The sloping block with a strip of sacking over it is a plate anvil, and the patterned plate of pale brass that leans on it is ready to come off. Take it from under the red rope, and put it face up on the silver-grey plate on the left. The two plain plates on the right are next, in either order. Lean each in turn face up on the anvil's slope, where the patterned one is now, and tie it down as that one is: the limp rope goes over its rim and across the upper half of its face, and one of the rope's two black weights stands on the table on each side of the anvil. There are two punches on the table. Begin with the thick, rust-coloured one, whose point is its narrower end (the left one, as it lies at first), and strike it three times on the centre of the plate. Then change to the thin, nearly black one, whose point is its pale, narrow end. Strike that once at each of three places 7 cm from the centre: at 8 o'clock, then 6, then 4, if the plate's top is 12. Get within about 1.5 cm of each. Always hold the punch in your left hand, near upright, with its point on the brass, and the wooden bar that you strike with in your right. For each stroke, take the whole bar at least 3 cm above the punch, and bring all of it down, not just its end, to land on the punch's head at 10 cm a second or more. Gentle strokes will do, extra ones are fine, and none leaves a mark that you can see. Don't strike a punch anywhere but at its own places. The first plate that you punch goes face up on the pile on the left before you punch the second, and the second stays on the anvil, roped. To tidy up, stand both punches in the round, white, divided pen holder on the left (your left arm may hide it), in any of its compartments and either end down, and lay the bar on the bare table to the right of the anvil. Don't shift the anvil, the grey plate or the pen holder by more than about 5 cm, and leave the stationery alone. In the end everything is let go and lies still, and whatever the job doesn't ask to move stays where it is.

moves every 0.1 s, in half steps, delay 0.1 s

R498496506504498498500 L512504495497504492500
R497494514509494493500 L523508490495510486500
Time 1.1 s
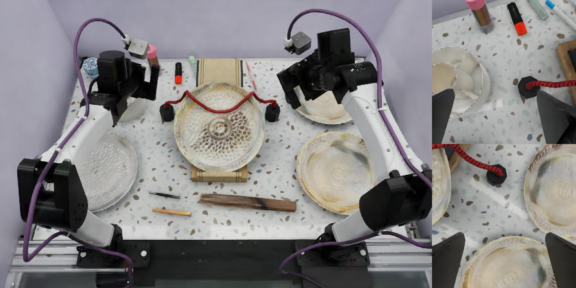C560 R555673393475573564584484552087 L442684413515546588596515476087

R480494526519484484484 L552512472487522467485
R463494537528472476484 L576516454480534451485
R425508536533456467475 L589516433475544436476
R398518534535446463486 L587510417474548426486
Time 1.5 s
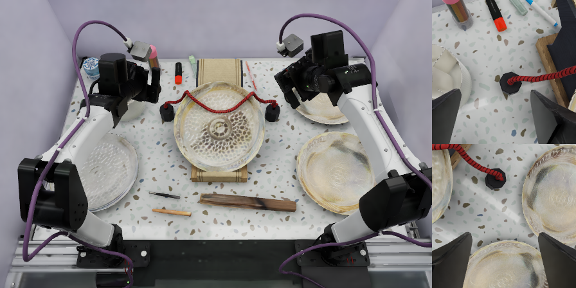C560 R553674394475572565580478556072 L447686411526548584595505469073

R374536526533436459477 L573504410474546424479
R361544523531432457486 L565496408476542424487
R359552518529432458479 L552498424480534433486
R359556514527432460488 L539506433483528445494
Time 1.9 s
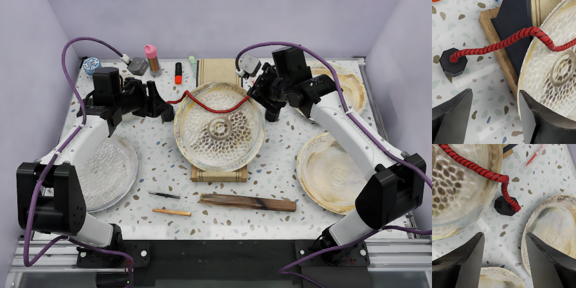C560 R534681394466570563553459574046 L456694399555549568584469455049

R370556507521440466486 L522512450487518461500
R382554504516448471494 L511512465490512475500
R408540504512464481495 L505502482497508484500
R426524506509474489500 L503496492501504490500
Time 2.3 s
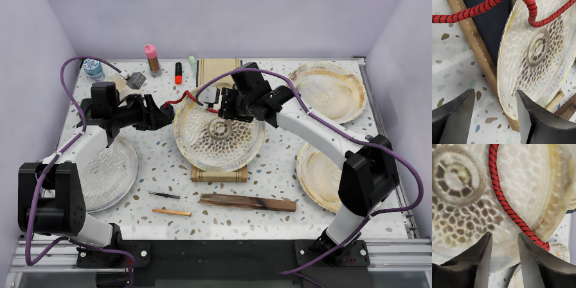C560 R511695391459575552513449585029 L460701389570544556571446455044

R451494514512486497500 L502492496503504492500
R465476519512492503500 L500490498503502494500
R478466524512498505500 L500486502505502494500
R482464524513500507500 L498486502505502494500
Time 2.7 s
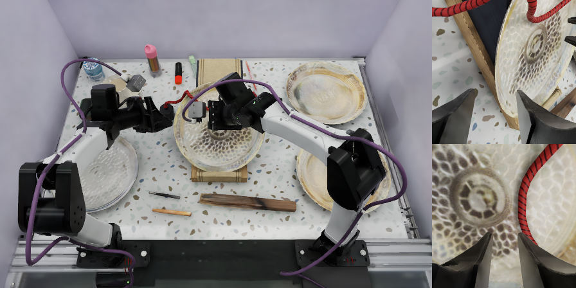C560 R504701389459578547502449586029 L460702388571544555570444455044

R484466523511500507500 L498486502505502494500
R486470523510500505500 L498486502504502496500
R486470521508500505500 L500488502504502496500
R486470521508500505500 L502490500
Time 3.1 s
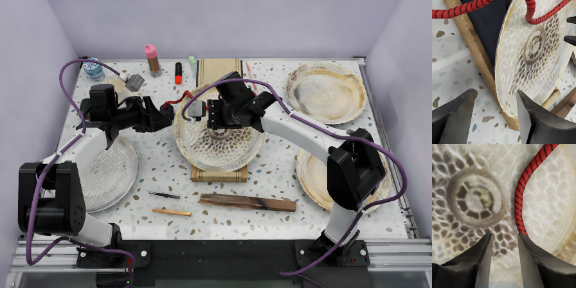C560 R504700390459577548502448585029 L460701388572542556569443455044

R489474517508500505500 L502492502
R495484510506500503500 L500494502
R498494504
hold
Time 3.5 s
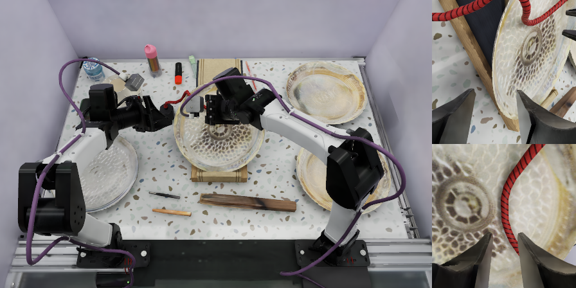C560 R502697392457575551503445583029 L460701388573541555567443453044

hold
hold
R500502500 L499494508504498502495
R498504500 L499490516508496501495
R493514507498500498500 L503490532516492501490
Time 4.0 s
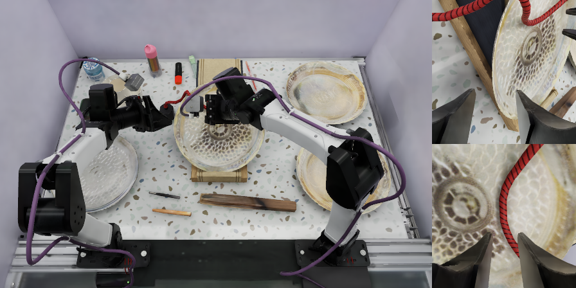C560 R502697392457574551503445583029 L460700388573540555567443453041

R487524513 L508492546522488502493
R484536521494500497500 L522514542516490503495
R482542524494500495500 L533538531506492503500
R484534519494500497500 L538550521
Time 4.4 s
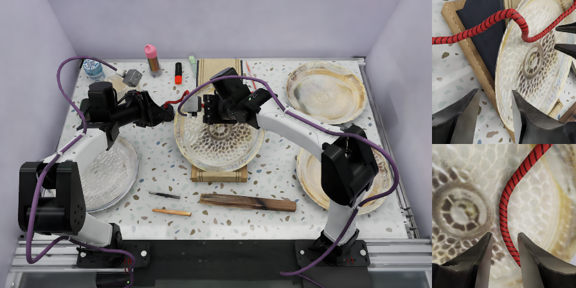C560 R500700394457575550502446584029 L461698393571534561569447450033

R487524513 L533552509492498503500
R491516509 L525544506494498502500
R493510509498500498500 L520538504494500502500
R493510509 L520538500492500505500
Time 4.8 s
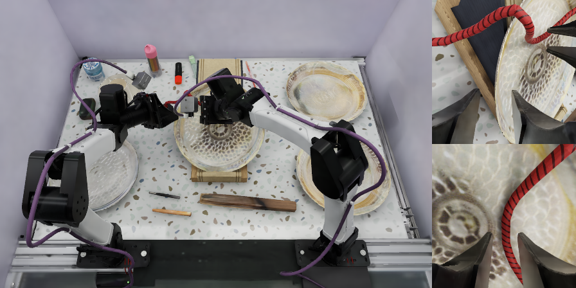C560 R498704396459577549502447585029 L465703394572535560568446451033

R493512507 L520538498492500505500
R496514502 L518534499492500505500
R496512502 L518534497492500505500
R496510504 L516536497492500505500
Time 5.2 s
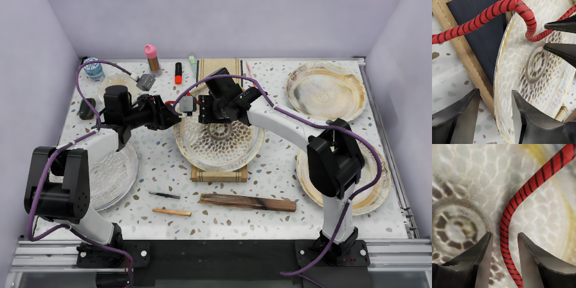C560 R498705397459577549501447585029 L467705394572537559568445451033

R496510504 L516536497492500505500
R496506504 L512532497494500504500
R498506502 L510528497494498504500
R498504502 L508524497496498504500
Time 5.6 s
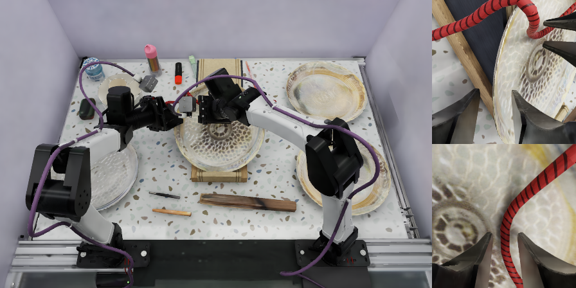C560 R497706398459577548501447585029 L468707394573538557567445451033

R498504502 L508524497496498504500
R498504500498500498472 L508524497496498504467
R498504500498500498472 L508522499494498504467
R500504500498500498482 L506520500494498502479
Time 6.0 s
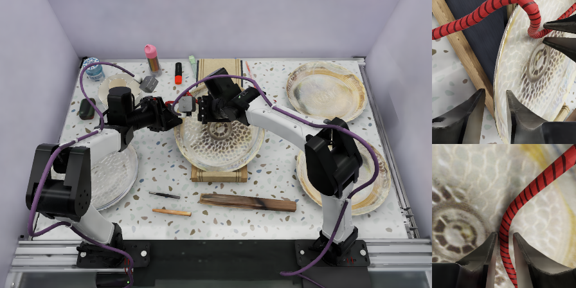C560 R497706398459577549501447585014 L468708394572538558568445451013

R504504498498500498492 L506516498
R504504496498500498492 L504516498
R504504496496500498492 L504516498
R504504496 L506516498
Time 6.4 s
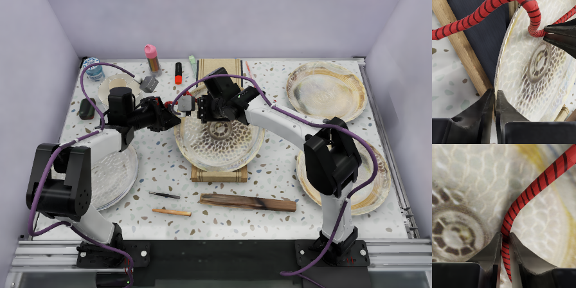C560 R497706399459577549501447585009 L468708394572538558568444453004

R504504496 L506516498
R502504496 L506516498
R502504498 L506516498
L506516498
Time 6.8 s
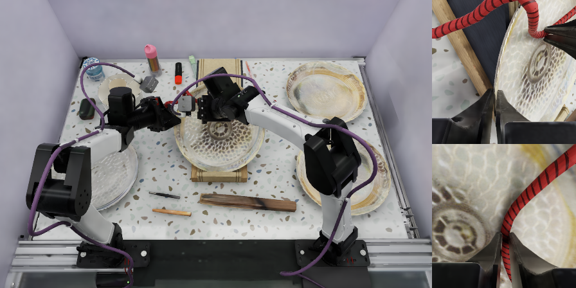C560 R497706398460578548501448585009 L468708394572538558568444453004

L506516498
L506516498
L506516498
L506516498
L506516498
L506516498
L506516498
L506516498
R506502498 L506516498
R509502493498500496492 L506516498
R515492489497500492492 L506516498
R521480486497500488492 L506516498
R517450493503498490492 L506516498
R508416505512496495492 L506516498
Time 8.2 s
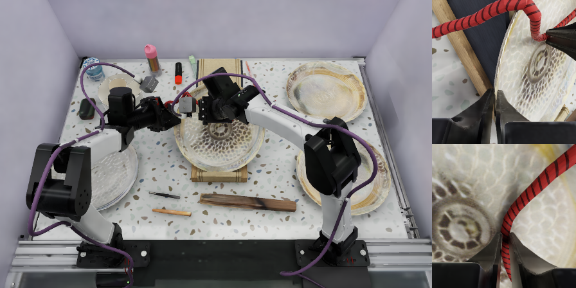C560 R498706397462580546499450587009 L468708394572538558568444453004

R503416510514496499492 L506516498
R496406520520494504492 L506516498
R492402527525494506492 L506516498
R489390535529492510492 L506516498
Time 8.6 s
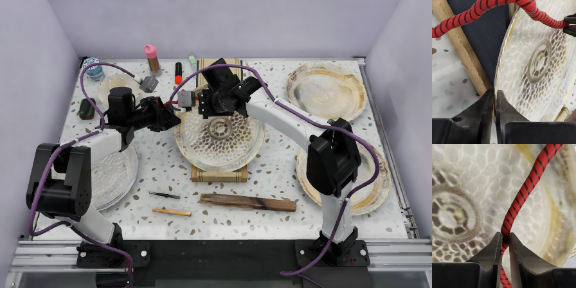C560 R499699398463580547497448585009 L468708394572538558568444453004

R484382551531492513492 L506516498
R483388564531490515492 L506516496
R487408559525490514492 L506516498
R477440566518484519492 L506516496
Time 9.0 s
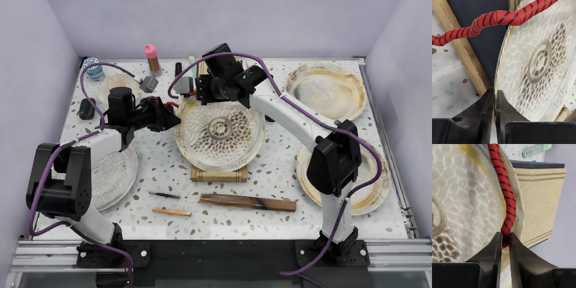C560 R497686404459573555496438579009 L468708394572538558568444453004

R466468569508474525492 L506516498
R460488572497468534492 L506516496
R460494574491462541492 L506516498
R478496572491468541492 L506516498
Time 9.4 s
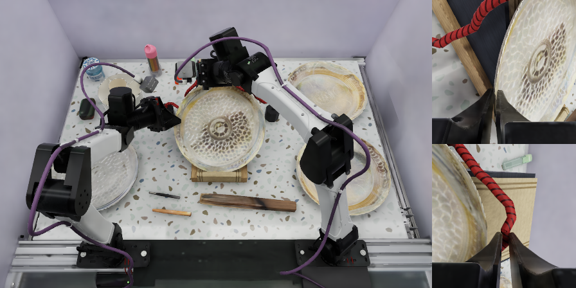C560 R495681414450567555497435576009 L468708394572538558568444453004

R494496569493474535492 L506516498
R497492542498482526492 L506516496
R503486538501490518492 L511506491498506498497
R505484532505494514492 L517496485497512492497
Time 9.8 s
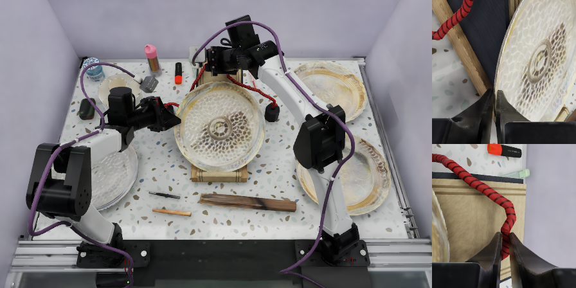C560 R497686427437562546500441581009 L468708394572538558568444453004

R496478524507494511492 L519480468495518484497
R497482518507496509492 L522464452492526475497
R497480510507496507492 L502452446487516469497
R493476507507496507492 L481438439483508463497
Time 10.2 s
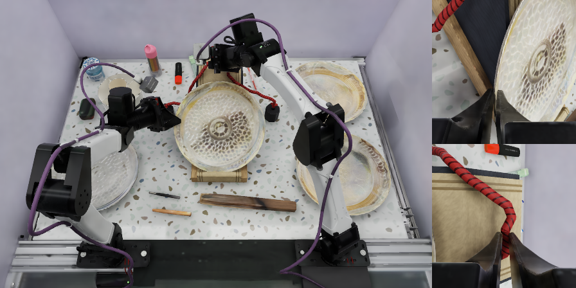C560 R498687430435561545501441581009 L468708394572538558568444453004

R492476505507494507492 L463438421477498462497
R493476507507494507492 L451438412473490462497
R493476507509496507492 L467438418477494466497
R495478506506498505492 L471444418475492466496
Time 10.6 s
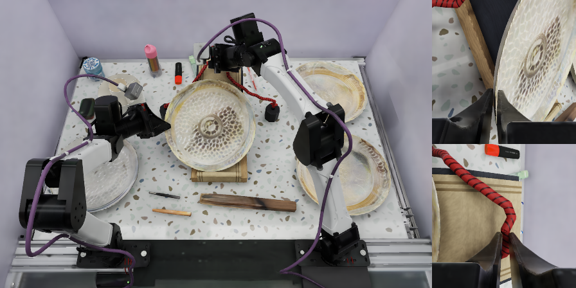C560 R498686430434560544501441581009 L459707387567538563569436466005

R497484506506498503492 L470448422477488466496
R498490502 L471446440485488469496
R500492502 L458436447489480469496
R502494502 L456430451491476469496
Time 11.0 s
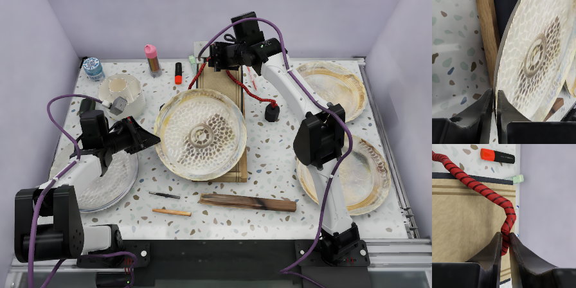C560 R497685431432558545501440580009 L453709377563543564567428482005

R502496500 L469434460494482472496
L467430461494478470496
L465428463494474470496
L448430458491466469496
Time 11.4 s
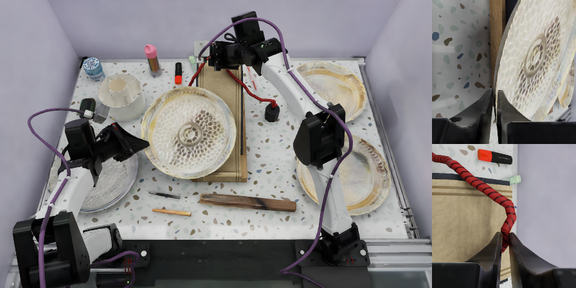C560 R497684431432557545501438579009 L444706371554545571565424498005

L440426457492460471496
L444430456492460473496
L450438452490462473496
R506498500500506498492 L452442450490462477496
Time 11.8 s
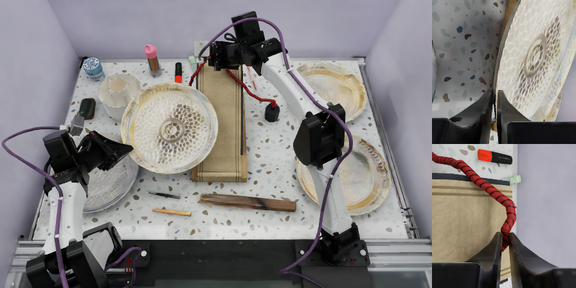C560 R497684431432557545501438579009 L433702364540547579558420519005

R510498501502510498492 L450442450492462479496
R519504490501520490492 L452440450495462482496
R526510476499530484492 L452438450497462486496
R526514448494534480492 L458440455501466492496
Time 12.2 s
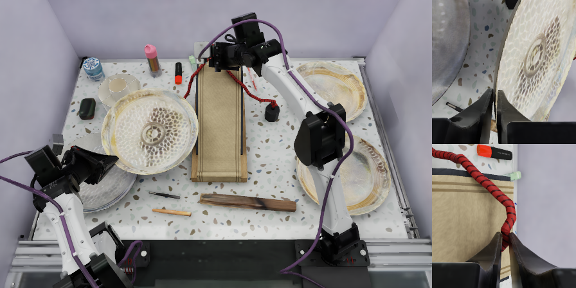C560 R499686431435559548502438579009 L423702356523555580545421541005

R520512426492534481492 L467444461502472496496
R513518411488530481492 L473448466504476498496
R506522407489528483492 L473450470504478498496
R503526411491526485492 L468450473506476500496
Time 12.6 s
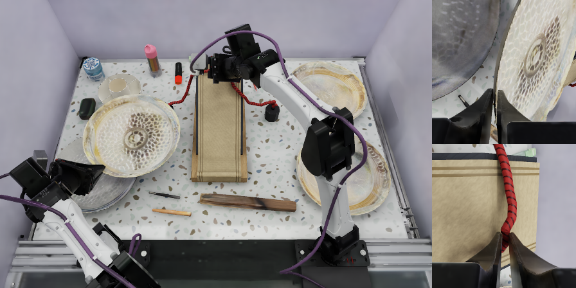C560 R501688421447567552504441580009 L415702348508561579535425555005

R503528411491526485492 L466450475508474503496
R485526419497518492492 L460450477508472505496
R470526426504512498492 L454450478507470507496
R469522444506508502492 L461448485509476507496
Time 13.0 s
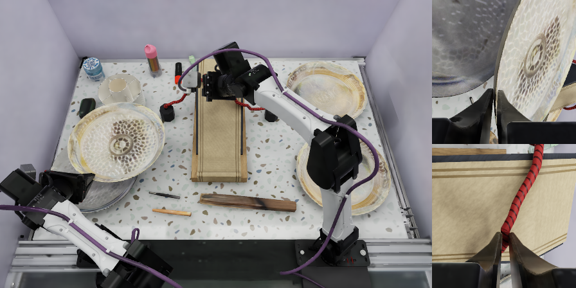C560 R499692407455573552505444582009 L408703342494567574525429566005

R478536456502506502492 L453448492511476511496
R491548463498506498492 L448450496515476517496
R499560462496504496492 L442450499516474519496
R509560463493504493492 L448466502517478517496
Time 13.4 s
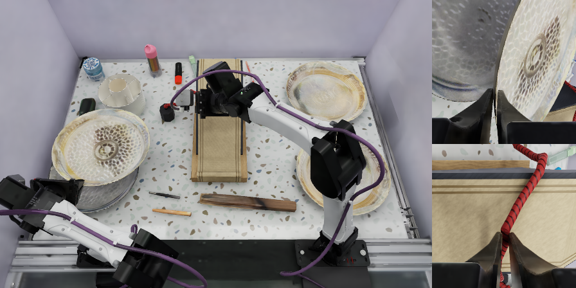C560 R495699398455573551502444583009 L401704338481570569517433573005

R512552469493506493492 L458480505519484514496
R510540471494504495492 L471490510521488510496
R508524477496506496492 L481488512521492506496
R507514483498506498492 L487480515521496506496
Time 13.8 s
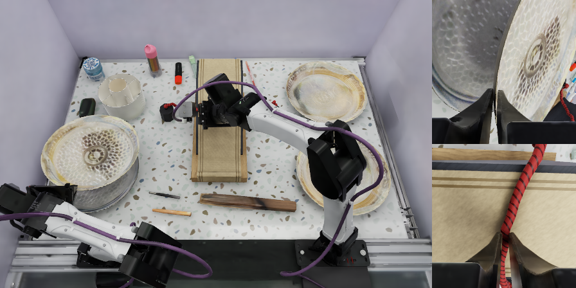C560 R497708394458577548500448585009 L397708335473571565512436576005

R503506488 L490472519523498506496
R501502490 L492472519523498506496
R501502490 L495472518522500504496
R503502490 L497472518520500502496
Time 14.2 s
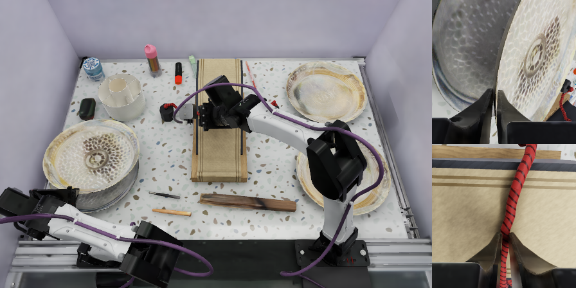C560 R497709394458578547500448585009 L397711334472572564510436576005

R503502490 L498472520520500502496
R503502490 L498474520520500502496
R502500494 L498470520522500502496
R502502498498502498520 L494464523522500504496
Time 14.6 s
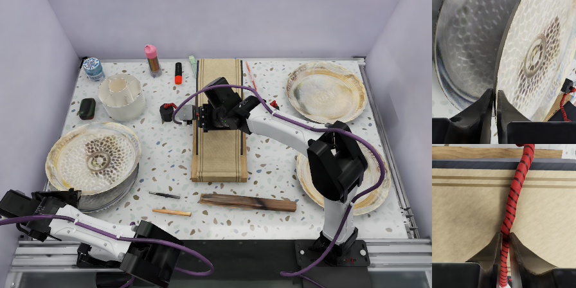C560 R497709393459578548501448585009 L398714334474573563508437577005

R502502500498500498520 L492458523523500506496
R502502500498500498518 L492456523523500506496
L492456523523500506496
L492456523523500506496
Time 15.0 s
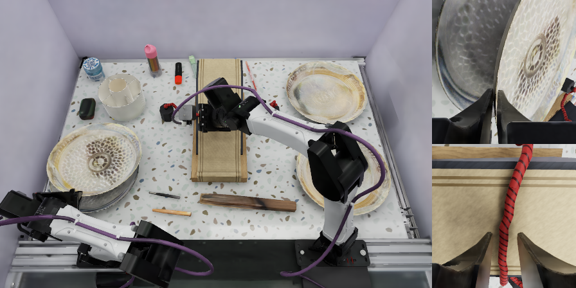C560 R497709393459578548502448585028 L398714334474573563508437577005

L494458523523502506496
L496462522520504504496
L502468522518508503496
R496498504 L508474519514508501496
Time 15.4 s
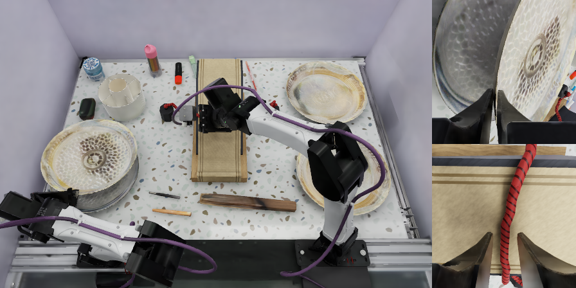C560 R498709392460578548501449586028 L396712334470570564507434575005

R496498504 L507478515510508499496
R496496504 L505482510508506499496
R496498504 L502488506
R496500502 L504496504
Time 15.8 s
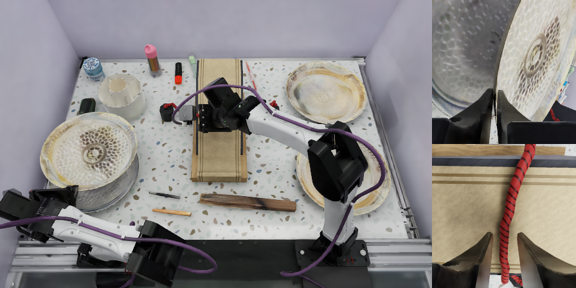C560 R498709392460579547501449586028 L396709336471566569509430571005

hold
R498506500 L500506496
R500506500 L500506496
R500506502 L500506496
R500506502 L500504496
R500506500 L500504496
R500506500 L500504498
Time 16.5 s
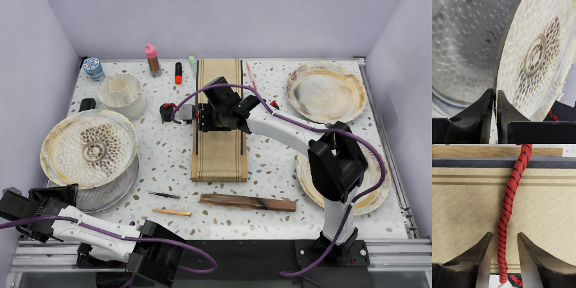C560 R498708392460578548502448586028 L397708337472565571510429569005

R500504500 L502504498
L502504498
L502504498
L502504498
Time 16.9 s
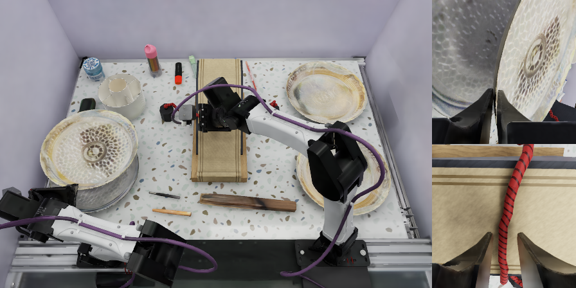C560 R498709392460578548501449586028 L397708337472565571511429569005

L502504498
L502504498
L504508496496498498496
L503510492494498498496
L505518482490496497496
L506526471486494495496
L499532462482488495496
L492534454480484498496
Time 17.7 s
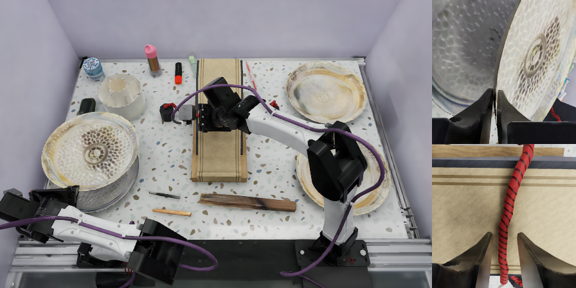C560 R498709392460578548501449586028 L397709335472567569509430571005

L491538461480484500496
L491540469482486499496
L498546478482490497496
L501552484484494495496
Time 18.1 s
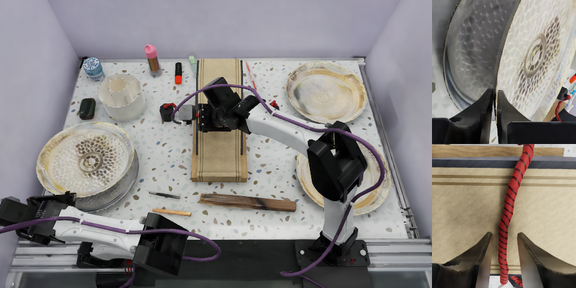C560 R498709392460578548501449586028 L395712331466570563505435576005

L501554488484494497514
L497550492486496499500
L496540494488496501500
L495544488486494499493
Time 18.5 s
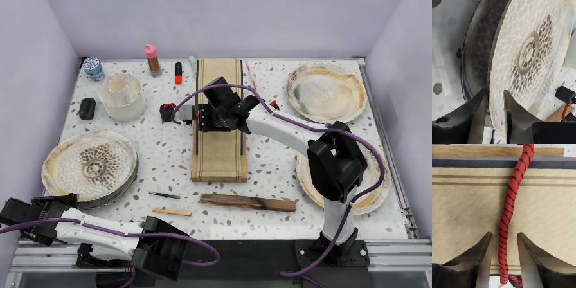C560 R498709392460578548501449586028 L396716331467572560505437578017

L497546484484494499491
L499550484484494497493
L503546488486496497500
L507544489486498495500
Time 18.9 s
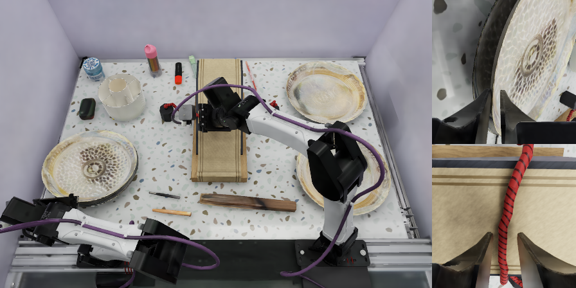C560 R497709392460578548502449586028 L395718330465573558505439579009

L511544491485500493500
L513544491487500493500
L513542489487500493500
L511540487489498493500
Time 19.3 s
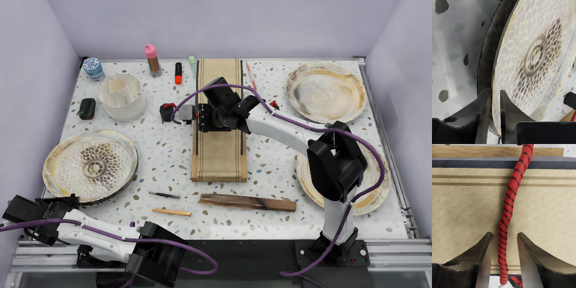C560 R497709392460578548501448586028 L395720331465574557505441580009

L509534489490498495500
L509534489490498495500
L509532489490498495500
L509532489490500495500
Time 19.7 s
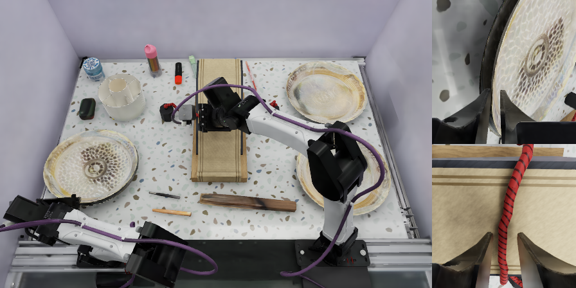C560 R497709392460578548501448586028 L395721331465575557504441581009

L507526489490500495500
L503518492492500497500
L502510494
L502506496
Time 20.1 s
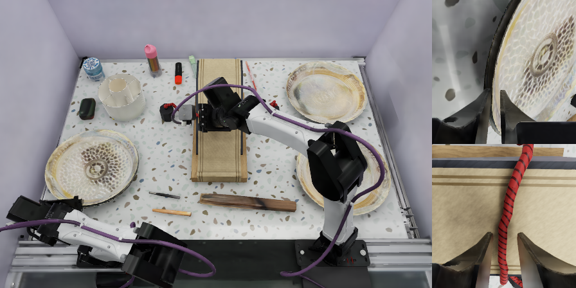C560 R497709392460578548501448586028 L396724330467578554503444583009

hold
hold
hold
R505504494498502498500 L500500498500500500517
R511504487496502494500 L500500498500500500517
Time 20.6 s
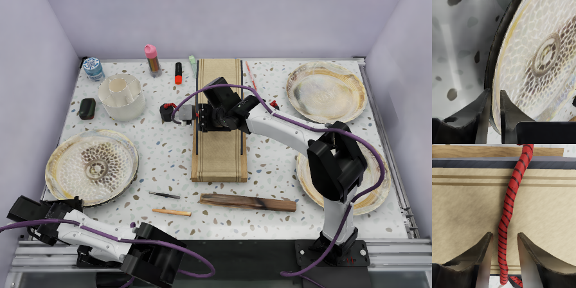C560 R497709392460578548501448586028 L396724329467578553503444583011

R514484477494516504500 L508502495500504498513
R519466468491530515500 L518502495500508496500
R534438455493552535505 L531498487500516494500
R548412444494568553505 L545492482499522490500
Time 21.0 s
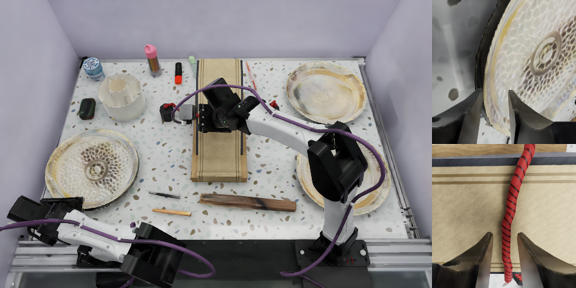C560 R498709391461579548507450587028 L397725329468578553505445583026

R582416429495582561506 L546476472501516486500
R602428425493590565500 L545460466501508482500
R622460418487596563505 L523434468499498492500
R628484417483598562500 L508418477498496502500
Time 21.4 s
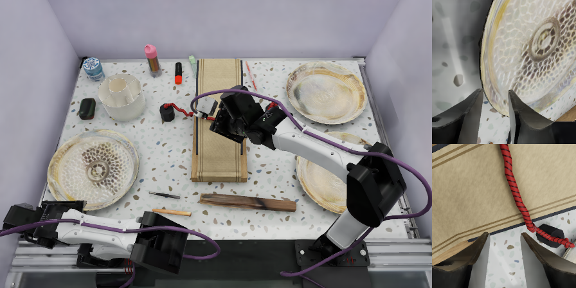C560 R510699379462571559545459579035 L399721326472578555506444583026

R632500419483600560505 L510418501498506520500
R636508421483600558500 L513424515495512535500
R636516417480600556500 L534454527495520539500
R637526410478598554500 L540474527493522539500
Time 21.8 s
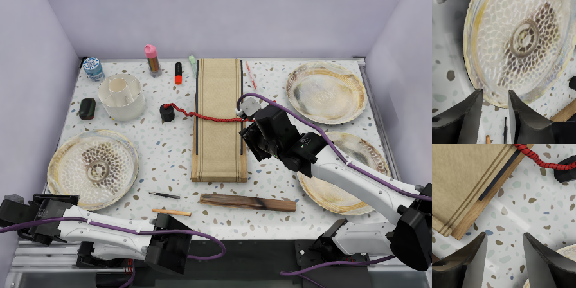C560 R529698365471567568582481554040 L400709327465573559520445581026

R635536407476596552500 L532488519495514533500
R632546401472592550500 L517496517496508530500
R620554398468582551500 L509500515498502528500
R610558393466574551500 L501500518498502528500
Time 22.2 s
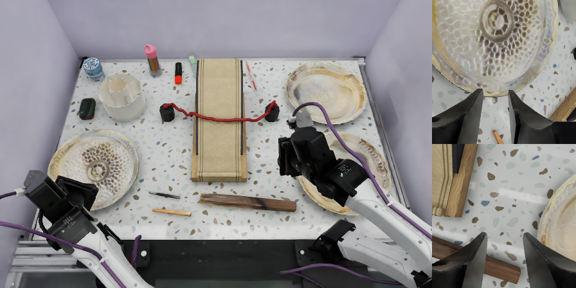C560 R548700352483566573598509515040 L410705334468565569549449571026

R588556400470558551500 L502492526503504532500
R571552408474546548500 L499486534507506536500
R554544427482536544500 L514478549514518543500
R541542438485528537500 L527470562518530547500
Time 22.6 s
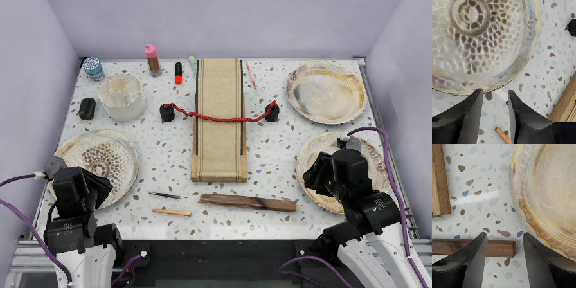C560 R565704341492566575592533481040 L418704339476560576569455557026

R528536450488520531500 L548470568516542551500
R520532456492512527500 L562470571516550551500
R515530465494508523500 L574476568515556555500
R513528467496504520500 L584480565515562557500
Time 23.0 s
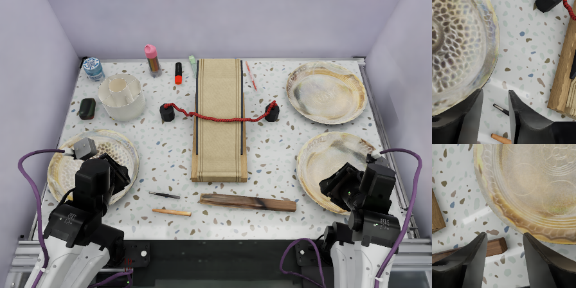C560 R576707336502567574579544458040 L432700348493551586590467527026

R514526471497504516500 L585486563515566561500
R520526472497506516500 L587490561517568563500
R542532470493518517500 L587492561517570565500
R561536467493528519500 L591490561517574565500
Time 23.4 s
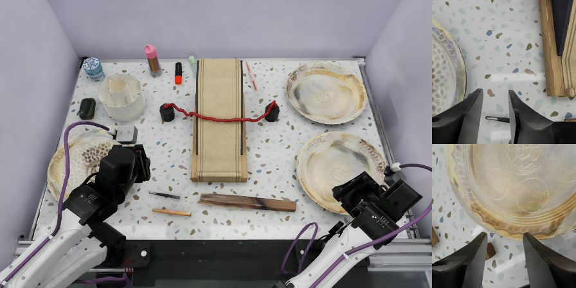C560 R584710332510568572570547446040 L446701355510550586599489495026

R573542458494544527500 L591490561517576565500
R576544454497554532500 L591480563519578563500
R553540460501546536500 L594474565519580561500
R534534471505538536500 L594474565519582561500
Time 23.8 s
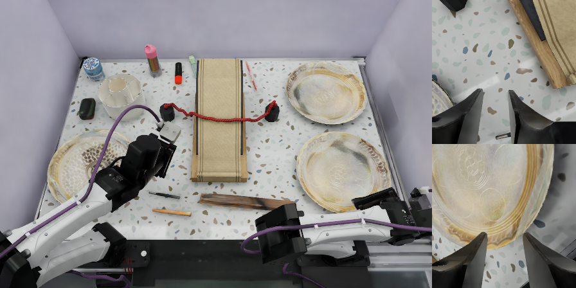C560 R599717323521576561541550424040 L461706363528557577585522453026

R513522485506522528500 L591480563515584561500
R500512496508512519500 L589488559513584563500
R492504503507504509500 L587492557511584561500
R490500505507502507500 L583496553509584563500
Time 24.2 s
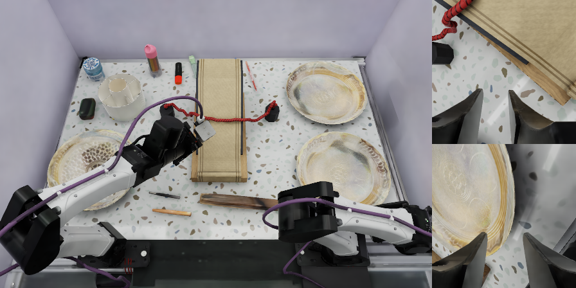C560 R603721320519579559523554419040 L475706371539563567556541428026

R489500507506500505500 L579496554507574556500
R487500507506500505500 L573494552504564550500
R489498507506500505500 L560490547505544536500
R487500507506500505500 L550486542504528524500
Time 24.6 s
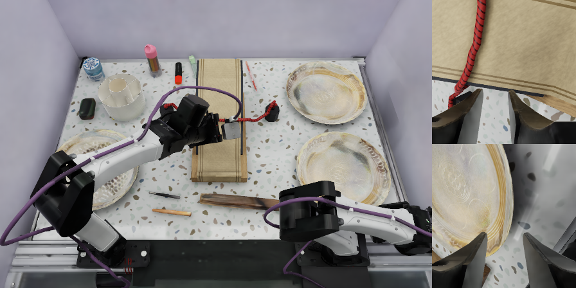C560 R603721320519579558522555419040 L492705382546571553512554417026

R487500507506500505500 L526490524503516516500
R489498507504500504500 L511492515501508510500
R492498505 L497496506501502508500
R496498502 L492496503499500508500
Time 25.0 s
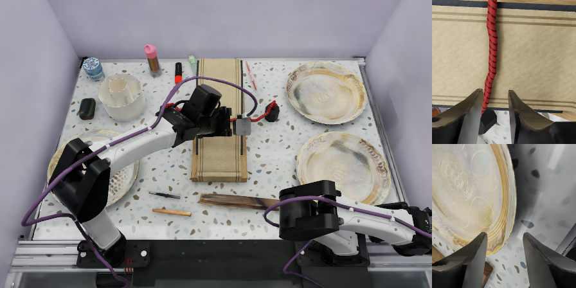C560 R602721320518578560521557420040 L498703387548572550501556417026

L492498503498500506500
L492498503498498506500
L492498503498498506500
L490498503498498506500
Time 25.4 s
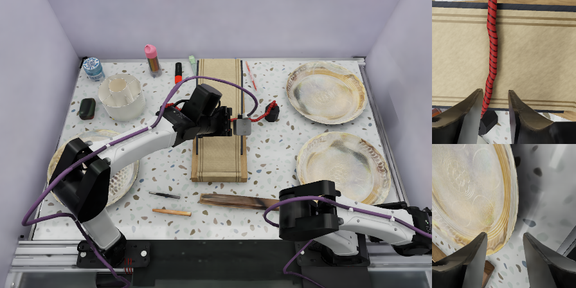C560 R601721320517578561520557421040 L498703387548573550500556417026

L490498503498498506500
L490500501
L492502501
L492502503
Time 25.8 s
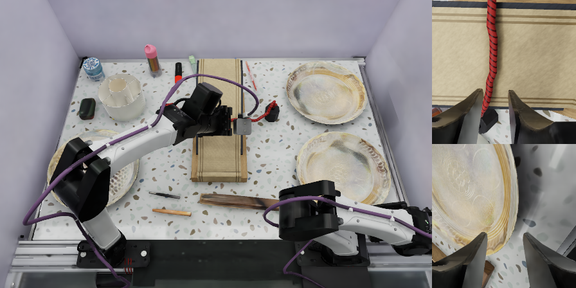C560 R601721320517578561521557421040 L498703386547574549499555417026

L494500504
L496498504
L498498504
hold
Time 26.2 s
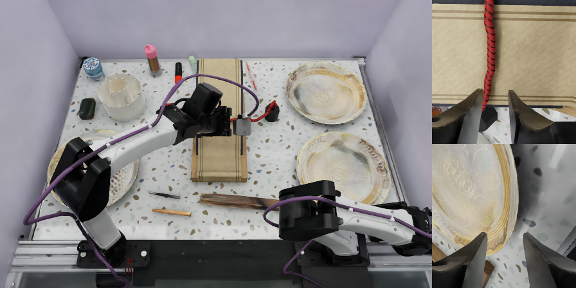C560 R601721320517578561521557421040 L497703386546575548499555417026

hold
R512500499500502496500 L502500504
R524502500499502492500 L504500504
R552512502501508484490 L509508515
R577520504502514478490 L516516523498500500500
R570540516503514484493 L523528534498498502500
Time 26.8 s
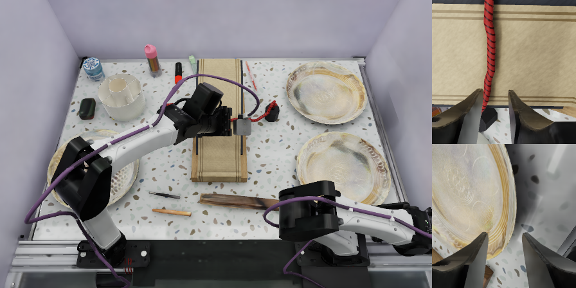C560 R604721321521577560521557420034 L498704387545575548498555416026

R554550526503514494500 L525532538496498502500
R540542523502510496500 L516526529
R525534516500508498500 L512516521
R515526511498504498500 L505506516500498500500
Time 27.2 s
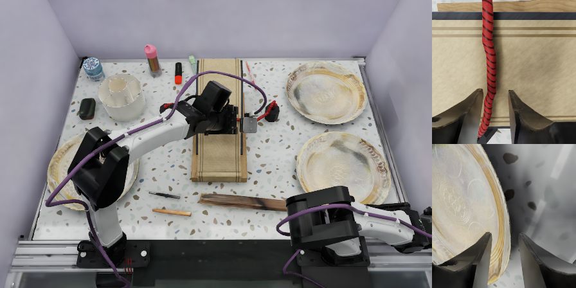C560 R608728325522575562519559422030 L501710391543578546497552415026

R503526510496500500500 L507502517
R495526508496496502500 L507504517
R496524504 L503508512
R498520500496500500500 L501506510
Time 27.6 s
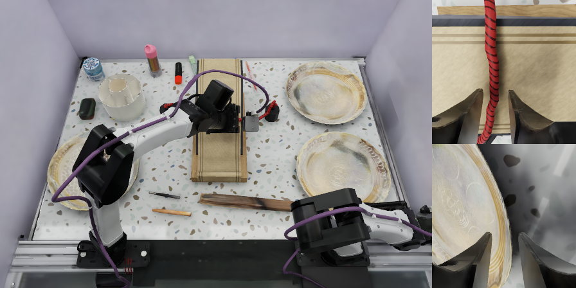C560 R608731327520575563518560422030 L503710392543578546497552415026

R498518500494498500500 L501502510
R496516498494498500500 L503500510
R492518499494496502500 L503500510
R492518497494498502500 L503500512
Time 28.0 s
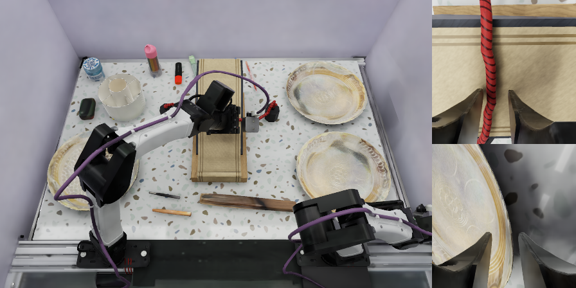C560 R606732328517576563519560423030 L503712393542578545496551414026

R496516496 L503498512
R500512496 L503496512
R504510496 L503494510
R503510494 L503494510
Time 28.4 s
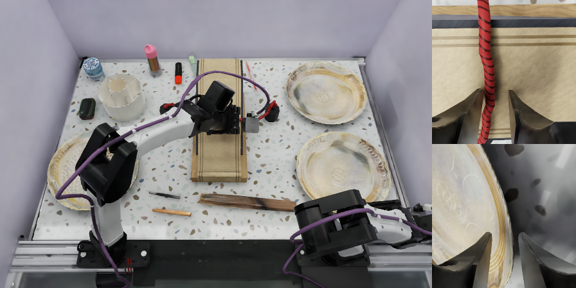C560 R605733328515576563519561423030 L503712393542579545496551414026

R505510494496502496470 L501494510502498498474
R505510494496502496470 L501496508500498498474
R506508496496500496480 L498498506500498500483
R503512490492498495493 L496502502498498500492
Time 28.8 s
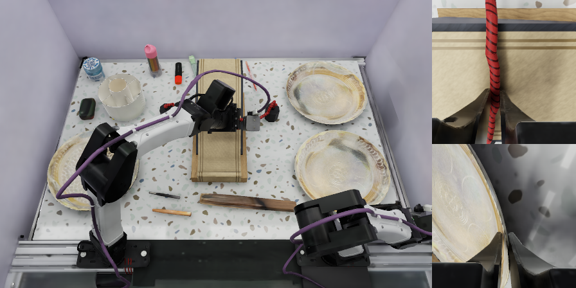C560 R605733329515575565517563424008 L504711394543578546497552415010

R503512490492496495494 L496504498498500500492
R503512490492496495494 L496504498498500500492
R503512490492496495494 L496504498
R503512490492496495494 L498504496
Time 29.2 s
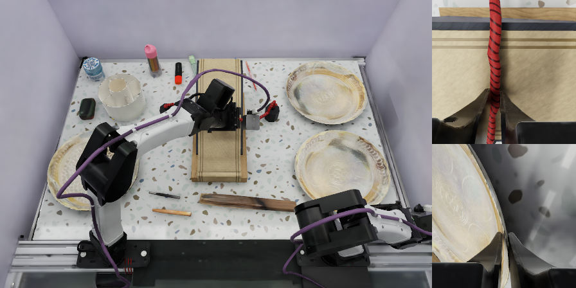C560 R605733329515575565516563424008 L503711394543577547498553415010

R503512490492496495494 L498504496
R503512490492496495494 L498504496
R503512490492496495494 L498504496
R503510490492496495494 L500504496
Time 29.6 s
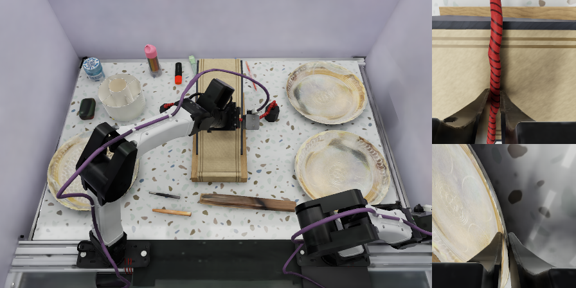C560 R605733329515575565516563424008 L503711395543577547498553415010

R503510490492496495494 L500504496
R503510490492496495494 L498504496
R503510490491496493494 L498504496
R503510490491496493494 L500504496
R503510490492496495494 L500504496
R503510490492496495494 L498504496
R503510490492496495494 L498504496
R491506493494498500494 L495506492496502504492
R480500496497498508494 L493506489494502504492
R462482499497502518494 L487500487491504509492
R444466503498504530494 L481494484485506511492
R447432510502504528494 L483470493485508511492
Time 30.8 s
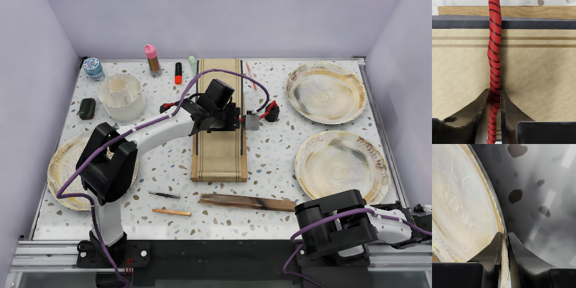C560 R604733329515575564516562423008 L503712394542579546497551414010

R451402518506504526494 L491442513490508505492
R454378526512496519495 L516412543501516492492
R456362532515492513500 L535398557506524479492
R457358542527482508500 L540404575510530473492
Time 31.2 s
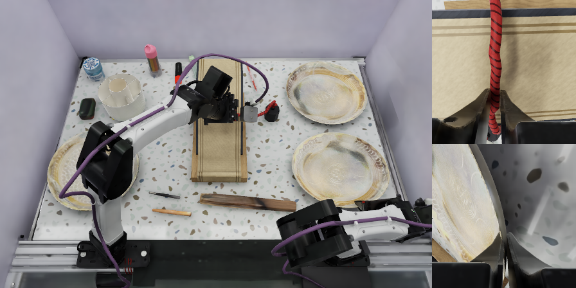C560 R601723329513578561516559421004 L502704397542580542495549413010

R460354553538472501497 L539414583512532469492
R463360563552466498497 L527434584510530469492
R466364569560462493497 L521446581506530471492
R466376569560466497497 L519460559504526478492
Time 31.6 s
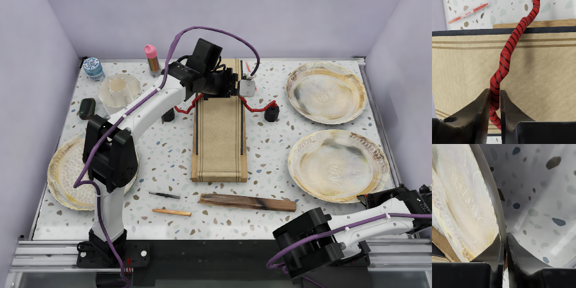C560 R599713330510579561528556422004 L505692412557571542494554416010

R464384571562466501497 L515460559506520479492
R462388571564464503497 L511460557508516481492
R462392569565464505497 L509456559509512483492
R460394576567460505497 L501456564513506485492
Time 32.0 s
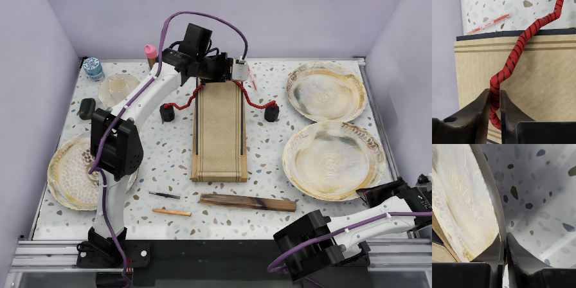C560 R597709333506573568541560432004 L505689423566564540495557418010

R456396580571458506497 L497460558513504489492
R453396586573454506497 L501470534509504493492
R447398589573452510497 L505474518507506493492
R439402591571450512497 L508482501504506496492
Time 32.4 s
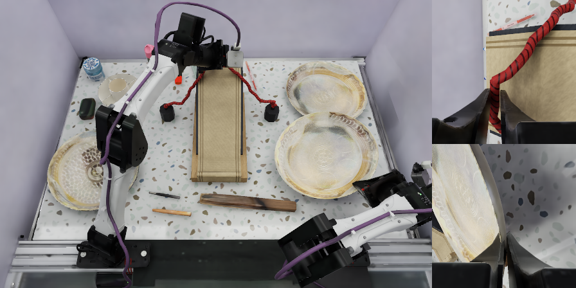C560 R595707337498567574553564444004 L503685431568559543498560420010

R431406592569448514497 L510482497504506496492
R423404593568448517497 L508482499504506498492
R417400593566448517497 L508482499504504498492
R409394592564448517497 L506482500504504498492
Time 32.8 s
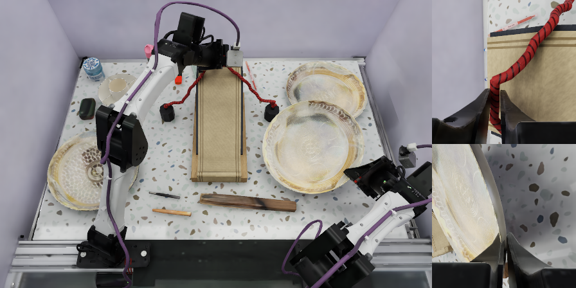C560 R589706348483555582568567469004 L503685432569559543498561421010

R401394588562448517497 L506486500
R396394583558450517497 L504492500
R396396577553454516497 L502496500
R423400559545466516497
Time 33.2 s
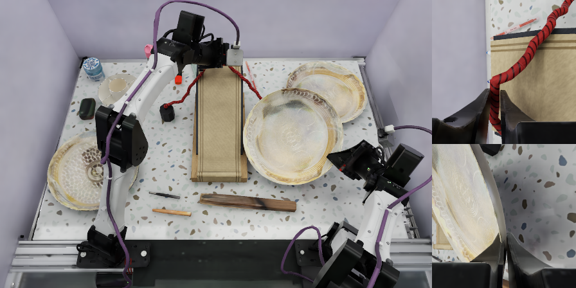C560 R578704360466543584573568495004 L504683432570558543497562421010

R428402556543474515497
R428402556543476515497
R432406554541478515497
R420404555540476517497
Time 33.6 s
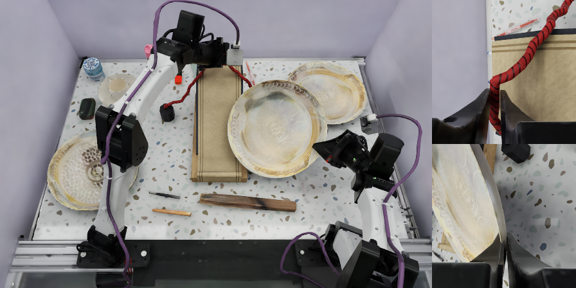C560 R568702367457535584574567510004 L504683432570557543497562422010

R418400557542480517497
R421394559543482517497
R413396559542482521497
R413398559540484525497
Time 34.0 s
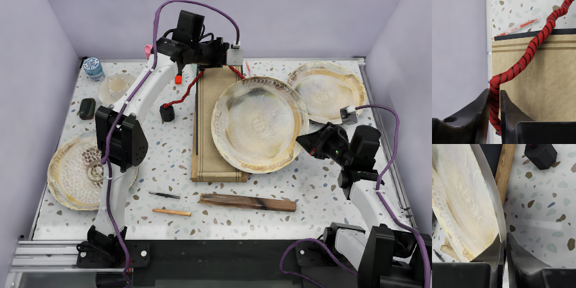C560 R557702373451531581573565520004 L504683432570557543497562422010

R409398564538486527497
R430392552538490525497
R429394544534488527497
R429390540532484527497
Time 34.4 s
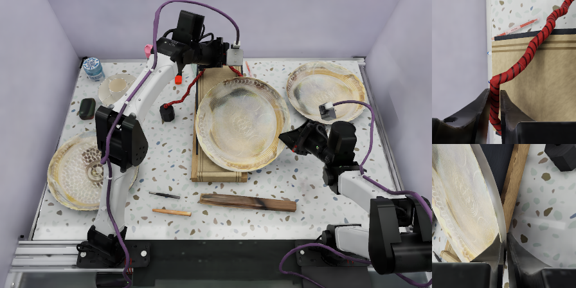C560 R547707377447531579572565523004 L504683432570557543497562422010

R421398537528480528497
R421400535524478528497
R433390536528480528497
R440394529524482528497
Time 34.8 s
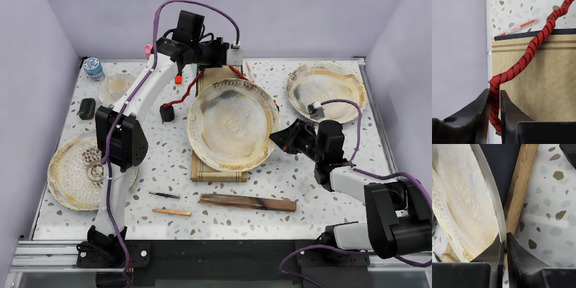C560 R539709379445531577571566524004 L504683432570557543497562422010

R444398525524482526497
R446402523522482526497
R447406520520480526497
R449410518520480524497
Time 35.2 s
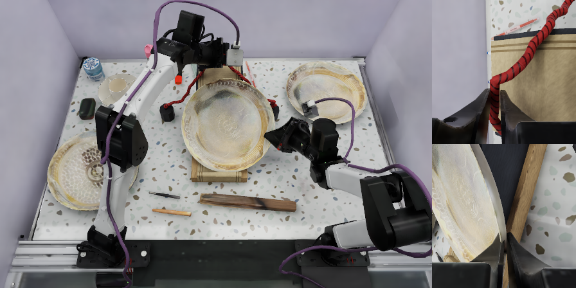C560 R536710380443531576570566526004 L504683432570558542497562421010

R449412516518480525497
R447414514518478525497
R449416512516478523497
R453416512516480523497
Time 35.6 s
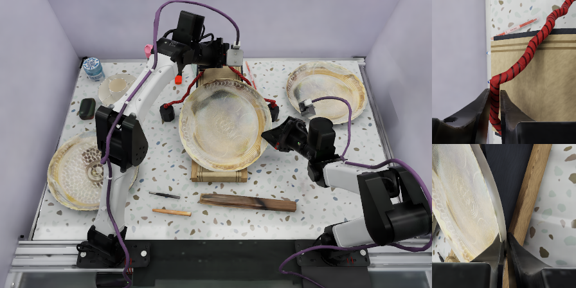C560 R534710381442531575569567526004 L504683432570558542497562421010

R457414510518480523497
R459416509518482523497
R461416509516482523497
R459416509516482523497
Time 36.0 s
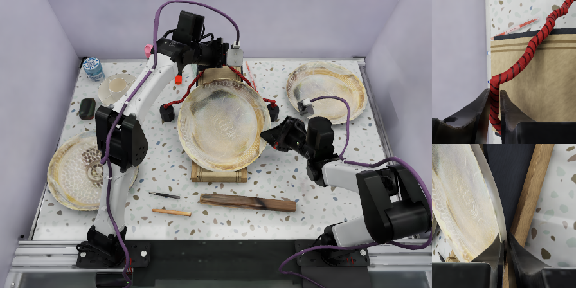C560 R533710381441531575569567527004 L504683432570558542497562421010

R463416509516482523497
R466420507516484523497
R476430504514486521497
R484448501511490515497
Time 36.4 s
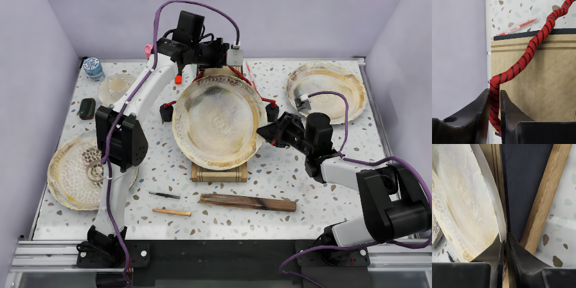C560 R530706382437528573566569530004 L504683432570558542497562421010

R492464501511494511497
R496476500508498505497
R502484502506500502497
R504494502
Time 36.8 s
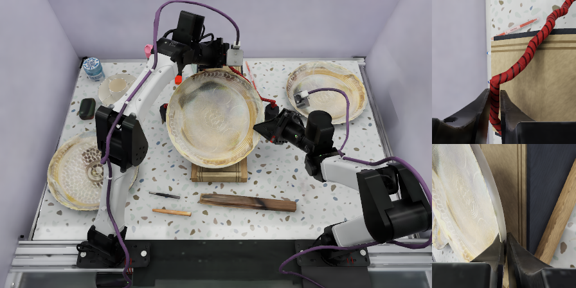C560 R527700382431520570558572537004 L504683432570557543497562421010

R506498502
R506498503
R506500503
R506502503
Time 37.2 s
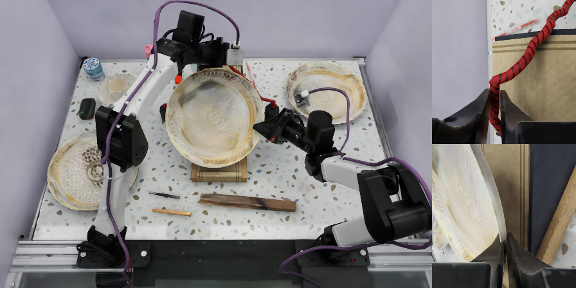C560 R527700382431519570558572538004 L504683432570557543497562422010

R506502503
R504502504
R504502504
R504504504
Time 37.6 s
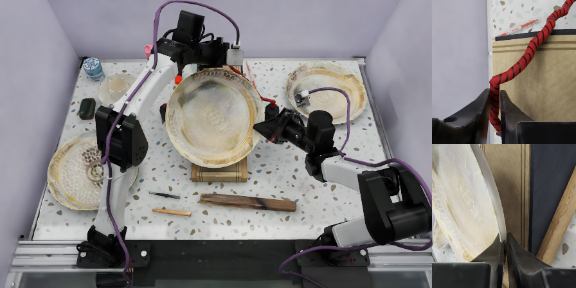C560 R527699382431519570558572538004 L504683432570557543497562422010

R504504504
R504504504
R504504504
R502504502
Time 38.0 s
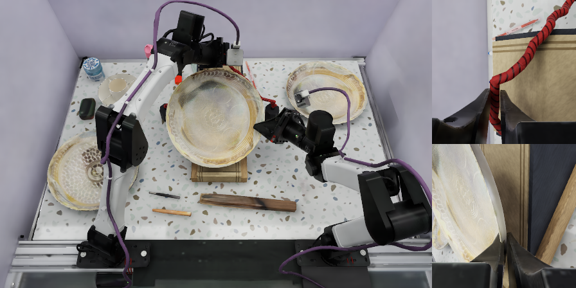C560 R527699382431519570559571538004 L504683432570557543497562422010

R502504502
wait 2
R500504502
R500504502
R502512506498502498497
R505520508496502498497
R509532515492502497497
R512546523490504495497
R512552527488504495497
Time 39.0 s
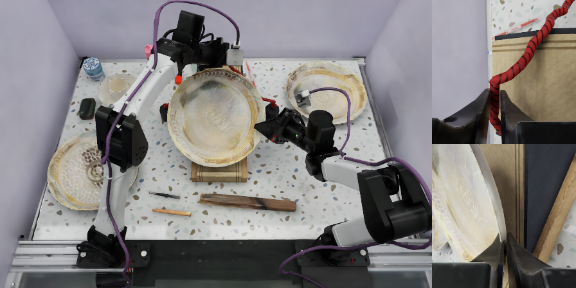C560 R528701383433521571560571536004 L504683432570557543497562422010

R508554523486502497497
R503550510488498497497 L502494500
R498546496488496499497 L502490500
R493534487490494501497 L503476492504502498492
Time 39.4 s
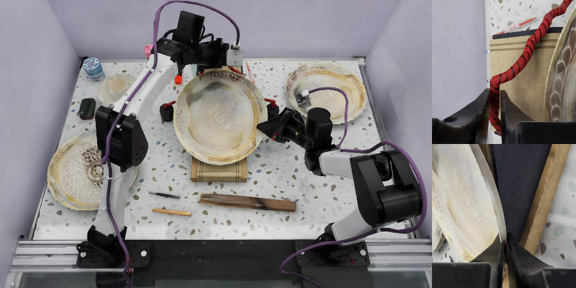C560 R531708387436527572563572529004 L504684431569558543497561421010

R491526483494492500497 L503460486508502495492
R491522483494492500497 L503444466508504495492
R491522483494492500497 L500426446510506495492
R491520483494492500497 L504418425510508495492
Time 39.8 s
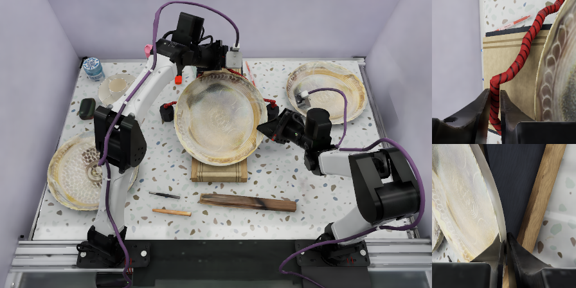C560 R531709387436529572563572527004 L503684429569560541496560420010

R491522483494492500497 L507422409508510495492
R491522483494492500497 L510438423506510496492
R493520485494494500497 L510464421502510498492
R495518486494496500497 L508486421498510500492
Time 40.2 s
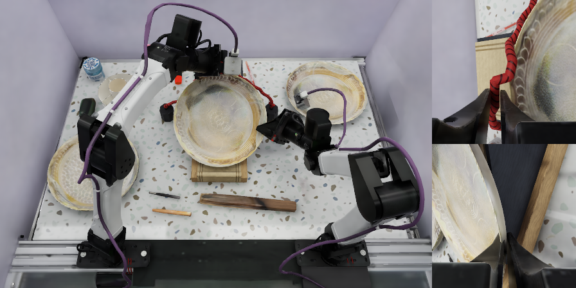C560 R531710387435529571563572528004 L502677417570559539493560420010

R497514488 L502496430496508500492
R497510490 L507506433494508500492
R499508492 L509518437492510503492
R500506494 L508524451492508503492
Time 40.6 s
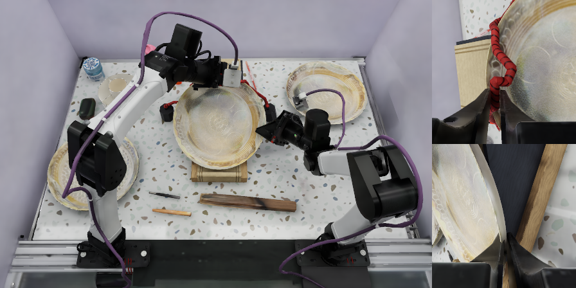C560 R530712386434530569563573528004 L502679406570563534489556418010

R500500498 L507544463488506505492
R500496502 L508552475486504505492
R500496502 L506554479486504505492
R500494502 L507556485486504505492
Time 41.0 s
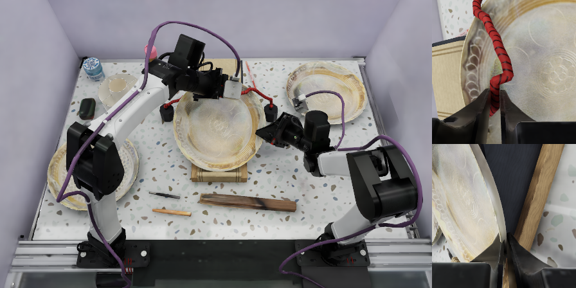C560 R530713385434531569563573527004 L502686401568567529485551415010

R500494502 L509558489486504505492
R500494502 L511562493486504505492
R500494502 L511566493484504505492
R500496502 L511566493484504505492
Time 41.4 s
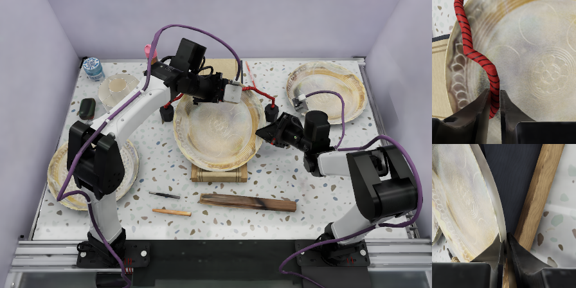C560 R530713385434531569563573527004 L501689400567569527484548414010

R498496502 L511556493486502505492
R500496502 L511548493488502503492
R500496502 L511546493488502503492
L512548495488502503492
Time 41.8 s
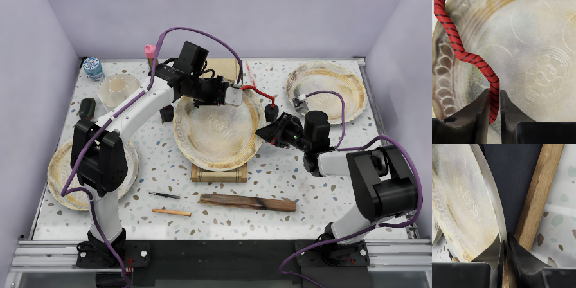C560 R530713385434531569562573527004 L501694400565572524483545412010

R500496502 L512552495488502503492
L511552493488502503492
R500496502 L509548493488502503492
R498496502 L509544491488502503492
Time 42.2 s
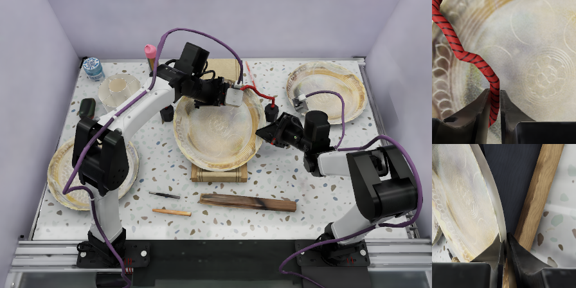C560 R530713385434531569562573527004 L502696401565572524483545412010

R498496502 L509544491488502503492
R500496502 L509542489488502503492
R500496502 L507542489488502503492
R500494502 L507538489488502503492
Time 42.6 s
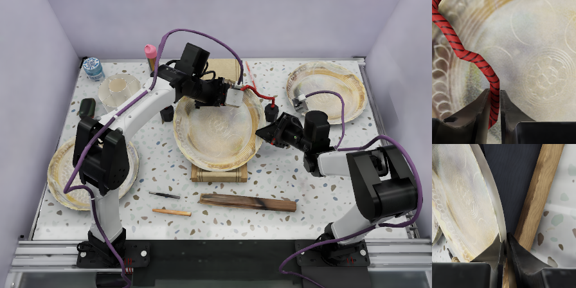C560 R530713385434531568562573527004 L502697401565572524483544412010

R500494502 L507530485490502503492
R500494502 L505518484490502501492
R500496502 L501506488494502500492
R500494502 L496496496
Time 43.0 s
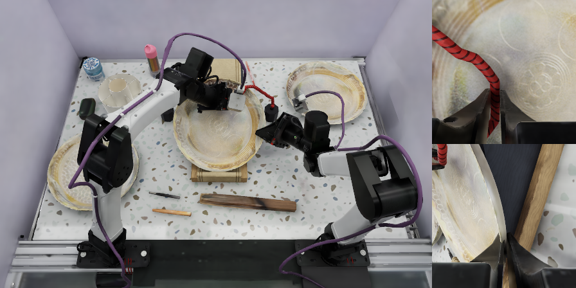C560 R530713385434531568562573527004 L503702400564574520481541411010

R500496502 L497490506
R500496502 L499488508
L499486510
L501488510
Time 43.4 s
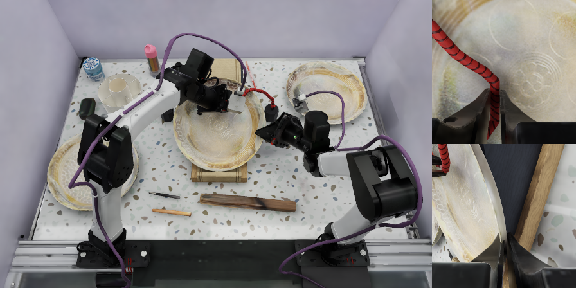C560 R530713385434531569562573527004 L503703398563575518481538409010

L501486508
L503486508
L503488508
L503488508
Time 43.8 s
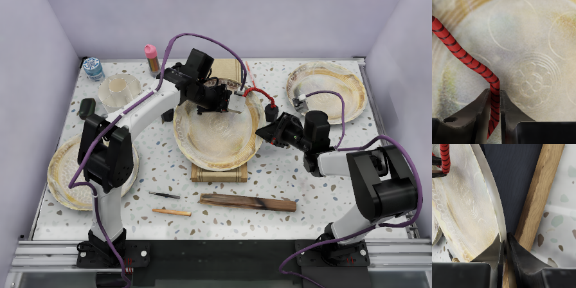C560 R530712385434531569562573527004 L503703398564575518481538409010

L503488508
L503488508
L503488508
L500490506
L500492504
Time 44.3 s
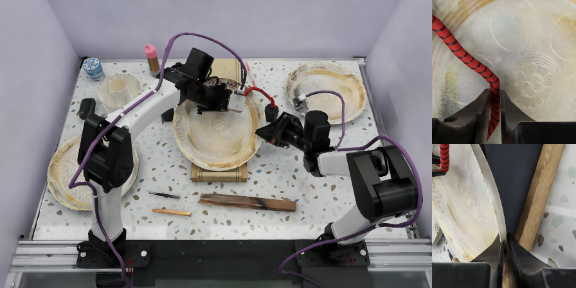C560 R530712385434530569562573527004 L503702398564575518481538410010

L500496504
L500496504
L500496504
L500496502
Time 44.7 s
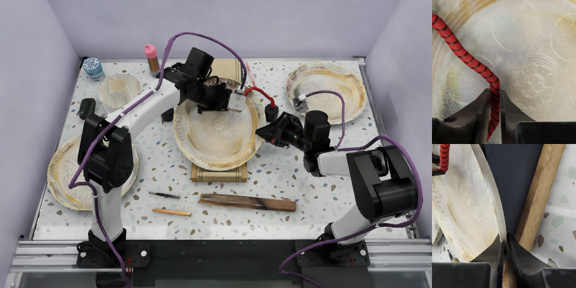C560 R530712385434530569562573527004 L503702399564575518481539410010

hold
hold
hold
hold
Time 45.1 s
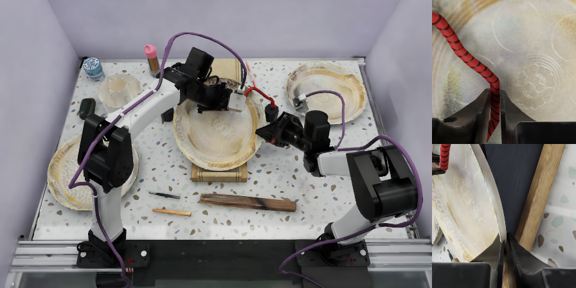C560 R530712385434530569562573527004 L503702399564574518481539410010

hold
hold
hold
hold
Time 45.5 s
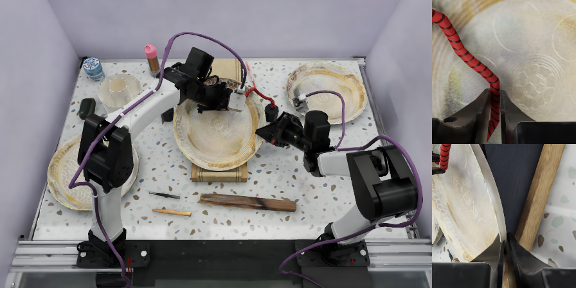C560 R530712385434530569562573527004 L504702399564574519481539410010

hold
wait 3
R500500498500500500527 L498500500500500500520
R500500498500500500527 L498500500500500500520
R500504498500500498523 L498500500500500500518
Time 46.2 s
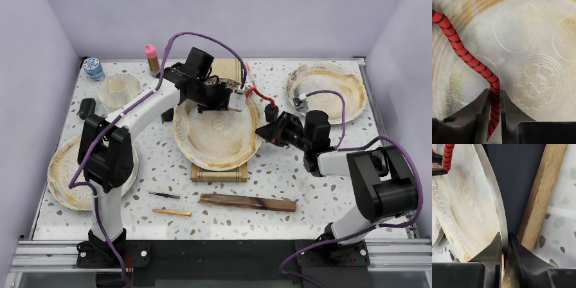C560 R530710386434527570561574529017 L504702399564574519481539410018

R503532494492502495500
R505546492485502493500
R505548492485502493500
R505548492485502493500
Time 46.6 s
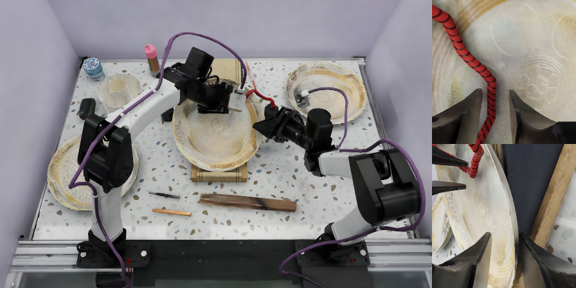C560 R529706386433523570560573533030 L504702399564574519481539410028

R505548484483498493500 L495500492496498502500
R504544476481496493500 L491500487494498504500
R513538457479490494500 L484488471493494509500
R523536438475486492500 L476474458491490511500
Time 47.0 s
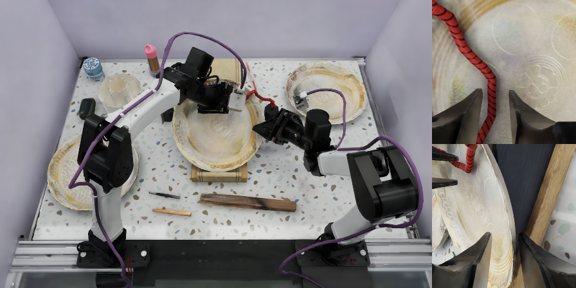C560 R529709386433527569560574530030 L503702399564574518481539410028

R542526422487480483518 L469464440497486514500
R557518409498474474518 L464462429503482516500
R548534396507462459526 L447504394496480522500
R533556387510452449513 L439548367488478529500
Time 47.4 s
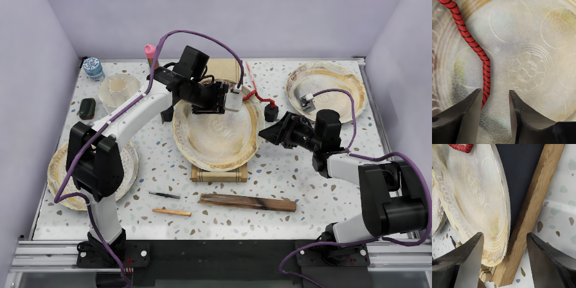C560 R536708380431531565563570533049 L499694392561575523484540410028

R505582371507438439509 L426584354481476536500
R491598360503430436500 L422598356481474538500
R486594359502426432500 L420598360483474538500
R485580363504422431500 L418594360483472536500
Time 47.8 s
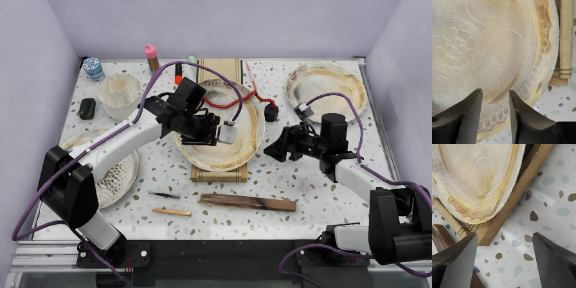C560 R538713367426544551568549555060 L488704369548585520485531406028

R494562376510424429500 L418590362485472535500
R501544394516428428500 L418588362485472533500
R504536401518430430500 L423586368487478533500
R508532405516432430500 L427584372487482533500
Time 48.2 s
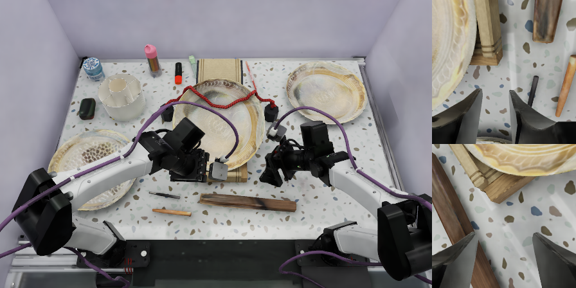C560 R532719351428563528553525581060 L477716347535592516489521403028

R503526409515438439500 L441570396490492529500
R495520416514442447500 L449560416492498525500
R492512428511454463500 L460542447496498520500
R489506443508462473500 L467530467497498518500
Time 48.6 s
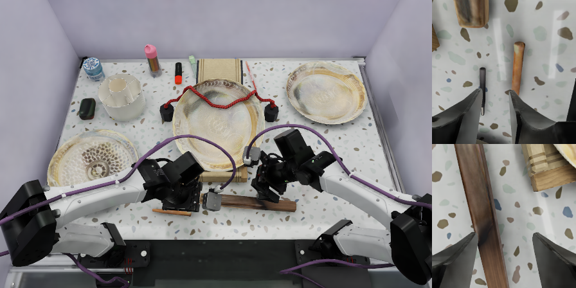C560 R528721339438578512525506597060 L471725331526596511487515402028

R499504462505478482500 L475520484499498514500
R504502476503486488500 L477518490499498514500
R511504485499494490500 L477518490499498514500
R513504487499496490500 L477516492499498514500
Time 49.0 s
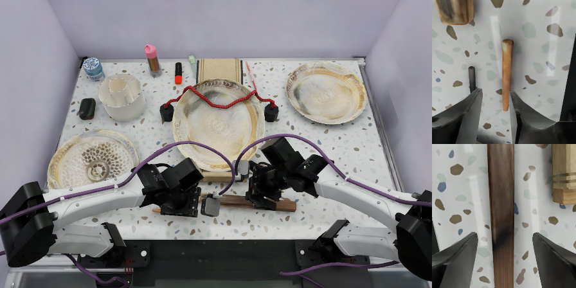C560 R525721334441581507513501599060 L470726329525596511487514402028

R513504489497496492500 L477516492499498514500
R513504489497496492500 L477516492499498514500
R513504489497498492500 L479516492499498512500
R513504487497498492500 L483512491499498510500
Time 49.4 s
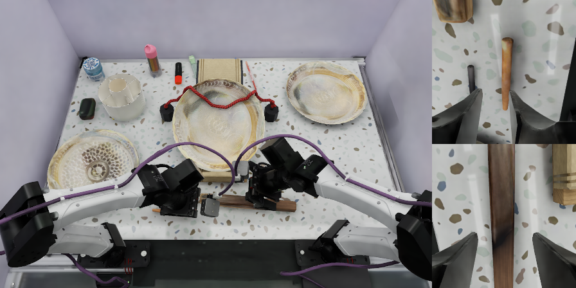C560 R525721334442581507513500599060 L469726328524596511487515402028

R513504489497498492500 L488510495499498508500
R509502493 L494506497498500506500
R506500498 L496504498
hold
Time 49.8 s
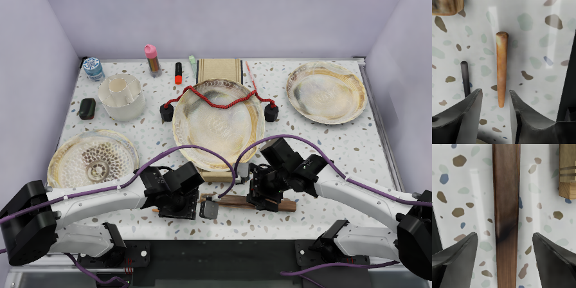C560 R526722332444583506512501599060 L468728328520597511487514402028

hold
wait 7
R493498507502500504500 L502500502
R487498513507500507500 L502502502500500500500
R476502524511500511494 L504512500497500506500
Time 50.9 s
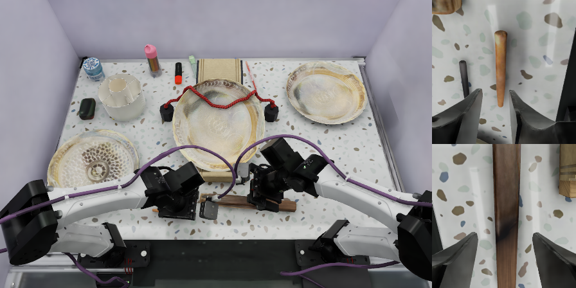C560 R526721332445583506512501599060 L467728327519598511487513402028

R465506533515498517494 L504522498491500513500
R472534524511498511500 L506538498486502523500
R485558511504498506500 L510542501486502525500
R498566496 L516526505491502517500
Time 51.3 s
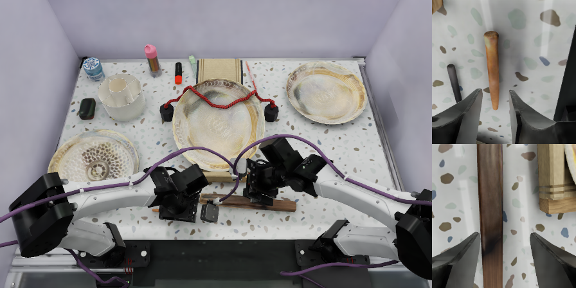C560 R522721337439578512512494599055 L466733326510599505486506401028

R507560487494498497500 L517516507495500508500
R509546485494498497500 L517506509498500504500
R513546483494498495500 L517506509498500502500
R516548479491500493500 L517506509498500504500
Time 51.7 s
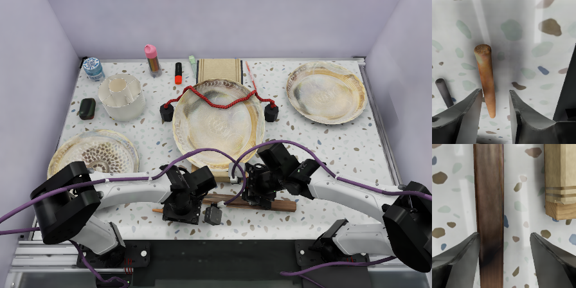C560 R522726337440579511511495599055 L466737326502600501484501401028

R516546477489500493500 L515506509
R514542479491500493500 L517502509500498500500
R516540479489500493500 L517502509500498500500
R518542478489500491500 L517500509
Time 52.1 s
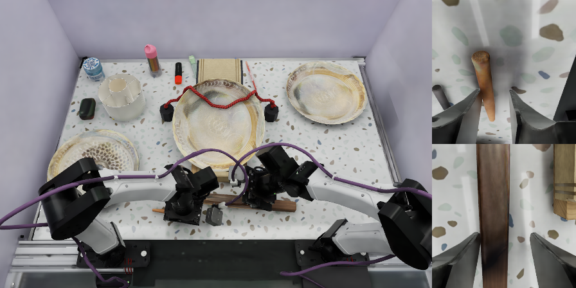C560 R523730336441580509511496599055 L466738325498600499484498401028

R522542478489500491500 L517502509500498500500
R520538478489500493500 L515500509
R518532480491500493500 L517498509
R515528483494500495500 L515498509
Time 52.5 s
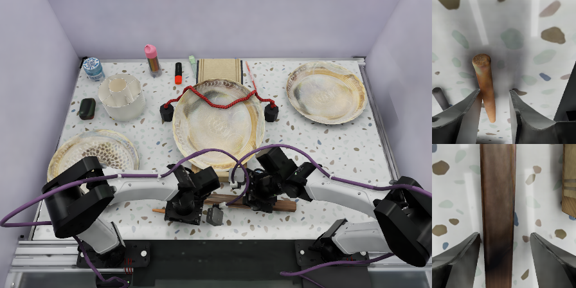C560 R524732335442581508511498599055 L466739326497600498484498401028

R513526483494500495500 L515498509
R515526485494500495500 L515498509
R515526485494500495460 L513498507500500498472
R513524485494500495460 L508498505500500498472
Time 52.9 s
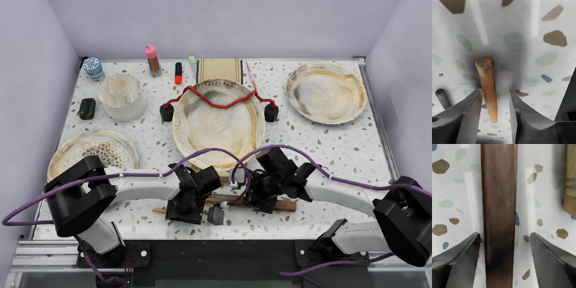C560 R524733334443582507511499599050 L467739326497600498484498401023

R507514491496500498460 L504500504500500498482
R506510496498502498471 L502500502500500500489
R506510496498502498471 L502500500500500500489
R505510494498500498471 L502500500500500500489
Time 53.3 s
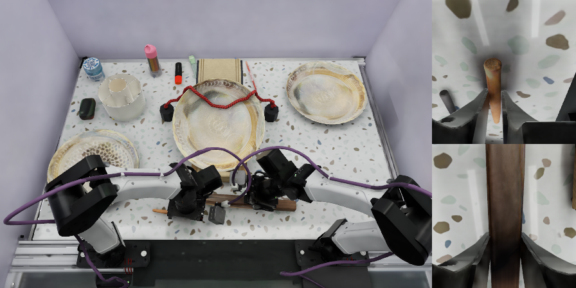C560 R525734333444582506510500599031 L467739327498600499485498401012

R506510496
R506510496
R505510494
R505510494
R506510496
R506510496
R506510496
R505510494
R505510494
R505510494
R506510496
R506510496
R506510496
R516512481491498493490 L487494493496500504490
R529514467487494489490 L475488488493502511490
R555500439477488484490 L450462478489504517490
R581488413464484479490 L429438470484508523490
R565436416452492500490 L461414491492508499490
R533388433444504525490 L503396518502508472490
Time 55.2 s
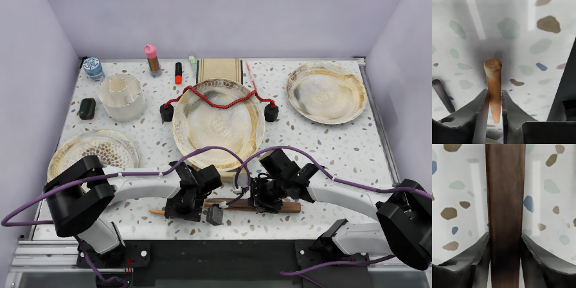C560 R530733329447585500507505600031 L464735325493600496484495401012

R491342485442522547490 L548390548513502443490
R454312530445536565490 L573392564520498426490
R444308555439544569490 L578398574524496420490
R446320557429548568490 L583400581527494414490
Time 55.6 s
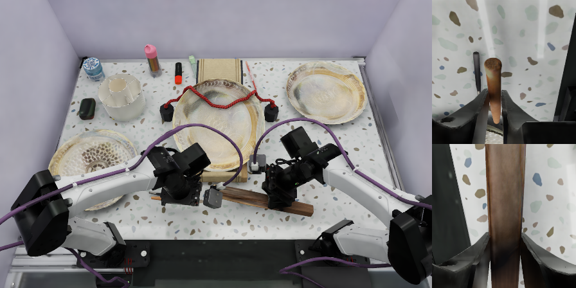C560 R533716331435576491520528594031 L470719332518598504487506401012

R451326558421548569490 L590394591533492407490
R451322564420548571490 L594382599538492403490
R456320574427546570490 L591374601542492400490
R461320581433544570490 L582372600544490402490
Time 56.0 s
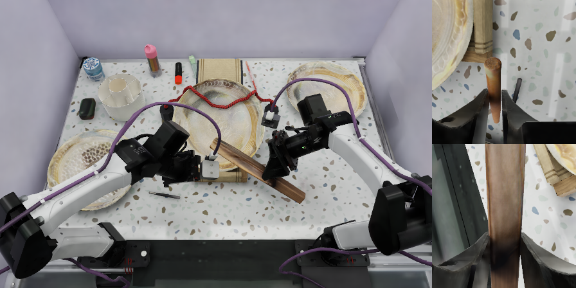C560 R529700342419558492532556577031 L478707344549585518500521402012

R468334575445536563490 L568378591542490406490
R474344570455530560490 L559374587543488408490
R478354556464522553490 L551376580541490412490
R482362546470516551490 L544376573541490416490
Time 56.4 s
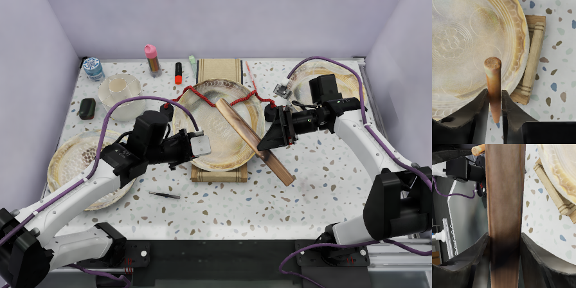C560 R525683357407535503533582547031 L486693358577552538522533408012

R485368533476512546490 L539378565542492422490
R488374523482510544490 L535380557542492426490
R493382511481508540490 L530388552540494430490
R496386504483508538490 L524394548539492433490
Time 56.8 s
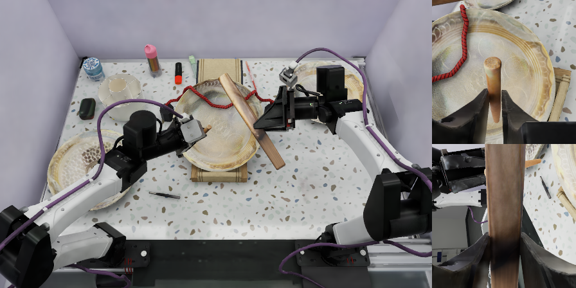C560 R523673364403523510525591532031 L491684366585524547538535414012

R498384504483508538490 L518396543539492433490
R498388506483510538490 L513394541539492433490
R495390518483520540490 L516434543528492450490
R491390533483530540490 L518474545517492464490
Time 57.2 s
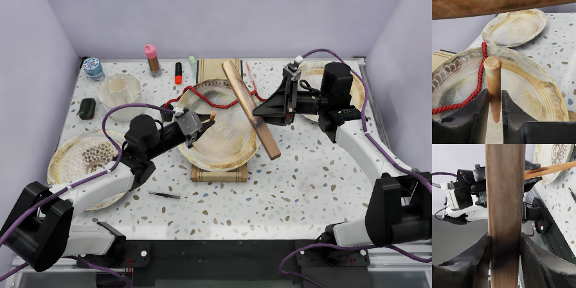C560 R521663368402509517512598515031 L497677374586496551550531419012

R470418531490526531490 L520512543506494479490
R450446522498520524490 L523530540499494490490
R436476499501506516490 L519512533503496492490
R435502489499496510490 L514484529509496491490
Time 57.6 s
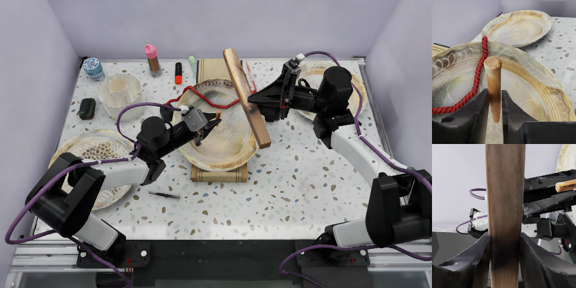C560 R516657371403500525502600505031 L500688381585496553552524418012

R455502496498498506490 L510456519515496489490
R474490500 L507448513517498489490
R492476503506504505490 L503450508517498489490
R498470504511504507490 L502454506515498489490
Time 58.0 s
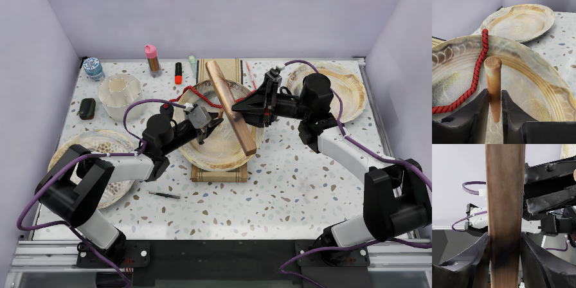C560 R508662368402501521501600499031 L502690383584497554553523418012

R502470504511504507490 L502458504515498491490
R502470504511504507490 L502456504515498491490
R502470504510504505490 L500458504513498491490
R502472504510504505490 L500466502511498493490
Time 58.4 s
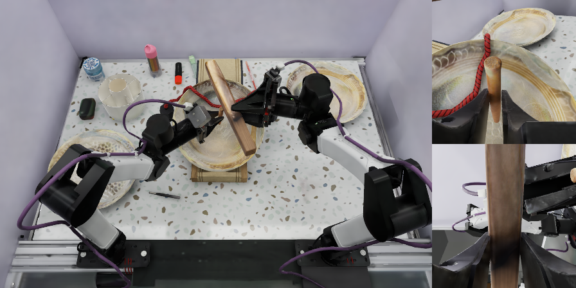C560 R508662368402501521501600499031 L502688384584495554553523419012

R502474504508504505490 L500476502508498495490
R502474502508504505490 L500486500
R502478500506502503490 L500492498
R502484500 L498496498
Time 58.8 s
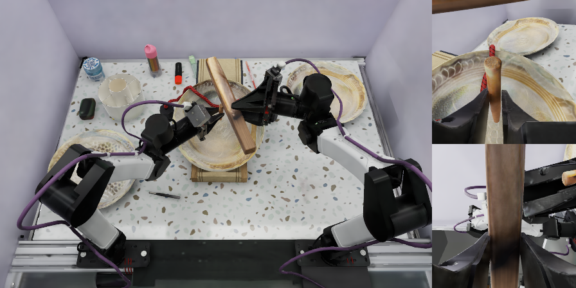C560 R508660369403499522499600501031 L502685384583490554555525420012

R500488498
R500488498
R502488498
R500488498
R500490498
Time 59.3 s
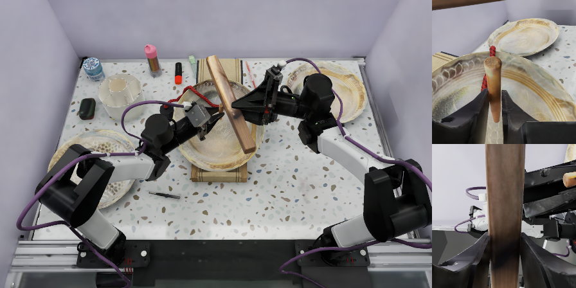C560 R508659369403498523499600502031 L502684384583489554555526421012

R500494500
R500496502 L500506500
L500508500
L500508500
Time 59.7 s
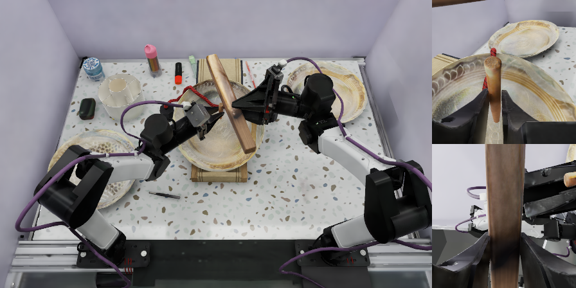C560 R508658369403498523498600503031 L502683384583489554555526421012

L500508500
L500508500
R500504500 L500508500
L500508500
L500506500
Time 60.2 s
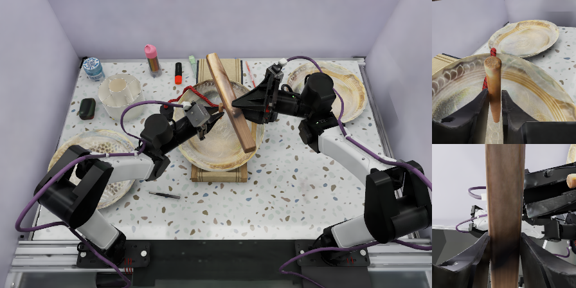C560 R508658369403497523498600504031 L502683384583489554555526421012

L500506500
L500506500
hold
hold
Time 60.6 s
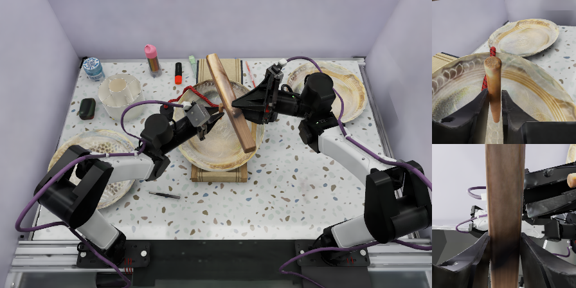C560 R508658369403498523498600503031 L502684384583489554555526421012

R500498498506500502490 L501514508
R502494498512500503490 L501524518496498502490
R502512498512500503490 L500548522491498507490
R504530500510500503490 L498564526487498509490
R504552502502500500490 L493564519487498509490
R504576504490500497490 L489564515487496507490
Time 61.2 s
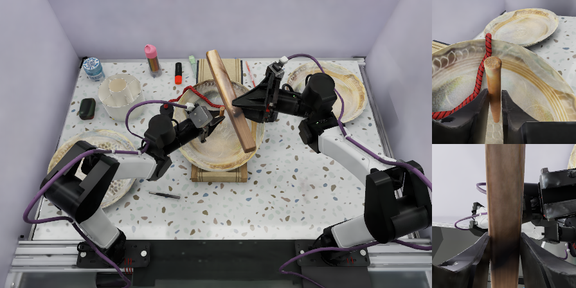C560 R508657368403495522497600509031 L503691385584495555554523419012

R502574506486500495490 L489542511490496505490
R502558504488500497490 L491528509494498502490
R504540500494500497490 L489518507
R504532498 L489516507
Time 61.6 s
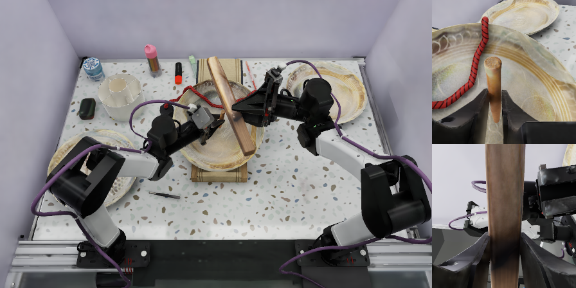C560 R508662369403496523498600506031 L503695386583499555554522419012

R504532498 L489516507
R504532498494500498490 L491516507
R502530498 L492514505
R502520500 L496510500
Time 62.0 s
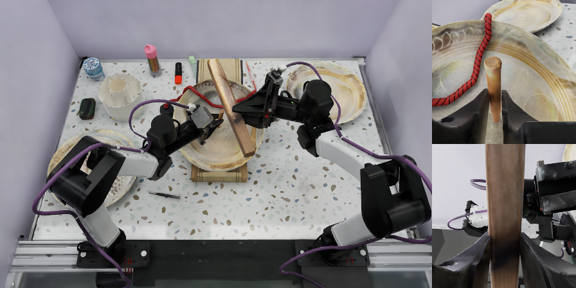C560 R509664369403497523498600504031 L502696387583500556555521419012

R500510500 L498508498
L498508500
L498508500
L498508500
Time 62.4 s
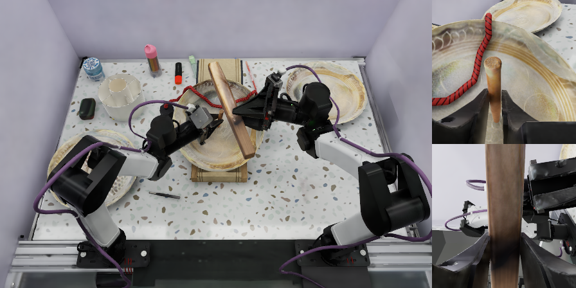C560 R509666369403498523498600503031 L502696387583499556555522419012

L498508500
L498508500
L498508500
L498508500
L498508500
L498506500
L498516498496498504490
L496524498494498504490
L496524498494498504490
L496522498494498504490
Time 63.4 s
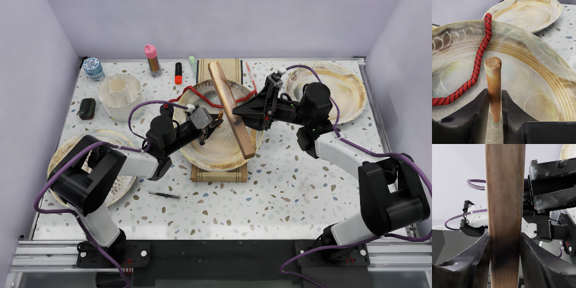C560 R509666369403497523498600504031 L501696387583499556554522419012

L496522498492498505490
L496522500492498505490
L496522500492498505490
L496522500492498505490
L496522500492498505490
L496522500492498505490
L496522498492498505490
L496522498494498504490
L496522500494498504490
L496520500494498504490
L496518500494498504490
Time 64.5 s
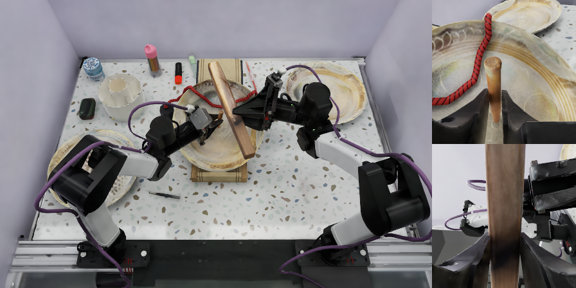C560 R509666369403497523498600504031 L501696387583498556555522419012

L498518500494498504490
L498518500494498504490
L498518500494500504490
L498518500494500504490
L498516500494500504490
L498516500494500504490
L498516500494500504490
L498516500494500504490
L498516500494500504490
L498516500494500504490
R496542498 L498518500494500504490
R492584495 L496520498494500504490
R492622497 L496520498494498504490
R494636498 L496520498494500504490
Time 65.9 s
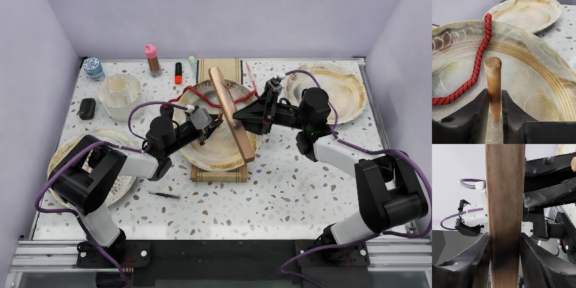C560 R509674368403499523499600501031 L501696387583498556555522419012

R496538502510500503490 L496520498494500504490
R496454500510500503490 L496520498494500504490
R496408502 L498520498494500504490
R496368502 L498520498494500504490
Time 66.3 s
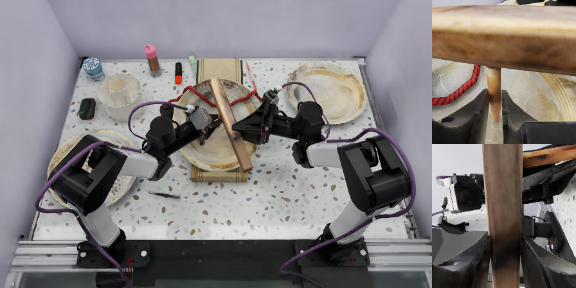C560 R509682368403498523498600503031 L501696387583498556555522419012

R495380506 L498520498494500504490
R494420504 L496520498494500504490
R496516504 L496520498494500504490
R495584506492502497490 L498520498494500504490
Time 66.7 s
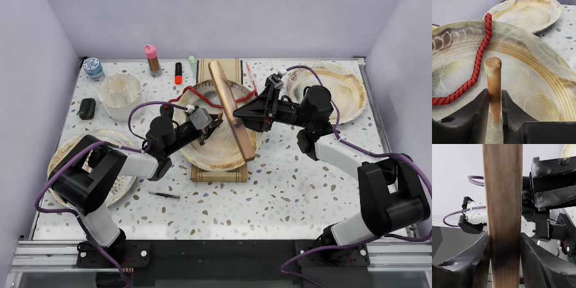C560 R509666368403496523497600506031 L501696387583498556555522419012

R495620506 L498520498494500504490
R496640504 L498520498494500504490
R496544504508502501490 L498520498494500504490
R496454504510502503490 L496520498494500504490
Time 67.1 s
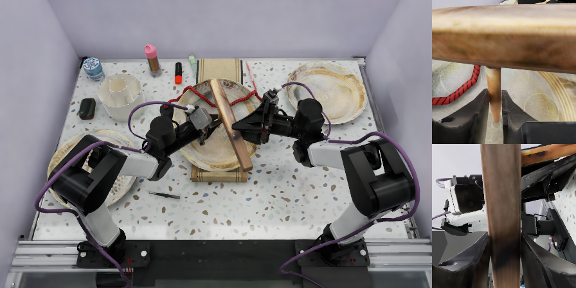C560 R509683368402499522499600502031 L501696387583498556555522419012

R496406504 L498520498494500504490
R496366504 L498520498494500504490
R495380508506502502490 L498520498494500504490
R495420506 L498520498494500504490
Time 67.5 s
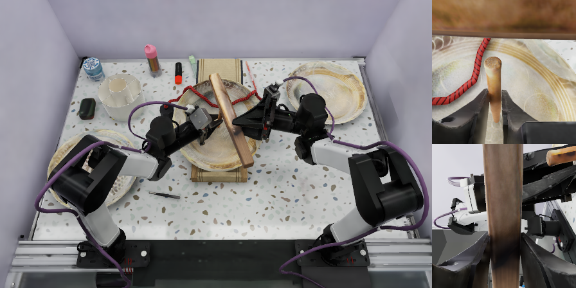C560 R509673368403498522498600503031 L501696387583498556555522419012

R495516506 L498520498494500504490
R495584508494502497490 L496520498494500504490
R495622508 L496520498494500504490
R495640506 L498520498494500504490
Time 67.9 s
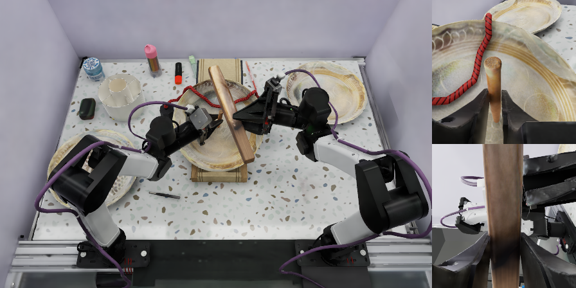C560 R509673368403498522499600502031 L501696387583498556555522419012

R496544504508502503490 L498520498494500504490
R496454504510502503490 L498520498494500504490
R496406504 L500508500496500502490
R496366504 L502496500500500502490
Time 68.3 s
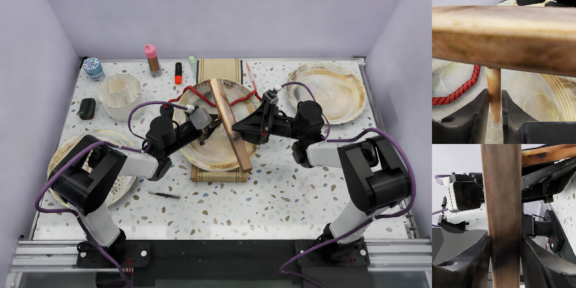C560 R509682368402498522499600502031 L501696387583498556555521419012

R497360508506504502490 L504474500504500498490
R497382508 L508452499510502495490
R497428506 L505436490513502493490
R495458510494502498490 L505420482517504491490
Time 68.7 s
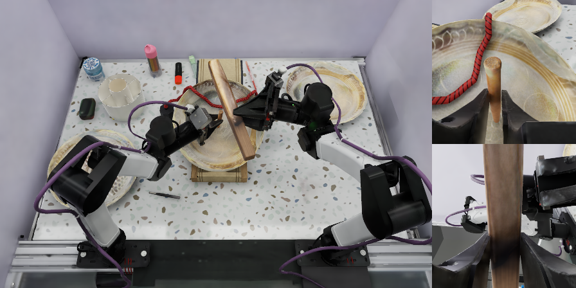C560 R509664367402496522498600506031 L501696386583499556555521419012

R495470510 L507420483519504490490
R495468508 L509420485521504488490
R497466506506502502490 L513416489525506486490
R497464506508502503490 L515416491525506486490
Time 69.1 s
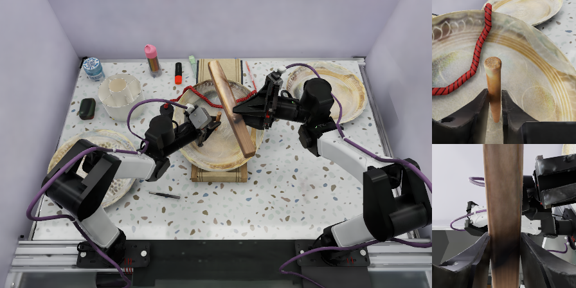C560 R509663368402500522500600500031 L500698386582503557555519419012

R497464506510502503490 L515416491527506486490
R496462504512502503490 L515416491527506486490
R496466504510502503490 L515416491527506484490
R498478502508502501490 L513416493527506484490
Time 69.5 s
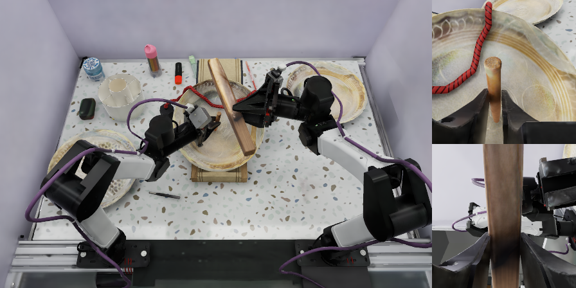C560 R509661369403499522499600501031 L499698385582504557556519419012

R498490498 L514418495527506484490
L514426495525506484490
L510436499523506486490
L508448501519504488490
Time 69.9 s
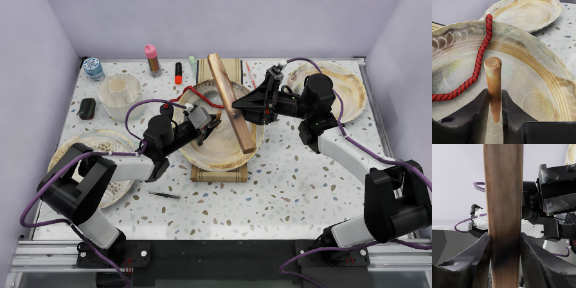C560 R508659369403498523498600503031 L500693385582500557556521420012

L506458502515504491490
L506466502511502493490
L504474502509502493490
L504480504506502496490
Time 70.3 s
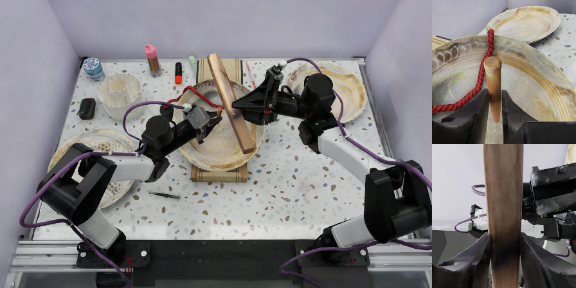C560 R508659369403498523499600503031 L501689385583494556555524420012

L502488504
L502496504
L500506502
L498510502
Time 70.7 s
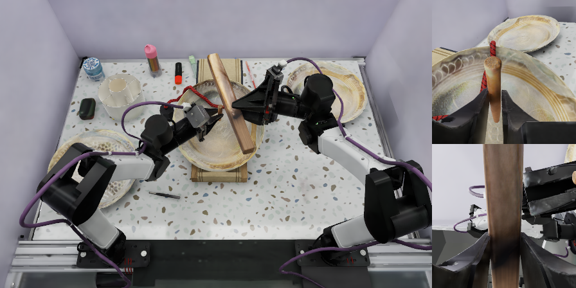C560 R508659369403498523499600503031 L501686385583490555555525420012

L498510502
L498510502
L498510502
L498510500
L498510500
L500510500
L500510500
L498528494491500509490
L495546490485500517490
L479574468473504532490
L465592445466506545490
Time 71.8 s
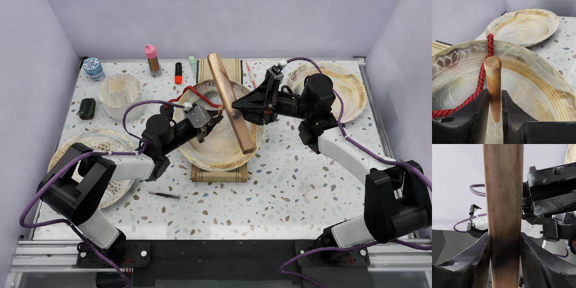C560 R508659369403498523499600503031 L501690384584496555554524419012

L445580416466510551490
L431576395466512553490
L420574386467512557490
L416576384467512559490
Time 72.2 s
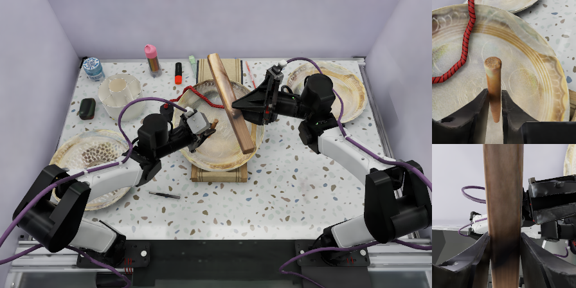C560 R508659369403498523499600503031 L495694375584517552547524415012

L410584387465512563490
L408592387463512567490
L400594388460510576490
L395584390463508581490
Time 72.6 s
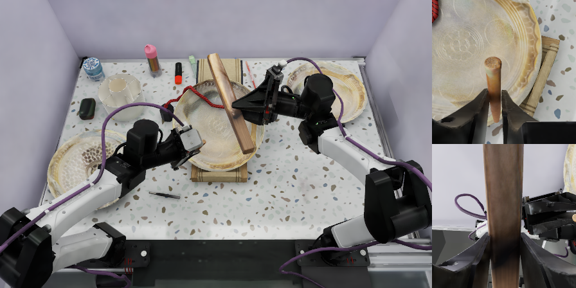C560 R508659369403498523499600503031 L484699360579543545537524410012

L391574395463508585490
L391570393463510587490
L397572398463510589490
L406572403463510589490
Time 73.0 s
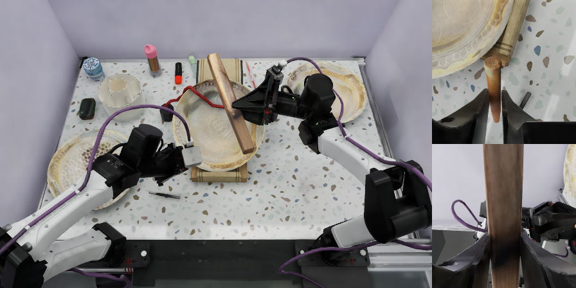C560 R508659369403498523499600503031 L474705349563569535528523407012

L418582408461512589490
L427586416461512589490
L452596434468514575490
L478598450475514560490
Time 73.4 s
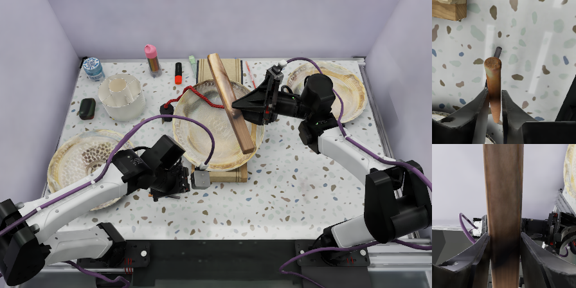C560 R508659369403498523499600503031 L465717335529594515510513401012

L485596463482512544490
L481594467485508533490
L467578469488504527490
L455564468488500525490
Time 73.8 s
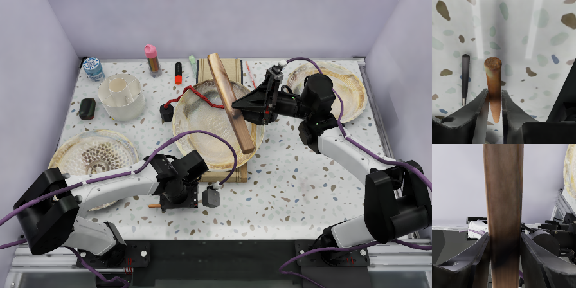C560 R508659369403498523499600503031 L466729330511599504500504400012

L458544471490500521490
L460532475492500519490
L464522479493500517490
L466518479493500515490
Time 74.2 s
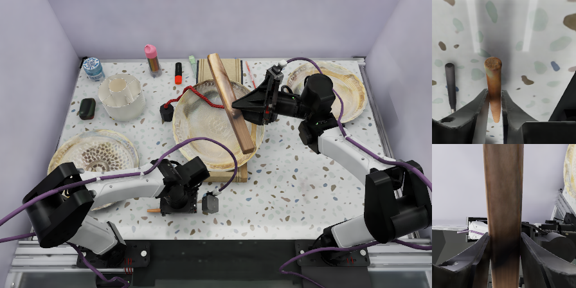C560 R508659369403498523499600503031 L464735328506600501500501400012

L466516479493500515490
L466516479493500515490
L464516479493500515490
L466516479493500515490
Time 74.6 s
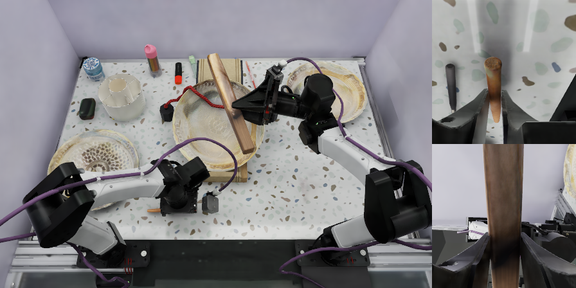C560 R508659369403498523499600503031 L464736328506600502500502400012

L468512481493500515490
L479506486495500510490
L487502491497500506490
L489500493
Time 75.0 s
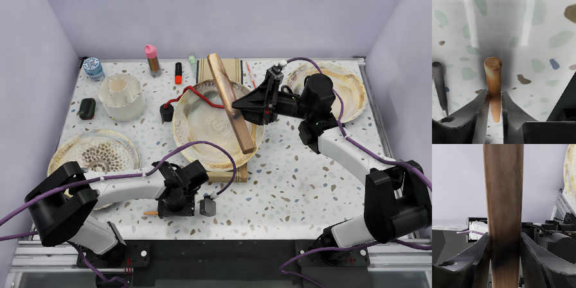C560 R508659369403498523499600503031 L461737327502600500500500400012

L492500495
L496500496
hold
hold
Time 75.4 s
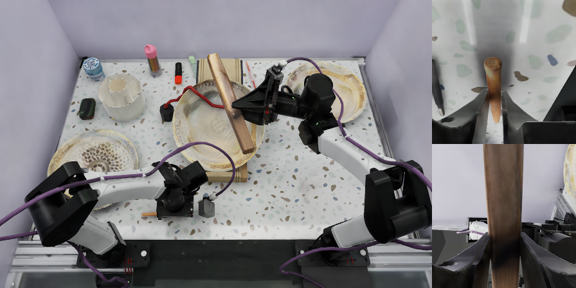C560 R508659369403498523499600503031 L460737326500600499500499400012

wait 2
L500500500500500500515
L500500500500500500515
L500500500500500500514
hold
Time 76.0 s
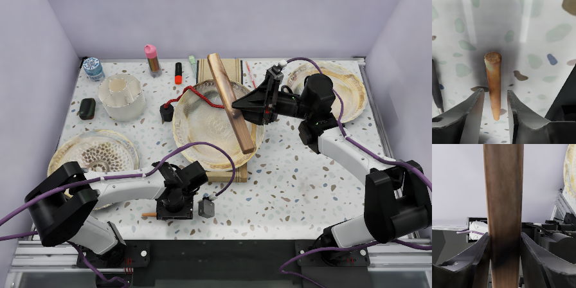C560 R508659369403498523499600503031 L459737326500600499500499400025

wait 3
L489492493496500504500
L477486484493500511500
L489472507500518504505
L509458535509536493505
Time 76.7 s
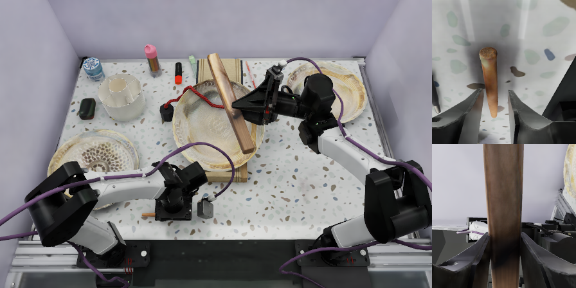C560 R508659369403498523499600503031 L458737325497600497500497400026

L534444577526546474500
L555434612537548459500
L533446606535530463500
L511462589528514472500
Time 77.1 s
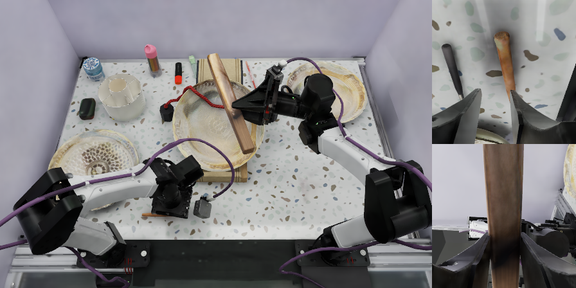C560 R508659369403498523499600503031 L459732331504600504484505401030

L503476562519506482500
L501486542513504489500
L508490527509504491500
L510492521509504491500
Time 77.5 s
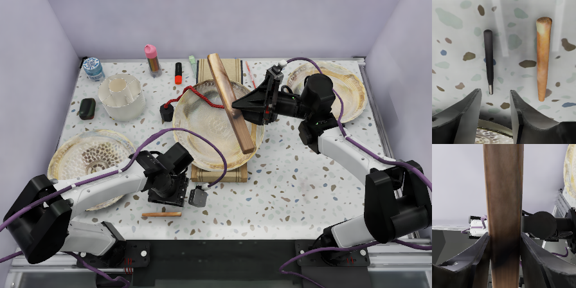C560 R508659369403498523499600503031 L458729338510599511482512402030

L510492521507502491500
L510492519507502491500
L510492519507500491500
L509492517507500491500
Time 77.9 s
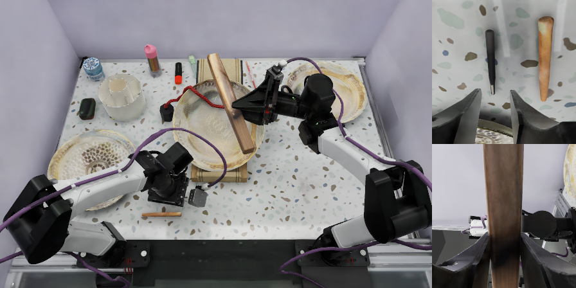C560 R508659369403498523499600503031 L458729339511599511481513403030

L509492515507500491500
L509494511503502494500
L506498505
hold
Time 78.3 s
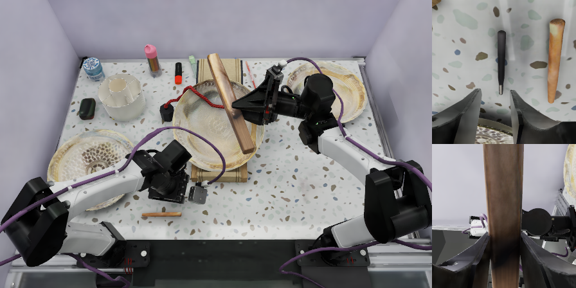C560 R508659369403498523499600503031 L459728341514598515481517403030

L502502498
L502502496
hold
hold
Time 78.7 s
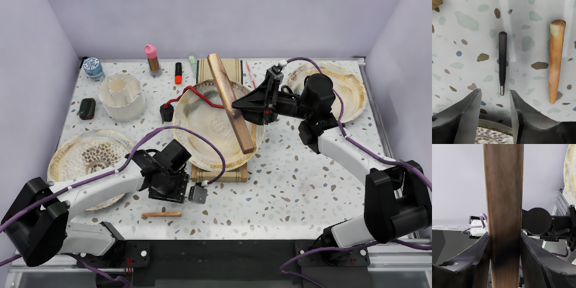C560 R508659369403498523499600503031 L459728341515598514481517403030

L500504498
L500506498498496502500
L500516498493496507495
L500526496487496511495
L500534498485496515500
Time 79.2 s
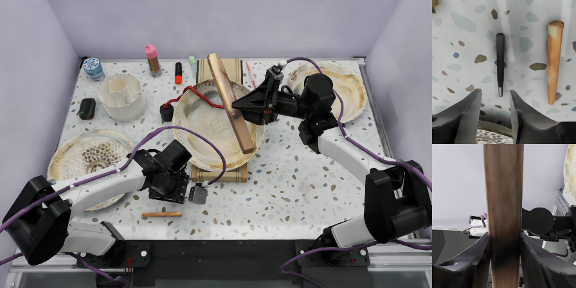C560 R508659369403498523499600503031 L459729341513598512480514403028

L504530502487496513500
L509522507491496511500
L511512509495496506500
L511510509497496506500
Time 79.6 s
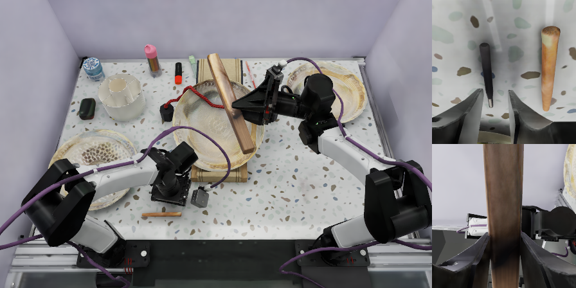C560 R508659369403498523499600503031 L458735339504600503480503402026

L511508507496496504500
L509510507497496506500
L509508507497498506500
L509506507496498504500
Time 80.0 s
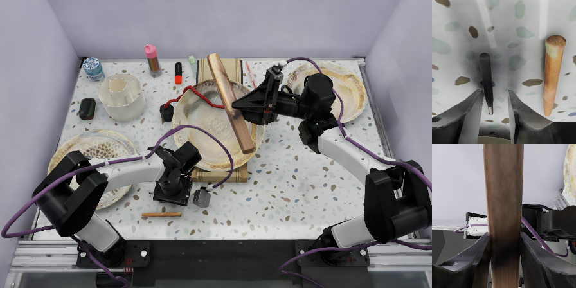C560 R508659369403498523499600503031 L458738339501600500480500402026

L509504507
L506500505
L504500504
L504500504
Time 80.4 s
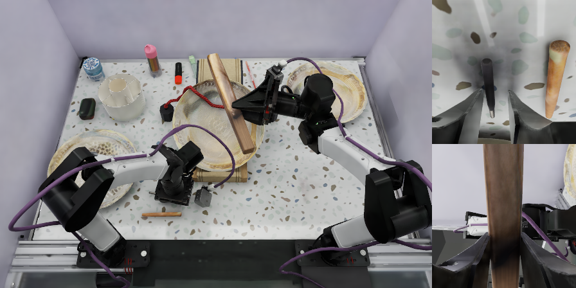C560 R508659369403498523499600504031 L458739340499600498480498402026

L504500504
L504500504500498502475
L504500504500498502475
L502500500500498502484
L500500498500498502494
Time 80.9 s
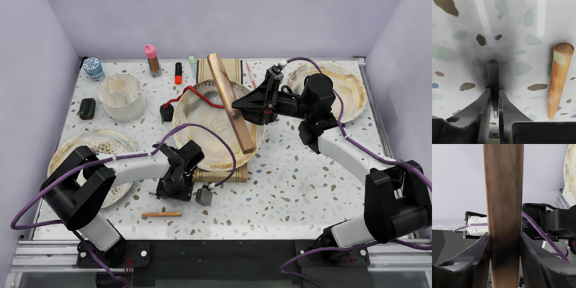C560 R508659369403498523499600504031 L459739341499600498481498402007

L500500498500500502494
L500500498500500502494
hold
hold
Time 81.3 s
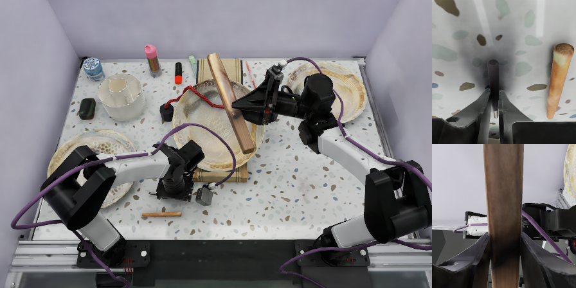C560 R508659369403498523499600504031 L459739341499600498482498402007

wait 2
L487494489495502506494
L476488478489502511494
L492464479490500499494
L505440482491498489494
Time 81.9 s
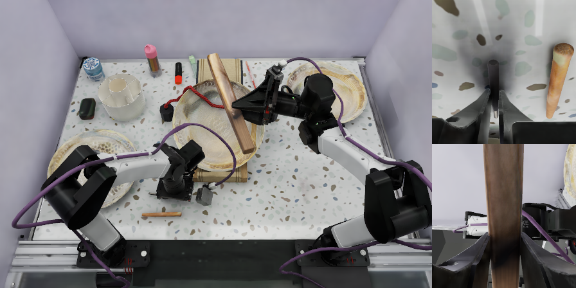C560 R508659369403498523499600504031 L459739340499600498482497402007

L541402511507490459494
L574372540523484432494
L581354560535478415494
L578350568539476409494
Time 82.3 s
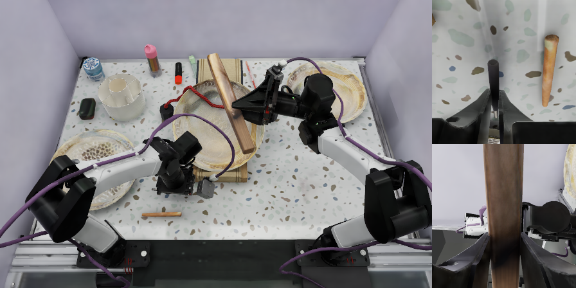C560 R508659369403498523499600504031 L464727342514599502486504401007

L572354572540474406494
L573350578544474404494
L569346583550474402494
L565342583552476401494
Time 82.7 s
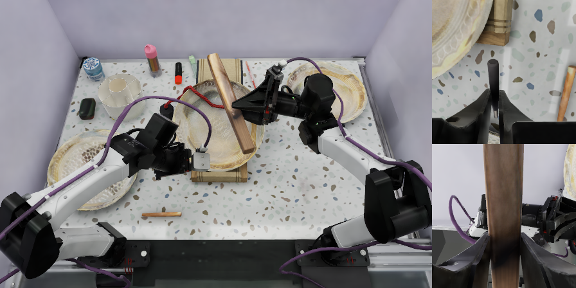C560 R508659369403498523499600504031 L472707352550583526507526404007

L550352574554476403494
L542352573556476405494
L531362562557476409494
L525364556557478411494
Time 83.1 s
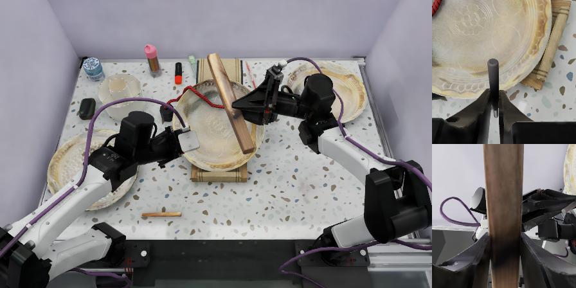C560 R508659369403498523499600504031 L477692361571550549533537413008

L518372547557480415494
L511378541556482421494
L507384534556484425494
L500384530554482429494
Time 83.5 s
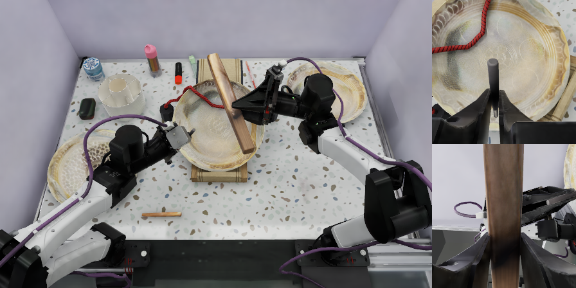C560 R508659369403498523499600504031 L480686366577517561553536423008

R500498500 L498396524553482433494
R498498500502500502490 L495402518549484436494
R488500497506498502490 L501430518540486445494
R479504494508496503490 L506458520530488455494
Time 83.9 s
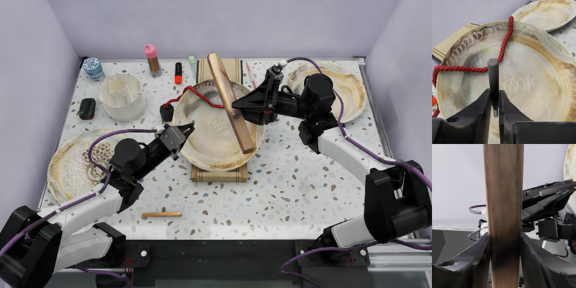C560 R508659369403498523499600504031 L482683371573492568566531432007

R463518489506490502490 L512504523514490475494
R453534490502488502490 L518538527501494490494
R447552492496486498490 L512528525500494494494
R445560494492488497490 L510508523502496496494
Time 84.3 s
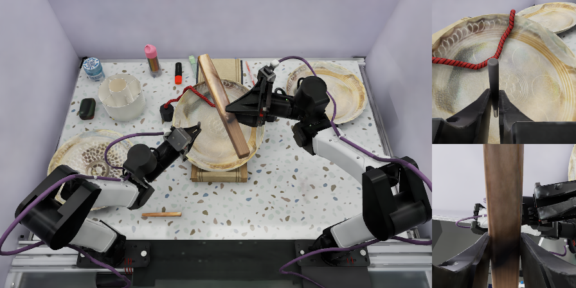C560 R503659365401495516496600509031 L486694375571492570570525433007

R455554496492490495490 L506470520511496491494
R464546497492494497490 L503446518517496487494
R478534504494498497490 L501444512519496486494
R487526507 L499446508517496489494
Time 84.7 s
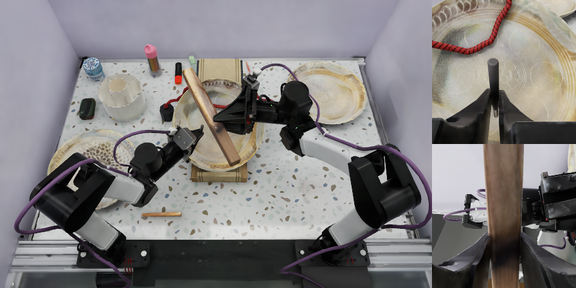C560 R497665363400497509497600505031 L487700377570497571570523432007

R493520509 L499446508517496489494
R495518510 L499446508517498489494
R495518510 L500446506517498489494
R495518510 L500450506517498491494
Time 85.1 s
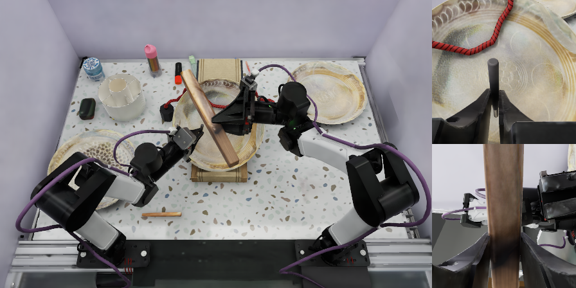C560 R496666363400497508497600505031 L487699378570495571570523433007

R495518510 L498458504513498493494
R495518510 L498470502510498495494
R497512506 L498482500506500498494
R498508504 L500490500
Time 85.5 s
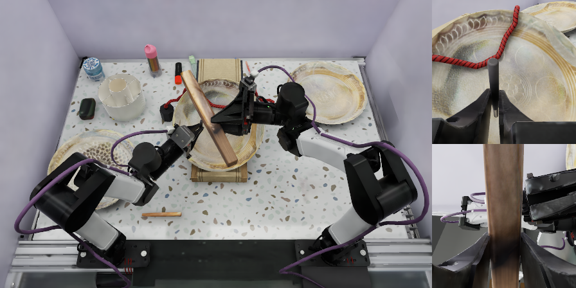C560 R495668364400498509498600503031 L487694378569488571572524435007

hold
hold
L500506498
L500506498
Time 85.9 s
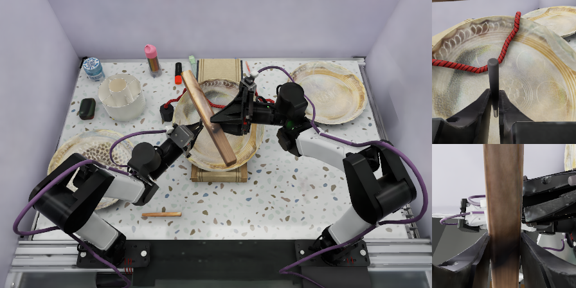C560 R495668364401498510498600503031 L487693379569487571572524435007

L500506498
L500506498
L500506498
L500506498
L500506500
L498506500
R501498492504494502490 L499520510494498504494
R503494488510492505490 L497534518492496505494
R507512491510490505490 L496558524487496509494
R510530495508490503490 L494580527481494512494
R510548505498492500490 L488582521479494514494
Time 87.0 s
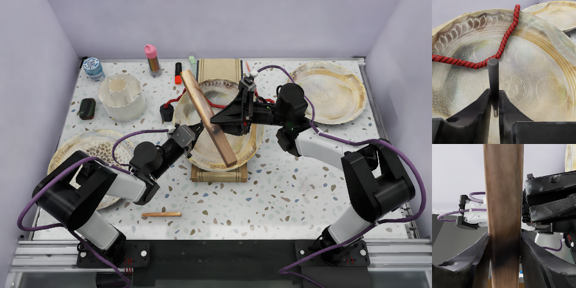C560 R495669364400496508497600507031 L487697379569491572572524434007

R511556509490496497490 L483574513481494512494
R513534511492500497490 L485550509489494507494
R513512509 L487538507490496505494
R508538505 L488528505494496504494
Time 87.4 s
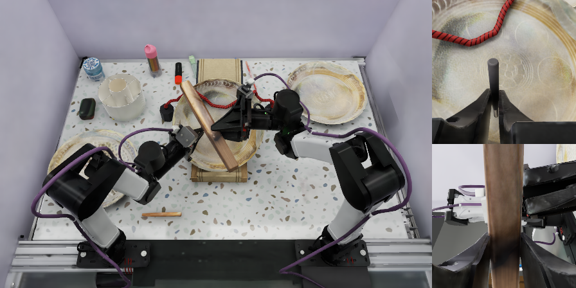C560 R495677364400499505499600503031 L487704381568499573571522434007

R506578503 L488526505494496504494
R506618503 L488526505494496504494
R508638501 L488526505494496504494
R508540501504500504490 L488526505492496505494
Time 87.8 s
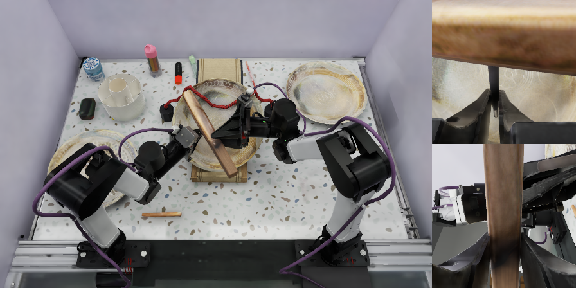C560 R495687364400500506500600501031 L487704381568499573571522434007

R508462501 L488526505492496505494
R508414501488502495490 L492510505496496502494
R508374501488502497490 L495496506500496500494
R506368505 L498474506504498498494
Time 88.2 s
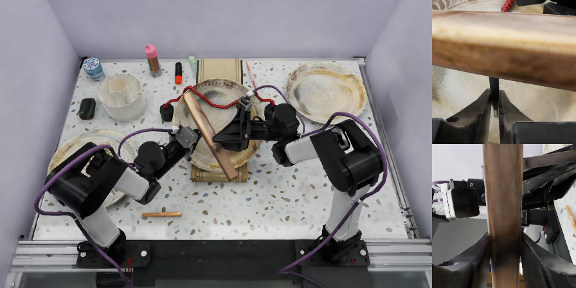C560 R496689363400498504498600504031 L487704381569498572571523433008

R503380510 L503454508509498493494
R503420512494502498490 L502438498513500491494
R503448510490502497490 L501422490517500489494
R507462509492504499490 L507420485519502488494
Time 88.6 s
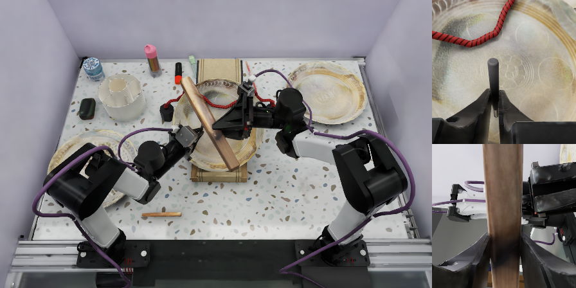C560 R496674363400497504497600506031 L487703381569497573571523434008

R509462509498506502490 L511432483517504489494
R524460502504514504490 L534462473509512493494
R538462497508520505490 L551480466506516496494
R558480477506526503490 L577496456502524498494
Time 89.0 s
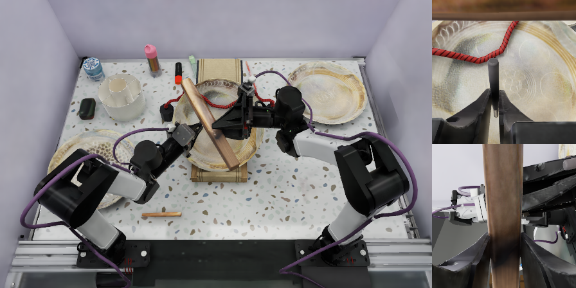C560 R496674364400499506499600503031 L487697380569492572572524434008

R573500462502526502490 L590510452498528500494
R567510460500522502490 L578518468496522502494
R556508467500518502490 L562512479498516500494
R533494485504512504490 L539498489502510498494
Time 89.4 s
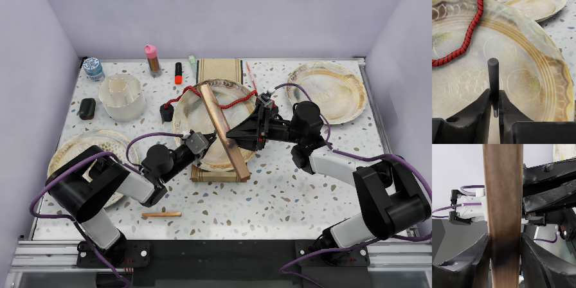C560 R506676357401500516500600501031 L497703374576497564563523426008

R518488497504508504490 L527486492504506496494
R510482503506506503490 L519474492505504494494
R508482505504506504490 L520468494507504493494
R508484505504504502490 L520468494507504493494
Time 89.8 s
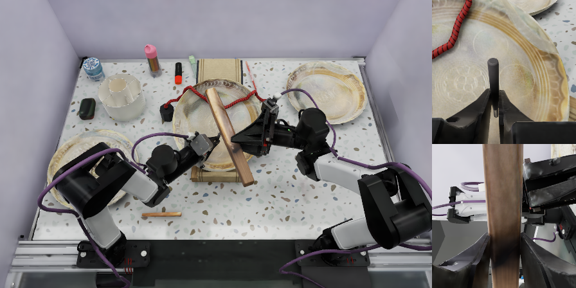C560 R508677355402500519500600502031 L499706374577500563562522425008

R508484505504504502490 L520468494507504493494
R508484503 L516470495507504493494
R504488502 L508476495505502494494
R500494502 L502482498504502496494
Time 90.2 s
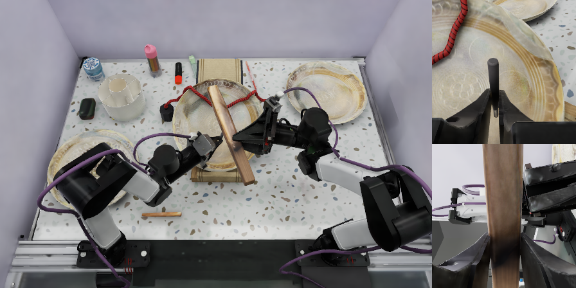C560 R509675356402499520499600504031 L501704373578498562561523424008

L500482500
L500482500
L500486500
L500494500
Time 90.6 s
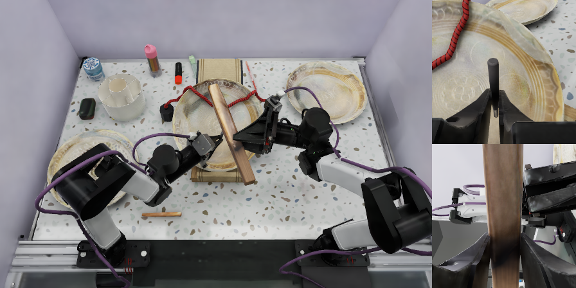C560 R509675356402498520499600504031 L501703373578497562561523424007

hold
hold
hold
hold
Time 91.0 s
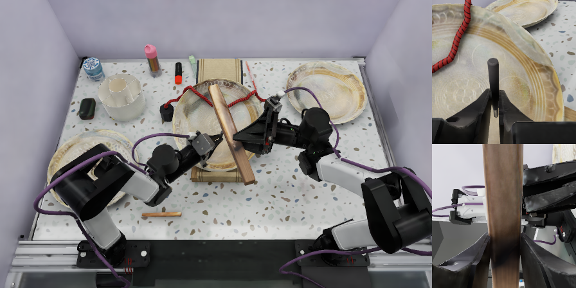C560 R509675356402499521499600504031 L501702373578496562561523424007

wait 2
R500492500508500503490 L504510504
R500486498515500507490 L505516508496498502494
R502502500512500505490 L503534510493498507494
R502520500508500503490 L499556510489498511494
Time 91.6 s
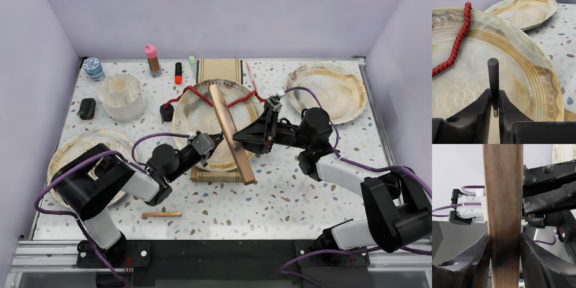C560 R509675356402498521499600505031 L502701373579494561561523424007

R504538500498500500490 L491576507483496513494
R504550498492500499490 L484586501481496516494
R505542492492500499490 L484564501487496511494
R507530489 L484544501491496509494
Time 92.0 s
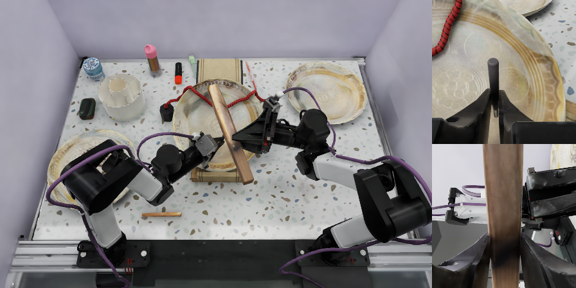C560 R508678357402498521499600505031 L502708374579501561560522423007

R507558489 L484532501493496507494
R505594490 L484532499493496507494
R505632490492500499490 L484532499493496507494
R507638485488500497490 L484532499493496507494
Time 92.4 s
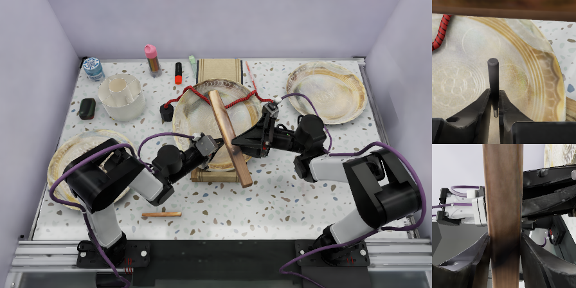C560 R508688358402499521500600502031 L502709374579501561560522423007

R509538483502500502490 L484532499493496507494
R509470483504502502490 L486530499493496507494
R509424483494502498490 L492516501497498506494
R509386485 L496502502498498504494
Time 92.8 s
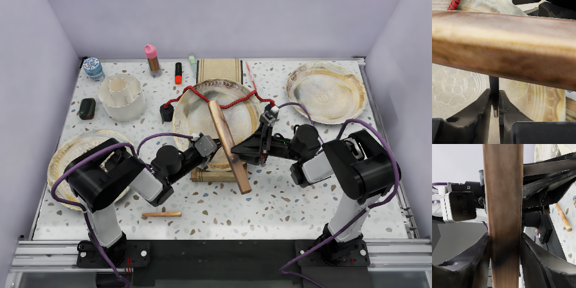C560 R508694358402498520499600505031 L502709374579501561560521423008

R507392489 L502480504504498500494
R502414498492500499490 L506458503508500495494
R502460502486500495490 L506442496511500493494
R502488502481500493490 L505426488513502489494
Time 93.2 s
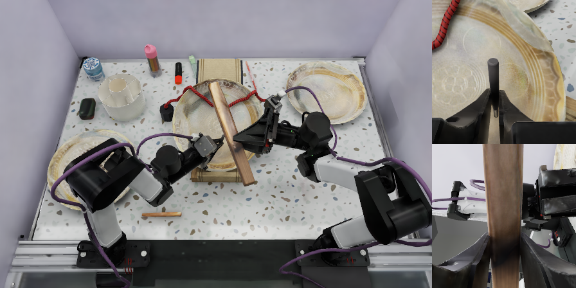C560 R509676356402494520496599512031 L502709374579501561560521423008

R505498494484496495490 L505424486515502487494
R507494487490492497490 L507434481513504489494
R523484482496486498490 L527446492511506491494
R534478479496480500490 L548448502511508491494
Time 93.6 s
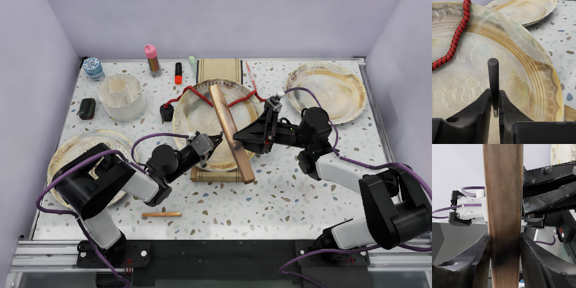C560 R509676357402499521500600502031 L501702373579496561561523424008

R556466495500486502490 L574448518513510489494
R569460510504494504490 L595448530515510487494
R564462519506502502490 L585472531509508491494
R554466520506506502490 L564484523507506493494
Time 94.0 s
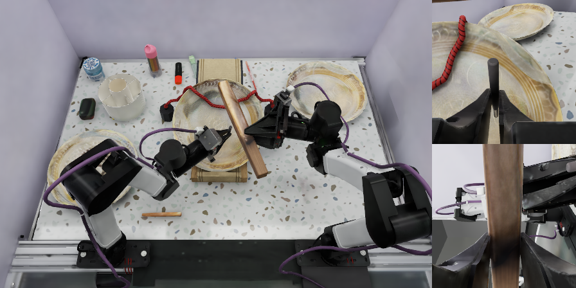C560 R518674360402499520499600501031 L509699377580492559559523423008

R528474504 L541476511507504493494
R513482493 L528468504507504493494
R503488486500494500490 L524460498509504493494
R501490486500494500490 L524460498509504491494
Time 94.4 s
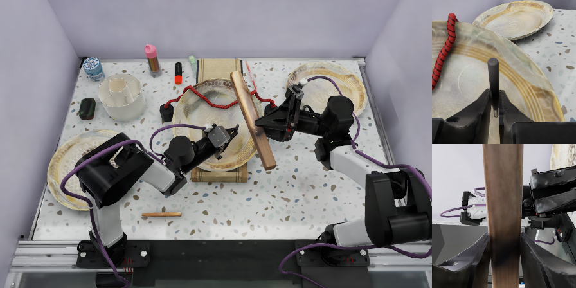C560 R523671364403498524499600503031 L513702379581493558558523422008

R501490488 L524460498509504491494
R501488488 L522460498509504491494
R501488490 L520464496507502493494
R501490492 L512476495506502496494
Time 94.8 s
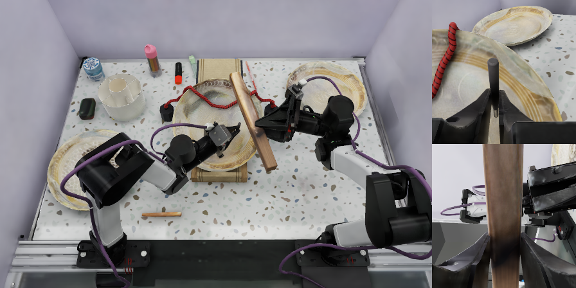C560 R523671363403498523499600503031 L514700379581491558558523422008

R500496496 L506484496
L500486500
R500504502 L498486502
R500504502 L498486502
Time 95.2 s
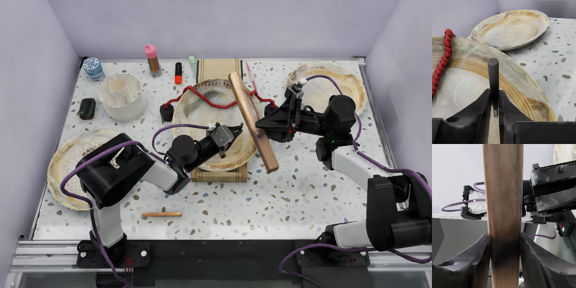C560 R523669361402498521499600504031 L516699378582490556557524421008

R500504502 L498488502
R500504502 L498488500
R500504502 L498490500
L498492500
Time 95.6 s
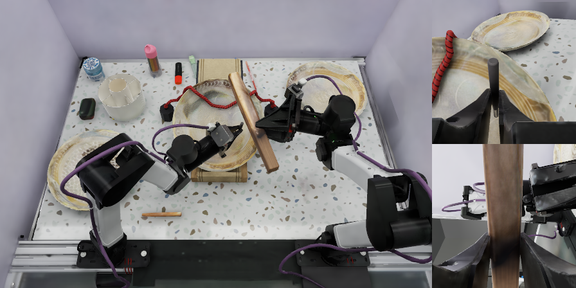C560 R523670361402498521499600504031 L516698379582489557557524422008

L498494500
hold
hold
hold
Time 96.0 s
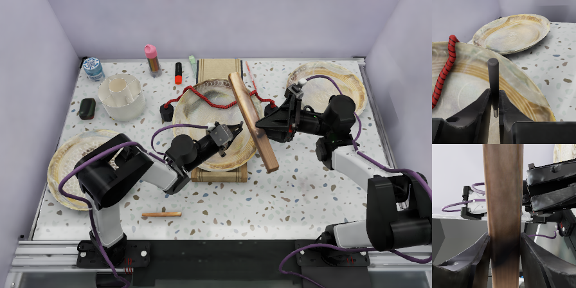C560 R523670361402498521499600504031 L516697379582488557558524422008

L500504500
L500504500
L500504500
L500504500
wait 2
R500500502506500502490 L500510506
R500498500514500503490 L503518510496498502494
R500514500512500503490 L501534512495498506494
R500532498506500502490 L501552514491498509494
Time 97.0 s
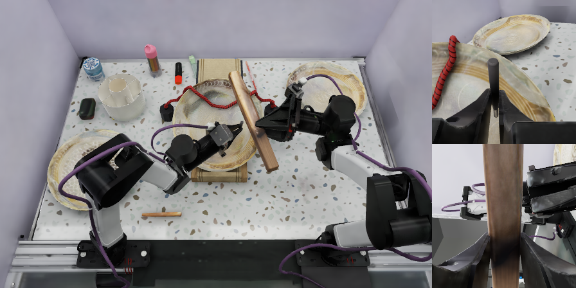C560 R523669362402497521498600507031 L516696379581488557558524422008

R500546496496500500490 L497574510487498513494
R500552496488500499490 L493588507483498515494
R500534496490500499490 L492570505487498513494
R500520496 L490552505491498509494
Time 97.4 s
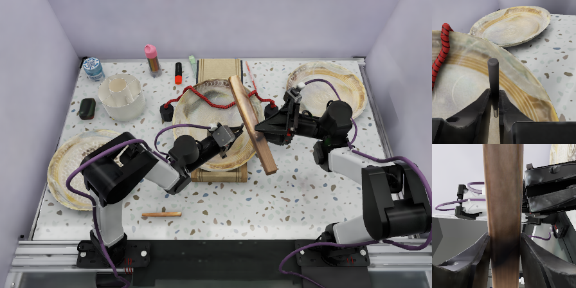C560 R523674362402497521498600506031 L516701379582491557557524422008

R500552496 L490542505493498507494
R500592496 L490540505493498507494
R500630496 L490538503493498507494
R500638494496500498490 L490536505493498507494
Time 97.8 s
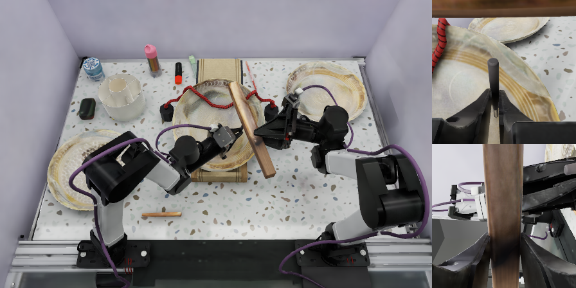C560 R523684362402498521499600501031 L516703379582493557557523421008

R499540492508500501490 L490534503493498507494
R499466490504500502490 L492526503494498504494
R501418492490502499490 L494512502498498504494
R501382492492500499490 L498500504500500502494
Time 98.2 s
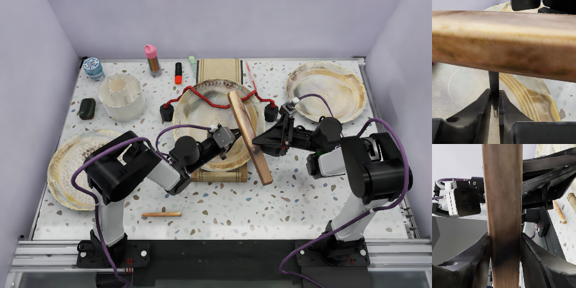C560 R523690362402497520498600506031 L516704380582493557557523421008

R500382496 L500480502502500500494
R498406504492500499490 L504458500506500496494
R498452506484500497490 L501442492509502493494
R498476506482500497490 L501426484511502491494
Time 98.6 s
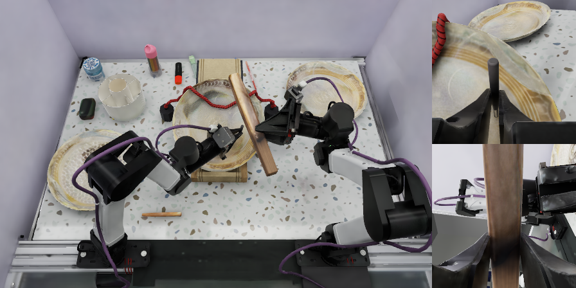C560 R523672361402495520497599510031 L516704380582493557557523421008

R498484504488500499490 L501428484511502489494
R500482502 L501440486509502491494
R500480500 L503462486505502494494
R500478498 L503474488
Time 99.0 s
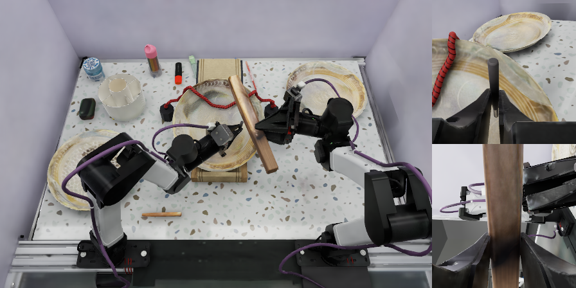C560 R523673362402498521498600502031 L516698379581489557558524422008

R500478498 L503474488
R500478498 L503472488
R500478498 L503472488
R500486498 L503476490
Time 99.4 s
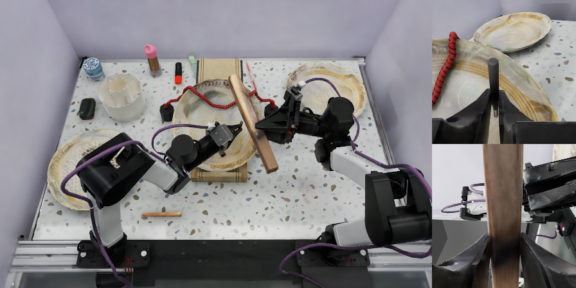C560 R523672362402498521498600502031 L515698379581489557558524422008

R500494500 L503488494
L506502496
L504508496
L504508498
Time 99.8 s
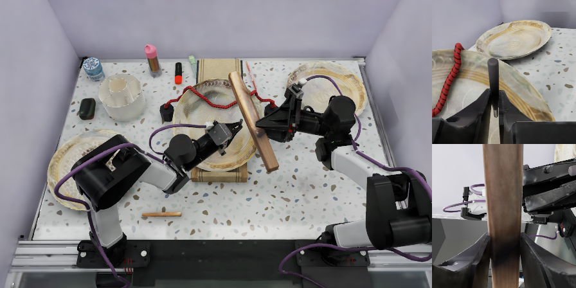C560 R523669362402497521498600504031 L515694379581485557558525423007

L502508500
L502506500
L500506500
L500506500
L500506500
L500504500
L500504500
L500504500
L500504500
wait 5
R503504492498494498490 L500522498493502509494
R509508483498490498490 L500542494487504517494
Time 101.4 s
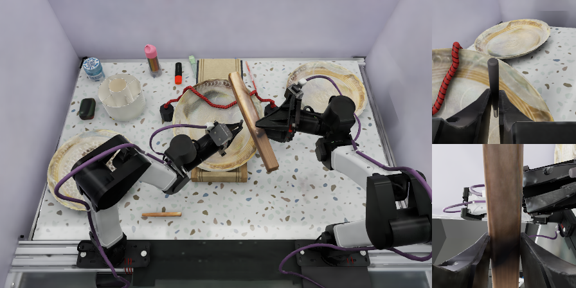C560 R523670362402497521498600503031 L516694378581486556558525422007

R523526484493492491490 L488572481477508534494
R535546487489496485490 L475588470468512549494
R543550488490502481490 L454570456468514555494
R545544482496506478490 L442538449472516552494
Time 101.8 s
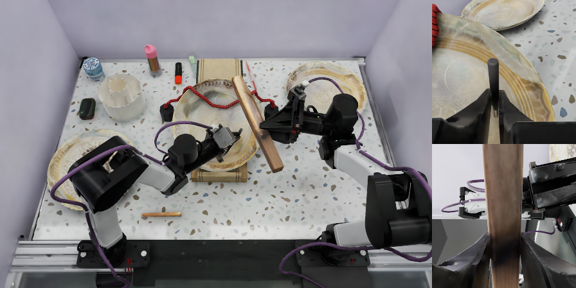C560 R527673362402502521502600499031 L514706376583506555553523418007

R540534473506504475490 L425518446474516550494
R533530465510500475490 L415516447474514552494
R531538463510500469490 L411524443472514554494
R531548461509502463490 L411526439471516557494
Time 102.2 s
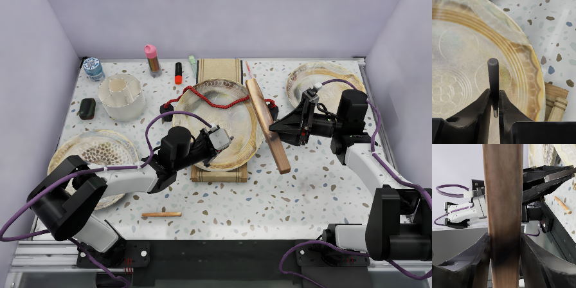C560 R533676363404511527511599500031 L506705370582526550544525414007

R546566468510508447490 L409518441473518556494
R558580469513512433490 L405510442473518556494
R575584480518520420490 L396510436471518561494
R587584485519524412490 L388514429469520567494
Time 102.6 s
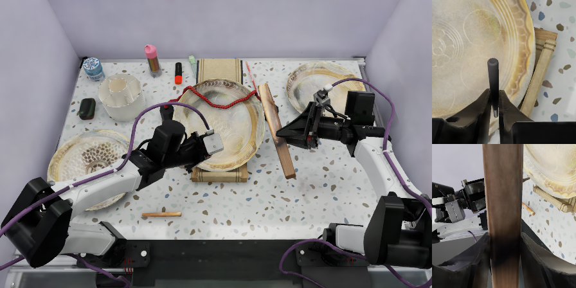C560 R541684363414534537538593504031 L492708361573555541532525409008

R595576488521528408490 L378518428468520573494
R604568495522532406490 L366520427468518579494
R608564495524534406490 L360526437470516581494
R612568493522538406490 L361530445473514583494
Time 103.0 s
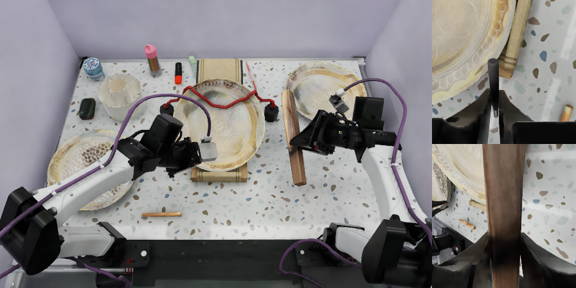C560 R554693363443561555574567502031 L478710353554580527517520404008

R607578485518540406490 L372548458474512580494
R603582484517542408490 L381564468474510580494
R573584486516528420490 L412580477479510562494
R547584490515516433490 L440590483482510548494
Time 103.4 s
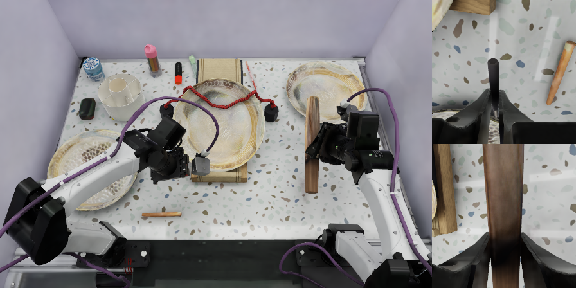C560 R567703360483571568595531491031 L462718348522597514506513401008

R509596493500498452490 L458592475483508532494
R481606493487486467490 L468590473484506523494
R477608494478484478490 L476568474485506515494
R477606492472484482490 L480548476489504511494
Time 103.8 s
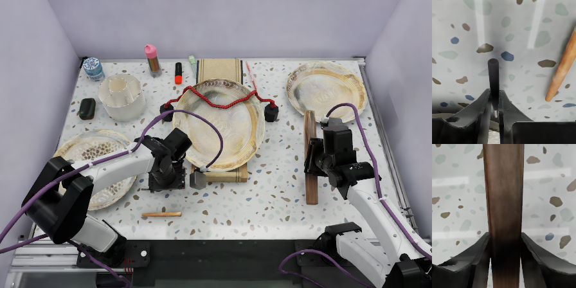C560 R568715358497575566599511492031 L455731344504600504502504400008

R487588487475488486490 L485528483491504507494
R491570487479490488490 L487516485492502505494
R497548488487492489490 L491508489494502504494
R499534488491492491490 L491504489494502504494
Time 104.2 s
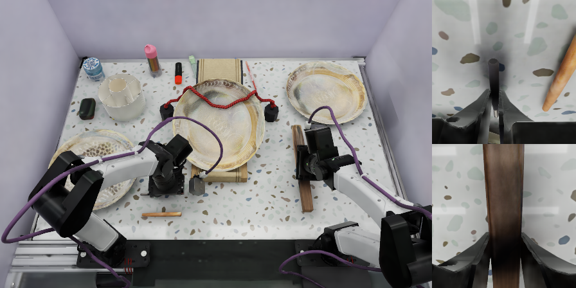C560 R564730356499586551600503497031 L453737342501600501501501400008

R503522490497494492490 L491504489494502504494
R505516492500496494490 L491504489494502504494
R505512492500496494490 L491504489492502505494
R505514490500496494490 L491504487492502505494
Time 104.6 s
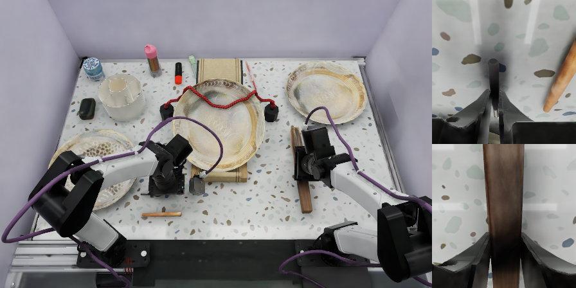C560 R564731356499587550600503498031 L453737342501600501501501400008

R505514488498494494490 L491502487492502503494
R505514488498494494490 L493500491
R505514488498496494490 L493498493
R505514488498496496490 L493498493
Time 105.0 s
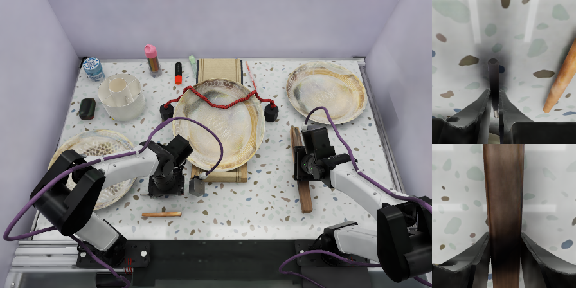C560 R564732356499586550600502499031 L453738342500600500500500400008

R503508490 L496498494
R502504496 L500498496
L500500498
R498496502 L502500500
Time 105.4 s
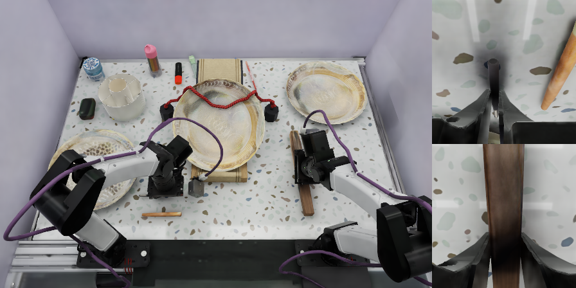C560 R565733354500587549600500501031 L452737341499600499500499400008

hold
hold
R500498500500502500525 L502500500502500498520
R500498500500502500525 L502500500502500500520
R500498500500502500523 L502500502502500500518
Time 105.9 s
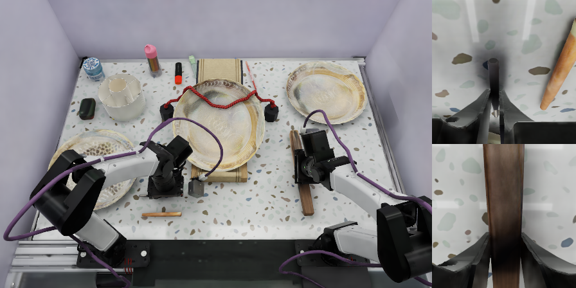C560 R565733355500587550600500501041 L452738341499600498499498400016

R500502496 L504498504
R499506492 L504498504
R499506492 L504498504
R501506492 L502498504
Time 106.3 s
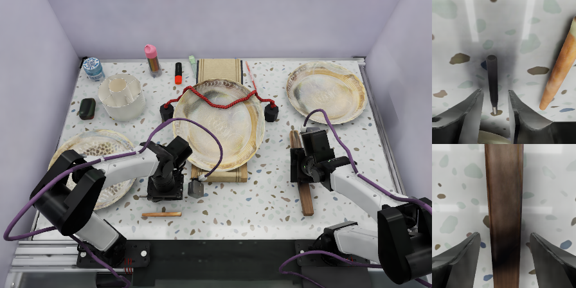C560 R564732356500586551600500501054 L452738340499600498499498400026

R506508477488502499500 L494492495498498502500
R509508465482502495500 L485488483493498507500
R514492453475500492500 L498470478488496497500
R516470449473498490500 L512454475481494486500
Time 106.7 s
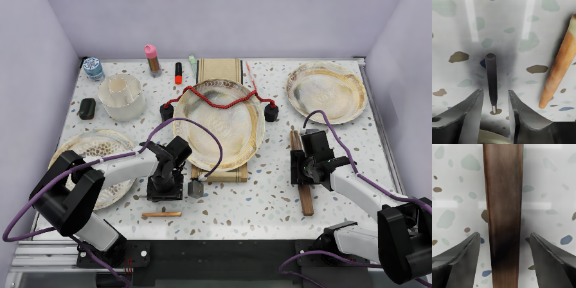C560 R565733353501588547600499501054 L451737340498600497499497400026

R498424498495482486491 L543432511489478459500
R480390546517466483491 L564418549495464438500
R446378577528442478487 L561414579500446426507
R425382588532426475493 L554418592500438424507
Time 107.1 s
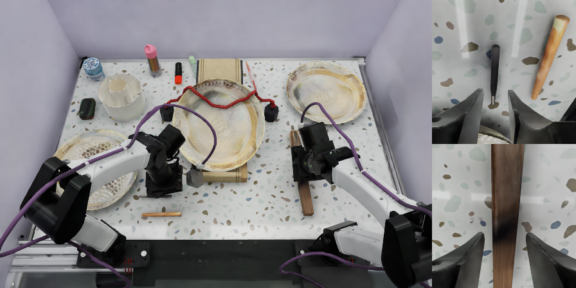C560 R563723354501588547599494509045 L455729343516599495509494401027

R403402584528414470488 L544420597498434422507
R392422581523410466492 L543418607499432420500
R382432580523406464491 L542412621505432417500
R376434584525404464500 L539406629507432417500
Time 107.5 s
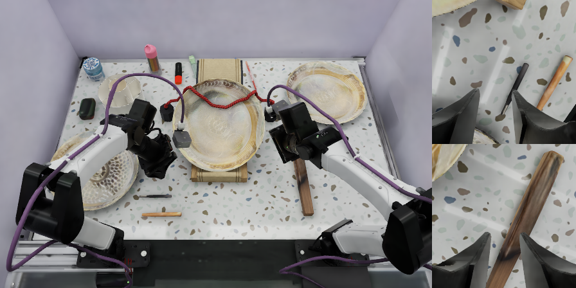C560 R550709365491582557590482540033 L457720354544590504537486408034

R373436587529402465500 L533400638509432415505
R367440585529398467500 L528394644511432415505
R364448583528398470500 L520394643513434417506
R362454580526396470500 L511396638513436419500
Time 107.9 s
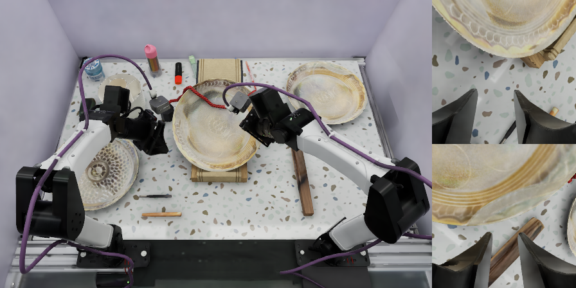C560 R529701379477578558555461574029 L459708373568567531563470428039

R368464577524408476500 L505422608510446431500
R375472570522418480500 L499450580503454442500
R402480556515442487500 L500476548501470458500
R422482547511458493500 L498490530500482472500
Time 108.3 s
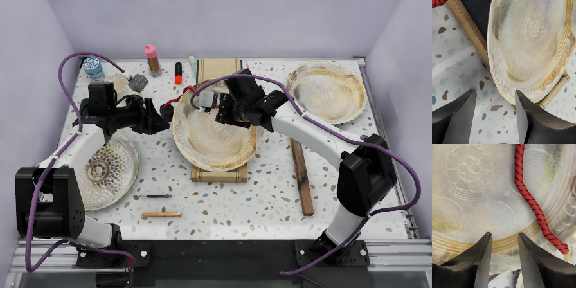C560 R511697391464576554517449584029 L459700386572546552570451447041

R448486528508474497500 L500496520501490482500
R465488517504482502500 L499498514501496490500
R478492506502486502500 L497498514503498492500
R482492503500488502500 L497500512504500496500
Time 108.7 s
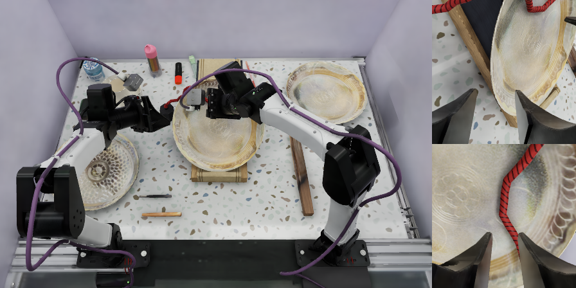C560 R504695396461575553507445583029 L459700387572542556569445452041

R484494501500490502500 L497500512
R484494501500492504500 L497502510
R486496501500492504500 L497502510
R486496499498492504500 L497502510
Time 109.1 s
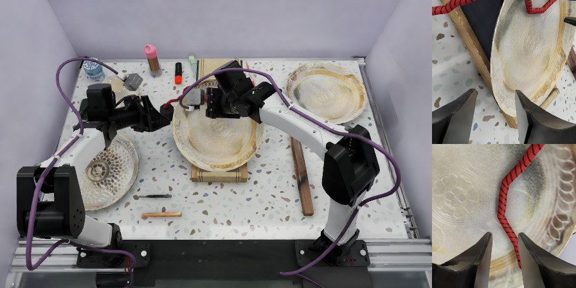C560 R504695396460575553506445583029 L459699388572541556568445452041

R486496501500492502500 L498500506
R490496501 L500498504
R496498500
hold
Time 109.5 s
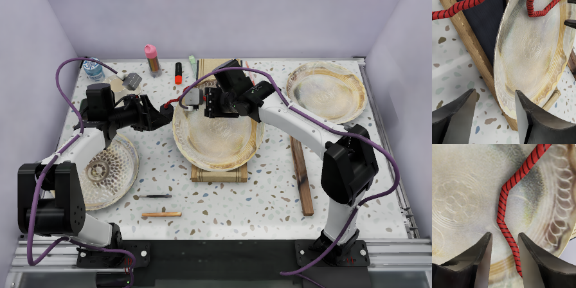C560 R502695396458575552504445583029 L459700389573539556568445452041

hold
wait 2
R500502502 L498500504500498500500
R498504502 L499498512502494500500
R493516509498502498500 L504500526506490502492
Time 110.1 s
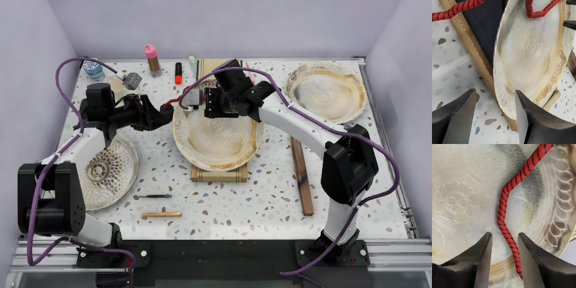C560 R502695396457575551503445583029 L459699389573539557567445451041

R485526515496502498500 L509504539510488501492
R478540524494502497500 L525520538508490503493
R478544524494502497500 L537532533506492502500
R482536520 L542530523504496502500
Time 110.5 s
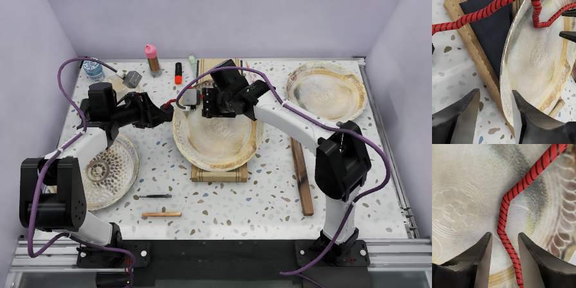C560 R500699399458576550502446584029 L460701393571537560569445453033

R487524513496500498500 L535526515502498502500
R489512511 L525518514502498504500
R489504511 L523516510
R493506507 L520516504500498504500
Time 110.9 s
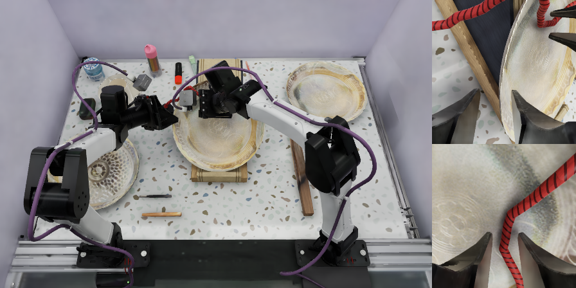C560 R498703401460578548501448585029 L465706394572538559568444453033

R495510506 L520516502498500504500
R495508506500502500500 L516514503
R493506509 L516514503
R493504509 L516514503498500504500
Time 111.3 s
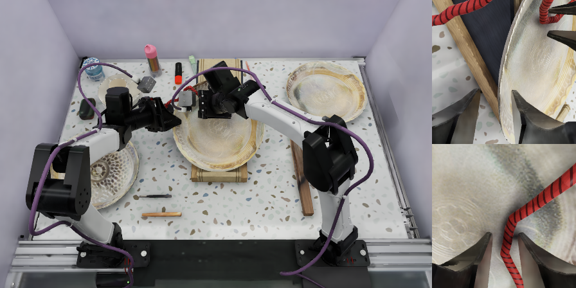C560 R497705401460579547501449586029 L467709394572539557568444453033

R493504509 L516512501
R497506506 L512510501
R497506506 L510504503
R497506506 L506502503
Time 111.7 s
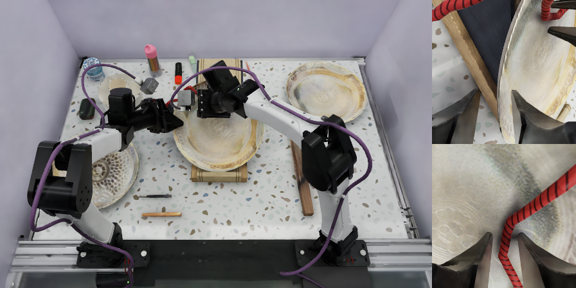C560 R497704402460578547501449586029 L468710393573540556568443453033

R497506506 L506502503
R498506506500502500471 L506502503502498504468
R498508506500502500471 L506502503502498504468
R500508504500502500482 L506502503502498502479
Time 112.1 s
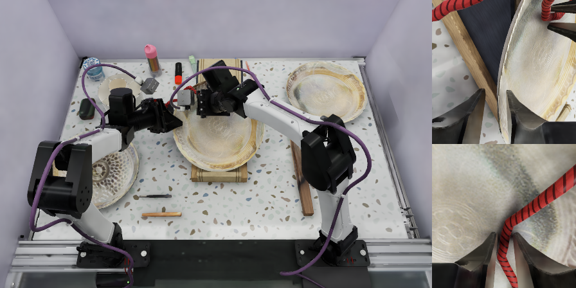C560 R496704402459578548501448586015 L469710393573540556567443453013

R502506502500502498492 L498506506500496506500
R502506500500502498492 L498506506500496504500
R502506502500502498492 L498506506500496504500
R502506502 L498506506500496504497
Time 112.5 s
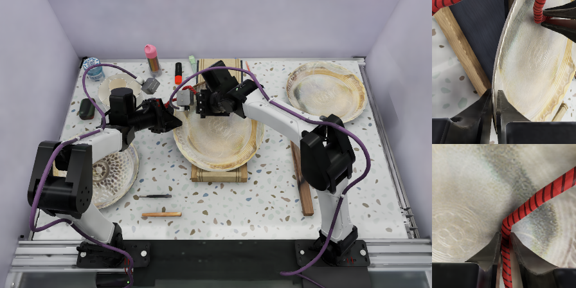C560 R496705402459578547501448586010 L469710393574539555566442452005

R502506502 L498506506500496504497
R500506500 L498506506500496504497
R500506500 L498506506500496504497
R500504500 L498506506500496504497
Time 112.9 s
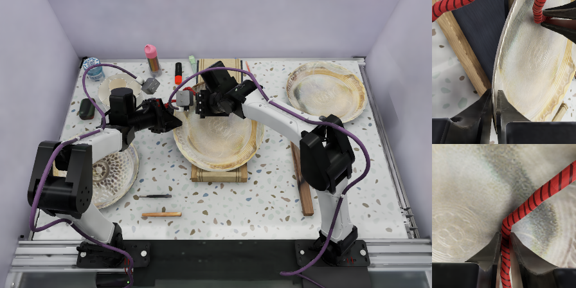C560 R496705402460578548501448585010 L469710393574539555566442452005

R500504500 L498506506500496504497
R500504498 L498506506500496504497
R500504500 L498506506500496504497
R500504500 L498506506500496504497
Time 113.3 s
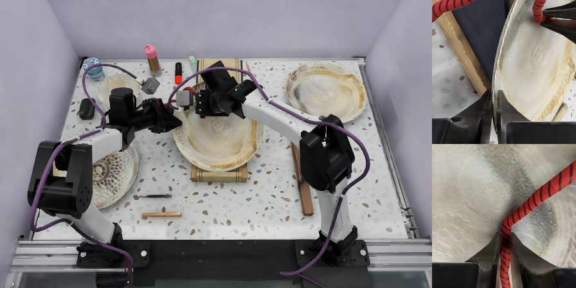C560 R496705402460578548501448585010 L469710393574539555566442452005

R500504500 L498506506500496504497
R500504500 L498506506500496504497
R500504498 L498506506500496504497
R500504498 L498506506
R502504498 L498506506
R506502496498500498492 L498506506500496504497
R511490489498500496492 L498506506500496504497
R519478484499500492492 L498506506500496504497
R519448486505498494492 L498506506500496504497
R521420486511496493492 L498506506500496504497
R519418486512496495492 L498506506500496504497
R512392501520494498492 L498506506
R507368513526492504492 L498506506500496504497
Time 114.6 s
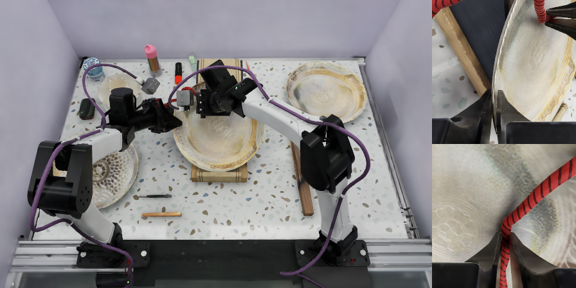C560 R497704402462579548499448586010 L469710393574539555566442452005

R503356518531490506492 L498506506
R499354534533488509492 L498506506500496504497
R497364542531486512492 L498506506500496504497
R501380538527488510492 L498506506500496504497
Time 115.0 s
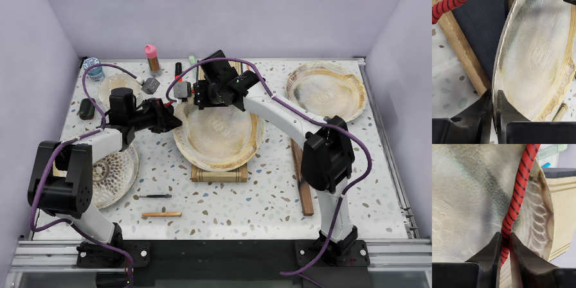C560 R494693406459574553498441580010 L469710393574539555566443452005

R494406549519482516492 L498506506500496504497
R482442554508474521492 L498506506500496504497
R479472560498466528492 L498506506
R479484560491460535492 L498506506500496504497
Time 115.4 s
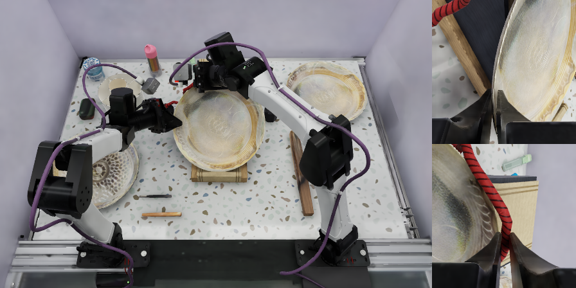C560 R493683415450566556499435576010 L469710393574539555566443452005

R499486558493468533492 L498506506500496504497
R513478559496474530492 L498506506
R513468533500482520492 L498506506
R512460527505488516492 L504496500500502500497
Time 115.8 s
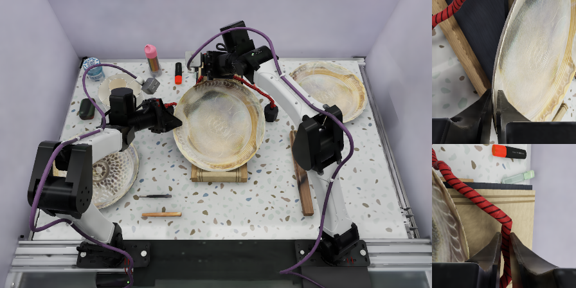C560 R495689427437562546501441581010 L469709393574539555566443452005

R514456523509492509492 L510486495502506494497
R509454511509494507492 L512470479497514484497
R509456507508494505492 L517454460494522476497
R510460499508496503492 L494440456490510471497
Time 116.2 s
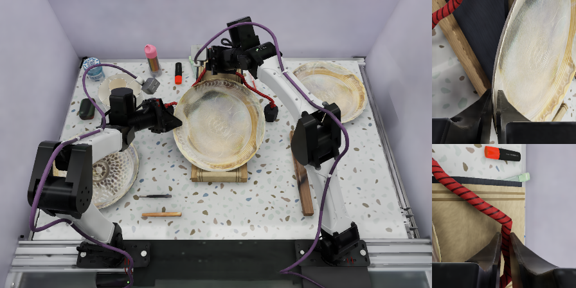C560 R496690431434560545503442581010 L469709393574539555566443452005

R508456495508494503492 L476428448485502465497
R505456494508494503492 L454432432479490466497
R505454494508494503492 L442434425475482464497
R506456496508496501492 L457430441485486469497
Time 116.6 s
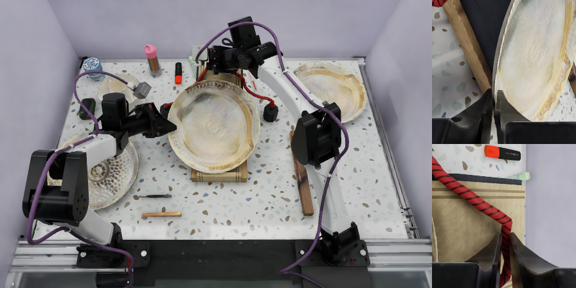C560 R496690432434560545502442581010 L465709389572540556566437460004

R506458496508498501492 L459428445489484469497
R505458494506498502492 L460432447490482471497
R503464494 L466438451492484473497
R503468494 L458438449492478471497
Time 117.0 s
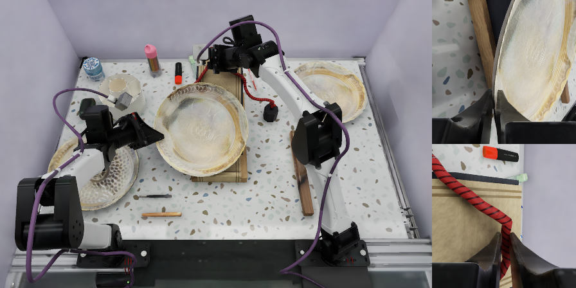C560 R496688432433559545501440580010 L454709379565543563567429480004

R502476496 L454436450492474471497
R502488498 L467440461494482472497
L461432465494478472497
R500510502 L461428467496474470497
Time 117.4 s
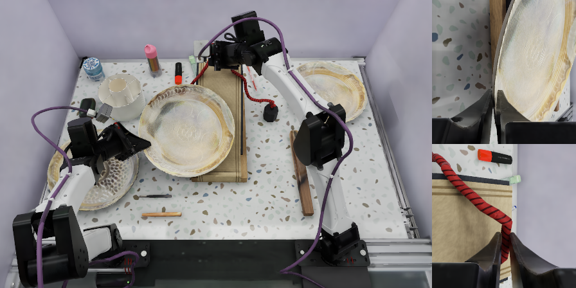C560 R497683431432557546501439579010 L446707372556545570566425496004

R498510502 L451428460494466470497
R498510502 L442422459496462470497
R500510502 L448426456494462472497
R500512502 L452436452492464473497
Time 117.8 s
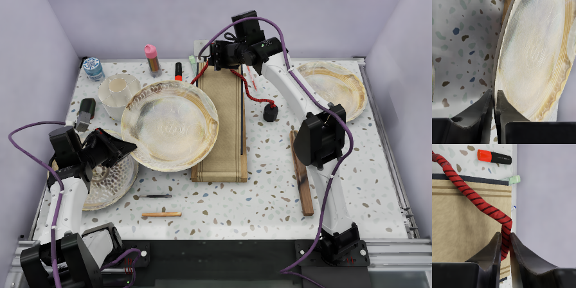C560 R497683431432557546501438579010 L437703368544547577561422512004

R502512504500504498492 L456440449492464475497
R507510507502508496492 L456436449494466476497
R516518495499520490492 L456432449496466480497
R525524482499530484492 L458430451501466484497
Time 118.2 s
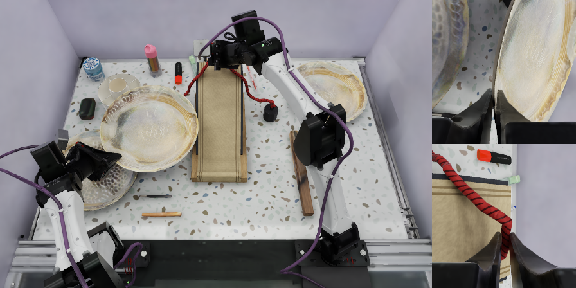C560 R497683431432557546501438579010 L425703358525555580549422538004

R526532452492534479492 L466432457505470490497
R520528428490534479492 L475436462507476493497
R509524415490530481492 L479440468508482495497
R503524409493528483492 L478440474508482497497
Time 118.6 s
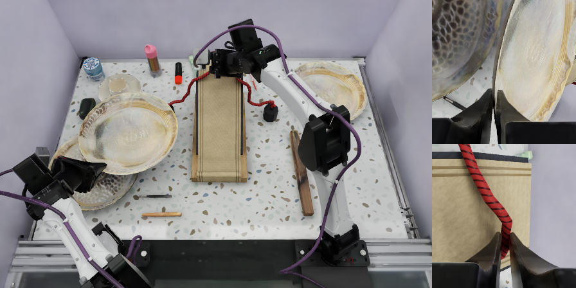C560 R501688425444566551504441581010 L416702350508561578537425555004

R501526412495526484492 L474442476510480499497
R501528416495526484492 L472442478512480501497
R483532421499518492492 L466440481512476503497
R468534428504512498492 L458440481510472505497
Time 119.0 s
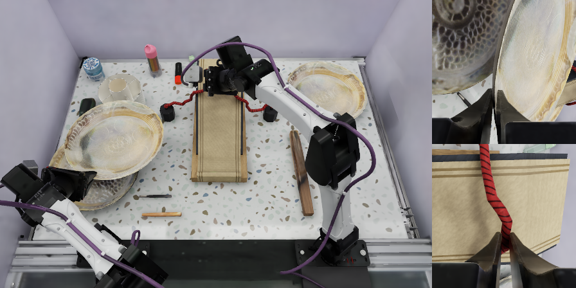C560 R500691410454572552505444583010 L410703344496567574527430566004

R470532446506508502492 L465440491513478507497
R478546456504506500492 L459440495517478513497
R491558463500506498492 L452442502519480516497
R501568462498504494492 L446440504522480520497
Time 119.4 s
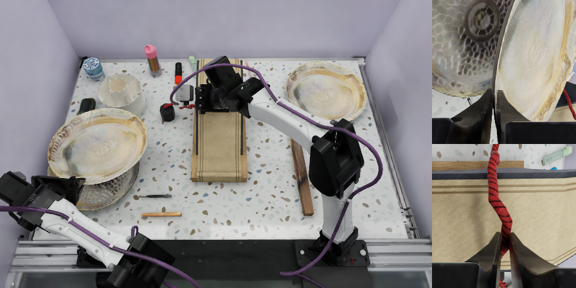C560 R494696400454573551503444583010 L403703339483571568517434574004

R509568463493504493492 L452456508524484518497
R513560469493504493492 L463468513523488516497
R514548471493506493492 L473478518525494512497
R510536477496506494492 L484480519525498510497
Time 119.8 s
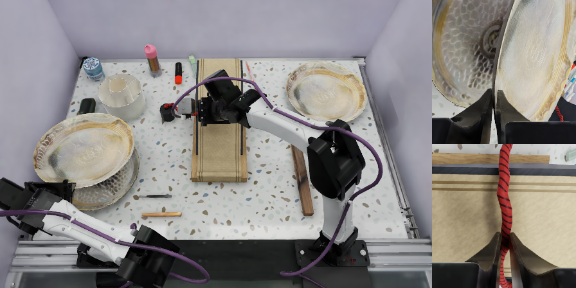C560 R496706396457577548501448585010 L397704336472572564512437577004

R507522481498506496492 L490476521525500506497
R505516486 L492470523527502506497
R505514488 L494466525527502506497
R505514488 L498468526527504506497
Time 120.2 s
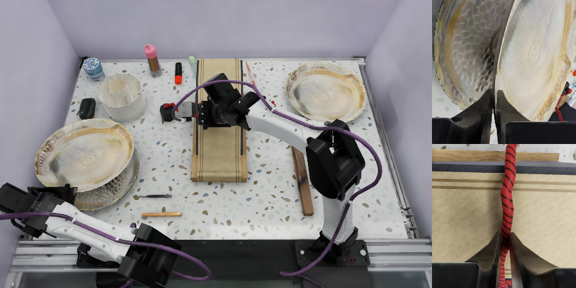C560 R497708394458578546500449586010 L397708334471573562509438578004

R505514488 L500468526526504504497
R505512490 L500468526526504504497
R504506496 L500468526526504504497
R504500502502502500520 L498462528527504506497
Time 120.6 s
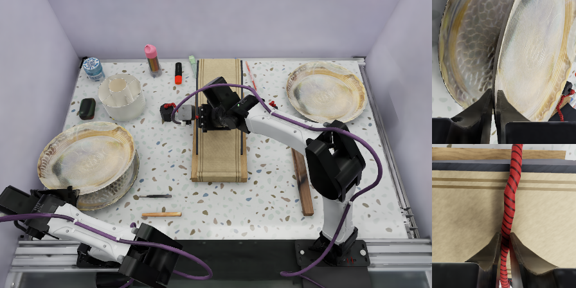C560 R497710393460579547501449586010 L397712334472574561507438578004

R502498502502500500520 L494456529527504506497
R502498502502500500518 L492452531527504508497
L492452531527504508497
L492450531527504508497
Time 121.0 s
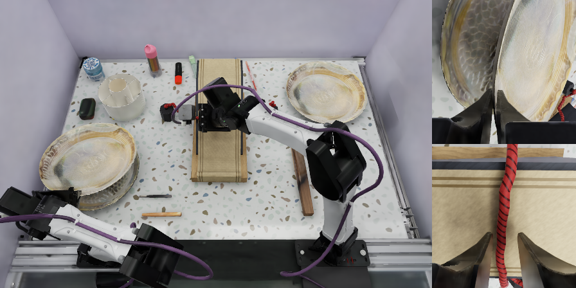C560 R497709393460578548502448586028 L398713333473575561507438579004

L494452531527506506497
L496454528527506506497
L500458528524508504497
L506462526522510502497
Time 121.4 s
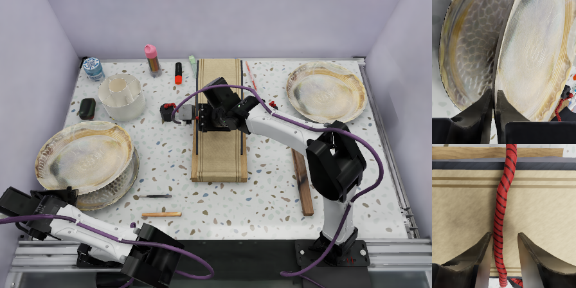C560 R497709393460578548502448585028 L396711334469572562507437577004

L510466525518512501497
L512474519514510499497
L509480513510508497497
L509488509508506497497
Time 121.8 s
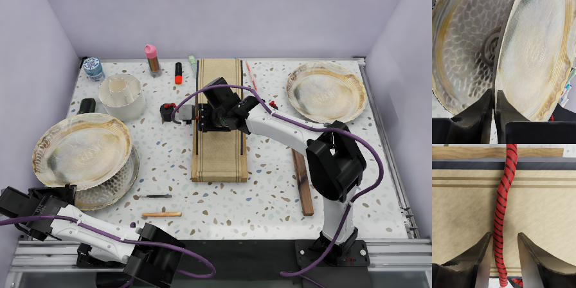C560 R497709393460578548502448586028 L396708336470567567509432573004

L506496505504504498497
L504500502
L502504498
L502504498
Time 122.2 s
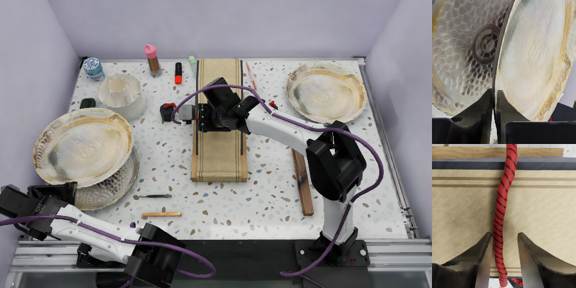C560 R497709393460578548502448586028 L397706338471565570511429570004

L502504498
L502504498
L502506498
L502504498
L500504498
L500504498
L500504498
L502506496
L502508494496500500497
L503518486494498498497
L504526480490498499497
L506538471486496499497
L507546467484494499497
L505554465484492497497
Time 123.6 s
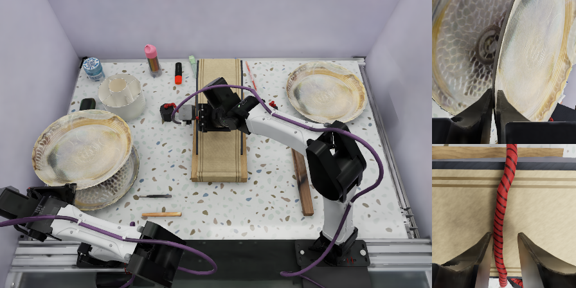C560 R497709393460578548502448585028 L396707336470566569511430571004

L503562464482490495497
L502564470480490496497
L502560476480492498497
L503558482480494498508
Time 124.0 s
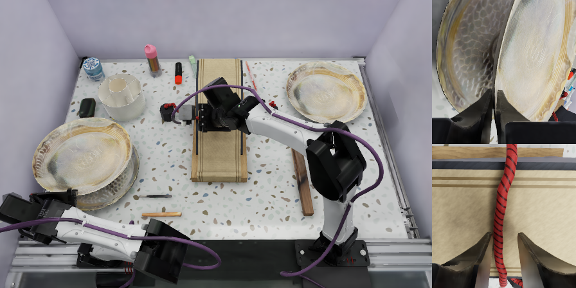C560 R497709393460578548502448585028 L396711333467569565508434574004

L501554486482496499500
L497542490486496501500
L495542488486494501514
L495544488486494501500
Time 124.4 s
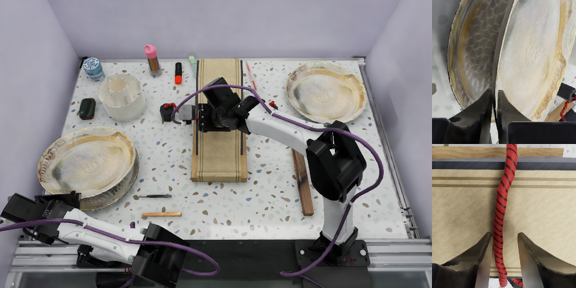C560 R497709393460578548502448585028 L397715333467571562508437577006

L497550486484494499500
L503556482480496496491
L507556481479498494490
L507552483482498495492
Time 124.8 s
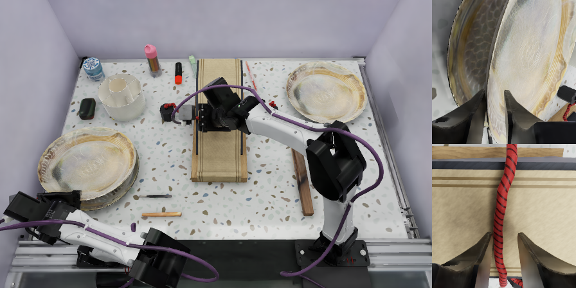C560 R497709393460578548502448585028 L397717333466571561509438578014

L507546485484498495500
L505542486486498497500
L503536486488496497500
L501534486488496497500
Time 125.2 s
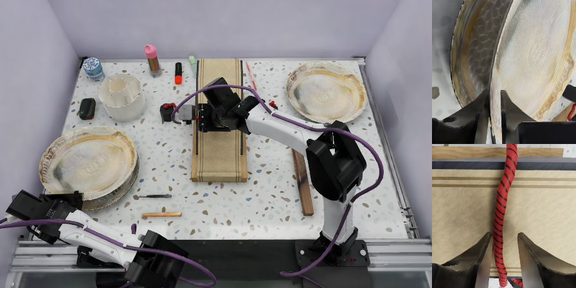C560 R497709393460578548502448585028 L397718333467573560509439579010

L501534484488496497500
L501534484488496497500
L501532486490498497500
L501524488490498499500
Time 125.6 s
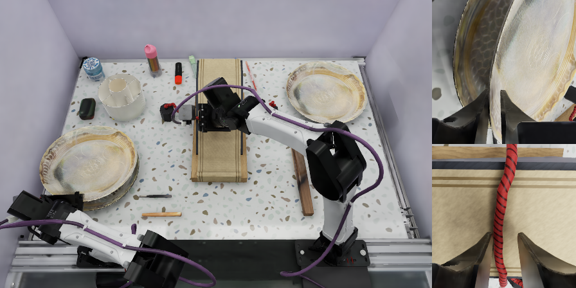C560 R497709393460578548502448585028 L397720333468574559508440580010

L501516488492498499500
L501508490494498500500
L501506492
L502504494
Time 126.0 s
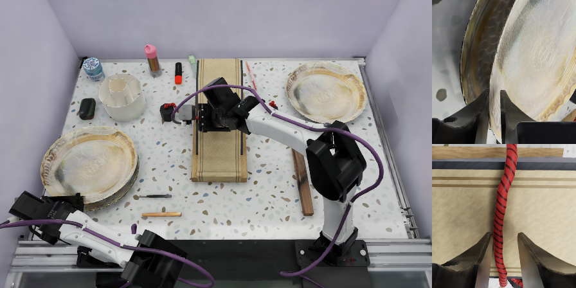C560 R497709393460578548502448585028 L397722332467575557507442581010

L504504496
L504502496
L506502498
L506502498
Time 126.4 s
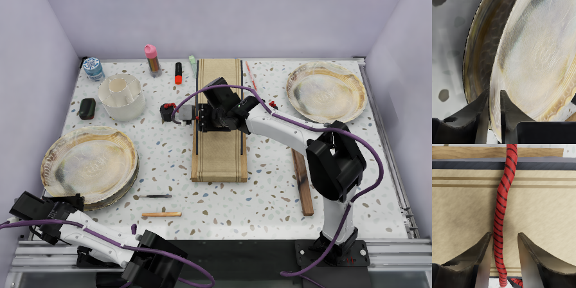C560 R497709393460578548502448585028 L397722332467576556507443582010

L506502500
L504502500
hold
hold
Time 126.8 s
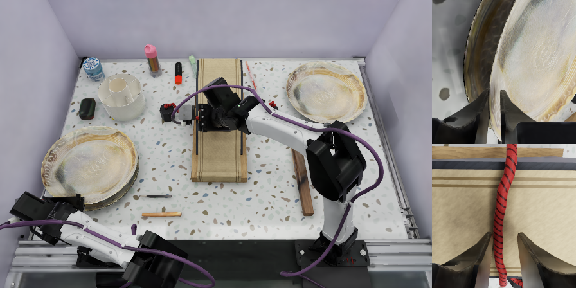C560 R497709393460578548502448585028 L397722331467576556507443582010

hold
R505502492496500498500 L502500500500502500517
R511504485494502495500 L500500500500502500517
R507480483493514509500 L510500499500506498513
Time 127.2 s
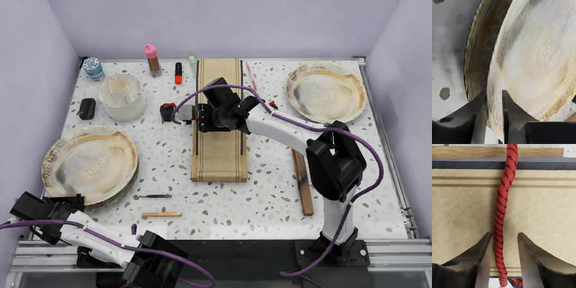C560 R498709393460578548502449586028 L397723331467576556507443582019

R501452484496528524500 L518500497500512496500
R509424493498546550500 L531496489500520494500
R522400500504558570500 L543490482501528492500
R557410511502572578507 L540472475503526494500
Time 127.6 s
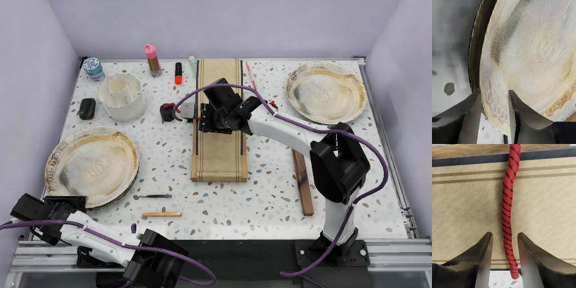C560 R499708390460578548514453587028 L400724330471578555509445583026

R582430521499580582507 L532454471506522496500
R605458530495586581508 L514430473506508500500
R609476529491586581500 L506420475504496498500
R604482526493584581505 L506420496501500514500
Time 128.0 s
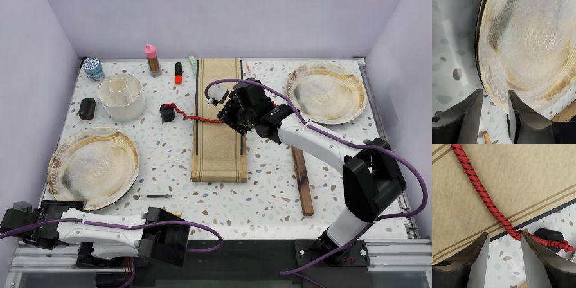C560 R514702389459566563558466574037 L400717325472577558512443582027

R601478528495584581500 L505422512498506530500
R603478528497584583500 L524448528497518538500
R601478530499582582500 L535468531495522541500
R603484528499582580500 L530482528497518536500
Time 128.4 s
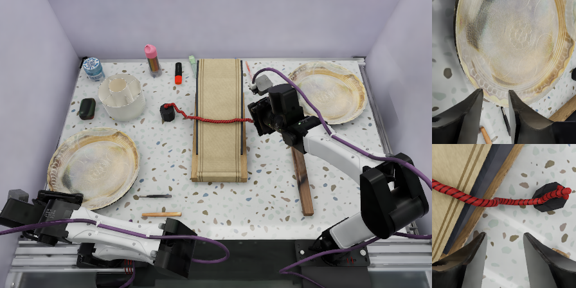C560 R533705391469560574590493543040 L403707328466571562529445578027

R603488528499582580500 L518492523499512532500
R602490526499582580500 L508498521500504528500
R604494526498582578500 L502498522502502528500
R604498526498582578500 L500490528504502530500
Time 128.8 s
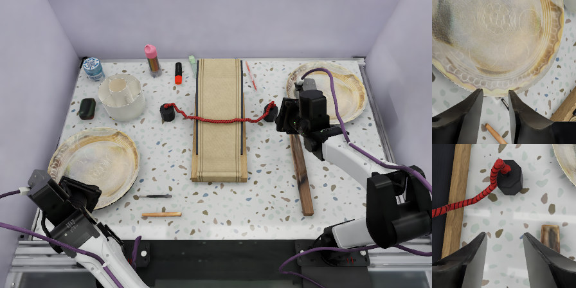C560 R550708392482557580598520507040 L411705333469565569552451570027

R604502524500582576500 L495484535509502531500
R606510521500582576500 L504474548515510537500
R608516521498582576500 L513466561522518542500
R610524521498582574500 L538462571524534546500
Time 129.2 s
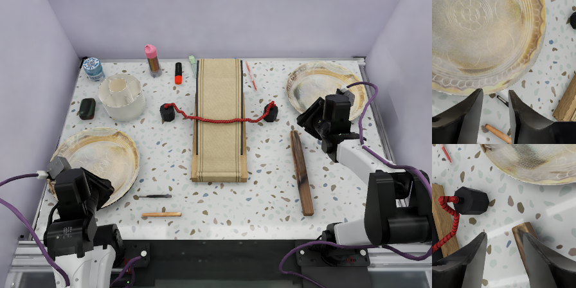C560 R570712394501558581577552462040 L419704338477559577573458554027

R610534519494582573500 L561460579524548546500
R604538516495574565500 L577466578522556548500
R599536514494568555500 L589470577520562551500
R584524517499552540500 L596476572519568557500
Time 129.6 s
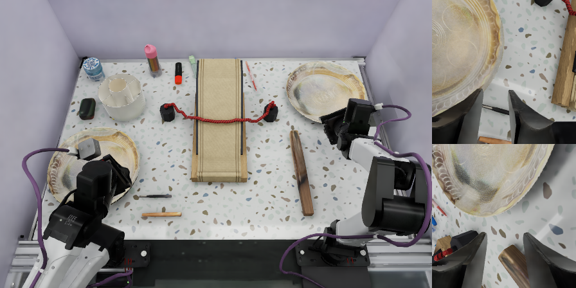C560 R586718395513564575542565437040 L431701346493551586591469526027

R570510520502538526500 L602480570519572559500
R548492526505524516500 L600484568521574560500
R533480529509514509500 L604486566521576560500
R520478526508508505500 L606484564521580560500
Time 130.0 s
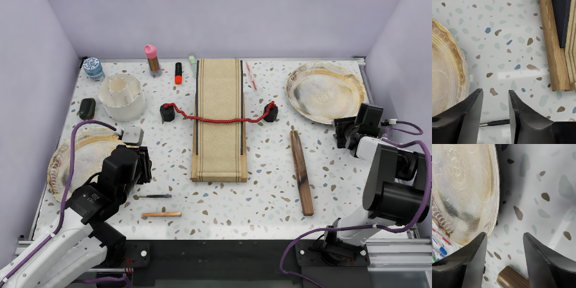C560 R597725394520571568515566427040 L448703356514551585599499484027

R514480523506506503500 L608480563521582560500
R512482521506504503500 L606472568521584558500
R512482521506504502500 L606472568521584558500
R512482521506504502500 L606474566519586557500
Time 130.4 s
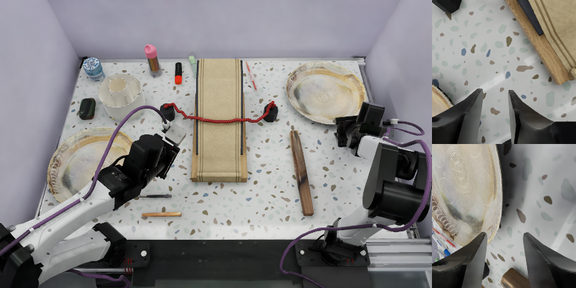C560 R598724394520570568514567427040 L463708363529560575580527447027

R512482521506504502500 L605482562517588559500
R512484519506502502500 L603486562515588559500
R507490511 L599490558511588559500
R502496504 L595490558510578551500
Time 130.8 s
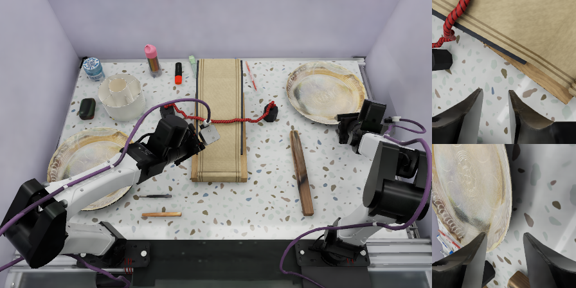C560 R599722396521569569512568428040 L478708373541567562542547422027

L591490555508568546500
L576486548507548532500
L566480543506534520500
L542482527505520512500
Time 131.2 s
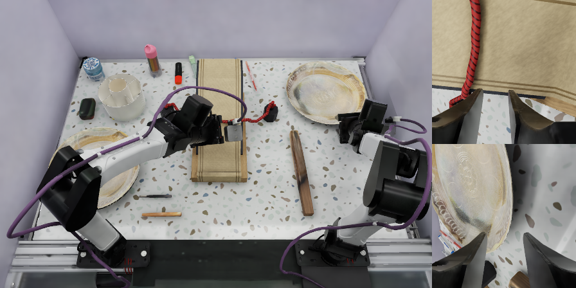C560 R599722397520569569512569428040 L491707382544573552509554416027

L525484516504510506500
L512490505502506504500
L508492501
L508492501
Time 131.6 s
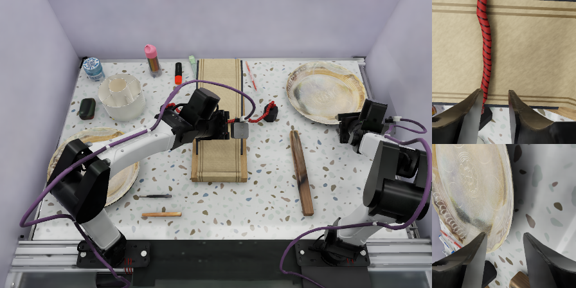C560 R599722397520569570512569428040 L496706385546574550501555417027

L508492501
L506492502
L506492502
L502496500
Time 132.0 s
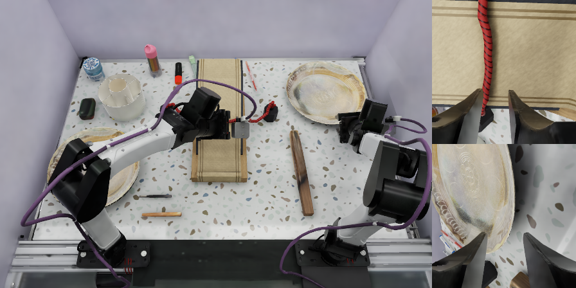C560 R599722397520568570512569429040 L497705385546574549500555417027

hold
hold
hold
hold
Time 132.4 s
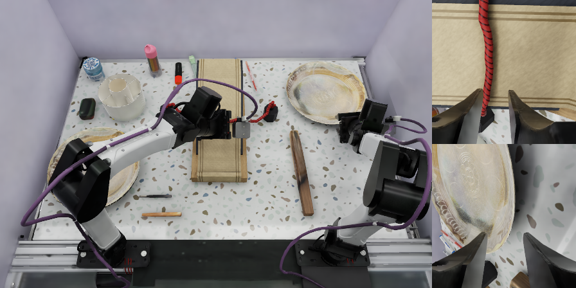C560 R599722397520568570512569429040 L497705385546574549499555417027

R503492510506502500500 L498502504
R506484520512502497500 L500502506
R507486536522502494490 L507508515500498502500
R506490548528502494490 L514512523
R501524542516502499492 L519518531498498502500
R498550528504502502500 L517520531
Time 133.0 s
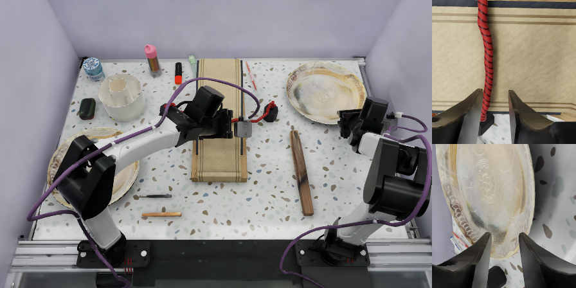C560 R601719401522562575513575435031 L498706386546575548499555416027

R495562514496500502500 L516516529498498502500
R497548508496502502500 L510510521
R499536510496502502500 L507504517
R498540504492500503500 L501506514
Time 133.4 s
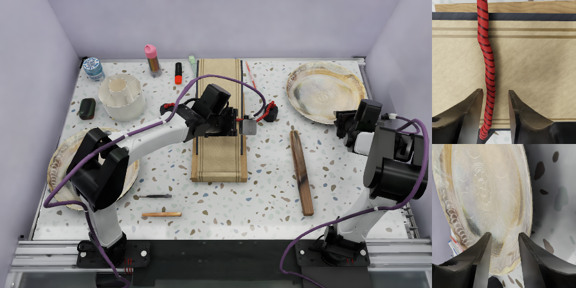C560 R600726406521560577513577437030 L502711390544577547498553415027

R500544504488500503500 L501504514500498500500
R500546500486500503500 L503504514
R498548494484500503500 L503502516
R497550490484500501500 L501502512
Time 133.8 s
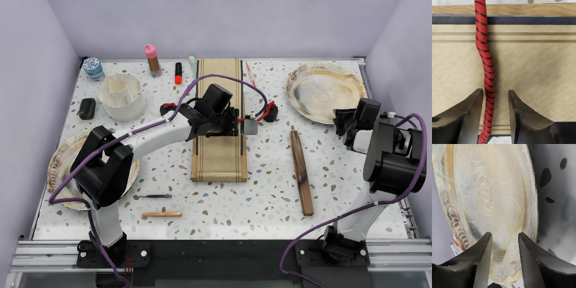C560 R601727409521559578512578438030 L502712391543577546497552415027

R497554488482500501500 L501502512500498500500
R497554490482500501500 L503502514
R497548488484500501500 L503498512
R497542486484500501500 L499500508
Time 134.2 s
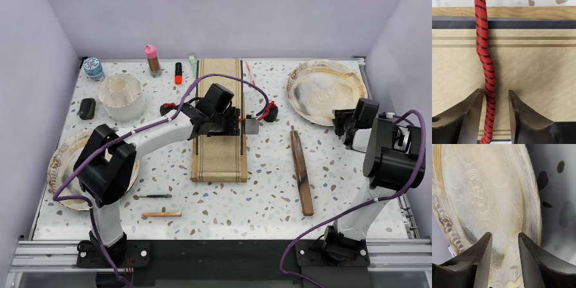C560 R601730410521560577512577437030 L503713392543578546497552415027

R497538482484500501500 L495498506
R497536482486500501500 L495498506
R497536482486500501500 L495498506
R497538482484500501471 L497498506500498500474
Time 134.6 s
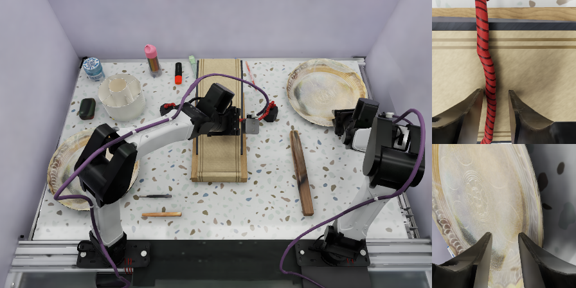C560 R601730410521560577512577437030 L503713392543578546497552415027

R497536482486500501471 L496498504500498500474
R497528486488500501481 L498498504500498500483
R499518488492500499500 L498498502500498500492
R499512490494500498500 L498500502500498500492
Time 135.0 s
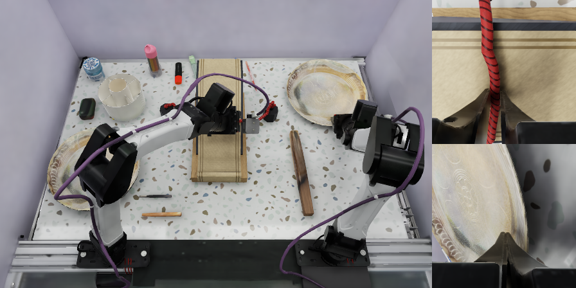C560 R601733409520563575511575434000 L503713392543578546497552415010

R499508492 L498500502500498500492
R500506494
R500506494
R500504496
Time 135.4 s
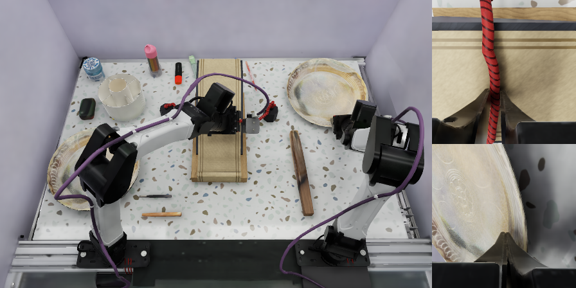C560 R601734408520564574511573433000 L503713393543578546497552415010

hold
hold
R500502496498500500500
R499504492496500500500
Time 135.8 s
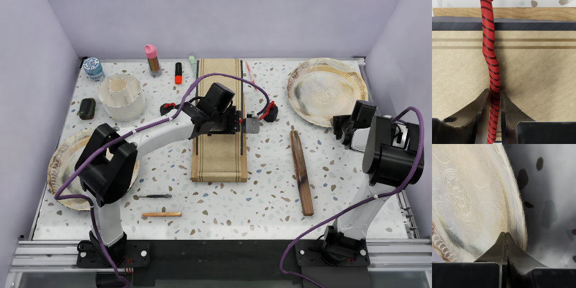C560 R601734408520565573512573432000 L503713393543578546497552415010

R497504488494500502500
R495502484492500505500
R493488483492500505514
R492476479494498504505
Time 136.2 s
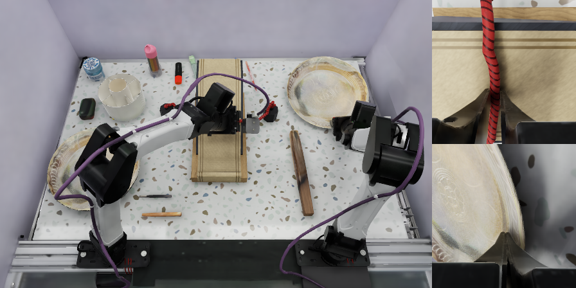C560 R600735407520567572512571431000 L503713393543578546497552415010

R491462467497496506506
R490456455497496506500
R494448450504496504537
R501448444506500503536
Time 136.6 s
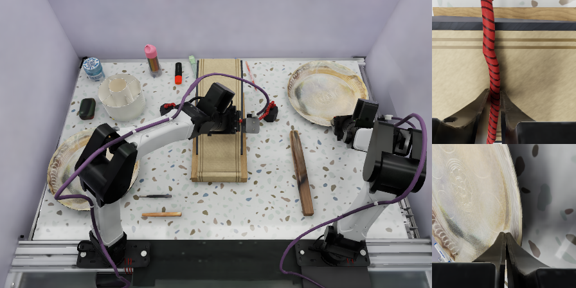C560 R599730404519567571512570430007 L503713393543578546498552415010

R504470448504502504527
R502488456
R500496470
R498500476
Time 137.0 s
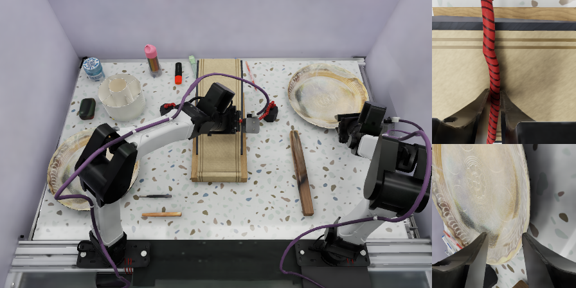C560 R600724399520565573513572432037 L503713393543578546498552415010

R504480498508502503500
R507462515518502501500
R508456519520502500500
R508456521520502500500
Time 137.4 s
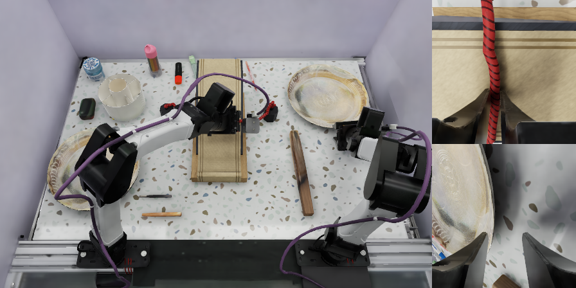C560 R599730393518572567511566426038 L503713393543578546498552415010

R508454521522502500500
R508456521520502498500
R506462520518502499500
R503474518514500501500
R501486512508500501500
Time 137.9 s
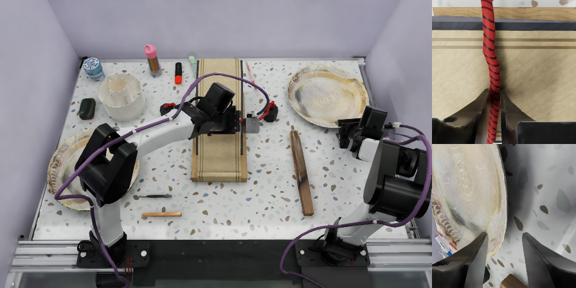C560 R600726395520568571512570430038 L503713393543578546498552415010

R500496506
hold
R498504500
R500504498
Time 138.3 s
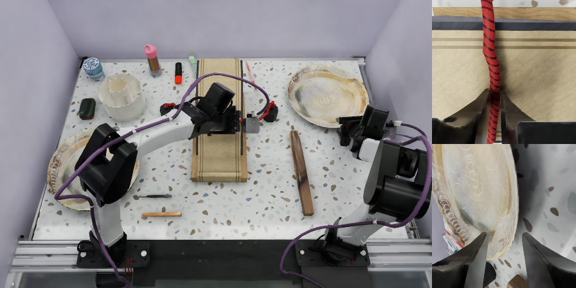C560 R600724396520565573511573432038 L503713393543578546498552415010

R500506498
R498506498
R498506498
R500506498
R500504498
R500504498
R500502500
R500500502502498500500
R504500506506498498500
R509500511508498497500
R515514513506500498500
R519528514
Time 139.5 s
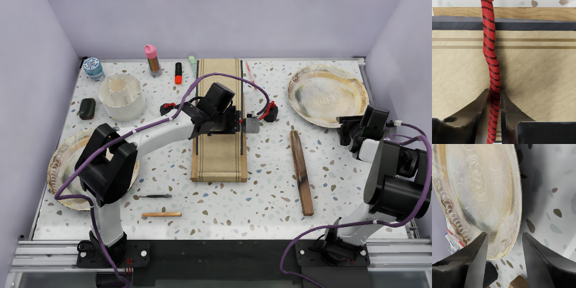C560 R600723397519564574511574434038 L503713393543578546498552415010

R518536519500502500492
R514534521500500500492
R510522523500500498494
R510510527
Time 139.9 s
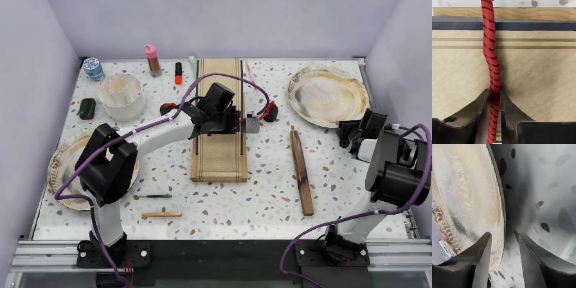C560 R602731398519566573510572432031 L503713393543578546498552415010

R512500529
R513494533506500498500
R511492535506498498500
R511494531
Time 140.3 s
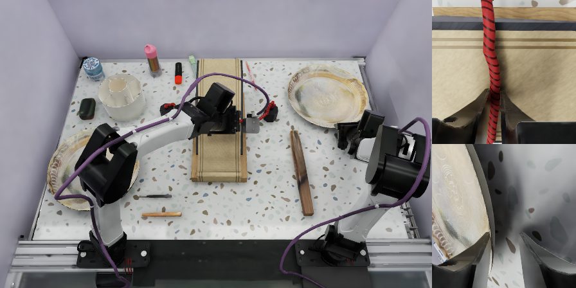C560 R602734398519567572509572431031 L503713393543578546498552415010

R508500527502498498500
R508498521
R505498518
R505500512
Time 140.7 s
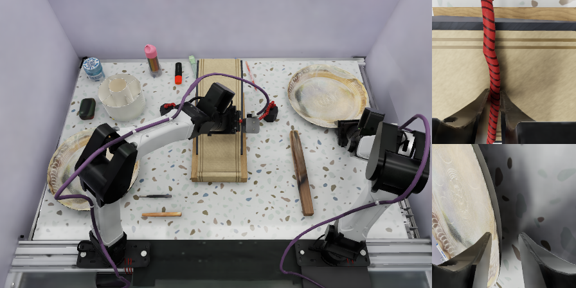C560 R603734401518566573509573432031 L503713393543578546498552415010

R505500510
R505500510500500498470
R505498510500500498470
R505498510500500498480
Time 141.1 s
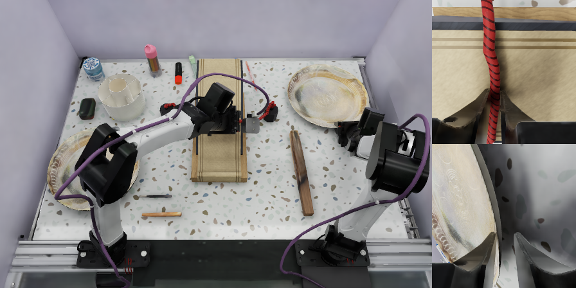C560 R603734402518565573510573432013 L503713393543578546498552415010

R502506502
R502504500
R502504498
R502506496
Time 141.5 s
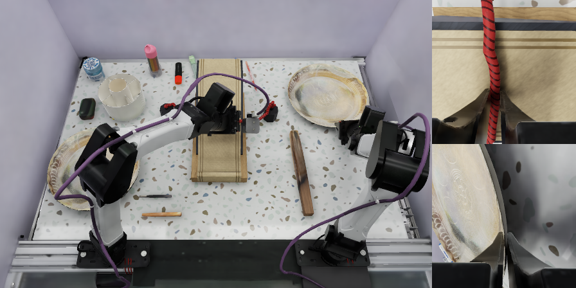C560 R603733403518565574510573433004 L503713393543578546498552415010

R502504498
R502504498
R502504496
R504504496
R504504496
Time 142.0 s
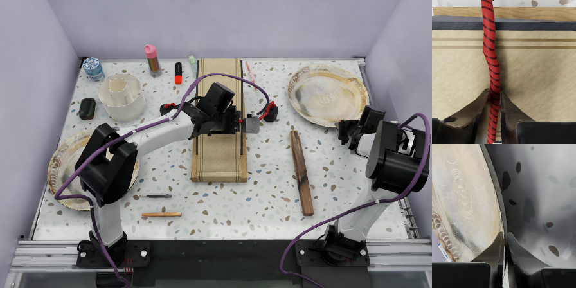C560 R603733403518565574510573433004 L503713393543578546498552415010

R504504496
R502504496
R502504496
R502504496
R504504496
R504504496
R502504496
R500498500 L496502494498502502492
R500492502500502502497 L493504491494504504492
R498478502498504504497 L487500489491506509492
R494462502497504506497 L479494486485506511492
R487422515502502506497 L484470501487508509492
R480382528510498505497 L495446514490510505492
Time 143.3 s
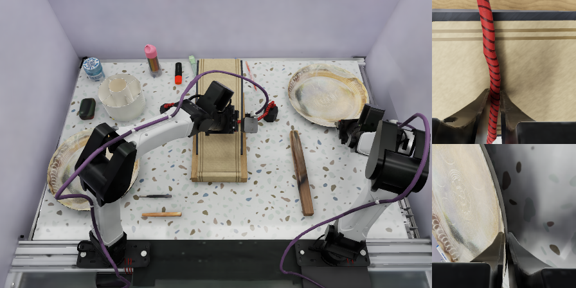C560 R603733403519567572510572431004 L501713392540580544497550413010

R469350535524484502497 L519420537497520490492
R471364537528484504497 L522440524499520490492
R461348541540472501497 L537434533503526482492
R466356553546474500497 L531462513501522488492
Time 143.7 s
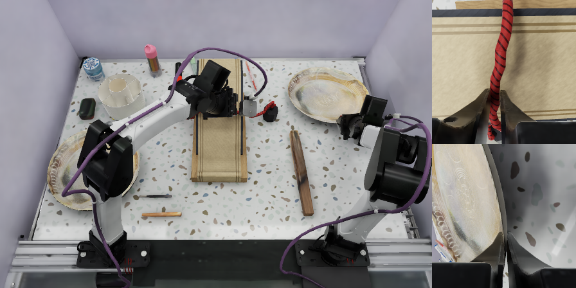C560 R602727401520572566510566425004 L501702399543579543495549413010

R471360559548476500497 L531474506499520490492
R473366564550478502497 L522486494499514492492
R475368568550480504498 L517492489500512494492
R475368568550482504498 L517492493500510494492
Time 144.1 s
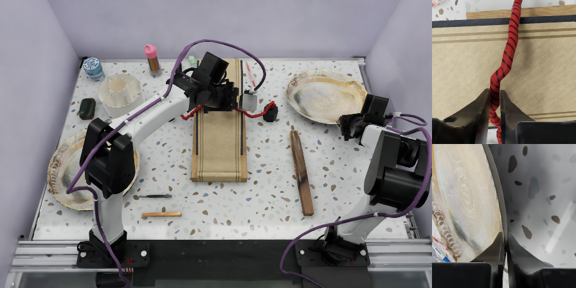C560 R602725399519574565513564424004 L503699402547578541493550413010

R475368568551482506498 L515492493500510496492
R475372566551482506497 L514492495502508496492
R469350561560472499498 L516470529505512486492
R462344547564462495497 L521446562508516477492
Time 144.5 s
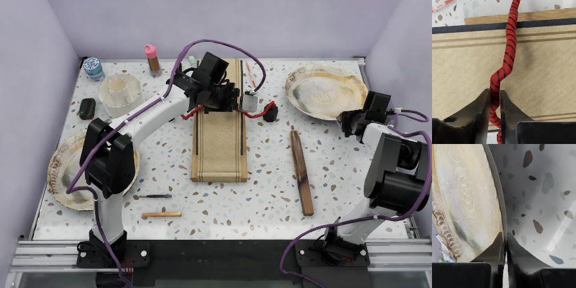C560 R600721401517572568515566426004 L504699401549578539491549413010

R455366512559454491497 L517438591510518471492
R450396480551448488498 L508446598508518469492
R455436468539454489497 L505472564500516478492
R461482443525456490497 L504484550499514484492
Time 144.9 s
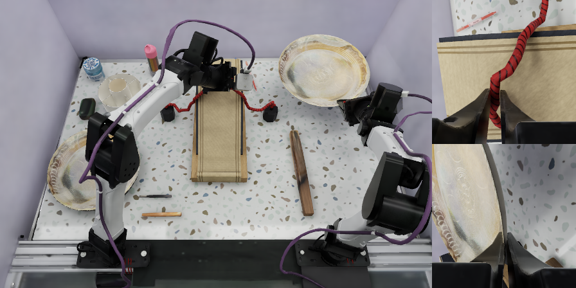C560 R595700402505552585529581449004 L505690415562568540493555417010

R462512433517458493497 L506484546501510488492
R459524419515456493497 L503478556505506488492
R463518437514462495497 L498482546505502490492
R457512435516460497497 L491486541503500492492
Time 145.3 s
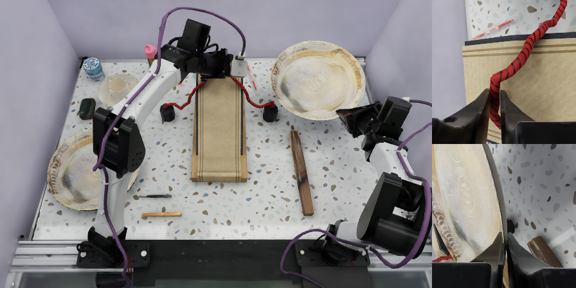C560 R592700393496549587538581456004 L506687423568563538493557418010

R452512432516456499498 L493490533504498496492
R447524414514454501497 L497486534506498496492
R450526426510458503497 L496490528506498496492
R444526424508456505497 L495496516
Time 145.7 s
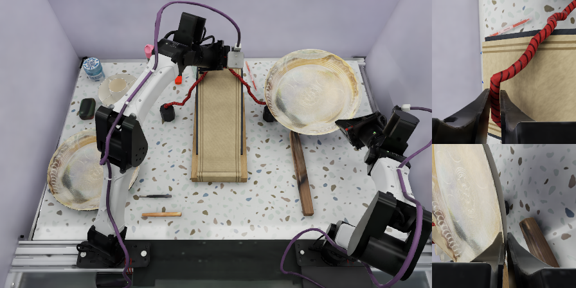C560 R589699382486544589548581467004 L504685430570559541496560420010

R439528419509454507497 L497500508
R436532405507452509497 L500500506
R434528399511450509497 L500500506
R427522398515448509497 L500500504
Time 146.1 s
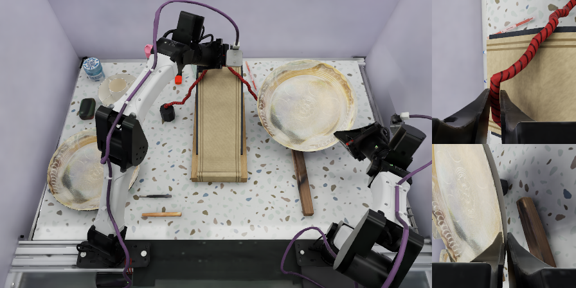C560 R586699372477540588555580478004 L504684431570559541497560420010

R429512420518452505498 L502500504
R429506440520456502497 L500500506
R424496480524462498497 L500500506
R424492508526466496497 L500500504
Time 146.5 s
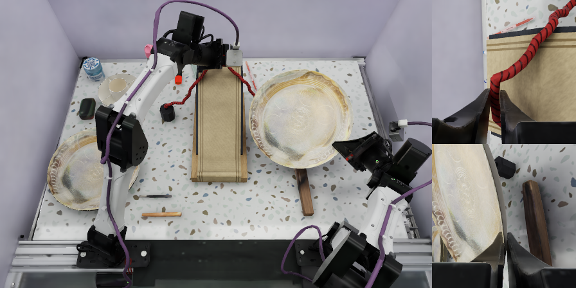C560 R582696363469533589565576495004 L504685431570559541497560420010

R414494529526468498497 L500500504
R413494541522472500497
R430498546518480503497
R434506550512486505497
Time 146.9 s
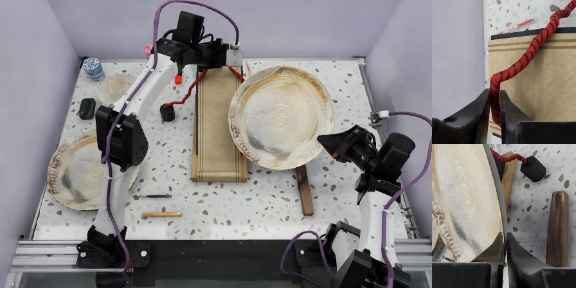C560 R568690367455522586570568520004 L504684431570558542497561421010

R436512553511490507497
R432514556509492507497
R449514544507496509497
R449514542505498510497
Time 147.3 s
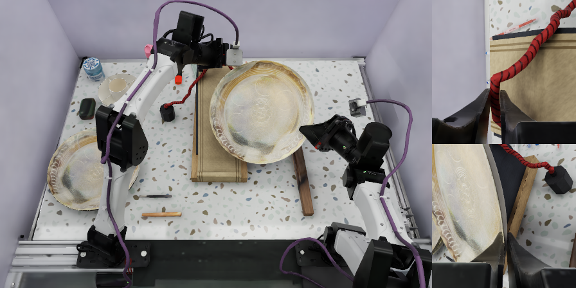C560 R558689373447517583569566530004 L504684432570558542497561421010

R445508545507498511497
R432508554507498511497
R441504545507498511497 L500504498
R439500539507494511497 L505504494
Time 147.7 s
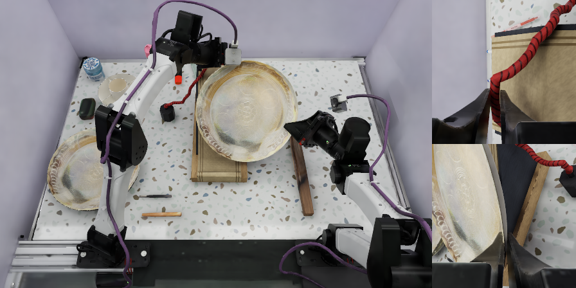C560 R547694378443519580567567532004 L503684433570557543498561421010

R445490537509494511497 L509502491
R443490537507494513497 L507502493
R446496532505494512498 L504502496
R456488526507494513498 L505502494
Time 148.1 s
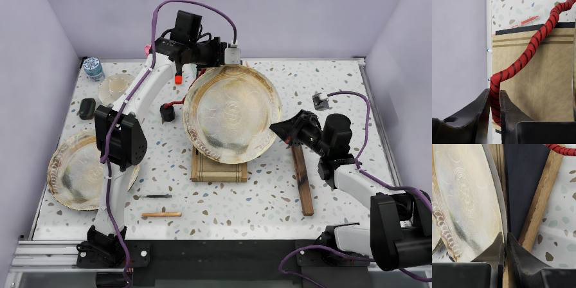C560 R538698380439522576565568533004 L502684433570557543498561421010

R464484523509494511497 L505502494
R472484520507496511498 L505502494
R473490516507496511498 L504502496
R475490516507496511498 L504502496
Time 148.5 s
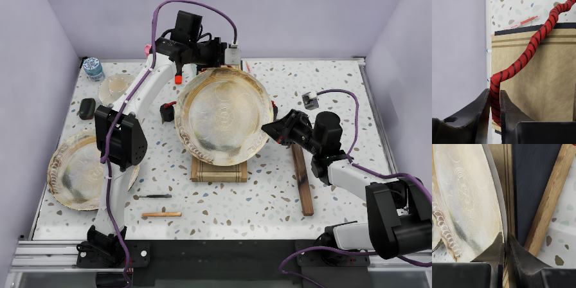C560 R533700381436523574564569534004 L503684433570558543498561421010

R477490516505496512498 L502500498
R477490516505496510498
R477490516505496510498
R477490514505496510498 L496498504
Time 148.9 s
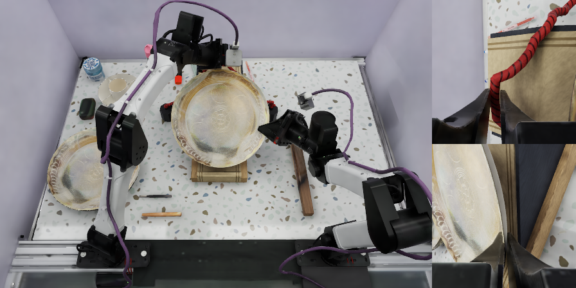C560 R530701381435524572563569534004 L503685432570558542497560420010

R483490513505498512498 L498498504
R489490513505498512498 L498496504
R493488513507500511498 L498498504
R493488513507500511498 L498496504
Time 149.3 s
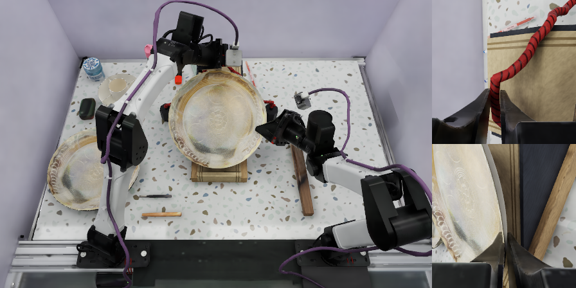C560 R529702381434525571563570534004 L503685432570559542497560420010

R491486513507500511498 L498494502
R493486513507500511498 L498494502
R493486513507500509498 L498494502
R495480508511498507498 L500494502
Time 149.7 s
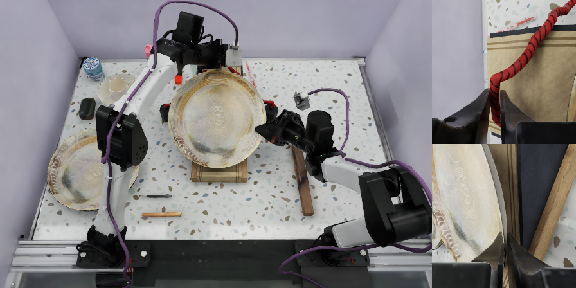C560 R528703382434525571562571533004 L503685432570559542497560420010

R495476506513498507498 L500494500
R497474506512498505498
R496476504512498505498
R496476502512498503498
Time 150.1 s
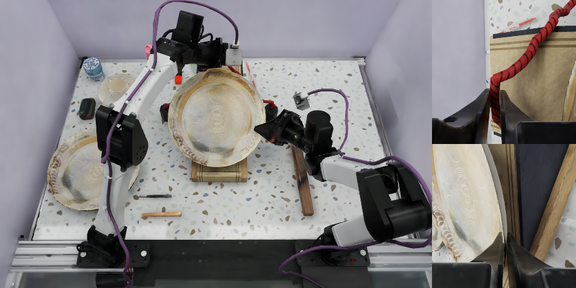C560 R528703382434524571561572532004 L503684432570558542497561421010

R496476502510498503498
R496478502510498503498 L498504498
R498480502510498503498 L498504496
R498480502510498503498 L498504496
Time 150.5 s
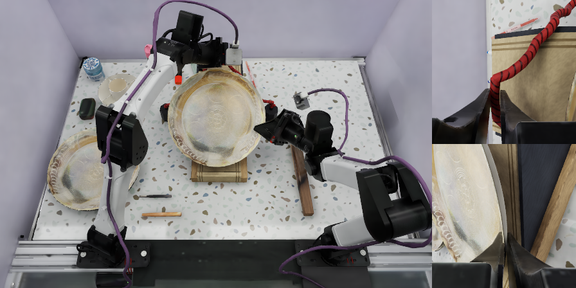C560 R528703382433523571561572533004 L504684432570557543498561421010

R498482502508500503498 L500506496
R498484502508500501498 L498506496
R500484504508500501498 L498506496
R502484504508502501498 L498506496
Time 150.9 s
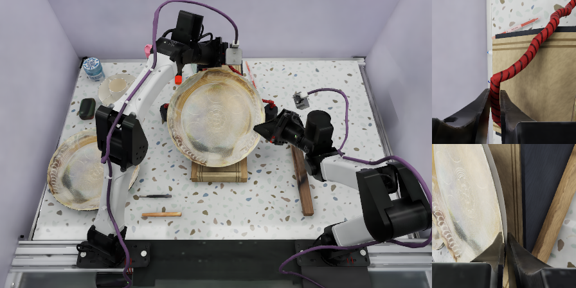C560 R528702382432523570560572534004 L503684433570557543498562421010

R503482508510502501498 L498506496
R499478508514500501498 L498506496
R503478516520502500498 L498506496
R506478522526502500498 L500506496
R510496529524504498498 L500506496
R515516533518504497497 L500504496
R518538529507506493497 L500504496
R522558520495508492497 L502502496
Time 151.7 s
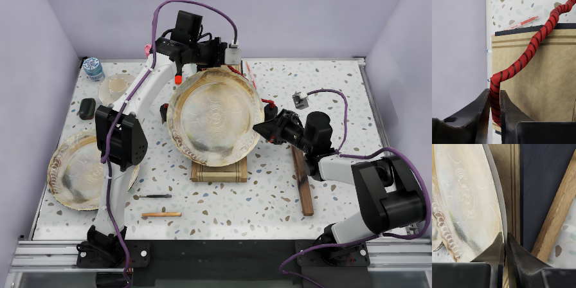C560 R527703384432519570559571538004 L503684433570558543498561421010

R521562510489510491497 L503496494
R520568502483510491497 L506490496
R522562498483510491497 L507472489504502498492
R522560496483510491497 L507452485508502497492
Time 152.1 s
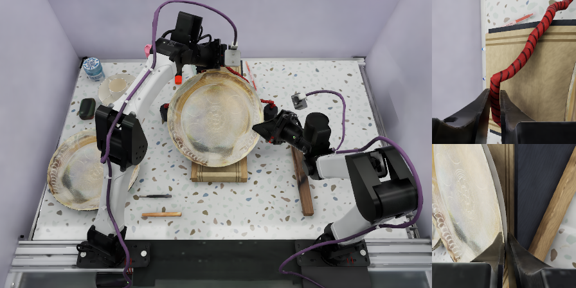C560 R527706385431518570559571539004 L502686432569560541497559419010

R522558496483512491497 L509430465512504495492
R522556498483512491497 L510408445514506495492
R522554500483512491497 L510404421512508495492
R522550502483512491497 L513404411512510495492
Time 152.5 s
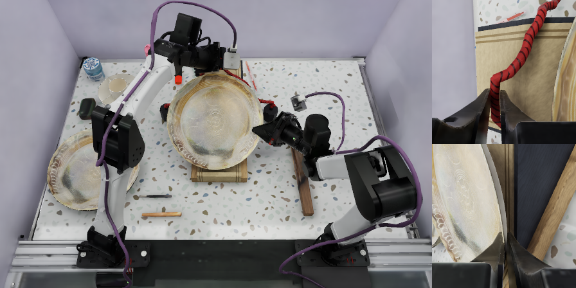C560 R527707384430519569558571540004 L501685427569561539496557418010

R522552502483512491497 L512424425510508495492
R518550499483510491497 L504452431506508496492
R518546501483510491497 L506474425500508498492
R518538501485510493497 L504480431500508498492
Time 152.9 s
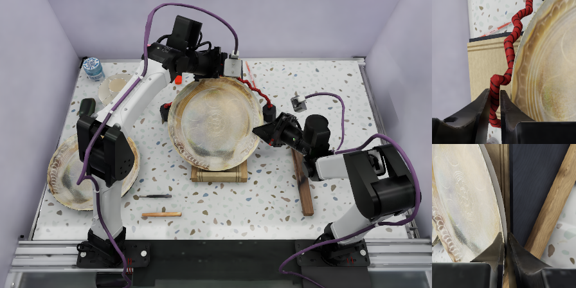C560 R527709384431521569559571538004 L502679414570562536492557418010

R516524505492510495497 L505490433498508500492
R514520505494508495497 L505508437494508500492
R508514503496504496497 L506510451494506500492
R502506500 L509526463492506501492
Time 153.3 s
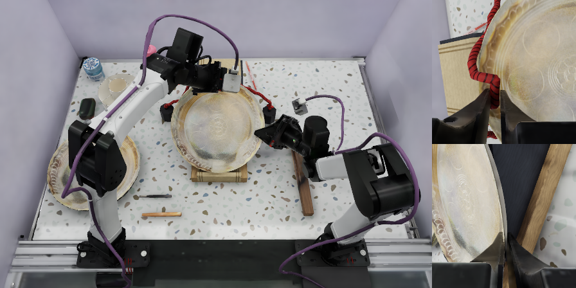C560 R529712384435525571562572531004 L501684403568567529486551415010

R498504498 L507528483494502500492
R498504498 L507530489494502500492
R498504496 L509534493492502503492
R498504498 L514534499494502500492
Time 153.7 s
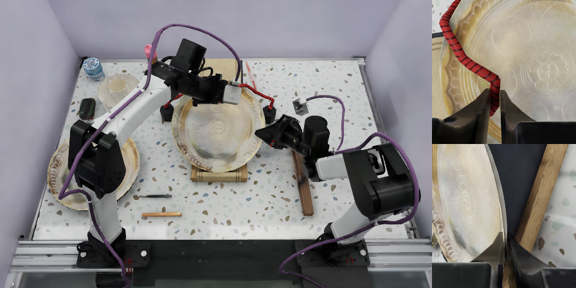C560 R530713385435526572562572530004 L501691399566571524484545412010

R498504498 L514540503492502503492
R498502498 L514548503490502503492
R498502496 L514552503490502503492
R498502496 L512548499490502503492
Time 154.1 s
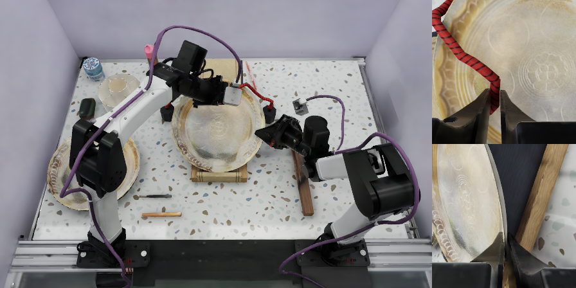C560 R530713385435526572562572530004 L501693399566572524484544412010

R498502496 L512544497488502503492
R498502498 L510546495488502505492
R498502498 L510548495488502505492
R498502498 L510544497490502503492
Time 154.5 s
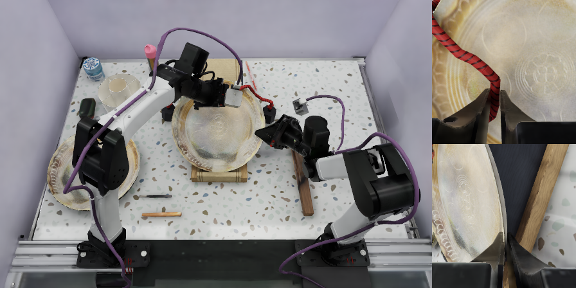C560 R530712385435526572562572531004 L501697400565573522483542411010

R498504498 L512538497490502503492
R498504498 L512532499492502501492
R500504498 L512528499492502501492
R500504498 L512522499
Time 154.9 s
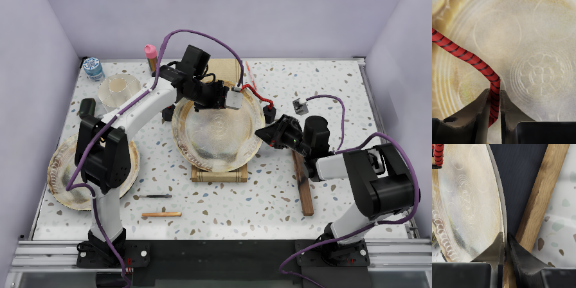C560 R530712385435525571562572531004 L501700399563575520482539410010

R500504498 L512514503
R500504498 L513508507
R500504498 L513506509
R500504498 L513506509
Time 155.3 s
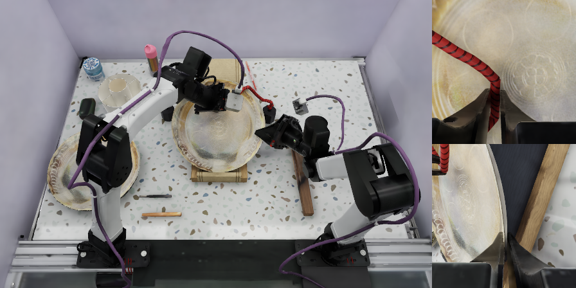C560 R530712385435525571562572532004 L501703398562576517481536408010

R500504498 L511500509
L511494509
R500504498 L509490507
L508490505
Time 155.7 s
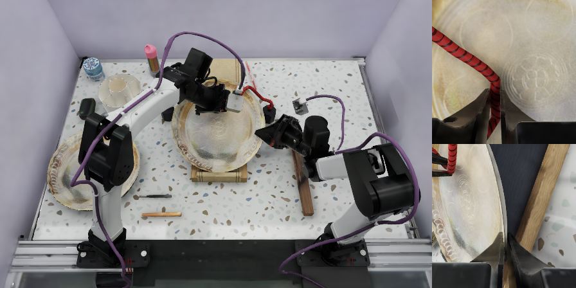C560 R530712385435525571562572532004 L501704398562577516481535408010

L506488505
R500504498 L504490504
L502492504
L500494504
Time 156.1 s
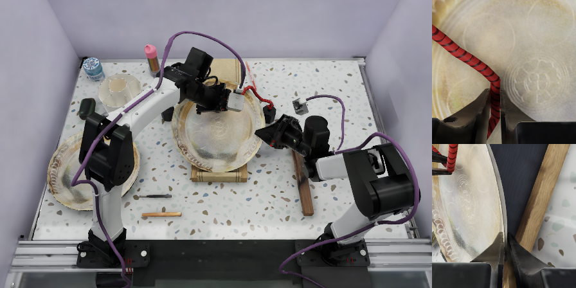C560 R530712385435525571562571532004 L502704399563576516481535408010

R500504498 L498496502
L498496502
L498496502
L498496502
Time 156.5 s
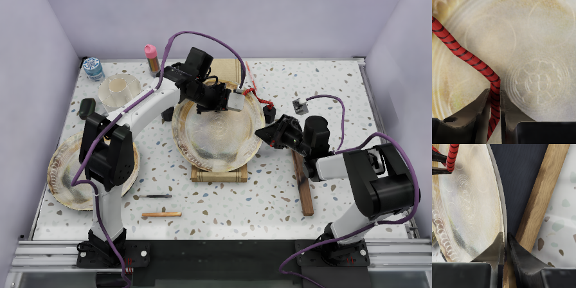C560 R530712385435525571562571532004 L503704399564575516481536408010

R500504498 L498496502
hold
L498496502
hold
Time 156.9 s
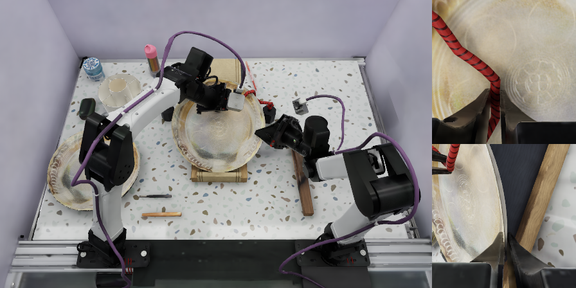C560 R530712385435525571562571532004 L503704399564575516481536408010

hold
hold
hold
hold
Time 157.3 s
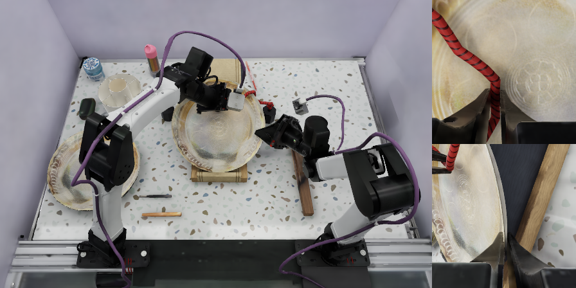C560 R530712385435525571562571532004 L503703399564575517481536409010

hold
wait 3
R500502498500500498527 L498500500502500502519
R500502500500500498527 L498500500502500502519
R500502498498500500524 L498500500502500502518
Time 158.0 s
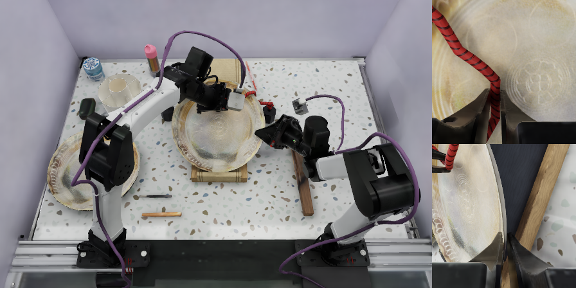C560 R530713384435527571563570532017 L503703399564575517482536409018

R498490502
R496484504502502506500
R496482504505502508500
R496484504504502506500
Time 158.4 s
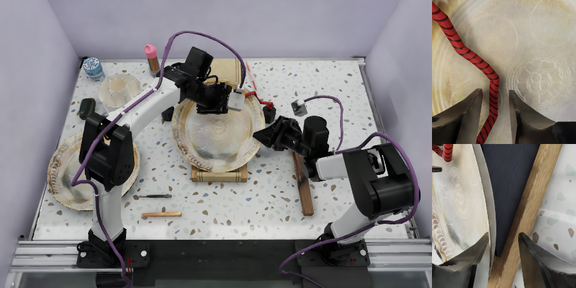C560 R530715384435529570565570531030 L502703399563575517482536409028

R496488498500498506500 L496500494498498502500
R497496490496496504500 L493500489494498502500
R504504472490490503500 L486490475492494505500
R512508455484486501500 L481478461491492507500
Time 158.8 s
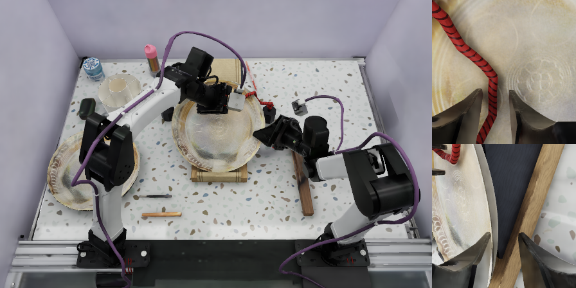C560 R530714384435528571564570531030 L502703399563576517482536409028

R539514435477488494500 L474460448497486508500
R560518421473492488500 L469450440502480506500
R581534413470500472513 L449480412497476510500
R591554412467508459513 L433514391491474515500
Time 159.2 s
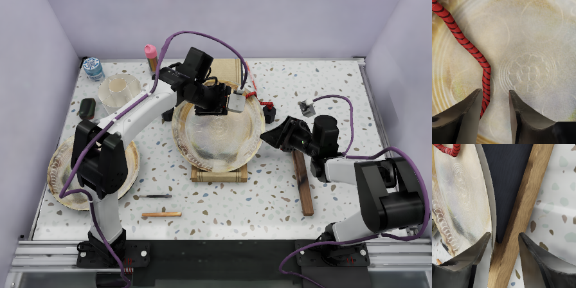C560 R537712380435532569565571527032 L500697393560577522485538409028

R593574406459512443522 L420554378486472521500
R592586400454514434514 L413574375482470524500
R598584396451516420514 L413580375482470524500
R608572399453518412506 L412580377482468524500
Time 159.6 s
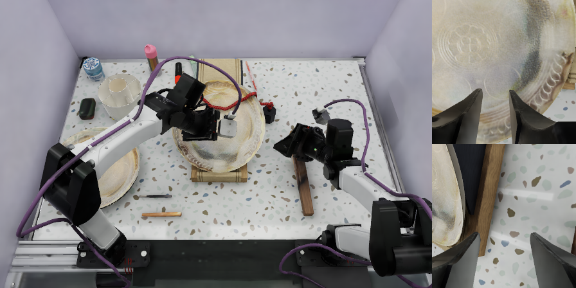C560 R549716370450553569581557514056 L489702373550584522490531406028

R605546409461518411500 L412576377484466523500
R597528416467516410500 L412576377484466523500
R574520428472510424500 L411578373484466523500
R555512439477506436500 L409578371482466524500
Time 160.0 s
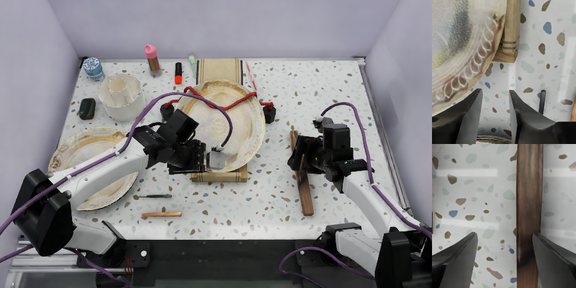C560 R561721360480576562597524501060 L476713352538590521497524403028

R533508457484500455500 L416576376484472523500
R514502471490494471500 L420572384484478523500
R508498481493494483500 L436562407486488521500
R505496488495494488500 L446552426487494517500
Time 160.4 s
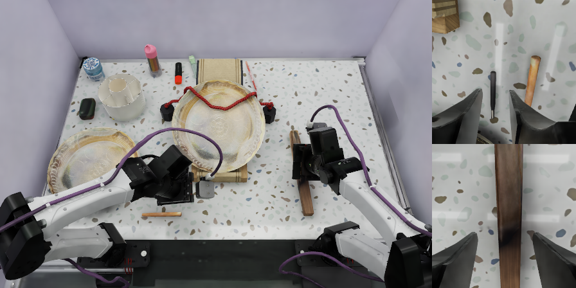C560 R564722355496582557600505501060 L467722334531593519503519402028

R505494492497496490500 L458538451489496515500
R503496492497496492500 L465530467491496513500
R503496494498496494500 L472524478493496513500
R505496494498498494500 L475522484493496513500
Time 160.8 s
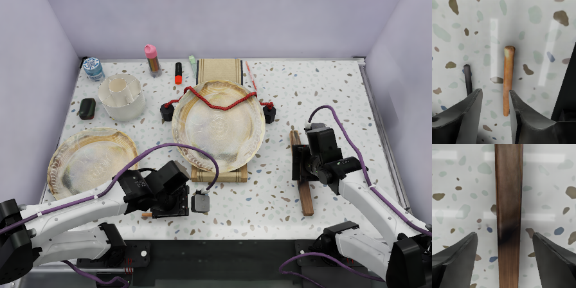C560 R564722354497583556600503502060 L464725328529594517502517402028

R505496494498498494500 L475520484493496513500
R505496494498498494500 L475518486493496511500
R504496496 L475520486493496511500
R502496498 L477518488493496511500
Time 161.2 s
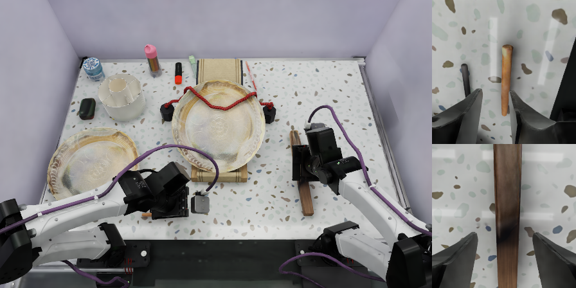C560 R564722354498583556600502502060 L464725327528594517502517402028

L483512491495496508500
L492506497497498506500
L496504498
hold
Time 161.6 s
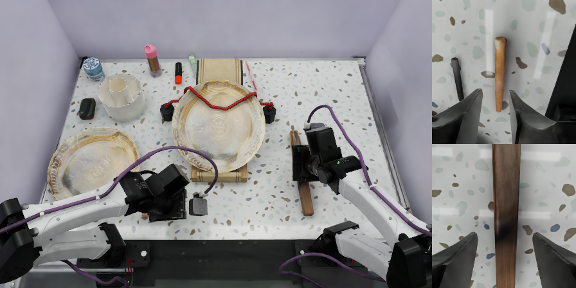C560 R564722353499583555600500503060 L461728326524596515503515401028

hold
L502498502
L502498502
L502498502
L502498502
L504498502
L502498502
L502498502
R497498508504498502500 L502498502
R495496516508498503500 L504500502500504500500
R491498533516496505494 L502510504497506508500
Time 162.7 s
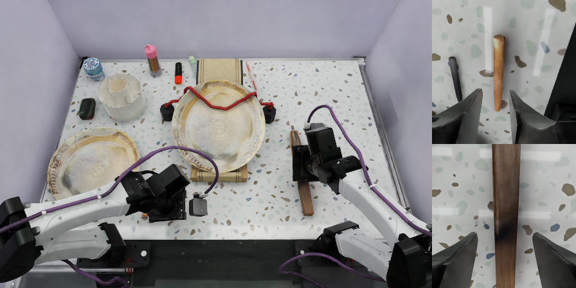C560 R564722353499583555600500503060 L461728325523596514503514401028

R488502545523496506494 L502520504491506515500
R491528535516496505495 L502532504486506525500
R497556516506498503500 L506536505482506526500
R502564500 L509524507488504519500
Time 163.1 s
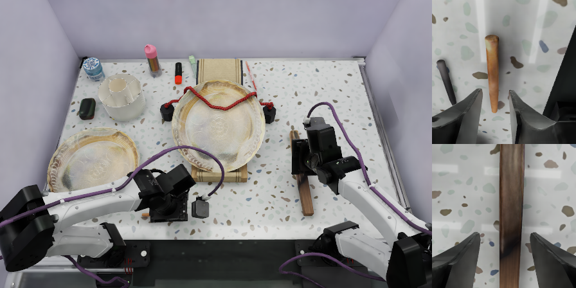C560 R563719359496577563600502504055 L459732325514599509501509400028

R505560488494498500500 L509518507491504513500
R505548486494500500500 L509508507497504506500
R506550479490500501500 L511508507496504504500
R508552473488500499500 L506508505496502504500
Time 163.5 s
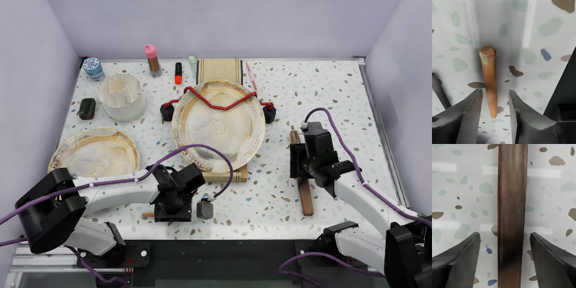C560 R563726359496578563600501504055 L459736325503600501499501400028

R508550473488500499500 L506506505498502504500
R508544475490500501500 L508504505
R506540475490500501500 L509502507500502502500
R508540475488500501500 L509502507
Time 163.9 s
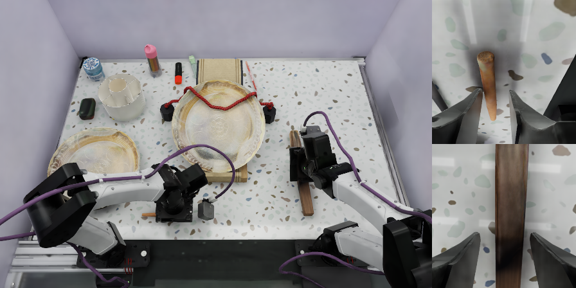C560 R563730358497580560600500504055 L459738325499600499499499400028

R508540471488500499500 L509504507498502502500
R508540471486500499500 L508502505
R506536473488500499500 L508500505
R506532477490500501500 L506498505
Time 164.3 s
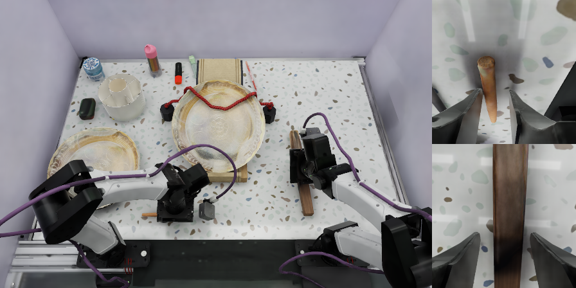C560 R564731357498581559600500504055 L459739325497600497499497400028

R506530477492500501500 L506496505
R504528478492500501500 L506498505
R504528478492500501460 L506498505502502498472
R505522482492500501460 L504498504502502498472
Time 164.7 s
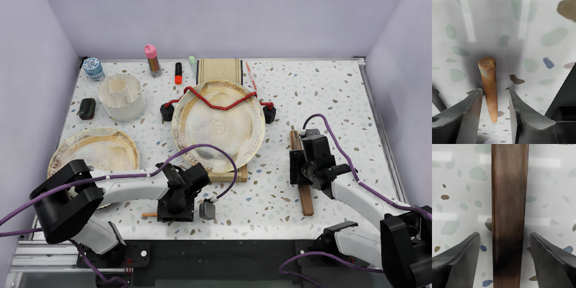C560 R564732356498582558600500504055 L460739325497600497499497400028

R501514490496500502460 L502498502500500498482
R502510494496500502471 L502500502500500500489
R502510494498498500471 L502500502500500500489
R502508494498498500471 L502500500500500500489
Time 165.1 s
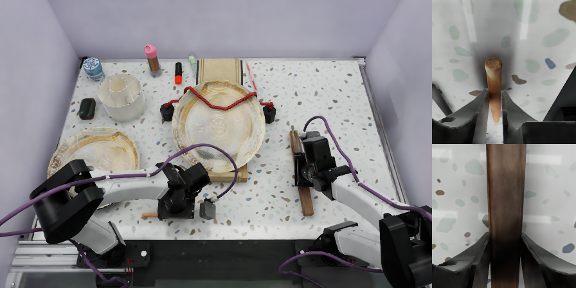C560 R564734355498582556600500504031 L460738326498600498498498400012

R502508494
R502508494
R502508494
R502508494
R502508494
R502508494
R502508494
R502508494
R502508494
R502508494
R502508494
R502508494
R502508494
R506512479490500497490 L487494491496500504490
R509516463482500495490 L474488482493500511490
R507502441472496496490 L485466485492504505490
R503488419460494499490 L495446490494506497490
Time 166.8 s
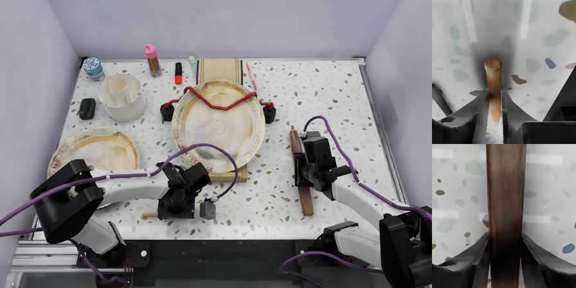C560 R564734355498582557600500504031 L460738325497600497498497400012

R470444426460486521490 L540418523505504467490
R437400447465482543490 L576400548517504440490
R412356483479482564490 L592386569526500422490
R399324514492484577490 L595380579531498415490
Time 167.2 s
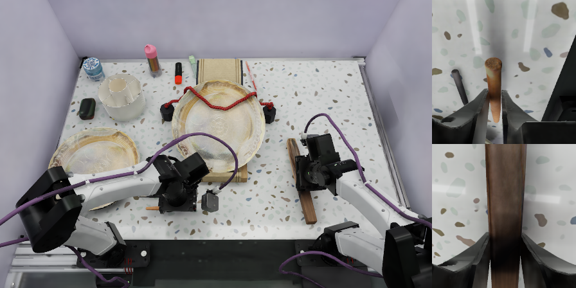C560 R563731347492590543600506506031 L464729328507600500497501400012

R398306532499488586490 L593376587535496411490
R398300534498492593490 L598368592539496409490
R398300534494490597490 L599356600542496404490
R398298534492490599490 L599342604548496402490
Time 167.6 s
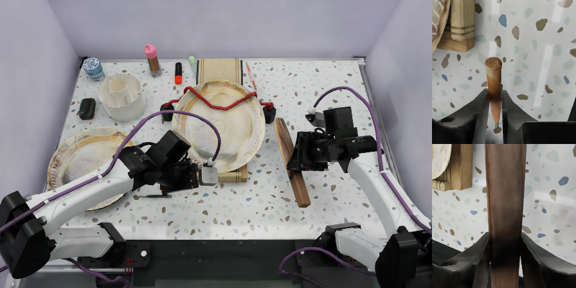C560 R552708352460582540591540510031 L474714339543589516507515401012

R399292540496488601490 L589334607552494399490
R403284546498486602490 L579328604556492399490
R409288546502484600490 L564344593552492405490
R418290549508482598490 L551356582551492412490
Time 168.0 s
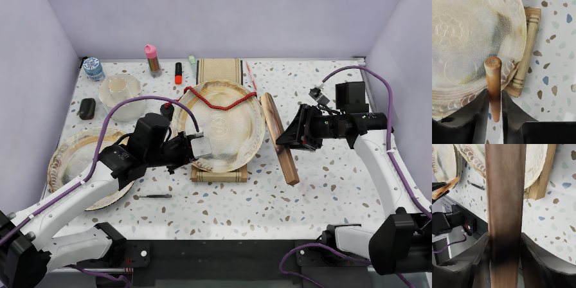C560 R539684361428559536564576505031 L485694356574555538525530408012

R429312538511482585490 L544368571549494418490
R436328525514480575490 L537372561548496420490
R443352511515480563490 L532380554546496426490
R448374498513478555490 L528386548546496428490
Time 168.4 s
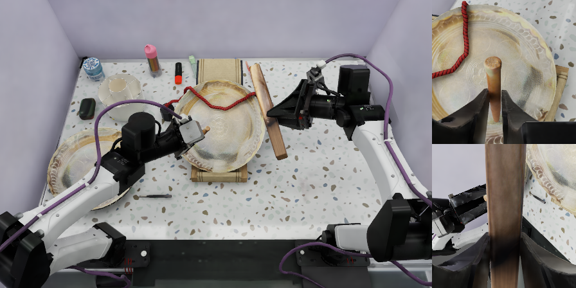C560 R532668369413533536537593504031 L489684365583526549540534415012

R451400488510478547490 L523390540545496432490
R455412488510482543490 L517392537545496432490
R453418492513488541490 L517432539532496447490
R452422496515492539490 L520474543521496460490
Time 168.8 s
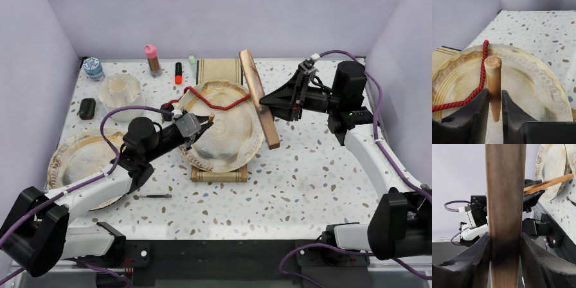C560 R525658371406511532513599505031 L495677373585496552551531420012

R440450499512494529490 L520514543506496479490
R430478504510498521490 L521538540499496490490
R429498496505496514490 L515518531501496492490
R433508489501492508490 L514490527507498491490
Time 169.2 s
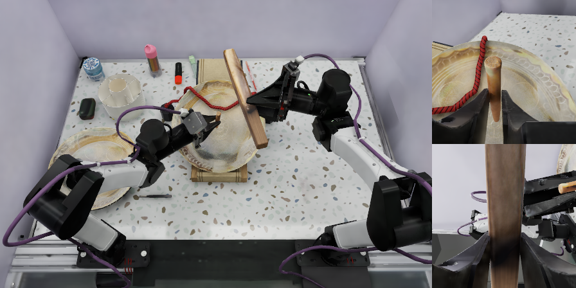C560 R516658370404500527501600503031 L500689379585496553552525418012

R455494490502496506490 L510460521513498487490
R471478492507498507490 L507444517519498486490
R486468497511500507490 L503444510517498487490
R490464499513502507490 L500448506517498487490
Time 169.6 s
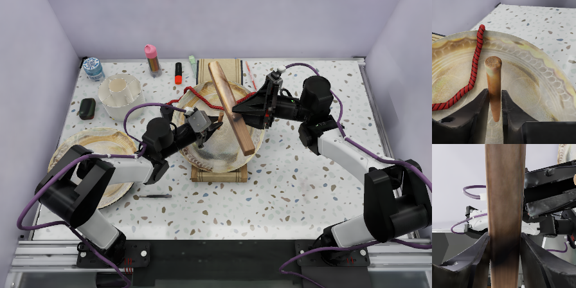C560 R509664368403502522501600498031 L501692382585498553552523418012

R494464500513502507490 L500450506515498487490
R494464500513502507490 L500450506515498487490
R496462500513502507490 L500452506515498489490
R494464498513502507490 L500454506515498489490
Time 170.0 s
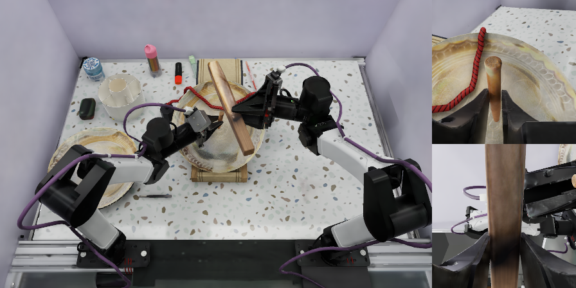C560 R508663368403501523501600498031 L501691382584496553553523418012

R496466498510502505490 L500462504511498491490
R496470498510502505490 L498472502509498493490
R498474498508500503490 L498486500
R500476500506500503490 L498494500
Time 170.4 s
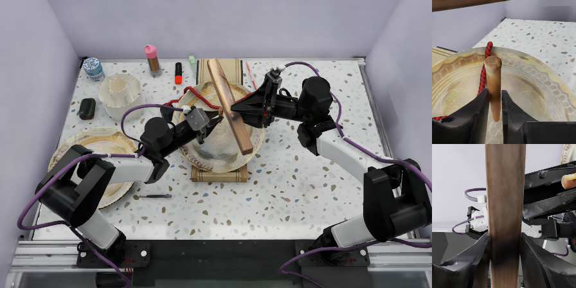C560 R508662369403499523499600501031 L501686383584490554554525420012

R500480500
R500482498
R500484498 L500504498
R502490498 L500504498
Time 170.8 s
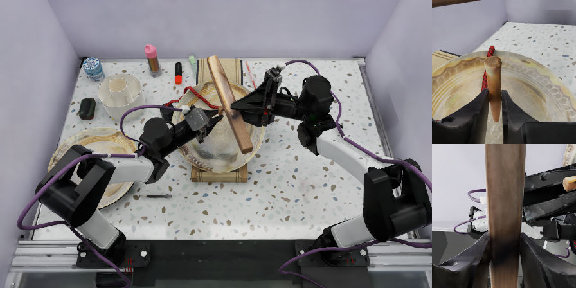C560 R508661369403498523498600502031 L501685383583489554555526421012

R502494498 L500504498
L500504498
L498504498
L498504498
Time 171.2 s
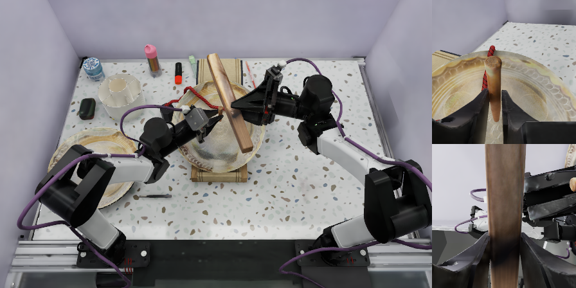C560 R508659369403497523498600503031 L501685383583489554555526421012

L498504498
L500504498
R500498496506498500490 L501516508494500504490
R500496494512498501490 L501530518492498505490
R500514494510496501490 L502552524489498509490
R500532494510496501490 L500570528485498509490
R500552496502496498490 L496582524483496511490
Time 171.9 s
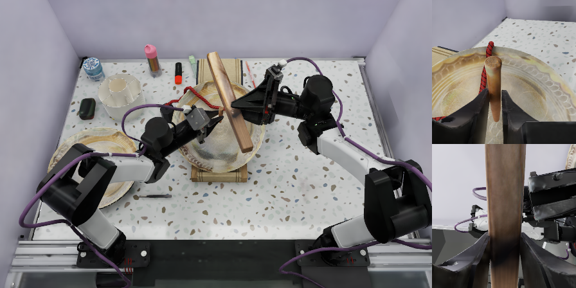C560 R508658368403495523497600506031 L502688384583492554555525420012

R498576500490498495490 L489580515483496511490
R498582502483498491490 L489554511489498507490
R498574504483500493490 L491536507492498505490
R498556502487500493490 L491530507492498505490
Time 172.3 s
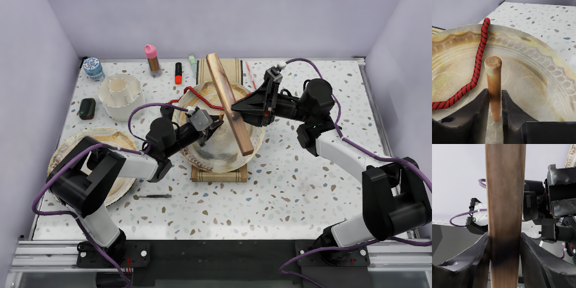C560 R508660368403495522496600508031 L502696385583498555554522419012

R498550502490500495490 L491532507492498505490
R498548502490500495490 L491532507492498505490
R500548502490500495490 L491532507492498505490
R500544502490500495490 L490530505492498505490
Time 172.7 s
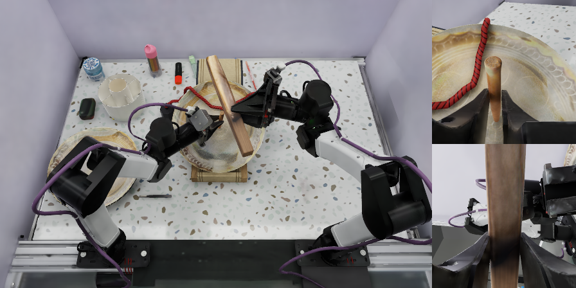C560 R508662368402495522497600507031 L502696385583498555554522419012

R500530502494500497490 L492530505492498505490
R500512500 L492530505493498507490
L492530505493496507490
L492530505493496507490
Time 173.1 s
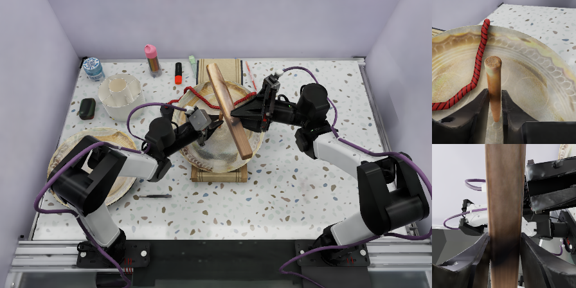C560 R508667368402498522499600503031 L502696385584497554554522418012

L492530505493496507490
L492530505493496507490
L492530505493496507490
L492528503493496507490
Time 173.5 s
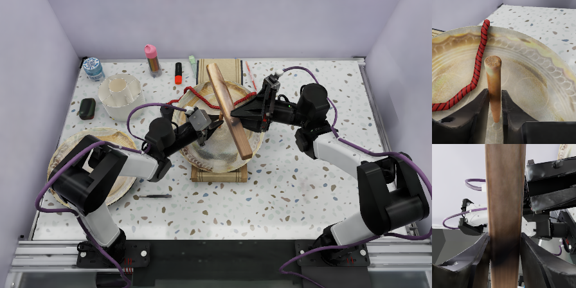C560 R508667368402498522499600503031 L502696385584496554553522418012

L492528503493496507490
L492528503491494509490
R500540500 L492522505493496507490
R502582502 L494514504495496506490
R502622502 L494512504496496504490
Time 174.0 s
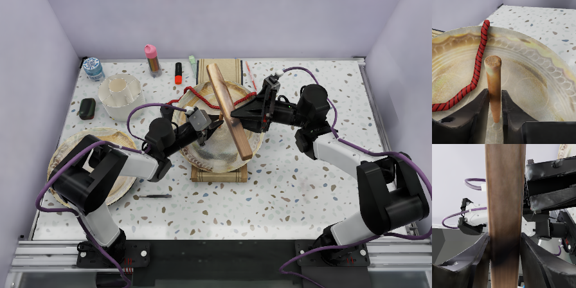C560 R508667368402498522499600503031 L502696385584496554553522418012

R500638504 L494512504496496504490
R500540500506500502490 L494512504496496504490
R500462500 L494514504495496506490
R500414502488500497490 L494516504495496506490
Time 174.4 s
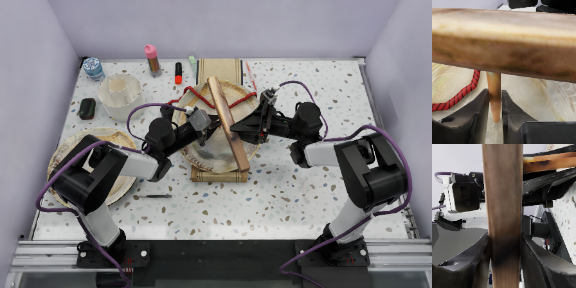C560 R508683368402495521497600509031 L502696385584496554553522418012

R500374502490500497490 L494512504496496504490
R499388508 L494512504496496504490
R498426506 L494512504496496504490
R498520504492500499490 L494512504496496504490
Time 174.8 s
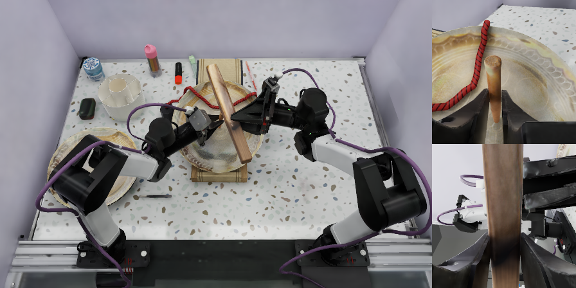C560 R508668367402496521498600508031 L502696385584496554553522418012

R498588506488500497490 L494512504496496504490
R498624506492500497490 L494512504496496504490
R498642502492500499490 L494512504496496504490
R500544502 L494512504496496504490
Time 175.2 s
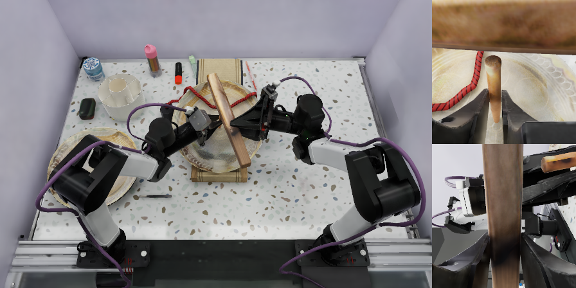C560 R508677368402499521499600503031 L502696385584496554553522418012

R500460502 L494512504496496504490
R500412502488502497490 L494512504496496504490
R500372502490502499490 L494512504496496504490
R499386508 L494512504496496504490
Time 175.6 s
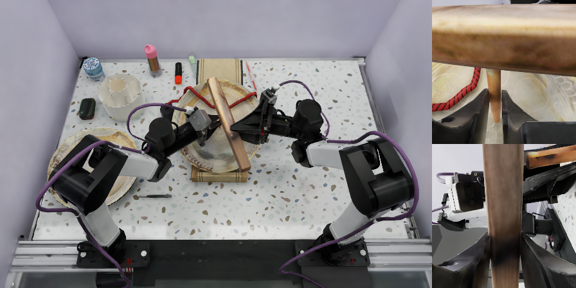C560 R508679367402498520499600505031 L502696385584496554553522418012

R499426508 L494512504496496504490
R499520510488502497490 L494512504496496504490
R497586510484502497490 L494512504496496504490
R499622510488502497490 L494512504496496504490
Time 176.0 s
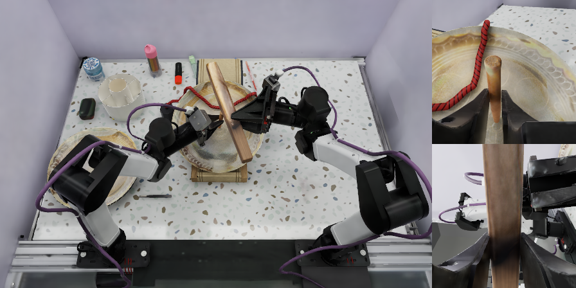C560 R508669367402496520498600508031 L502696385584496554553522418012

R498644506492502499490 L494512504496496504490
R500546506 L494512504496496504490
R500460504 L494512504496496504490
R500412506486504497490 L498500506498496504490
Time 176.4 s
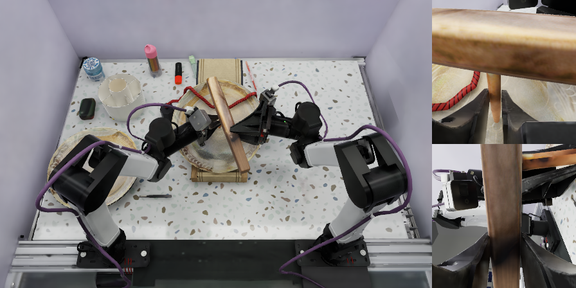C560 R508683367402496519498600509031 L502696385584496554553522418012

R500372506488504499490 L500488506502496502490
R499366510494504500490 L502466506506498498490
R499386510494504500490 L506446505512498495490
R499430510488504499490 L504430496515498493490
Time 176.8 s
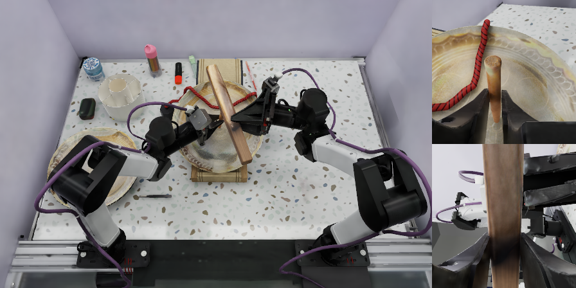C560 R508667366402496519498600509031 L502696386584497554553521418012

R499458512484504497490 L501416486519500490490
R499472512488504497490 L503418486521500488490
R499468510494504500490 L507420483521504486490
R499464508 L514420481523508484490
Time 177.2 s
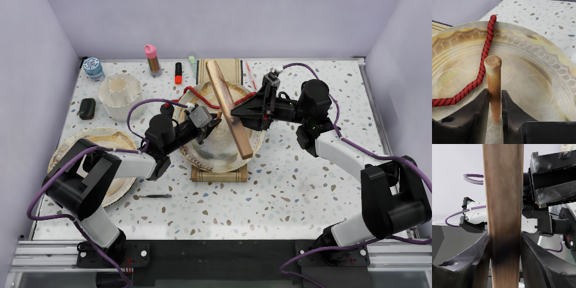C560 R508665367402499520500600503031 L500695387582501557556522420012

R500464506 L514420479523510484490
R500462506 L514420479523510484490
R500462506 L516420479523510484490
R500466504 L516422481523510482490
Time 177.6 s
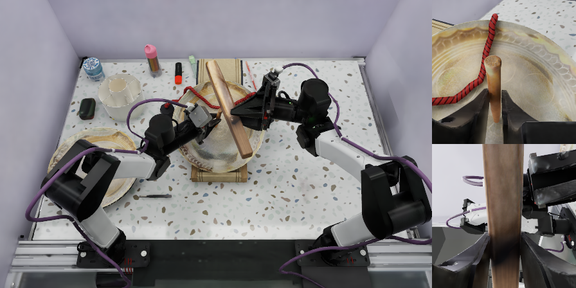C560 R508664367402499520500600502031 L500695387581501558556522420012

R500474502 L517428483523510484490
R500488500 L515442487519508484490
L515454487515508489490
R500506502 L513464489513506491490
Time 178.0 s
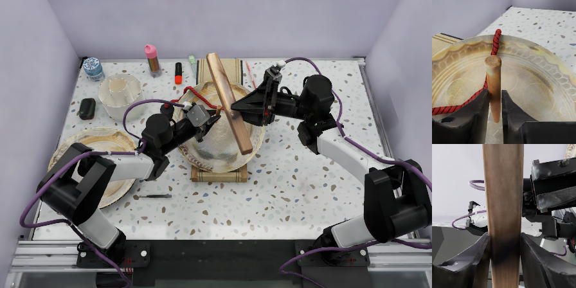C560 R508659368402497521498600505031 L500689386582495557557524421012

R500506502 L509474491509506493490
R500504502 L504482498505502494490
R500504502 L500492500
R500504502
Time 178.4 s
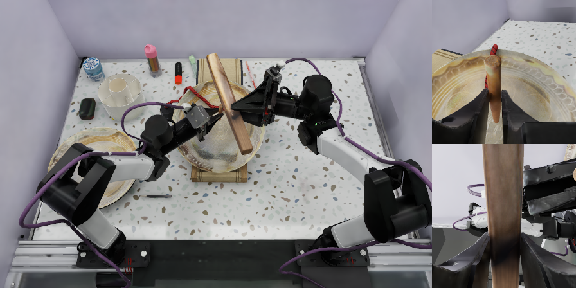C560 R508660368402498521498600504031 L501685385583489555555526421012

R500504500 L498506502
R498504500 L498508502
L498508502
L498508502
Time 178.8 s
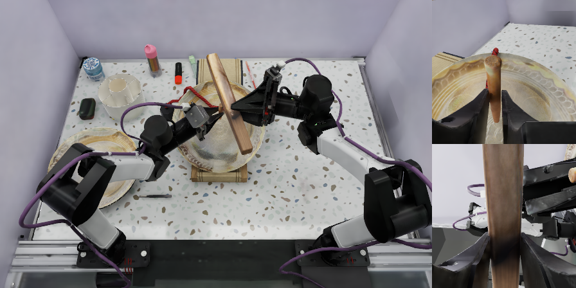C560 R508660368402498521498600504031 L502684385583488554556526421012

R500504502 L498508502
L498508502
L500508502
L500508502
L493518507490494505490
L483530513485486507490
L452540524471468512490
L422544530461450513490
L386506533463432509490
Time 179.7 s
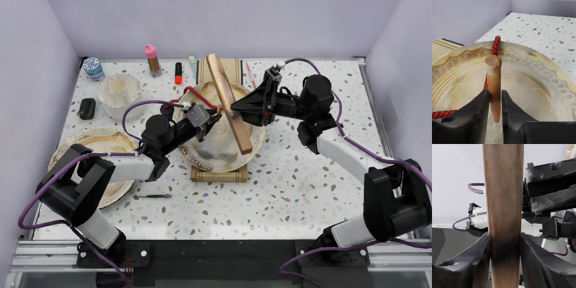C560 R508660368402498521499600504031 L500688385581493558558523422012

L362474533468422505490
L345446543478416498490
L334434552483412491490
L333438570487412489490
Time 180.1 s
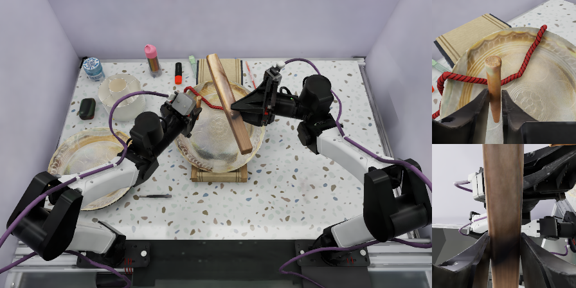C560 R508660368402498521499600503031 L486683388561503579578515439012

L336434584489412485490
L341448595491416485490
L344464601491418485490
L353500610487422489490
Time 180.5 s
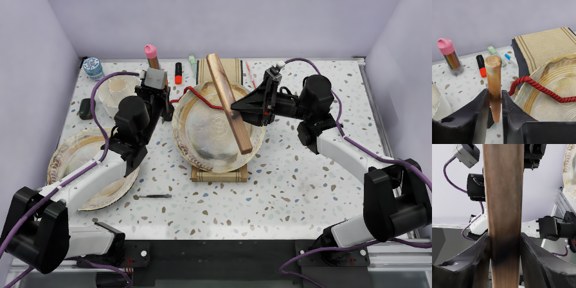C560 R508660368402498521499600504031 L460672400521504598598506479012

L359530614481424492490
L367548615479430492490
L373552615481434493490
L387548610486442495490
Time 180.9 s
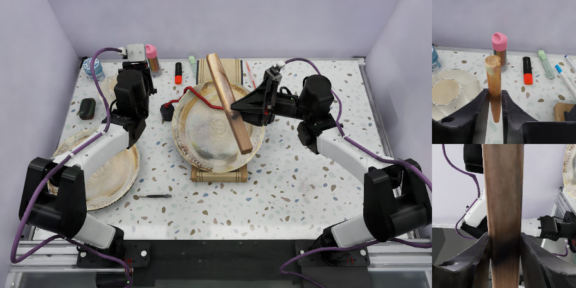C560 R508660368402498521499600504031 L441677417486513598599503513012

L402548604488452495490
L425536586494464497490
L442522571498474498490
L460508545500482500490
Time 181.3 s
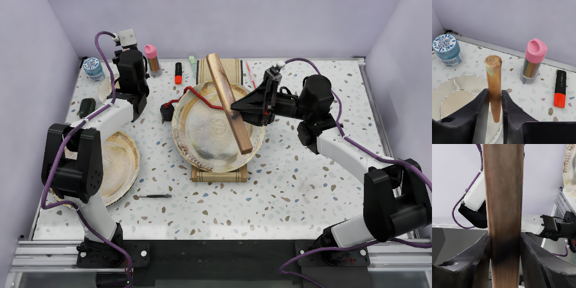C560 R508660368402498521499600504031 L429685433467520592594502534012

L471496533502488500490
L476490520502490500490
L477490514502492500490
L479492512500492500490
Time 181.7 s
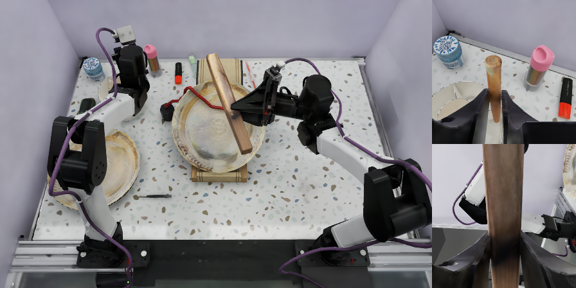C560 R508660368402498521499600504031 L428686437464520591593502537012

L479496510500492500490
L479496510500492502490
L479496510500492502490
L481498508500494502490
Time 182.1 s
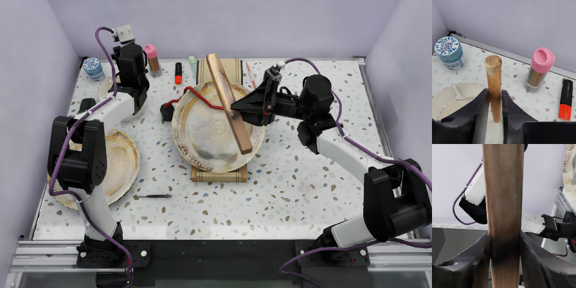C560 R508660368402498521499600504031 L427686437463520591593502537012

L488498505
L494500500
hold
hold
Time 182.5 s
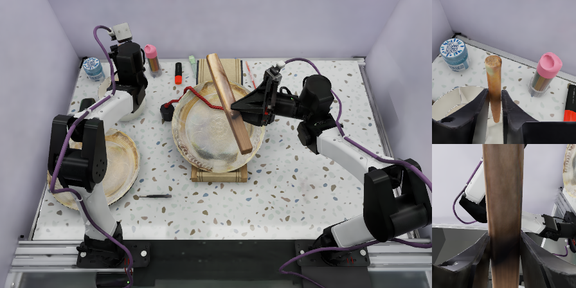C560 R508660368402498521499600504031 L425686438460519590592502540012

hold
L502498502502500500490
L504494504506502500490
L502496506510502499490
L502496506516502497490
L502518504516500497490
L502542498512500497490
L501574490504500500490
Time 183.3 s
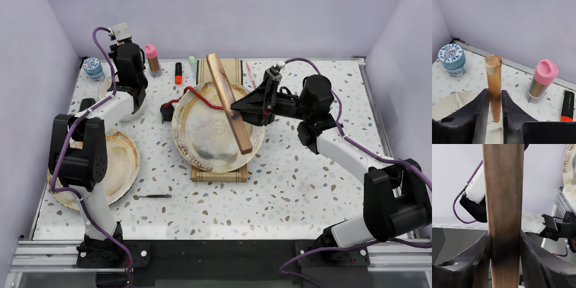C560 R508660368402498521499600504031 L425684439460515590592499540012

L503588486
L503564488
L505552490502502500490
L505536492
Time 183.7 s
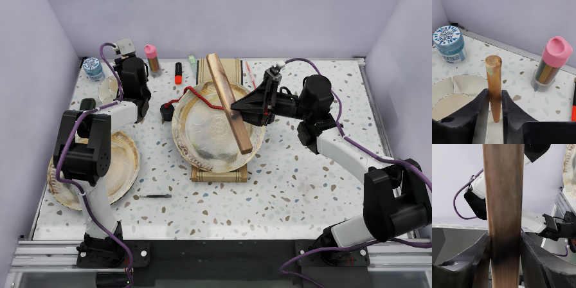C560 R508660368402498521499600504031 L424697437460517590591501541012

L507530491
L507538489502502500490
L507540487
L507536487498502500490
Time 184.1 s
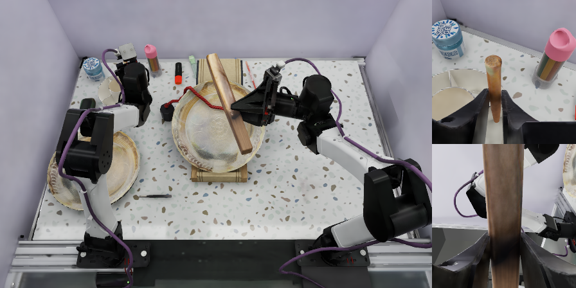C560 R508660368402498521499600504031 L424701437460516590591500541012

L507532487
L507524489
L507524487498502500490
L507528487
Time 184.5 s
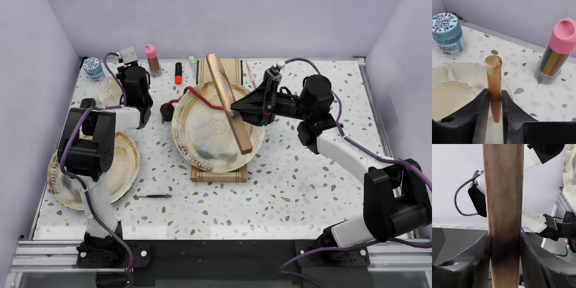C560 R508660368402498521499600504031 L424705437460518590591501541012

L509530485496502500490
L507530487
L507526487
L509518489
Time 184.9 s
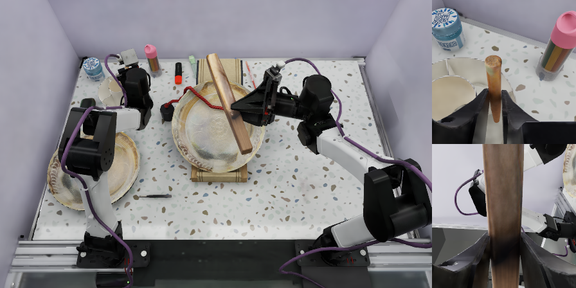C560 R508660368402498521499600504031 L424707436460519590591502541012

L509514489500502500514
L509514489500502500508
L509514489500502500507
L507516489
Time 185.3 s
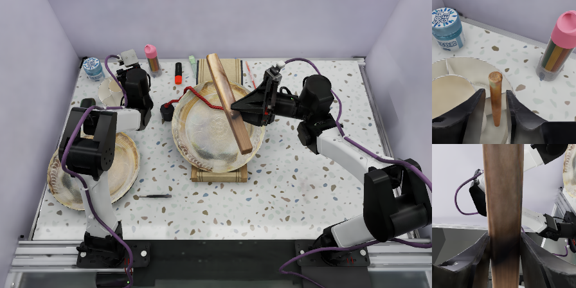C560 R508660368402498521499600504031 L424708436460518590591501541021

L503512492
L506508496
L504506496
L504504498
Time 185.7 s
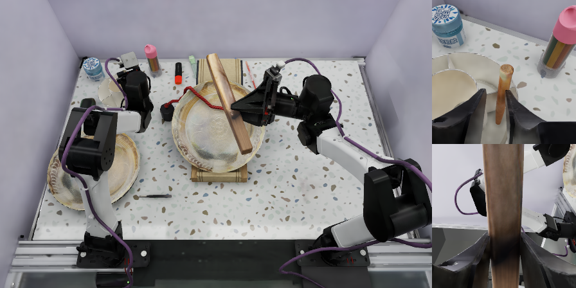C560 R508660368402498521499600504031 L424709435460518590591501541020

L504504498
hold
hold
hold
hold
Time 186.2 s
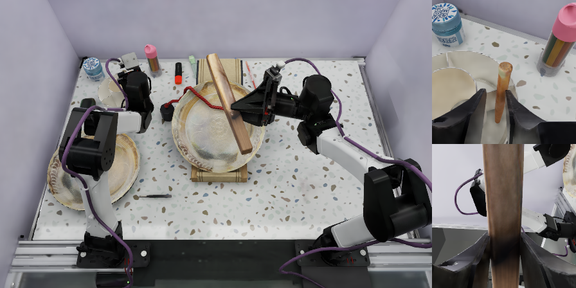C560 R508660368402498521499600504031 L425709435460519590591502541020

hold
L500500500
L500498500
L500486498502500500500
L500472498504500500500
L509454493502510502500
L519434488500518506500
L535428461483538517500
L551428438470556527500
L556446397455570536507
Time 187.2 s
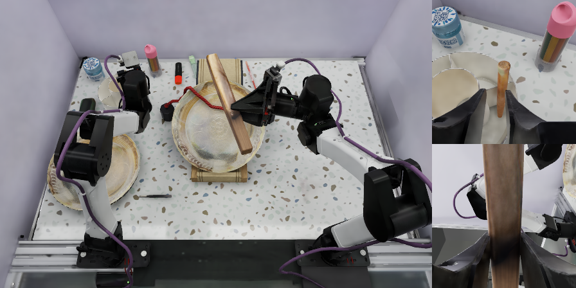C560 R508660368402498521499600504031 L426705431466521591594507534020

L555468367445578541507
L549496343439582543508
L547512334437584545500
L542524332437582545500
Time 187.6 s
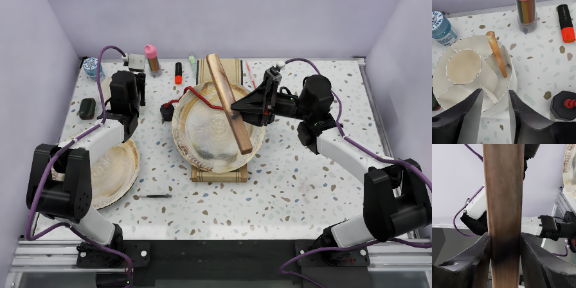C560 R508660368402498521499600504031 L432695413491536593596527499027

L538532330437582545500
L536542332440580547500
L536548332441580545500
L535558337443576545500
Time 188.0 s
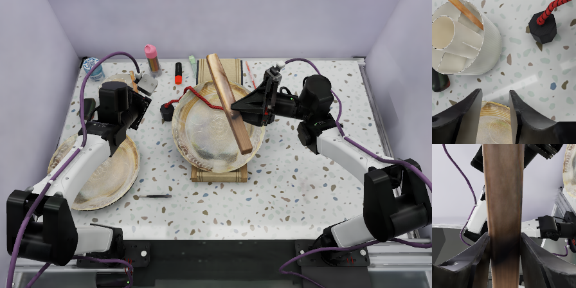C560 R508660368402498521499600504031 L437695392511558581582541460028

L531562341445574545500
L530572349447570542500
L530578357449568542500
L535588365453566538500
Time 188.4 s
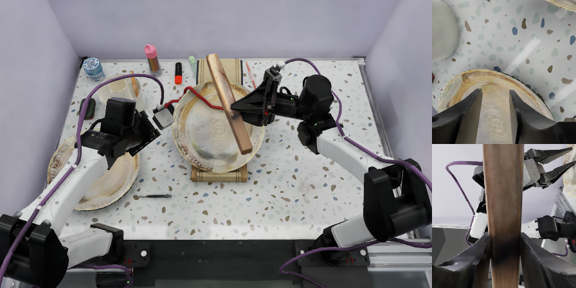C560 R508660368402498521499600504031 L443703371520578560553543427028

L540592372455562536500
L537594383458556532500
L533590393462550529500
L521582412468540525500
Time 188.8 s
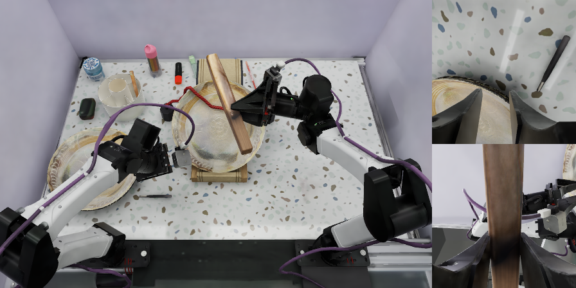C560 R508660368402498521499600504031 L450715355522590538523533408028

L510570425472532522500
L500544450481520516500
L497526468487512511500
L494514480491506507500
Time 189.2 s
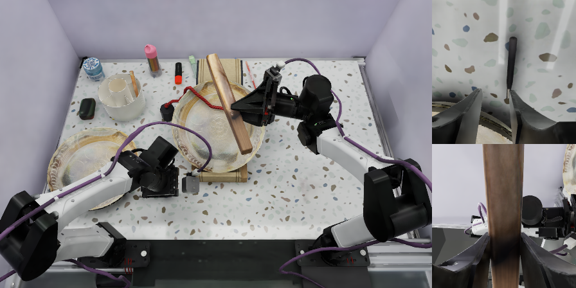C560 R508660368402498521499600504031 L454726343517596521501521402028

L493508487492504505500
L493506489492502505500
L493506489494502502500
L493506489494502502500
L493504489494502502500
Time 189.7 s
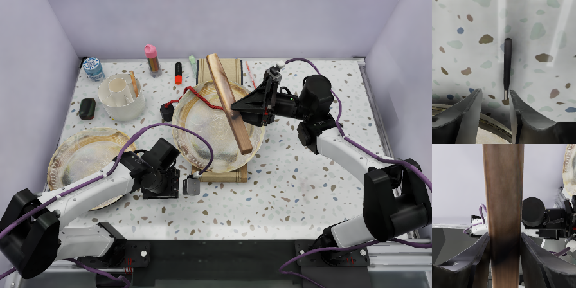C560 R508660368402498521499600504031 L454727342516597519499520402028

L493504491494502502500
L495502492
L498502494
L500500496
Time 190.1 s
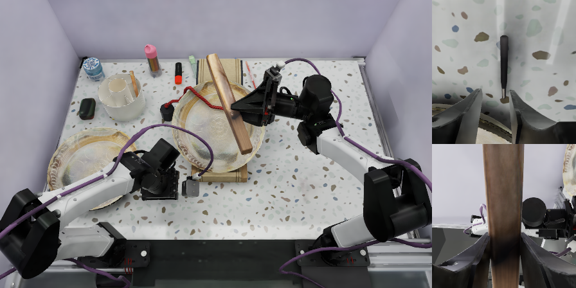C560 R508660368402498521499600504031 L453727341515597518498519402028

hold
hold
hold
L504498502
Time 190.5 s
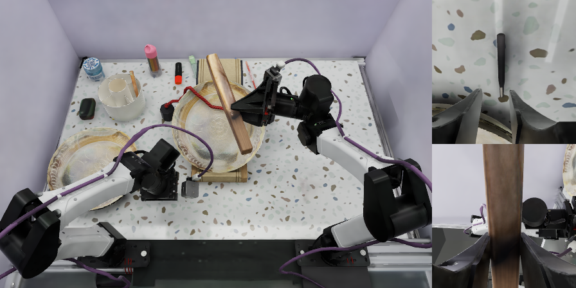C560 R508660368402498521499600504031 L452728341514598517498517402028

L504498502
L504498502
hold
hold
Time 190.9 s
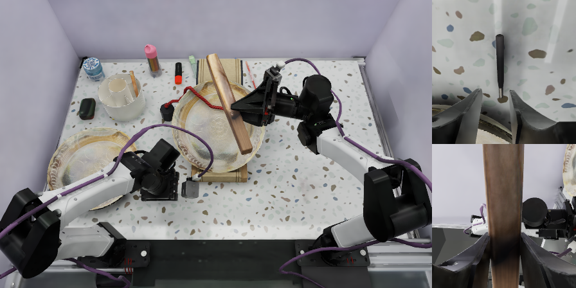C560 R508660368402498521499600504031 L453728340514598516498517401028

hold
L502500502500498500500
L500502502500496500500
L500512502492494505500
L498520502489492509500
L498530504483492513500
L498530506483492513500
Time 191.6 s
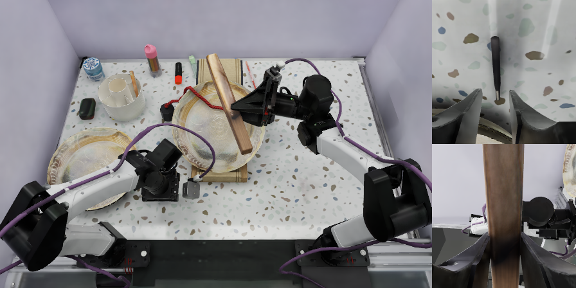C560 R508660368402498521499600504031 L452731340510599511497512401028

L501526508487492511500
L501516508493492507500
L501512508494492504500
L501510508496492504500
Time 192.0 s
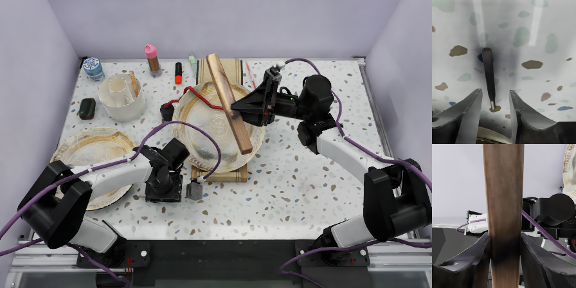C560 R508660368402498521499600504031 L452735339503600503497503400028

L501512510494494504500
L499514508495494506500
L501510508496494504500
L501508508496494504500
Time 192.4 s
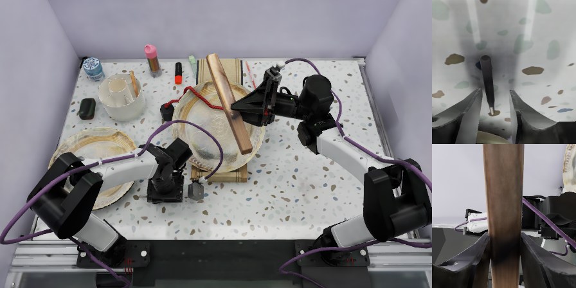C560 R508660368402498521499600504031 L452738339499600498498498400028

L501502508500494502500
L501500510502494500500
L501498508504494500500
L499498508502494500500
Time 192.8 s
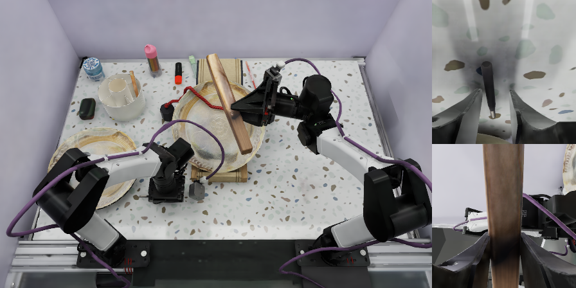C560 R508660368402498521499600504031 L452739339498600496498496400028

L499498508502494500472
L499498508502494500472
L500498506502494500482
L500498504502496500494
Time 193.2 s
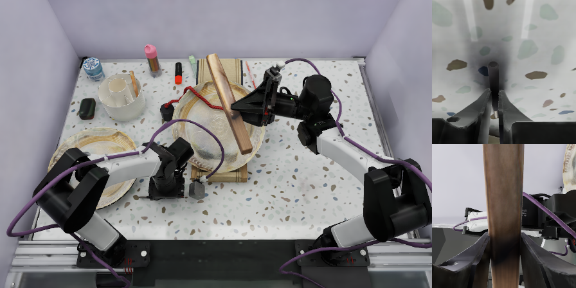C560 R508660368402498521499600504031 L452739340498600497499497400007

L500498504502498500494
L498498502502500500494
L498498502
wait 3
L489494489496500504494
L480488478491500509494
L490466477490498501494
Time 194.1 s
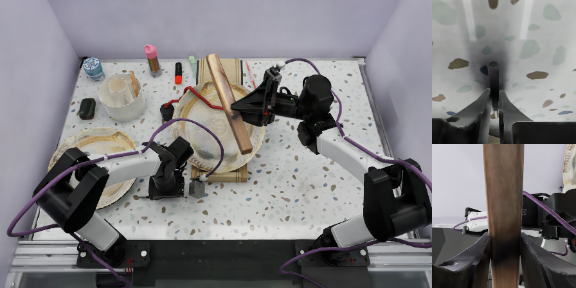C560 R508660368402498521499600504031 L452739340498600497501497400008

L500444478491496493494
L535414509510490469494
L565394533524486446494
L578382550535480433494
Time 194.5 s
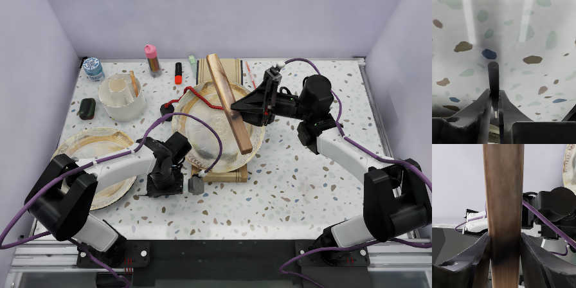C560 R508660368402498521499600504031 L454731341505600500503499400008

L581376558540480424494
L579378562544478422494
L580376570548478420494
L580370576553478417494
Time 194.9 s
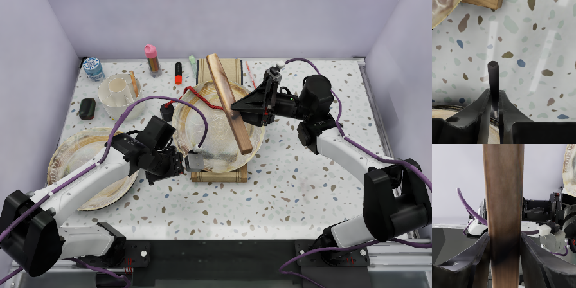C560 R508660368402498521499600504031 L462713349535591523517518403007

L579366578555480417494
L570370573557480415494
L562372567557480415494
L553380560557480417494
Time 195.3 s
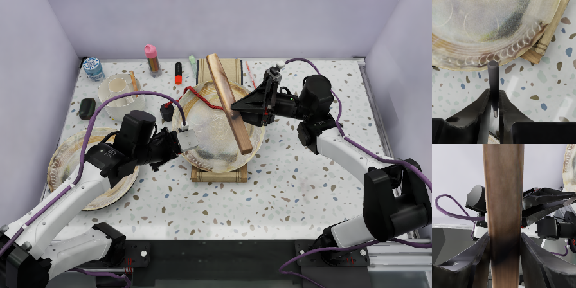C560 R508660368402498521499600504031 L469697358557568547535532412008

L549380554559482417494
L542388547560484421494
L535394539558484425494
L533400531556486429494
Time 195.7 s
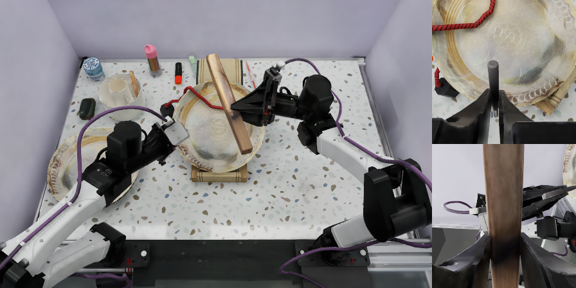C560 R508660368402498521499600504031 L475686365568530567558534426008

L528402526555486433494
L525412516553490437494
L521420512549490440494
R498498498502498500490 L515428507545490442494
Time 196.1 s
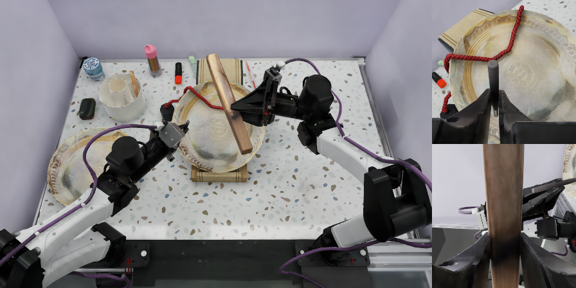C560 R508660368402498521499600504031 L478681369567501574570531436008

R498498494502496500490 L512428503544492444494
R489500489506490502490 L517460509531492457494
R483502485508484501490 L521496512519494468494
R470512482508478501490 L528538518503496486494
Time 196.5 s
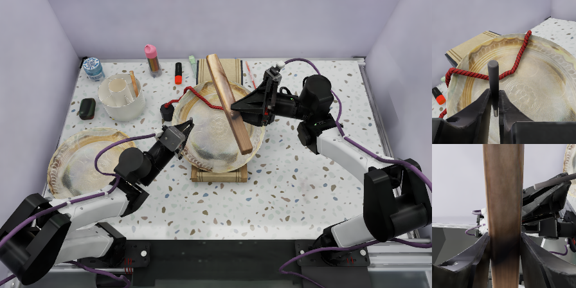C560 R507660368402498520498600504031 L482682373563483576577526442008

R460520479506472502490 L530568520492498499494
R455522484506472502490 L521548516494500500494
R455520488506474502490 L519520514500500498494
R461508495506480503490 L515484509507500491494
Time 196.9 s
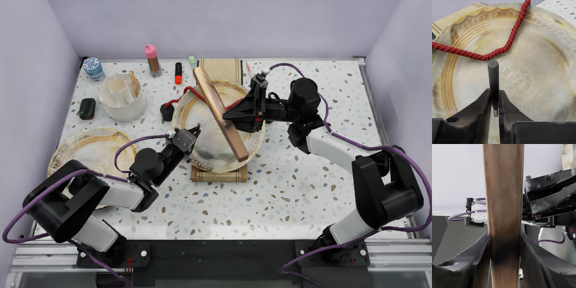C560 R502666365400499510499600501031 L485696376562492578577524441007

R470496500508484503490 L515464507511500489494
R480484502508490505490 L510462503513500487494
R486480503508494505490 L510464501511502489494
R492476503508496505490 L510466499511502489494
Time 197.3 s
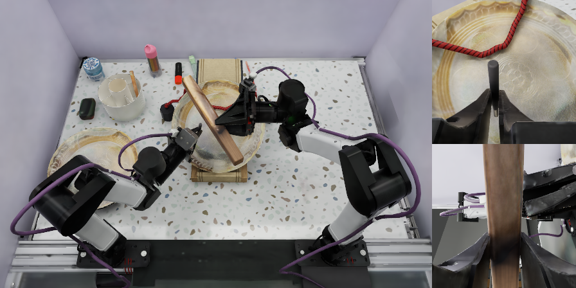C560 R497671364400500501500600499031 L486698378561494579577524441007

R494476504508496503490 L510466499511502489494
R494478504508498503490 L510466497511502489494
R495478506506498503490 L510466497511502489494
R495482506506498503490 L508470497509502491494
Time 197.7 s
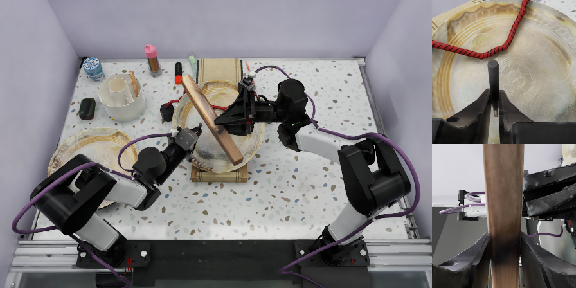C560 R497671364400499501499600500031 L486697378561493579578524442007

R496484504506498503490 L508476497507502493494
R496488502 L504486498
R500494500 L502494498
hold
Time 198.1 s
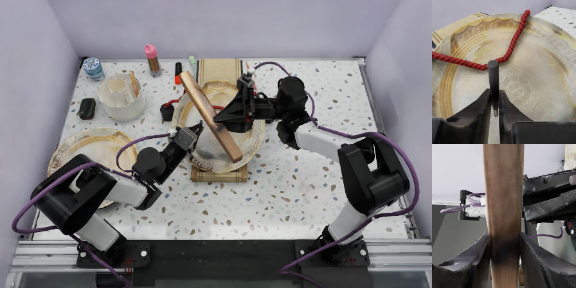C560 R497669365400498500498600503031 L487694378562487578578523442007

hold
L500504500
L500504500
L500504500
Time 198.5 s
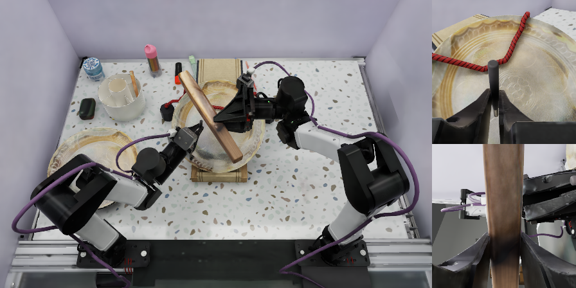C560 R496668365400498499498600504031 L487693378562487578578523442007

L500504500
L500504500
L500504500
L500504500
L500504500
R500498496504500502490 L498514506496498502494
R502496494510498503490 L499526512494496504494
R503514494510496503490 L495548516489496509494
R505536494508496503490 L492564519485496511494
R506556496498498498490 L487568511483496513494
R506572496490500495490 L484568505483496513494
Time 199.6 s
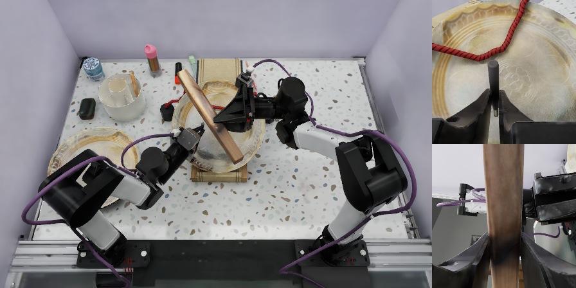C560 R496668364400496497496600508031 L487698379562492578578523441007

R505560494485500493490 L482546503489496509494
R505542492490500495490 L482532503492496505494
R505568492494500497490 L482524503494496504494
R505606490 L482524503494496504494
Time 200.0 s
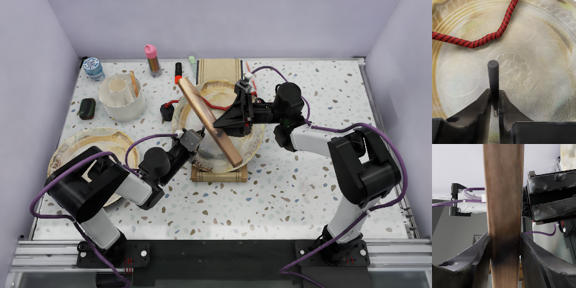C560 R496675365400497497497600505031 L488704379562498579577523440007

R505646492494500497490 L482522503494496504494
R507662489492500497490 L482522503494496504494
R507564487 L484522503494496504494
R509468485 L484520501496496504494
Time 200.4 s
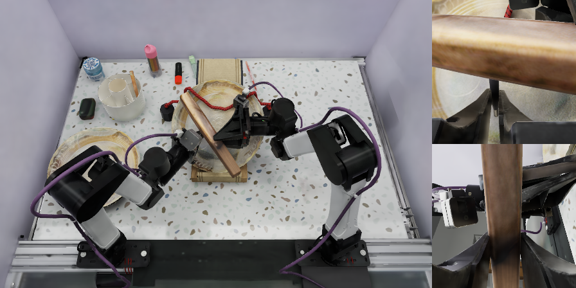C560 R496692365400497496497600505031 L487704379562498578577522440007

R509420485488502495490 L488504503500496502494
R509382487490502495490 L492490505502496500494
R507380489494502497490 L498470504508496497494
R504400498494502497490 L504450504511498493494
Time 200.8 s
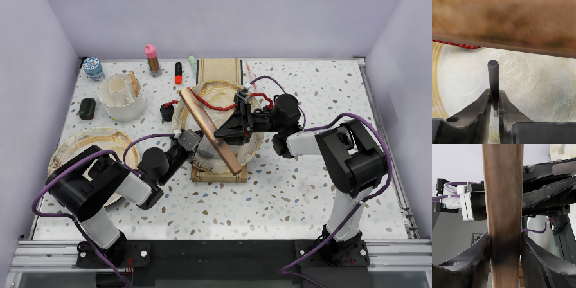C560 R497682364400497495496600506031 L487704379562497578577522440008

R504444498490502495490 L504434496515500491494
R502476500485502493490 L503418488519502488494
R506490498488504495490 L508420481519504488494
R508488497496508498490 L516434479517506491494
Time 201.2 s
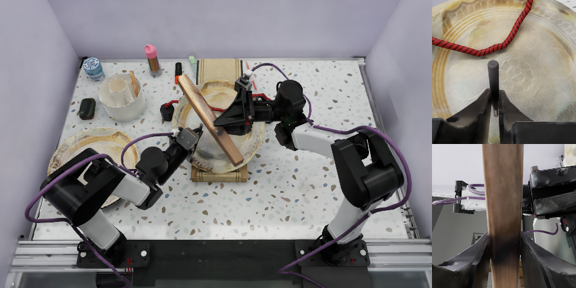C560 R496672364400497495497600505031 L486700379561493579578522442008

R523486490502514502490 L538462469510512495494
R537488485506520503490 L557480461506520498494
R559506465502526502490 L582494451502526500494
R574524454498528498490 L596506450500530502494
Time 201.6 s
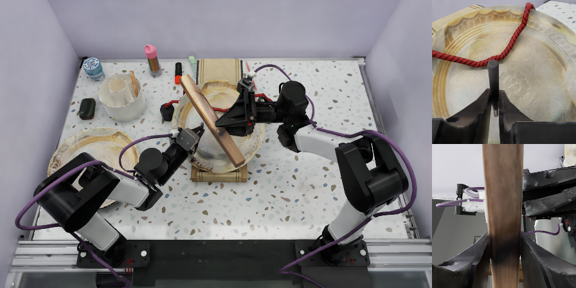C560 R499671362400497499497600505031 L488697377563491577577522440008

R568530454496526498490 L585516463498526504494
R557526459496520498490 L572514476500520504494
R532518477498514498490 L547492488504512500494
R519516488498510498490 L539476489508510495494
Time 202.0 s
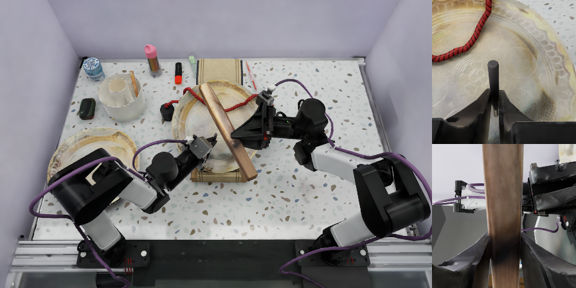C560 R508674355400498508498600504031 L497704372570499572570522432008

R512512497498508498490 L533464489509510493494
R510514499498508498490 L529460492509508491494
R510514499498508498490 L529460492509508491494
R510514499498508498490 L529460492509508491494
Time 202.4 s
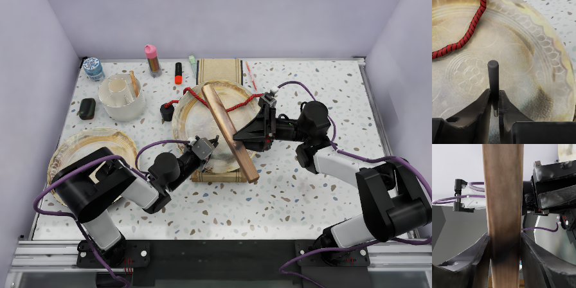C560 R509674355400497509498600504031 L498706372570500571570522432007

R508512499498508498490 L525464492509508493494
R504506500 L516472495508506495494
R502504500 L506480498506504496494
L502484498
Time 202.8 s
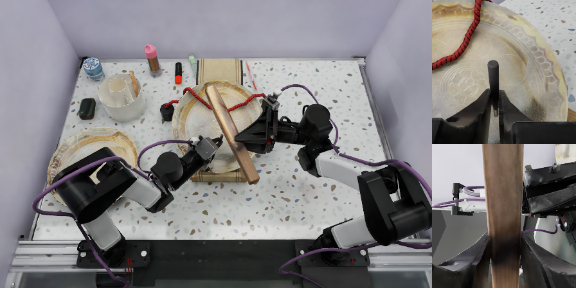C560 R510675355401498512498600503031 L501703371572497569568523430007

R500506500 L502484498
R500504500 L502486498
L502488498
L500492498
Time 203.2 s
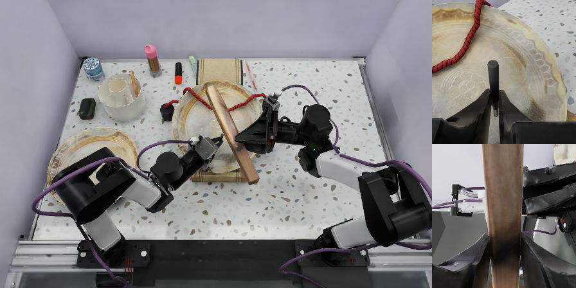C560 R510675355401498513499600503031 L501701371572495569568523430007

hold
hold
hold
L498506500
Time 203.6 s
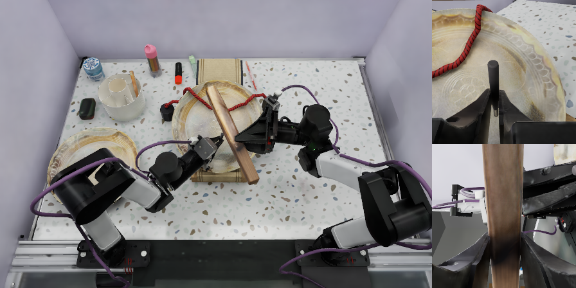C560 R510675355401498513499600503031 L501700371573494568568523430007

L498506500
L498506500
L498506500
L498506500
L498506500
R500514498502498496490 L502510504498498502494
R500530498503498492490 L505516508
R503538494505498488490 L503534512493498507494
R505542492505500486490 L501552514491496511494
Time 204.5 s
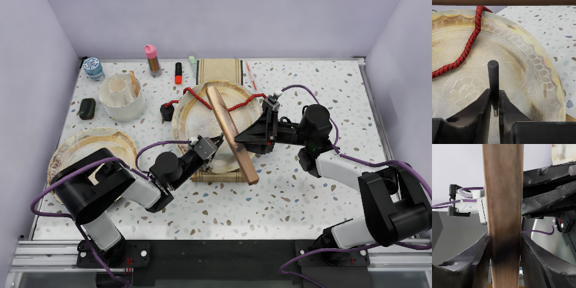C560 R510676355401499513500600504031 L501700371573493568568523430007

R505534492503500490490 L495564510487496513494
R505522490503500494490 L490570505485496515494
R503506490 L490552505489496511494
R503498492 L490536505493496509494
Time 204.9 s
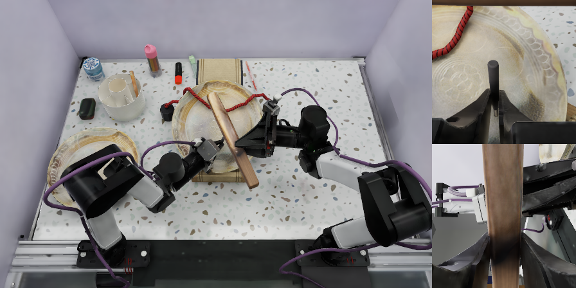C560 R510682354401505513505600505031 L502707371573500568567523429007

R502538494 L490530505493496507494
R502580494 L490530505493496509494
R502620496 L490530505493496507494
R500636498 L490530505493496507494
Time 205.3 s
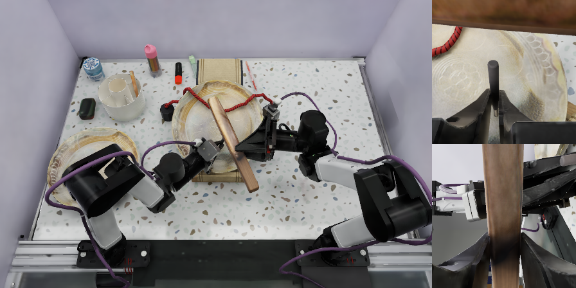C560 R511689353401506513506600503031 L502707371573500568567523429007

R500538500512500503490 L490530505493496507494
R500468498 L490530503493496509494
R502418496484504495490 L496514502497498506494
R500382498488502497490 L498502504498498504494
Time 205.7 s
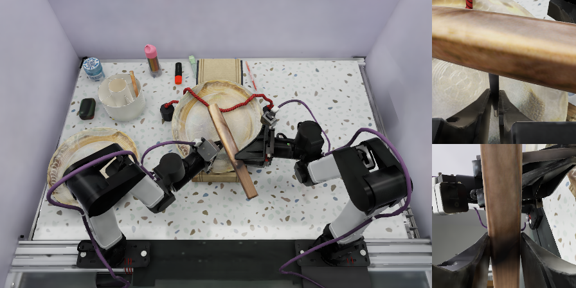C560 R511695353401503512504599511031 L502707371573500569567522429008

R496384504492500499490 L504480504504500498494
R495406510490500497490 L508458503507500493494
R497448506486500495490 L506442498511502491494
R496470504484500495490 L505426490513502487494
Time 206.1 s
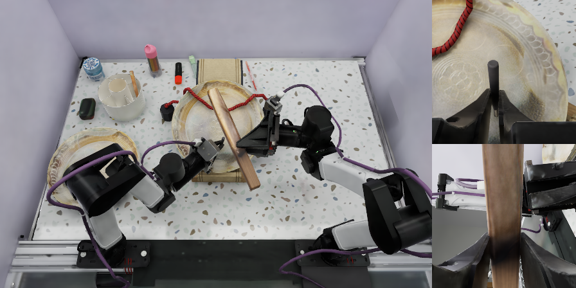C560 R511678353401502513503599514031 L502707371573500569567522429008

R500480500488498497490 L505422486515504487494
R502478498494496498490 L505428484513504487494
R516472497498492500490 L524442494511504489494
R530468496498490502490 L544452502509506489494
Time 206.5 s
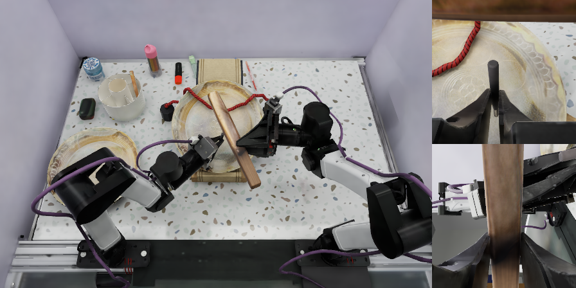C560 R511678353401506513507600503031 L502701371573494568568523430008

R549456508504496504490 L570456516511508489494
R560448519508500503490 L587460529511508489494
R554446524512504503490 L573480528507506491494
R544448524514506503490 L556488522505504494494
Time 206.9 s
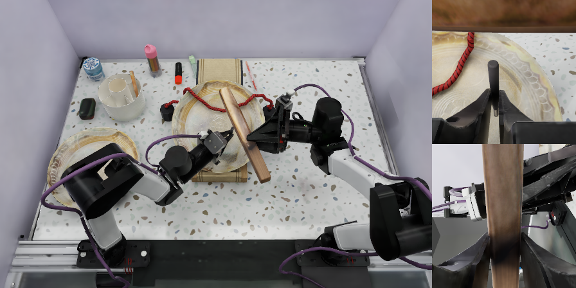C560 R519676357402507517507600500031 L510698375574490566566523429008

R523460508512500503490 L533486509506504496494
R508470497508494501490 L522476500505504494494
R499472492508492501490 L518468495507504491494
R497472490508492501490 L516468495507502491494
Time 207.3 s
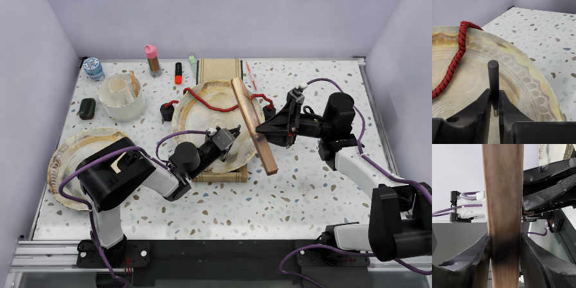C560 R524674360403506522507600502031 L514700378575492566566523428008

R497474492508492501490 L516466495507502491494
R497474492508492501490 L516466495507502491494
R497476492508492501490 L514468495505502494494
R497482492506494502490 L506474496505502494494
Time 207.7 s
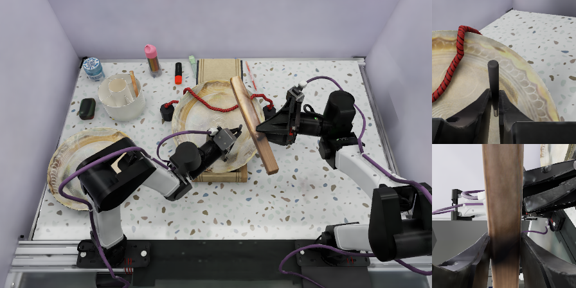C560 R524672360402505520506600504031 L515699377575490565565523428008

R500492494 L500480498504500496494
L498484500
L498486500
L498488500
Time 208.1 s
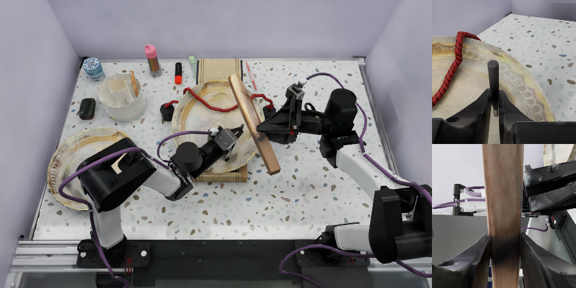C560 R524670359402504518505600507031 L516698377575489565565523428008

L498488500
L498490500
L498492500
hold
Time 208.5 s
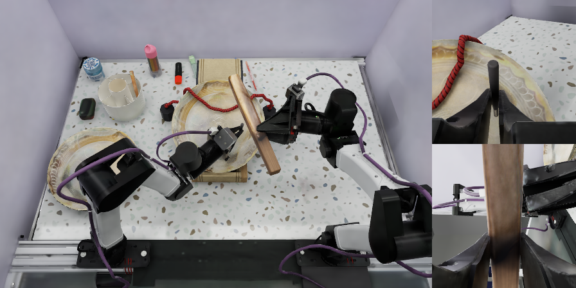C560 R524670359402504518505600507031 L516696377575487565566523428007

hold
L500504500
L500504500
L500504500
hold
hold
L500504500
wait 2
R498500504506502500490 L500510504
R498498506514504501490 L503516508498498502494
R498514504510502501490 L501532512495498506494
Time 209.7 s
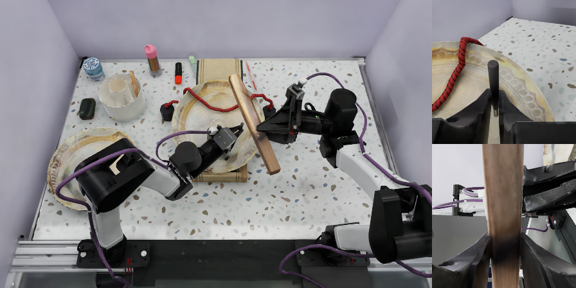C560 R524670359402504518505600507031 L516696377575487565566523428007

R496532502506502500490 L499550514493498509494
R498548498494500498490 L495568512489498513494
R497562492486500497490 L493582507487498515494
R497552490486500499490 L492564505489498513494
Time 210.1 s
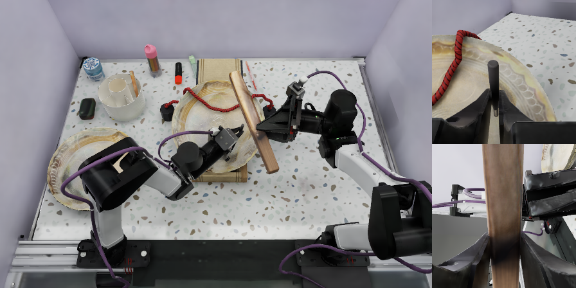C560 R523670360402503519505599512031 L516698377575489565566523428007

R499538490490500499490 L490548505493498509494
R499568492494500498490 L490536505495498506494
R499604492 L490534505495498506494
R499644492494500498490 L490534505495498506494
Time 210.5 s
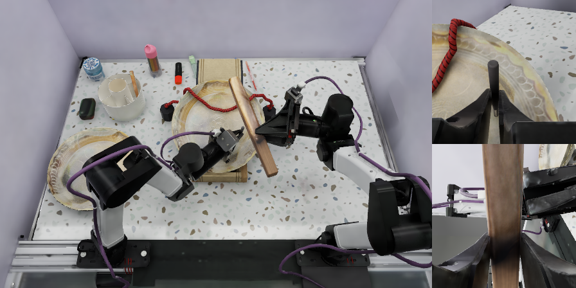C560 R523676360402504519505599509031 L516702377575492565565523428007

R501656492 L490532505495498506494
R501558490 L490530505495498506494
R501468488506500502490 L492518503
R501418486492502499490 L496504502500500502494
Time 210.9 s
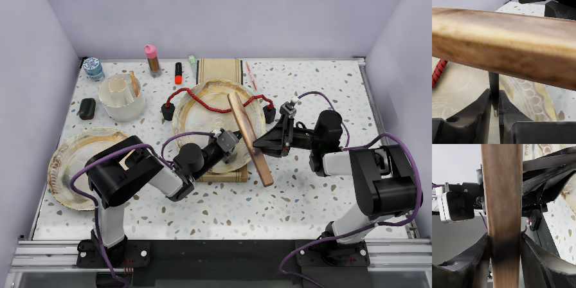C560 R523692361402503518505599510031 L516704378575494566565523428008

R501384488492502499490 L498496502500500500494
R500388494492500499490 L502478502502500498494
R500416496488500499490 L506458500505500494494
R500462494480500498490 L503440490507502491494
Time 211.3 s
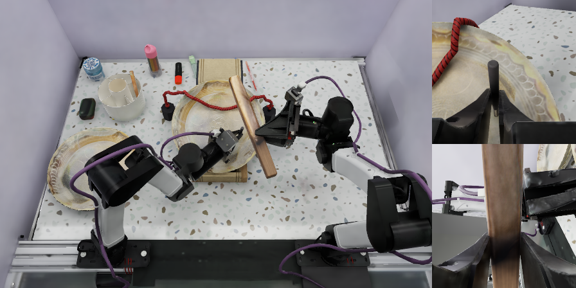C560 R523673360402501519505599516031 L516703378575492565565523428008

R500486496478500498490 L501424484511504487494
R500496494482500497490 L501426484511504487494
R500492494490500499490 L503442484509504491494
R500490494 L503466486506502496494
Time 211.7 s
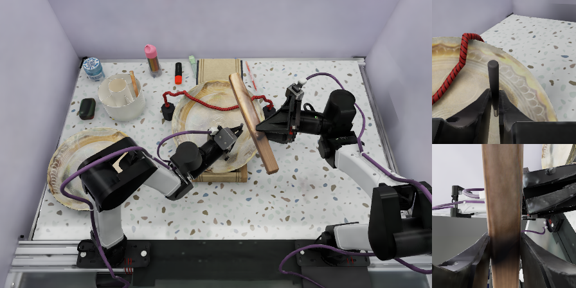C560 R523671360402504519506600508031 L516697378575488565566523428008

R500490494 L505476486
R500490494 L505476486
R500490494 L503476488
R500490494 L503476490
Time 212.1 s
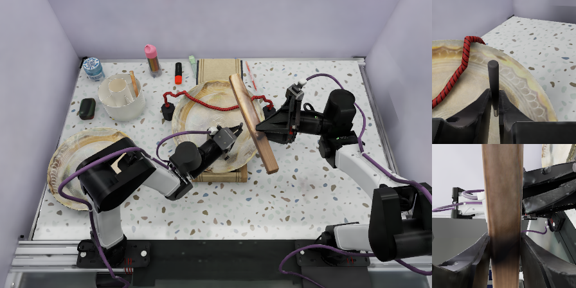C560 R523671360402505520506600506031 L515696378575487565566523429008

R500494496 L503482492
L505494494
L504504496
L502508500
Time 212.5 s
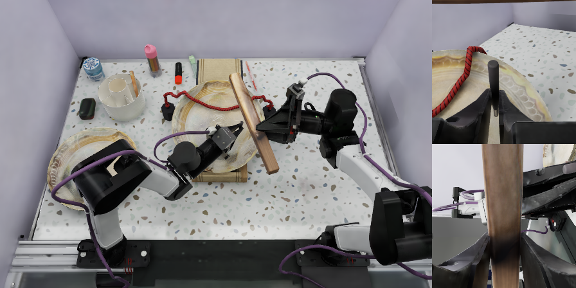C560 R523669359402504519506600507031 L515693376575484564566523429008

L500508500
L500506502
L500504500
L500504500
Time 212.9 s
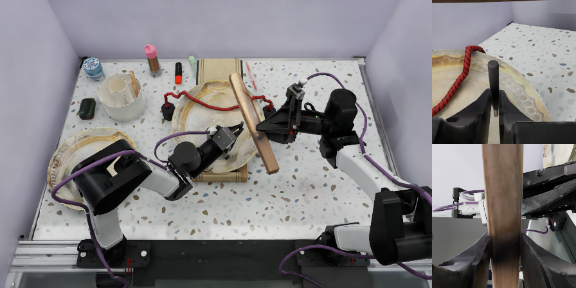C560 R523669359402504519506600507031 L516693376575485564566523429008

hold
hold
hold
hold
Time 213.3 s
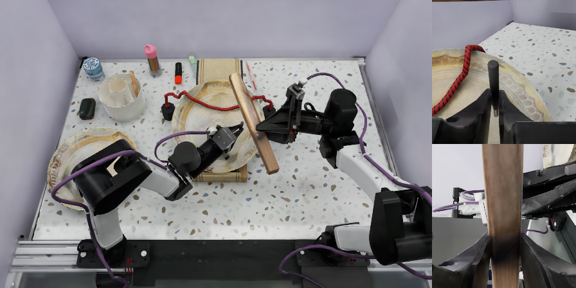C560 R523669359402504519506600506031 L516693376575485564566523429008

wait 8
R503506492498494498490 L498514500494502502494
R509510483496490498490 L498524498489502507494
R521524482492490495490 L482538497477504516494
R533538481491492489490 L466546497466504523494
R545540486495500484490 L432514500461504517494
R551536490499504482490 L404480510463500511494
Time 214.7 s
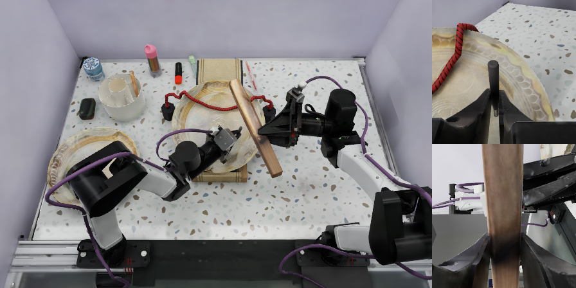C560 R524672358402507516507600503031 L514699375576496565564523427008

R549530486504504478490 L381450518468498503494
R545526480508502475490 L375440520470498498494
R547536482511502465490 L372444525474498496494
R553552484512506455490 L372450533475498494494
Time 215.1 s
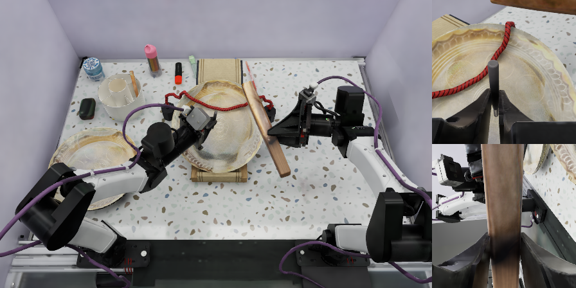C560 R532676360404517522518598502031 L497689380572503569568516428008

R571570504515514437490 L375456544479496494494
R586584523516520424490 L378448554483494493494
R604586542517526416490 L377454560487492493494
R615582551519528412490 L375460564492492495494
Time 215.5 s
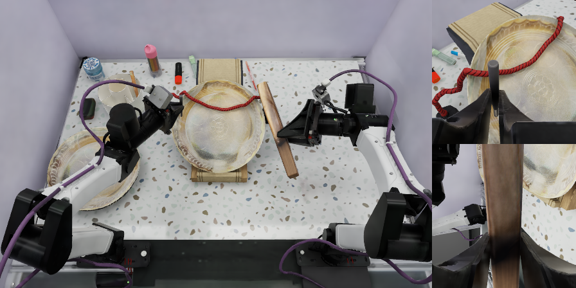C560 R542684363416542534548587509031 L471681390564508577576509436008

R621576552521532410490 L373478571492490497494
R625570552521534408490 L374496579490490499494
R627562552523536408490 L374518583486488499494
R629552554529536407490 L374528583486488499494
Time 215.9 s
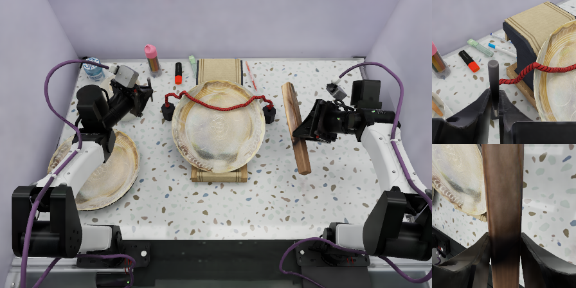C560 R557695371447568550580560504031 L448679402554511583583505445008

R623546554535536407490 L380532580488488499494
R619546552535536407490 L388532577490488501494
R579568534522524424490 L411526563492492501494
R546582520511512441490 L432518550496494500494
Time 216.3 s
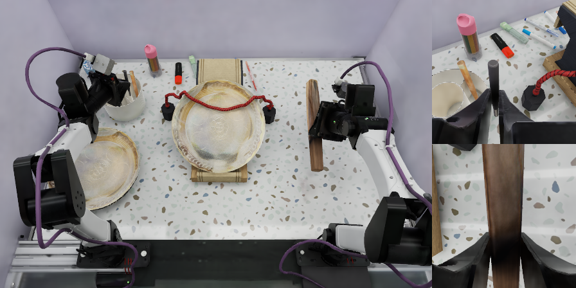C560 R572704378486576563597522495031 L429687415545518588589501454008

R512600503497500462490 L458504532
R494614495484492475490 L474494520
R489612491479492484490 L485486513
R491600489479492488490 L489480511504504500494
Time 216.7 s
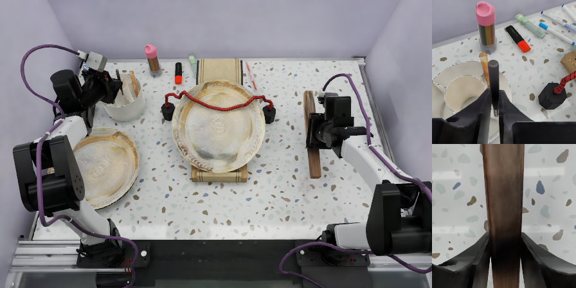C560 R572719377498580560600505496031 L422691419542521588591499458008

R495576488483494491490 L491480509504504500494
R499560488487494491490 L491482509
R503540490491496493490 L491484507
R505530490493496493490 L491486507
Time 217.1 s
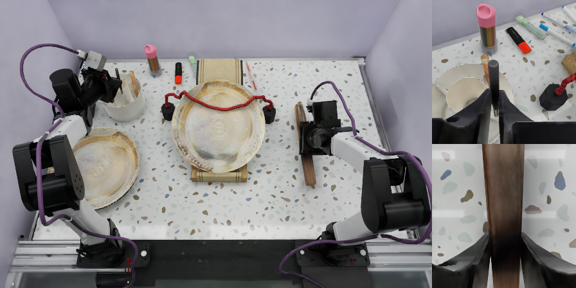C560 R569730376498586551600503498031 L422690420542520588590499457008

R509520487495498492490 L493488507
R509516487497498492490 L498494502
R509514489497498492490
R509514489498498494490
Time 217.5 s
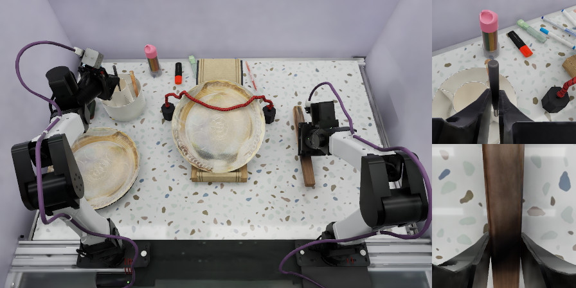C560 R569731377498586550600503499031 L421688421543519588590500456008

R511514487498498494490
R511514487498498494490
R509514487498498494490
R507510489
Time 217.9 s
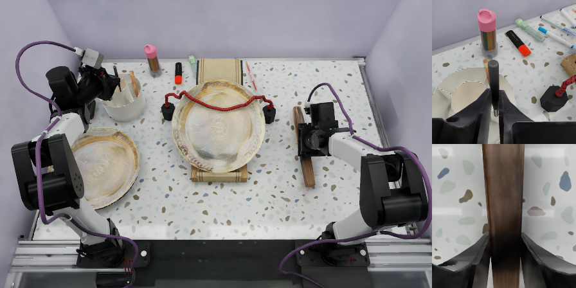C560 R569732376498586550600502500031 L421689420544519588590500456008

R506504496
hold
hold
hold
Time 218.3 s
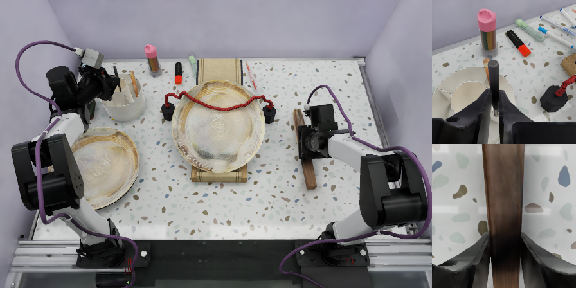C560 R570733375500587549600500500031 L421689420544519588590500456008

hold
hold
R498498500500500500525 L498498502502500500494
R498498500500500500525 L498496504506500502494
R499500492496500500523 L497494506510500501494
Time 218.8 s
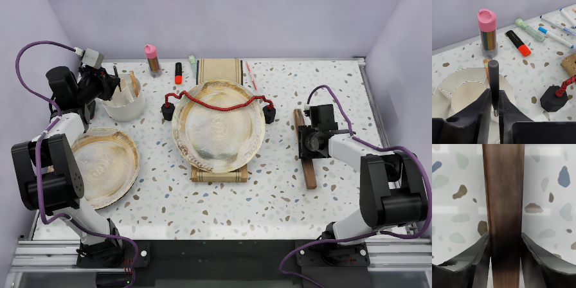C560 R570733375500587549600500501031 L421689420544519588590500456008

R502502478488502499500 L495494508514502503494
R505494459480502500500 L491510507516500505494
R503486444472500498500 L488528503514500503494
R504456452476500498500 L490556495510500501494
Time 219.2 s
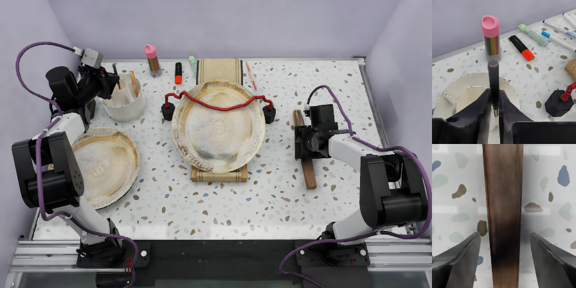C560 R570733374500588548600500500054 L420688422543516589590503456008

R501426468482500499500 L493574491504502502494
R499406492494500500500 L497576486502502500494
R498402502500500502500 L499570484500502500494
R497418506502500502500 L501560484500502500494
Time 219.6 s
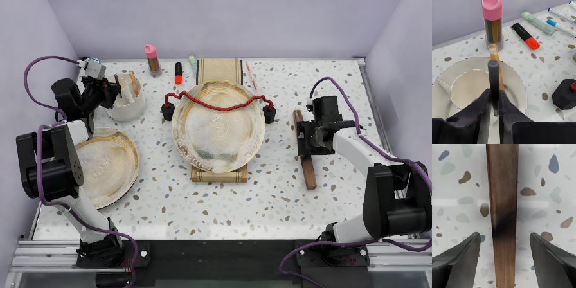C560 R570723373500589546600499500054 L419700421543517589590502456008

R497434506502500502500 L501554484498502500494
R496456502500500500500 L501544484498502498494
R498472496 L501538484496502498494
R499482492 L501524486
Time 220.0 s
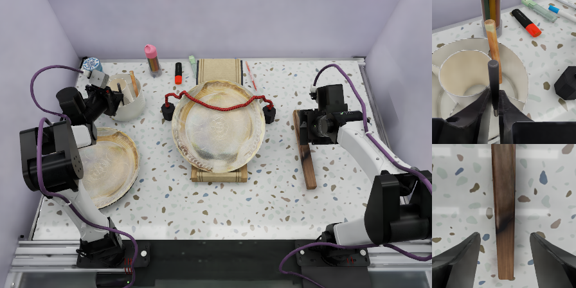C560 R570714376500586551600500500054 L419708420543519588590500457008

R501486490 L503514488
R501488492 L505510490502502500514
R499488492 L505510490502502500509
R499488492 L505510490500502500507
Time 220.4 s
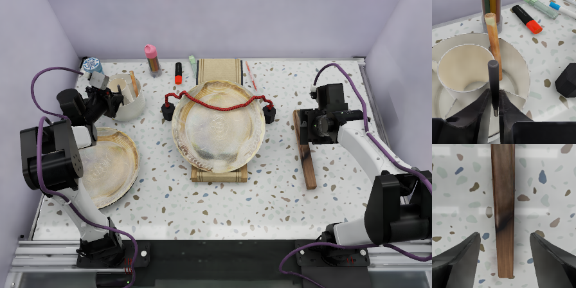C560 R570713376500587550600500500054 L419709420543519588590500457013

R500488494 L505512488
R500494494 L505514488
R500498496 L503508492
hold
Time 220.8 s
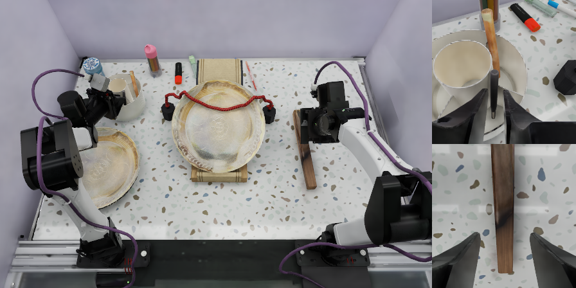C560 R570712376500587549600499500054 L419711418543519588590499456016

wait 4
L498492500
L498484498502500500500
L501482492498500498500
L503478486492500497500
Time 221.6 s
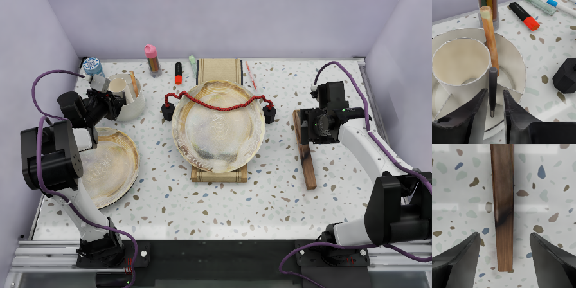C560 R570712375500588548600499500054 L419711418543519588590499456016

L506460479488500495520
L506442477486500495520
L501406488498500498520
L494380500510500503506
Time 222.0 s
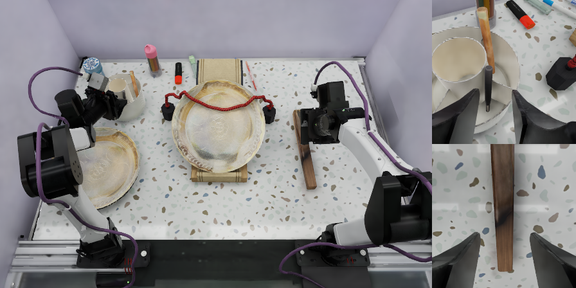C560 R570712375500588548600499500054 L420708416544522587590497456034

L493378511516500505500
L493386511518500505500
L497424506512500503500
L498454502
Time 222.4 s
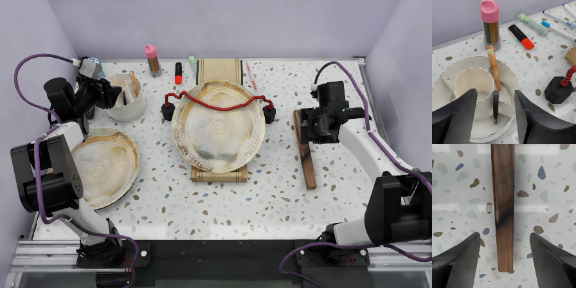C560 R570712375500587549600500500054 L418692417543516589590502456040

L500472500
L500474500
L500474500
L500474502
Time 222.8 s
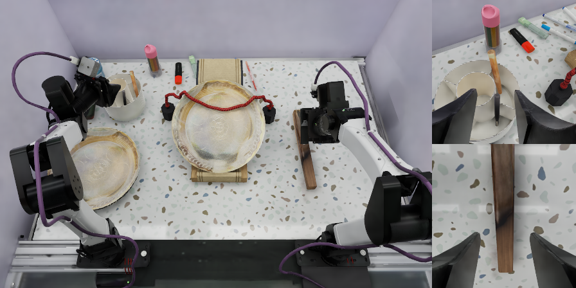C560 R570711375500587549600500500054 L418690417543516589590502456040

L500478502
L500488500
hold
L500504500
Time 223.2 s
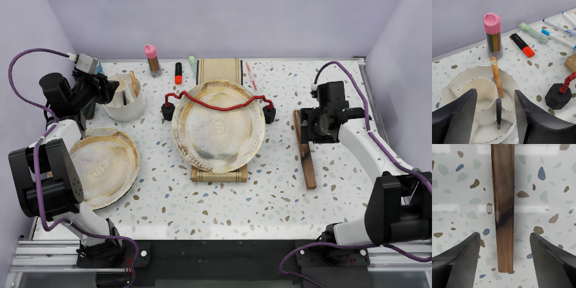C560 R570711376500587549600500500054 L418687417543514589590504456040

hold
hold
hold
hold
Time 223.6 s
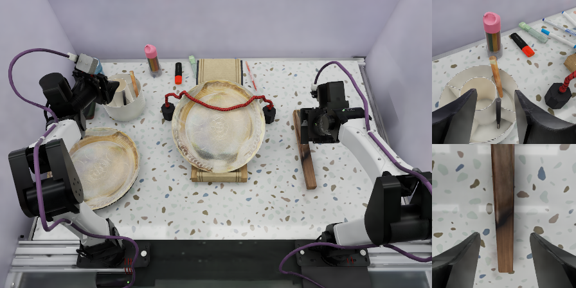C560 R570711376500587549600500500054 L418687417543515589590504456040

hold
hold
hold
hold
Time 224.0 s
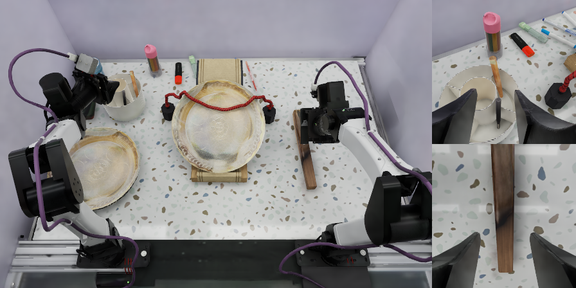C560 R570711376500587549600500500054 L418687417543515589590504456040

hold
hold
hold
hold
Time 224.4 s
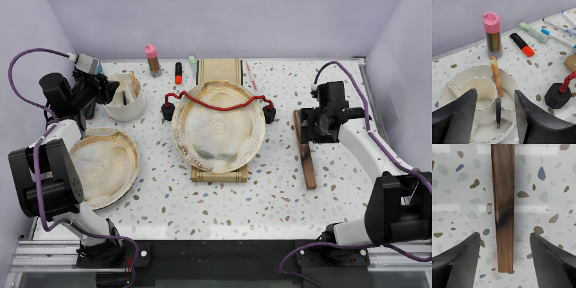C560 R570711376500587549600500500054 L418687417543515589590504456040

hold
hold
hold
hold
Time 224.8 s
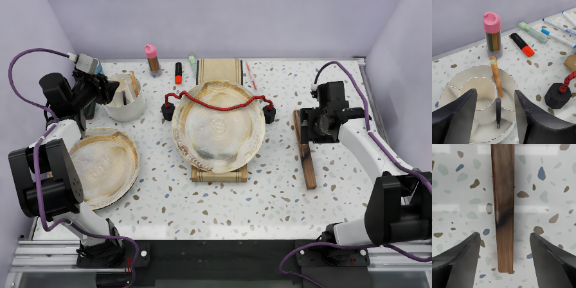C560 R570711376500587549600500500054 L418687417543515589590504456040

done
